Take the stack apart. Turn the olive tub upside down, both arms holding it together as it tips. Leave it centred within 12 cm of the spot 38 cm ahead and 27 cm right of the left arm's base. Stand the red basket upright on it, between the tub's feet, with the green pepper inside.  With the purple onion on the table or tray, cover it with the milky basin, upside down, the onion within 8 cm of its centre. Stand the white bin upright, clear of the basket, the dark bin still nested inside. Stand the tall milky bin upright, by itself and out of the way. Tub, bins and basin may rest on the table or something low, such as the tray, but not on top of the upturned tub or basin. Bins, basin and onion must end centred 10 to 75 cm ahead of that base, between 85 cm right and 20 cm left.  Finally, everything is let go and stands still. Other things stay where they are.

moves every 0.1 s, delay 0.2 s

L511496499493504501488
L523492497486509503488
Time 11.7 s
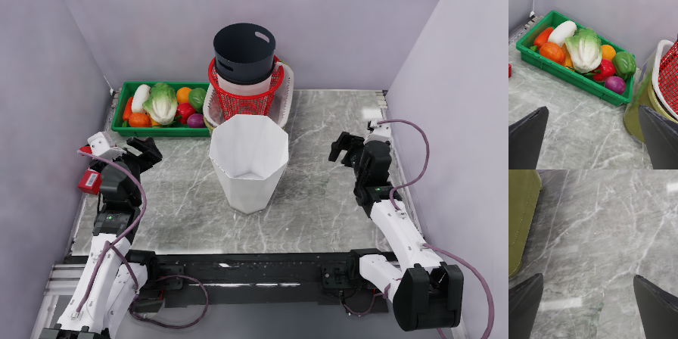C560 R577689385503529596598518491090 L423671370474506596585455527089

L533486496481512504478
L535476494480514505486
L534477491479513507477
L534482489477512508486
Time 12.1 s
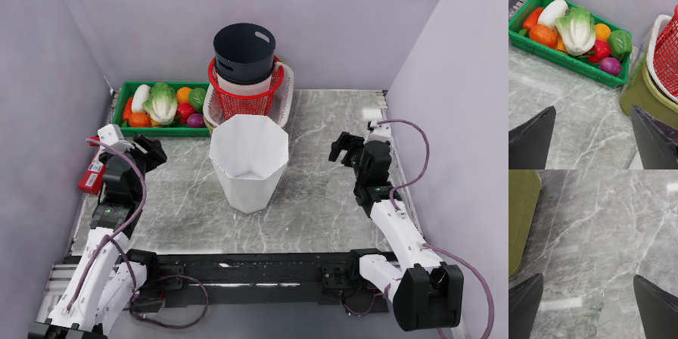C560 R577689385503529596598518491090 L431670370483519597589460523070

L537484487477512509490
L537484486477511509500
L523488486483506507500
L522488486483505506500
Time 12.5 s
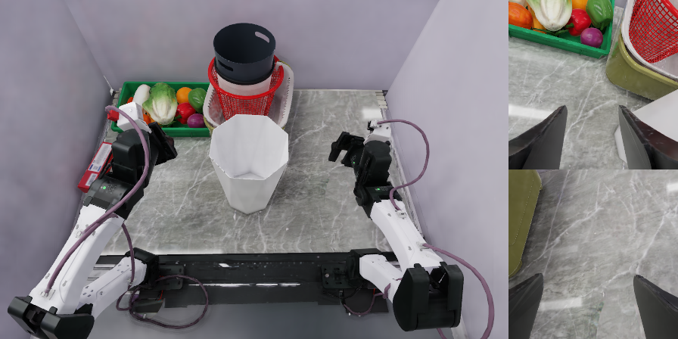C560 R577689385503529596598518491090 L444664369497538592594471515052

L523486485483505506500
L519483488487504504500
L523485490486506504500
L519491488484506505500
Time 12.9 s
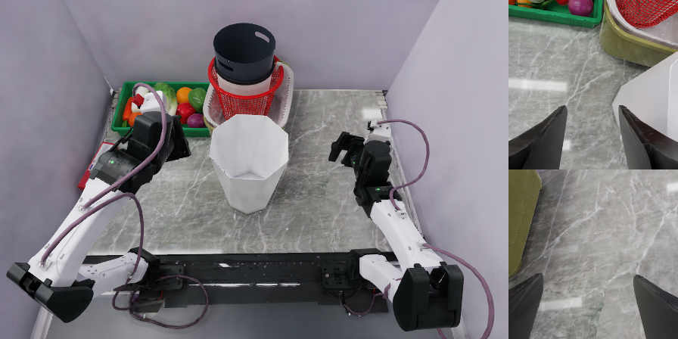C560 R577689385503529596598518491090 L455662367502555584598481510052

L516489490487505503500
L520492491487508502500
L516497488486508502500
L518494489486509502500
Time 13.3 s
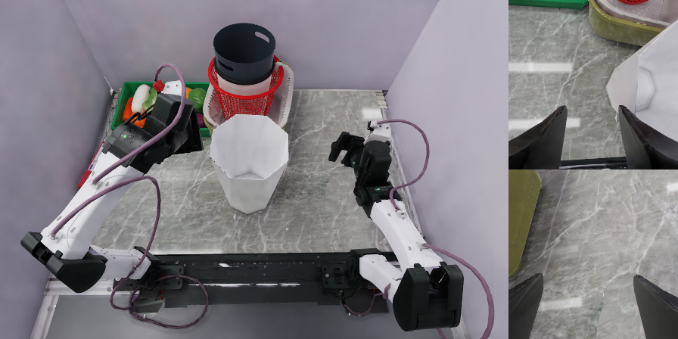C560 R577689385503529596598518491090 L462660366504566575599487506052

L514493491490507501500
L511496491491506501500
L508496492493505500500
L510493494495505499500
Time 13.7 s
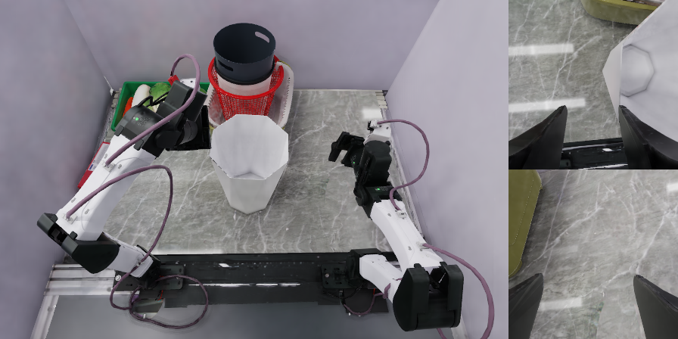C560 R577689385503529596598518491090 L467660365506575565600491501052

L511493496495505499500
L511494496495505500500
L511493497496505500500
L510493497496505500500
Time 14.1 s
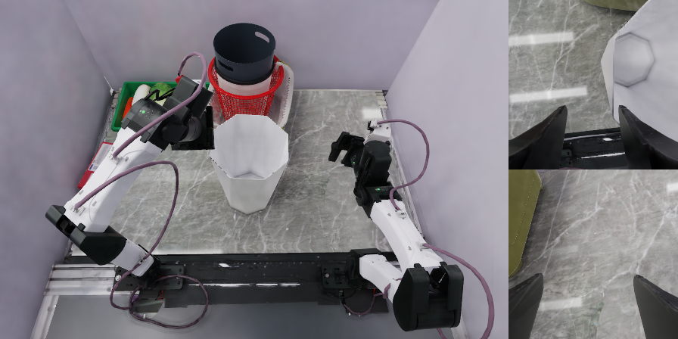C560 R577689385503529596598518491090 L469661364507580560600492498052

L506493496498504499500
L503492496499503499500
L501492495
L501491496
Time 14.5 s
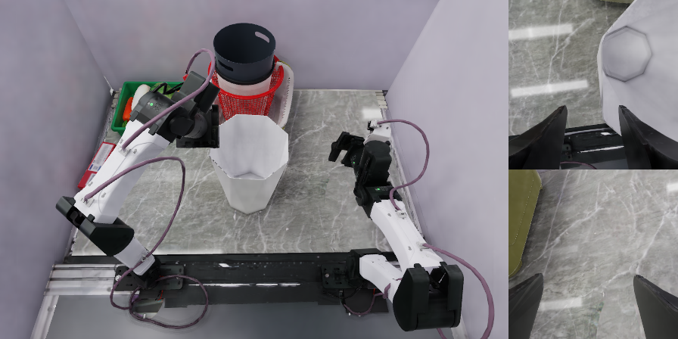C560 R577689385503529596598518491090 L472662365508583556600493496052

L501490497
L501490497502502499500
L501491498502502499500
L501495498
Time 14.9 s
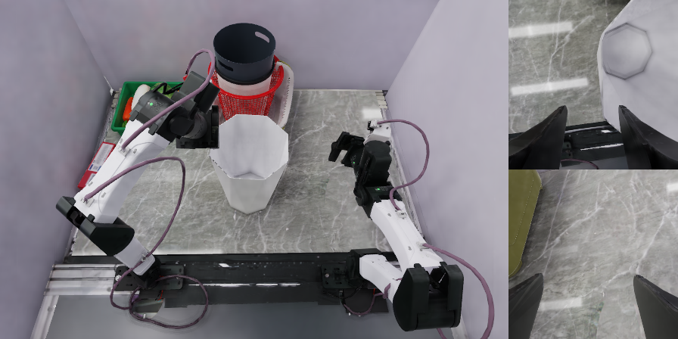C560 R577689385503529596598518491090 L472661364509583555600492496052

L500498499
hold
hold
hold
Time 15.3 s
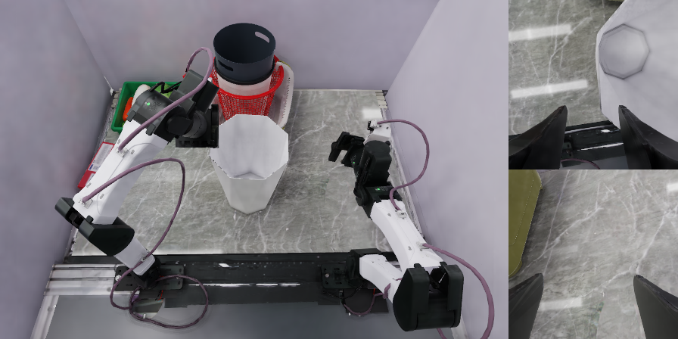C560 R577689385503529596598518491090 L472660364510582556600492494052

L506509506502499498500
L512519513504498497500
L514529516503498497500
L514534516502498498500
L511530518503498498500
L508528517503498498500
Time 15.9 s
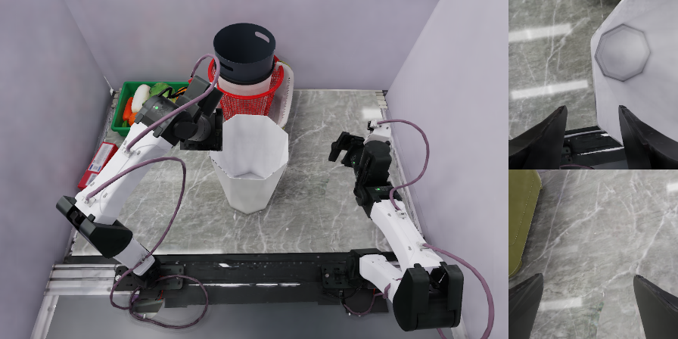C560 R577689385503529596598518491090 L475666365510583555599493493052

L504521513502497498500
L501514509502497499500
L499507506502497499460
L499506504501498499460
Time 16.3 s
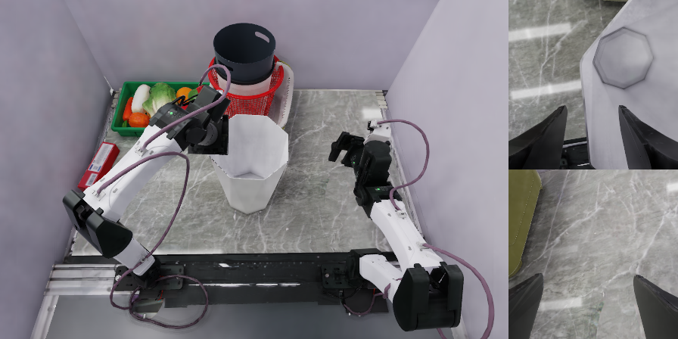C560 R577689385503529596598518491090 L477674368510583555599493493052

L497507503500497500460
L497506502500497500486
L497506502500498500492
L497506502
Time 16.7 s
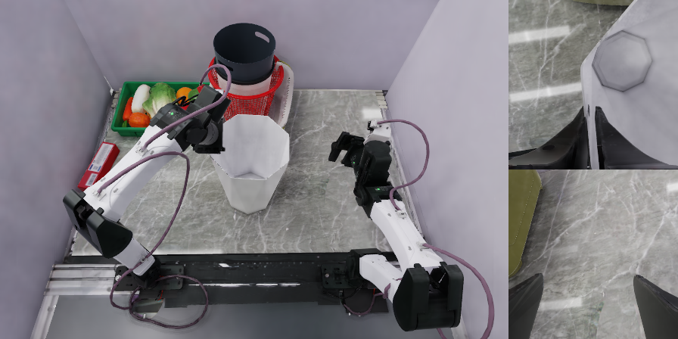C560 R577689385503529596598518491090 L478674369510582556599492493005

L497506502
L498506502
L499506502
L500506502
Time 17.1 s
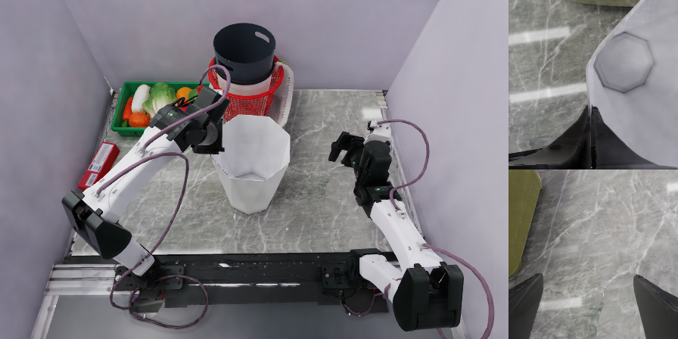C560 R577689385503529596598518491090 L477674369511582556599492493001

L497495498497499502499
L494485494495499503499
L497471498497499501499
L500457502500499499499
L500461502503499497499
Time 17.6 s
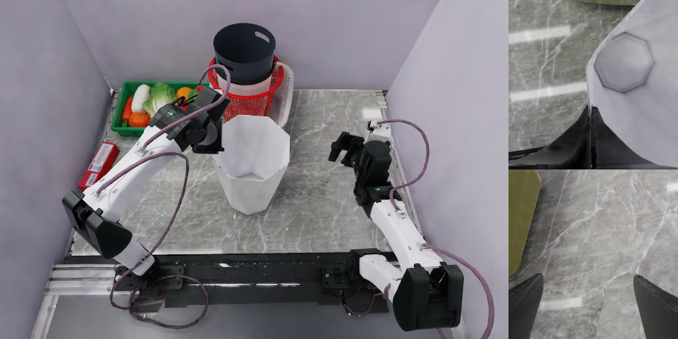C560 R577689385503529596598518491090 L477673369509583555600493493002

L501468503504499496499
L500480501504499497499
L499485500503499497499
L501484503504499497499
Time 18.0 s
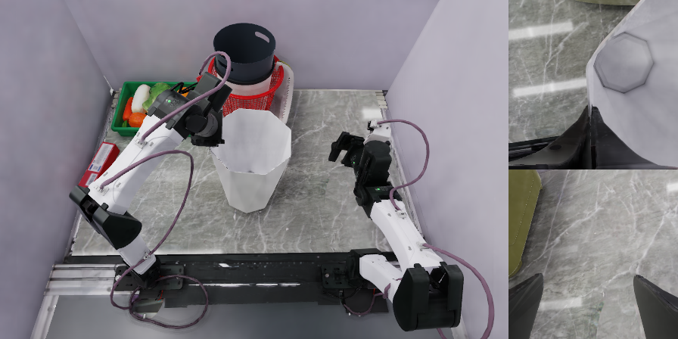C560 R577689385503529596598518491090 L477667369508584553600495493002

L503483505505499496499
L503483505505499496499
L503487505504499496499
L502494504502499498499
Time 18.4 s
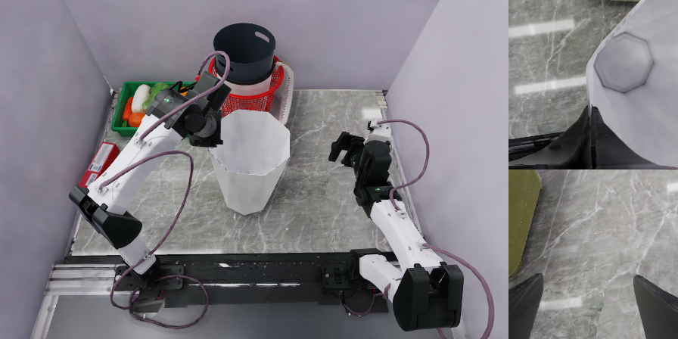C560 R577689385503529596598518491090 L476666368508584553600495494002

L501499502
L501500502
hold
hold
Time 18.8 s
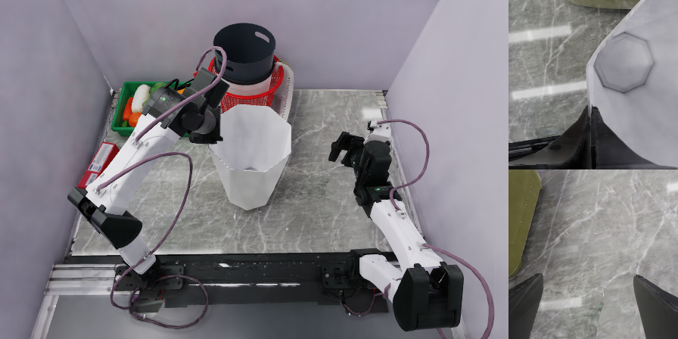C560 R577689385503529596598518491090 L477663369509583555600493494002

hold
hold
hold
hold
hold
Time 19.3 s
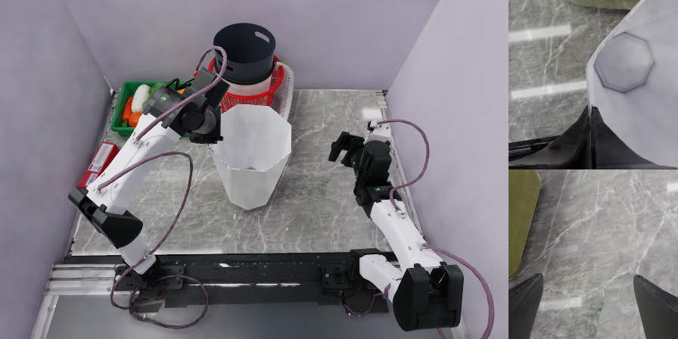C560 R577689385503529596598518491090 L477663369509583555600493494002

hold
R489499502499496497500 L487500493500494500499
R478499503498491493500 L473501486500489500499
R470498505497488490500 L462502480500484500499
R465495506497486489491 L453503472499482501499
R467491506499486488491 L451501469499482501499
R468491506499486488493 L451504468498482502499
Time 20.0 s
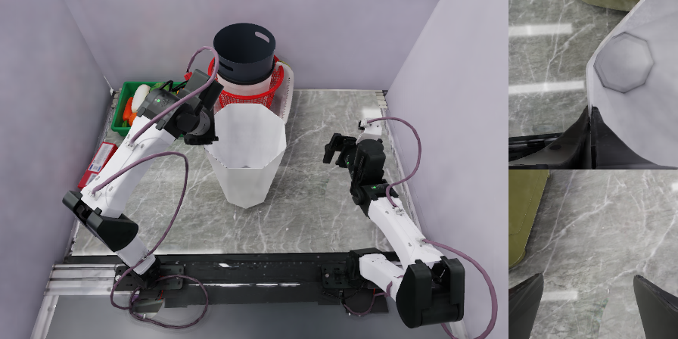C560 R570690385496532595599513500089 L471663368505582556600492504002

R467492506498486488494 L451509468497482503499
R465492506498486488494 L450512468496482504499
R465492506498486489500 L452513470495483504499
R463493505498486489494 L452511471495483504499
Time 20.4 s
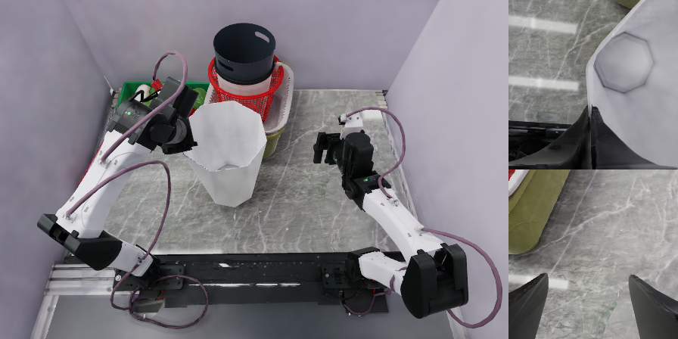C560 R560689387485536592599503515079 L458662361496581558597490521002

R462493506498486489494 L452511472496483504499
R461493506498486489500 L454512473495484504499
R459493506498486489500 L453513472495484504499
R458493506498486489500 L453512472495485504499
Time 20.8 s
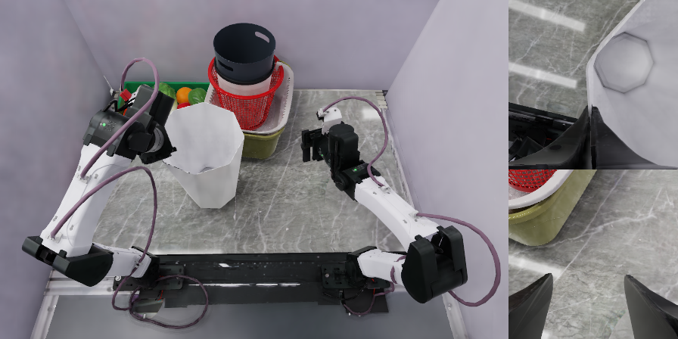C560 R548688389475540588595494530071 L444662355485582556592490538002

R458493506498486490500 L455512473495486503499
R459494505498486490500 L455512473495486503499
R461495505498486490500 L456512473494486503499
R460495504498485490500 L457513473494487503499
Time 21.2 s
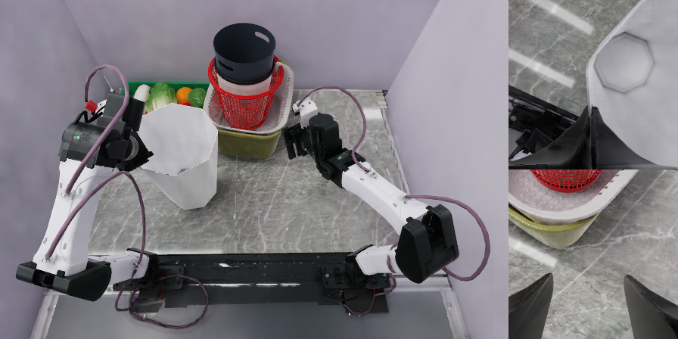C560 R534687391466545582589486544071 L430662350474581553582490556002

R471496502499489492500 L472513479493493502499
R473497501498488492500 L474513479493494501499
R474498500498487492500 L473512479494494500499
R469496502498485491500 L466512477494490500499
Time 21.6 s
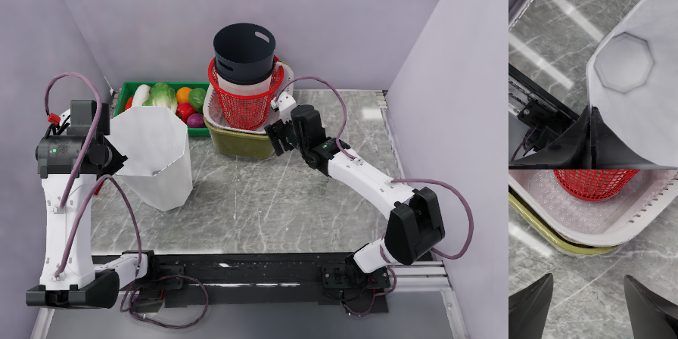C560 R524687393461550577581480555071 L416661344462580547570492571002

R474497501498488493500 L474511481495493500499
R475500499498487492500 L476510483495495500499
R477500498497486492500 L475510484496495499499
R473499500498484491500 L469510482496493498499
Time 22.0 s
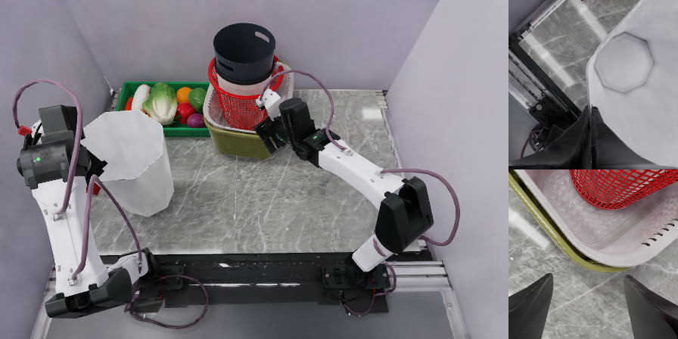C560 R517686395456554571573475564071 L405661337455580539558493581002

R470499499497482490500 L464508479497490499499
R470501498497481489500 L465507480497490499499
R474502496496483489500 L472508485498493498499
R475504496496481488500 L476512490499493498499
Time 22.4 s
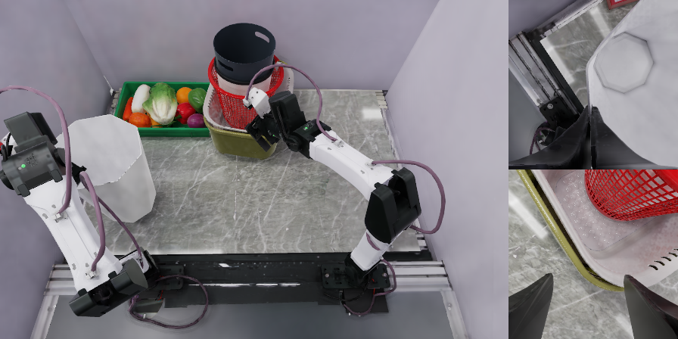C560 R509686397452559564561471573071 L393661330449581529543494590002

R474505495495479486500 L479516493501492498499
R472506495495477485500 L486525499502496498499
R473508493494477485500 L493532503
R481509490494481487500 L500529506501504498499
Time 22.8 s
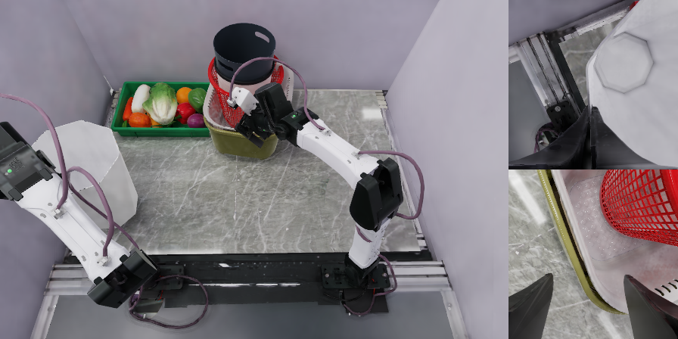C560 R502686399448566555545467583071 L384662324445581521528495596002

R486508490495485490500 L504523506501505498499
R489504492497489493500 L503518506501505499499
R489501495498491496500 L503518505500505499499
R488499496499493497500 L504519504499505498499
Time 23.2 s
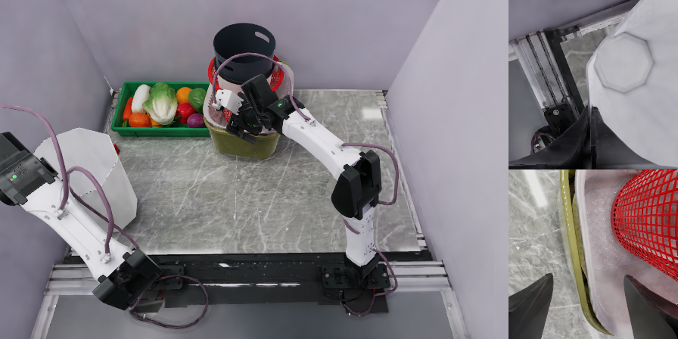C560 R495688399448573544527465590071 L383669324445581520526494596002

R487500496498494498500 L505519503499505497499
R488500497498494498500 L505518503499505497499
R487500497498494498500 L506518502499505497499
R489500496498494498500 L506517502499505497499
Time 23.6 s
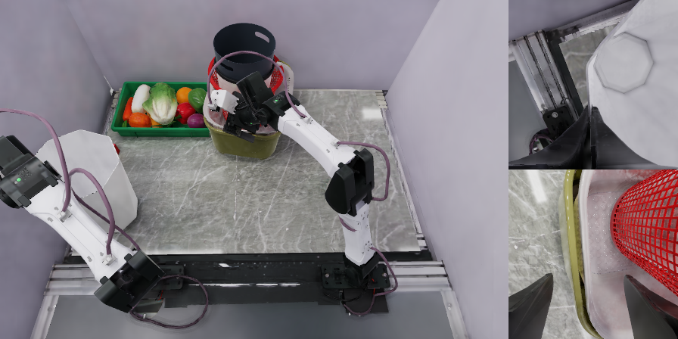C560 R493687400448574542522464591071 L383671324445581520526494596002

R492501495498496499500 L506515503499505497499
R494501493498496499500 L505513503499505497499
R495501492498497499500 L504512503499505498499
R495501493498498500500 L504512503499505497499
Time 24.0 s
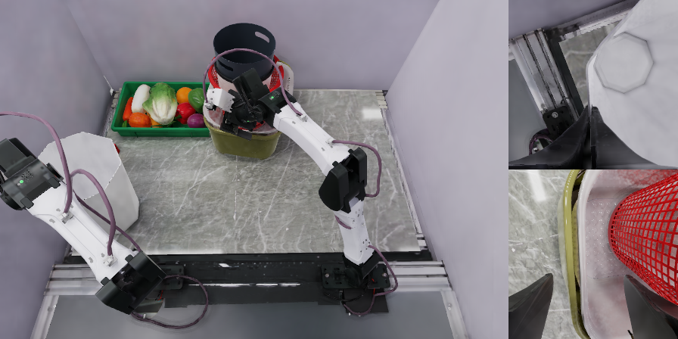C560 R491687401448575540519464591071 L383673324445581519526495596002

R495500494 L505512503499505497499
R495500494 L505511502499504497499
R495500495 L505509500498503497499
R497500496 L504508499497502497499
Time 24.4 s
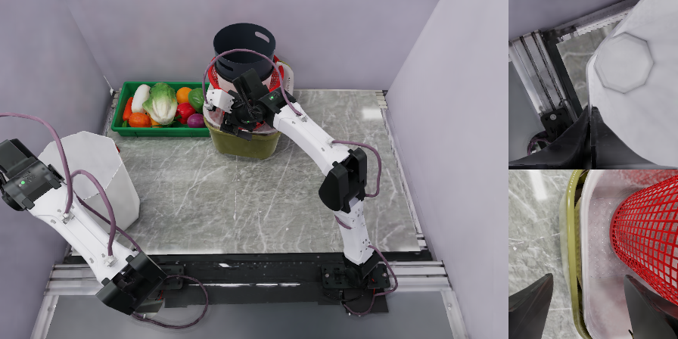C560 R491687401448576539518464592071 L383674325445581522528493596001

R499501498 L504508498497501497499
L503508498497501497499
L503508497497500497499
L504508497497500496499
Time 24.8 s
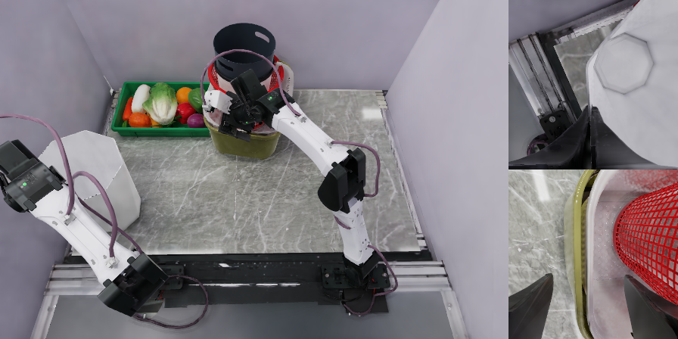C560 R489687400447576538516465592071 L383674325445580523529492595002

L505507496497500496499
L505507496497500496499
L505507496497500496499
R497509506501501500500 L503504498497500496499
R492516513 L501500500497500496499
R489525517 L501499500497500497540
R488531519501502501500 L502498499498500497540
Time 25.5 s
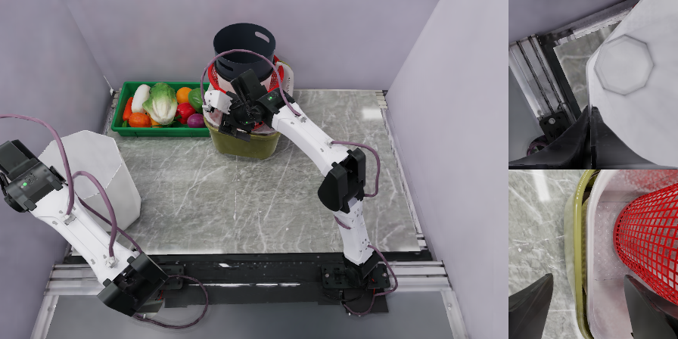C560 R489687400447576538516465592071 L383674326445580523530492595002

R490521516502502501500 L502496497499500499540
R491512515503502502500 L500491498501499502510
R491508515503502503500 L499487497502499504506
R491508515503502502500 L499487498501499504500
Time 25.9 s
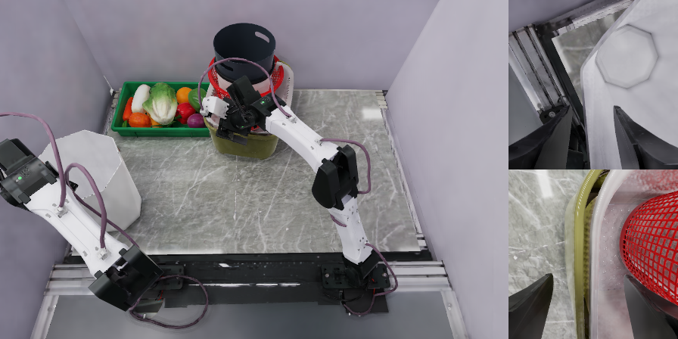C560 R487697402448578536516467593071 L384677326451585520530494595044

R491509514503502502500 L498487498501499504500
R492506513503502502500 L497488499502499504500
R492501513504502503500 L497491499502499504500
R492498513504501503500 L498495499
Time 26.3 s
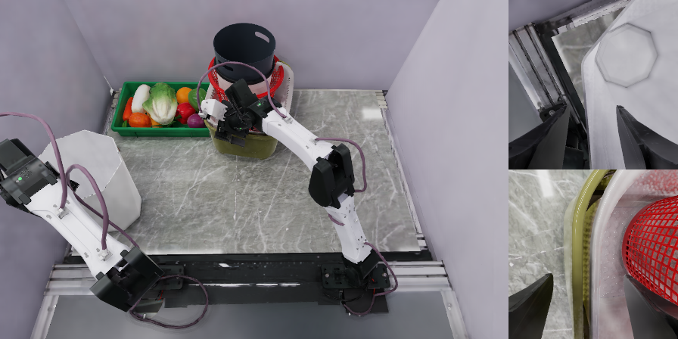C560 R485702404449578535516468593071 L384676326451584521530494595047

R492498513504501503500 L498497500
R492499512504501502500 L497499500
R493499511504501502500 L496500500
R494497510504501502460 L497500500
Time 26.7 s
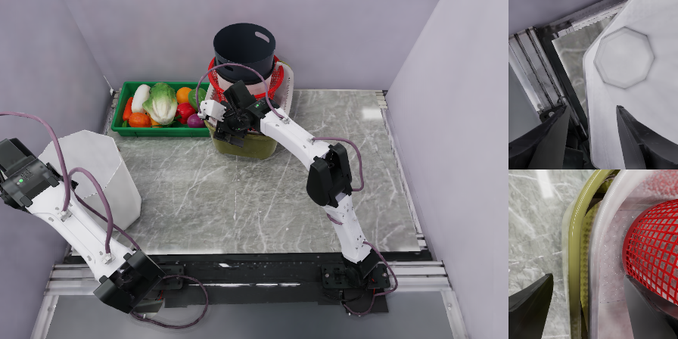C560 R484704405449578536516468593071 L384674325449583522530493595047

R495494509504501502460 L497500501
R495492509504501503460 L498500502
R495491510505501503467 L498500502
R496490512506502503472 L498500502
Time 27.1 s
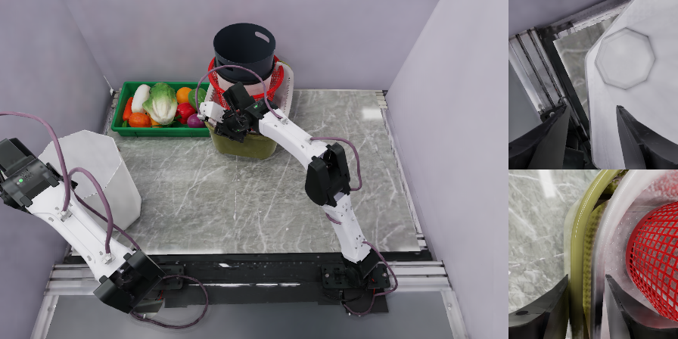C560 R484706405449579534516470594031 L384674325448583522530493595047

R496489515508501502480
R496489515508501502480
R496489515508500502480
R496490515507500502490
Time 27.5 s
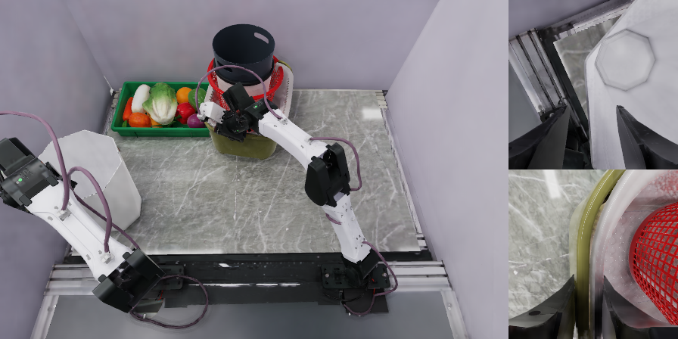C560 R483706404448579533517472595022 L383674326448583522530494595047

R496490514507500502490
R495490513507500502490
R494490512508500502490
R494490512508500502490
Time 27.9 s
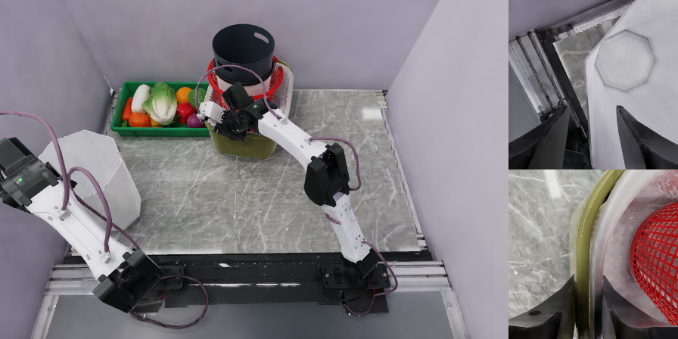C560 R483706404448579532517472595021 L383674326448582522530493595047

R495490512508500502490
R496490513508500502490
R496490513508500502490
R496490513508500502490
R495490512508500502490
R498493498505500502490
R501496483502501502490
R502497484502502502490
R504497470
R507498456
R508499451497500498490
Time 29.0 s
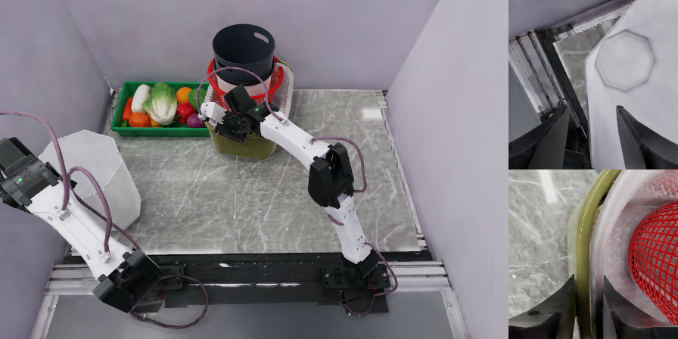C560 R483706404447577536519470593022 L383674326448582522530493595047

R510499439494499497490
R512500434493497496490
R513501435493496496490
R517501430493493495490
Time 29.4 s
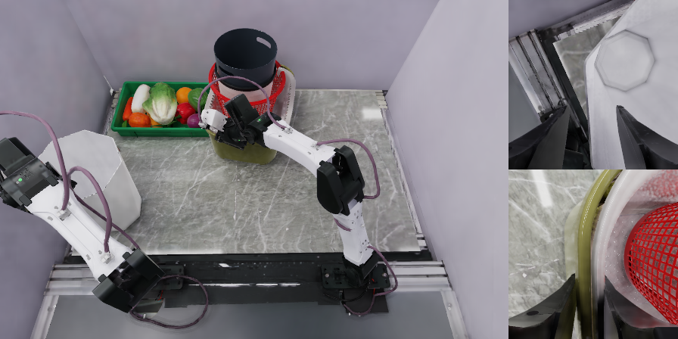C560 R484706397446574540521466592023 L383674326448582522530493595047

R520502430493491495490
R522502434493490495490
R526502433493488495490 L508491495498499498500
R528503434493486495490 L515482490497499497500
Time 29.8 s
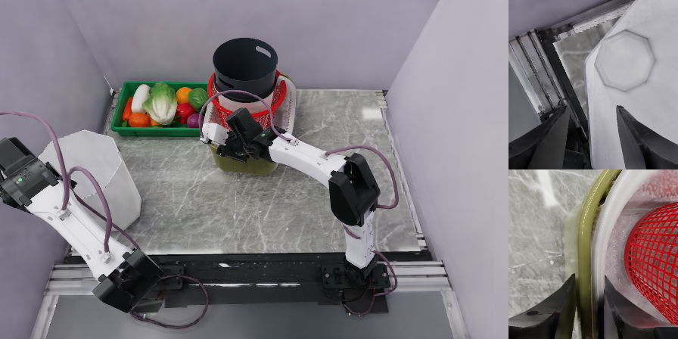C560 R486706384444574537517466593023 L383674326448582522530493595047

R528503437493485495490 L519477487496499496500
R531504435493484494490 L520472488498498498500
R532504435494483494490 L520471489498498498500
R531504438494483494490 L517474491499497499500
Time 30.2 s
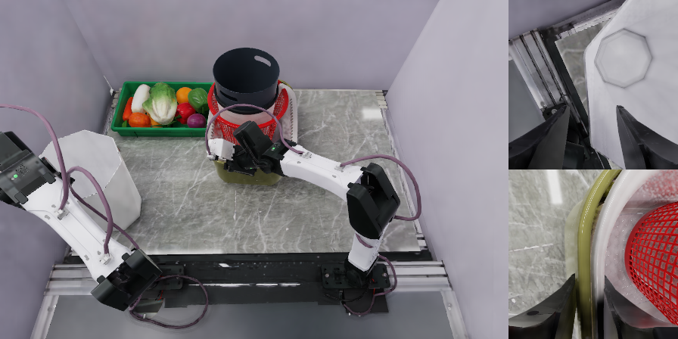C560 R491706372442575532509467594023 L385668325448582522530494595047

R532504438494482494490 L517478505501501500517
R531504441494483494490 L519485518502504502517
R532505441494482494490 L520487530503507503513
R529505447494484494490 L514490525502504503500
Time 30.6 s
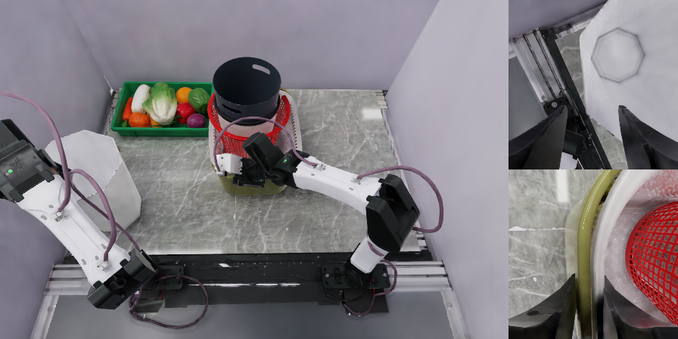C560 R497706361440576525499467594023 L389658326446580525532492594057

R529505448494484494490 L512491525502502504509
R529505447494484495490 L513493527502503504509
R531505444494484495490 L517493533503506505507
R529506447494485495490 L513494527503504504500
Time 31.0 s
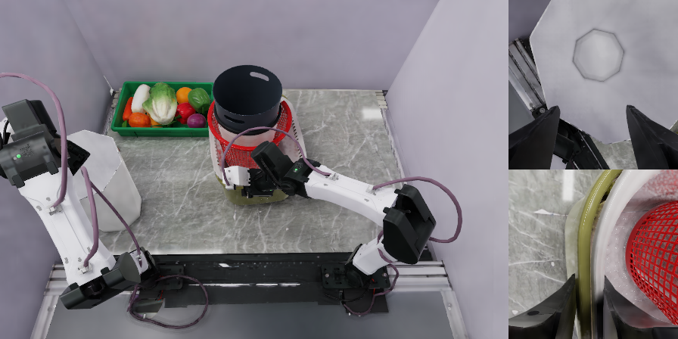C560 R502706353439576520490467594023 L395655337447578533543491590069

R529506447494486495490 L511493529504503505509
R528506448494486495490 L510492533506503507509
R529506446495486495490 L514491541507505508507
R527506450494487495490 L510492535506503507500
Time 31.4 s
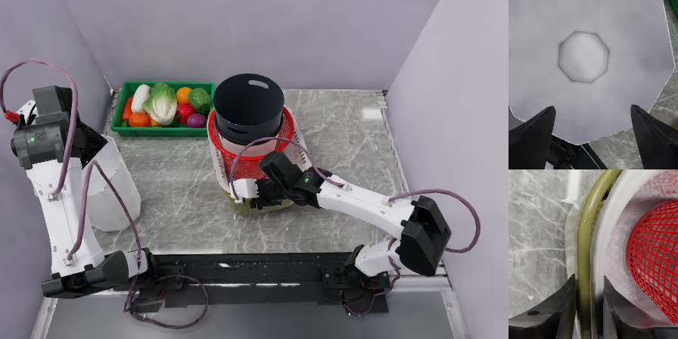C560 R507706344438577515482467593023 L401655346448576539552492585078

R525506449494488496490 L510493535506503507507
R524506450495489496490 L511492535507504508507
R524506447495490497490 L517493540507508509506
R522506452495491496490 L513493534507506507500
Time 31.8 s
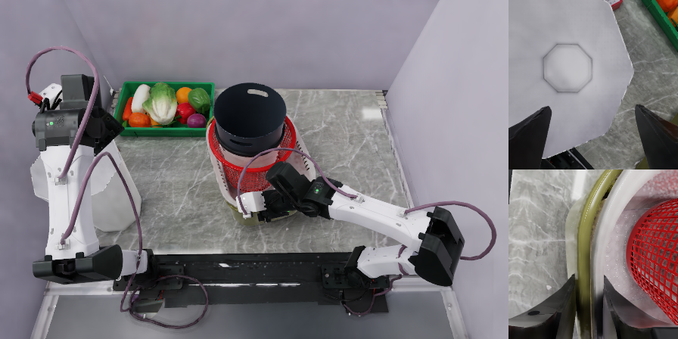C560 R511706336438578511475468591022 L406655357447572546559493580086

R519505455495492497490 L513497535506506508500
R516505458495493497490 L514499535505507509500
R514505457495492498490 L519502539504510510500
R514505462495493498490 L515505532502509509500
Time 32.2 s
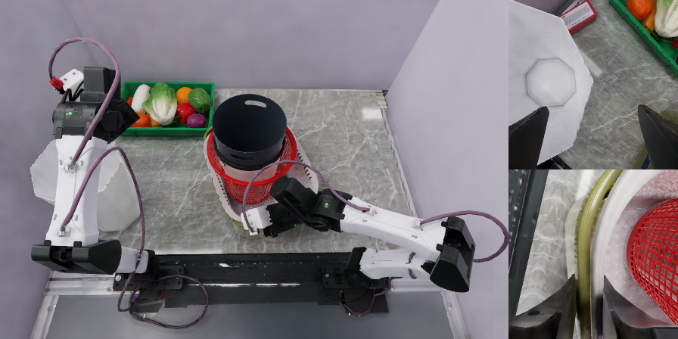C560 R513706326438578507470468590022 L412654368448566555567491574089

R513505470495494498490 L514510533501509510500
R512505479495495498490 L515512534502510510500
R511505483495496498490 L520513539503511511500
R511505484495496498490 L516512533502509510500
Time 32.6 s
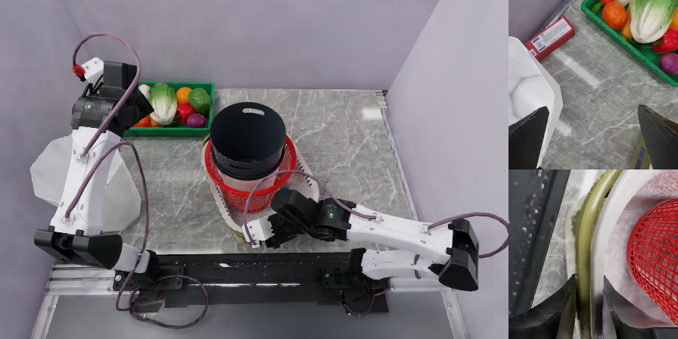C560 R514705320438578505467468589022 L419654378450560563575492566089

R510505487496496498515 L516513534502509510500
R508504490496495498515 L516514535503510511500
R506504493496495499515 L519517539503511511500
R508509492494497496500 L517516533502509510500
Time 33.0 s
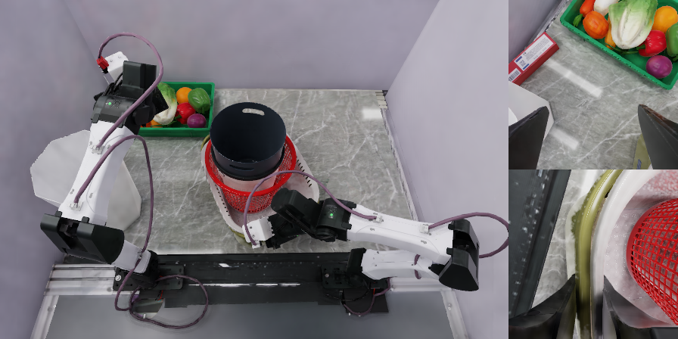C560 R514705320437577506467466588028 L425657388453555570582496558089

R510512493492498494531 L517516534503509509500
R511514494491500493530 L516516535504508509500
R510514497490501493522 L518518538504509510500
R510514495490501493500 L516517533503508509500
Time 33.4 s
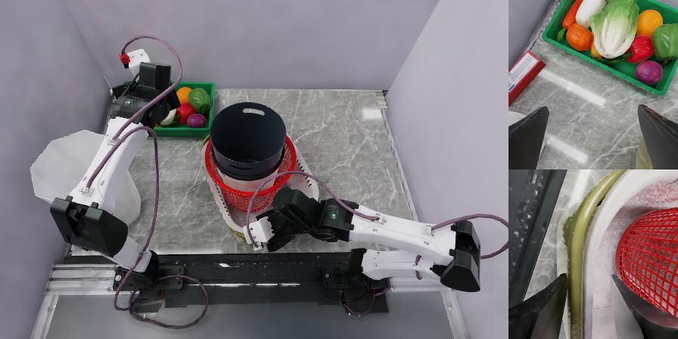C560 R512703320434575506464462585054 L431661398457550575587501549089

R511512493490501493500 L516520533503507509500
R511512490490500493500 L516520533503507508500
R512511489490500493500 L518522537504507508500
R513513489490501493500 L515520531503506507500
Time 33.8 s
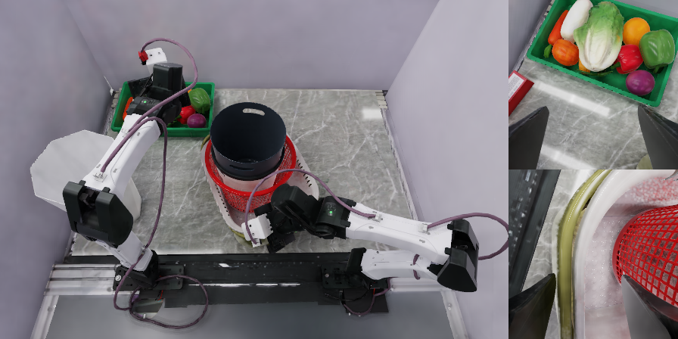C560 R511703322434575506464462585066 L436666408460544580590505542089

R520506487489501492500 L515524530502505506500
R526499487490501490500 L515525529501505506500
R531491487491501489500 L517528532501505505500
R528491487492501490500 L515525526500504505500
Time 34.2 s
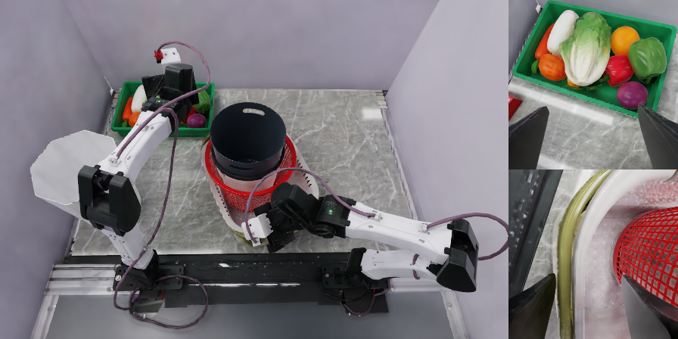C560 R512703322435576504464464586066 L440672418462540583592509538089

R527489489495502492500 L516523527500504504500
R525490492497503493500 L516517528502503503500
R524486495499504494500 L518516534503503503500
R521489496500504494500 L516510529504502502500
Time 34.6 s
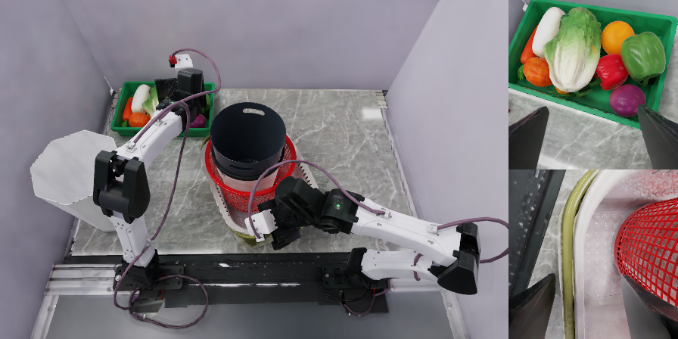C560 R515697321436577503464466587066 L444684426463542583593515534089

R520492497504505494508 L517512528503502502500
R519496496507506493508 L517513528503501502500
R518497495509508492506 L519514532503500502500
R516497494508507493500 L515512526
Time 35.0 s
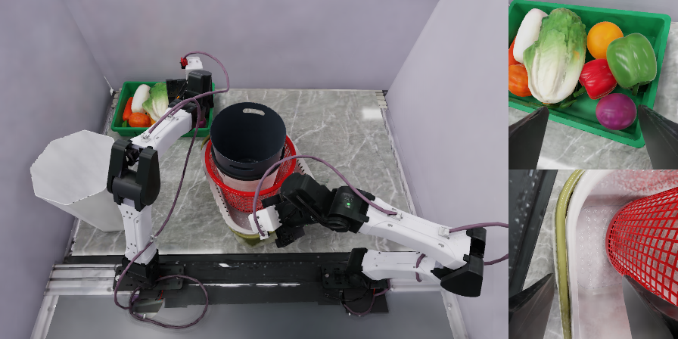C560 R516691322435576508466462586070 L448692434464542583593517532089

R516495498509509494506 L517516524
R517495501511511494506 L519515524
R517493501513511493505 L523515529
R517495501510509494500 L518511521
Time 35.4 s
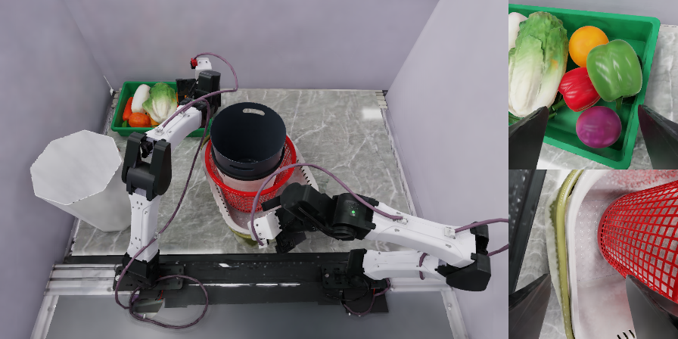C560 R517688321437575518468453583077 L453699442464541584593518532089

R517489506513511494508 L511507511
R517485508517513494508 L504498502
R513473510522514494509 L500490501
R510466514525515494500 L500489501
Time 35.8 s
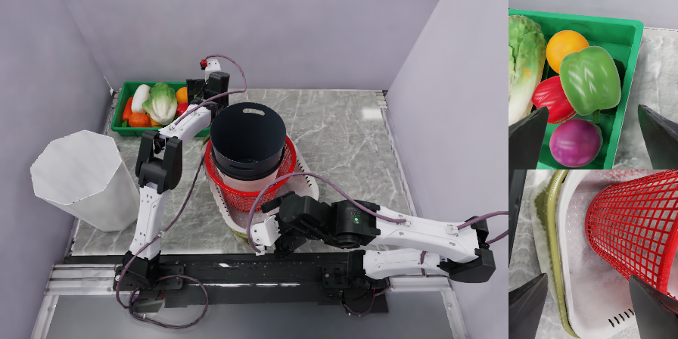C560 R517685321438573530472444578083 L458705448464541584593518531089

R509463522524516493500 L501490501
R510462525523515493500 L501491501
R510461526521514493500 L501493501
R512475519516510493500 L501497500
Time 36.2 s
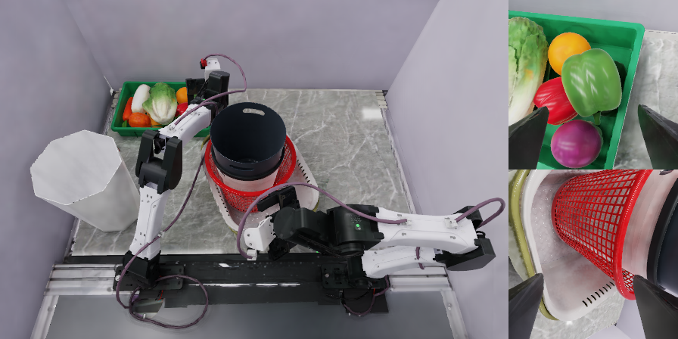C560 R514673323441564549478429566089 L458704448463540584593518532089

R510477519516509491500 L502498499
R509480518516508490500 L501498499
R506477518517508490500
R507480517515508491500
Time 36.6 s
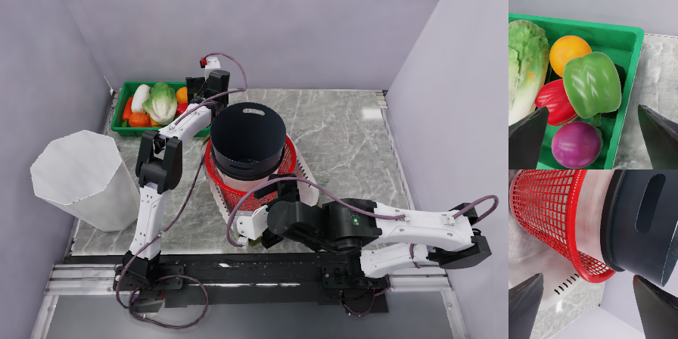C560 R513662329446555563484420557089 L458703449463539584593518533089

R508484516514507491500
R507487515512507492500
R505489513510506493500
R504491512509506494500
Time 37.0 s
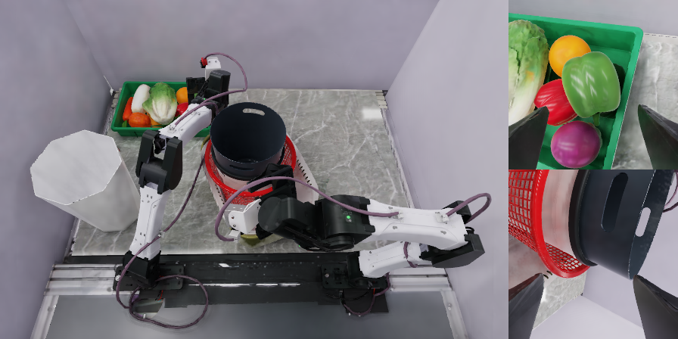C560 R512656333450549571483414548089 L459703449463539584593518532089

R505492512508506495500
R506493512507506495500
R506493512507506496500
R505493511507506496500
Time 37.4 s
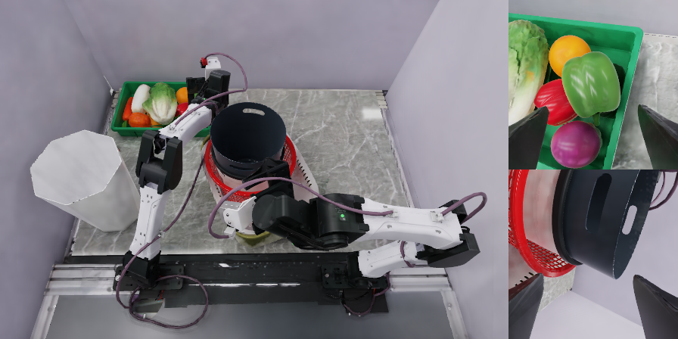C560 R510653335453546575482411543089 L459703449463539584593518532089

R506495509506506496500
R506497507504505496500
R507499506503505496500
R508500505503504496500
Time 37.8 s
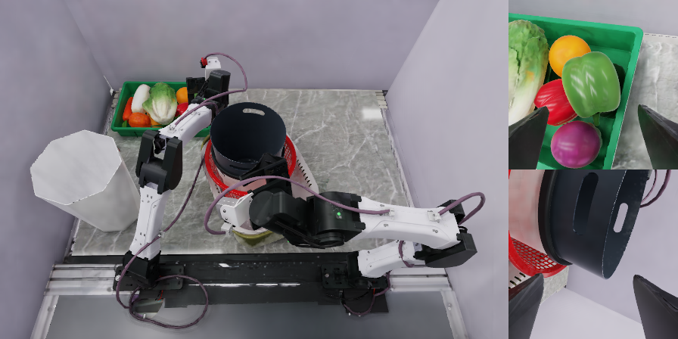C560 R509651337455543578482410539089 L459703449463539584593518532089

R509501504503504496500
R509502504502504496500
R508502503502504496500
R507503502501503497500
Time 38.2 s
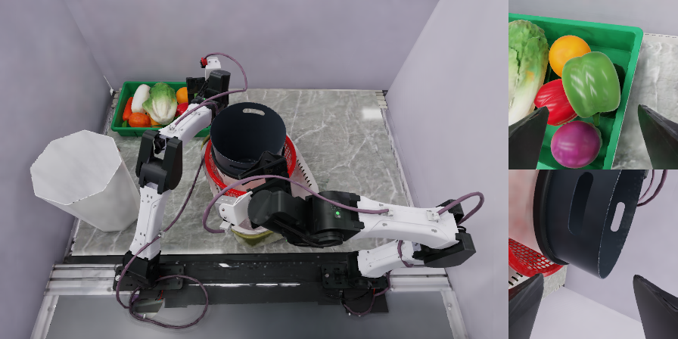C560 R509650338455542579482409538089 L459703449463539584593518532089

R505504501500502497500
R504503500
R502503500
R501502500 L501502500
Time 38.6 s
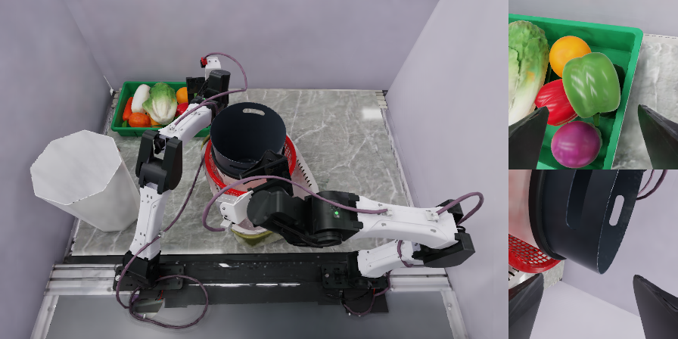C560 R511650339459542581481409537089 L459702449463539584593518532089

L501503500
L500503500
L500503500
L500503500
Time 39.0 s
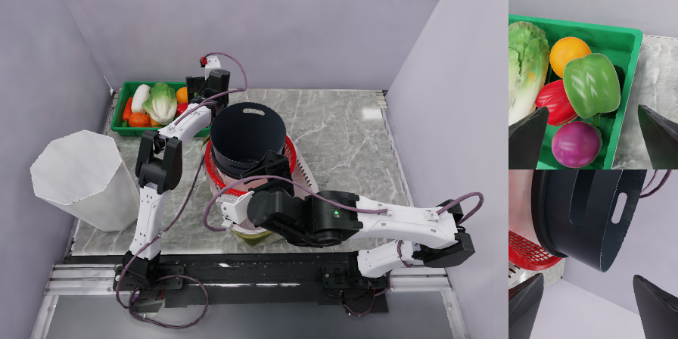C560 R512651339460543581480410538089 L459702449463539584593518533089

L500502500
L500503500
L500503500
L500503500
L500502500
L501503500
L501502500
L500502500
L500502500
L500502500
R492506508500498502500 L496512507499499500500
R484511517501497504500 L491522513
R485521520501498503500 L488532519498498500500
R488528516 L485541525498497500500
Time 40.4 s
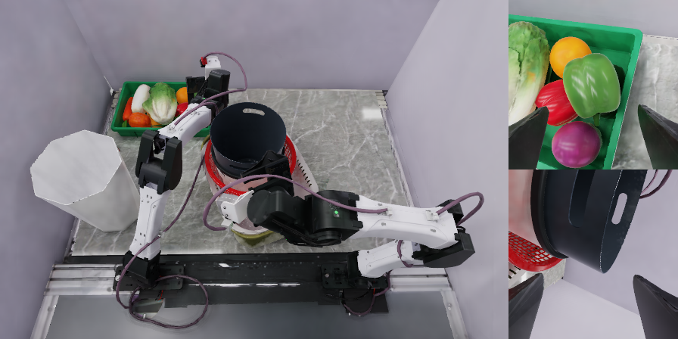C560 R511651340459543581481410538089 L459702449463539584593518533089

R491527507501497501500 L482545528498496500500
R493526503501497501500 L482541528499496499500
R493516505501497502500 L488527522501497499500
R493508510501498502500 L493515518
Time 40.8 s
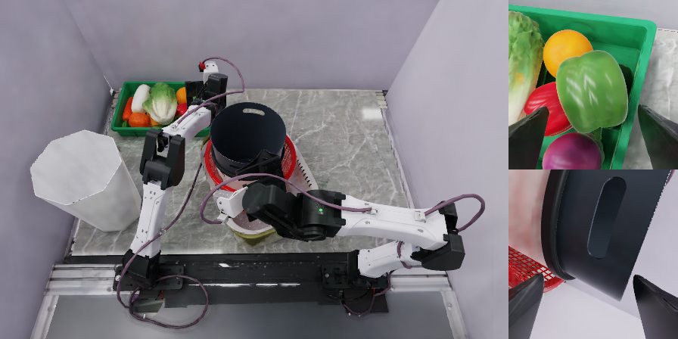C560 R508660345460543581480410539089 L455713453460542582592520535089

R494501514 L498505512503500499500
R494501516501499500500 L500504510
R494503510 L499505509
R494504505 L499506508
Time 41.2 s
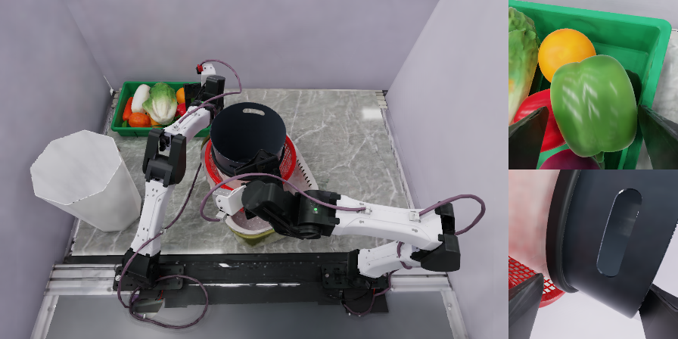C560 R507663348460542581482409539089 L452717456459541581591519536089

R493503501500498499460 L499506508501500499460
R494502500500498500460 L498506508501499499460
R495501501501498501460 L498506507500499499460
R496503500501498500460 L498506503500499500460
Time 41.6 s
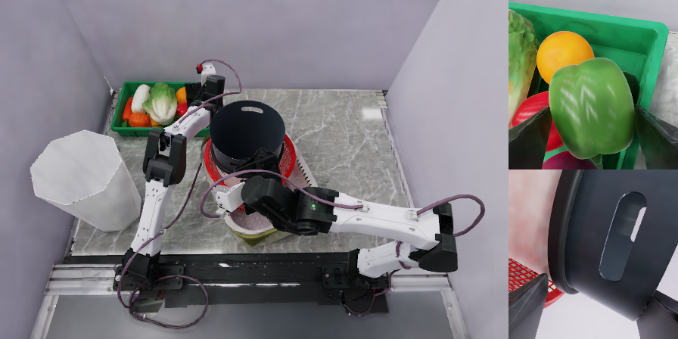C560 R507663350460543581481410538077 L453717457460541582591518536076

R496503500501498500460 L498506500499500500460
R496503500500499500460 L500506498498500500460
R497503500 L500506498
R498503499 L500506498
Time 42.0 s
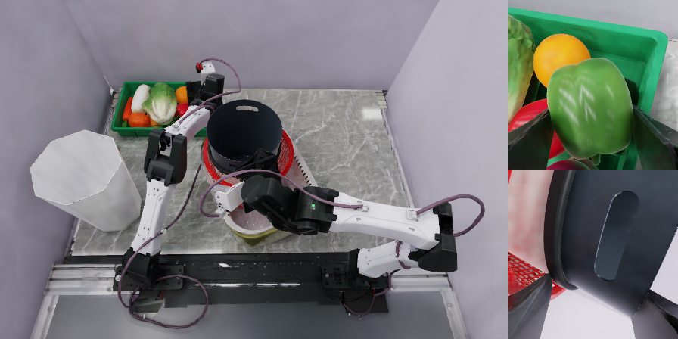C560 R507663350460543581480410538073 L452717459459540582591517537072

R500489499499499498490 L500497494497500501490
R503476498499500496490 L501489491496500501490
R504460498499500496490 L501479489496500501490
R507445497499500496490 L502470486496500501490
R512433498 L504459486498500500490
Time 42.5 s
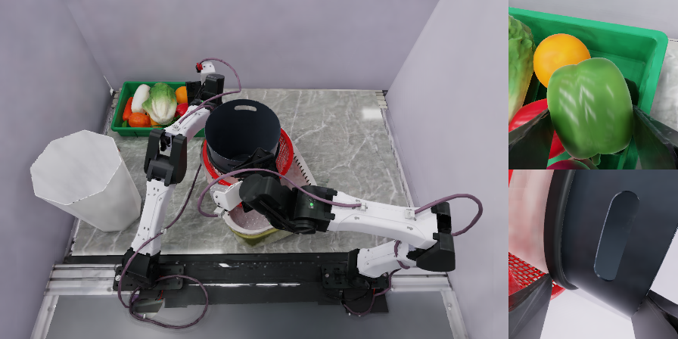C560 R505662350460544580478410539073 L452717459459540582591518537072

R515423499503502503490 L505447487501500500490
R515426500505504507490 L505447491503500499490
R516435501506505508490 L504447495506500498490
R516447502506505508490 L505449497507500498490
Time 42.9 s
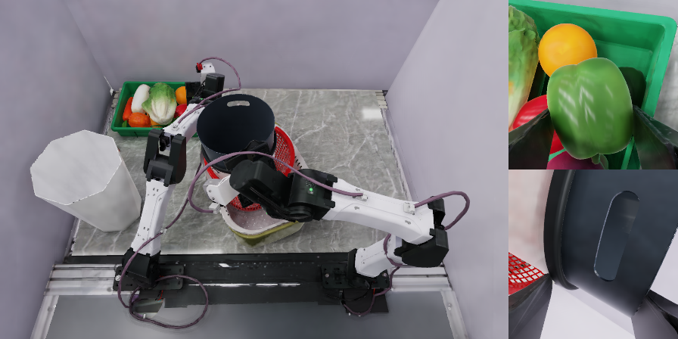C560 R503652349460551576470414542073 L451717456458545579591522535072

R516455502506505507490 L505451498508500498490
R515457502506505507490 L505452499508500498490
R514455502507506509490 L506452499508500498490
R514453503507506510490 L505454499508500498490
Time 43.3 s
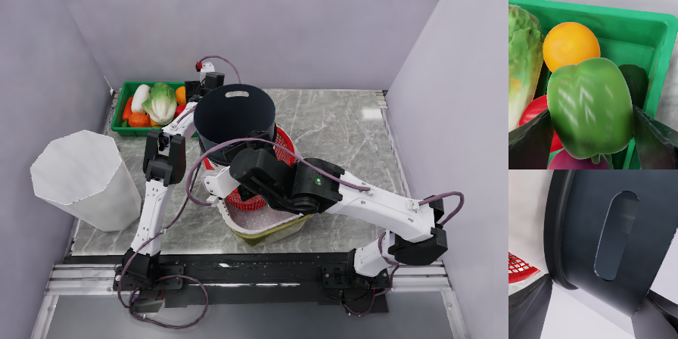C560 R503645349460552575470415543073 L451716455458546578591523535072

R515453503508506511490 L505461500508500498490
R516453503508506511490 L503475500505499498490
R516455502508506511490 L500493501
R517458503507506510490 L498508501
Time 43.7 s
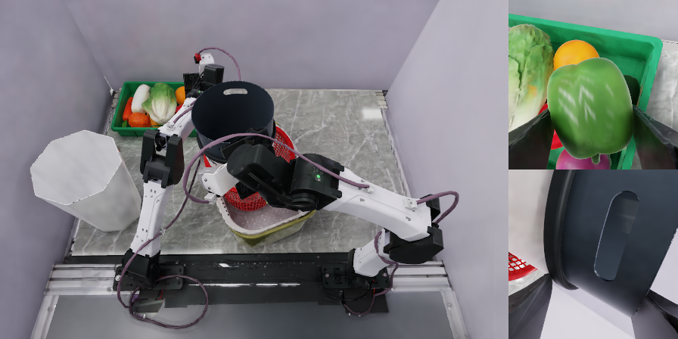C560 R502642349459552575470415543073 L453704455460542582592519536072

R517460503507506510490 L497518499497499502490
R517462503507506510490 L497520498496499502490
R516463502507506510490 L497519499496499502490
R516462502508506510490 L498519499496500502490
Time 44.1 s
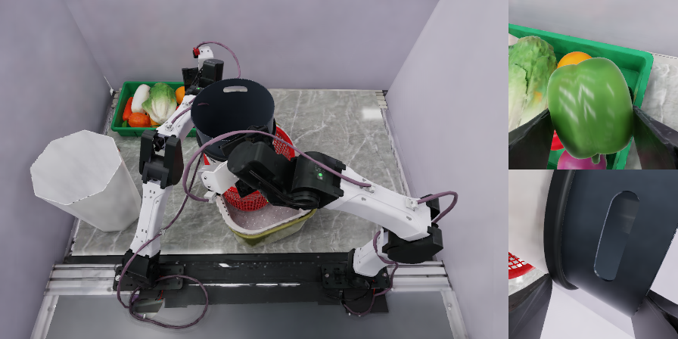C560 R502641350459552575471414543073 L453699456460539583592515537072

R515464503507506510490 L498519499496500502490
R515470504507506508490 L499518499496500501490
R514477504506506506490 L499517499497500501490
R512485503505505504490 L499512500
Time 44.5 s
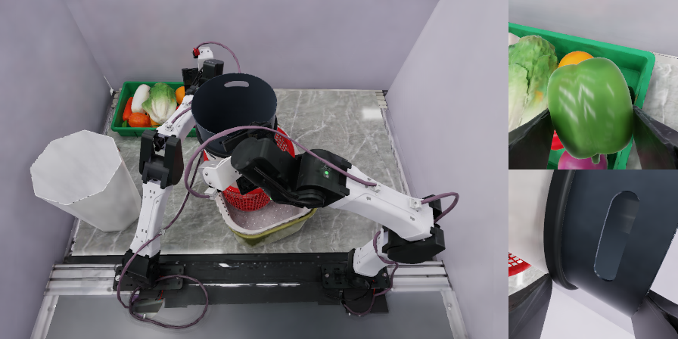C560 R503636350458549577475413541073 L453700456459539582591516537072

R509489502503503503490 L499506500
R505492501502502503490 L500498501
R501496500 L500494501
R497499500 L500494501
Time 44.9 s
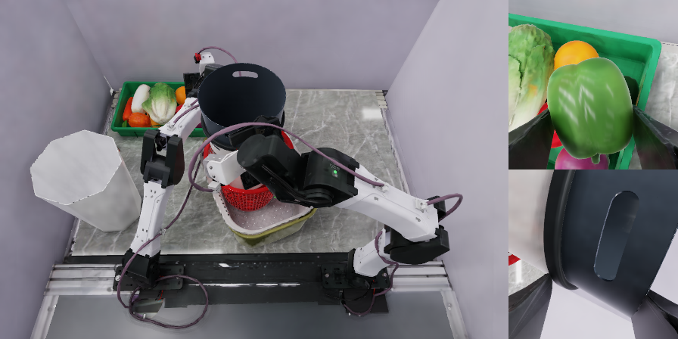C560 R506632351460544580479410539073 L453705455459542581591519537072

R496501499 L500494501
R496502499 L501494501
R496502499 L501495501
R496502499 L500495500
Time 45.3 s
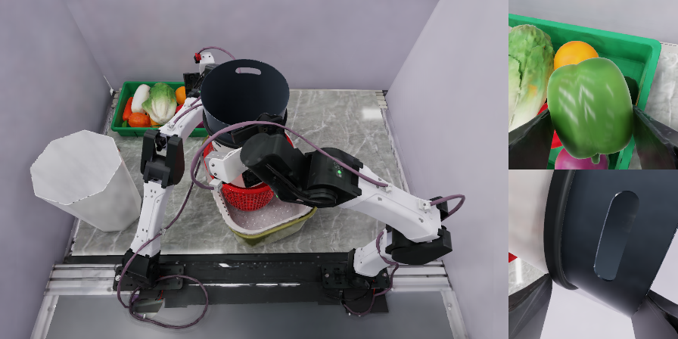C560 R507631351460542581481409538073 L453705455459542581591519537072

R497502499 L500496500
R497503499 L500496500
R496504499 L500496500
R497504499 L500496500
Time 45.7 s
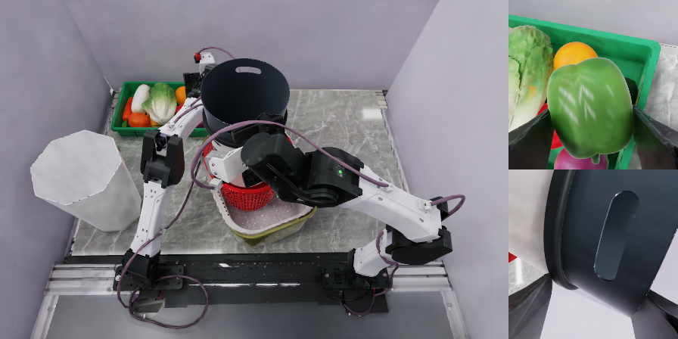C560 R507631351460542582481409538073 L453705455459541581591518537072

R497504499 L500496500
R497504499 L500496500
R497504499 L500496500
R497504500 L500496500
R497504500 L501496500
R497503500 L501496500
R508495494503501500490 L500496500
R519486488507502500490 L500496500
R527479484510504501490 L500496500
R536469481513505502490 L500496500
R543459482515507503490 L500496500
R542459486514508503490 L500496500
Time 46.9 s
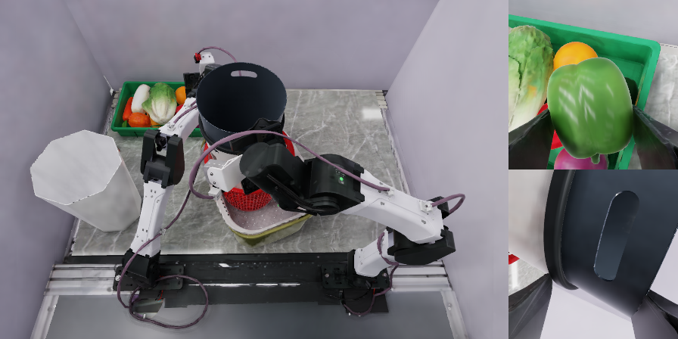C560 R506630346457540581480408535073 L453705455459541581591518537072

R539454485514507502490 L510483486499508500490
R535448484514506501490 L520469472498516499490
R541452492512505499490 L523461463497520499490
R546461502509506497490 L528453464499522498490
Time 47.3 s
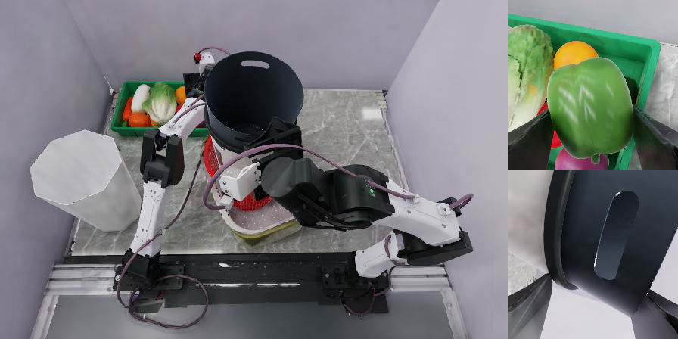C560 R512618339455529585487404525073 L453705453460543581592519535072

R548475512507508493490 L530459468499521498490
R541487512505507490490 L524483477497517500490
R546490515503508491490 L522497476493516501490
R552492518502509493490 L521503473490517502490
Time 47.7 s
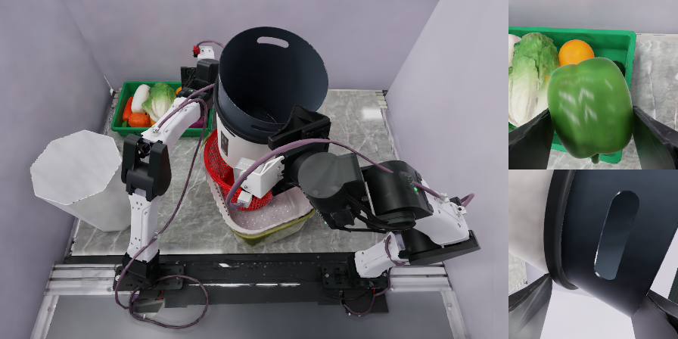C560 R520606336453520586494402519073 L458687442475542587597516520072

R557493521501509494490 L522499466489519503490
R550495517501507494490 L519496470491516502490
R549498515500506495490 L520488469492516501490
R544502514499505495490 L520489467491517501490
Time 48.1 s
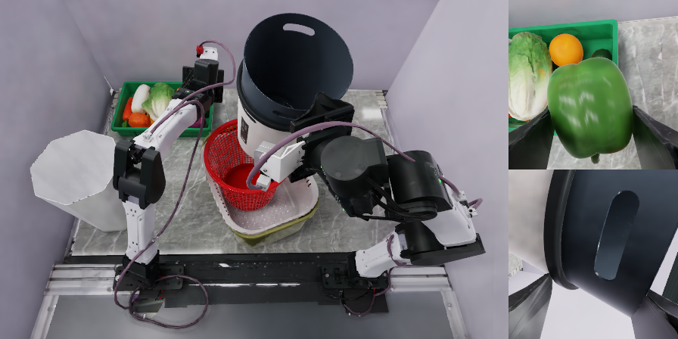C560 R530603341460520590495402519073 L462683435486546588598517507072

R543507516497506495490 L521493463489519502490
R532509513497505493490 L519500469489516503490
R530514513496505492490 L520499467489516502490
R527518513495505492490 L521499465488517502490
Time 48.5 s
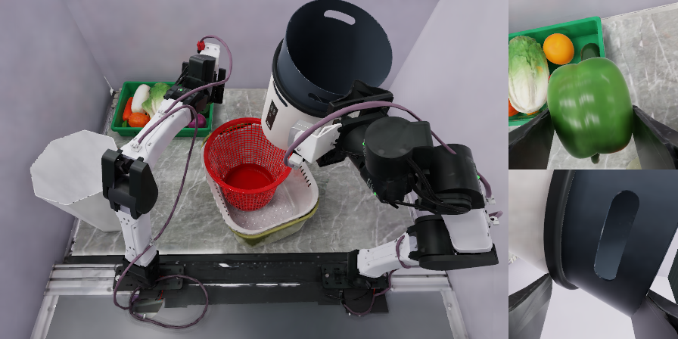C560 R545600346468518593500402519073 L466674426497548588599516494072

R529521517494506493490 L523496461488518502490
R524518513495504494490 L520494468490516502490
R525519512495504495490 L521486467492516500490
R524519512495505497490 L521482466492516500490
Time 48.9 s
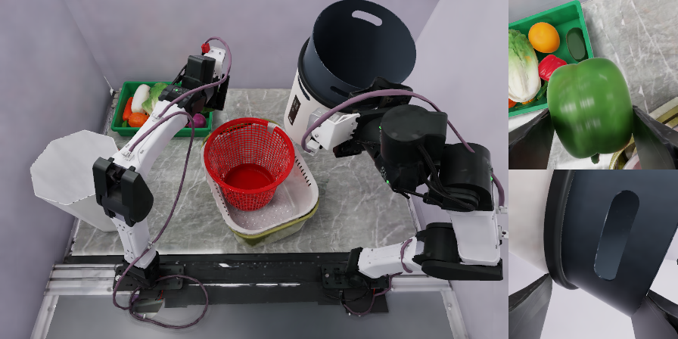C560 R556603351479522595500403523073 L470671416507556583597516481072

R526523516495506497490 L523481461492517500490
R519517514496505498490 L521485467493515500490
R518517514498505499490 L521487465493515499490
R518516515499504501490 L521489464492514499490
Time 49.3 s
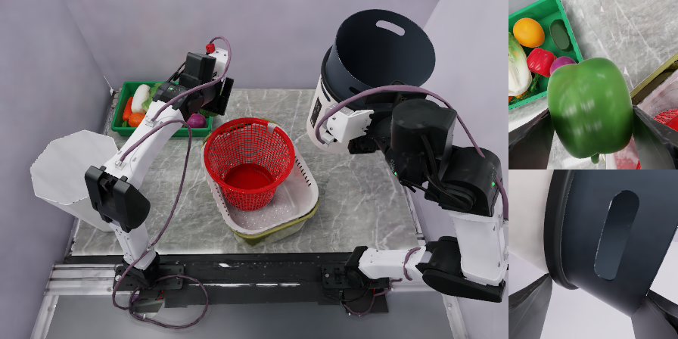C560 R568609354491528596500404528073 L474665407517560578594515468072

R523521519498506501490 L524490459491515499490
R519514515499505501490 L521492467492513499490
R517512515501504500490 L521493465493513499490
R516513517502503501490 L521495464493513499490
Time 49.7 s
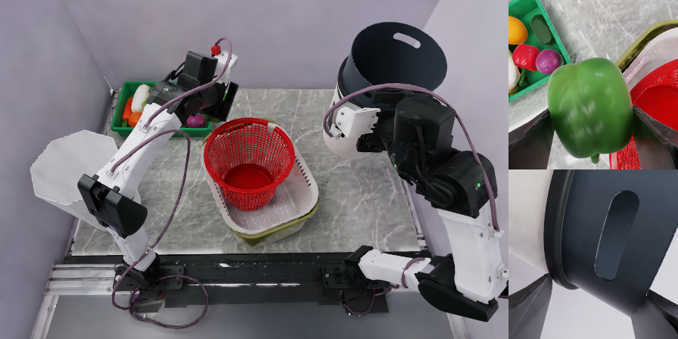C560 R577617358503534594502406534073 L479661397526564573590512458072

R521518520502505502490 L524497459492514499490
R519511516503505501490 L522498466493512499490
R519510517503504500490 L521499466494511498490
R518509519505502501490 L521501465494510498490
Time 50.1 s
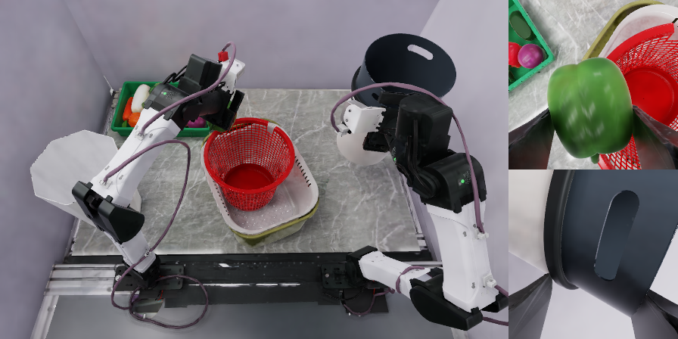C560 R586624361514538591505408538073 L484658387533567566585509448072

R523512522506503502490 L525504460493512498490
R519507518506503500490 L522508466493510498490
R518507518506502499490 L521519467490509499490
R518507520507501500490 L520528467489509500490
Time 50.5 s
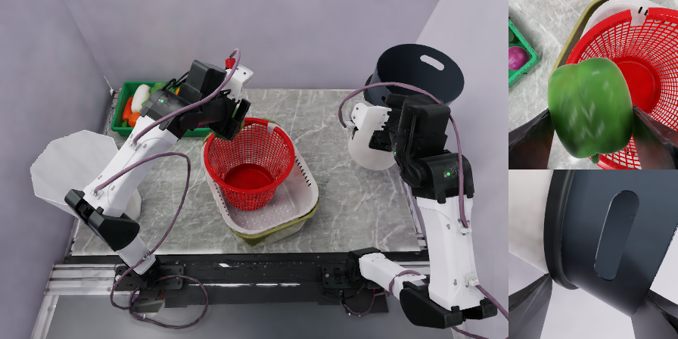C560 R594632365523542588509409541073 L489654377541566563580507440071

R524510524507502500490 L524533462488510501490
R522505519507502500490 L522528468490509501490
R521505520507501499490 L519530483490506502490
R520506524508499499490 L515537498489503504490
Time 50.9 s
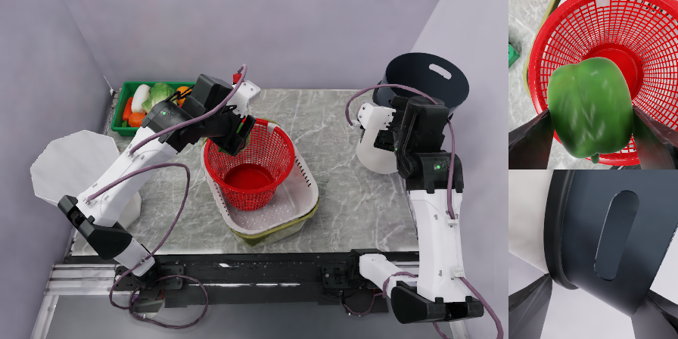C560 R602640369530544585512410542073 L493658366546569556575504433071

R525512529508500499490 L514548505487502507490
R521508525507499499490 L515546506488502506490
R520511525506499499490 L516552507487502508490
R519512524507498499490 L516555507487502508490
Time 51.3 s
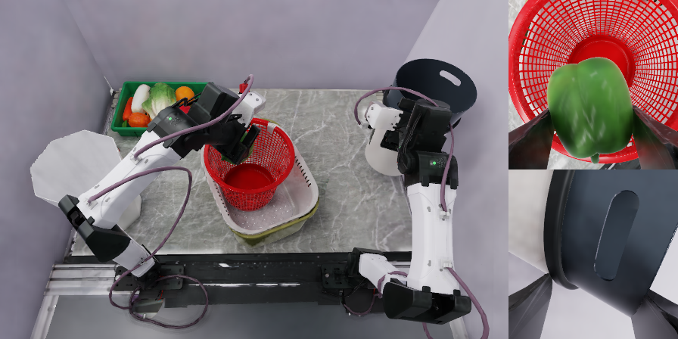C560 R610646372535544582514410542073 L495663364545573551573503431071

R522515525508499499490 L516556508487501508490
R518518520507499499490 L515563508486501509490
R511517516506498499490 L514567507486501509490
R503511512507497498490 L512562505487501508490
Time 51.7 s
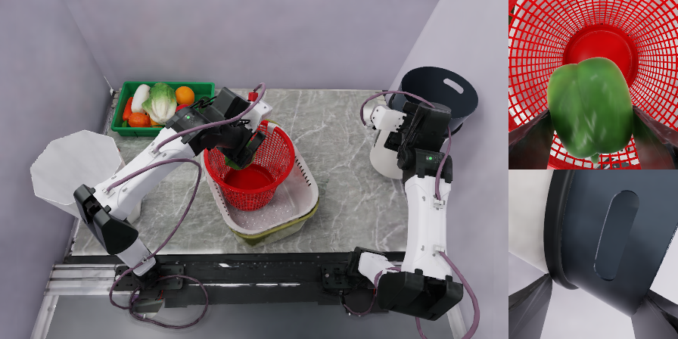C560 R617655376538546580517411543073 L497673365540580545572503431071

R500507511508496498490 L511562504488501507490
R500506510510496498490 L512561504489501506490
R499502509510496498490 L511558504490501505490
R499505506509496498490 L511561503491501504490
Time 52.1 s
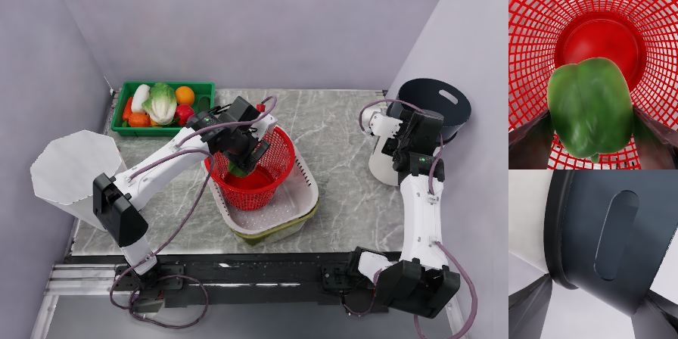C560 R619665377539549578518413546073 L498687367534586539572503431071

R498504504509496498490 L510560502493501502490
R498511502506496499490 L509558501494501501490
R498507502505496499490 L509546501495501501490
R498505502503496500490 L508540500495501501490
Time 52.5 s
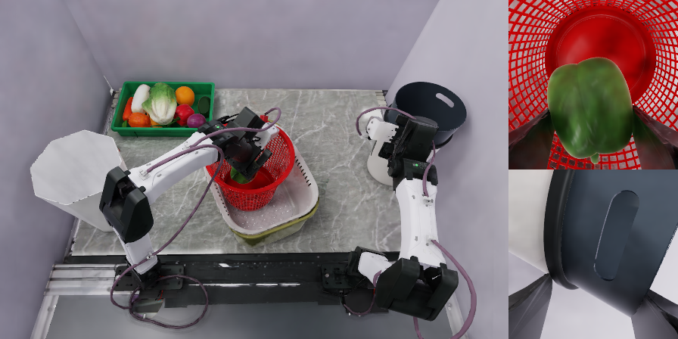C560 R620670378539546579518411543073 L499699368531588536572503430071

R498504502502496500490 L506536498494501501490
R498504502501496500490 L502538496493500502490
R498504502501496500490 L500538494492500503490
R498504501501496500490 L501536493492501503490
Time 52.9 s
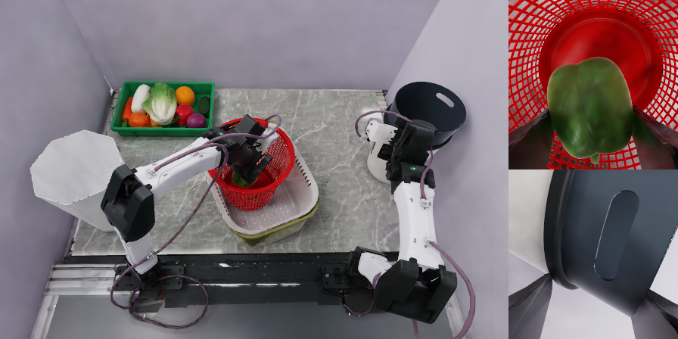C560 R620671378540544580517410541073 L500705368531588536572503430071

R498503501501496500490 L501535493492501503490
R498503501500497500490 L500534492492501503490
R497503501 L500534492492501504490
R498502501 L500534491491501504490
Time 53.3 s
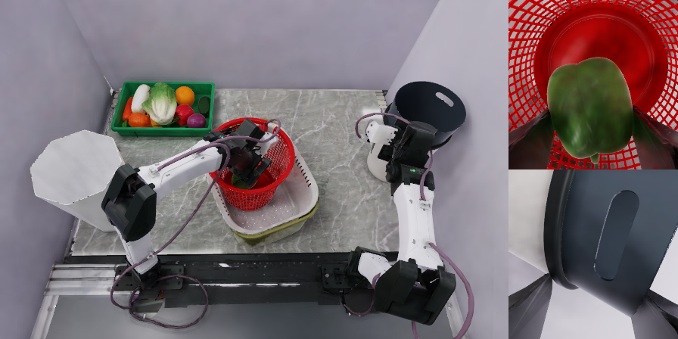C560 R620671378539543582516410540073 L500709368531588535572503430071

R499502500 L500531492492501504490
R499502500 L500529493492500503490
R499502500 L500527493492500503490
R499502500 L500525493493500503490
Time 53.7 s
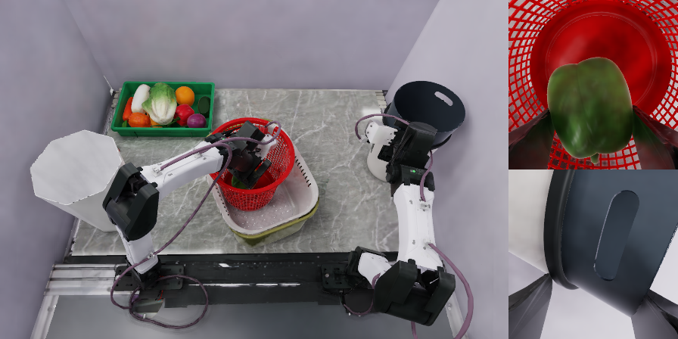C560 R620671378538542582515410540073 L499711368530589535572503430071

R499502500 L500525493492501503490
R499502500 L500525492492501503490
R499502500 L499523493493500503490
R499502500 L499516493495500502490
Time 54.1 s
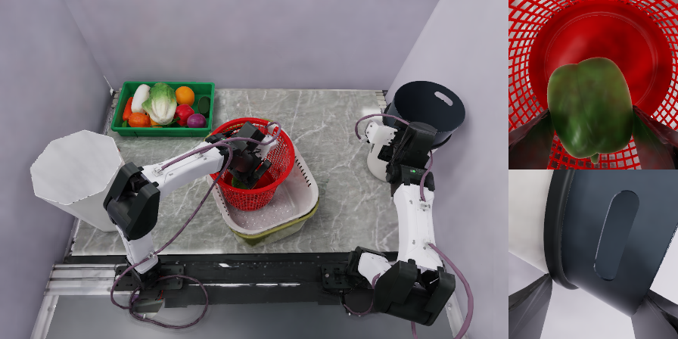C560 R620671378538542582515410540073 L499713368529590534572503430071

R500502500 L500505497
R500502500
R500502499
R500502500
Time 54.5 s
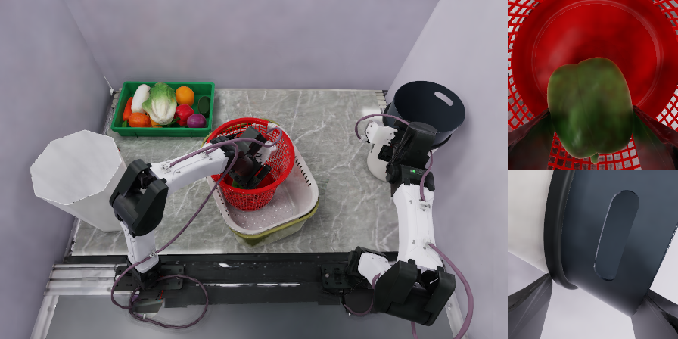C560 R620671378538542582515410540073 L499718366527592529572501430071

R500502500
R500502499
hold
R500502499
hold
hold
hold
hold
R500502500
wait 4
R500502500499500501518 L500499500500500500519
R500502500499500501518 L500499500500500500519
R500502500499500501518 L500499500500500500518
R499504499
R499505498 L498499502
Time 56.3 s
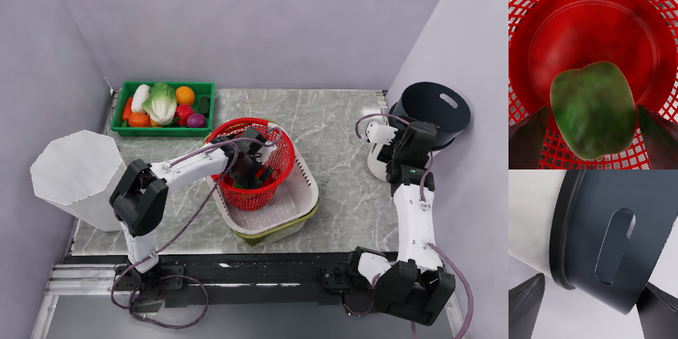C560 R620670379538541583515409539088 L500718366528592528571500430088

R499505498 L498499502
R499505498 L498499502
R495506486496500501500 L495485498500500502500
R491506474495501501500 L491470495498500504500
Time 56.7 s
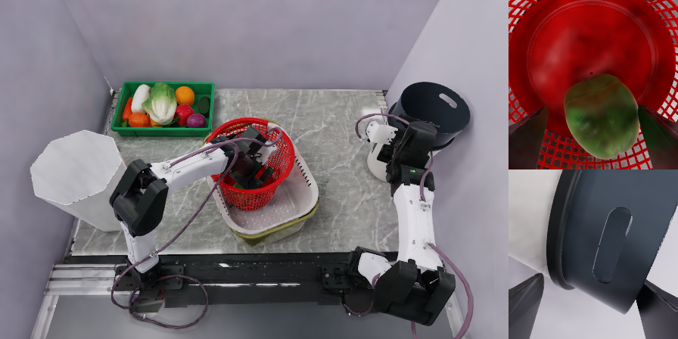C560 R620670379538541583515409538089 L500718365528592528571499430089

R489504469495501501500 L490463494498500504500
R488499466496501501500 L494452497501500501500
R488502469494501501500 L495450497503500499500
R489504470493501502500 L495446498504500498500
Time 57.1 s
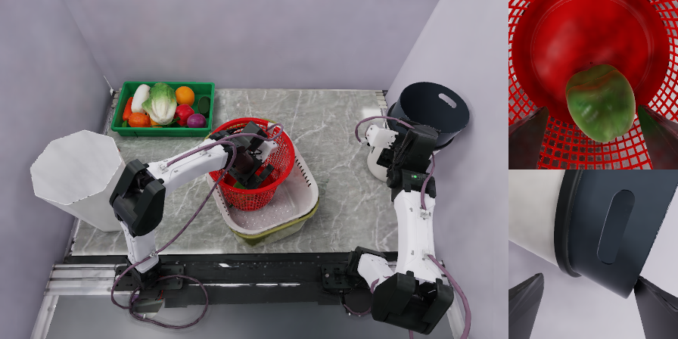C560 R618668374538542583516409539089 L499713365526593525571499430089

R492504477493502501500 L497452500505500497500
R492497477495502502500 L497451501507500495500
R490492477496502503500 L497451499508500494500
R488489474496503504500 L497446500510500493500
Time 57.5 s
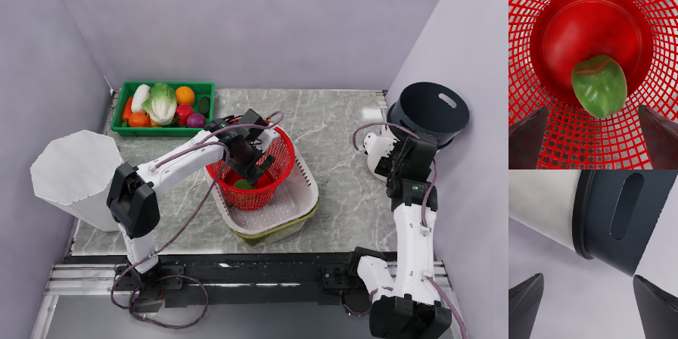C560 R614668366536546581517411542089 L499700365528592527571499430089

R490492478497503503500 L499451501510500493500
R482497478496502505489 L497448500511500491500
R474503478494501507489 L495449498511500491500
R465505477493500510491 L495444497512500490500
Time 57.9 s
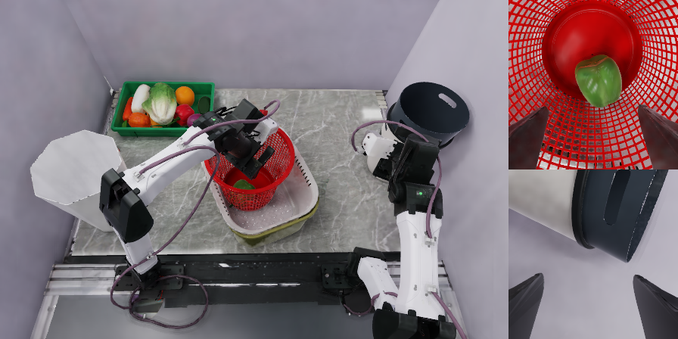C560 R610663361535547581520412543088 L499689365533588533571499430089

R474503479495502508500 L496451499511500491500
R476503480496502508494 L495451497511500490500
R474503482496501507494 L493454495510500490500
R464500485496497508500 L492452492510500490500
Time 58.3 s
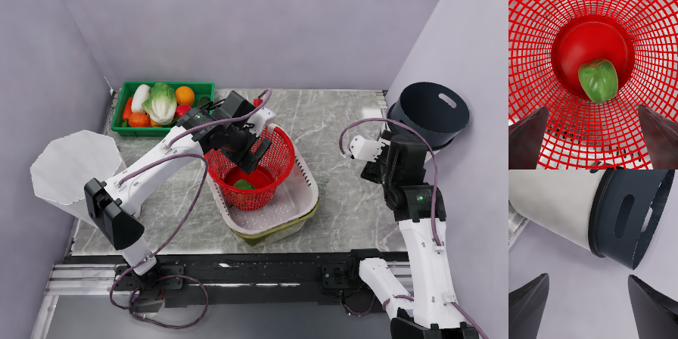C560 R598663358525552581526415547078 L498677364540582540571499430089

R471499488497497507500 L494455493509500490500
R474500486497499507500 L489465506506497491500
R473504487495499507500 L483478518501495492500
R464504488494496508500 L478488529498492492500
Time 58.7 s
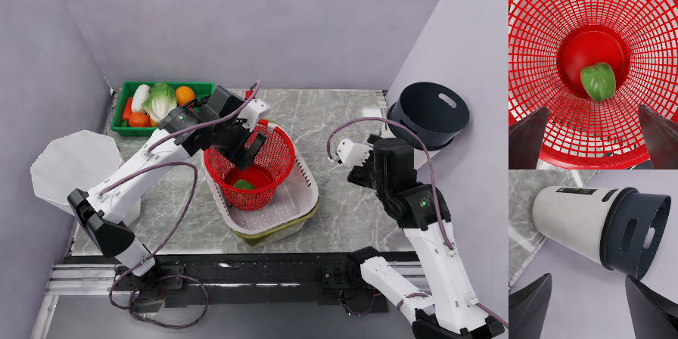C560 R586661355513554583529418549073 L496667362546576546571499430089

R470503490495497507500 L482493526497494493500
R473504488494500508500 L485498528497494493500
R472504486494500509500 L487500530496494493500
R465504485494498510500 L482501536496492492500
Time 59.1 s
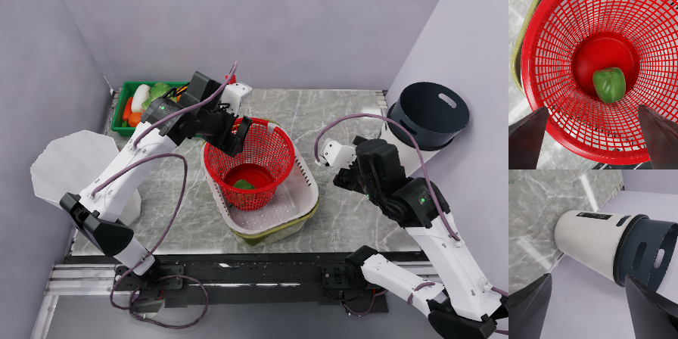C560 R574661352500558581533423555073 L488663370545574549578494437089

R474504488495500508500 L486498531498493493500
R474504489495500508500 L486500530498493493500
R472503489495500509500 L487500532498492492500
R464501487495497511500 L483500539498490491500
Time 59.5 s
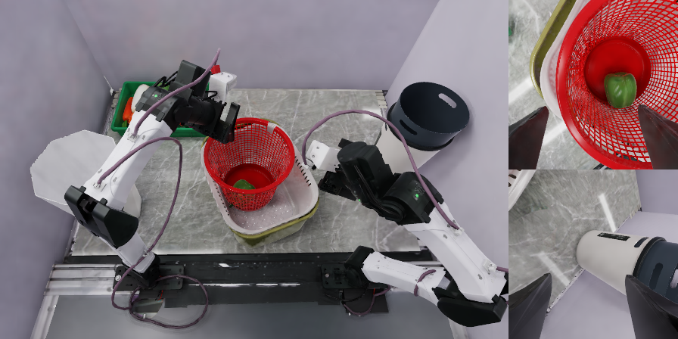C560 R562661349488562577537431562073 L481666379543576549583488446089

R471501490496498509500 L485501535498490492500
R471502490496498509500 L487503535499490492500
R467502490496497511500 L489504535499490492500
R458501488496494513500 L485504541500487491500
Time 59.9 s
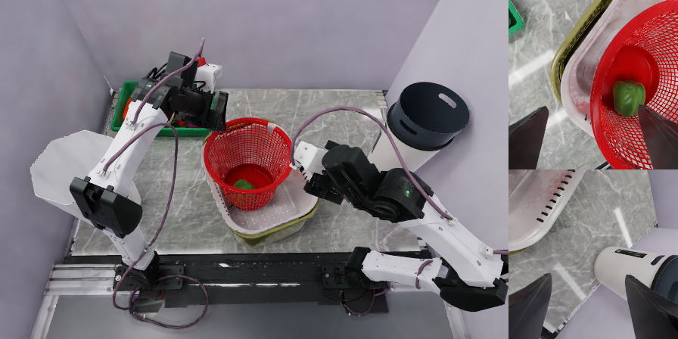C560 R551662346478564573541438567073 L474669387540577550588482457089

R465499491497495512500 L487502538501489492500
R461498492497496513493 L486507537501488493500
R458498492497496514493 L488509537501489493500
R451498490497494515495 L486512541501487493500
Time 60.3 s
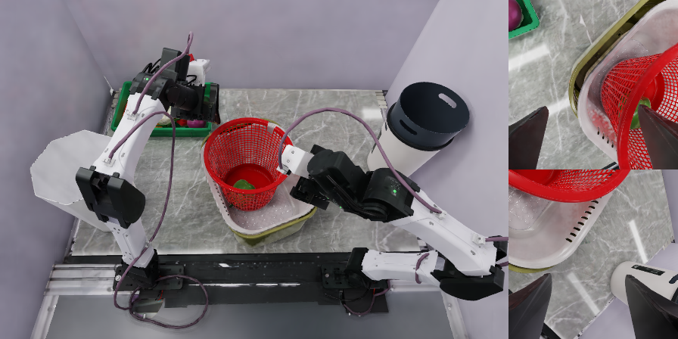C560 R541663343468566568542445572073 L469674396537578551592476469089

R459498493498495513500 L488510537502489494500
R459499494498496513500 L488514537502489495500
R456500495498496513500 L489515536502488496500
R450503493498495514500 L486519540502487496500
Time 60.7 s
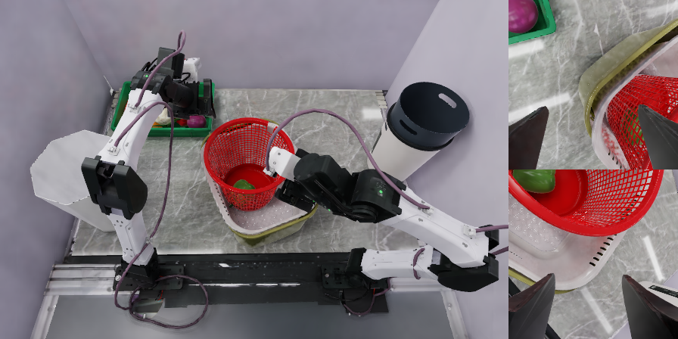C560 R529664340457564564544453577067 L464680404534579551594472482089

R458504494498495511500 L486517535502488497500
R457506496499496511493 L484520535503488499500
R457509498499496511493 L484520535504488500500
R450513498498496511494 L483524537504487500500
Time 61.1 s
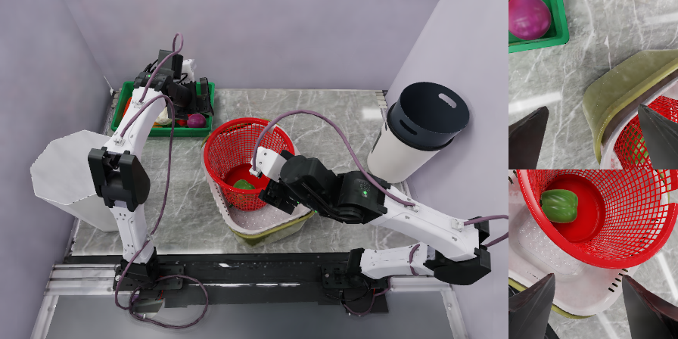C560 R517663338447560560545460580066 L461688411530580552595469493089

R457513498498496508500 L485525532502489500500
R460515500499497507500 L483531531501489501500
R462517502500497507500 L483533530501489502500
R464519503500497506500 L483532531502489502500
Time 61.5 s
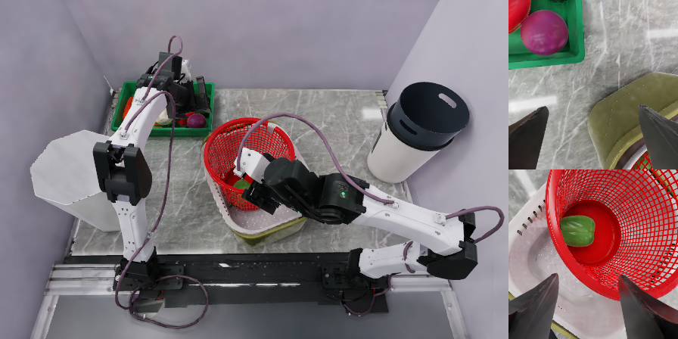C560 R505666338440557557546465582060 L458694419525580554595469502089

R468519503500497504500 L484529528501490502500
R478513501500498503500 L484527524501491502500
R487507500500499503500 L486522520501493502500
R494503499 L488515520503494502500
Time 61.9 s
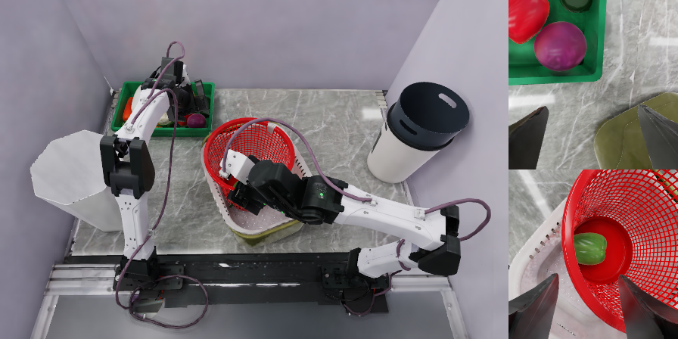C560 R496670339437555555545468583060 L455704424520582554595470511089

R496504499 L489511518503495502500
R498506499 L490509517503496502500
R498506499 L491507516503496502500
R499506499 L491505517504496502500
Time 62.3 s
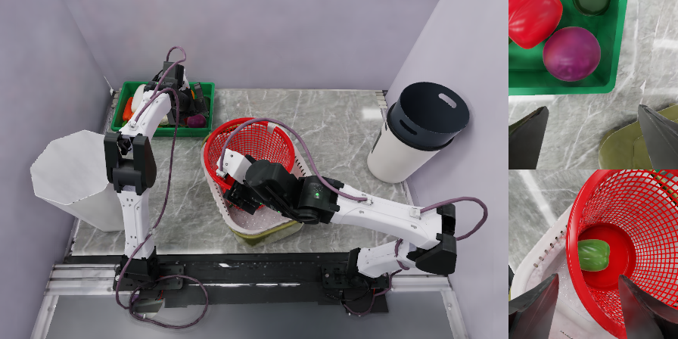C560 R494670339435553555546470583060 L453710426517583553595471515089

R499504499 L491503517505496501500
L491503517505497501500
L491502517505497501500
L492502515504497501500
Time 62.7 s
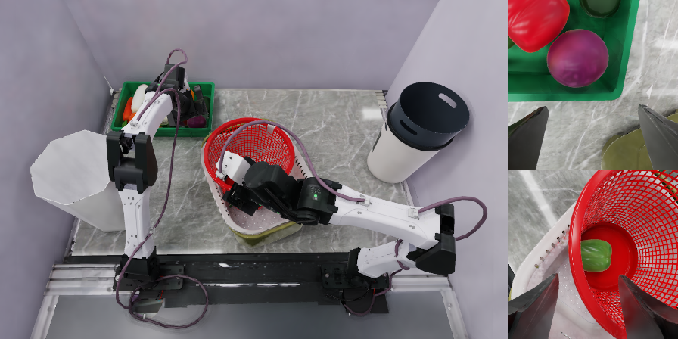C560 R494672339435553555546470584060 L452713427515584552595472517089

L494500513504498501500
L495498512504498501500
L495495512505498501500
L495495512505498501500
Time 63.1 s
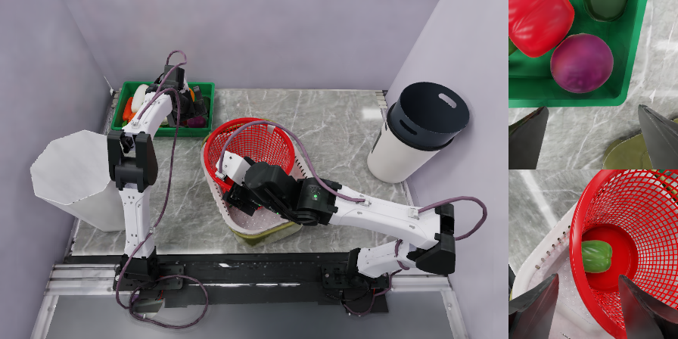C560 R493672339435553555546470584060 L451715428515584552594473518089

L495495511504498501500
L496497508503499501500
L497499505
hold
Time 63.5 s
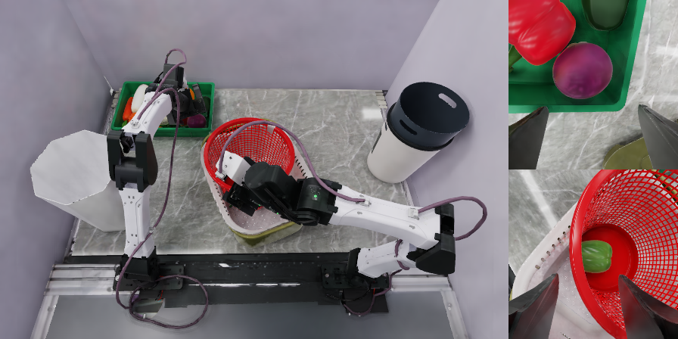C560 R493672339435553555546470584060 L450714431513583555594472518089

L500502499
L501502498
L501501498
L501501498
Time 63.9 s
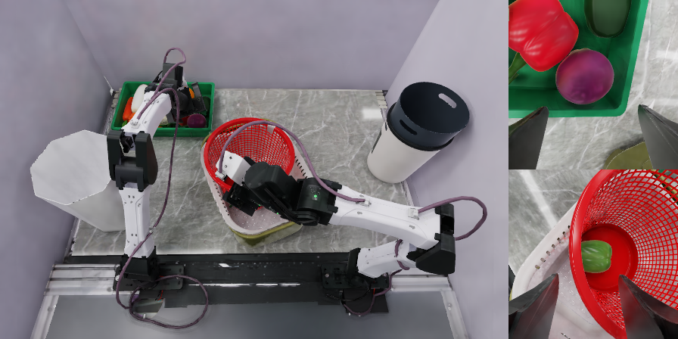C560 R494672339435553555546470584060 L450714432513582556594473519089

L501501498
L501501498
L501501498
L501501498
hold
L501501498
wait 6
L501510502500504500494
L501519506501507500494
R493507502501499501500 L501527508501508500500
R486513504501499502500 L502534509500509500500
R481519507 L501536509499507499500
R477518509501499503500 L501532510499505499500
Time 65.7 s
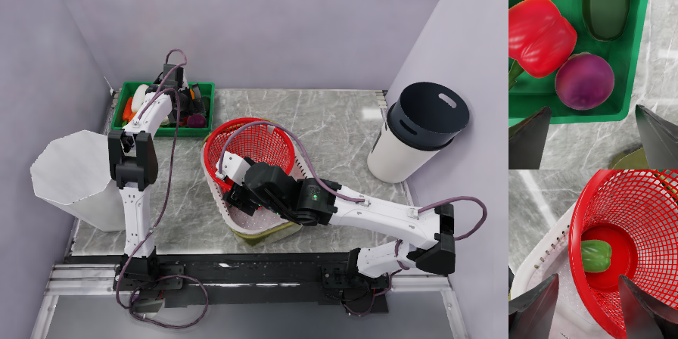C560 R493673339436553555545469584060 L450716433514581557595473515084

R477513510501500504500 L501527510499503499500
R478508512501500505500 L502524510
R483503511501500505500 L502517510
R488500509501500504500 L502513507
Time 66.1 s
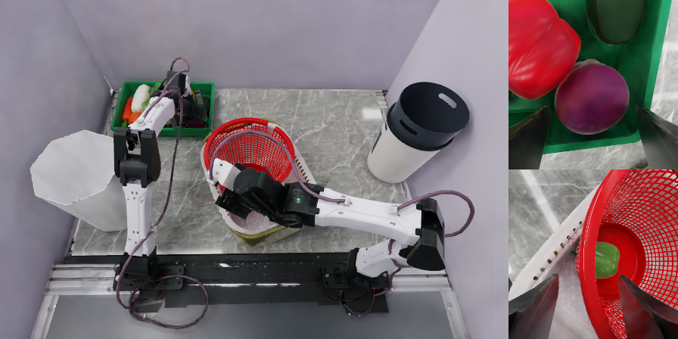C560 R489682341437556554544468584060 L450726435515583554596474512084

R492497506500500504500 L502509504
R494495505500500504500 L502507502
R495494505500500504500 L502506501
R496494505500500504500 L502506500
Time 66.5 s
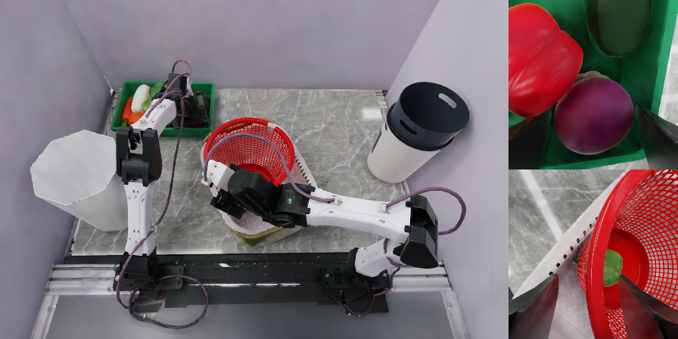C560 R486684342437555554544467584060 L450728437515582556596474511084

R496494505500500504460 L501506500498501498460
R496494505500500504460 L502505500498501498460
R497495504500500503460 L501502499498501498460
R498496503500500502478 L500501499499500499460
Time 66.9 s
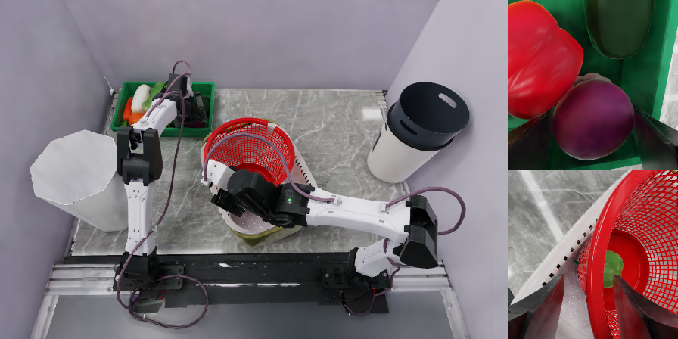C560 R486684342436555554544468584036 L451729437516582555596474511070

R499498501499500501483 L500502498499500499460
R499498500500500501487 L500502499499500500460
R499498500500500501487 L500502499
R499498500500500501487
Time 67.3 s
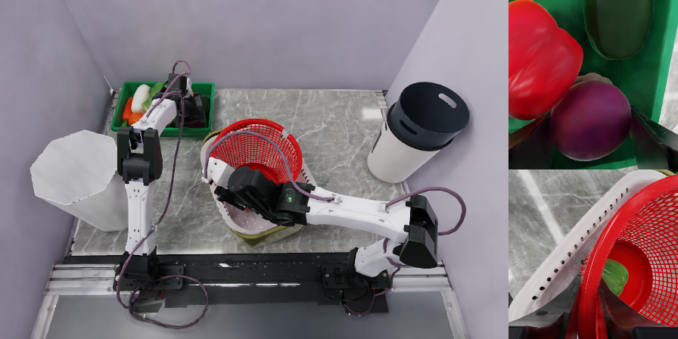C560 R485683343435553554544468584015 L451729437517582555596473511066

R499498500
R499498500
R502489499499500499490 L500488494497500500490
R505481499499500497490 L499476489495500500490
R505469499499500497490 L500459494497500500490
R505459500 L500444502503500500490
R504461501501501500490 L500453504504500500490
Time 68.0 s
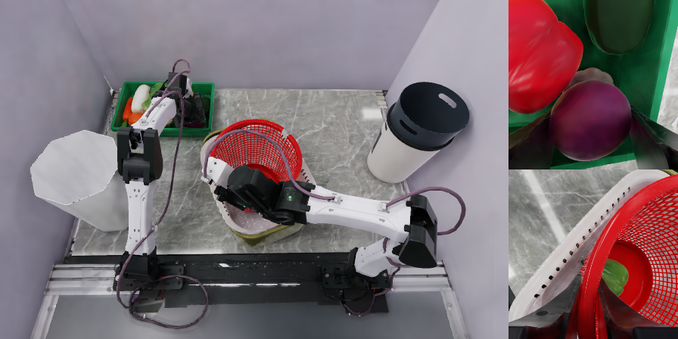C560 R485682342435555553543469585015 L451728436517584552596474511066

R505470501 L500470503504500500490
R505481501 L500485499
R505487501501501498490 L500489500
R504486502 L500487503503500500490
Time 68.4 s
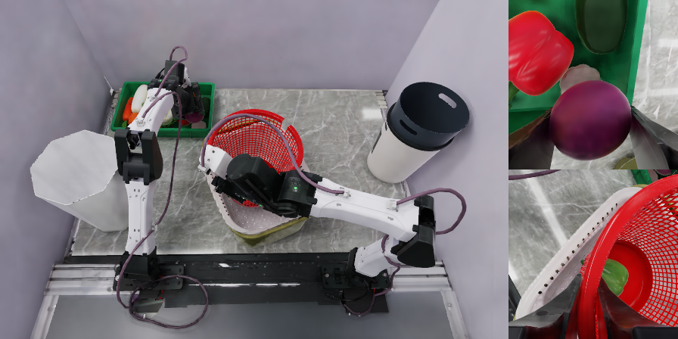C560 R484671342434554553544470585015 L451718437517584552596473511066

R503484502 L500487504504500500490
R502480502 L500486504504500500490
R501479503503501502490 L501487505504500500490
R502483503502501501490 L500487505504500500490
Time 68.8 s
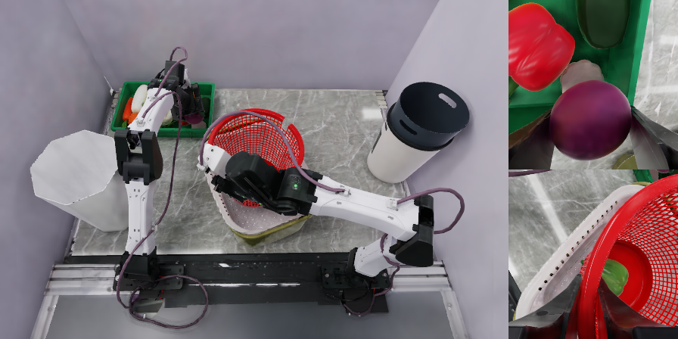C560 R485670342435555552543470585015 L451718436517584551596474511066

R503487502 L500487505504500500490
R503488502 L500489504504500500490
R503489502 L500491503
R503489502 L500492502
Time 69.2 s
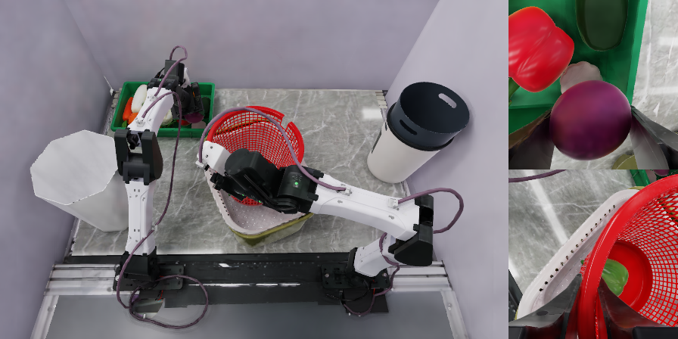C560 R484668342435555552543470585015 L451717436517584552596473511066

R503490502 L500492501
R503490502 L500493500
R502493502 L500496499
R503496502
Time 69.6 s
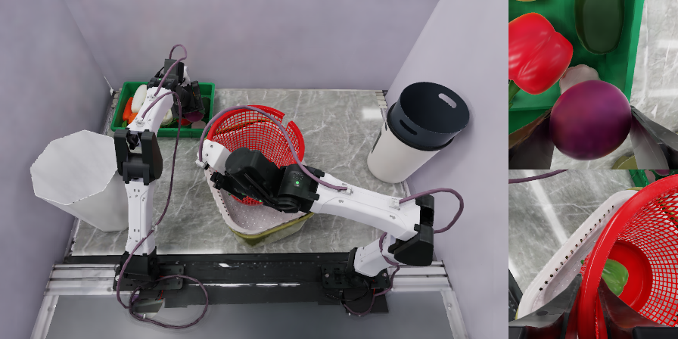C560 R484666342434554552543470585015 L451716437517583554596473511066

R503498502 L500505498
R502499502 L500508497
R502498502 L500509497
R501498501 L500509497
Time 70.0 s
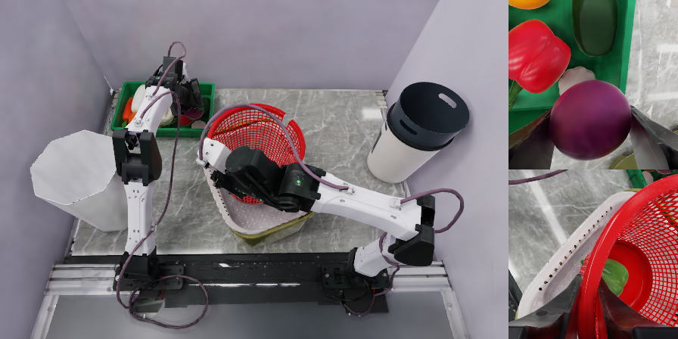C560 R485666342435554553544470585015 L451713438518581556596472510066

L500508497
L500506498
L500504499
L500502500
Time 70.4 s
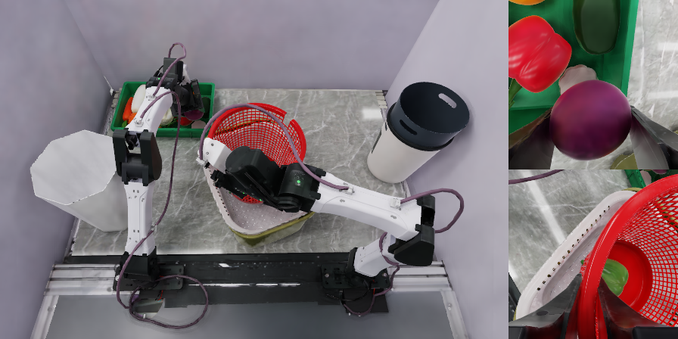C560 R485665343435554554544470584015 L451714437518582555596473510066

hold
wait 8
R505485498500500498490 L502488497499497497490
R510471497499500494490 L506474493498494494490
R511453498499502494490 L518462480497492487490
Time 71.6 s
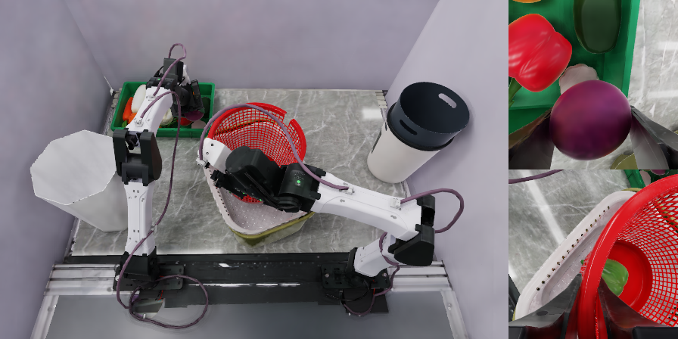C560 R485665343435554554544469584015 L451714437517582554596473510066

R510449500499503494490 L530452470497490481490
R522464502499510491490 L540447458495491476490
R535479502499517487490 L549443451493494473490
R546495501498520487490 L549449457491496474490
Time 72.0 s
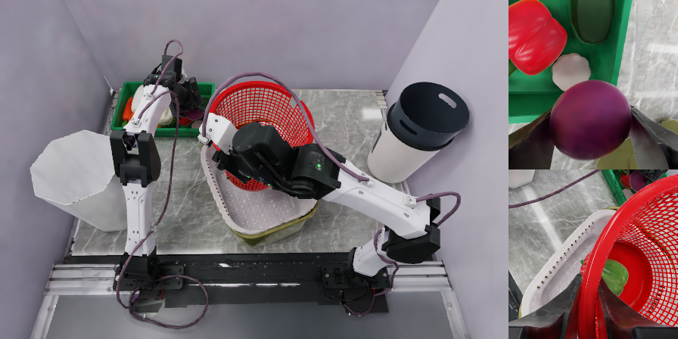C560 R487643343433548556548470583015 L453708433519583553592466519066

R551501501498521489490 L544460463489498475490
R551507499498519491490 L537473467486498477490
R552506498498518493490 L533476471486499478490
R555499497500517497490 L532469474488499479490
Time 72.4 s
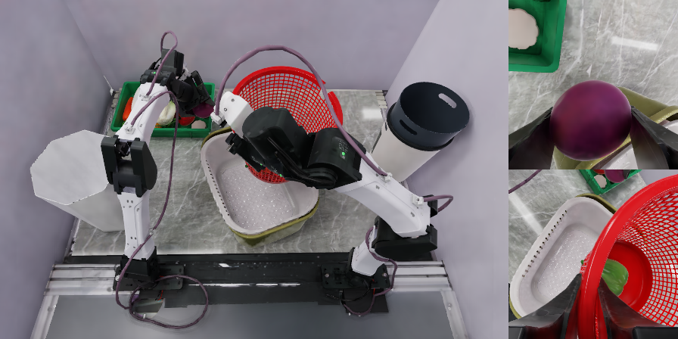C560 R498635345446551567559466573015 L465694423534579550582449525066

R558496497501518499490 L533462476490500478490
R544500498500514498490 L527465481493501483490
R542508500499515496490 L525467482492501483490
R540516502498516494490 L525468482491501483490
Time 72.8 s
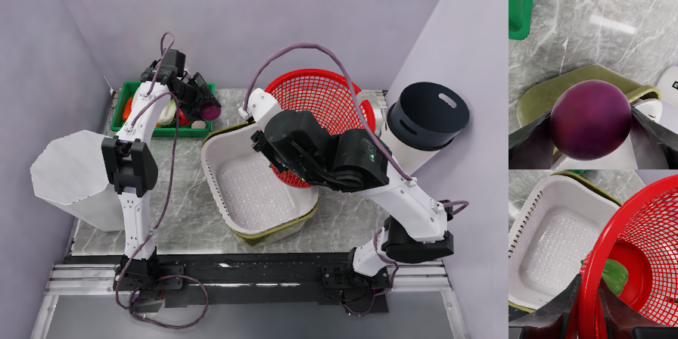C560 R513631345456550575569466564015 L471690417545579542573441534066

R543519502498517494490 L527468481490501481490
R537518502498515494490 L523477484491502484490
R542515502499516495490 L524481483489502484490
R544516503499518496490 L525480484488502483490
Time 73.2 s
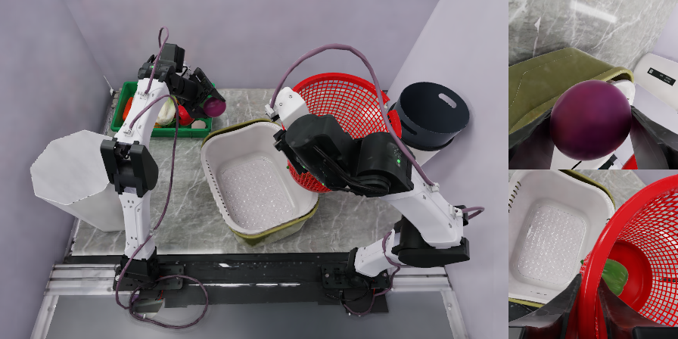C560 R524631344464550579577467555015 L476683414554575538565434538066

R548520504499519495490 L527478485487502481490
R552523504498521495490 L529479485486503480490
R552523504498522496490 L530483484484503479490
R548524503498521496490 L528486485483503480490
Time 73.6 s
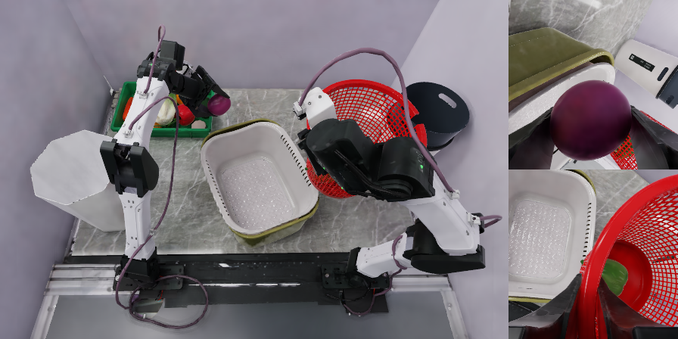C560 R536632344475549584584469544015 L480676411562570534557429542066

R546528504498520495490 L528486485482503479490
R545531504498520495490 L528485485482503479490
R541530504497519495490 L527485486483503480490
R539530505498518496490 L527485487483503480490
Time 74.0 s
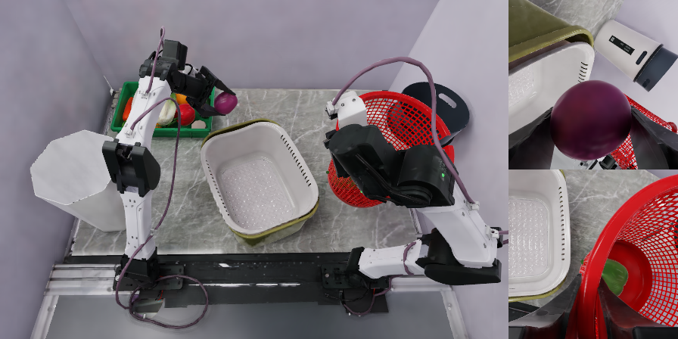C560 R551636345489549587592471528015 L486672408572564526546427551066

R536531506498518497490 L527485487483503480490
R534534507497517497490 L525487487483503480490
R532536507497514498490 L525486486483503480490
R528537508497512498490 L524480485484503479490
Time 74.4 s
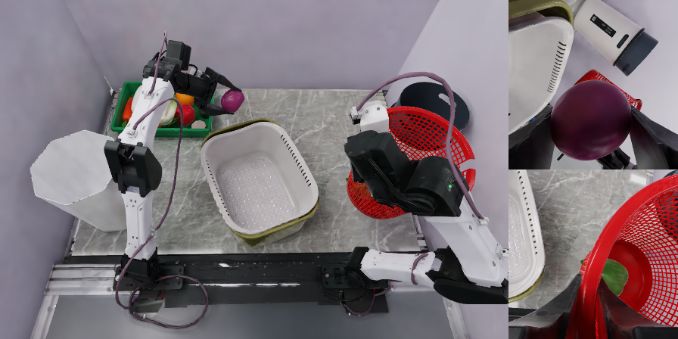C560 R565643345505549587595471511015 L492668406581555519535428560066

R524540508496508498490 L523472483486503479490
R522540509495506498490 L522465481488503479490
R521541510495504498490 L521461479489504479490
R521542510495502498490 L520462478489504480490
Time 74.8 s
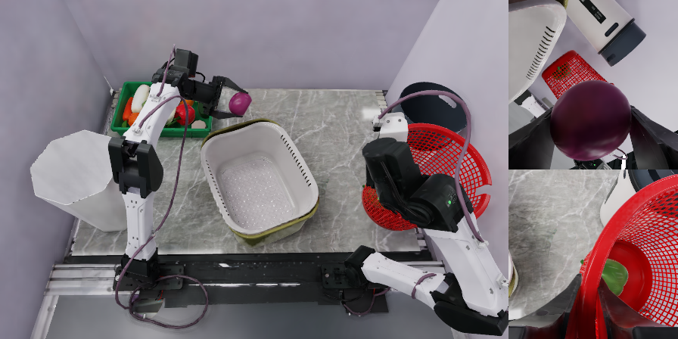C560 R578652345519549585596473494015 L498669405588547512525435572066

R509533511495498498490 L515469481491504484490
R504535511496496499490 L509476485494504488490
R500538512497495499490 L505481489497504492490
R501548513497496500490 L502485489498504494490
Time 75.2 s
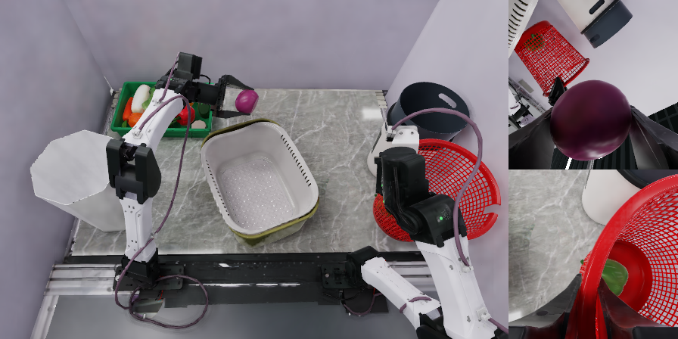C560 R588661344528550582595472484015 L503663402593536509516439578066

R505551512496497499490 L502488488498504495490
R502546514497496500490 L502488488498505495490
R500540516497495501490 L501490489499504496490
R499533516497494501490 L501492491499503497490
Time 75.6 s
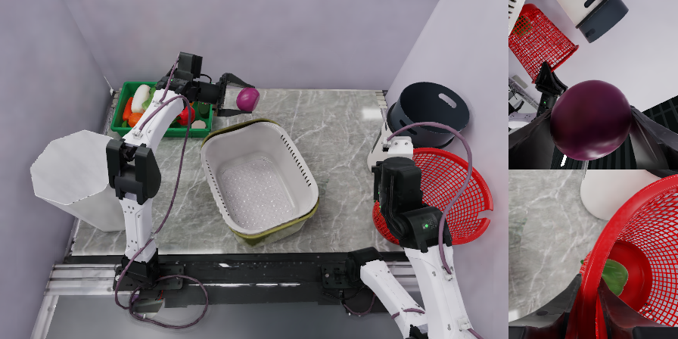C560 R591673345529551581594470485015 L503661401594533508514440578066

R496523514498495501490 L501495495
R496520513497495501490 L501499497
R496520512496496501490 L501502500
R498521512494497501490 L500504502
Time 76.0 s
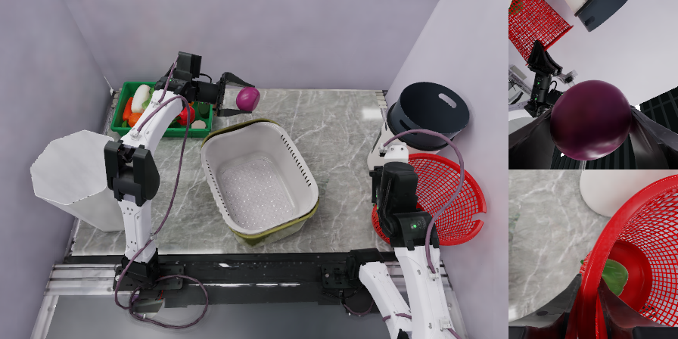C560 R593681347529552580594470486015 L503658399595530505514440578066

R500523510493499501490 L500503502
R499524510492499501490 L500503502
R499524510493499501490 L500503502
R499524509493499502490 L500503502
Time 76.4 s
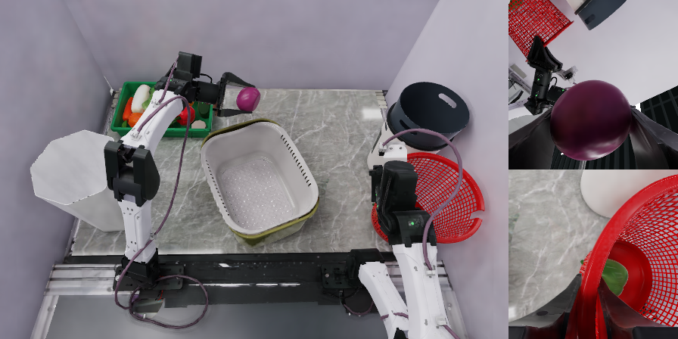C560 R594682348529553580594470486015 L503658398595529505515440578066

R499523508493499502490 L500503502
R498520507494499502490 L500503502
R497518507495498501490 L500503502
R497517506495498501490 L500503502
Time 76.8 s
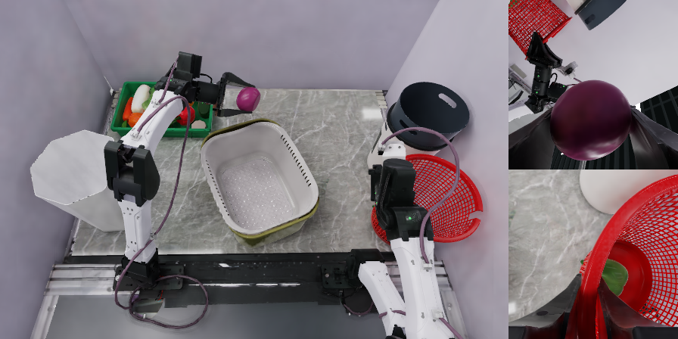C560 R595685350530556577594470486015 L503658398595529505515440578066

R497516505496498501490 L500503502
R497516505496498501490 L500503502
R497516505496498501490 L500503502
R497514504496498501490 L500503502
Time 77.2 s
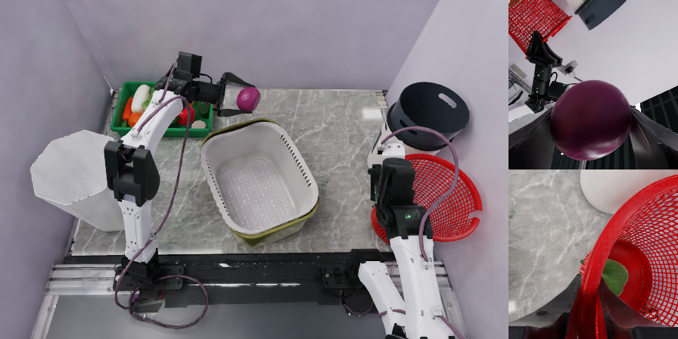C560 R595686350529556577594469486015 L503658398595529505515440578066

R498508503497499501490 L500503502
R499502501 L500502502
L500503502
R500498499 L500502502
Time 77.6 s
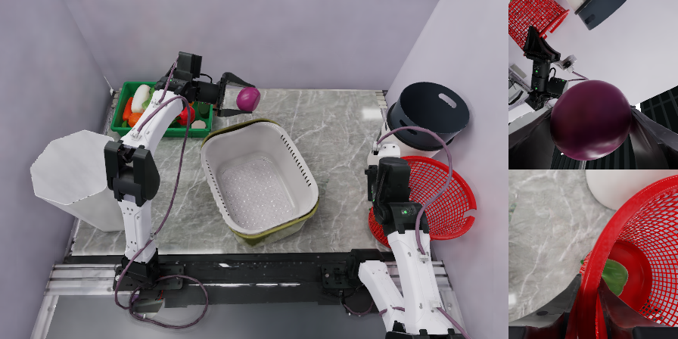C560 R594690351528560575595470489015 L503658398595529505515440578066

L500502501
L500502501
hold
R500499499500500500539
R500499499500500500539
R500500499500500500535
hold
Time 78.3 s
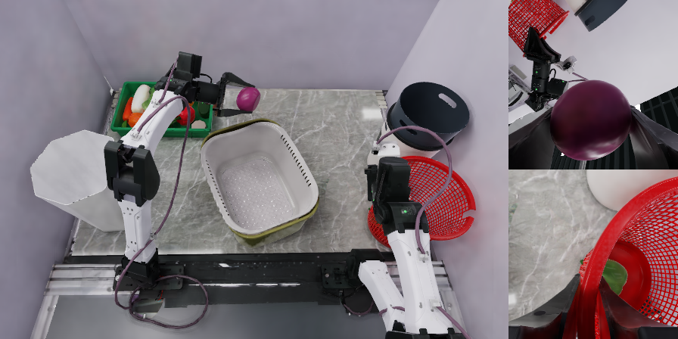C560 R594690351527560575595470490033 L503658399595530505514440578066

hold
hold
hold
R498490491497501501500
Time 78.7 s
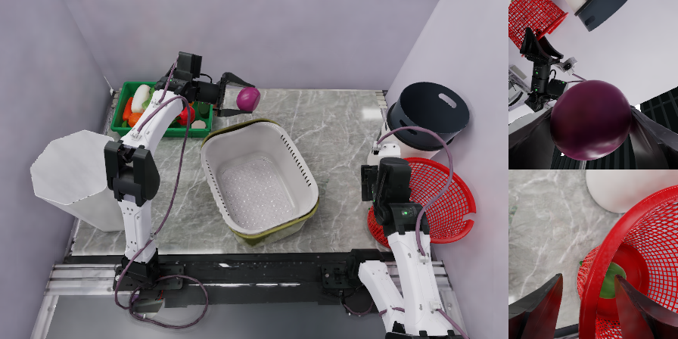C560 R594689351527559576595470490052 L503658399595530505514440578066

R497478482495501501500
R492464483497499503505
R488458486500497506505
R476471497501492512517
R466484506501488517514
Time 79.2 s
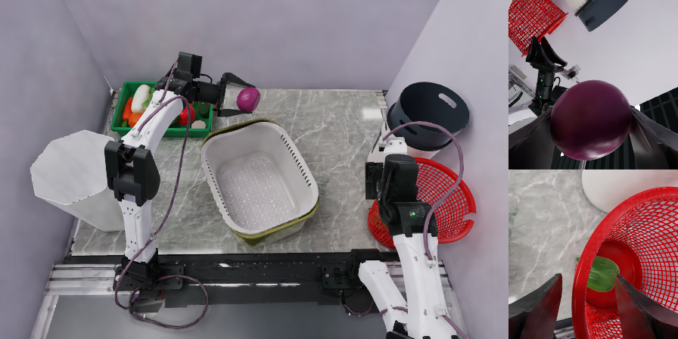C560 R594680349528557577595470488055 L503659399595530505515440579066

R455495514500485521521
R449498519500484522512
R454496518501486520509
R453491520504487520510
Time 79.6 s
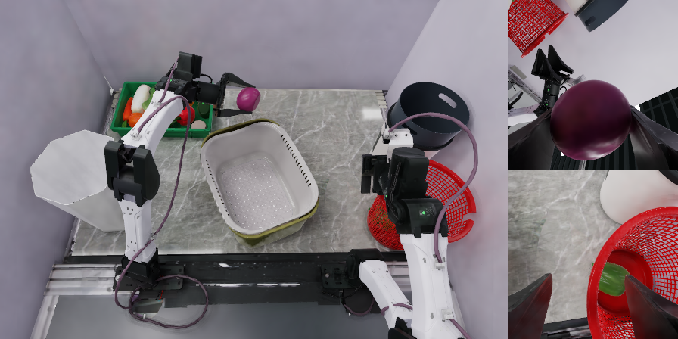C560 R585673351512558581599484497080 L503659399595530505515440579066

R452486522506487522509
R455485521507488520506
R453484523507487521500
R451483524507486522500
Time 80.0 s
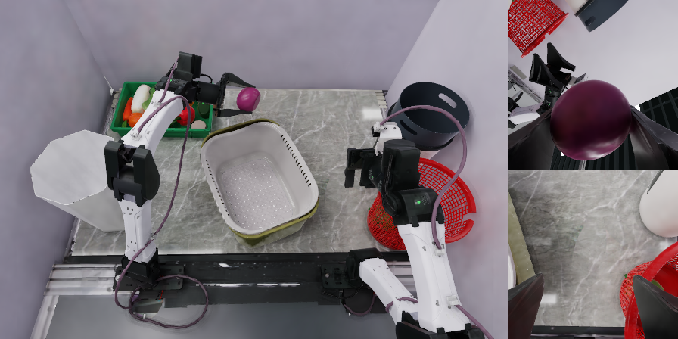C560 R576673356497557582600497506089 L503659399595530505515440579066

R456484520506487520500
R453485521506486521500
R451485520506486523500
R456487517506487520500
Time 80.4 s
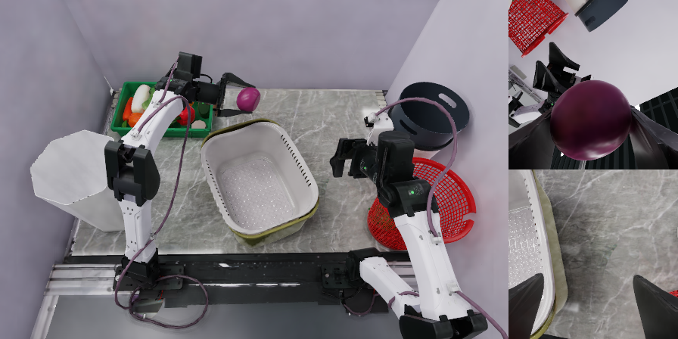C560 R566670362480551583598513516089 L503659399595530505515440579066

R453489517505486521500
R451491518505485522500
R458491514505486519500
R456490515505485521500
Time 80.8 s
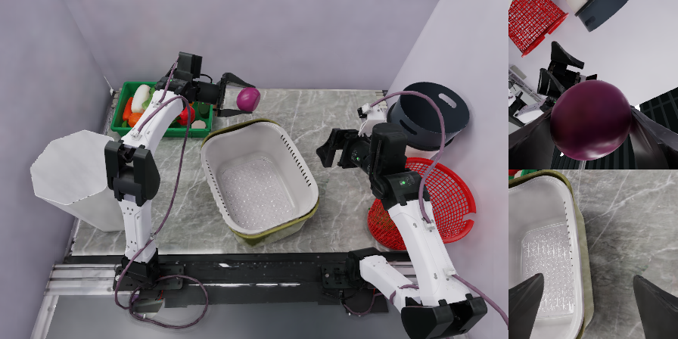C560 R556668369464543583593528525089 L503659399595530505515440579066

R453487515506485523500
R459488511505486519500
R456489512505485520500
R455485513507484522500
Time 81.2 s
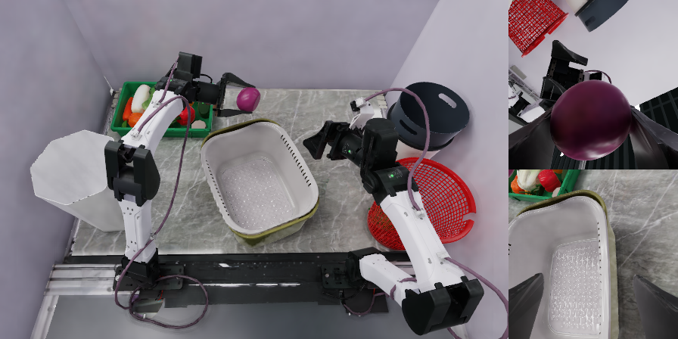C560 R546666374450532580584541536089 L503659399595530505515440579066

R461487510506487519500
R458488511506485520500
R456485511507485522500
R462484508507486519500
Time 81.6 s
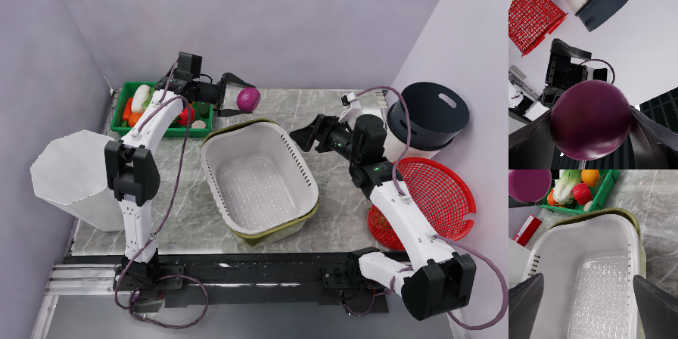C560 R536665380438520576572553545089 L503659399595530505515440579066

R459487508506486519500
R461484507507486519500
R461482507508487519500
R464487505506488516500
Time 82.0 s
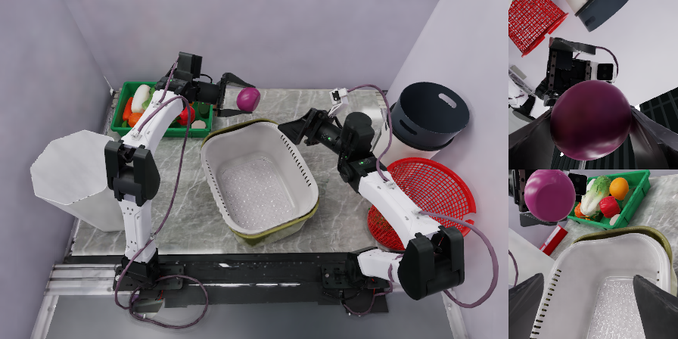C560 R527663385430506571559561553089 L503659399595530505515440579066

R470487502505490514500
R475486499505491512500
R479486498505492510500
R482487498505492508500
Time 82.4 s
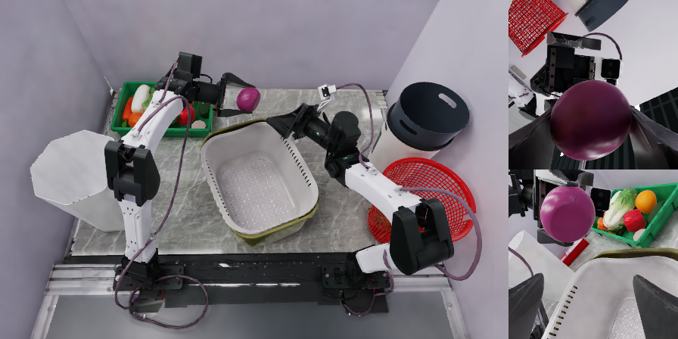C560 R518662390425494566546566559089 L503659399595530505515440579066

R483487498504493507500
R483487498504493506500
R483487497504493506500
R483487497504493505500
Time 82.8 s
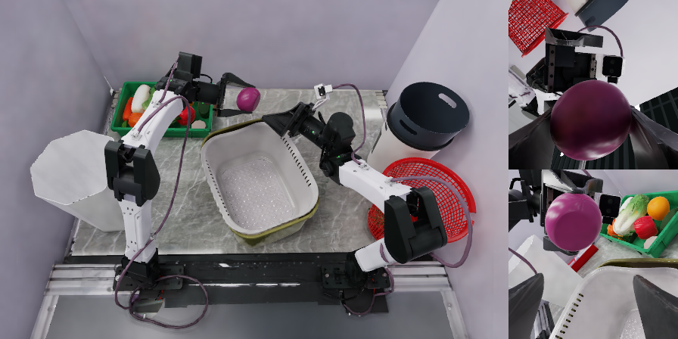C560 R515662391424488563540568562089 L503659399595530505515440579066

R486489496503494504500
R488490495503495503500
R490490494502495502500
R491491494502495502500
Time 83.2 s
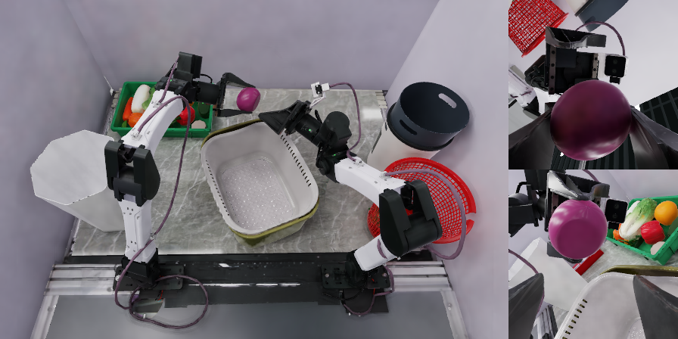C560 R513661392423484561536568564089 L503659399595530505515440579066

R492493494502495502500
R492494494501496501500
R493496495501496501500
R495496496
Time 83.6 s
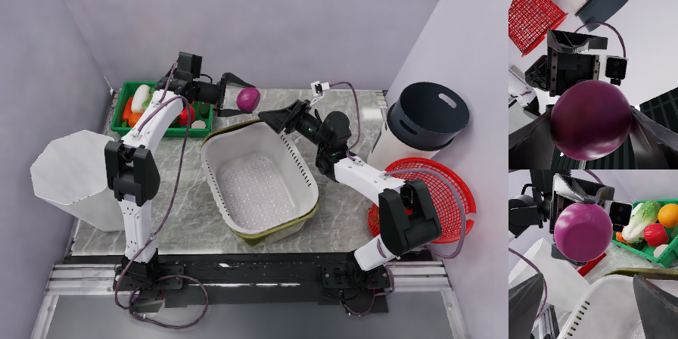C560 R512659392422482560535568565089 L503659399595530505515440579066

R498498498
hold
hold
hold
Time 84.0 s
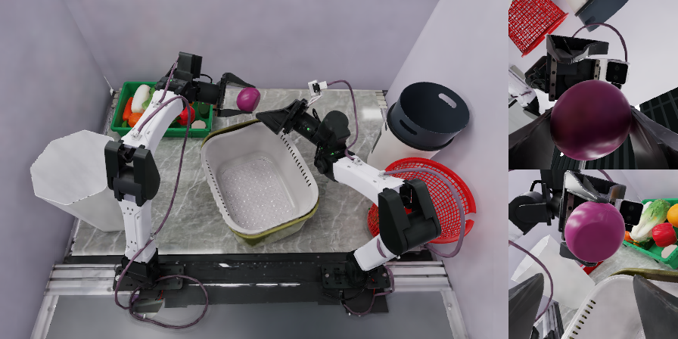C560 R510658391420481557532567567089 L503659399595530505515440579066

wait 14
R493500509
R486498516499502499500
R486498516
R484496515
R486497512
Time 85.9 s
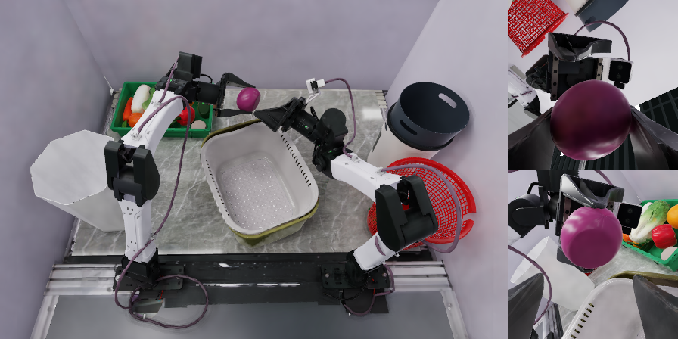C560 R508658393420481557532568567089 L503659399595530505515440579066

R487497513
R488499511
R490501509
R491500508500500499500
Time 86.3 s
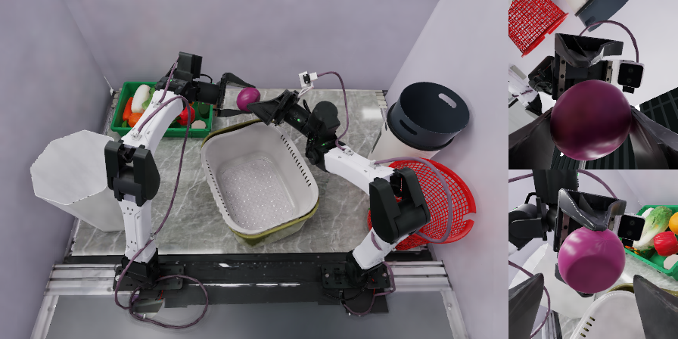C560 R504656397421481558532568566089 L503659399595530505515440579066

R491499507
R491499506
R492498504
R492497503
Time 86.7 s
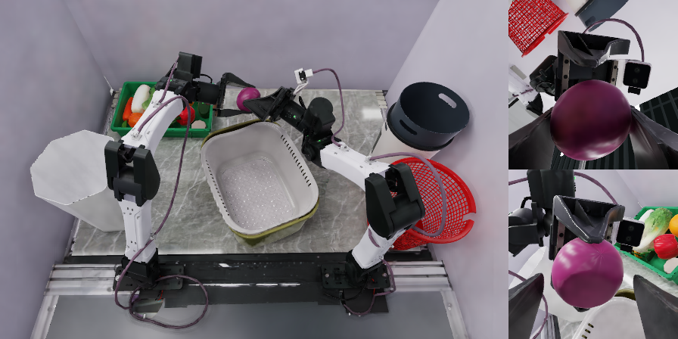C560 R501656400420481558532568566089 L503659399595530505515440579066

R495498502
R496500502
R498502501500500498460
R498502501500500499460
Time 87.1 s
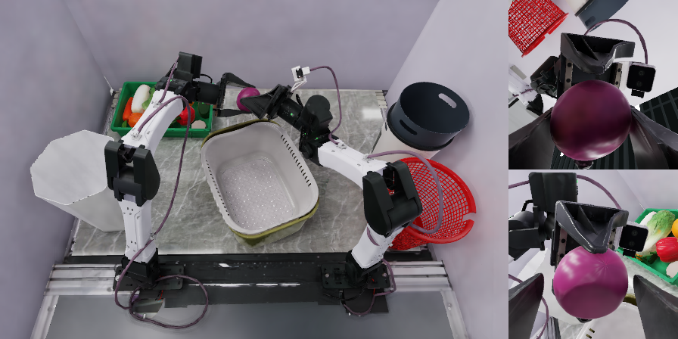C560 R499655400420480557531568567089 L503659399595530505515440579066

R498501501500500499460
R498501500500500499460
R498501500500500499460
R498501500500500499460
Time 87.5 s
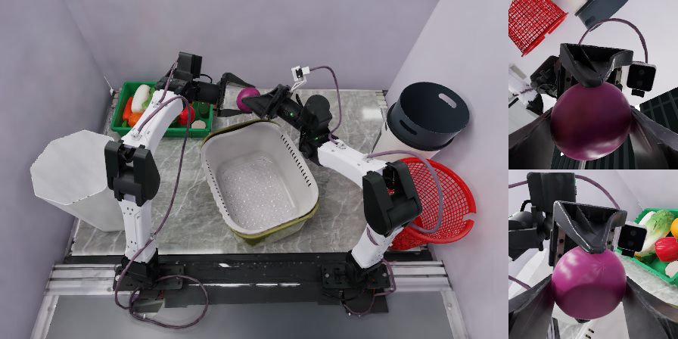C560 R499655401420480557531568567063 L503659399595530505515440579066

hold
hold
hold
hold
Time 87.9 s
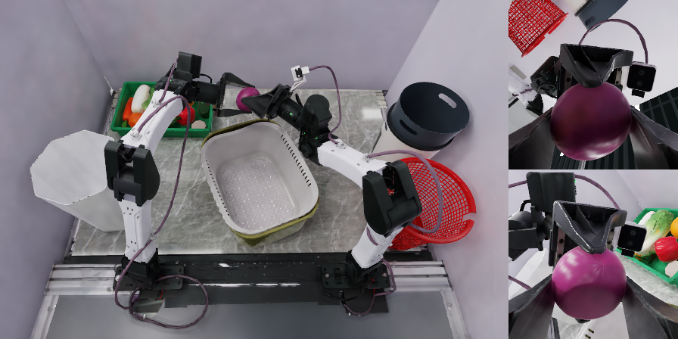C560 R499655401420481557532568566063 L503659399595530505514440579066

hold
hold
L501500500501500500524
L501500500501500500524
L501500499501501500523
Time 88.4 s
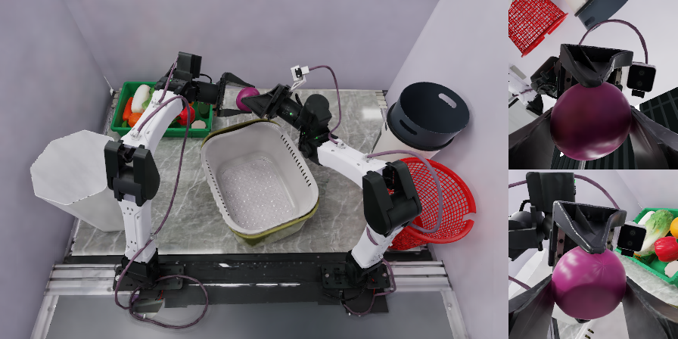C560 R499655401420481558532568566063 L503659399595530505514440579066

R502499500
R504496502
R504496501
R504496501
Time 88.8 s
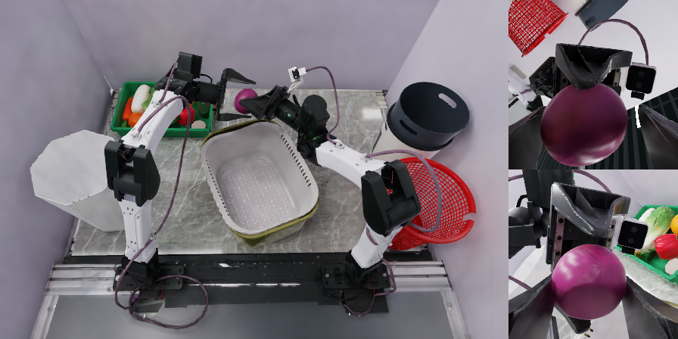C560 R498656400420482557532567567063 L503659399595530505515440579089

R504496501 L485497496500501500500
R503496500 L471495492499502501500
R502496499 L471494492
R514501492500500500490 L469488495504502500500
R525506484499500500490 L471485497509503500500
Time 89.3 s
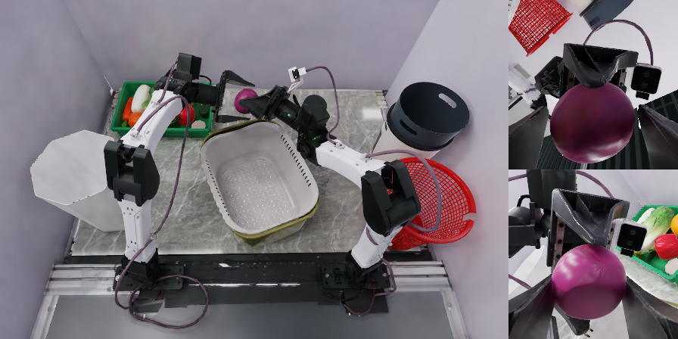C560 R498656400420482557532567567063 L501660398595532504517441579089

R525506484 L481486496509503499500
R528508487496505496490 L484490496514505500491
R526507493494509493490 L486496496518506502491
R531518502490513488490 L486498495522508503487
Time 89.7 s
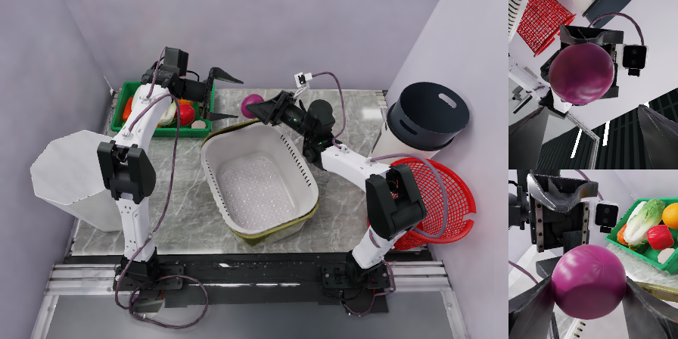C560 R503660399421485559535569563063 L494658398594533505518436575088

R538528512487517484490 L484499496526508504493
R533530514489515486490 L486500497520506503495
R533534518488515485490 L486503497519506504493
R533531519489514485490 L486505498520505505494
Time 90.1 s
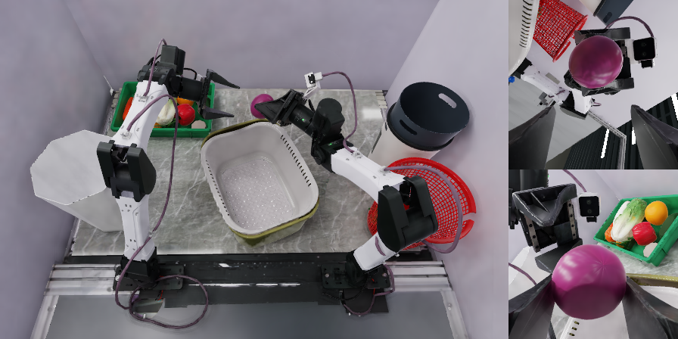C560 R511660399427494568546570555063 L491658396594535505525424560075

R530523517492512487490 L487505499518504505495
R534518521493513486490 L485506499519504506493
R534519522493513485490 L484507498521505507494
R530519520493512486490 L485505498519504506495
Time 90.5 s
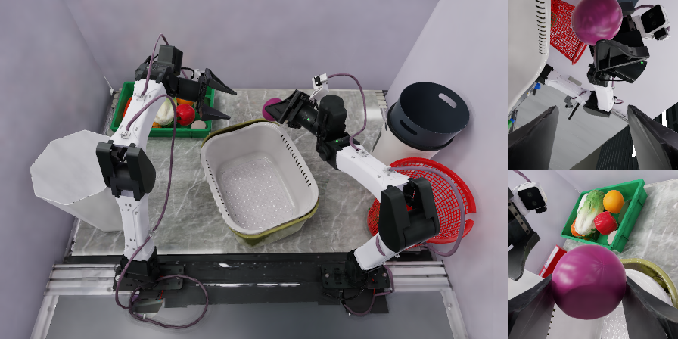C560 R519669405436511576560569540063 L489660395593536505531416545068

R532526523492513485490 L483506499521505507494
R533534525490513483490 L482507499522505507494
R530535522490512484490 L483505499519504507495
R533535523490513483490 L482505499521505507494
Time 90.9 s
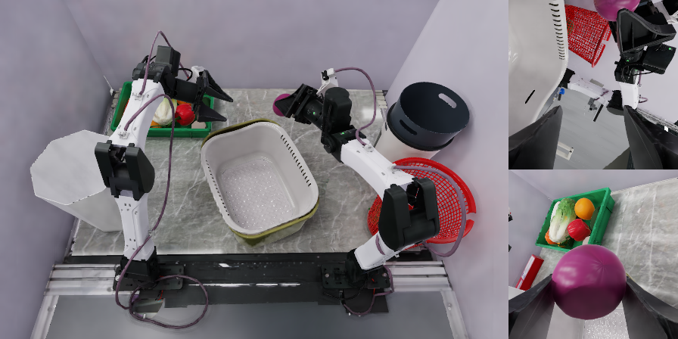C560 R528671411448520583572563530063 L486663394592540506537411528059

R534534522490514483490 L482506497522506508495
R530528519492512485490 L483504497519505507500
R533530521491513485490 L482504497520505508500
R535533520490514484490 L480505496521506508500
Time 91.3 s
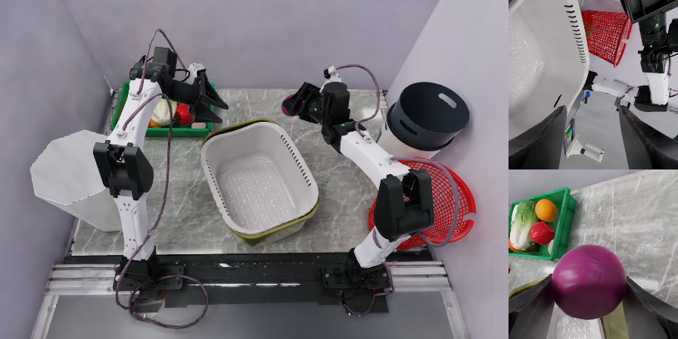C560 R536679418462534586582555515063 L483667394590543507543410510052

R531528519492512485490 L481503495519505507500
R534531519491513485490 L480503494520506508500
R536534518490513484490 L479503493520506508500
R533529517491512486490 L481500493519506507500
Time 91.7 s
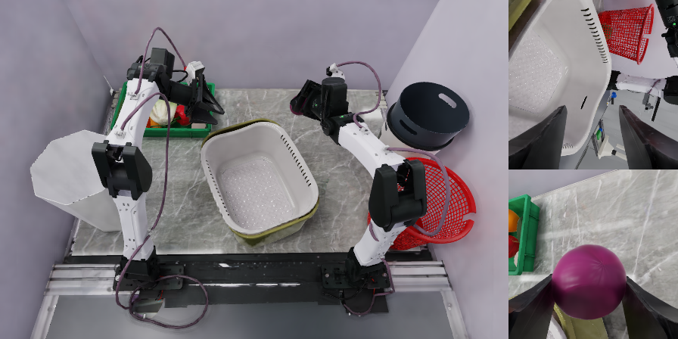C560 R543686424477543587589545501063 L480670394588547509548412492052

R536532517490513486490 L479501492519506508500
R537534516489514486490 L478501493520506508500
R535532515490513486490 L479502493519506508500
R537535515489514487490 L479501494519506508500
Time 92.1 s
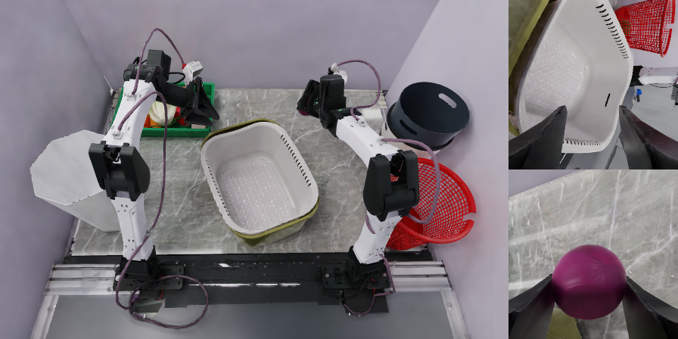C560 R551693430492551585593534488063 L476674394586550510551418475052

R539538514488514487490 L479501496520507508500
R539537514487514488490 L479502496519507508500
R541538513486514488490 L477502496519507508500
R542540510484514489490 L477502495518507508500
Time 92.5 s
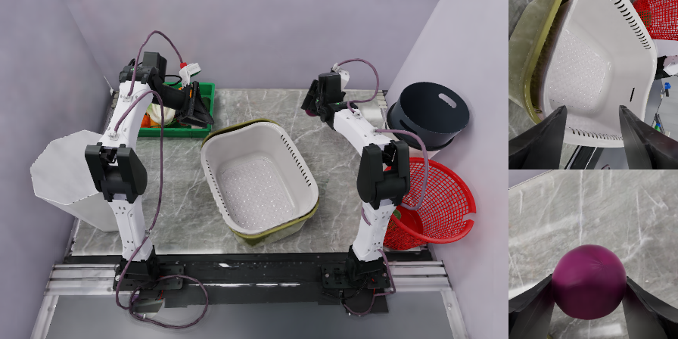C560 R560701436508558581594523474063 L472676394584553512553426459052

R541540508483514490490 L477501495518507508500
R541541508482515491490 L476502495519508508500
R541542508481516492490 L474503496520509509500
R533536503483513494490 L477501496518508508500
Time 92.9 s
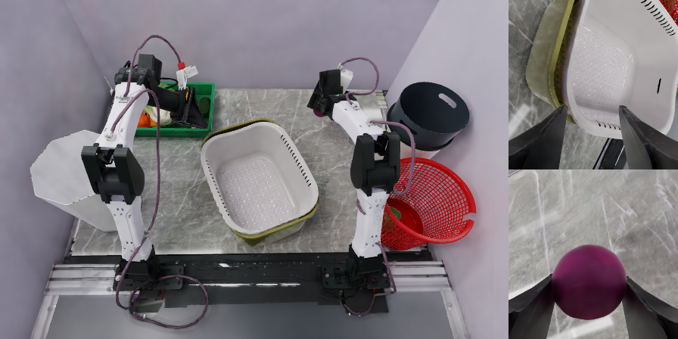C560 R570710443523565573591512461063 L467680394582556514553437444052

R525533501486512497490 L474503497519509508500
R518529499488510498490 L472504496521510509500
R511529502493507499490 L467507497523512510500
R507533502497504499490 L464508498525513510500
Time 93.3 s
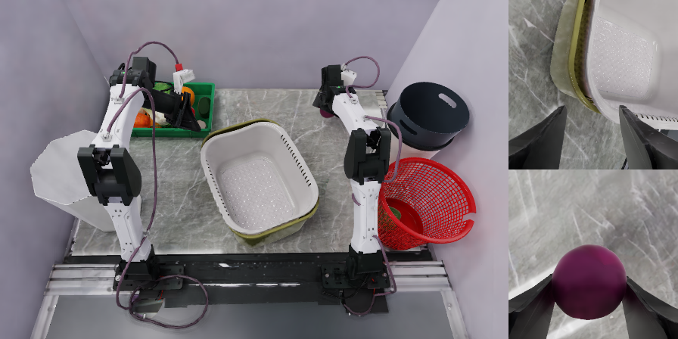C560 R578719448533571562586504450063 L462683395580558516551450430052

R508543493495503499490 L461509500526514510500
R508548490494503498490 L459511499525514510500
R508538492495503499490 L469505499519511507500
R507528494497503499490 L481499497513507505500
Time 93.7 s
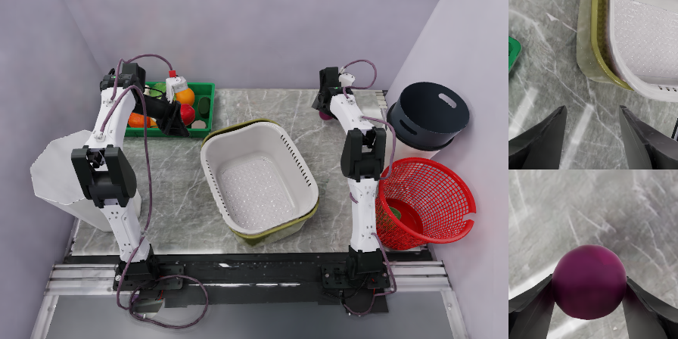C560 R579725450534573560585503448063 L452688396578560519544469416052

R507519495497503499490 L492494495507504503500
R507514496498503499490 L497494493503502502500
R507513496498503499528 L497493492
R507513496498503499528 L497493492
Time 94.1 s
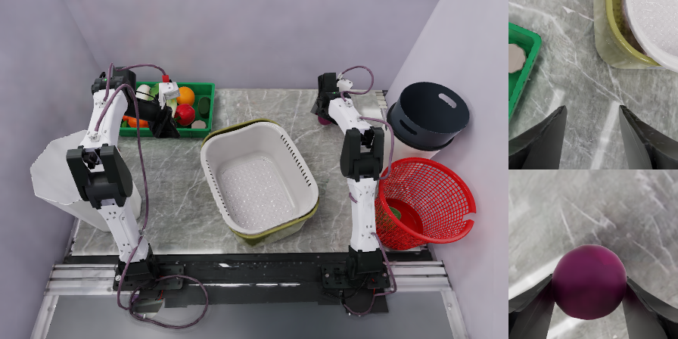C560 R579730449534574558585502448063 L446690398577561521539482410052

R507513495498502499527 L498494492
R506513495497502499500 L499494494
R503510495497501499500 L499497496
R501505498
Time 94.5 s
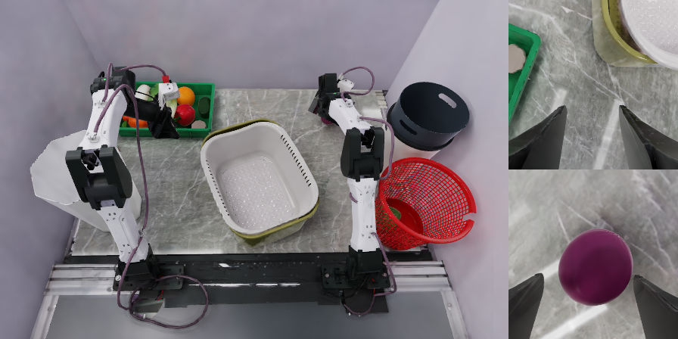C560 R580732449535574558584502446089 L446689396576561521538484409052

R499499499 L499503501
R497481495 L499503501
R495467492499499499500 L499503501
R495466492 L499502501
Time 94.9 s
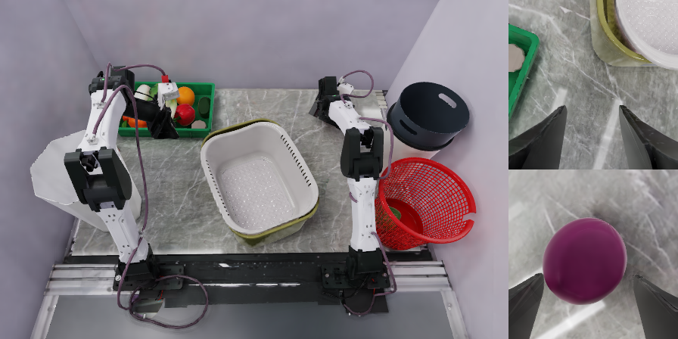C560 R581735448537575556584500445089 L446688395576561521538484409052

R491452494503494498492 L499502501
R488437498509490497492 L499501502
R483434487509485496476 L500501502
R476436477508481496482 L500501502
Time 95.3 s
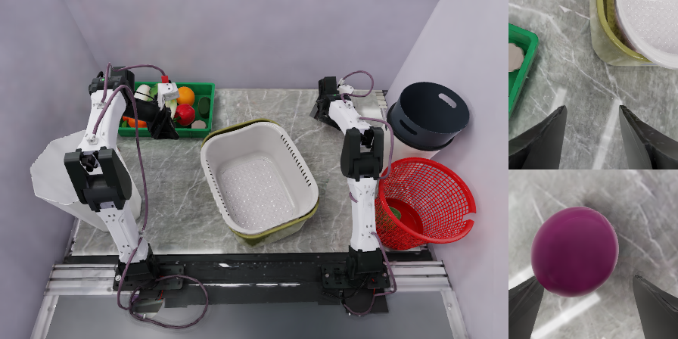C560 R582735445537577552584496445085 L446688395576561521538484409052

R470444474507479496487
R465451473505478498483
R464457472502479500484
R466460469500479501488
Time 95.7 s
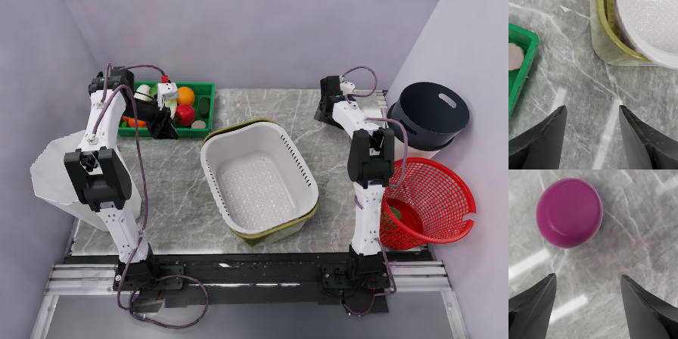C560 R579723436535574557589493455063 L446688395576561521538484409052

R472464475500483501500
R472461472498482502500
R472460469496482502500
R470461461493480502500
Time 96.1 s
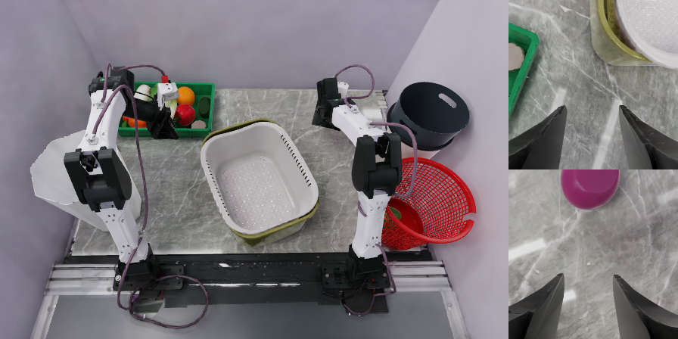C560 R572716428527575560594492468049 L446688395576561521538484409052

R474467466494483502500
R473466464492482502500
R474466462490482503500
R472464457488480503500
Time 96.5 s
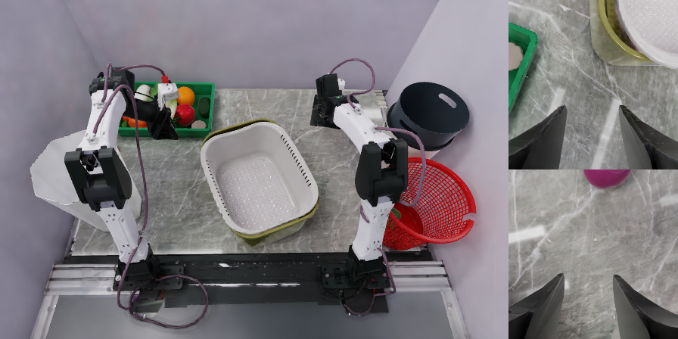C560 R567708421519578560598491480049 L446689395576562521538483409052

R476464467492483504500
R474457466494483505500
R474455463493482505500
R472454459491481505500
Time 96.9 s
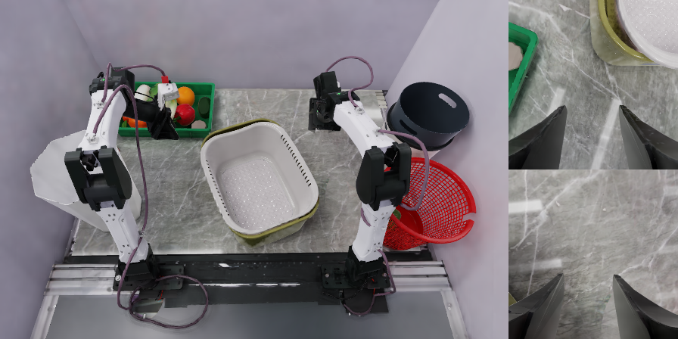C560 R562705413512584552599491493049 L446689395576561521538483409052

R469454454490480506500
R469457449489479506500
R471462447488480506500
R471467444487480506500
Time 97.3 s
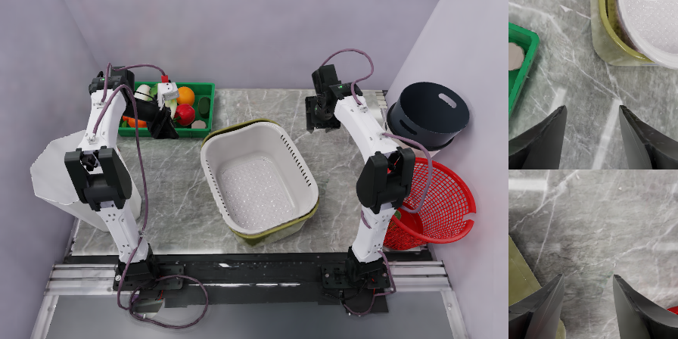C560 R557696405503589546600494505049 L446688396576561521538483409052

R472472444487480506500
R473476445488481506500
R477477452491484506500
R480480458493486505500
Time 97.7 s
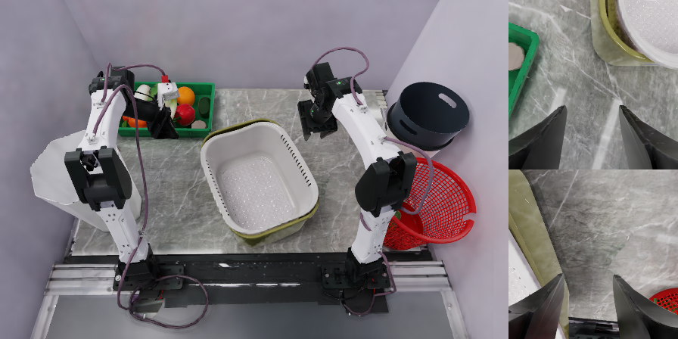C560 R550692393495594534598498520049 L446688396576561521538483409052

R483483464495488505500
R485487468496489505500
R487490470496490504500
R489492472496491504500
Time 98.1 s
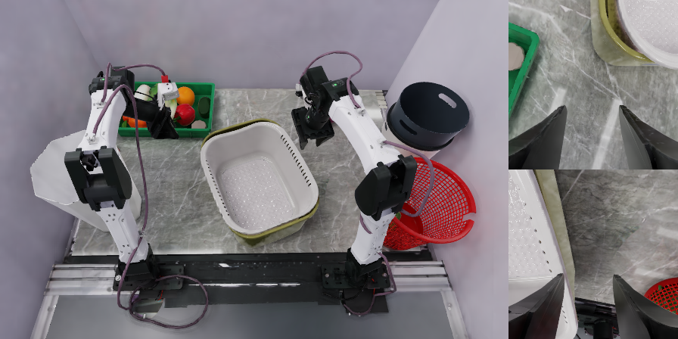C560 R546690385491596527596501529049 L446688396576561521538483409052

R489493474496492504500
R489493475497492504500
R489492475497492504500
R489491475497492504500
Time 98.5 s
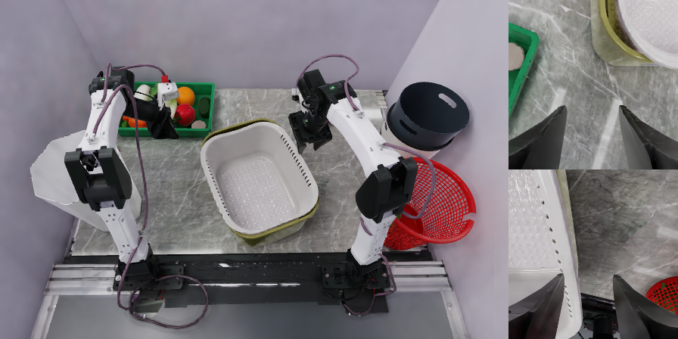C560 R544691381489597524595503532049 L446688396576561521538483409052

R490490479498493504500
R492490481498493504500
R494490483499494503500
R494489483499494503500
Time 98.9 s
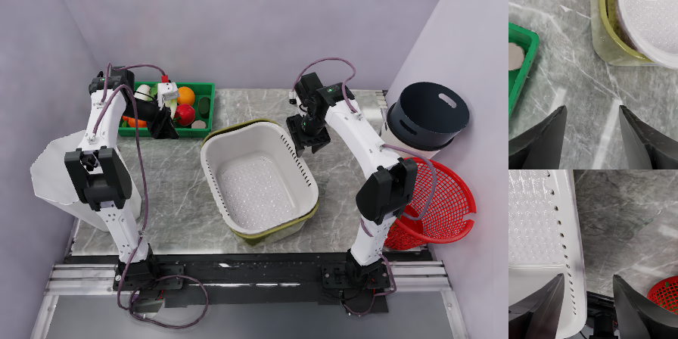C560 R542692379488597522594504534049 L446688396576561521538483409052

R494489483499495503500
R494489484499495503500
R495489486499495503500
R497493490499497502500
R499498495
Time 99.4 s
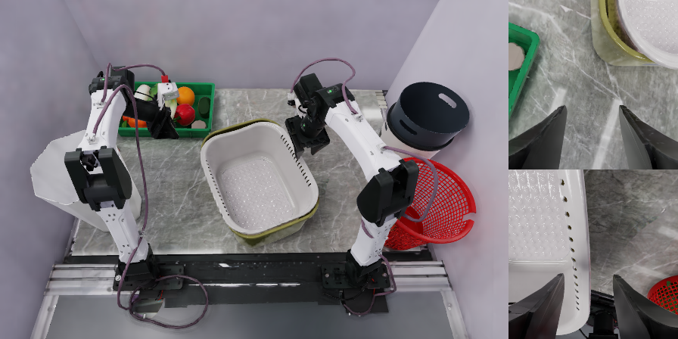C560 R541689376486597521593505537049 L446688396576561521538484409052

R500502499
R500503501
R500503502
R500503502
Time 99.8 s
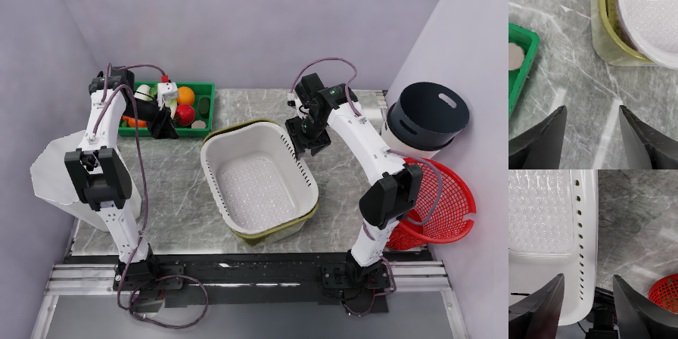C560 R541688374484597520592507539049 L446688396576561521538484409052

R500503502
R500503502
R500503502
R500503502
R500503502
R500502502
R500502502
R500502502
R500502502
R500502502
R500501502
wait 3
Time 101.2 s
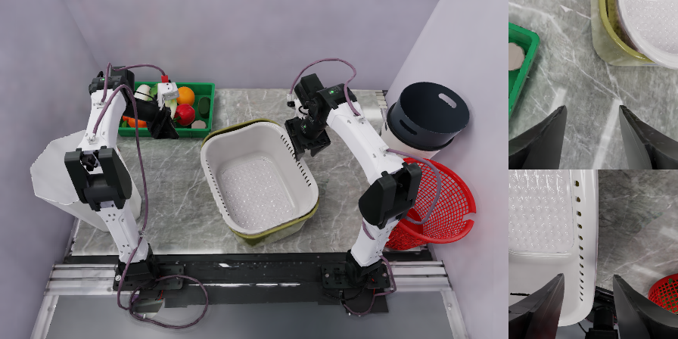C560 R541689375485597519592507539049 L446688396576561521538484409052

hold
R497508505502501502500
R495518509503502502500
R495526509503502502500
R496526509503502502500
R495521509504502502500
R495518509504502502500
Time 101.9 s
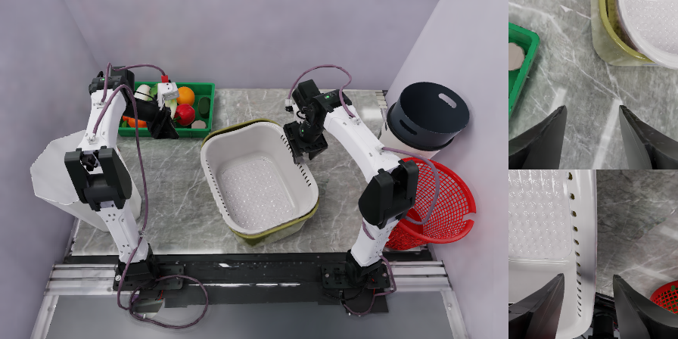C560 R540696375485597518592507539049 L446688396576561521538484409052

R495517508503502502500
R495517506502502502500
R497514504
R498511502500502501500
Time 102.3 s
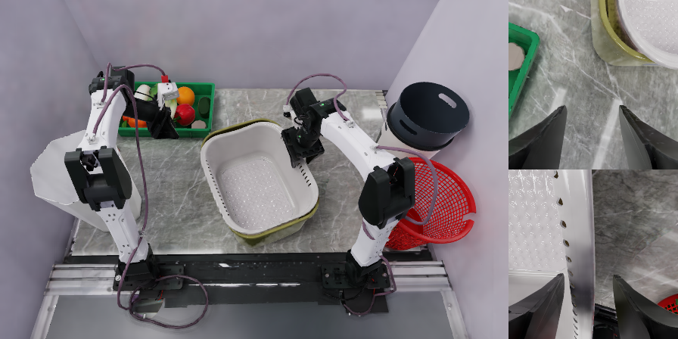C560 R540703377485597520592507538049 L446688396576561521538484409052

R498506501
R498502501
hold
hold
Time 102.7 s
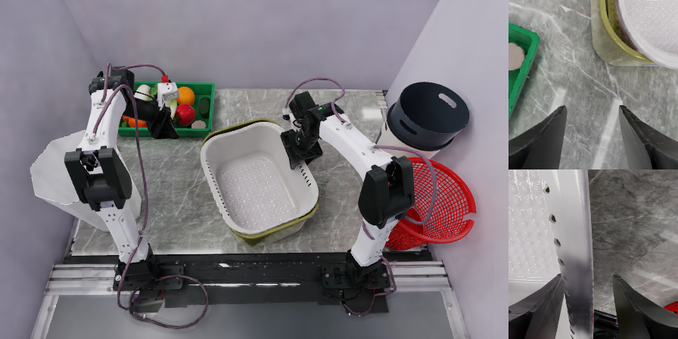C560 R539706377484597520592507538049 L446688396576561521538484409052

hold
hold
R500501499500501500460
R500501499500501500460
R500500500500500500462
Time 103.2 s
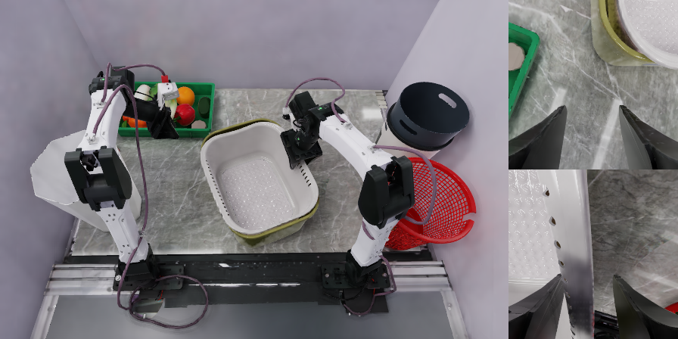C560 R539706377484597520592507537044 L446688396576561521538484409052

R503500501501500498481
R503500501501500498481
R503500501501500498481
R503500501
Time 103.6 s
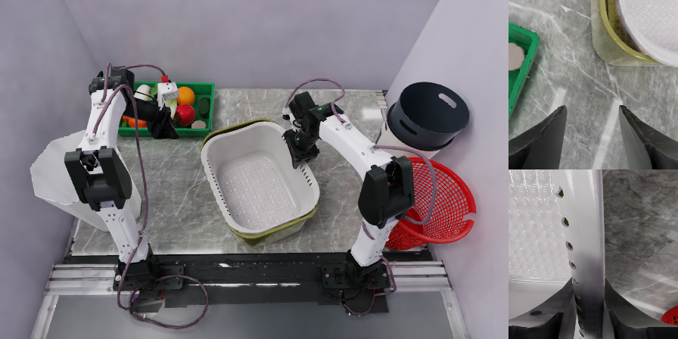C560 R538706377482596519593510537020 L446688396576561521538484409052

R503500501
R508488498502500491490
R513476496502500485490
R508466495500499491490
R503460495497499499490
R499465493493499510490
R493466491490498519490
R490464492490499526490
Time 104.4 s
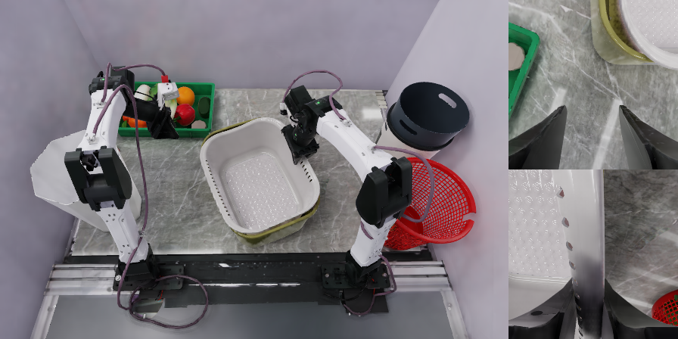C560 R538700377488597521592503538019 L446688396576561521538484409052

R487462492490499530490
R481461491489498534490
R479460489488497535490
R484458493490499532484
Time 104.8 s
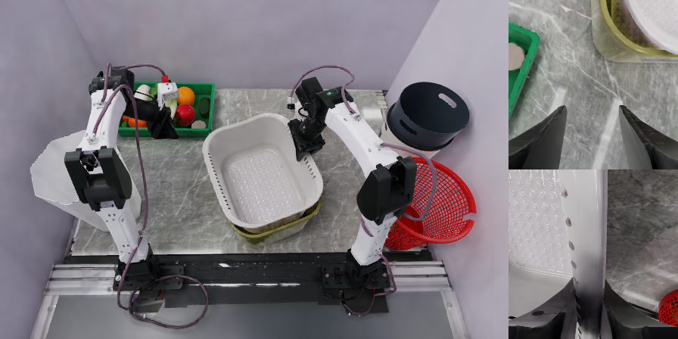C560 R539694376475596513592519536018 L446688396576561521538484409052

R489457498492500530485
R490463499495500523486
R487468496496499520486
R485474493497498516486
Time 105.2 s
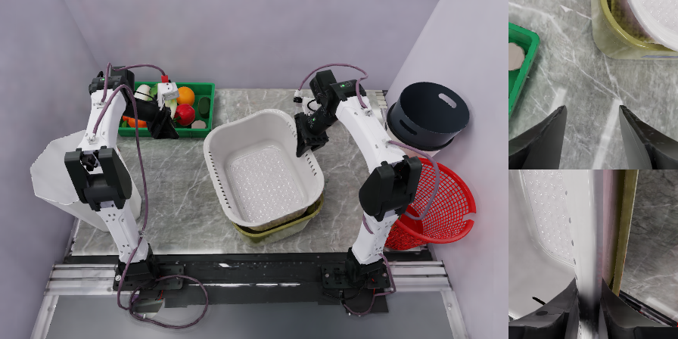C560 R538689377457590507586539532015 L446688396576561521538484409052

R485477492497497515490
R485477492497498515490
R485477493498498515490
R485478494498498515490
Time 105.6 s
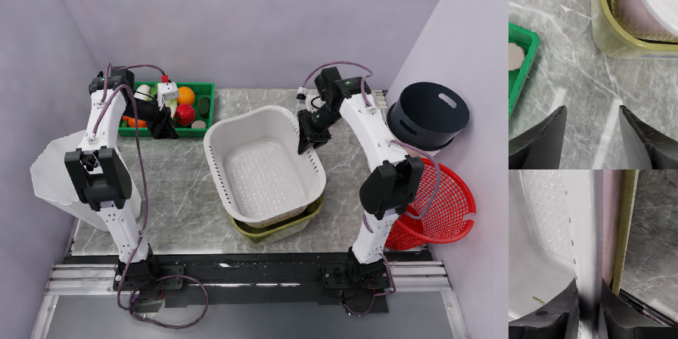C560 R538687377455589506585541532015 L446688396576561521538484409052

R486482494498498513490
R488486494498498511490
R489490494498498509490
R491493494498498507490
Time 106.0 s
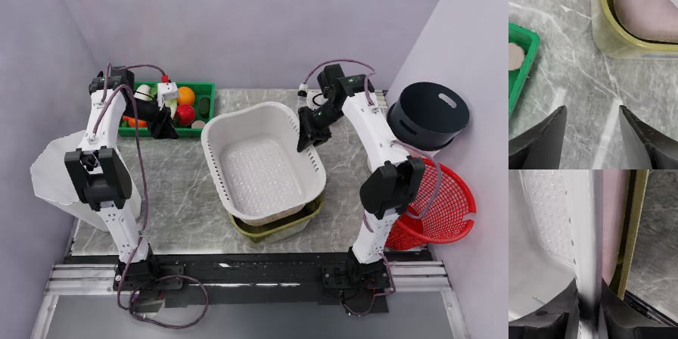C560 R537683377450586506583546532015 L446688396576561521538484409052

R493495496499499505490
R496496498499499504490
R498498499
R498498499
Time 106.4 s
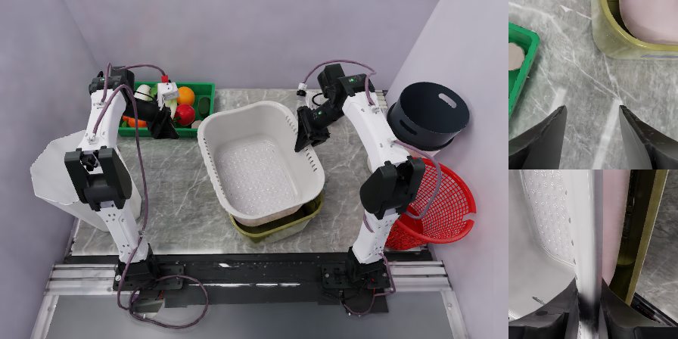C560 R535682376445583504580551532015 L446688396576561521538484409052

R498498499
R498499499
R498499499
R498499499
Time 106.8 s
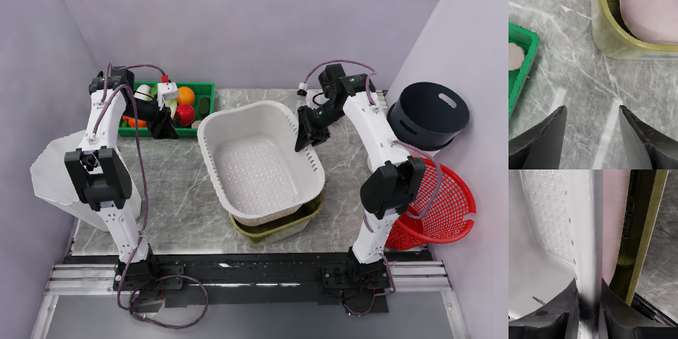C560 R535682376444583504579552532015 L446688396576561521538484409052

R498499499
R498499499
R498499499
R498499499
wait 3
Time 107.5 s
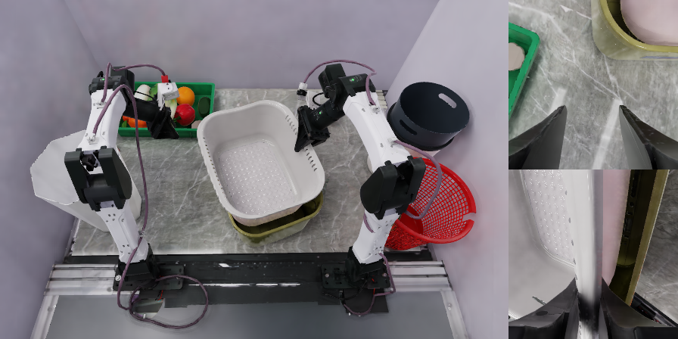C560 R535682376443582504579553532015 L446688396576561521538484409052

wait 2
R506480499508499501490
R512460497516497503490
R513442496524497504490
R515430494530498504490
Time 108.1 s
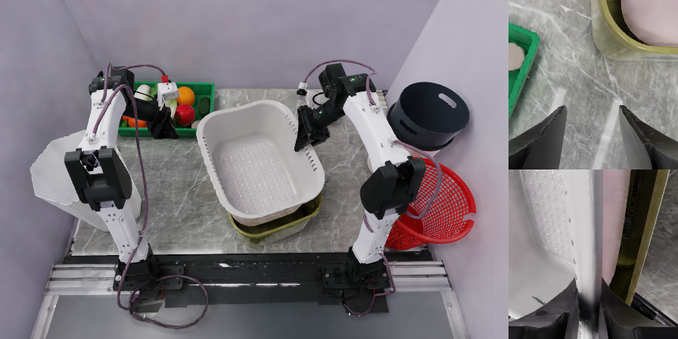C560 R535680376443582504578553533015 L446688396576561521538484409052

R512429491533500501490
R508435490532502498490
R504447490530503493490
R501457494530505489490
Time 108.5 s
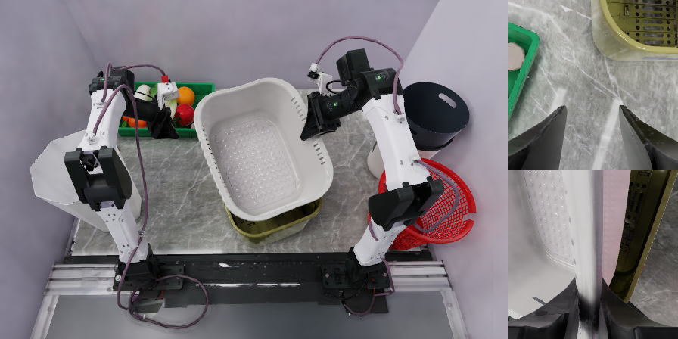C560 R536660372436574522573548548015 L446688396576561521538484409052

R501466497529506484490
R505470502530509482490
R510470508532511480490
R514470512533512479490
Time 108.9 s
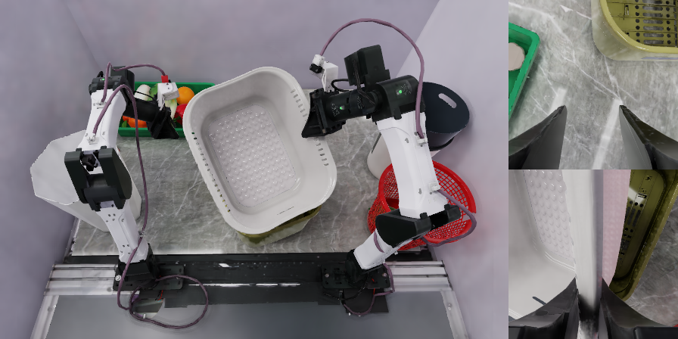C560 R533646364437569535571533562015 L446688396576561521538484409052

R516468515534512479490
R517466517536512479490
R519464519537513480490
R520461520538513481490
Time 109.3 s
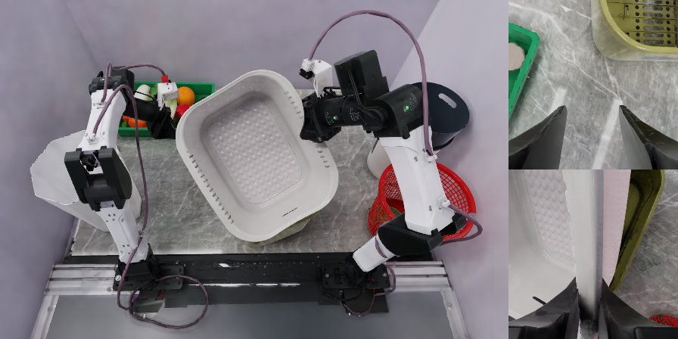C560 R531640359446569548572509568015 L446688396576561521538484409052

R520455523540513483490
R520450525541514484490
R518445528542513486490
R516439531544513488490
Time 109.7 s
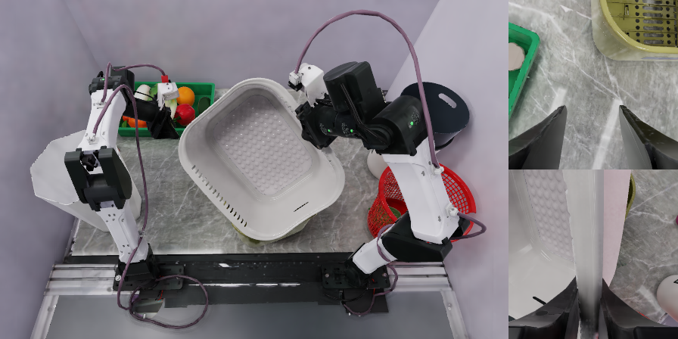C560 R531636356455566560568482571015 L446688396576561521538484409052

R516433534545513490490
R516429535546513491490
R517427537546513493490
R518428539546513494490
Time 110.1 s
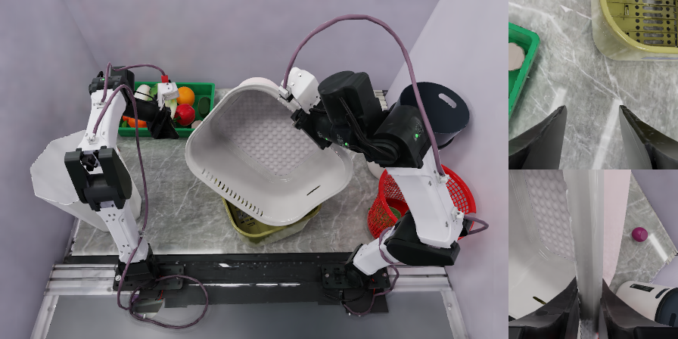C560 R532629356459556572559456567015 L446688396576561521538484409052

R520432542545513494490
R522433544545513495490
R521440538537514499490
R527443543537515500490
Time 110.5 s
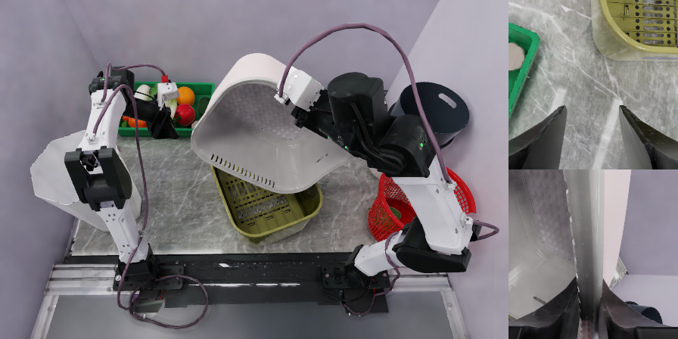C560 R532619362458538583548432555015 L446688396576561521538484409052

R531445546538514500490
R537454552538514499490
R541457553537514498490
R538455548536513500490
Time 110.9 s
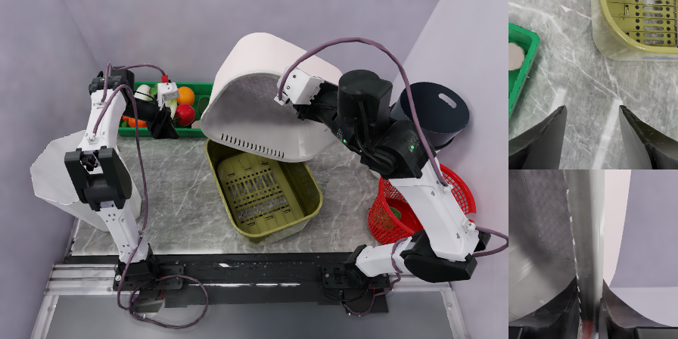C560 R535616371459523588541418540015 L446688396576561521538484409052

R537454545537511500490
R537453543537510499490
R538453539537510499490
R541455536534512499490
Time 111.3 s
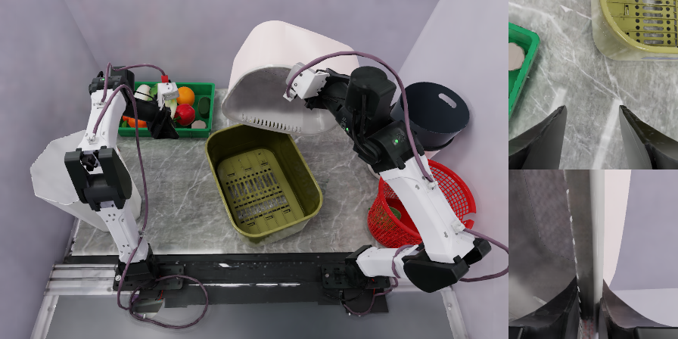C560 R542619386462513591534410527015 L446688396576561521538484409052

R542459534532513498490
R544466535529514497490
R539468530526515498490
R540477532523516497490
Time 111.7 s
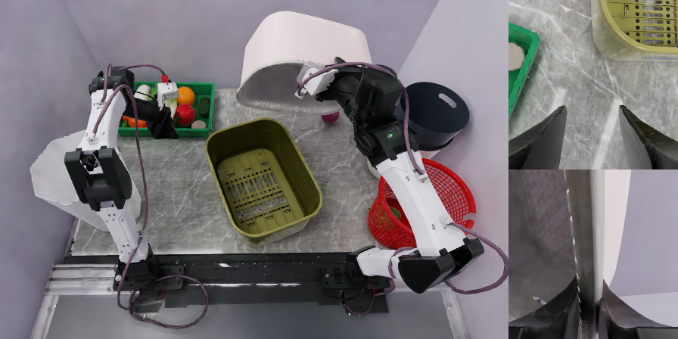C560 R549620396461503592528405515015 L446688396576561521538484409052

R541482532522516496490
R545485534522516495490
R544481528522517496490
R544482528523517495490
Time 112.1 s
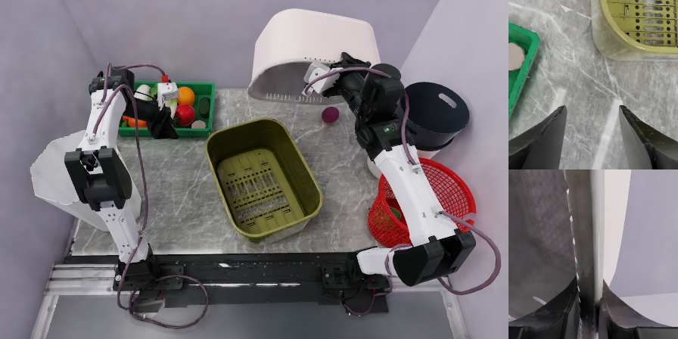C560 R555624405462501592523403510015 L446688396576561521538484409052

R543482527525516494490
R545483529527515493490
R541478523526515494490
R541481522526515494490
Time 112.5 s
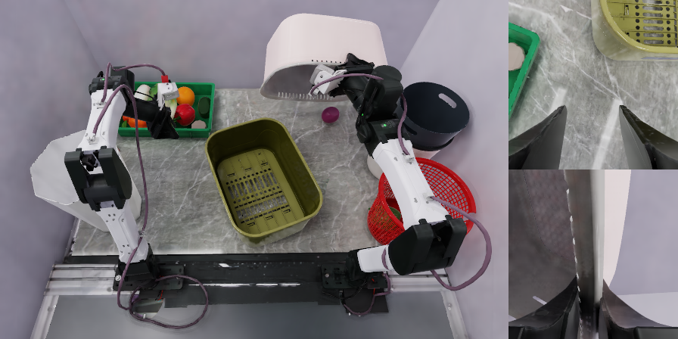C560 R562631413464500593517402507015 L446688396576561521538484409052

R540481521528515494490
R541481522530514493490
R540478518528515494490
R539478514527515495490
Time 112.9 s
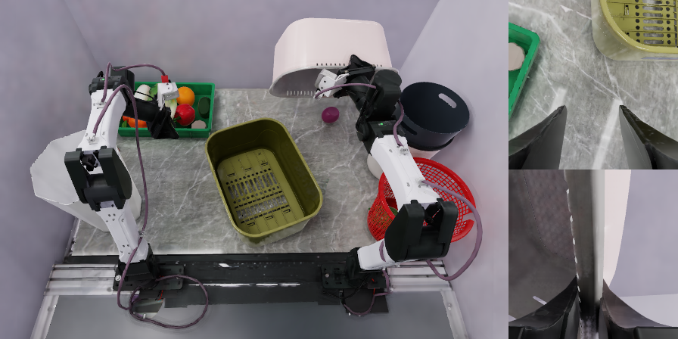C560 R568639421463497593512401502015 L446688396576561521538484409052

R536473509528515495490
R533469506529514496490
R533469505528514496490
R533470503525515497490
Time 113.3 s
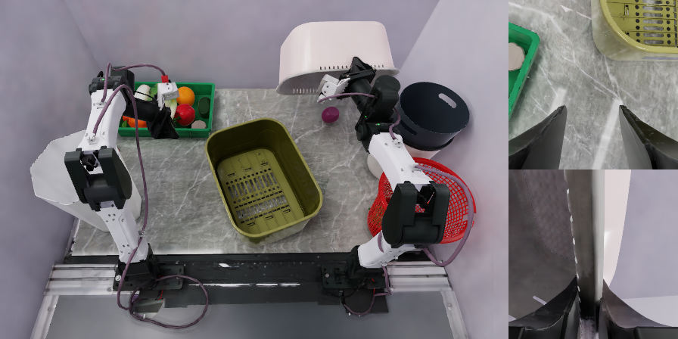C560 R572645427463493593508400496015 L446688396576561521538484409052

R532470501524515497490
R531469499523516498490
R531470499523516498490
R532472499522516498490
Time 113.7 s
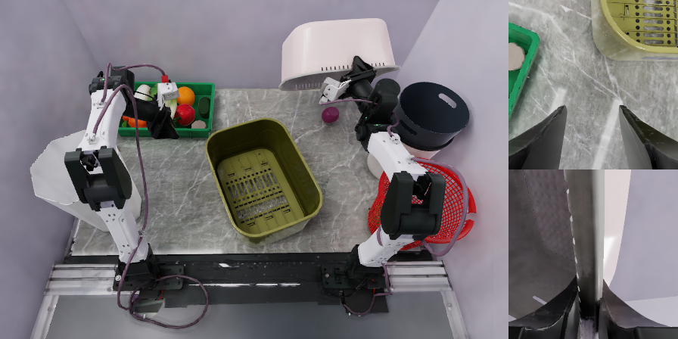C560 R574647430461488591506401490015 L446688396576561521538484409052

R532474499521516498490
R532474497520517499490
R531472496519517499490
R529470494519517500490
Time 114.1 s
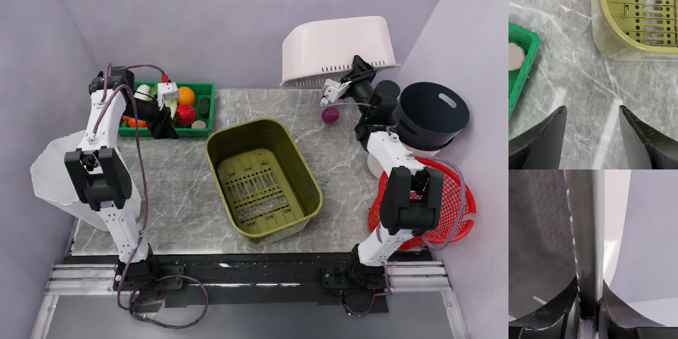C560 R575648432459485590504401486015 L446688396576561521538484409052

R528468494518517500490
R529468494518517500490
R529470494518517500490
R529470494517517500490
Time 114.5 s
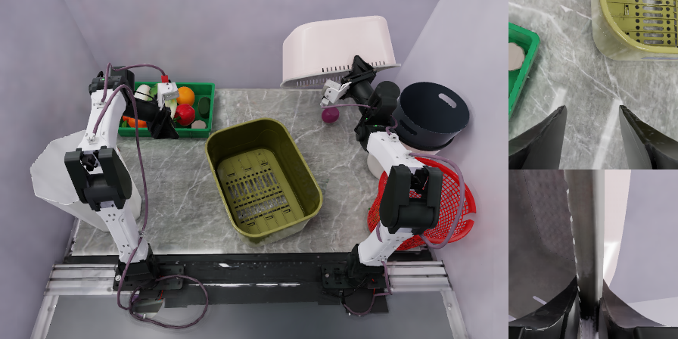C560 R575648432459485590504401485015 L446688396576561521538484409052

R527471495516516501490
R524471495515514502490
R519471495514512502490
R514474494512509502490
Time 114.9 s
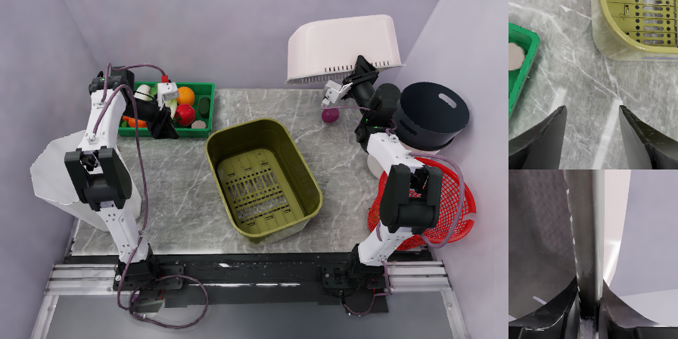C560 R578648432464482591501402481015 L446688396576561521538484409052

R511478495510507502490
R507483495507505502490
R504489497505503502490
R501494498
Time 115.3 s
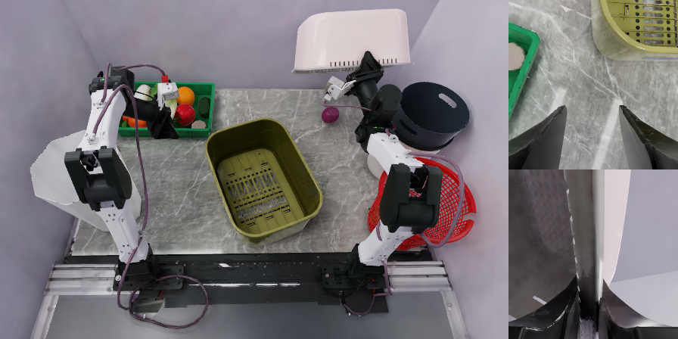C560 R581643431471474592500404472015 L446688396576561521538484409052

R498498499
R497501500
R496503501
R497503501
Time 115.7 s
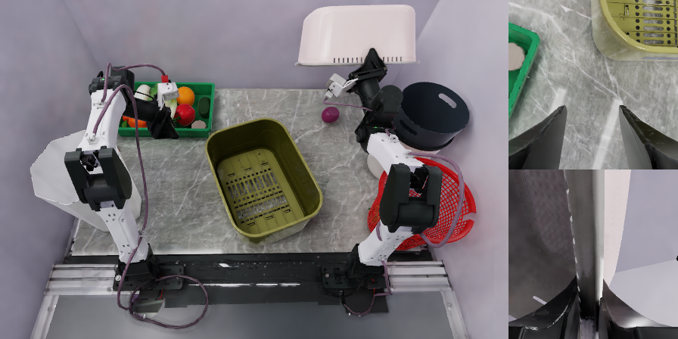C560 R583640431474469592500405468015 L446688396576561521538484409052

R497503501
R498503501
R498503501
R498503501
R498503501
R498503501
R499503501
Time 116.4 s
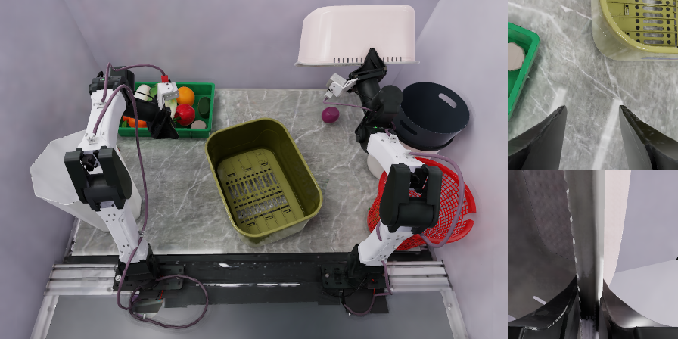C560 R583640431474469592500405468015 L446688396576561521538484409052

R500502501
R500503501
R500502501
hold
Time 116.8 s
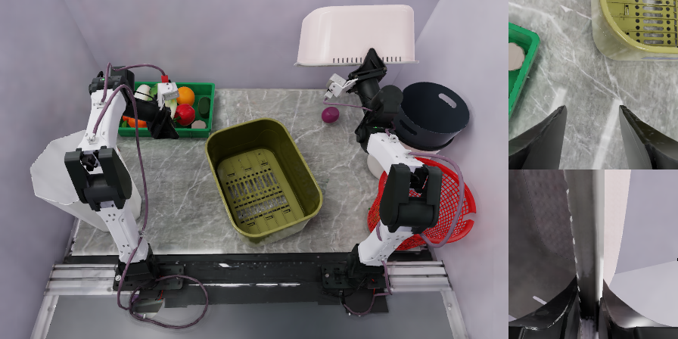C560 R583640431473469591500405468015 L446688396576561521538484409052

hold
hold
hold
hold
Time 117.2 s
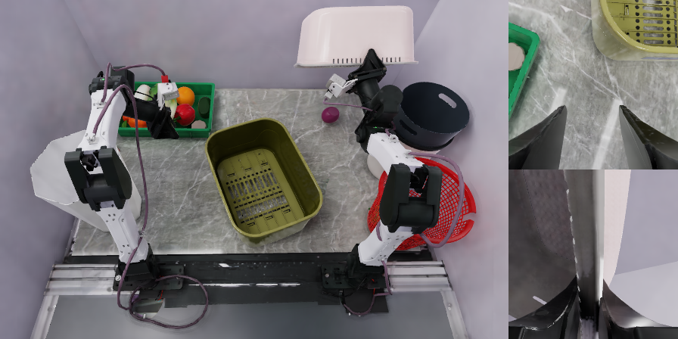C560 R583641431473470592500405469015 L446688396576561521538484409052

hold
R500510499502500499490
R500520498505500499490
R500534499505500499490
R500541501506500499490
R499536500506500499490
R499528498508500499490
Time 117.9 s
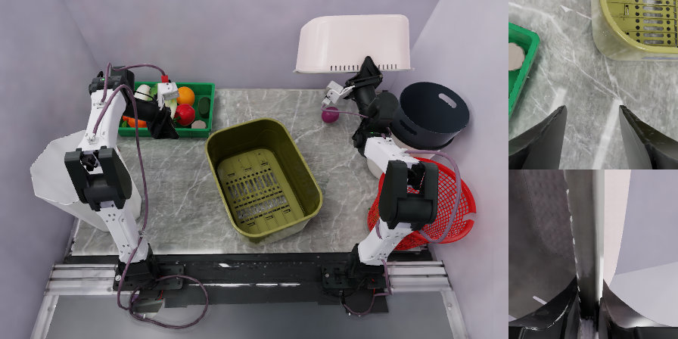C560 R583650431473472592500404471015 L446688396576561521538484409052

R499521496510500499490
R500518495511500499490
R500522496510500499490
R499526496508500499490
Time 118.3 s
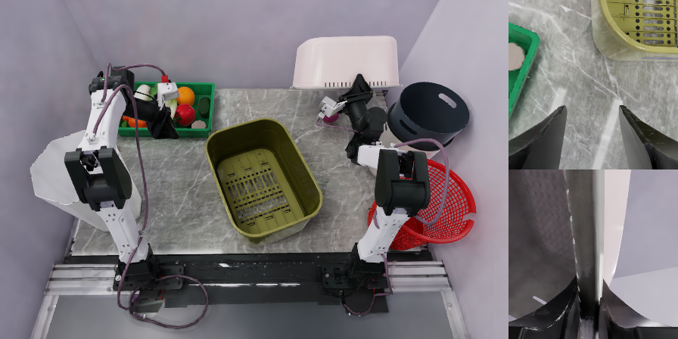C560 R583667433473474593501404474015 L446688396576561521538484409052

R499528497507500499490
R499529498505500499490
R500528499504500499490
R499515498505500499490
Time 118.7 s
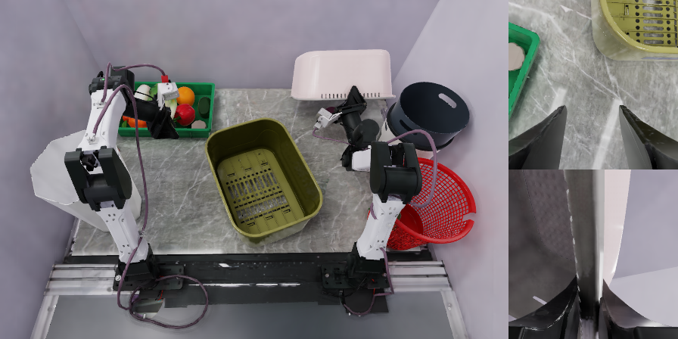C560 R583683435474476593501403475015 L446688396576561521538484409052

R499505497505500499490
R499502497504500499490
R500501498
R500501498
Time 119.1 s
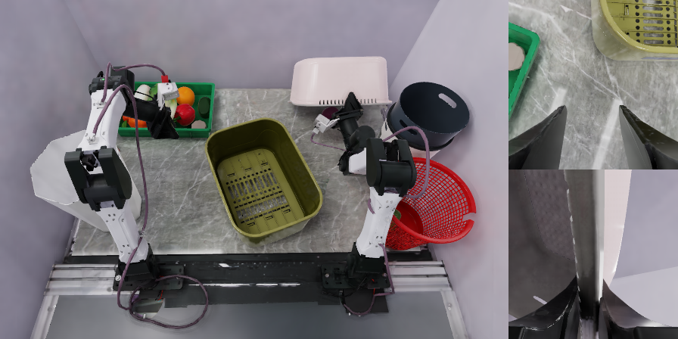C560 R583686435474474593501404473015 L446688396576561521538484409052

R502505496499503500514
R504509495496506501506
R505516492489510501516
R505525491482512502507
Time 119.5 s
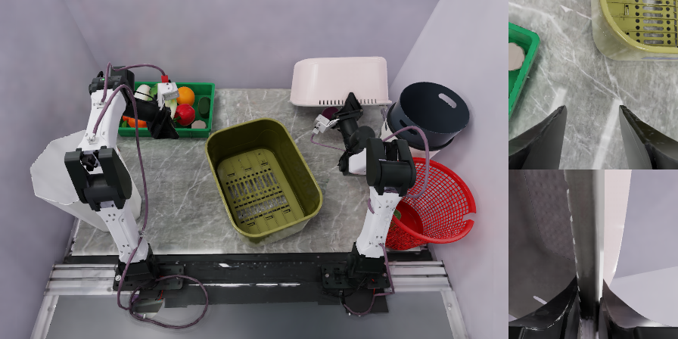C560 R583686434474473593500404472020 L446688396576561521538484409052

R502529490477513502517
R501532491473514502511
R500538493474513501519
R500546494474512501513
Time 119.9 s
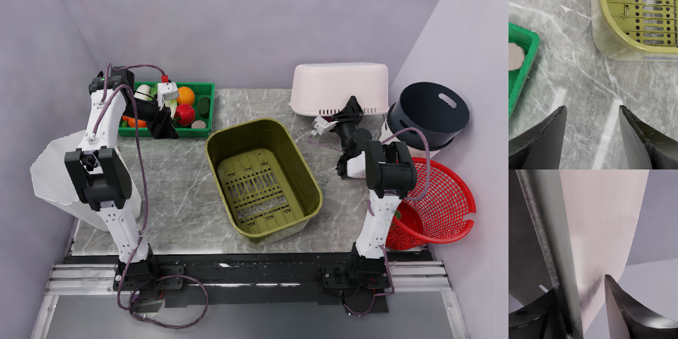C560 R584689431483480597499402480036 L446688396576561521538484409052

R499554494477508500522
R499560492478505499514
R500561491480502499521
R499565491481501499512
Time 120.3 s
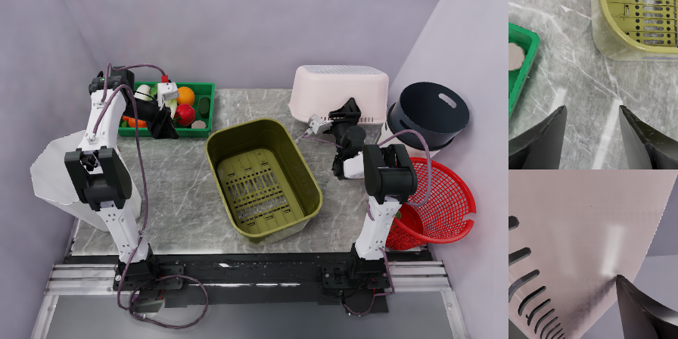C560 R583694430493491599500400491060 L446688396576561521538484409052

R498571489481500499518
R498571487481500500510
R498570484480500500510
R498563483481500500500
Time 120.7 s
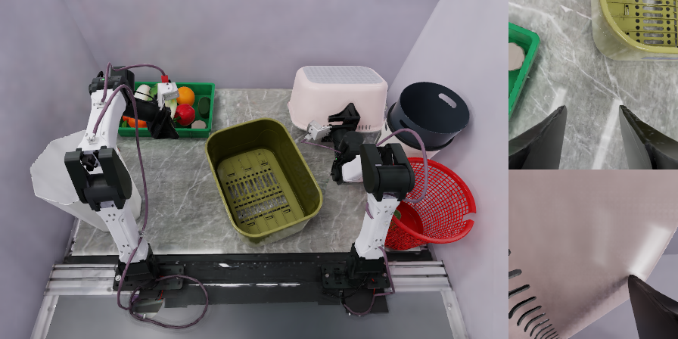C560 R584702428494497600499400497082 L446688396576561521538484409052

R497568481478500500500
R497571479475500499500
R498572475469500499500
R498572472464500499500
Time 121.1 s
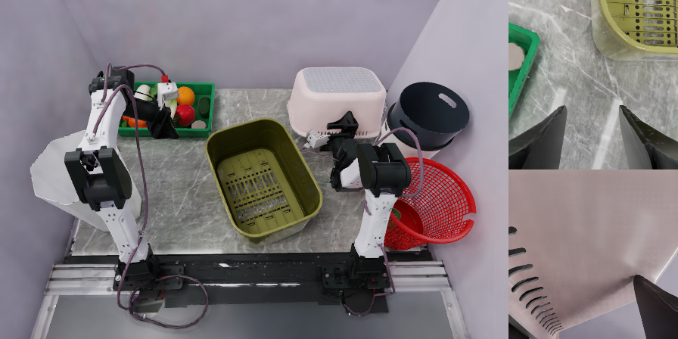C560 R584710425494501600499400501090 L446688396576561521538484409052

R498559470462500499500
R498537469466500499500
R499507467475500501500
R500492464482501501500
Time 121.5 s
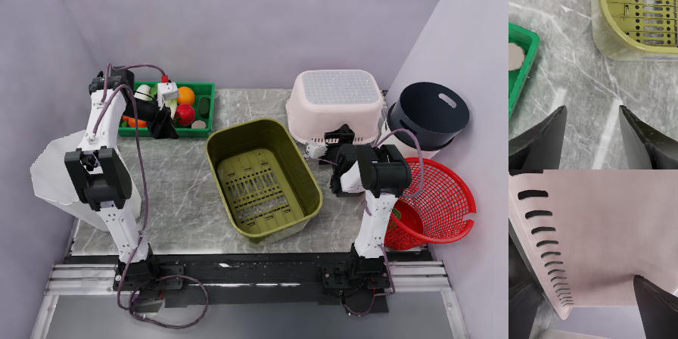C560 R584724419494523597498403523090 L446688396576561521538484409052

R500498461480505505495
R501509461475509508495
R498519464469513512488
R496528463464515514491
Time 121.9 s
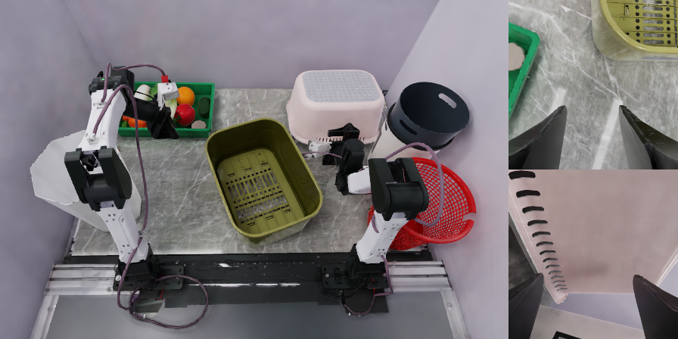C560 R584713413495529596500404529087 L446688396576561521538484409052

R494527466463517515486
R493522465464518515492
R492520462464518515486
R491518459464518515491
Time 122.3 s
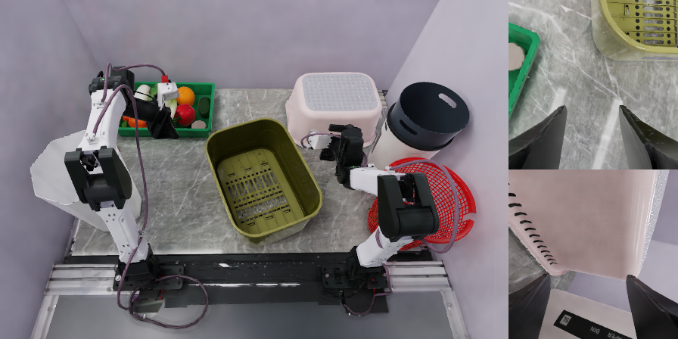C560 R582709409500543590515411543073 L446688396576561521538484409052

R489515456464518515486
R488512454464519515491
R486509452465518514490
R485508450464518514495
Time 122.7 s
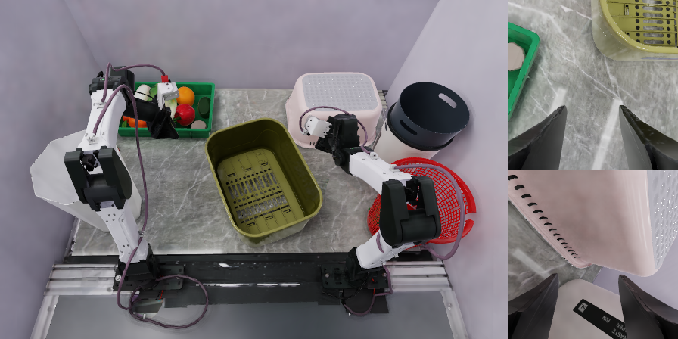C560 R577706407503560580535424555058 L446688396576561521538484409052

R485510448463518514500
R484512446462518513500
R482514444461517513500
R480513442460517514500
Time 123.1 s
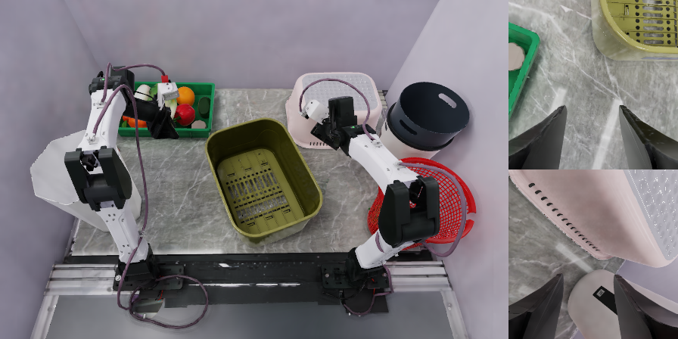C560 R571698404502571570555441559051 L446688396576561521538484409052

R478509441461516514500
R477506441461517514500
R477506441462516513500 L513502506499500502500
R478506441462515512500 L526502513497499504500
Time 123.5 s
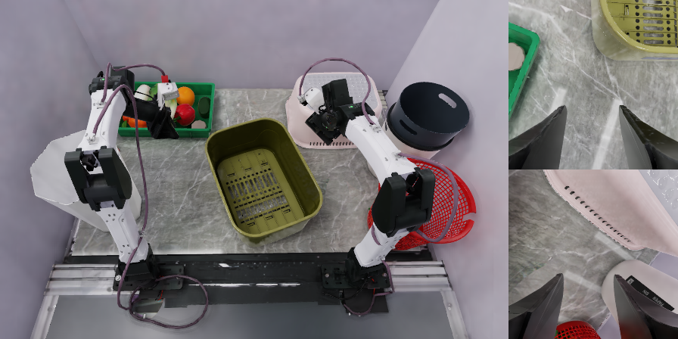C560 R564694400497583556571462560051 L446688396576561521538484409052

R484509444466512509500 L528503516497499505500
R486509446467511507500 L536503518498499506500
R486508447469510507500 L536504518499497506500
R484505450469510507500 L538504518499496506500
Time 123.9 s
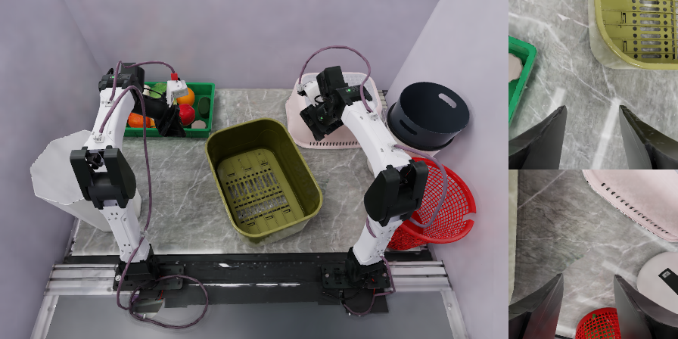C560 R557690396490590542581483556051 L453688397575563519537483409052

R489507454473508505500 L528503516500496505500
R488507454472508505500 L529505517500497505500
R487507454472509505500 L528509516500497505500
R484505456472509505500 L530510517500497505500
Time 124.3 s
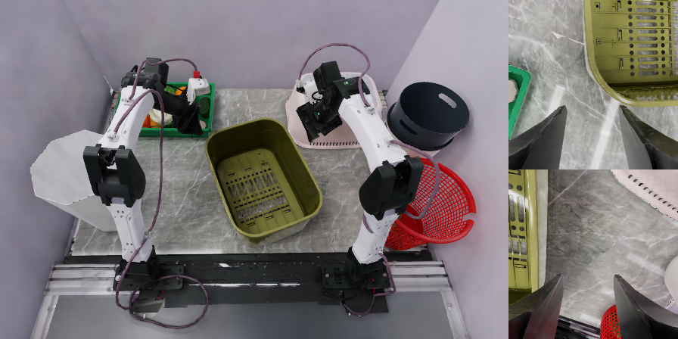C560 R551689393484593533586497551051 L465688399573566517536483408052

R486506457474508504500 L529510514500498505500
R488507458475506503500 L525510512500498504500
R491508459477505501500 L518509512501498504500
R492507462478504501500 L513510511501498503500
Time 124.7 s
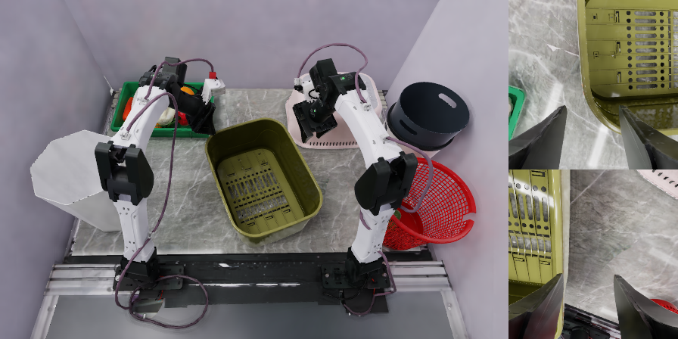C560 R546689391478594526589508545051 L475690401571568515536482408052

R493507463479503500500 L511510511501499503500
R495507464480503499500 L510508510501500503500
R496507464480502499500 L510508510502500503500
R497506464481502498500 L509507509502500503500
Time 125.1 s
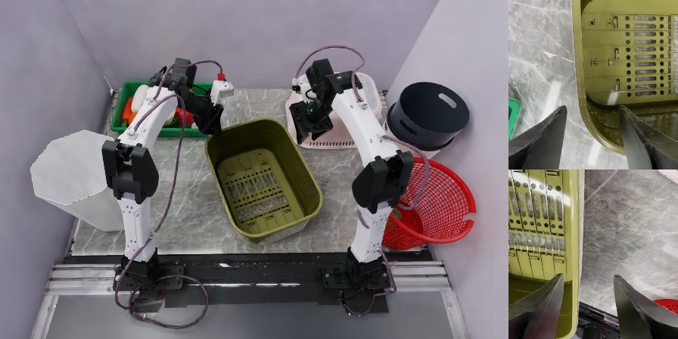C560 R543689389475594522590514542051 L479693401570570514536482409052

R497506465481502498500 L509507507
R498506465481502498500 L509508508
R500507466481501498500 L507507508
R502507466482501497500 L504506509
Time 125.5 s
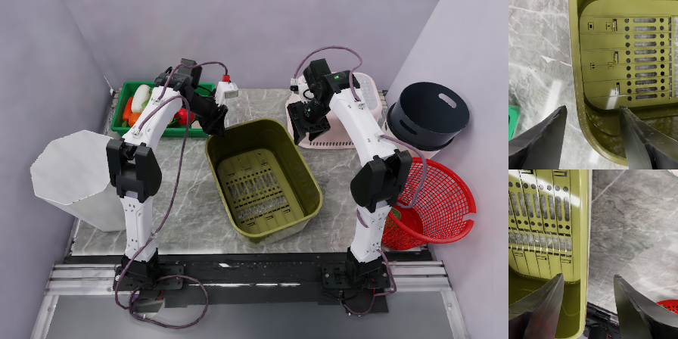C560 R540689389474594521590516540051 L481694401570571513535482408052

R503507466482501497500 L502505508
R504506467483501497500 L501505507
R504506467483500497500 L501506507
R504506467483500496500 L500505507
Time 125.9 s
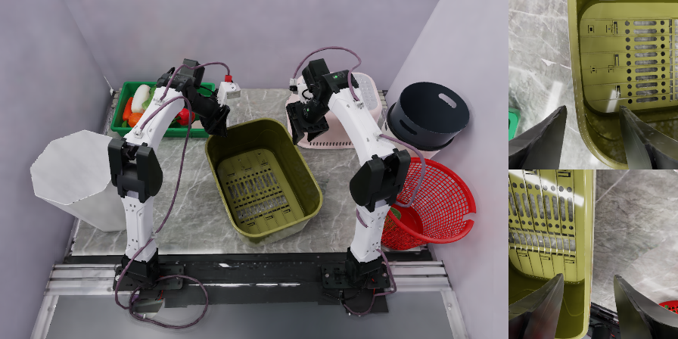C560 R540689389473594520590518539051 L483694402570570513535483408052

R505506468484500496500 L501505506
R506505471486500496500 L501504504
R507503474488500497500 L501501503
R508501479490500497500
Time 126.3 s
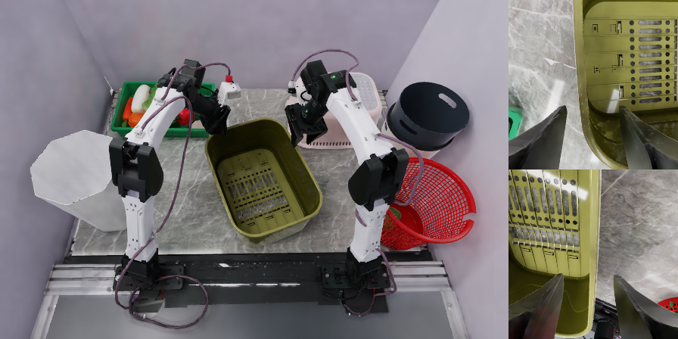C560 R539690386473595515590520538051 L483696403569571514536484408052

R507501483492500497500 L500498501
R506501488494500497500 L500498500
R504501493497500498500
R503500497
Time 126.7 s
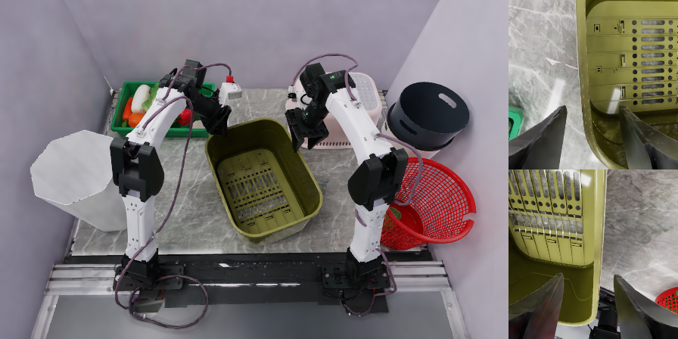C560 R540690382474596508591521536051 L483696403568572515537484408052

hold
hold
R501500502
R501500502
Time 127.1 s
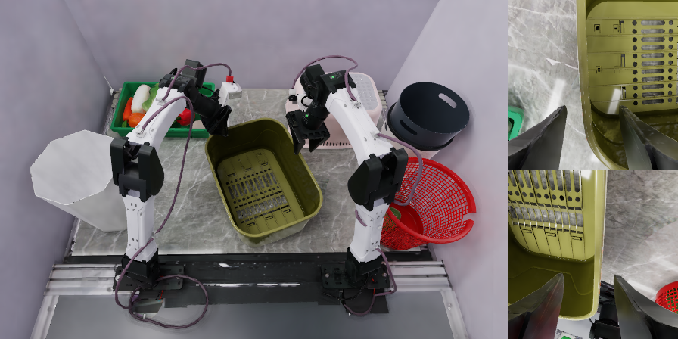C560 R540690380476597505591521536051 L483696404568572515537484408052

R501500502
R501500502
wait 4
R499511500493499497500 L506505503501501498500
R499522499486498495500 L513511507502501497500
R496531502485497494500 L517516508501501497500
R494537502487497495500 L520524505
R495532497491498497500 L519531500496501499500
R494524496496498499500 L517535498495500500500
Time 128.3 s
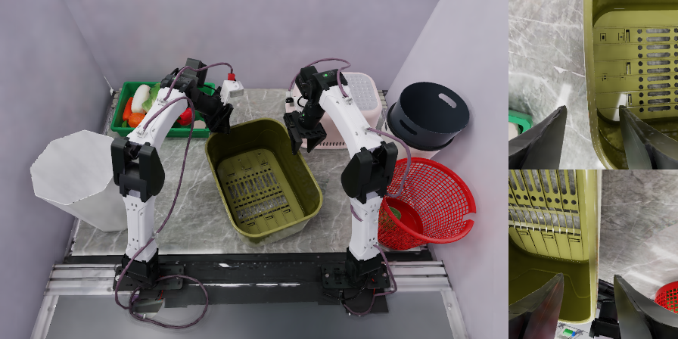C560 R540697382479598497592521534051 L486695406570570518536488407052

R495518493498498499500 L512531496494500501500
R496513493498498500500 L508526496495500501500
R496505495 L503521496495500501500
R497499497 L500518496496499501500
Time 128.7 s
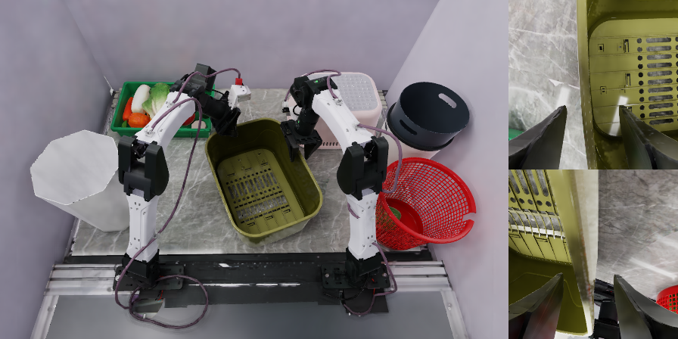C560 R539705381482598490592521534051 L491700406571569517535487407052

R497498497 L499518496495499502500
R498497496 L499518495495499502500
R498497495 L499517495495500502500
R498498495 L499517495496500502500
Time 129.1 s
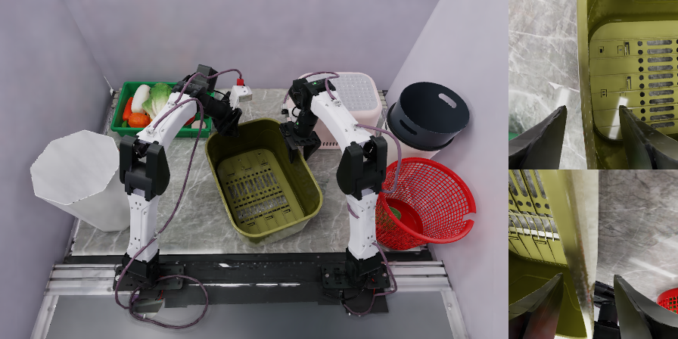C560 R539707382482598490592521534051 L492701407571569517535487407052

R498498495500499500460 L498516495496500502460
R498497496500499500460 L499513495497500501460
R498495498501499501461 L500506498498500501460
R499495499501500501488 L500502498499500500485
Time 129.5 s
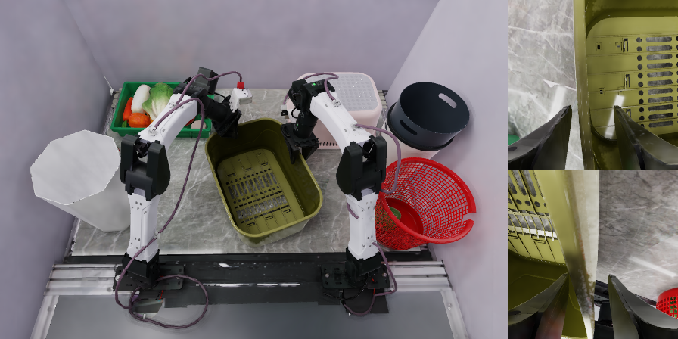C560 R539707381482598489592521534026 L491704406570570515535485408028

R499495500501501501492 L501499497499500500491
R499495500500502501493 L500500497498500500491
R499495500500502501493 L500500497498500500491
R499495500 L500499497
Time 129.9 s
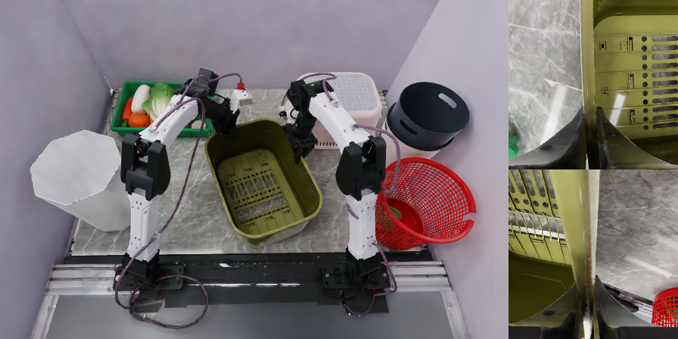C560 R539707380483598489591520537008 L491705406569570515535485408010

R499495500 L500499497
R499491499 L499495495
R500487498 L498491494498500501491
R499479499502502502493 L498481494499500502491
R499471500504502503493 L498471494501500503491
R499465502506502504493 L498462497504500503491
R498464503508502504493 L498458497506500503491
R497467503508501505493 L497461498506500502491
R496471504508501505493 L497463498506500502491
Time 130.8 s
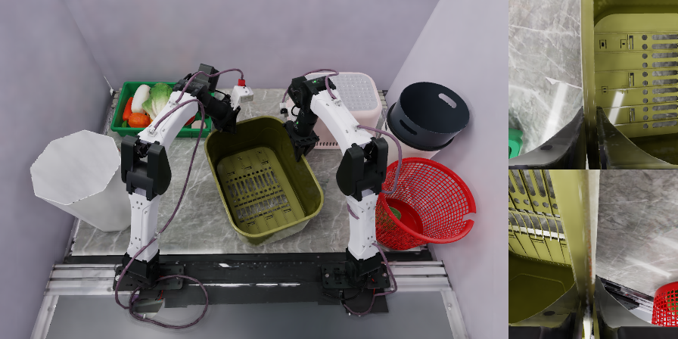C560 R539702380483598490591520536008 L491700406568571516535487407010

R496475503507501505493 L497468497506500502491
R495478503507500505493 L496471497506499502491
R496483503506500505493 L496477497505499501491
R495486503505500505493 L496480497504499501491
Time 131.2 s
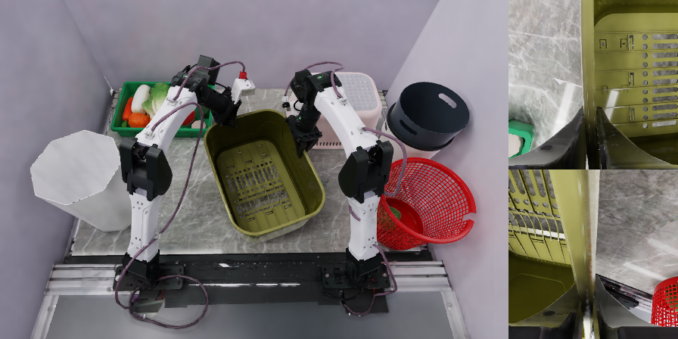C560 R539697380482598495591519536008 L492692406568571519535491407010

R494487504505500505493 L495480498504499501491
R494487504505500505493 L495480498504499501491
R494488504505500505493 L495480498504499501491
R494489505505500505493 L495481498504499501491
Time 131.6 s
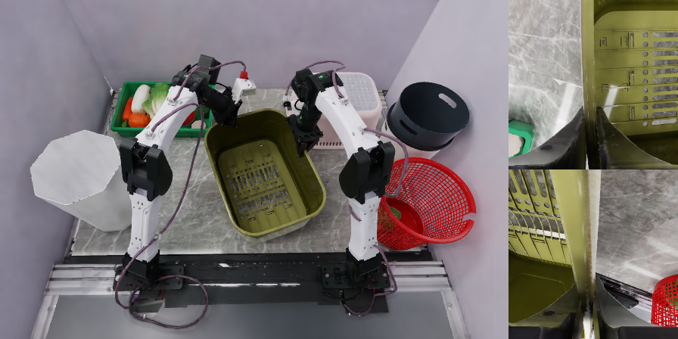C560 R540696380482598496591518536008 L492692406567572518535492407010

R494490505504500505493 L495482498504499500491
R494492505504500505493 L495486499503499500491
R494494505503500504493 L495490499
R494497504502500504493 L497494500
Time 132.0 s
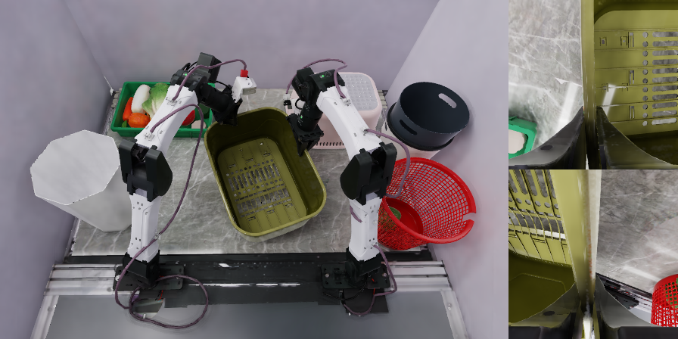C560 R539694380481598498591518537008 L492689406567572520535494407010

R495500504 L499498500
R496501504
R496502504 L502501500
R496502504 L502501500
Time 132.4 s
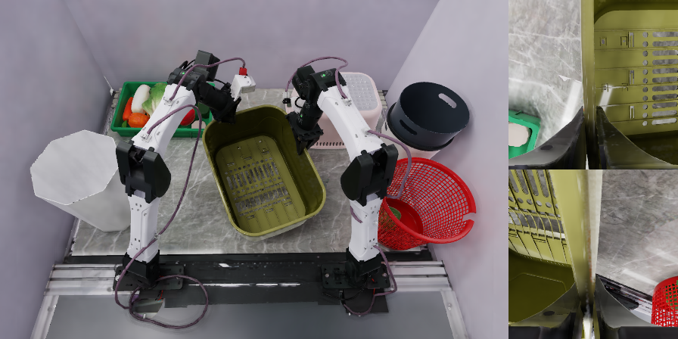C560 R538692380480598499591519538008 L491687405566572522536496407010

R497502503 L502501500
R498502503 L502501500
R499502502 L502501500
R500502501 L503501499
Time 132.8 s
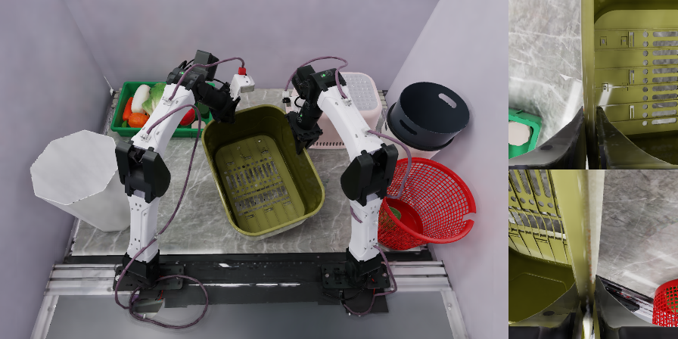C560 R538692380478598500590520538009 L490687406566572522536496407010

R500502501 L503501499
R501502501 L503501499
R501502501 L503501499
R501502501 L503501499
R501502501 L503501499
R501502501 L503501499
R501502501 L503501499
R499498501502500500493 L501495498501500500491
R498494501504500501493 L499489496503499502491
R495486498508500503493 L495476490507498504491
R491478495512499504493 L491464485511497505491
R488472491515499506493 L487454477514497507491
R487469488516499506492 L484451472514496508491
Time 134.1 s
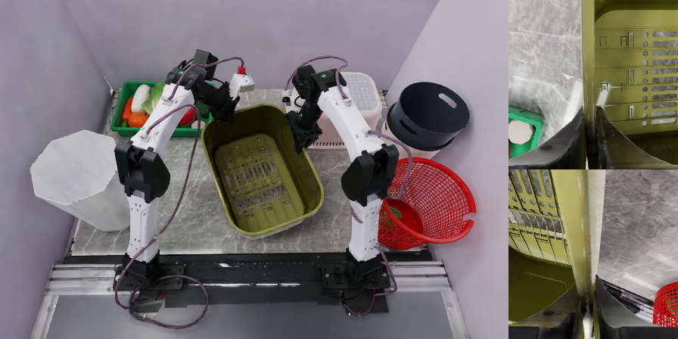C560 R537692380477597502590521539009 L490685406565572524536498407010

R487475489515500505492 L484458472513496509491
R488479490514501505492 L485465473512497510491
R488483492514501504492 L485470474511497511491
R489484495514501504492 L486472477511497511491
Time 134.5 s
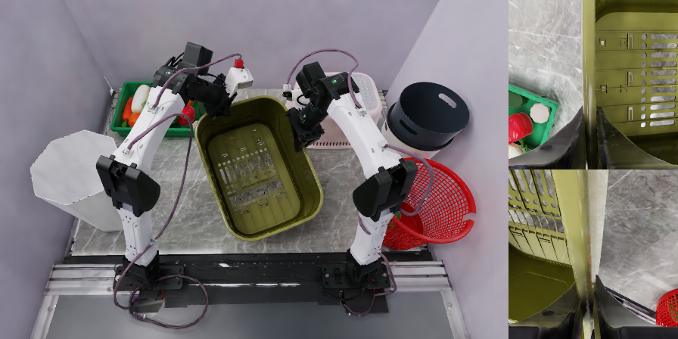C560 R534681375469594516587521544009 L487669398562569537538514409010

R489481498516502504492 L487468478514498511491
R489479502519502505492 L488464480516498512491
R490481507518503505492 L489468486515499512491
R489479513522504506492 L491463491518500512491
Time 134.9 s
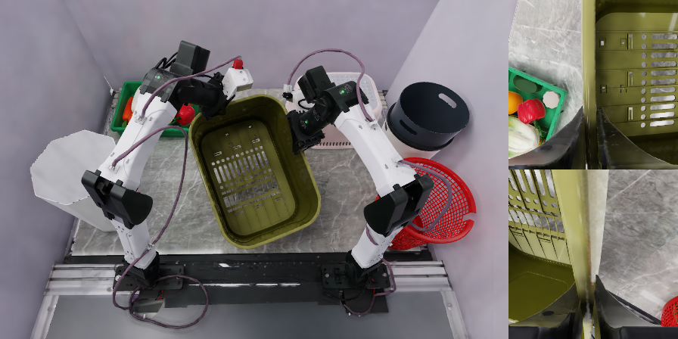C560 R532676370464590525585521547009 L485659391558568544539525411010

R487476520525505507492 L491458495522501513491
R488480523522505506492 L490466499519500512491
R487477527525505507492 L491461500522500512491
R485474531527505508492 L492456503525500512491
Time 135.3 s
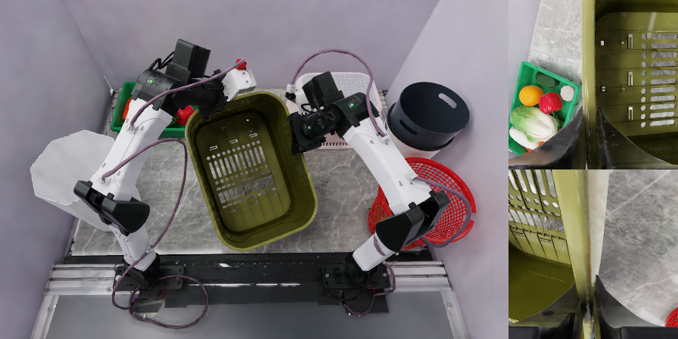C560 R530672367459584535585520549009 L485649386554566552536537415010

R486474535531506510492 L495453505529501513491
R487471537533507510492 L499449505532501513491
R491470539535507511492 L504448506534502512491
R494469543536508511492 L510448508535503511491
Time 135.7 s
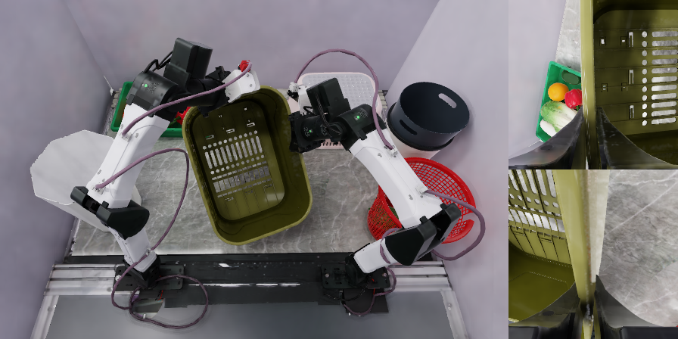C560 R529669369454575548584518551009 L485641385551561561531553421010

R501470552537510511492 L518453516535505510491
R507471559537511511492 L526458524535507509491
R510473568536512509492 L529466536534509507491
R513472574535514508492 L530471543532509506491
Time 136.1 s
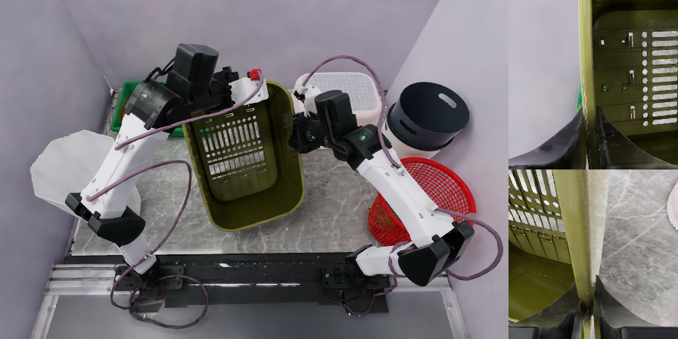C560 R528667373450559564584515552009 L488632384549551571522571433010

R512471570533514507492 L527474541529509505491
R510471571531514507492 L525476544528509505491
R511474573530515507492 L524481548527509505491
R511477572529515506492 L523486549526509505491
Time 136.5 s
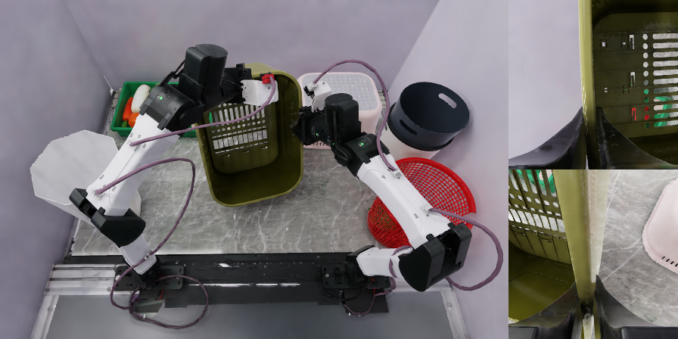C560 R533666387452540578587510549009 L495628393553537576513586450009

R512480572529516506492 L522489550526509505491
R512478571529516505492 L521489548527508505491
R511475565528515505492 L518487542527508504491
R510470565530514505492 L516482538530507504491
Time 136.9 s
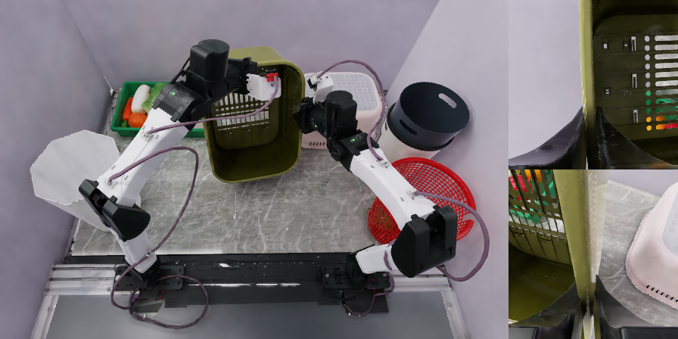C560 R534669400455530584589507545009 L498628403557528577508592461009

R509467564532513505492 L515478535532506504491
R508465555530512505492 L514476528530505504491
R505466555530512505492 L510474526533505504491
R501466555530511505492 L505472524536504504491
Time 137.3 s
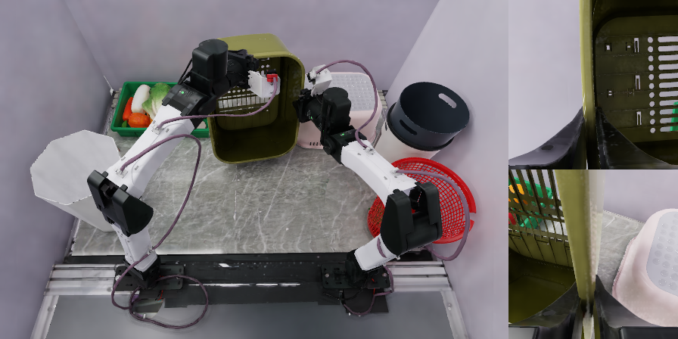C560 R535671415459517589591503541009 L500629413559518579504597475009

R501465546527511504492 L504471518533504503491
R500466543525510504492 L502474516532503504491
R500468538524510504492 L502476513531503504491
R502469537523510504492 L503479511531502504491
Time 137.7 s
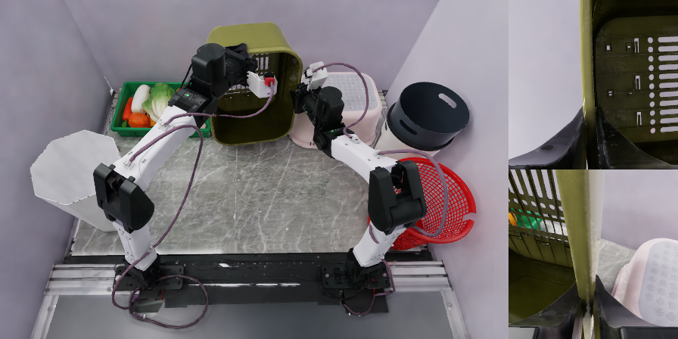C560 R534672427460504592592499540009 L500631420560508579502599489009

R503473535521509505492 L504482510529501505491
R505477529519509505492 L507486508526501505491
R507478526517509505492 L508487507525501505491
R506479523517508505493 L508490505525501504491
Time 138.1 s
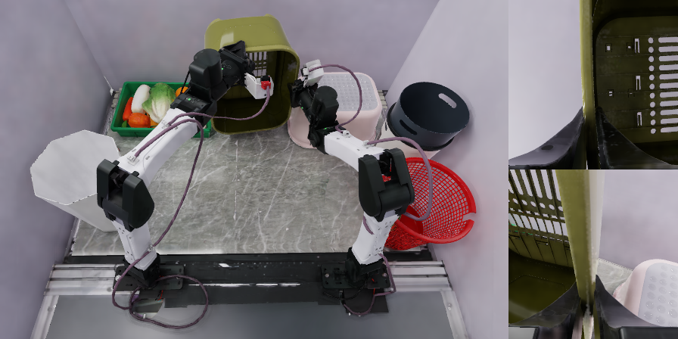C560 R532673435461494592592495539009 L498632424561499579502600500009

R506482521517508505493 L507492503524501504491
R506485516517508505493 L507495499524501504491
R506486511517508505493 L507496494524500505491
R508491506516508505493 L507501490524500505491
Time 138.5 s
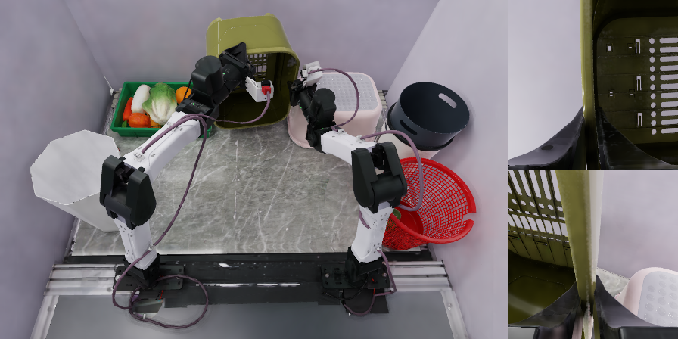C560 R533675439462488592592494538009 L499635426561493579502600507009

R508497501516508506493 L508507486523500505491
R508505497514508506493 L508513483521500506491
R507509495513508507493 L508517481520499507491
R506503495513507507493 L508511480519499508491
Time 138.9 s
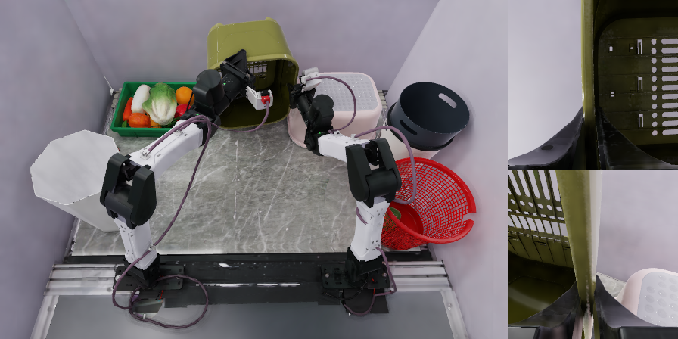C560 R534680440462483591593491537009 L499641425561487578504599514009

R506499495512507506493 L507508480518499508491
R506501494510507505493 L506509482516498508491
R505502493508507505493 L505510483514497508491
R505503492507507505493 L504511482513497508491
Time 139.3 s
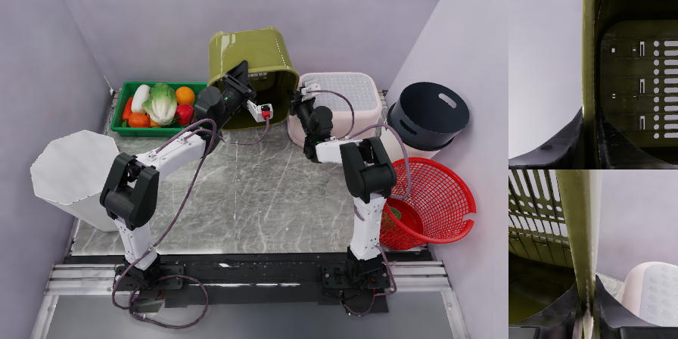C560 R534684438463477590593490536008 L500645420562480576504597522009

R505504492507507504493 L504513481513496508491
R504505491506507504493 L503514481512496508491
R504506492505508504493 L503515483511495508491
R504506494503508504493 L503514488509495508491
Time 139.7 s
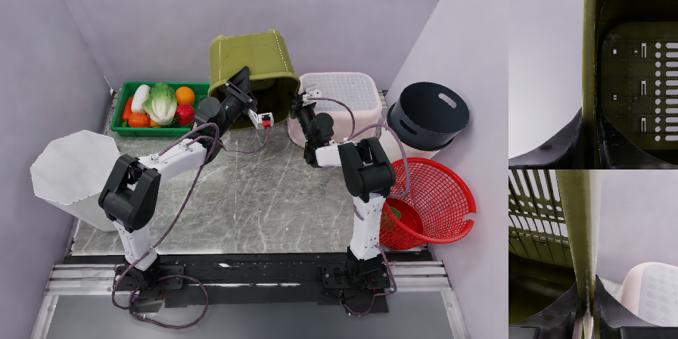C560 R535684436463472588593488535008 L501646415563475573504596529010

R503507496503508504493 L503514490508495508491
R503508496502507504493 L502515491508495508491
R502508496502507504493 L502515490507495508491
R502509496501507504493 L502517491507495508491
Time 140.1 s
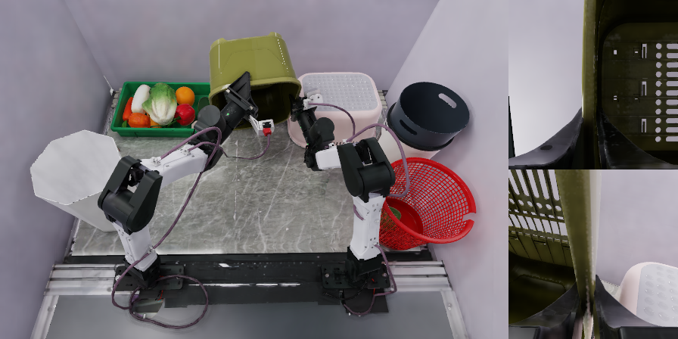C560 R535685434463469587593487535008 L502647411564472572504594534010

R502510496501507504493 L502518492506495509491
R502511497500507504493 L503519493505495509491
R502511498500507504493 L502518496504495509491
R501511499499507504493 L502517498504495509491
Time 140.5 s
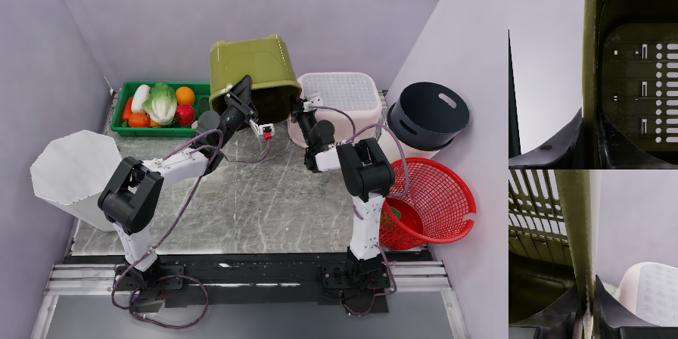C560 R535685432463467587593486534008 L502648409564469571504593536010

R501510500499507504493 L501517499503495509491
R501510500499507504493 L501517499503495509491
R501510500499507504493 L501517499503495509491
R501510500499507504493 L501517499503495509491
R501509500499507504493 L501516501502495508491
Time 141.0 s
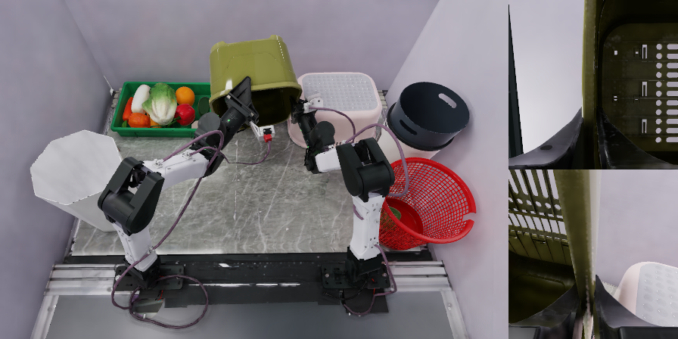C560 R536685432463466587593486534008 L503648408564469570504593537010

R502507500499505503493 L500513503501496507491
R502504499500504501493 L498511505500496505491
R501502499 L497510506500496504491
L496509507500496503491
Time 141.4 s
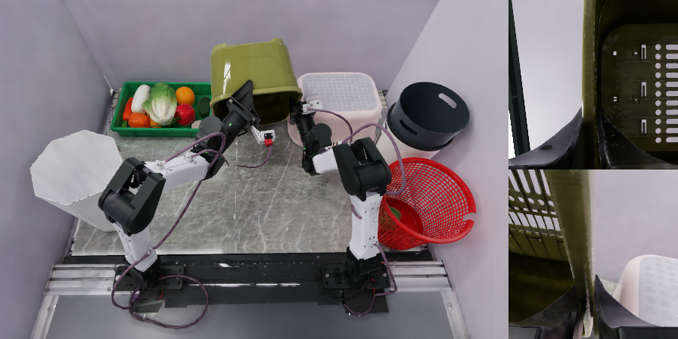C560 R536687432468467589595490530008 L504650406565470570500592540010

L496509507499496502491
L496508507499496502491
L496508506499496502491
L496507506499496502491
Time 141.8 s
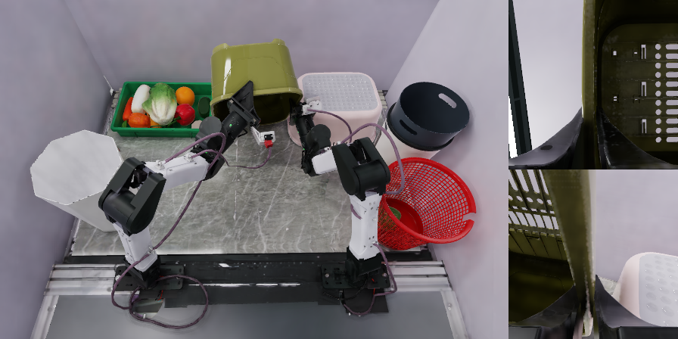C560 R536687432470466589595491529008 L504650406566470569499591541010

R501499500501500499540 L496508506499496502491
R501499500501500499540 L496507506499496502491
R501499500501500499538 L496507507499496501491
R507505504498502499507 L494505506498497499491
R511509506496502499500 L491502507497497498491
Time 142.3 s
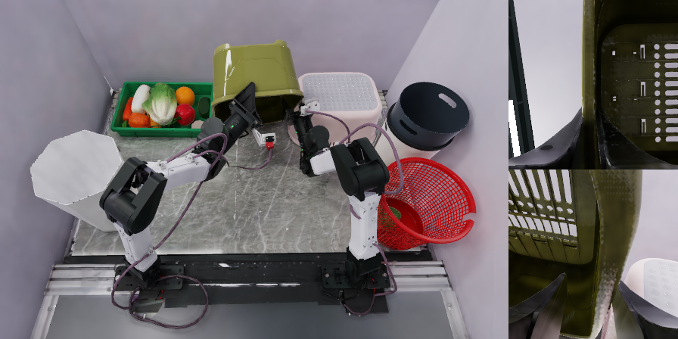C560 R533685431468463587595490530045 L506651405567471569496591542009

R510510506496502499500 L491500506497497497491
R507511505495502499500 L491500506497497497491
R507511505495502499500 L491500506497497497491
R504512504495501498500 L491500506497497497491
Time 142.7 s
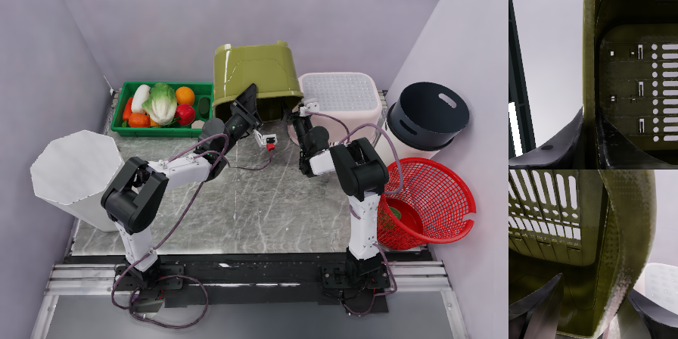C560 R533684430468462587595490530050 L506652405567472569495590543009

R502511504495500498500 L492500505498498497491
R503520491489500496500 L495501504498498498491
R504529478484500495500 L498502502
R505530470482500494500 L500502501
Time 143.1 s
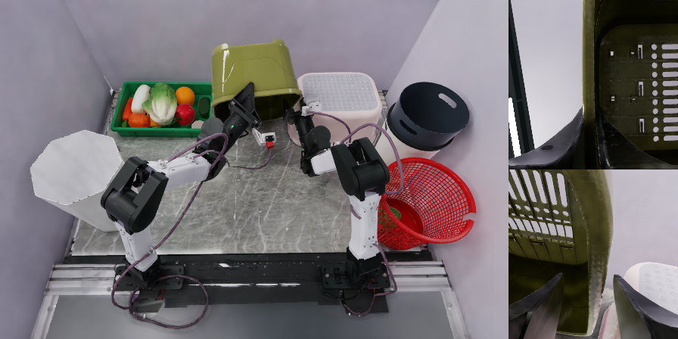C560 R535685431469462587595490529050 L504652407565471570496591542009

R509513466481500493500 L501502500
R513498466481499493500 L502502500
R520491471478499492500 L502502500
R524490478476499492500 L502502500
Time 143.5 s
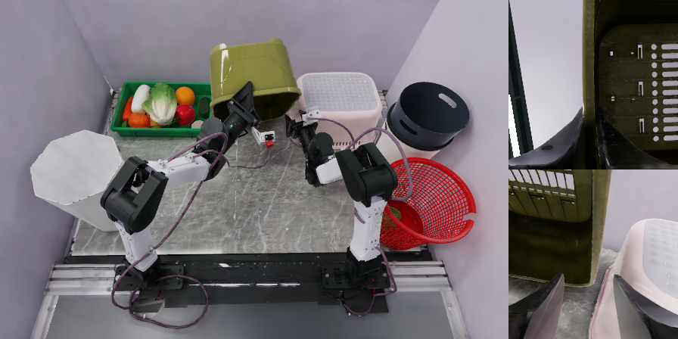C560 R538696422467482593594489531050 L504652407564470571497591541009

R530494486473499491500 L502506490498499501504
R530501487470498490500 L503509479497498501500
R528498484472498491500 L505513469497498501508
R526491477476498492500 L507514464496499501500
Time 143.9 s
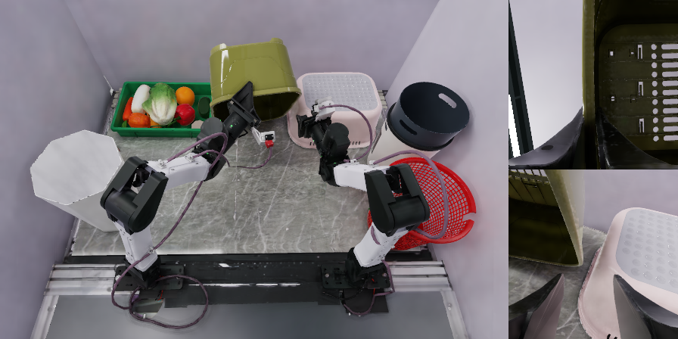C560 R547688416469500595594489531050 L504652406564471571496591541009

R518493476482498494500 L508510471497500500500
R514495468487498495500 L507506473497501499514
R512496463491498497505 L505503475
R514494456493499497505 L504503473498501498500
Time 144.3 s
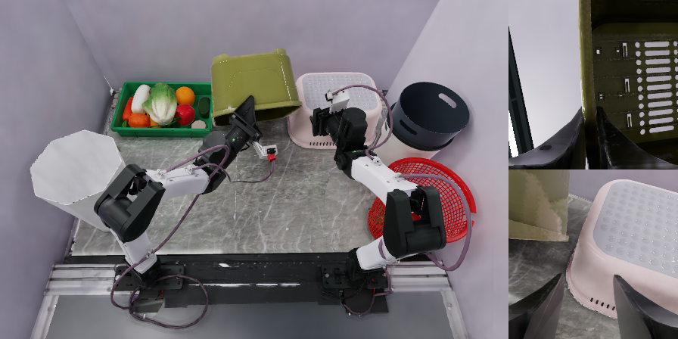C560 R556684412470519593594489532050 L505657398563475574493593537011

R512495462495499498500 L506494474501502497490
R512498461495499498500 L507493473501503495504
R512503460493498499500 L507493472500503494500
R515509454491498499500 L508497469499504493508
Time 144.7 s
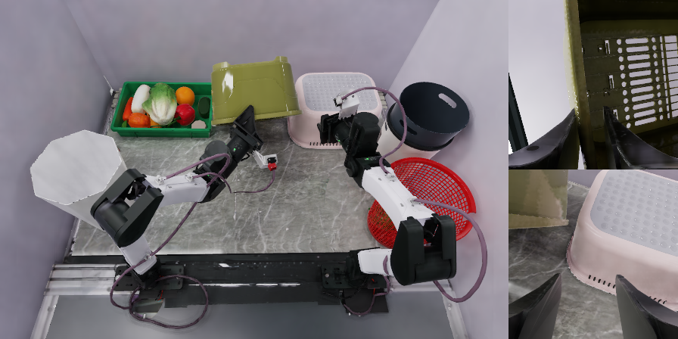C560 R560680401471523593594489532054 L505663394561481577489594532020

R512506461492498499500 L507489472501504492500
R510504461493498499500 L507488471500504491508
R510507459492498499500 L506486471500504489509
R514511453490498499500 L505486468500504488507
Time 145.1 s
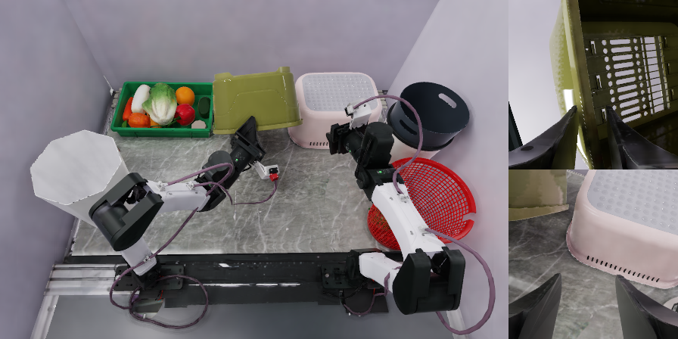C560 R565678390472525592594490532054 L506669388560487579486595526028

R511510460491498499500 L504479471502504487500
R510508460491498499500 L506478471502504486511
R509511459490498498500 L507477470502504484510
R513512454489499498500 L507479468502504483507
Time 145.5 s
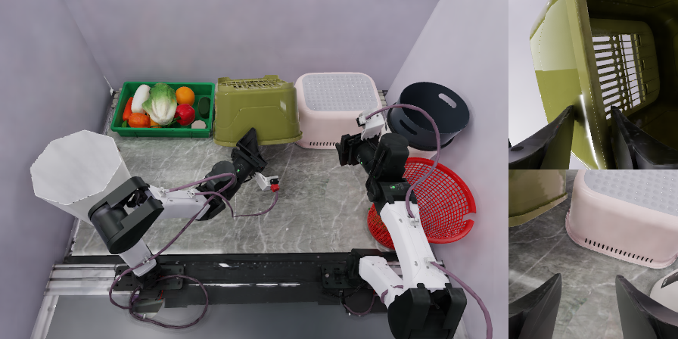C560 R570676379473528592595490531054 L506677383559495581483597519037

R510509460491498498500 L508472471504505483500
R509507459491498498500 L507472472503503482511
R508507458489499497500 L506475472502502482510
R511504453489500497500 L507479469500502481508
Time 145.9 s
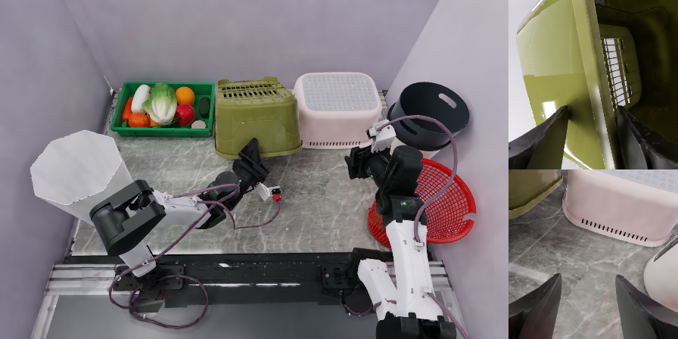C560 R575676368476532592595489529054 L507683378557500582482598513049

R507500461492499497500 L509472473503504481500
R508496462494501496500 L509473474502503480510
R509494461494503495500 L508478474501502480510
R514490458495506493500 L510483472500502480508
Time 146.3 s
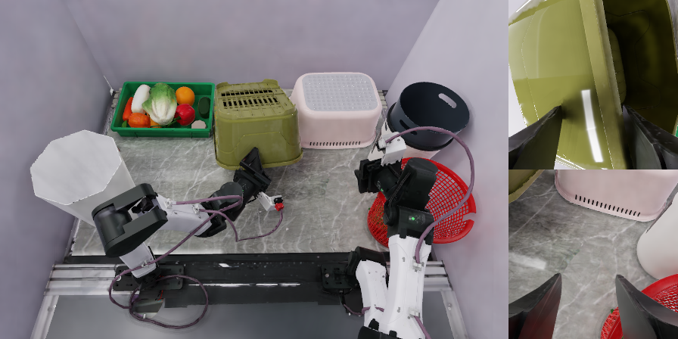C560 R581676357481538590596488525054 L507688372555504583483598506061

R516493455494509491500 L514485470501504479510
R513499452492509490500 L515489471501504479509
R508505455491507492500 L514489474501504479507
R506513455488508491500 L515490476502503477507
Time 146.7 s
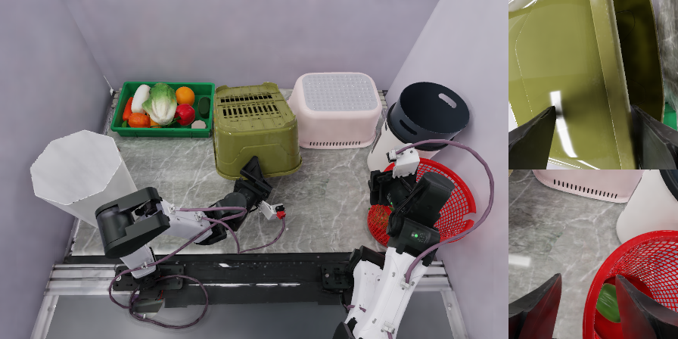C560 R588673346496541591597480513054 L507694366552509585483599500076

R503520456487508490500 L515492478502503476506
R493519468489502492500 L515487481503503476500
R488512480493497496500 L515491483502504477500
R487506491496494499500 L514493486502503476500
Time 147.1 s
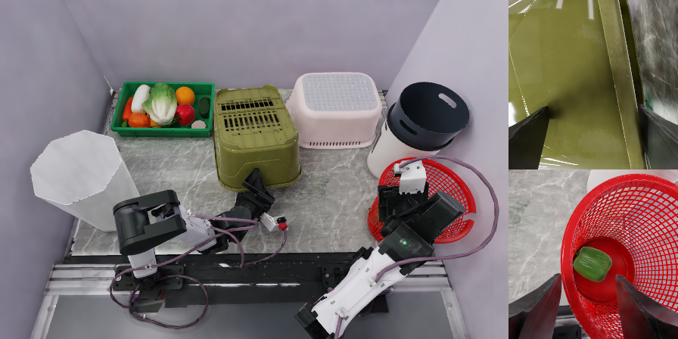C560 R595676333518548586595470497054 L508704361550512586483598496086

R488502497498494501500 L515499487501503476500
R489499499499494502500 L515506487500503478500
R490498500500495502500 L516502488500504478500
R491497500500496502500 L517497490500504476500
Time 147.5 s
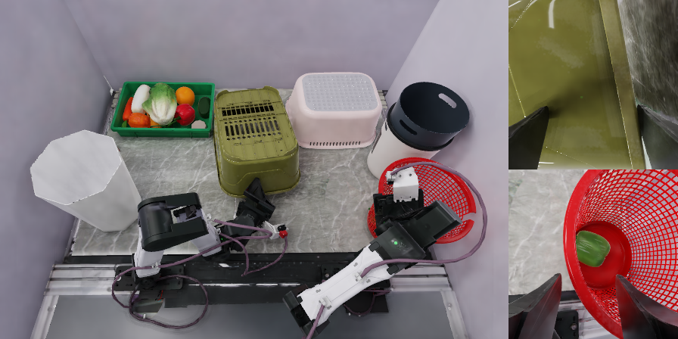C560 R594679330520552583594465499054 L508714358548515586483598492087

R493498500500497503500 L518495492499504476500
R496500500500498503500 L519496493498504477500
R498501501 L520498489491504480500
L520506485484505484500
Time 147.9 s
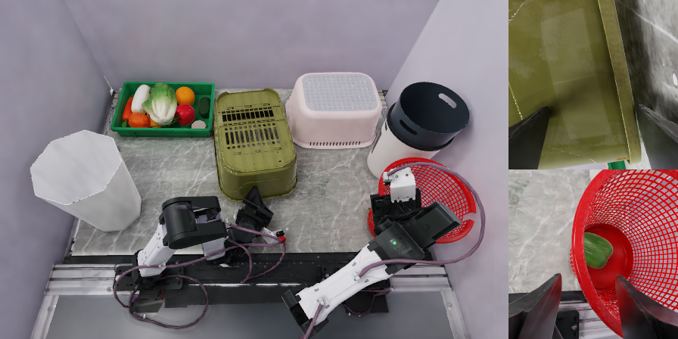C560 R592678330517552584594466502054 L507725357546518587486598487086

L521501481479505486500
L522496478477506488500
L524481471482507488500
L528465466490508487500
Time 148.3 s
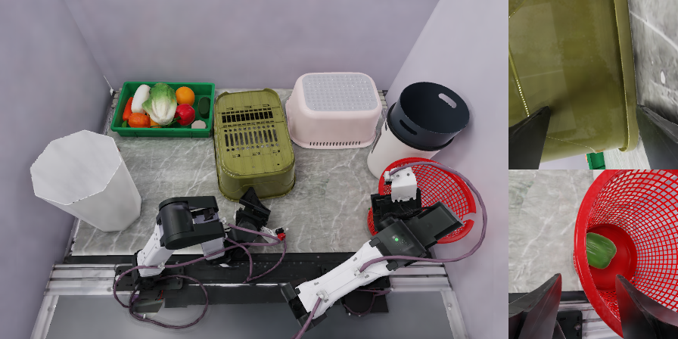C560 R592678330516552584595468502054 L505727356543525587492597476085

L531465471495508486500
L528461477495507488500
L524459484493506490500
L519449487492505491500
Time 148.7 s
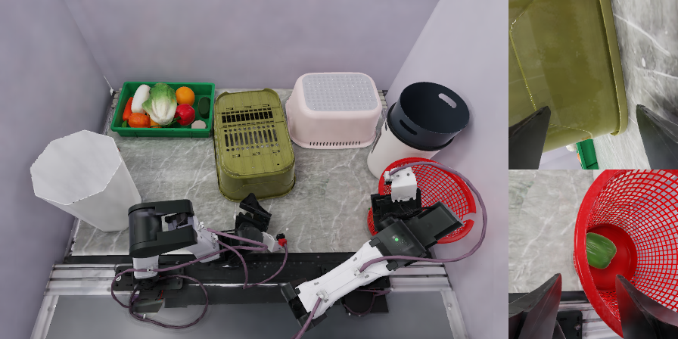C560 R592678330516552584595468502054 L505725349544536582488593465085

L517441488491505489500
L510442487489505490500
L505450487489506492500
L507460487489507493500
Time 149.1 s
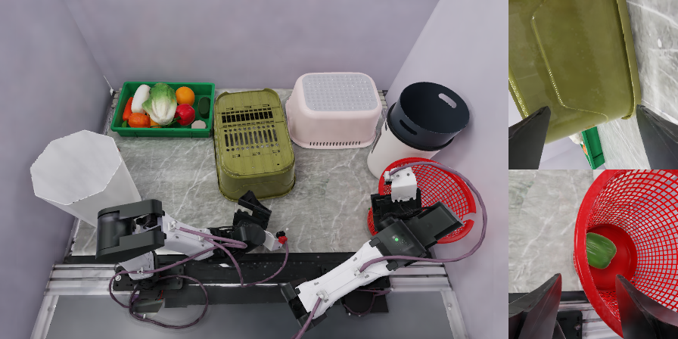C560 R592678330516552584595468502054 L503716347541542581486591461085

L510464490491507490500
L515466492493506488500
L518465493495506485500
L522461494496506482500
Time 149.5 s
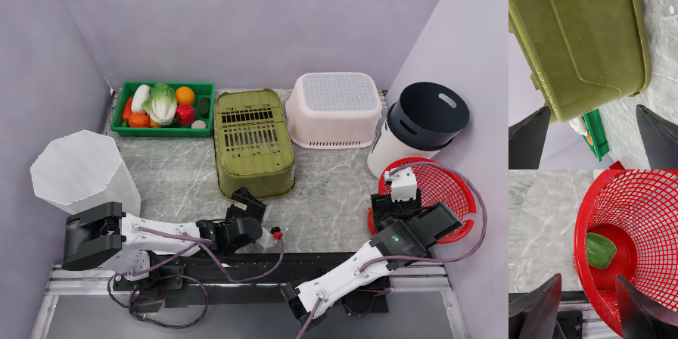C560 R592678330516552584595468502054 L497709346538550578481587454085

L524460494497506480500
L526460495498506479500
L527461495498506479500
L527461495498506479500
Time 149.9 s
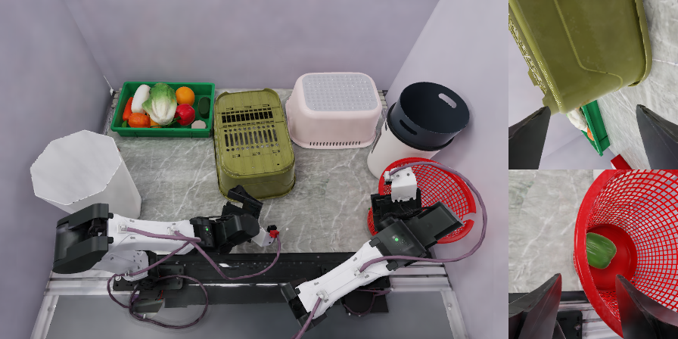C560 R592678330516552584595468502054 L495706346536552577479585452085

L527460496498506479500
L528461495498506479500
L528463495498506479500
L529466495499506480500
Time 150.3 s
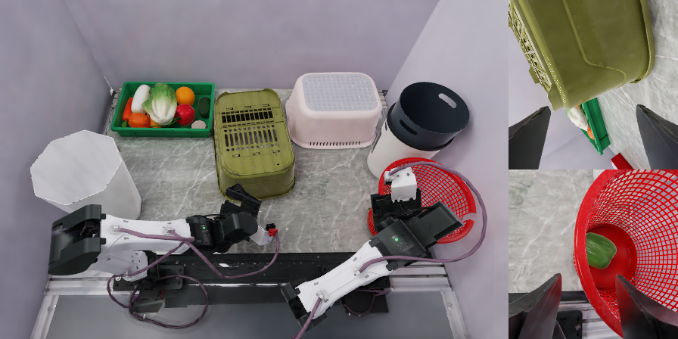C560 R592678330516552584595468502054 L494704346537552577480585451085

L529468495499506480500
L530468495499506480500
L530468495499506480500
L528469495499506481500
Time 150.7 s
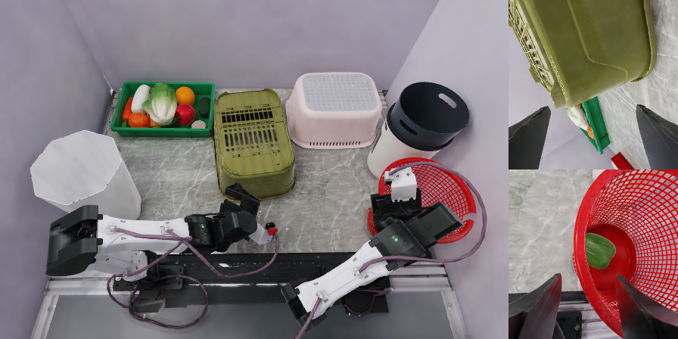C560 R592678330516552584594467502054 L494703346537553577481585451085

L522477496500505484500
L515487497500503490500
L509496498500502495500
L505499499
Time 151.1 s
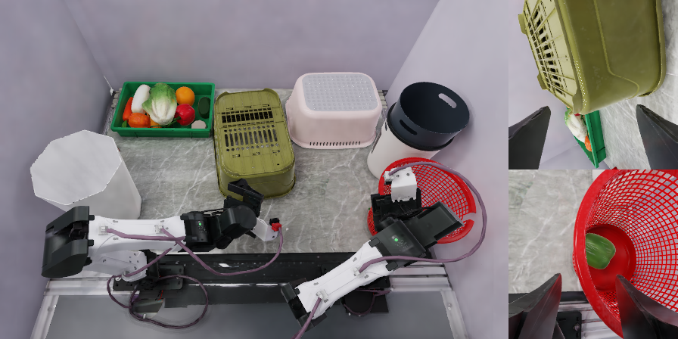C560 R592678330516552584594467502054 L499696345546548575491586450085

L503501500
hold
L500502500
L499503500
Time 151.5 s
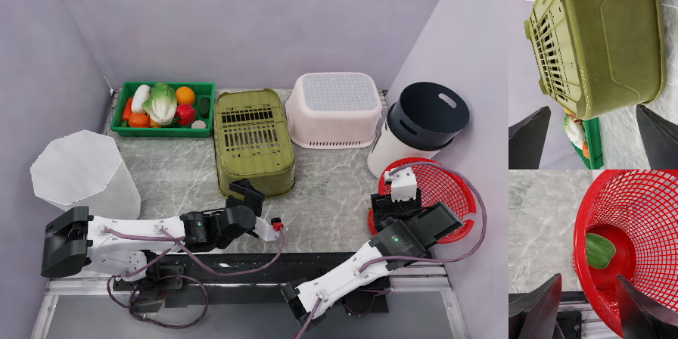C560 R592678330516552584594467502054 L501695345550546574494587450085

L499503500
L498502501
L498501501
L498500501
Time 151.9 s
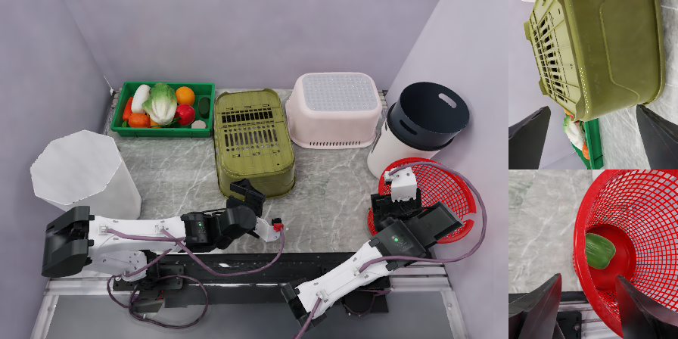C560 R592678330516552584594467502054 L501695345550546574494587450085

hold
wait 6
R510505507503508500500
R520510514506515500500
R514519521505510500500
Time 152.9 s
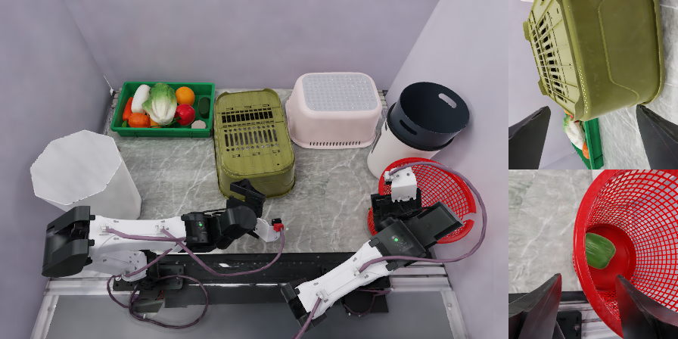C560 R592678330516552584594467502054 L501695345549546574493586450085

R512517524505508499500
R520512524505513499500
R520511524504512499500
R512506519503507499500
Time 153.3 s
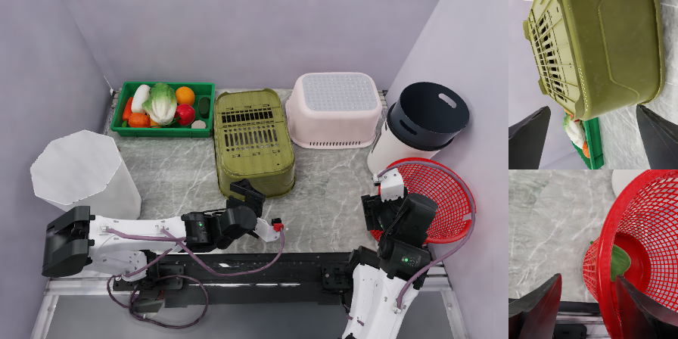C560 R590688335510554584595469508054 L501695345549546574493586450085

R506503514502503499500
R505500510
R506499507
R505499505
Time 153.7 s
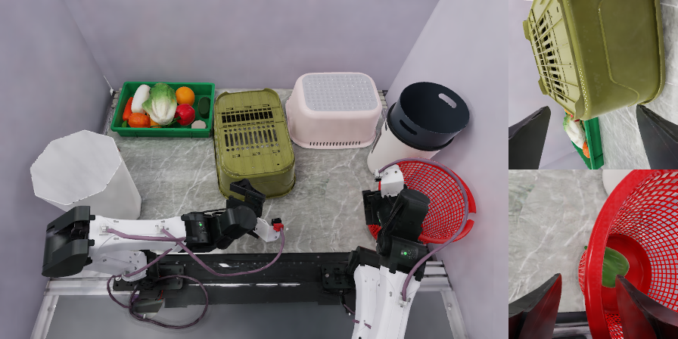C560 R592691339513553584595469504054 L501695345549546574493586450085

R504499504
R504499504500501499460
R504499504500501499460
R503500504500501499460
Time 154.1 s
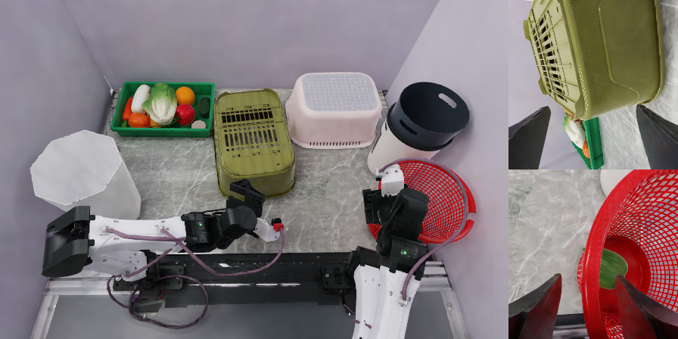C560 R592690339514552584595469503050 L501695345549546574493586450085

R502501502499501499483
R501500501500500499486
R501500500500500500486
R500500500500500500486
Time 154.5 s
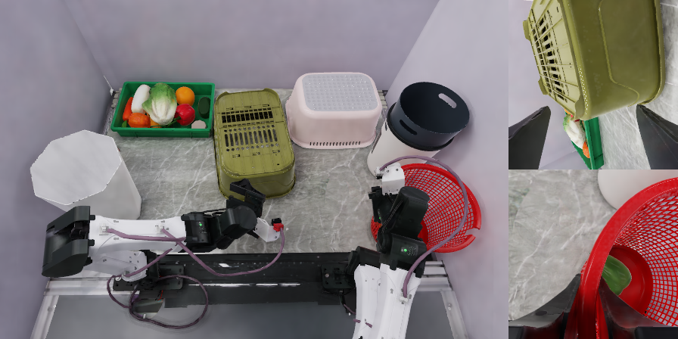C560 R593690340515552584595469502016 L501695345549546574493587450085

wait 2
R500495495499505500490
R499490491499510500490
R494480489499510500490
R493470487500510501490
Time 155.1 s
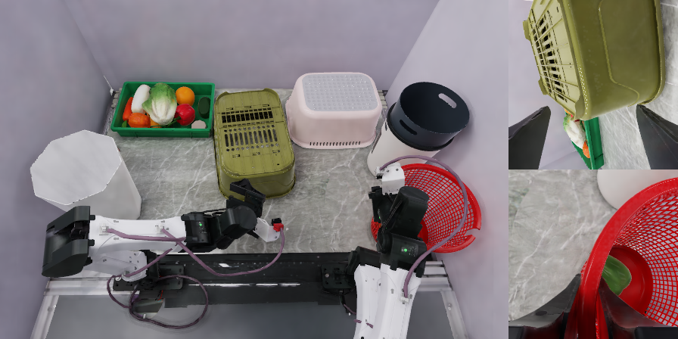C560 R593690340516552584595468502015 L501695345549546574493587450085

R496457487501511500490
R500449489503512499490
R494443493503507499490
R490441497504504499490
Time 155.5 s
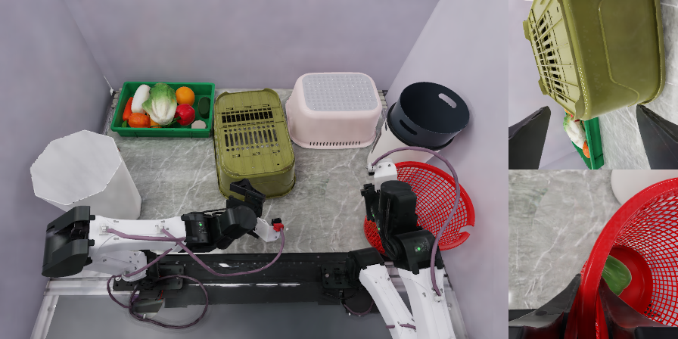C560 R585684339512555583595471506015 L501695345549546574493587450085

R499458496503505499490
R508475495503507498490
R518491492502509497490
R520494491501508496490
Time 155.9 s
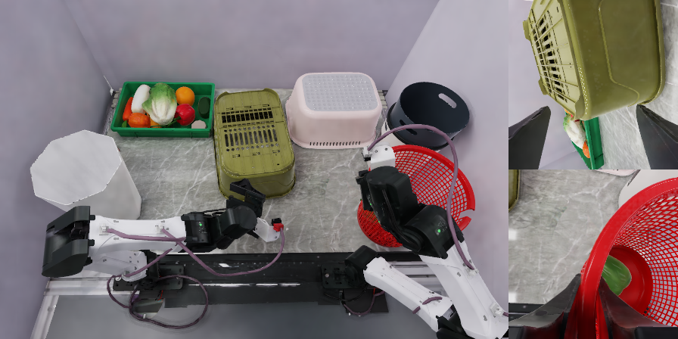C560 R577670340506554584596473511015 L501695345549546574493587450085

R516492493502506497490
R514491494502505498490
R512491495502503498490
R509492496502502499490
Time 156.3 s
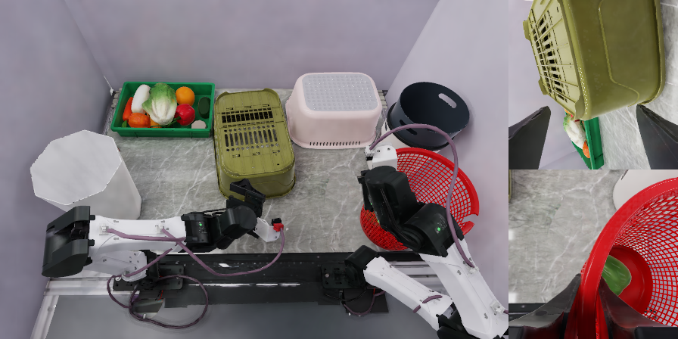C560 R579670339511555583596471506015 L501695345549546574493587450085

R505496498
R502499499
hold
R498501501
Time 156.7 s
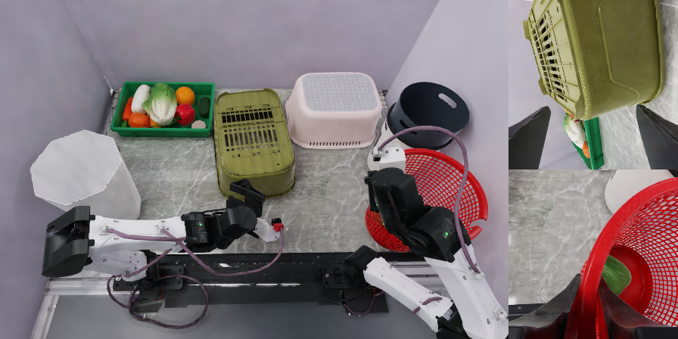C560 R582668338514553584596471502015 L501695345549546574493587450085

R498500501
R498500501
R498500501
R498500501
R498500501
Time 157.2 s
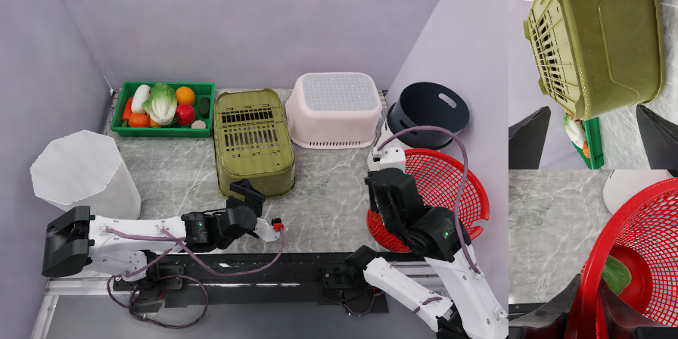C560 R582668338514553584595470503015 L501695345549546574493587450085

R498500501
R498500501
R498500501
R498500501
R498500501
R498500501
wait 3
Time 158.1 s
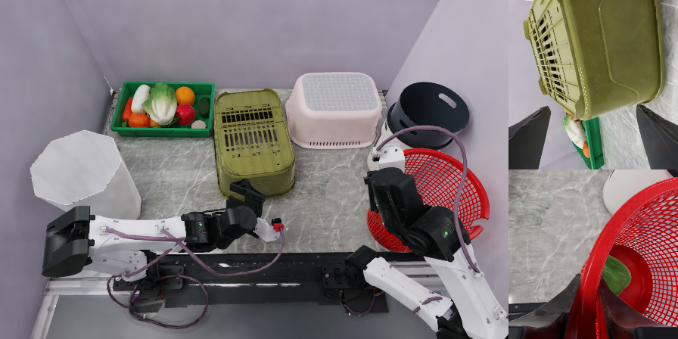C560 R582668338514553584595470503015 L501695345549546574493587450085

R488486500500498501490
R477472500500496501490
R462462505499489502490
R458463510499486501490
R465474511498487499490
R468480509498484498490
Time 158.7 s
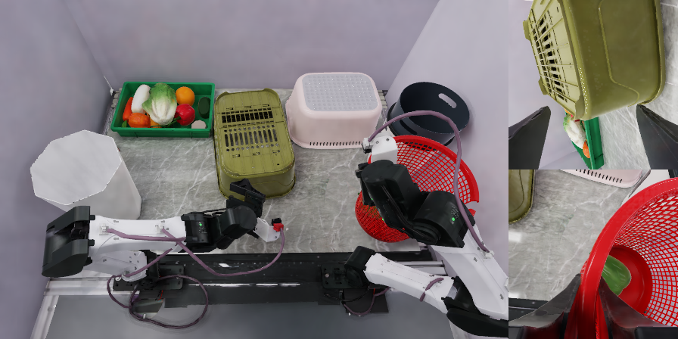C560 R571658340501553585595473516015 L501695345549546574493587450085

R465482509498481499490
R460483510499479500490
R457482513500478500490
R455482514500478501490
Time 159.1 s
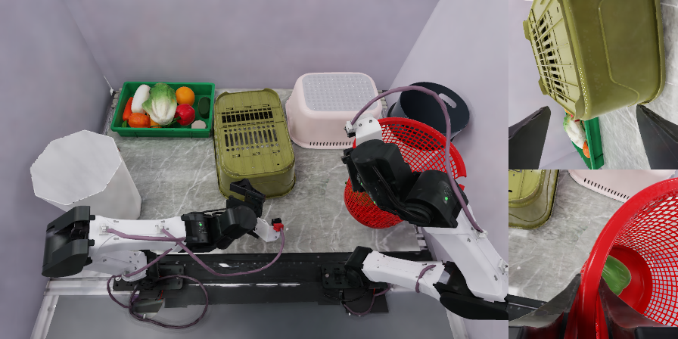C560 R561650344491555583592473528015 L501695345549546574493587450085

R454481515501478501490
R453480514502478502490
R455480514502478502490
R456479514503478502490
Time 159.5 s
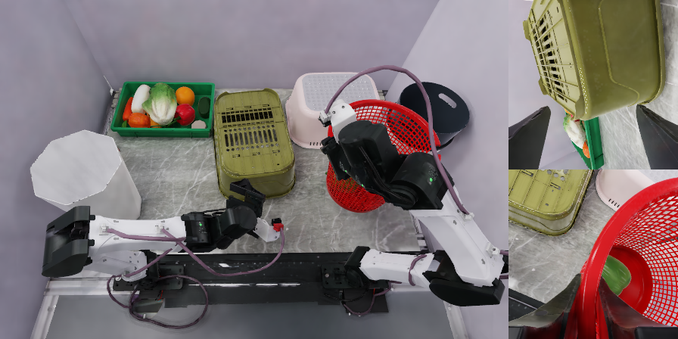C560 R547646349475557578584472547015 L501695345549546574493587450085

R457477514503478503490
R458478514504479503490
R456480515504479503490
R456481514504478503490
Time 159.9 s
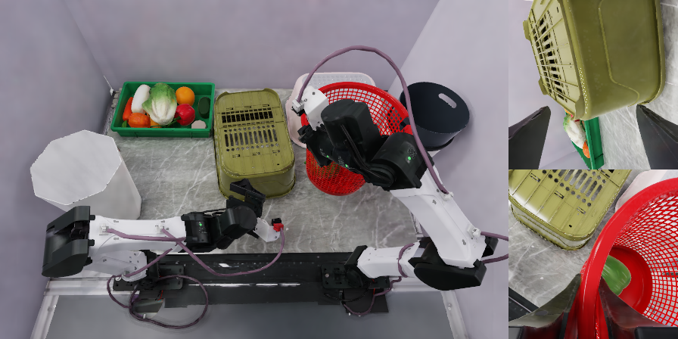C560 R532642354459557571571472564015 L501695345549546574493587450085

R459481513504479504490
R458480514505478505490
R458480514506477505490
R462481512506479506490
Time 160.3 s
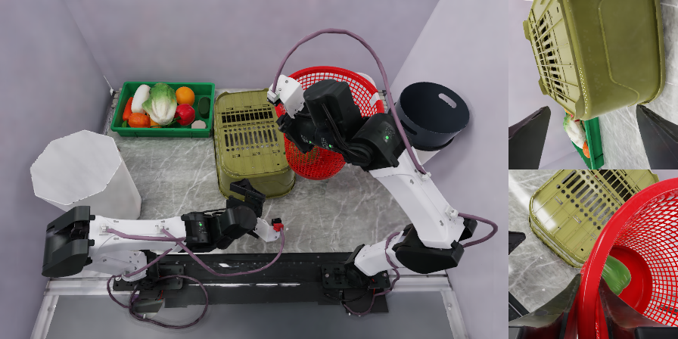C560 R521640359448558563560471575015 L501695345549546574493587450085

R460481514507477506490
R459482514508475506490
R467481511508479507490
R467484511509477507490
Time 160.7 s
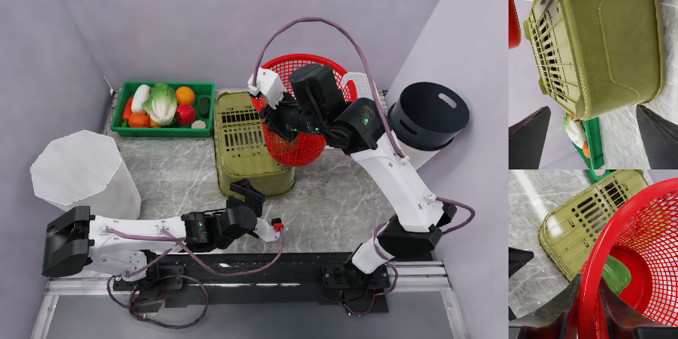C560 R510638364437556553545470585015 L501695345549546574493587450085

R467486510509474508490
R470489511509474508490
R473493512509476508490
R480499508505483506490
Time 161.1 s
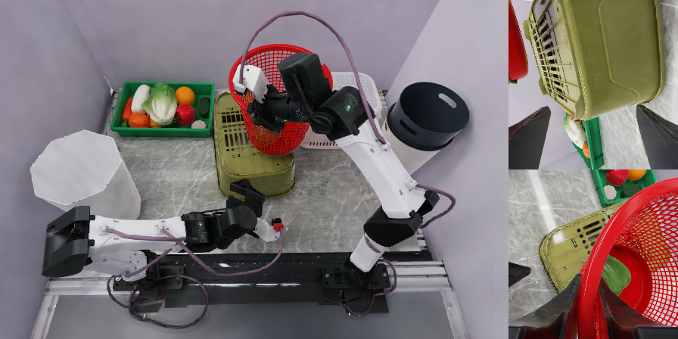C560 R501639368427554541528468591015 L501695345549546574493587450085

R486502506502490504490
R489506506500494503490
R490510507498496501490
R491511508498497501490
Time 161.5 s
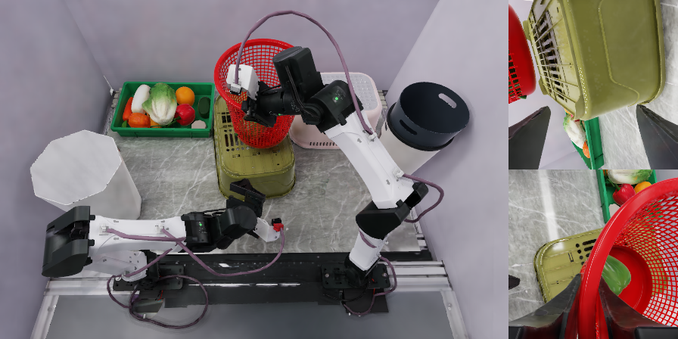C560 R496642372421552532516467593015 L501695345549546574493587450085

R491512509497497501490
R492511508497497501490
R494511507498498502490
R496503504499498503490
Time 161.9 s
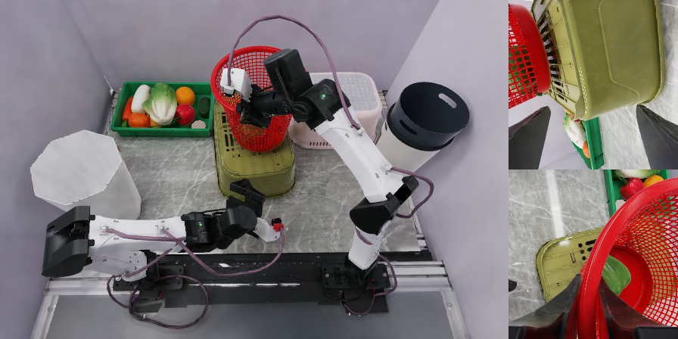C560 R493648374423557529514471595015 L501695345549546574493587450085

R498499501500498503490
R499498499499498503490
R499498498499498503490
R499498498499498503540
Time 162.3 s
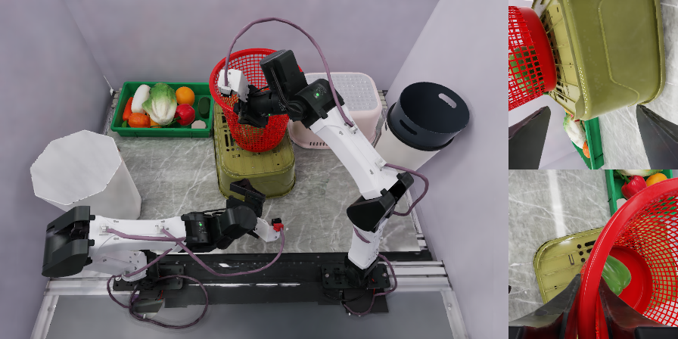C560 R492650376423557529514471595015 L501695345549546574493587450085

R499498498499498503540
R499498498499498502535
R501501496
R502501495
R502501496
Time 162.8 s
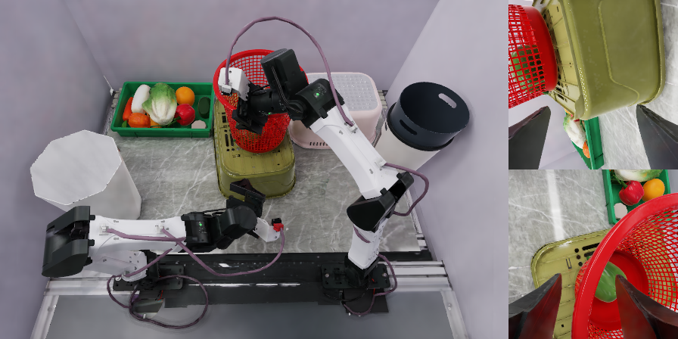C560 R492650377421555528513470595054 L501695345549546574493587450085

R503501496
R511484492501499507500
R520467488503498514500
R532459484505498517500
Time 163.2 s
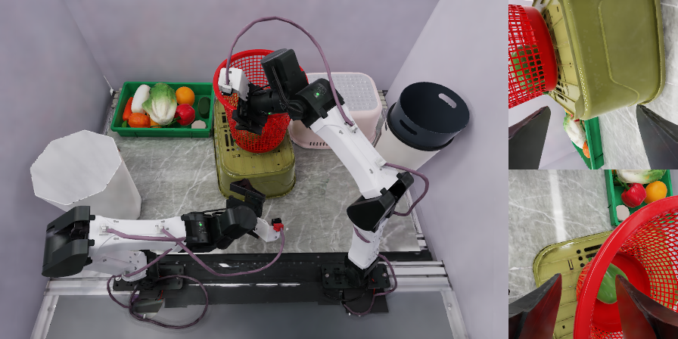C560 R491650376421555527512471595054 L501695345549546574493587450085

R536452483507498517500
R532457483507498515500
R518471487504497511500
R514487491502498507500
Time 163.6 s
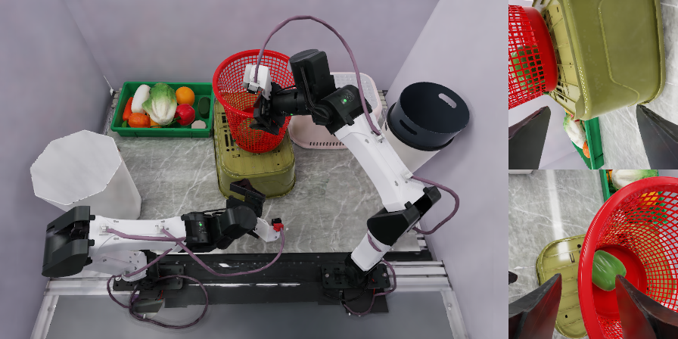C560 R502642373415544528516470594054 L501695345549546574493587450085

R512496495500499504500
R514499497499500503500
R514494496501501503500
R512491495502501503500
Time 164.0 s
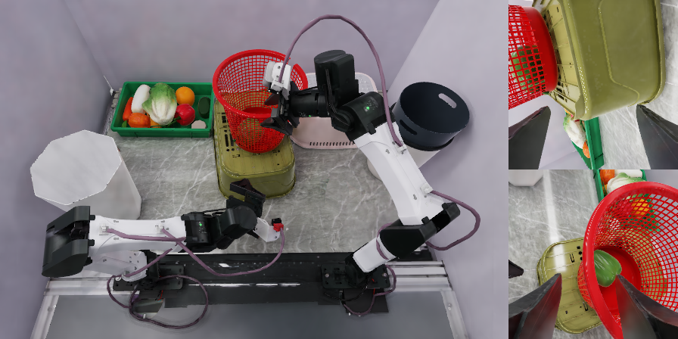C560 R508638370412538528516469594054 L501695345549546574493587450085

R510492494502500503500
R509493496502500503500
R509495498
R508497499
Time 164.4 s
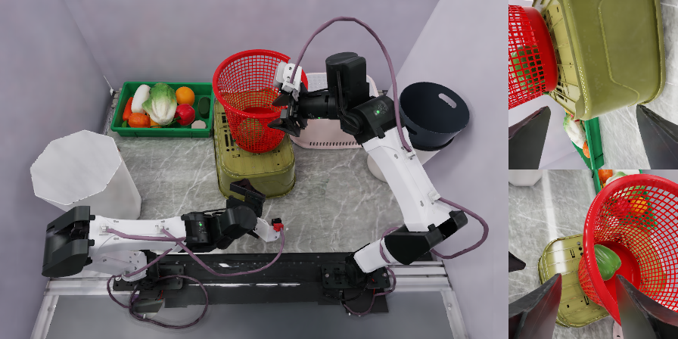C560 R512636368411536529518469593054 L501695345549546574493587450085

R506496499501501502500
R503497499
R501497499
R500496499
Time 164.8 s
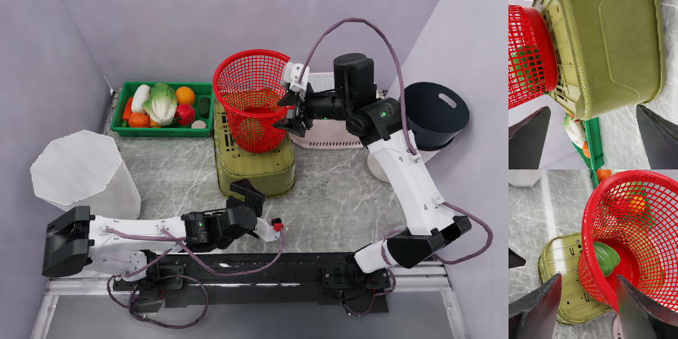C560 R515636368411535530519469593054 L501695345549546574493587450085

R499497500
R499497500
R500497500
R500498500
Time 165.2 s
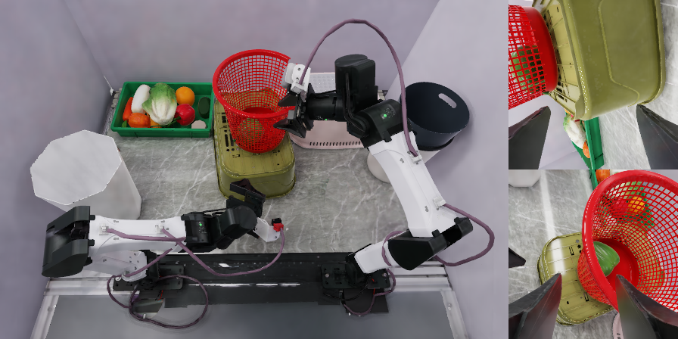C560 R515636368411534530520469593054 L501695345549546574493587450085

hold
hold
hold
hold
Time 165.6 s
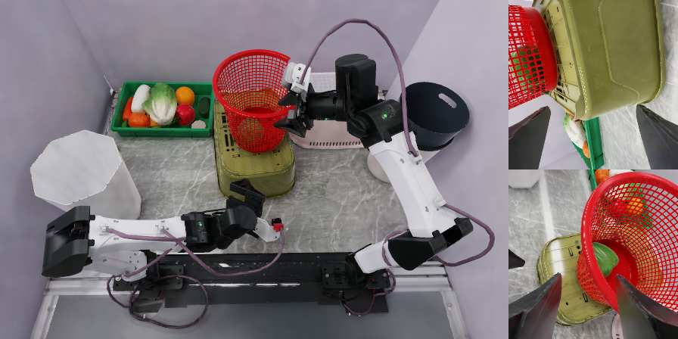C560 R515635368411533531520468593054 L501695345549546574493587450085

hold
hold
hold
hold
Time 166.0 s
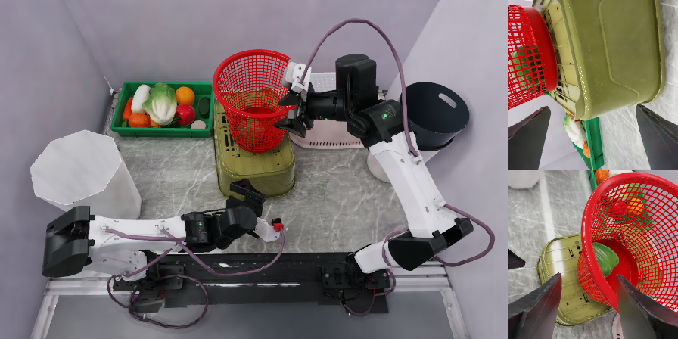C560 R515635368411533531520469593054 L501695345549546574493587450085

hold
hold
hold
hold
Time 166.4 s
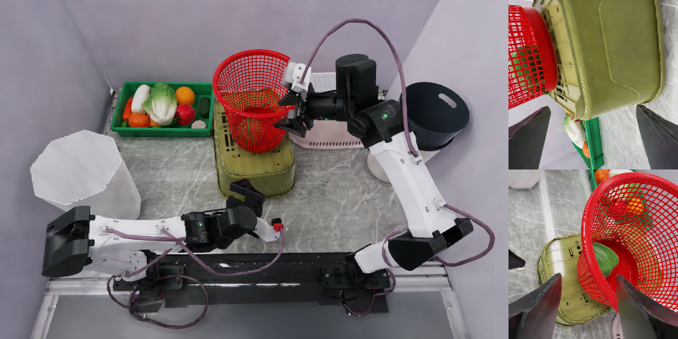C560 R515635368411533531520469593054 L501695345549546574493587450085

hold
hold
hold
hold
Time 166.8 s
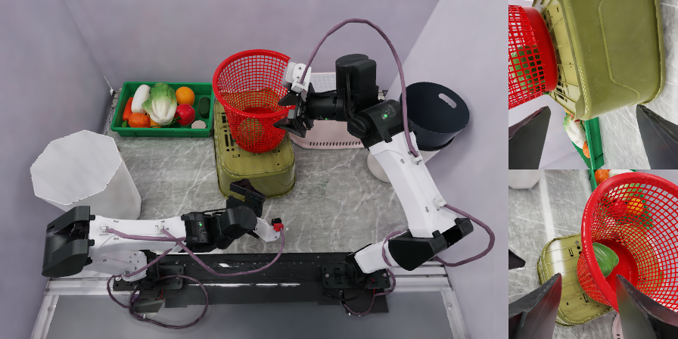C560 R515635368411533531520469593054 L501695345549546574493587450085

done
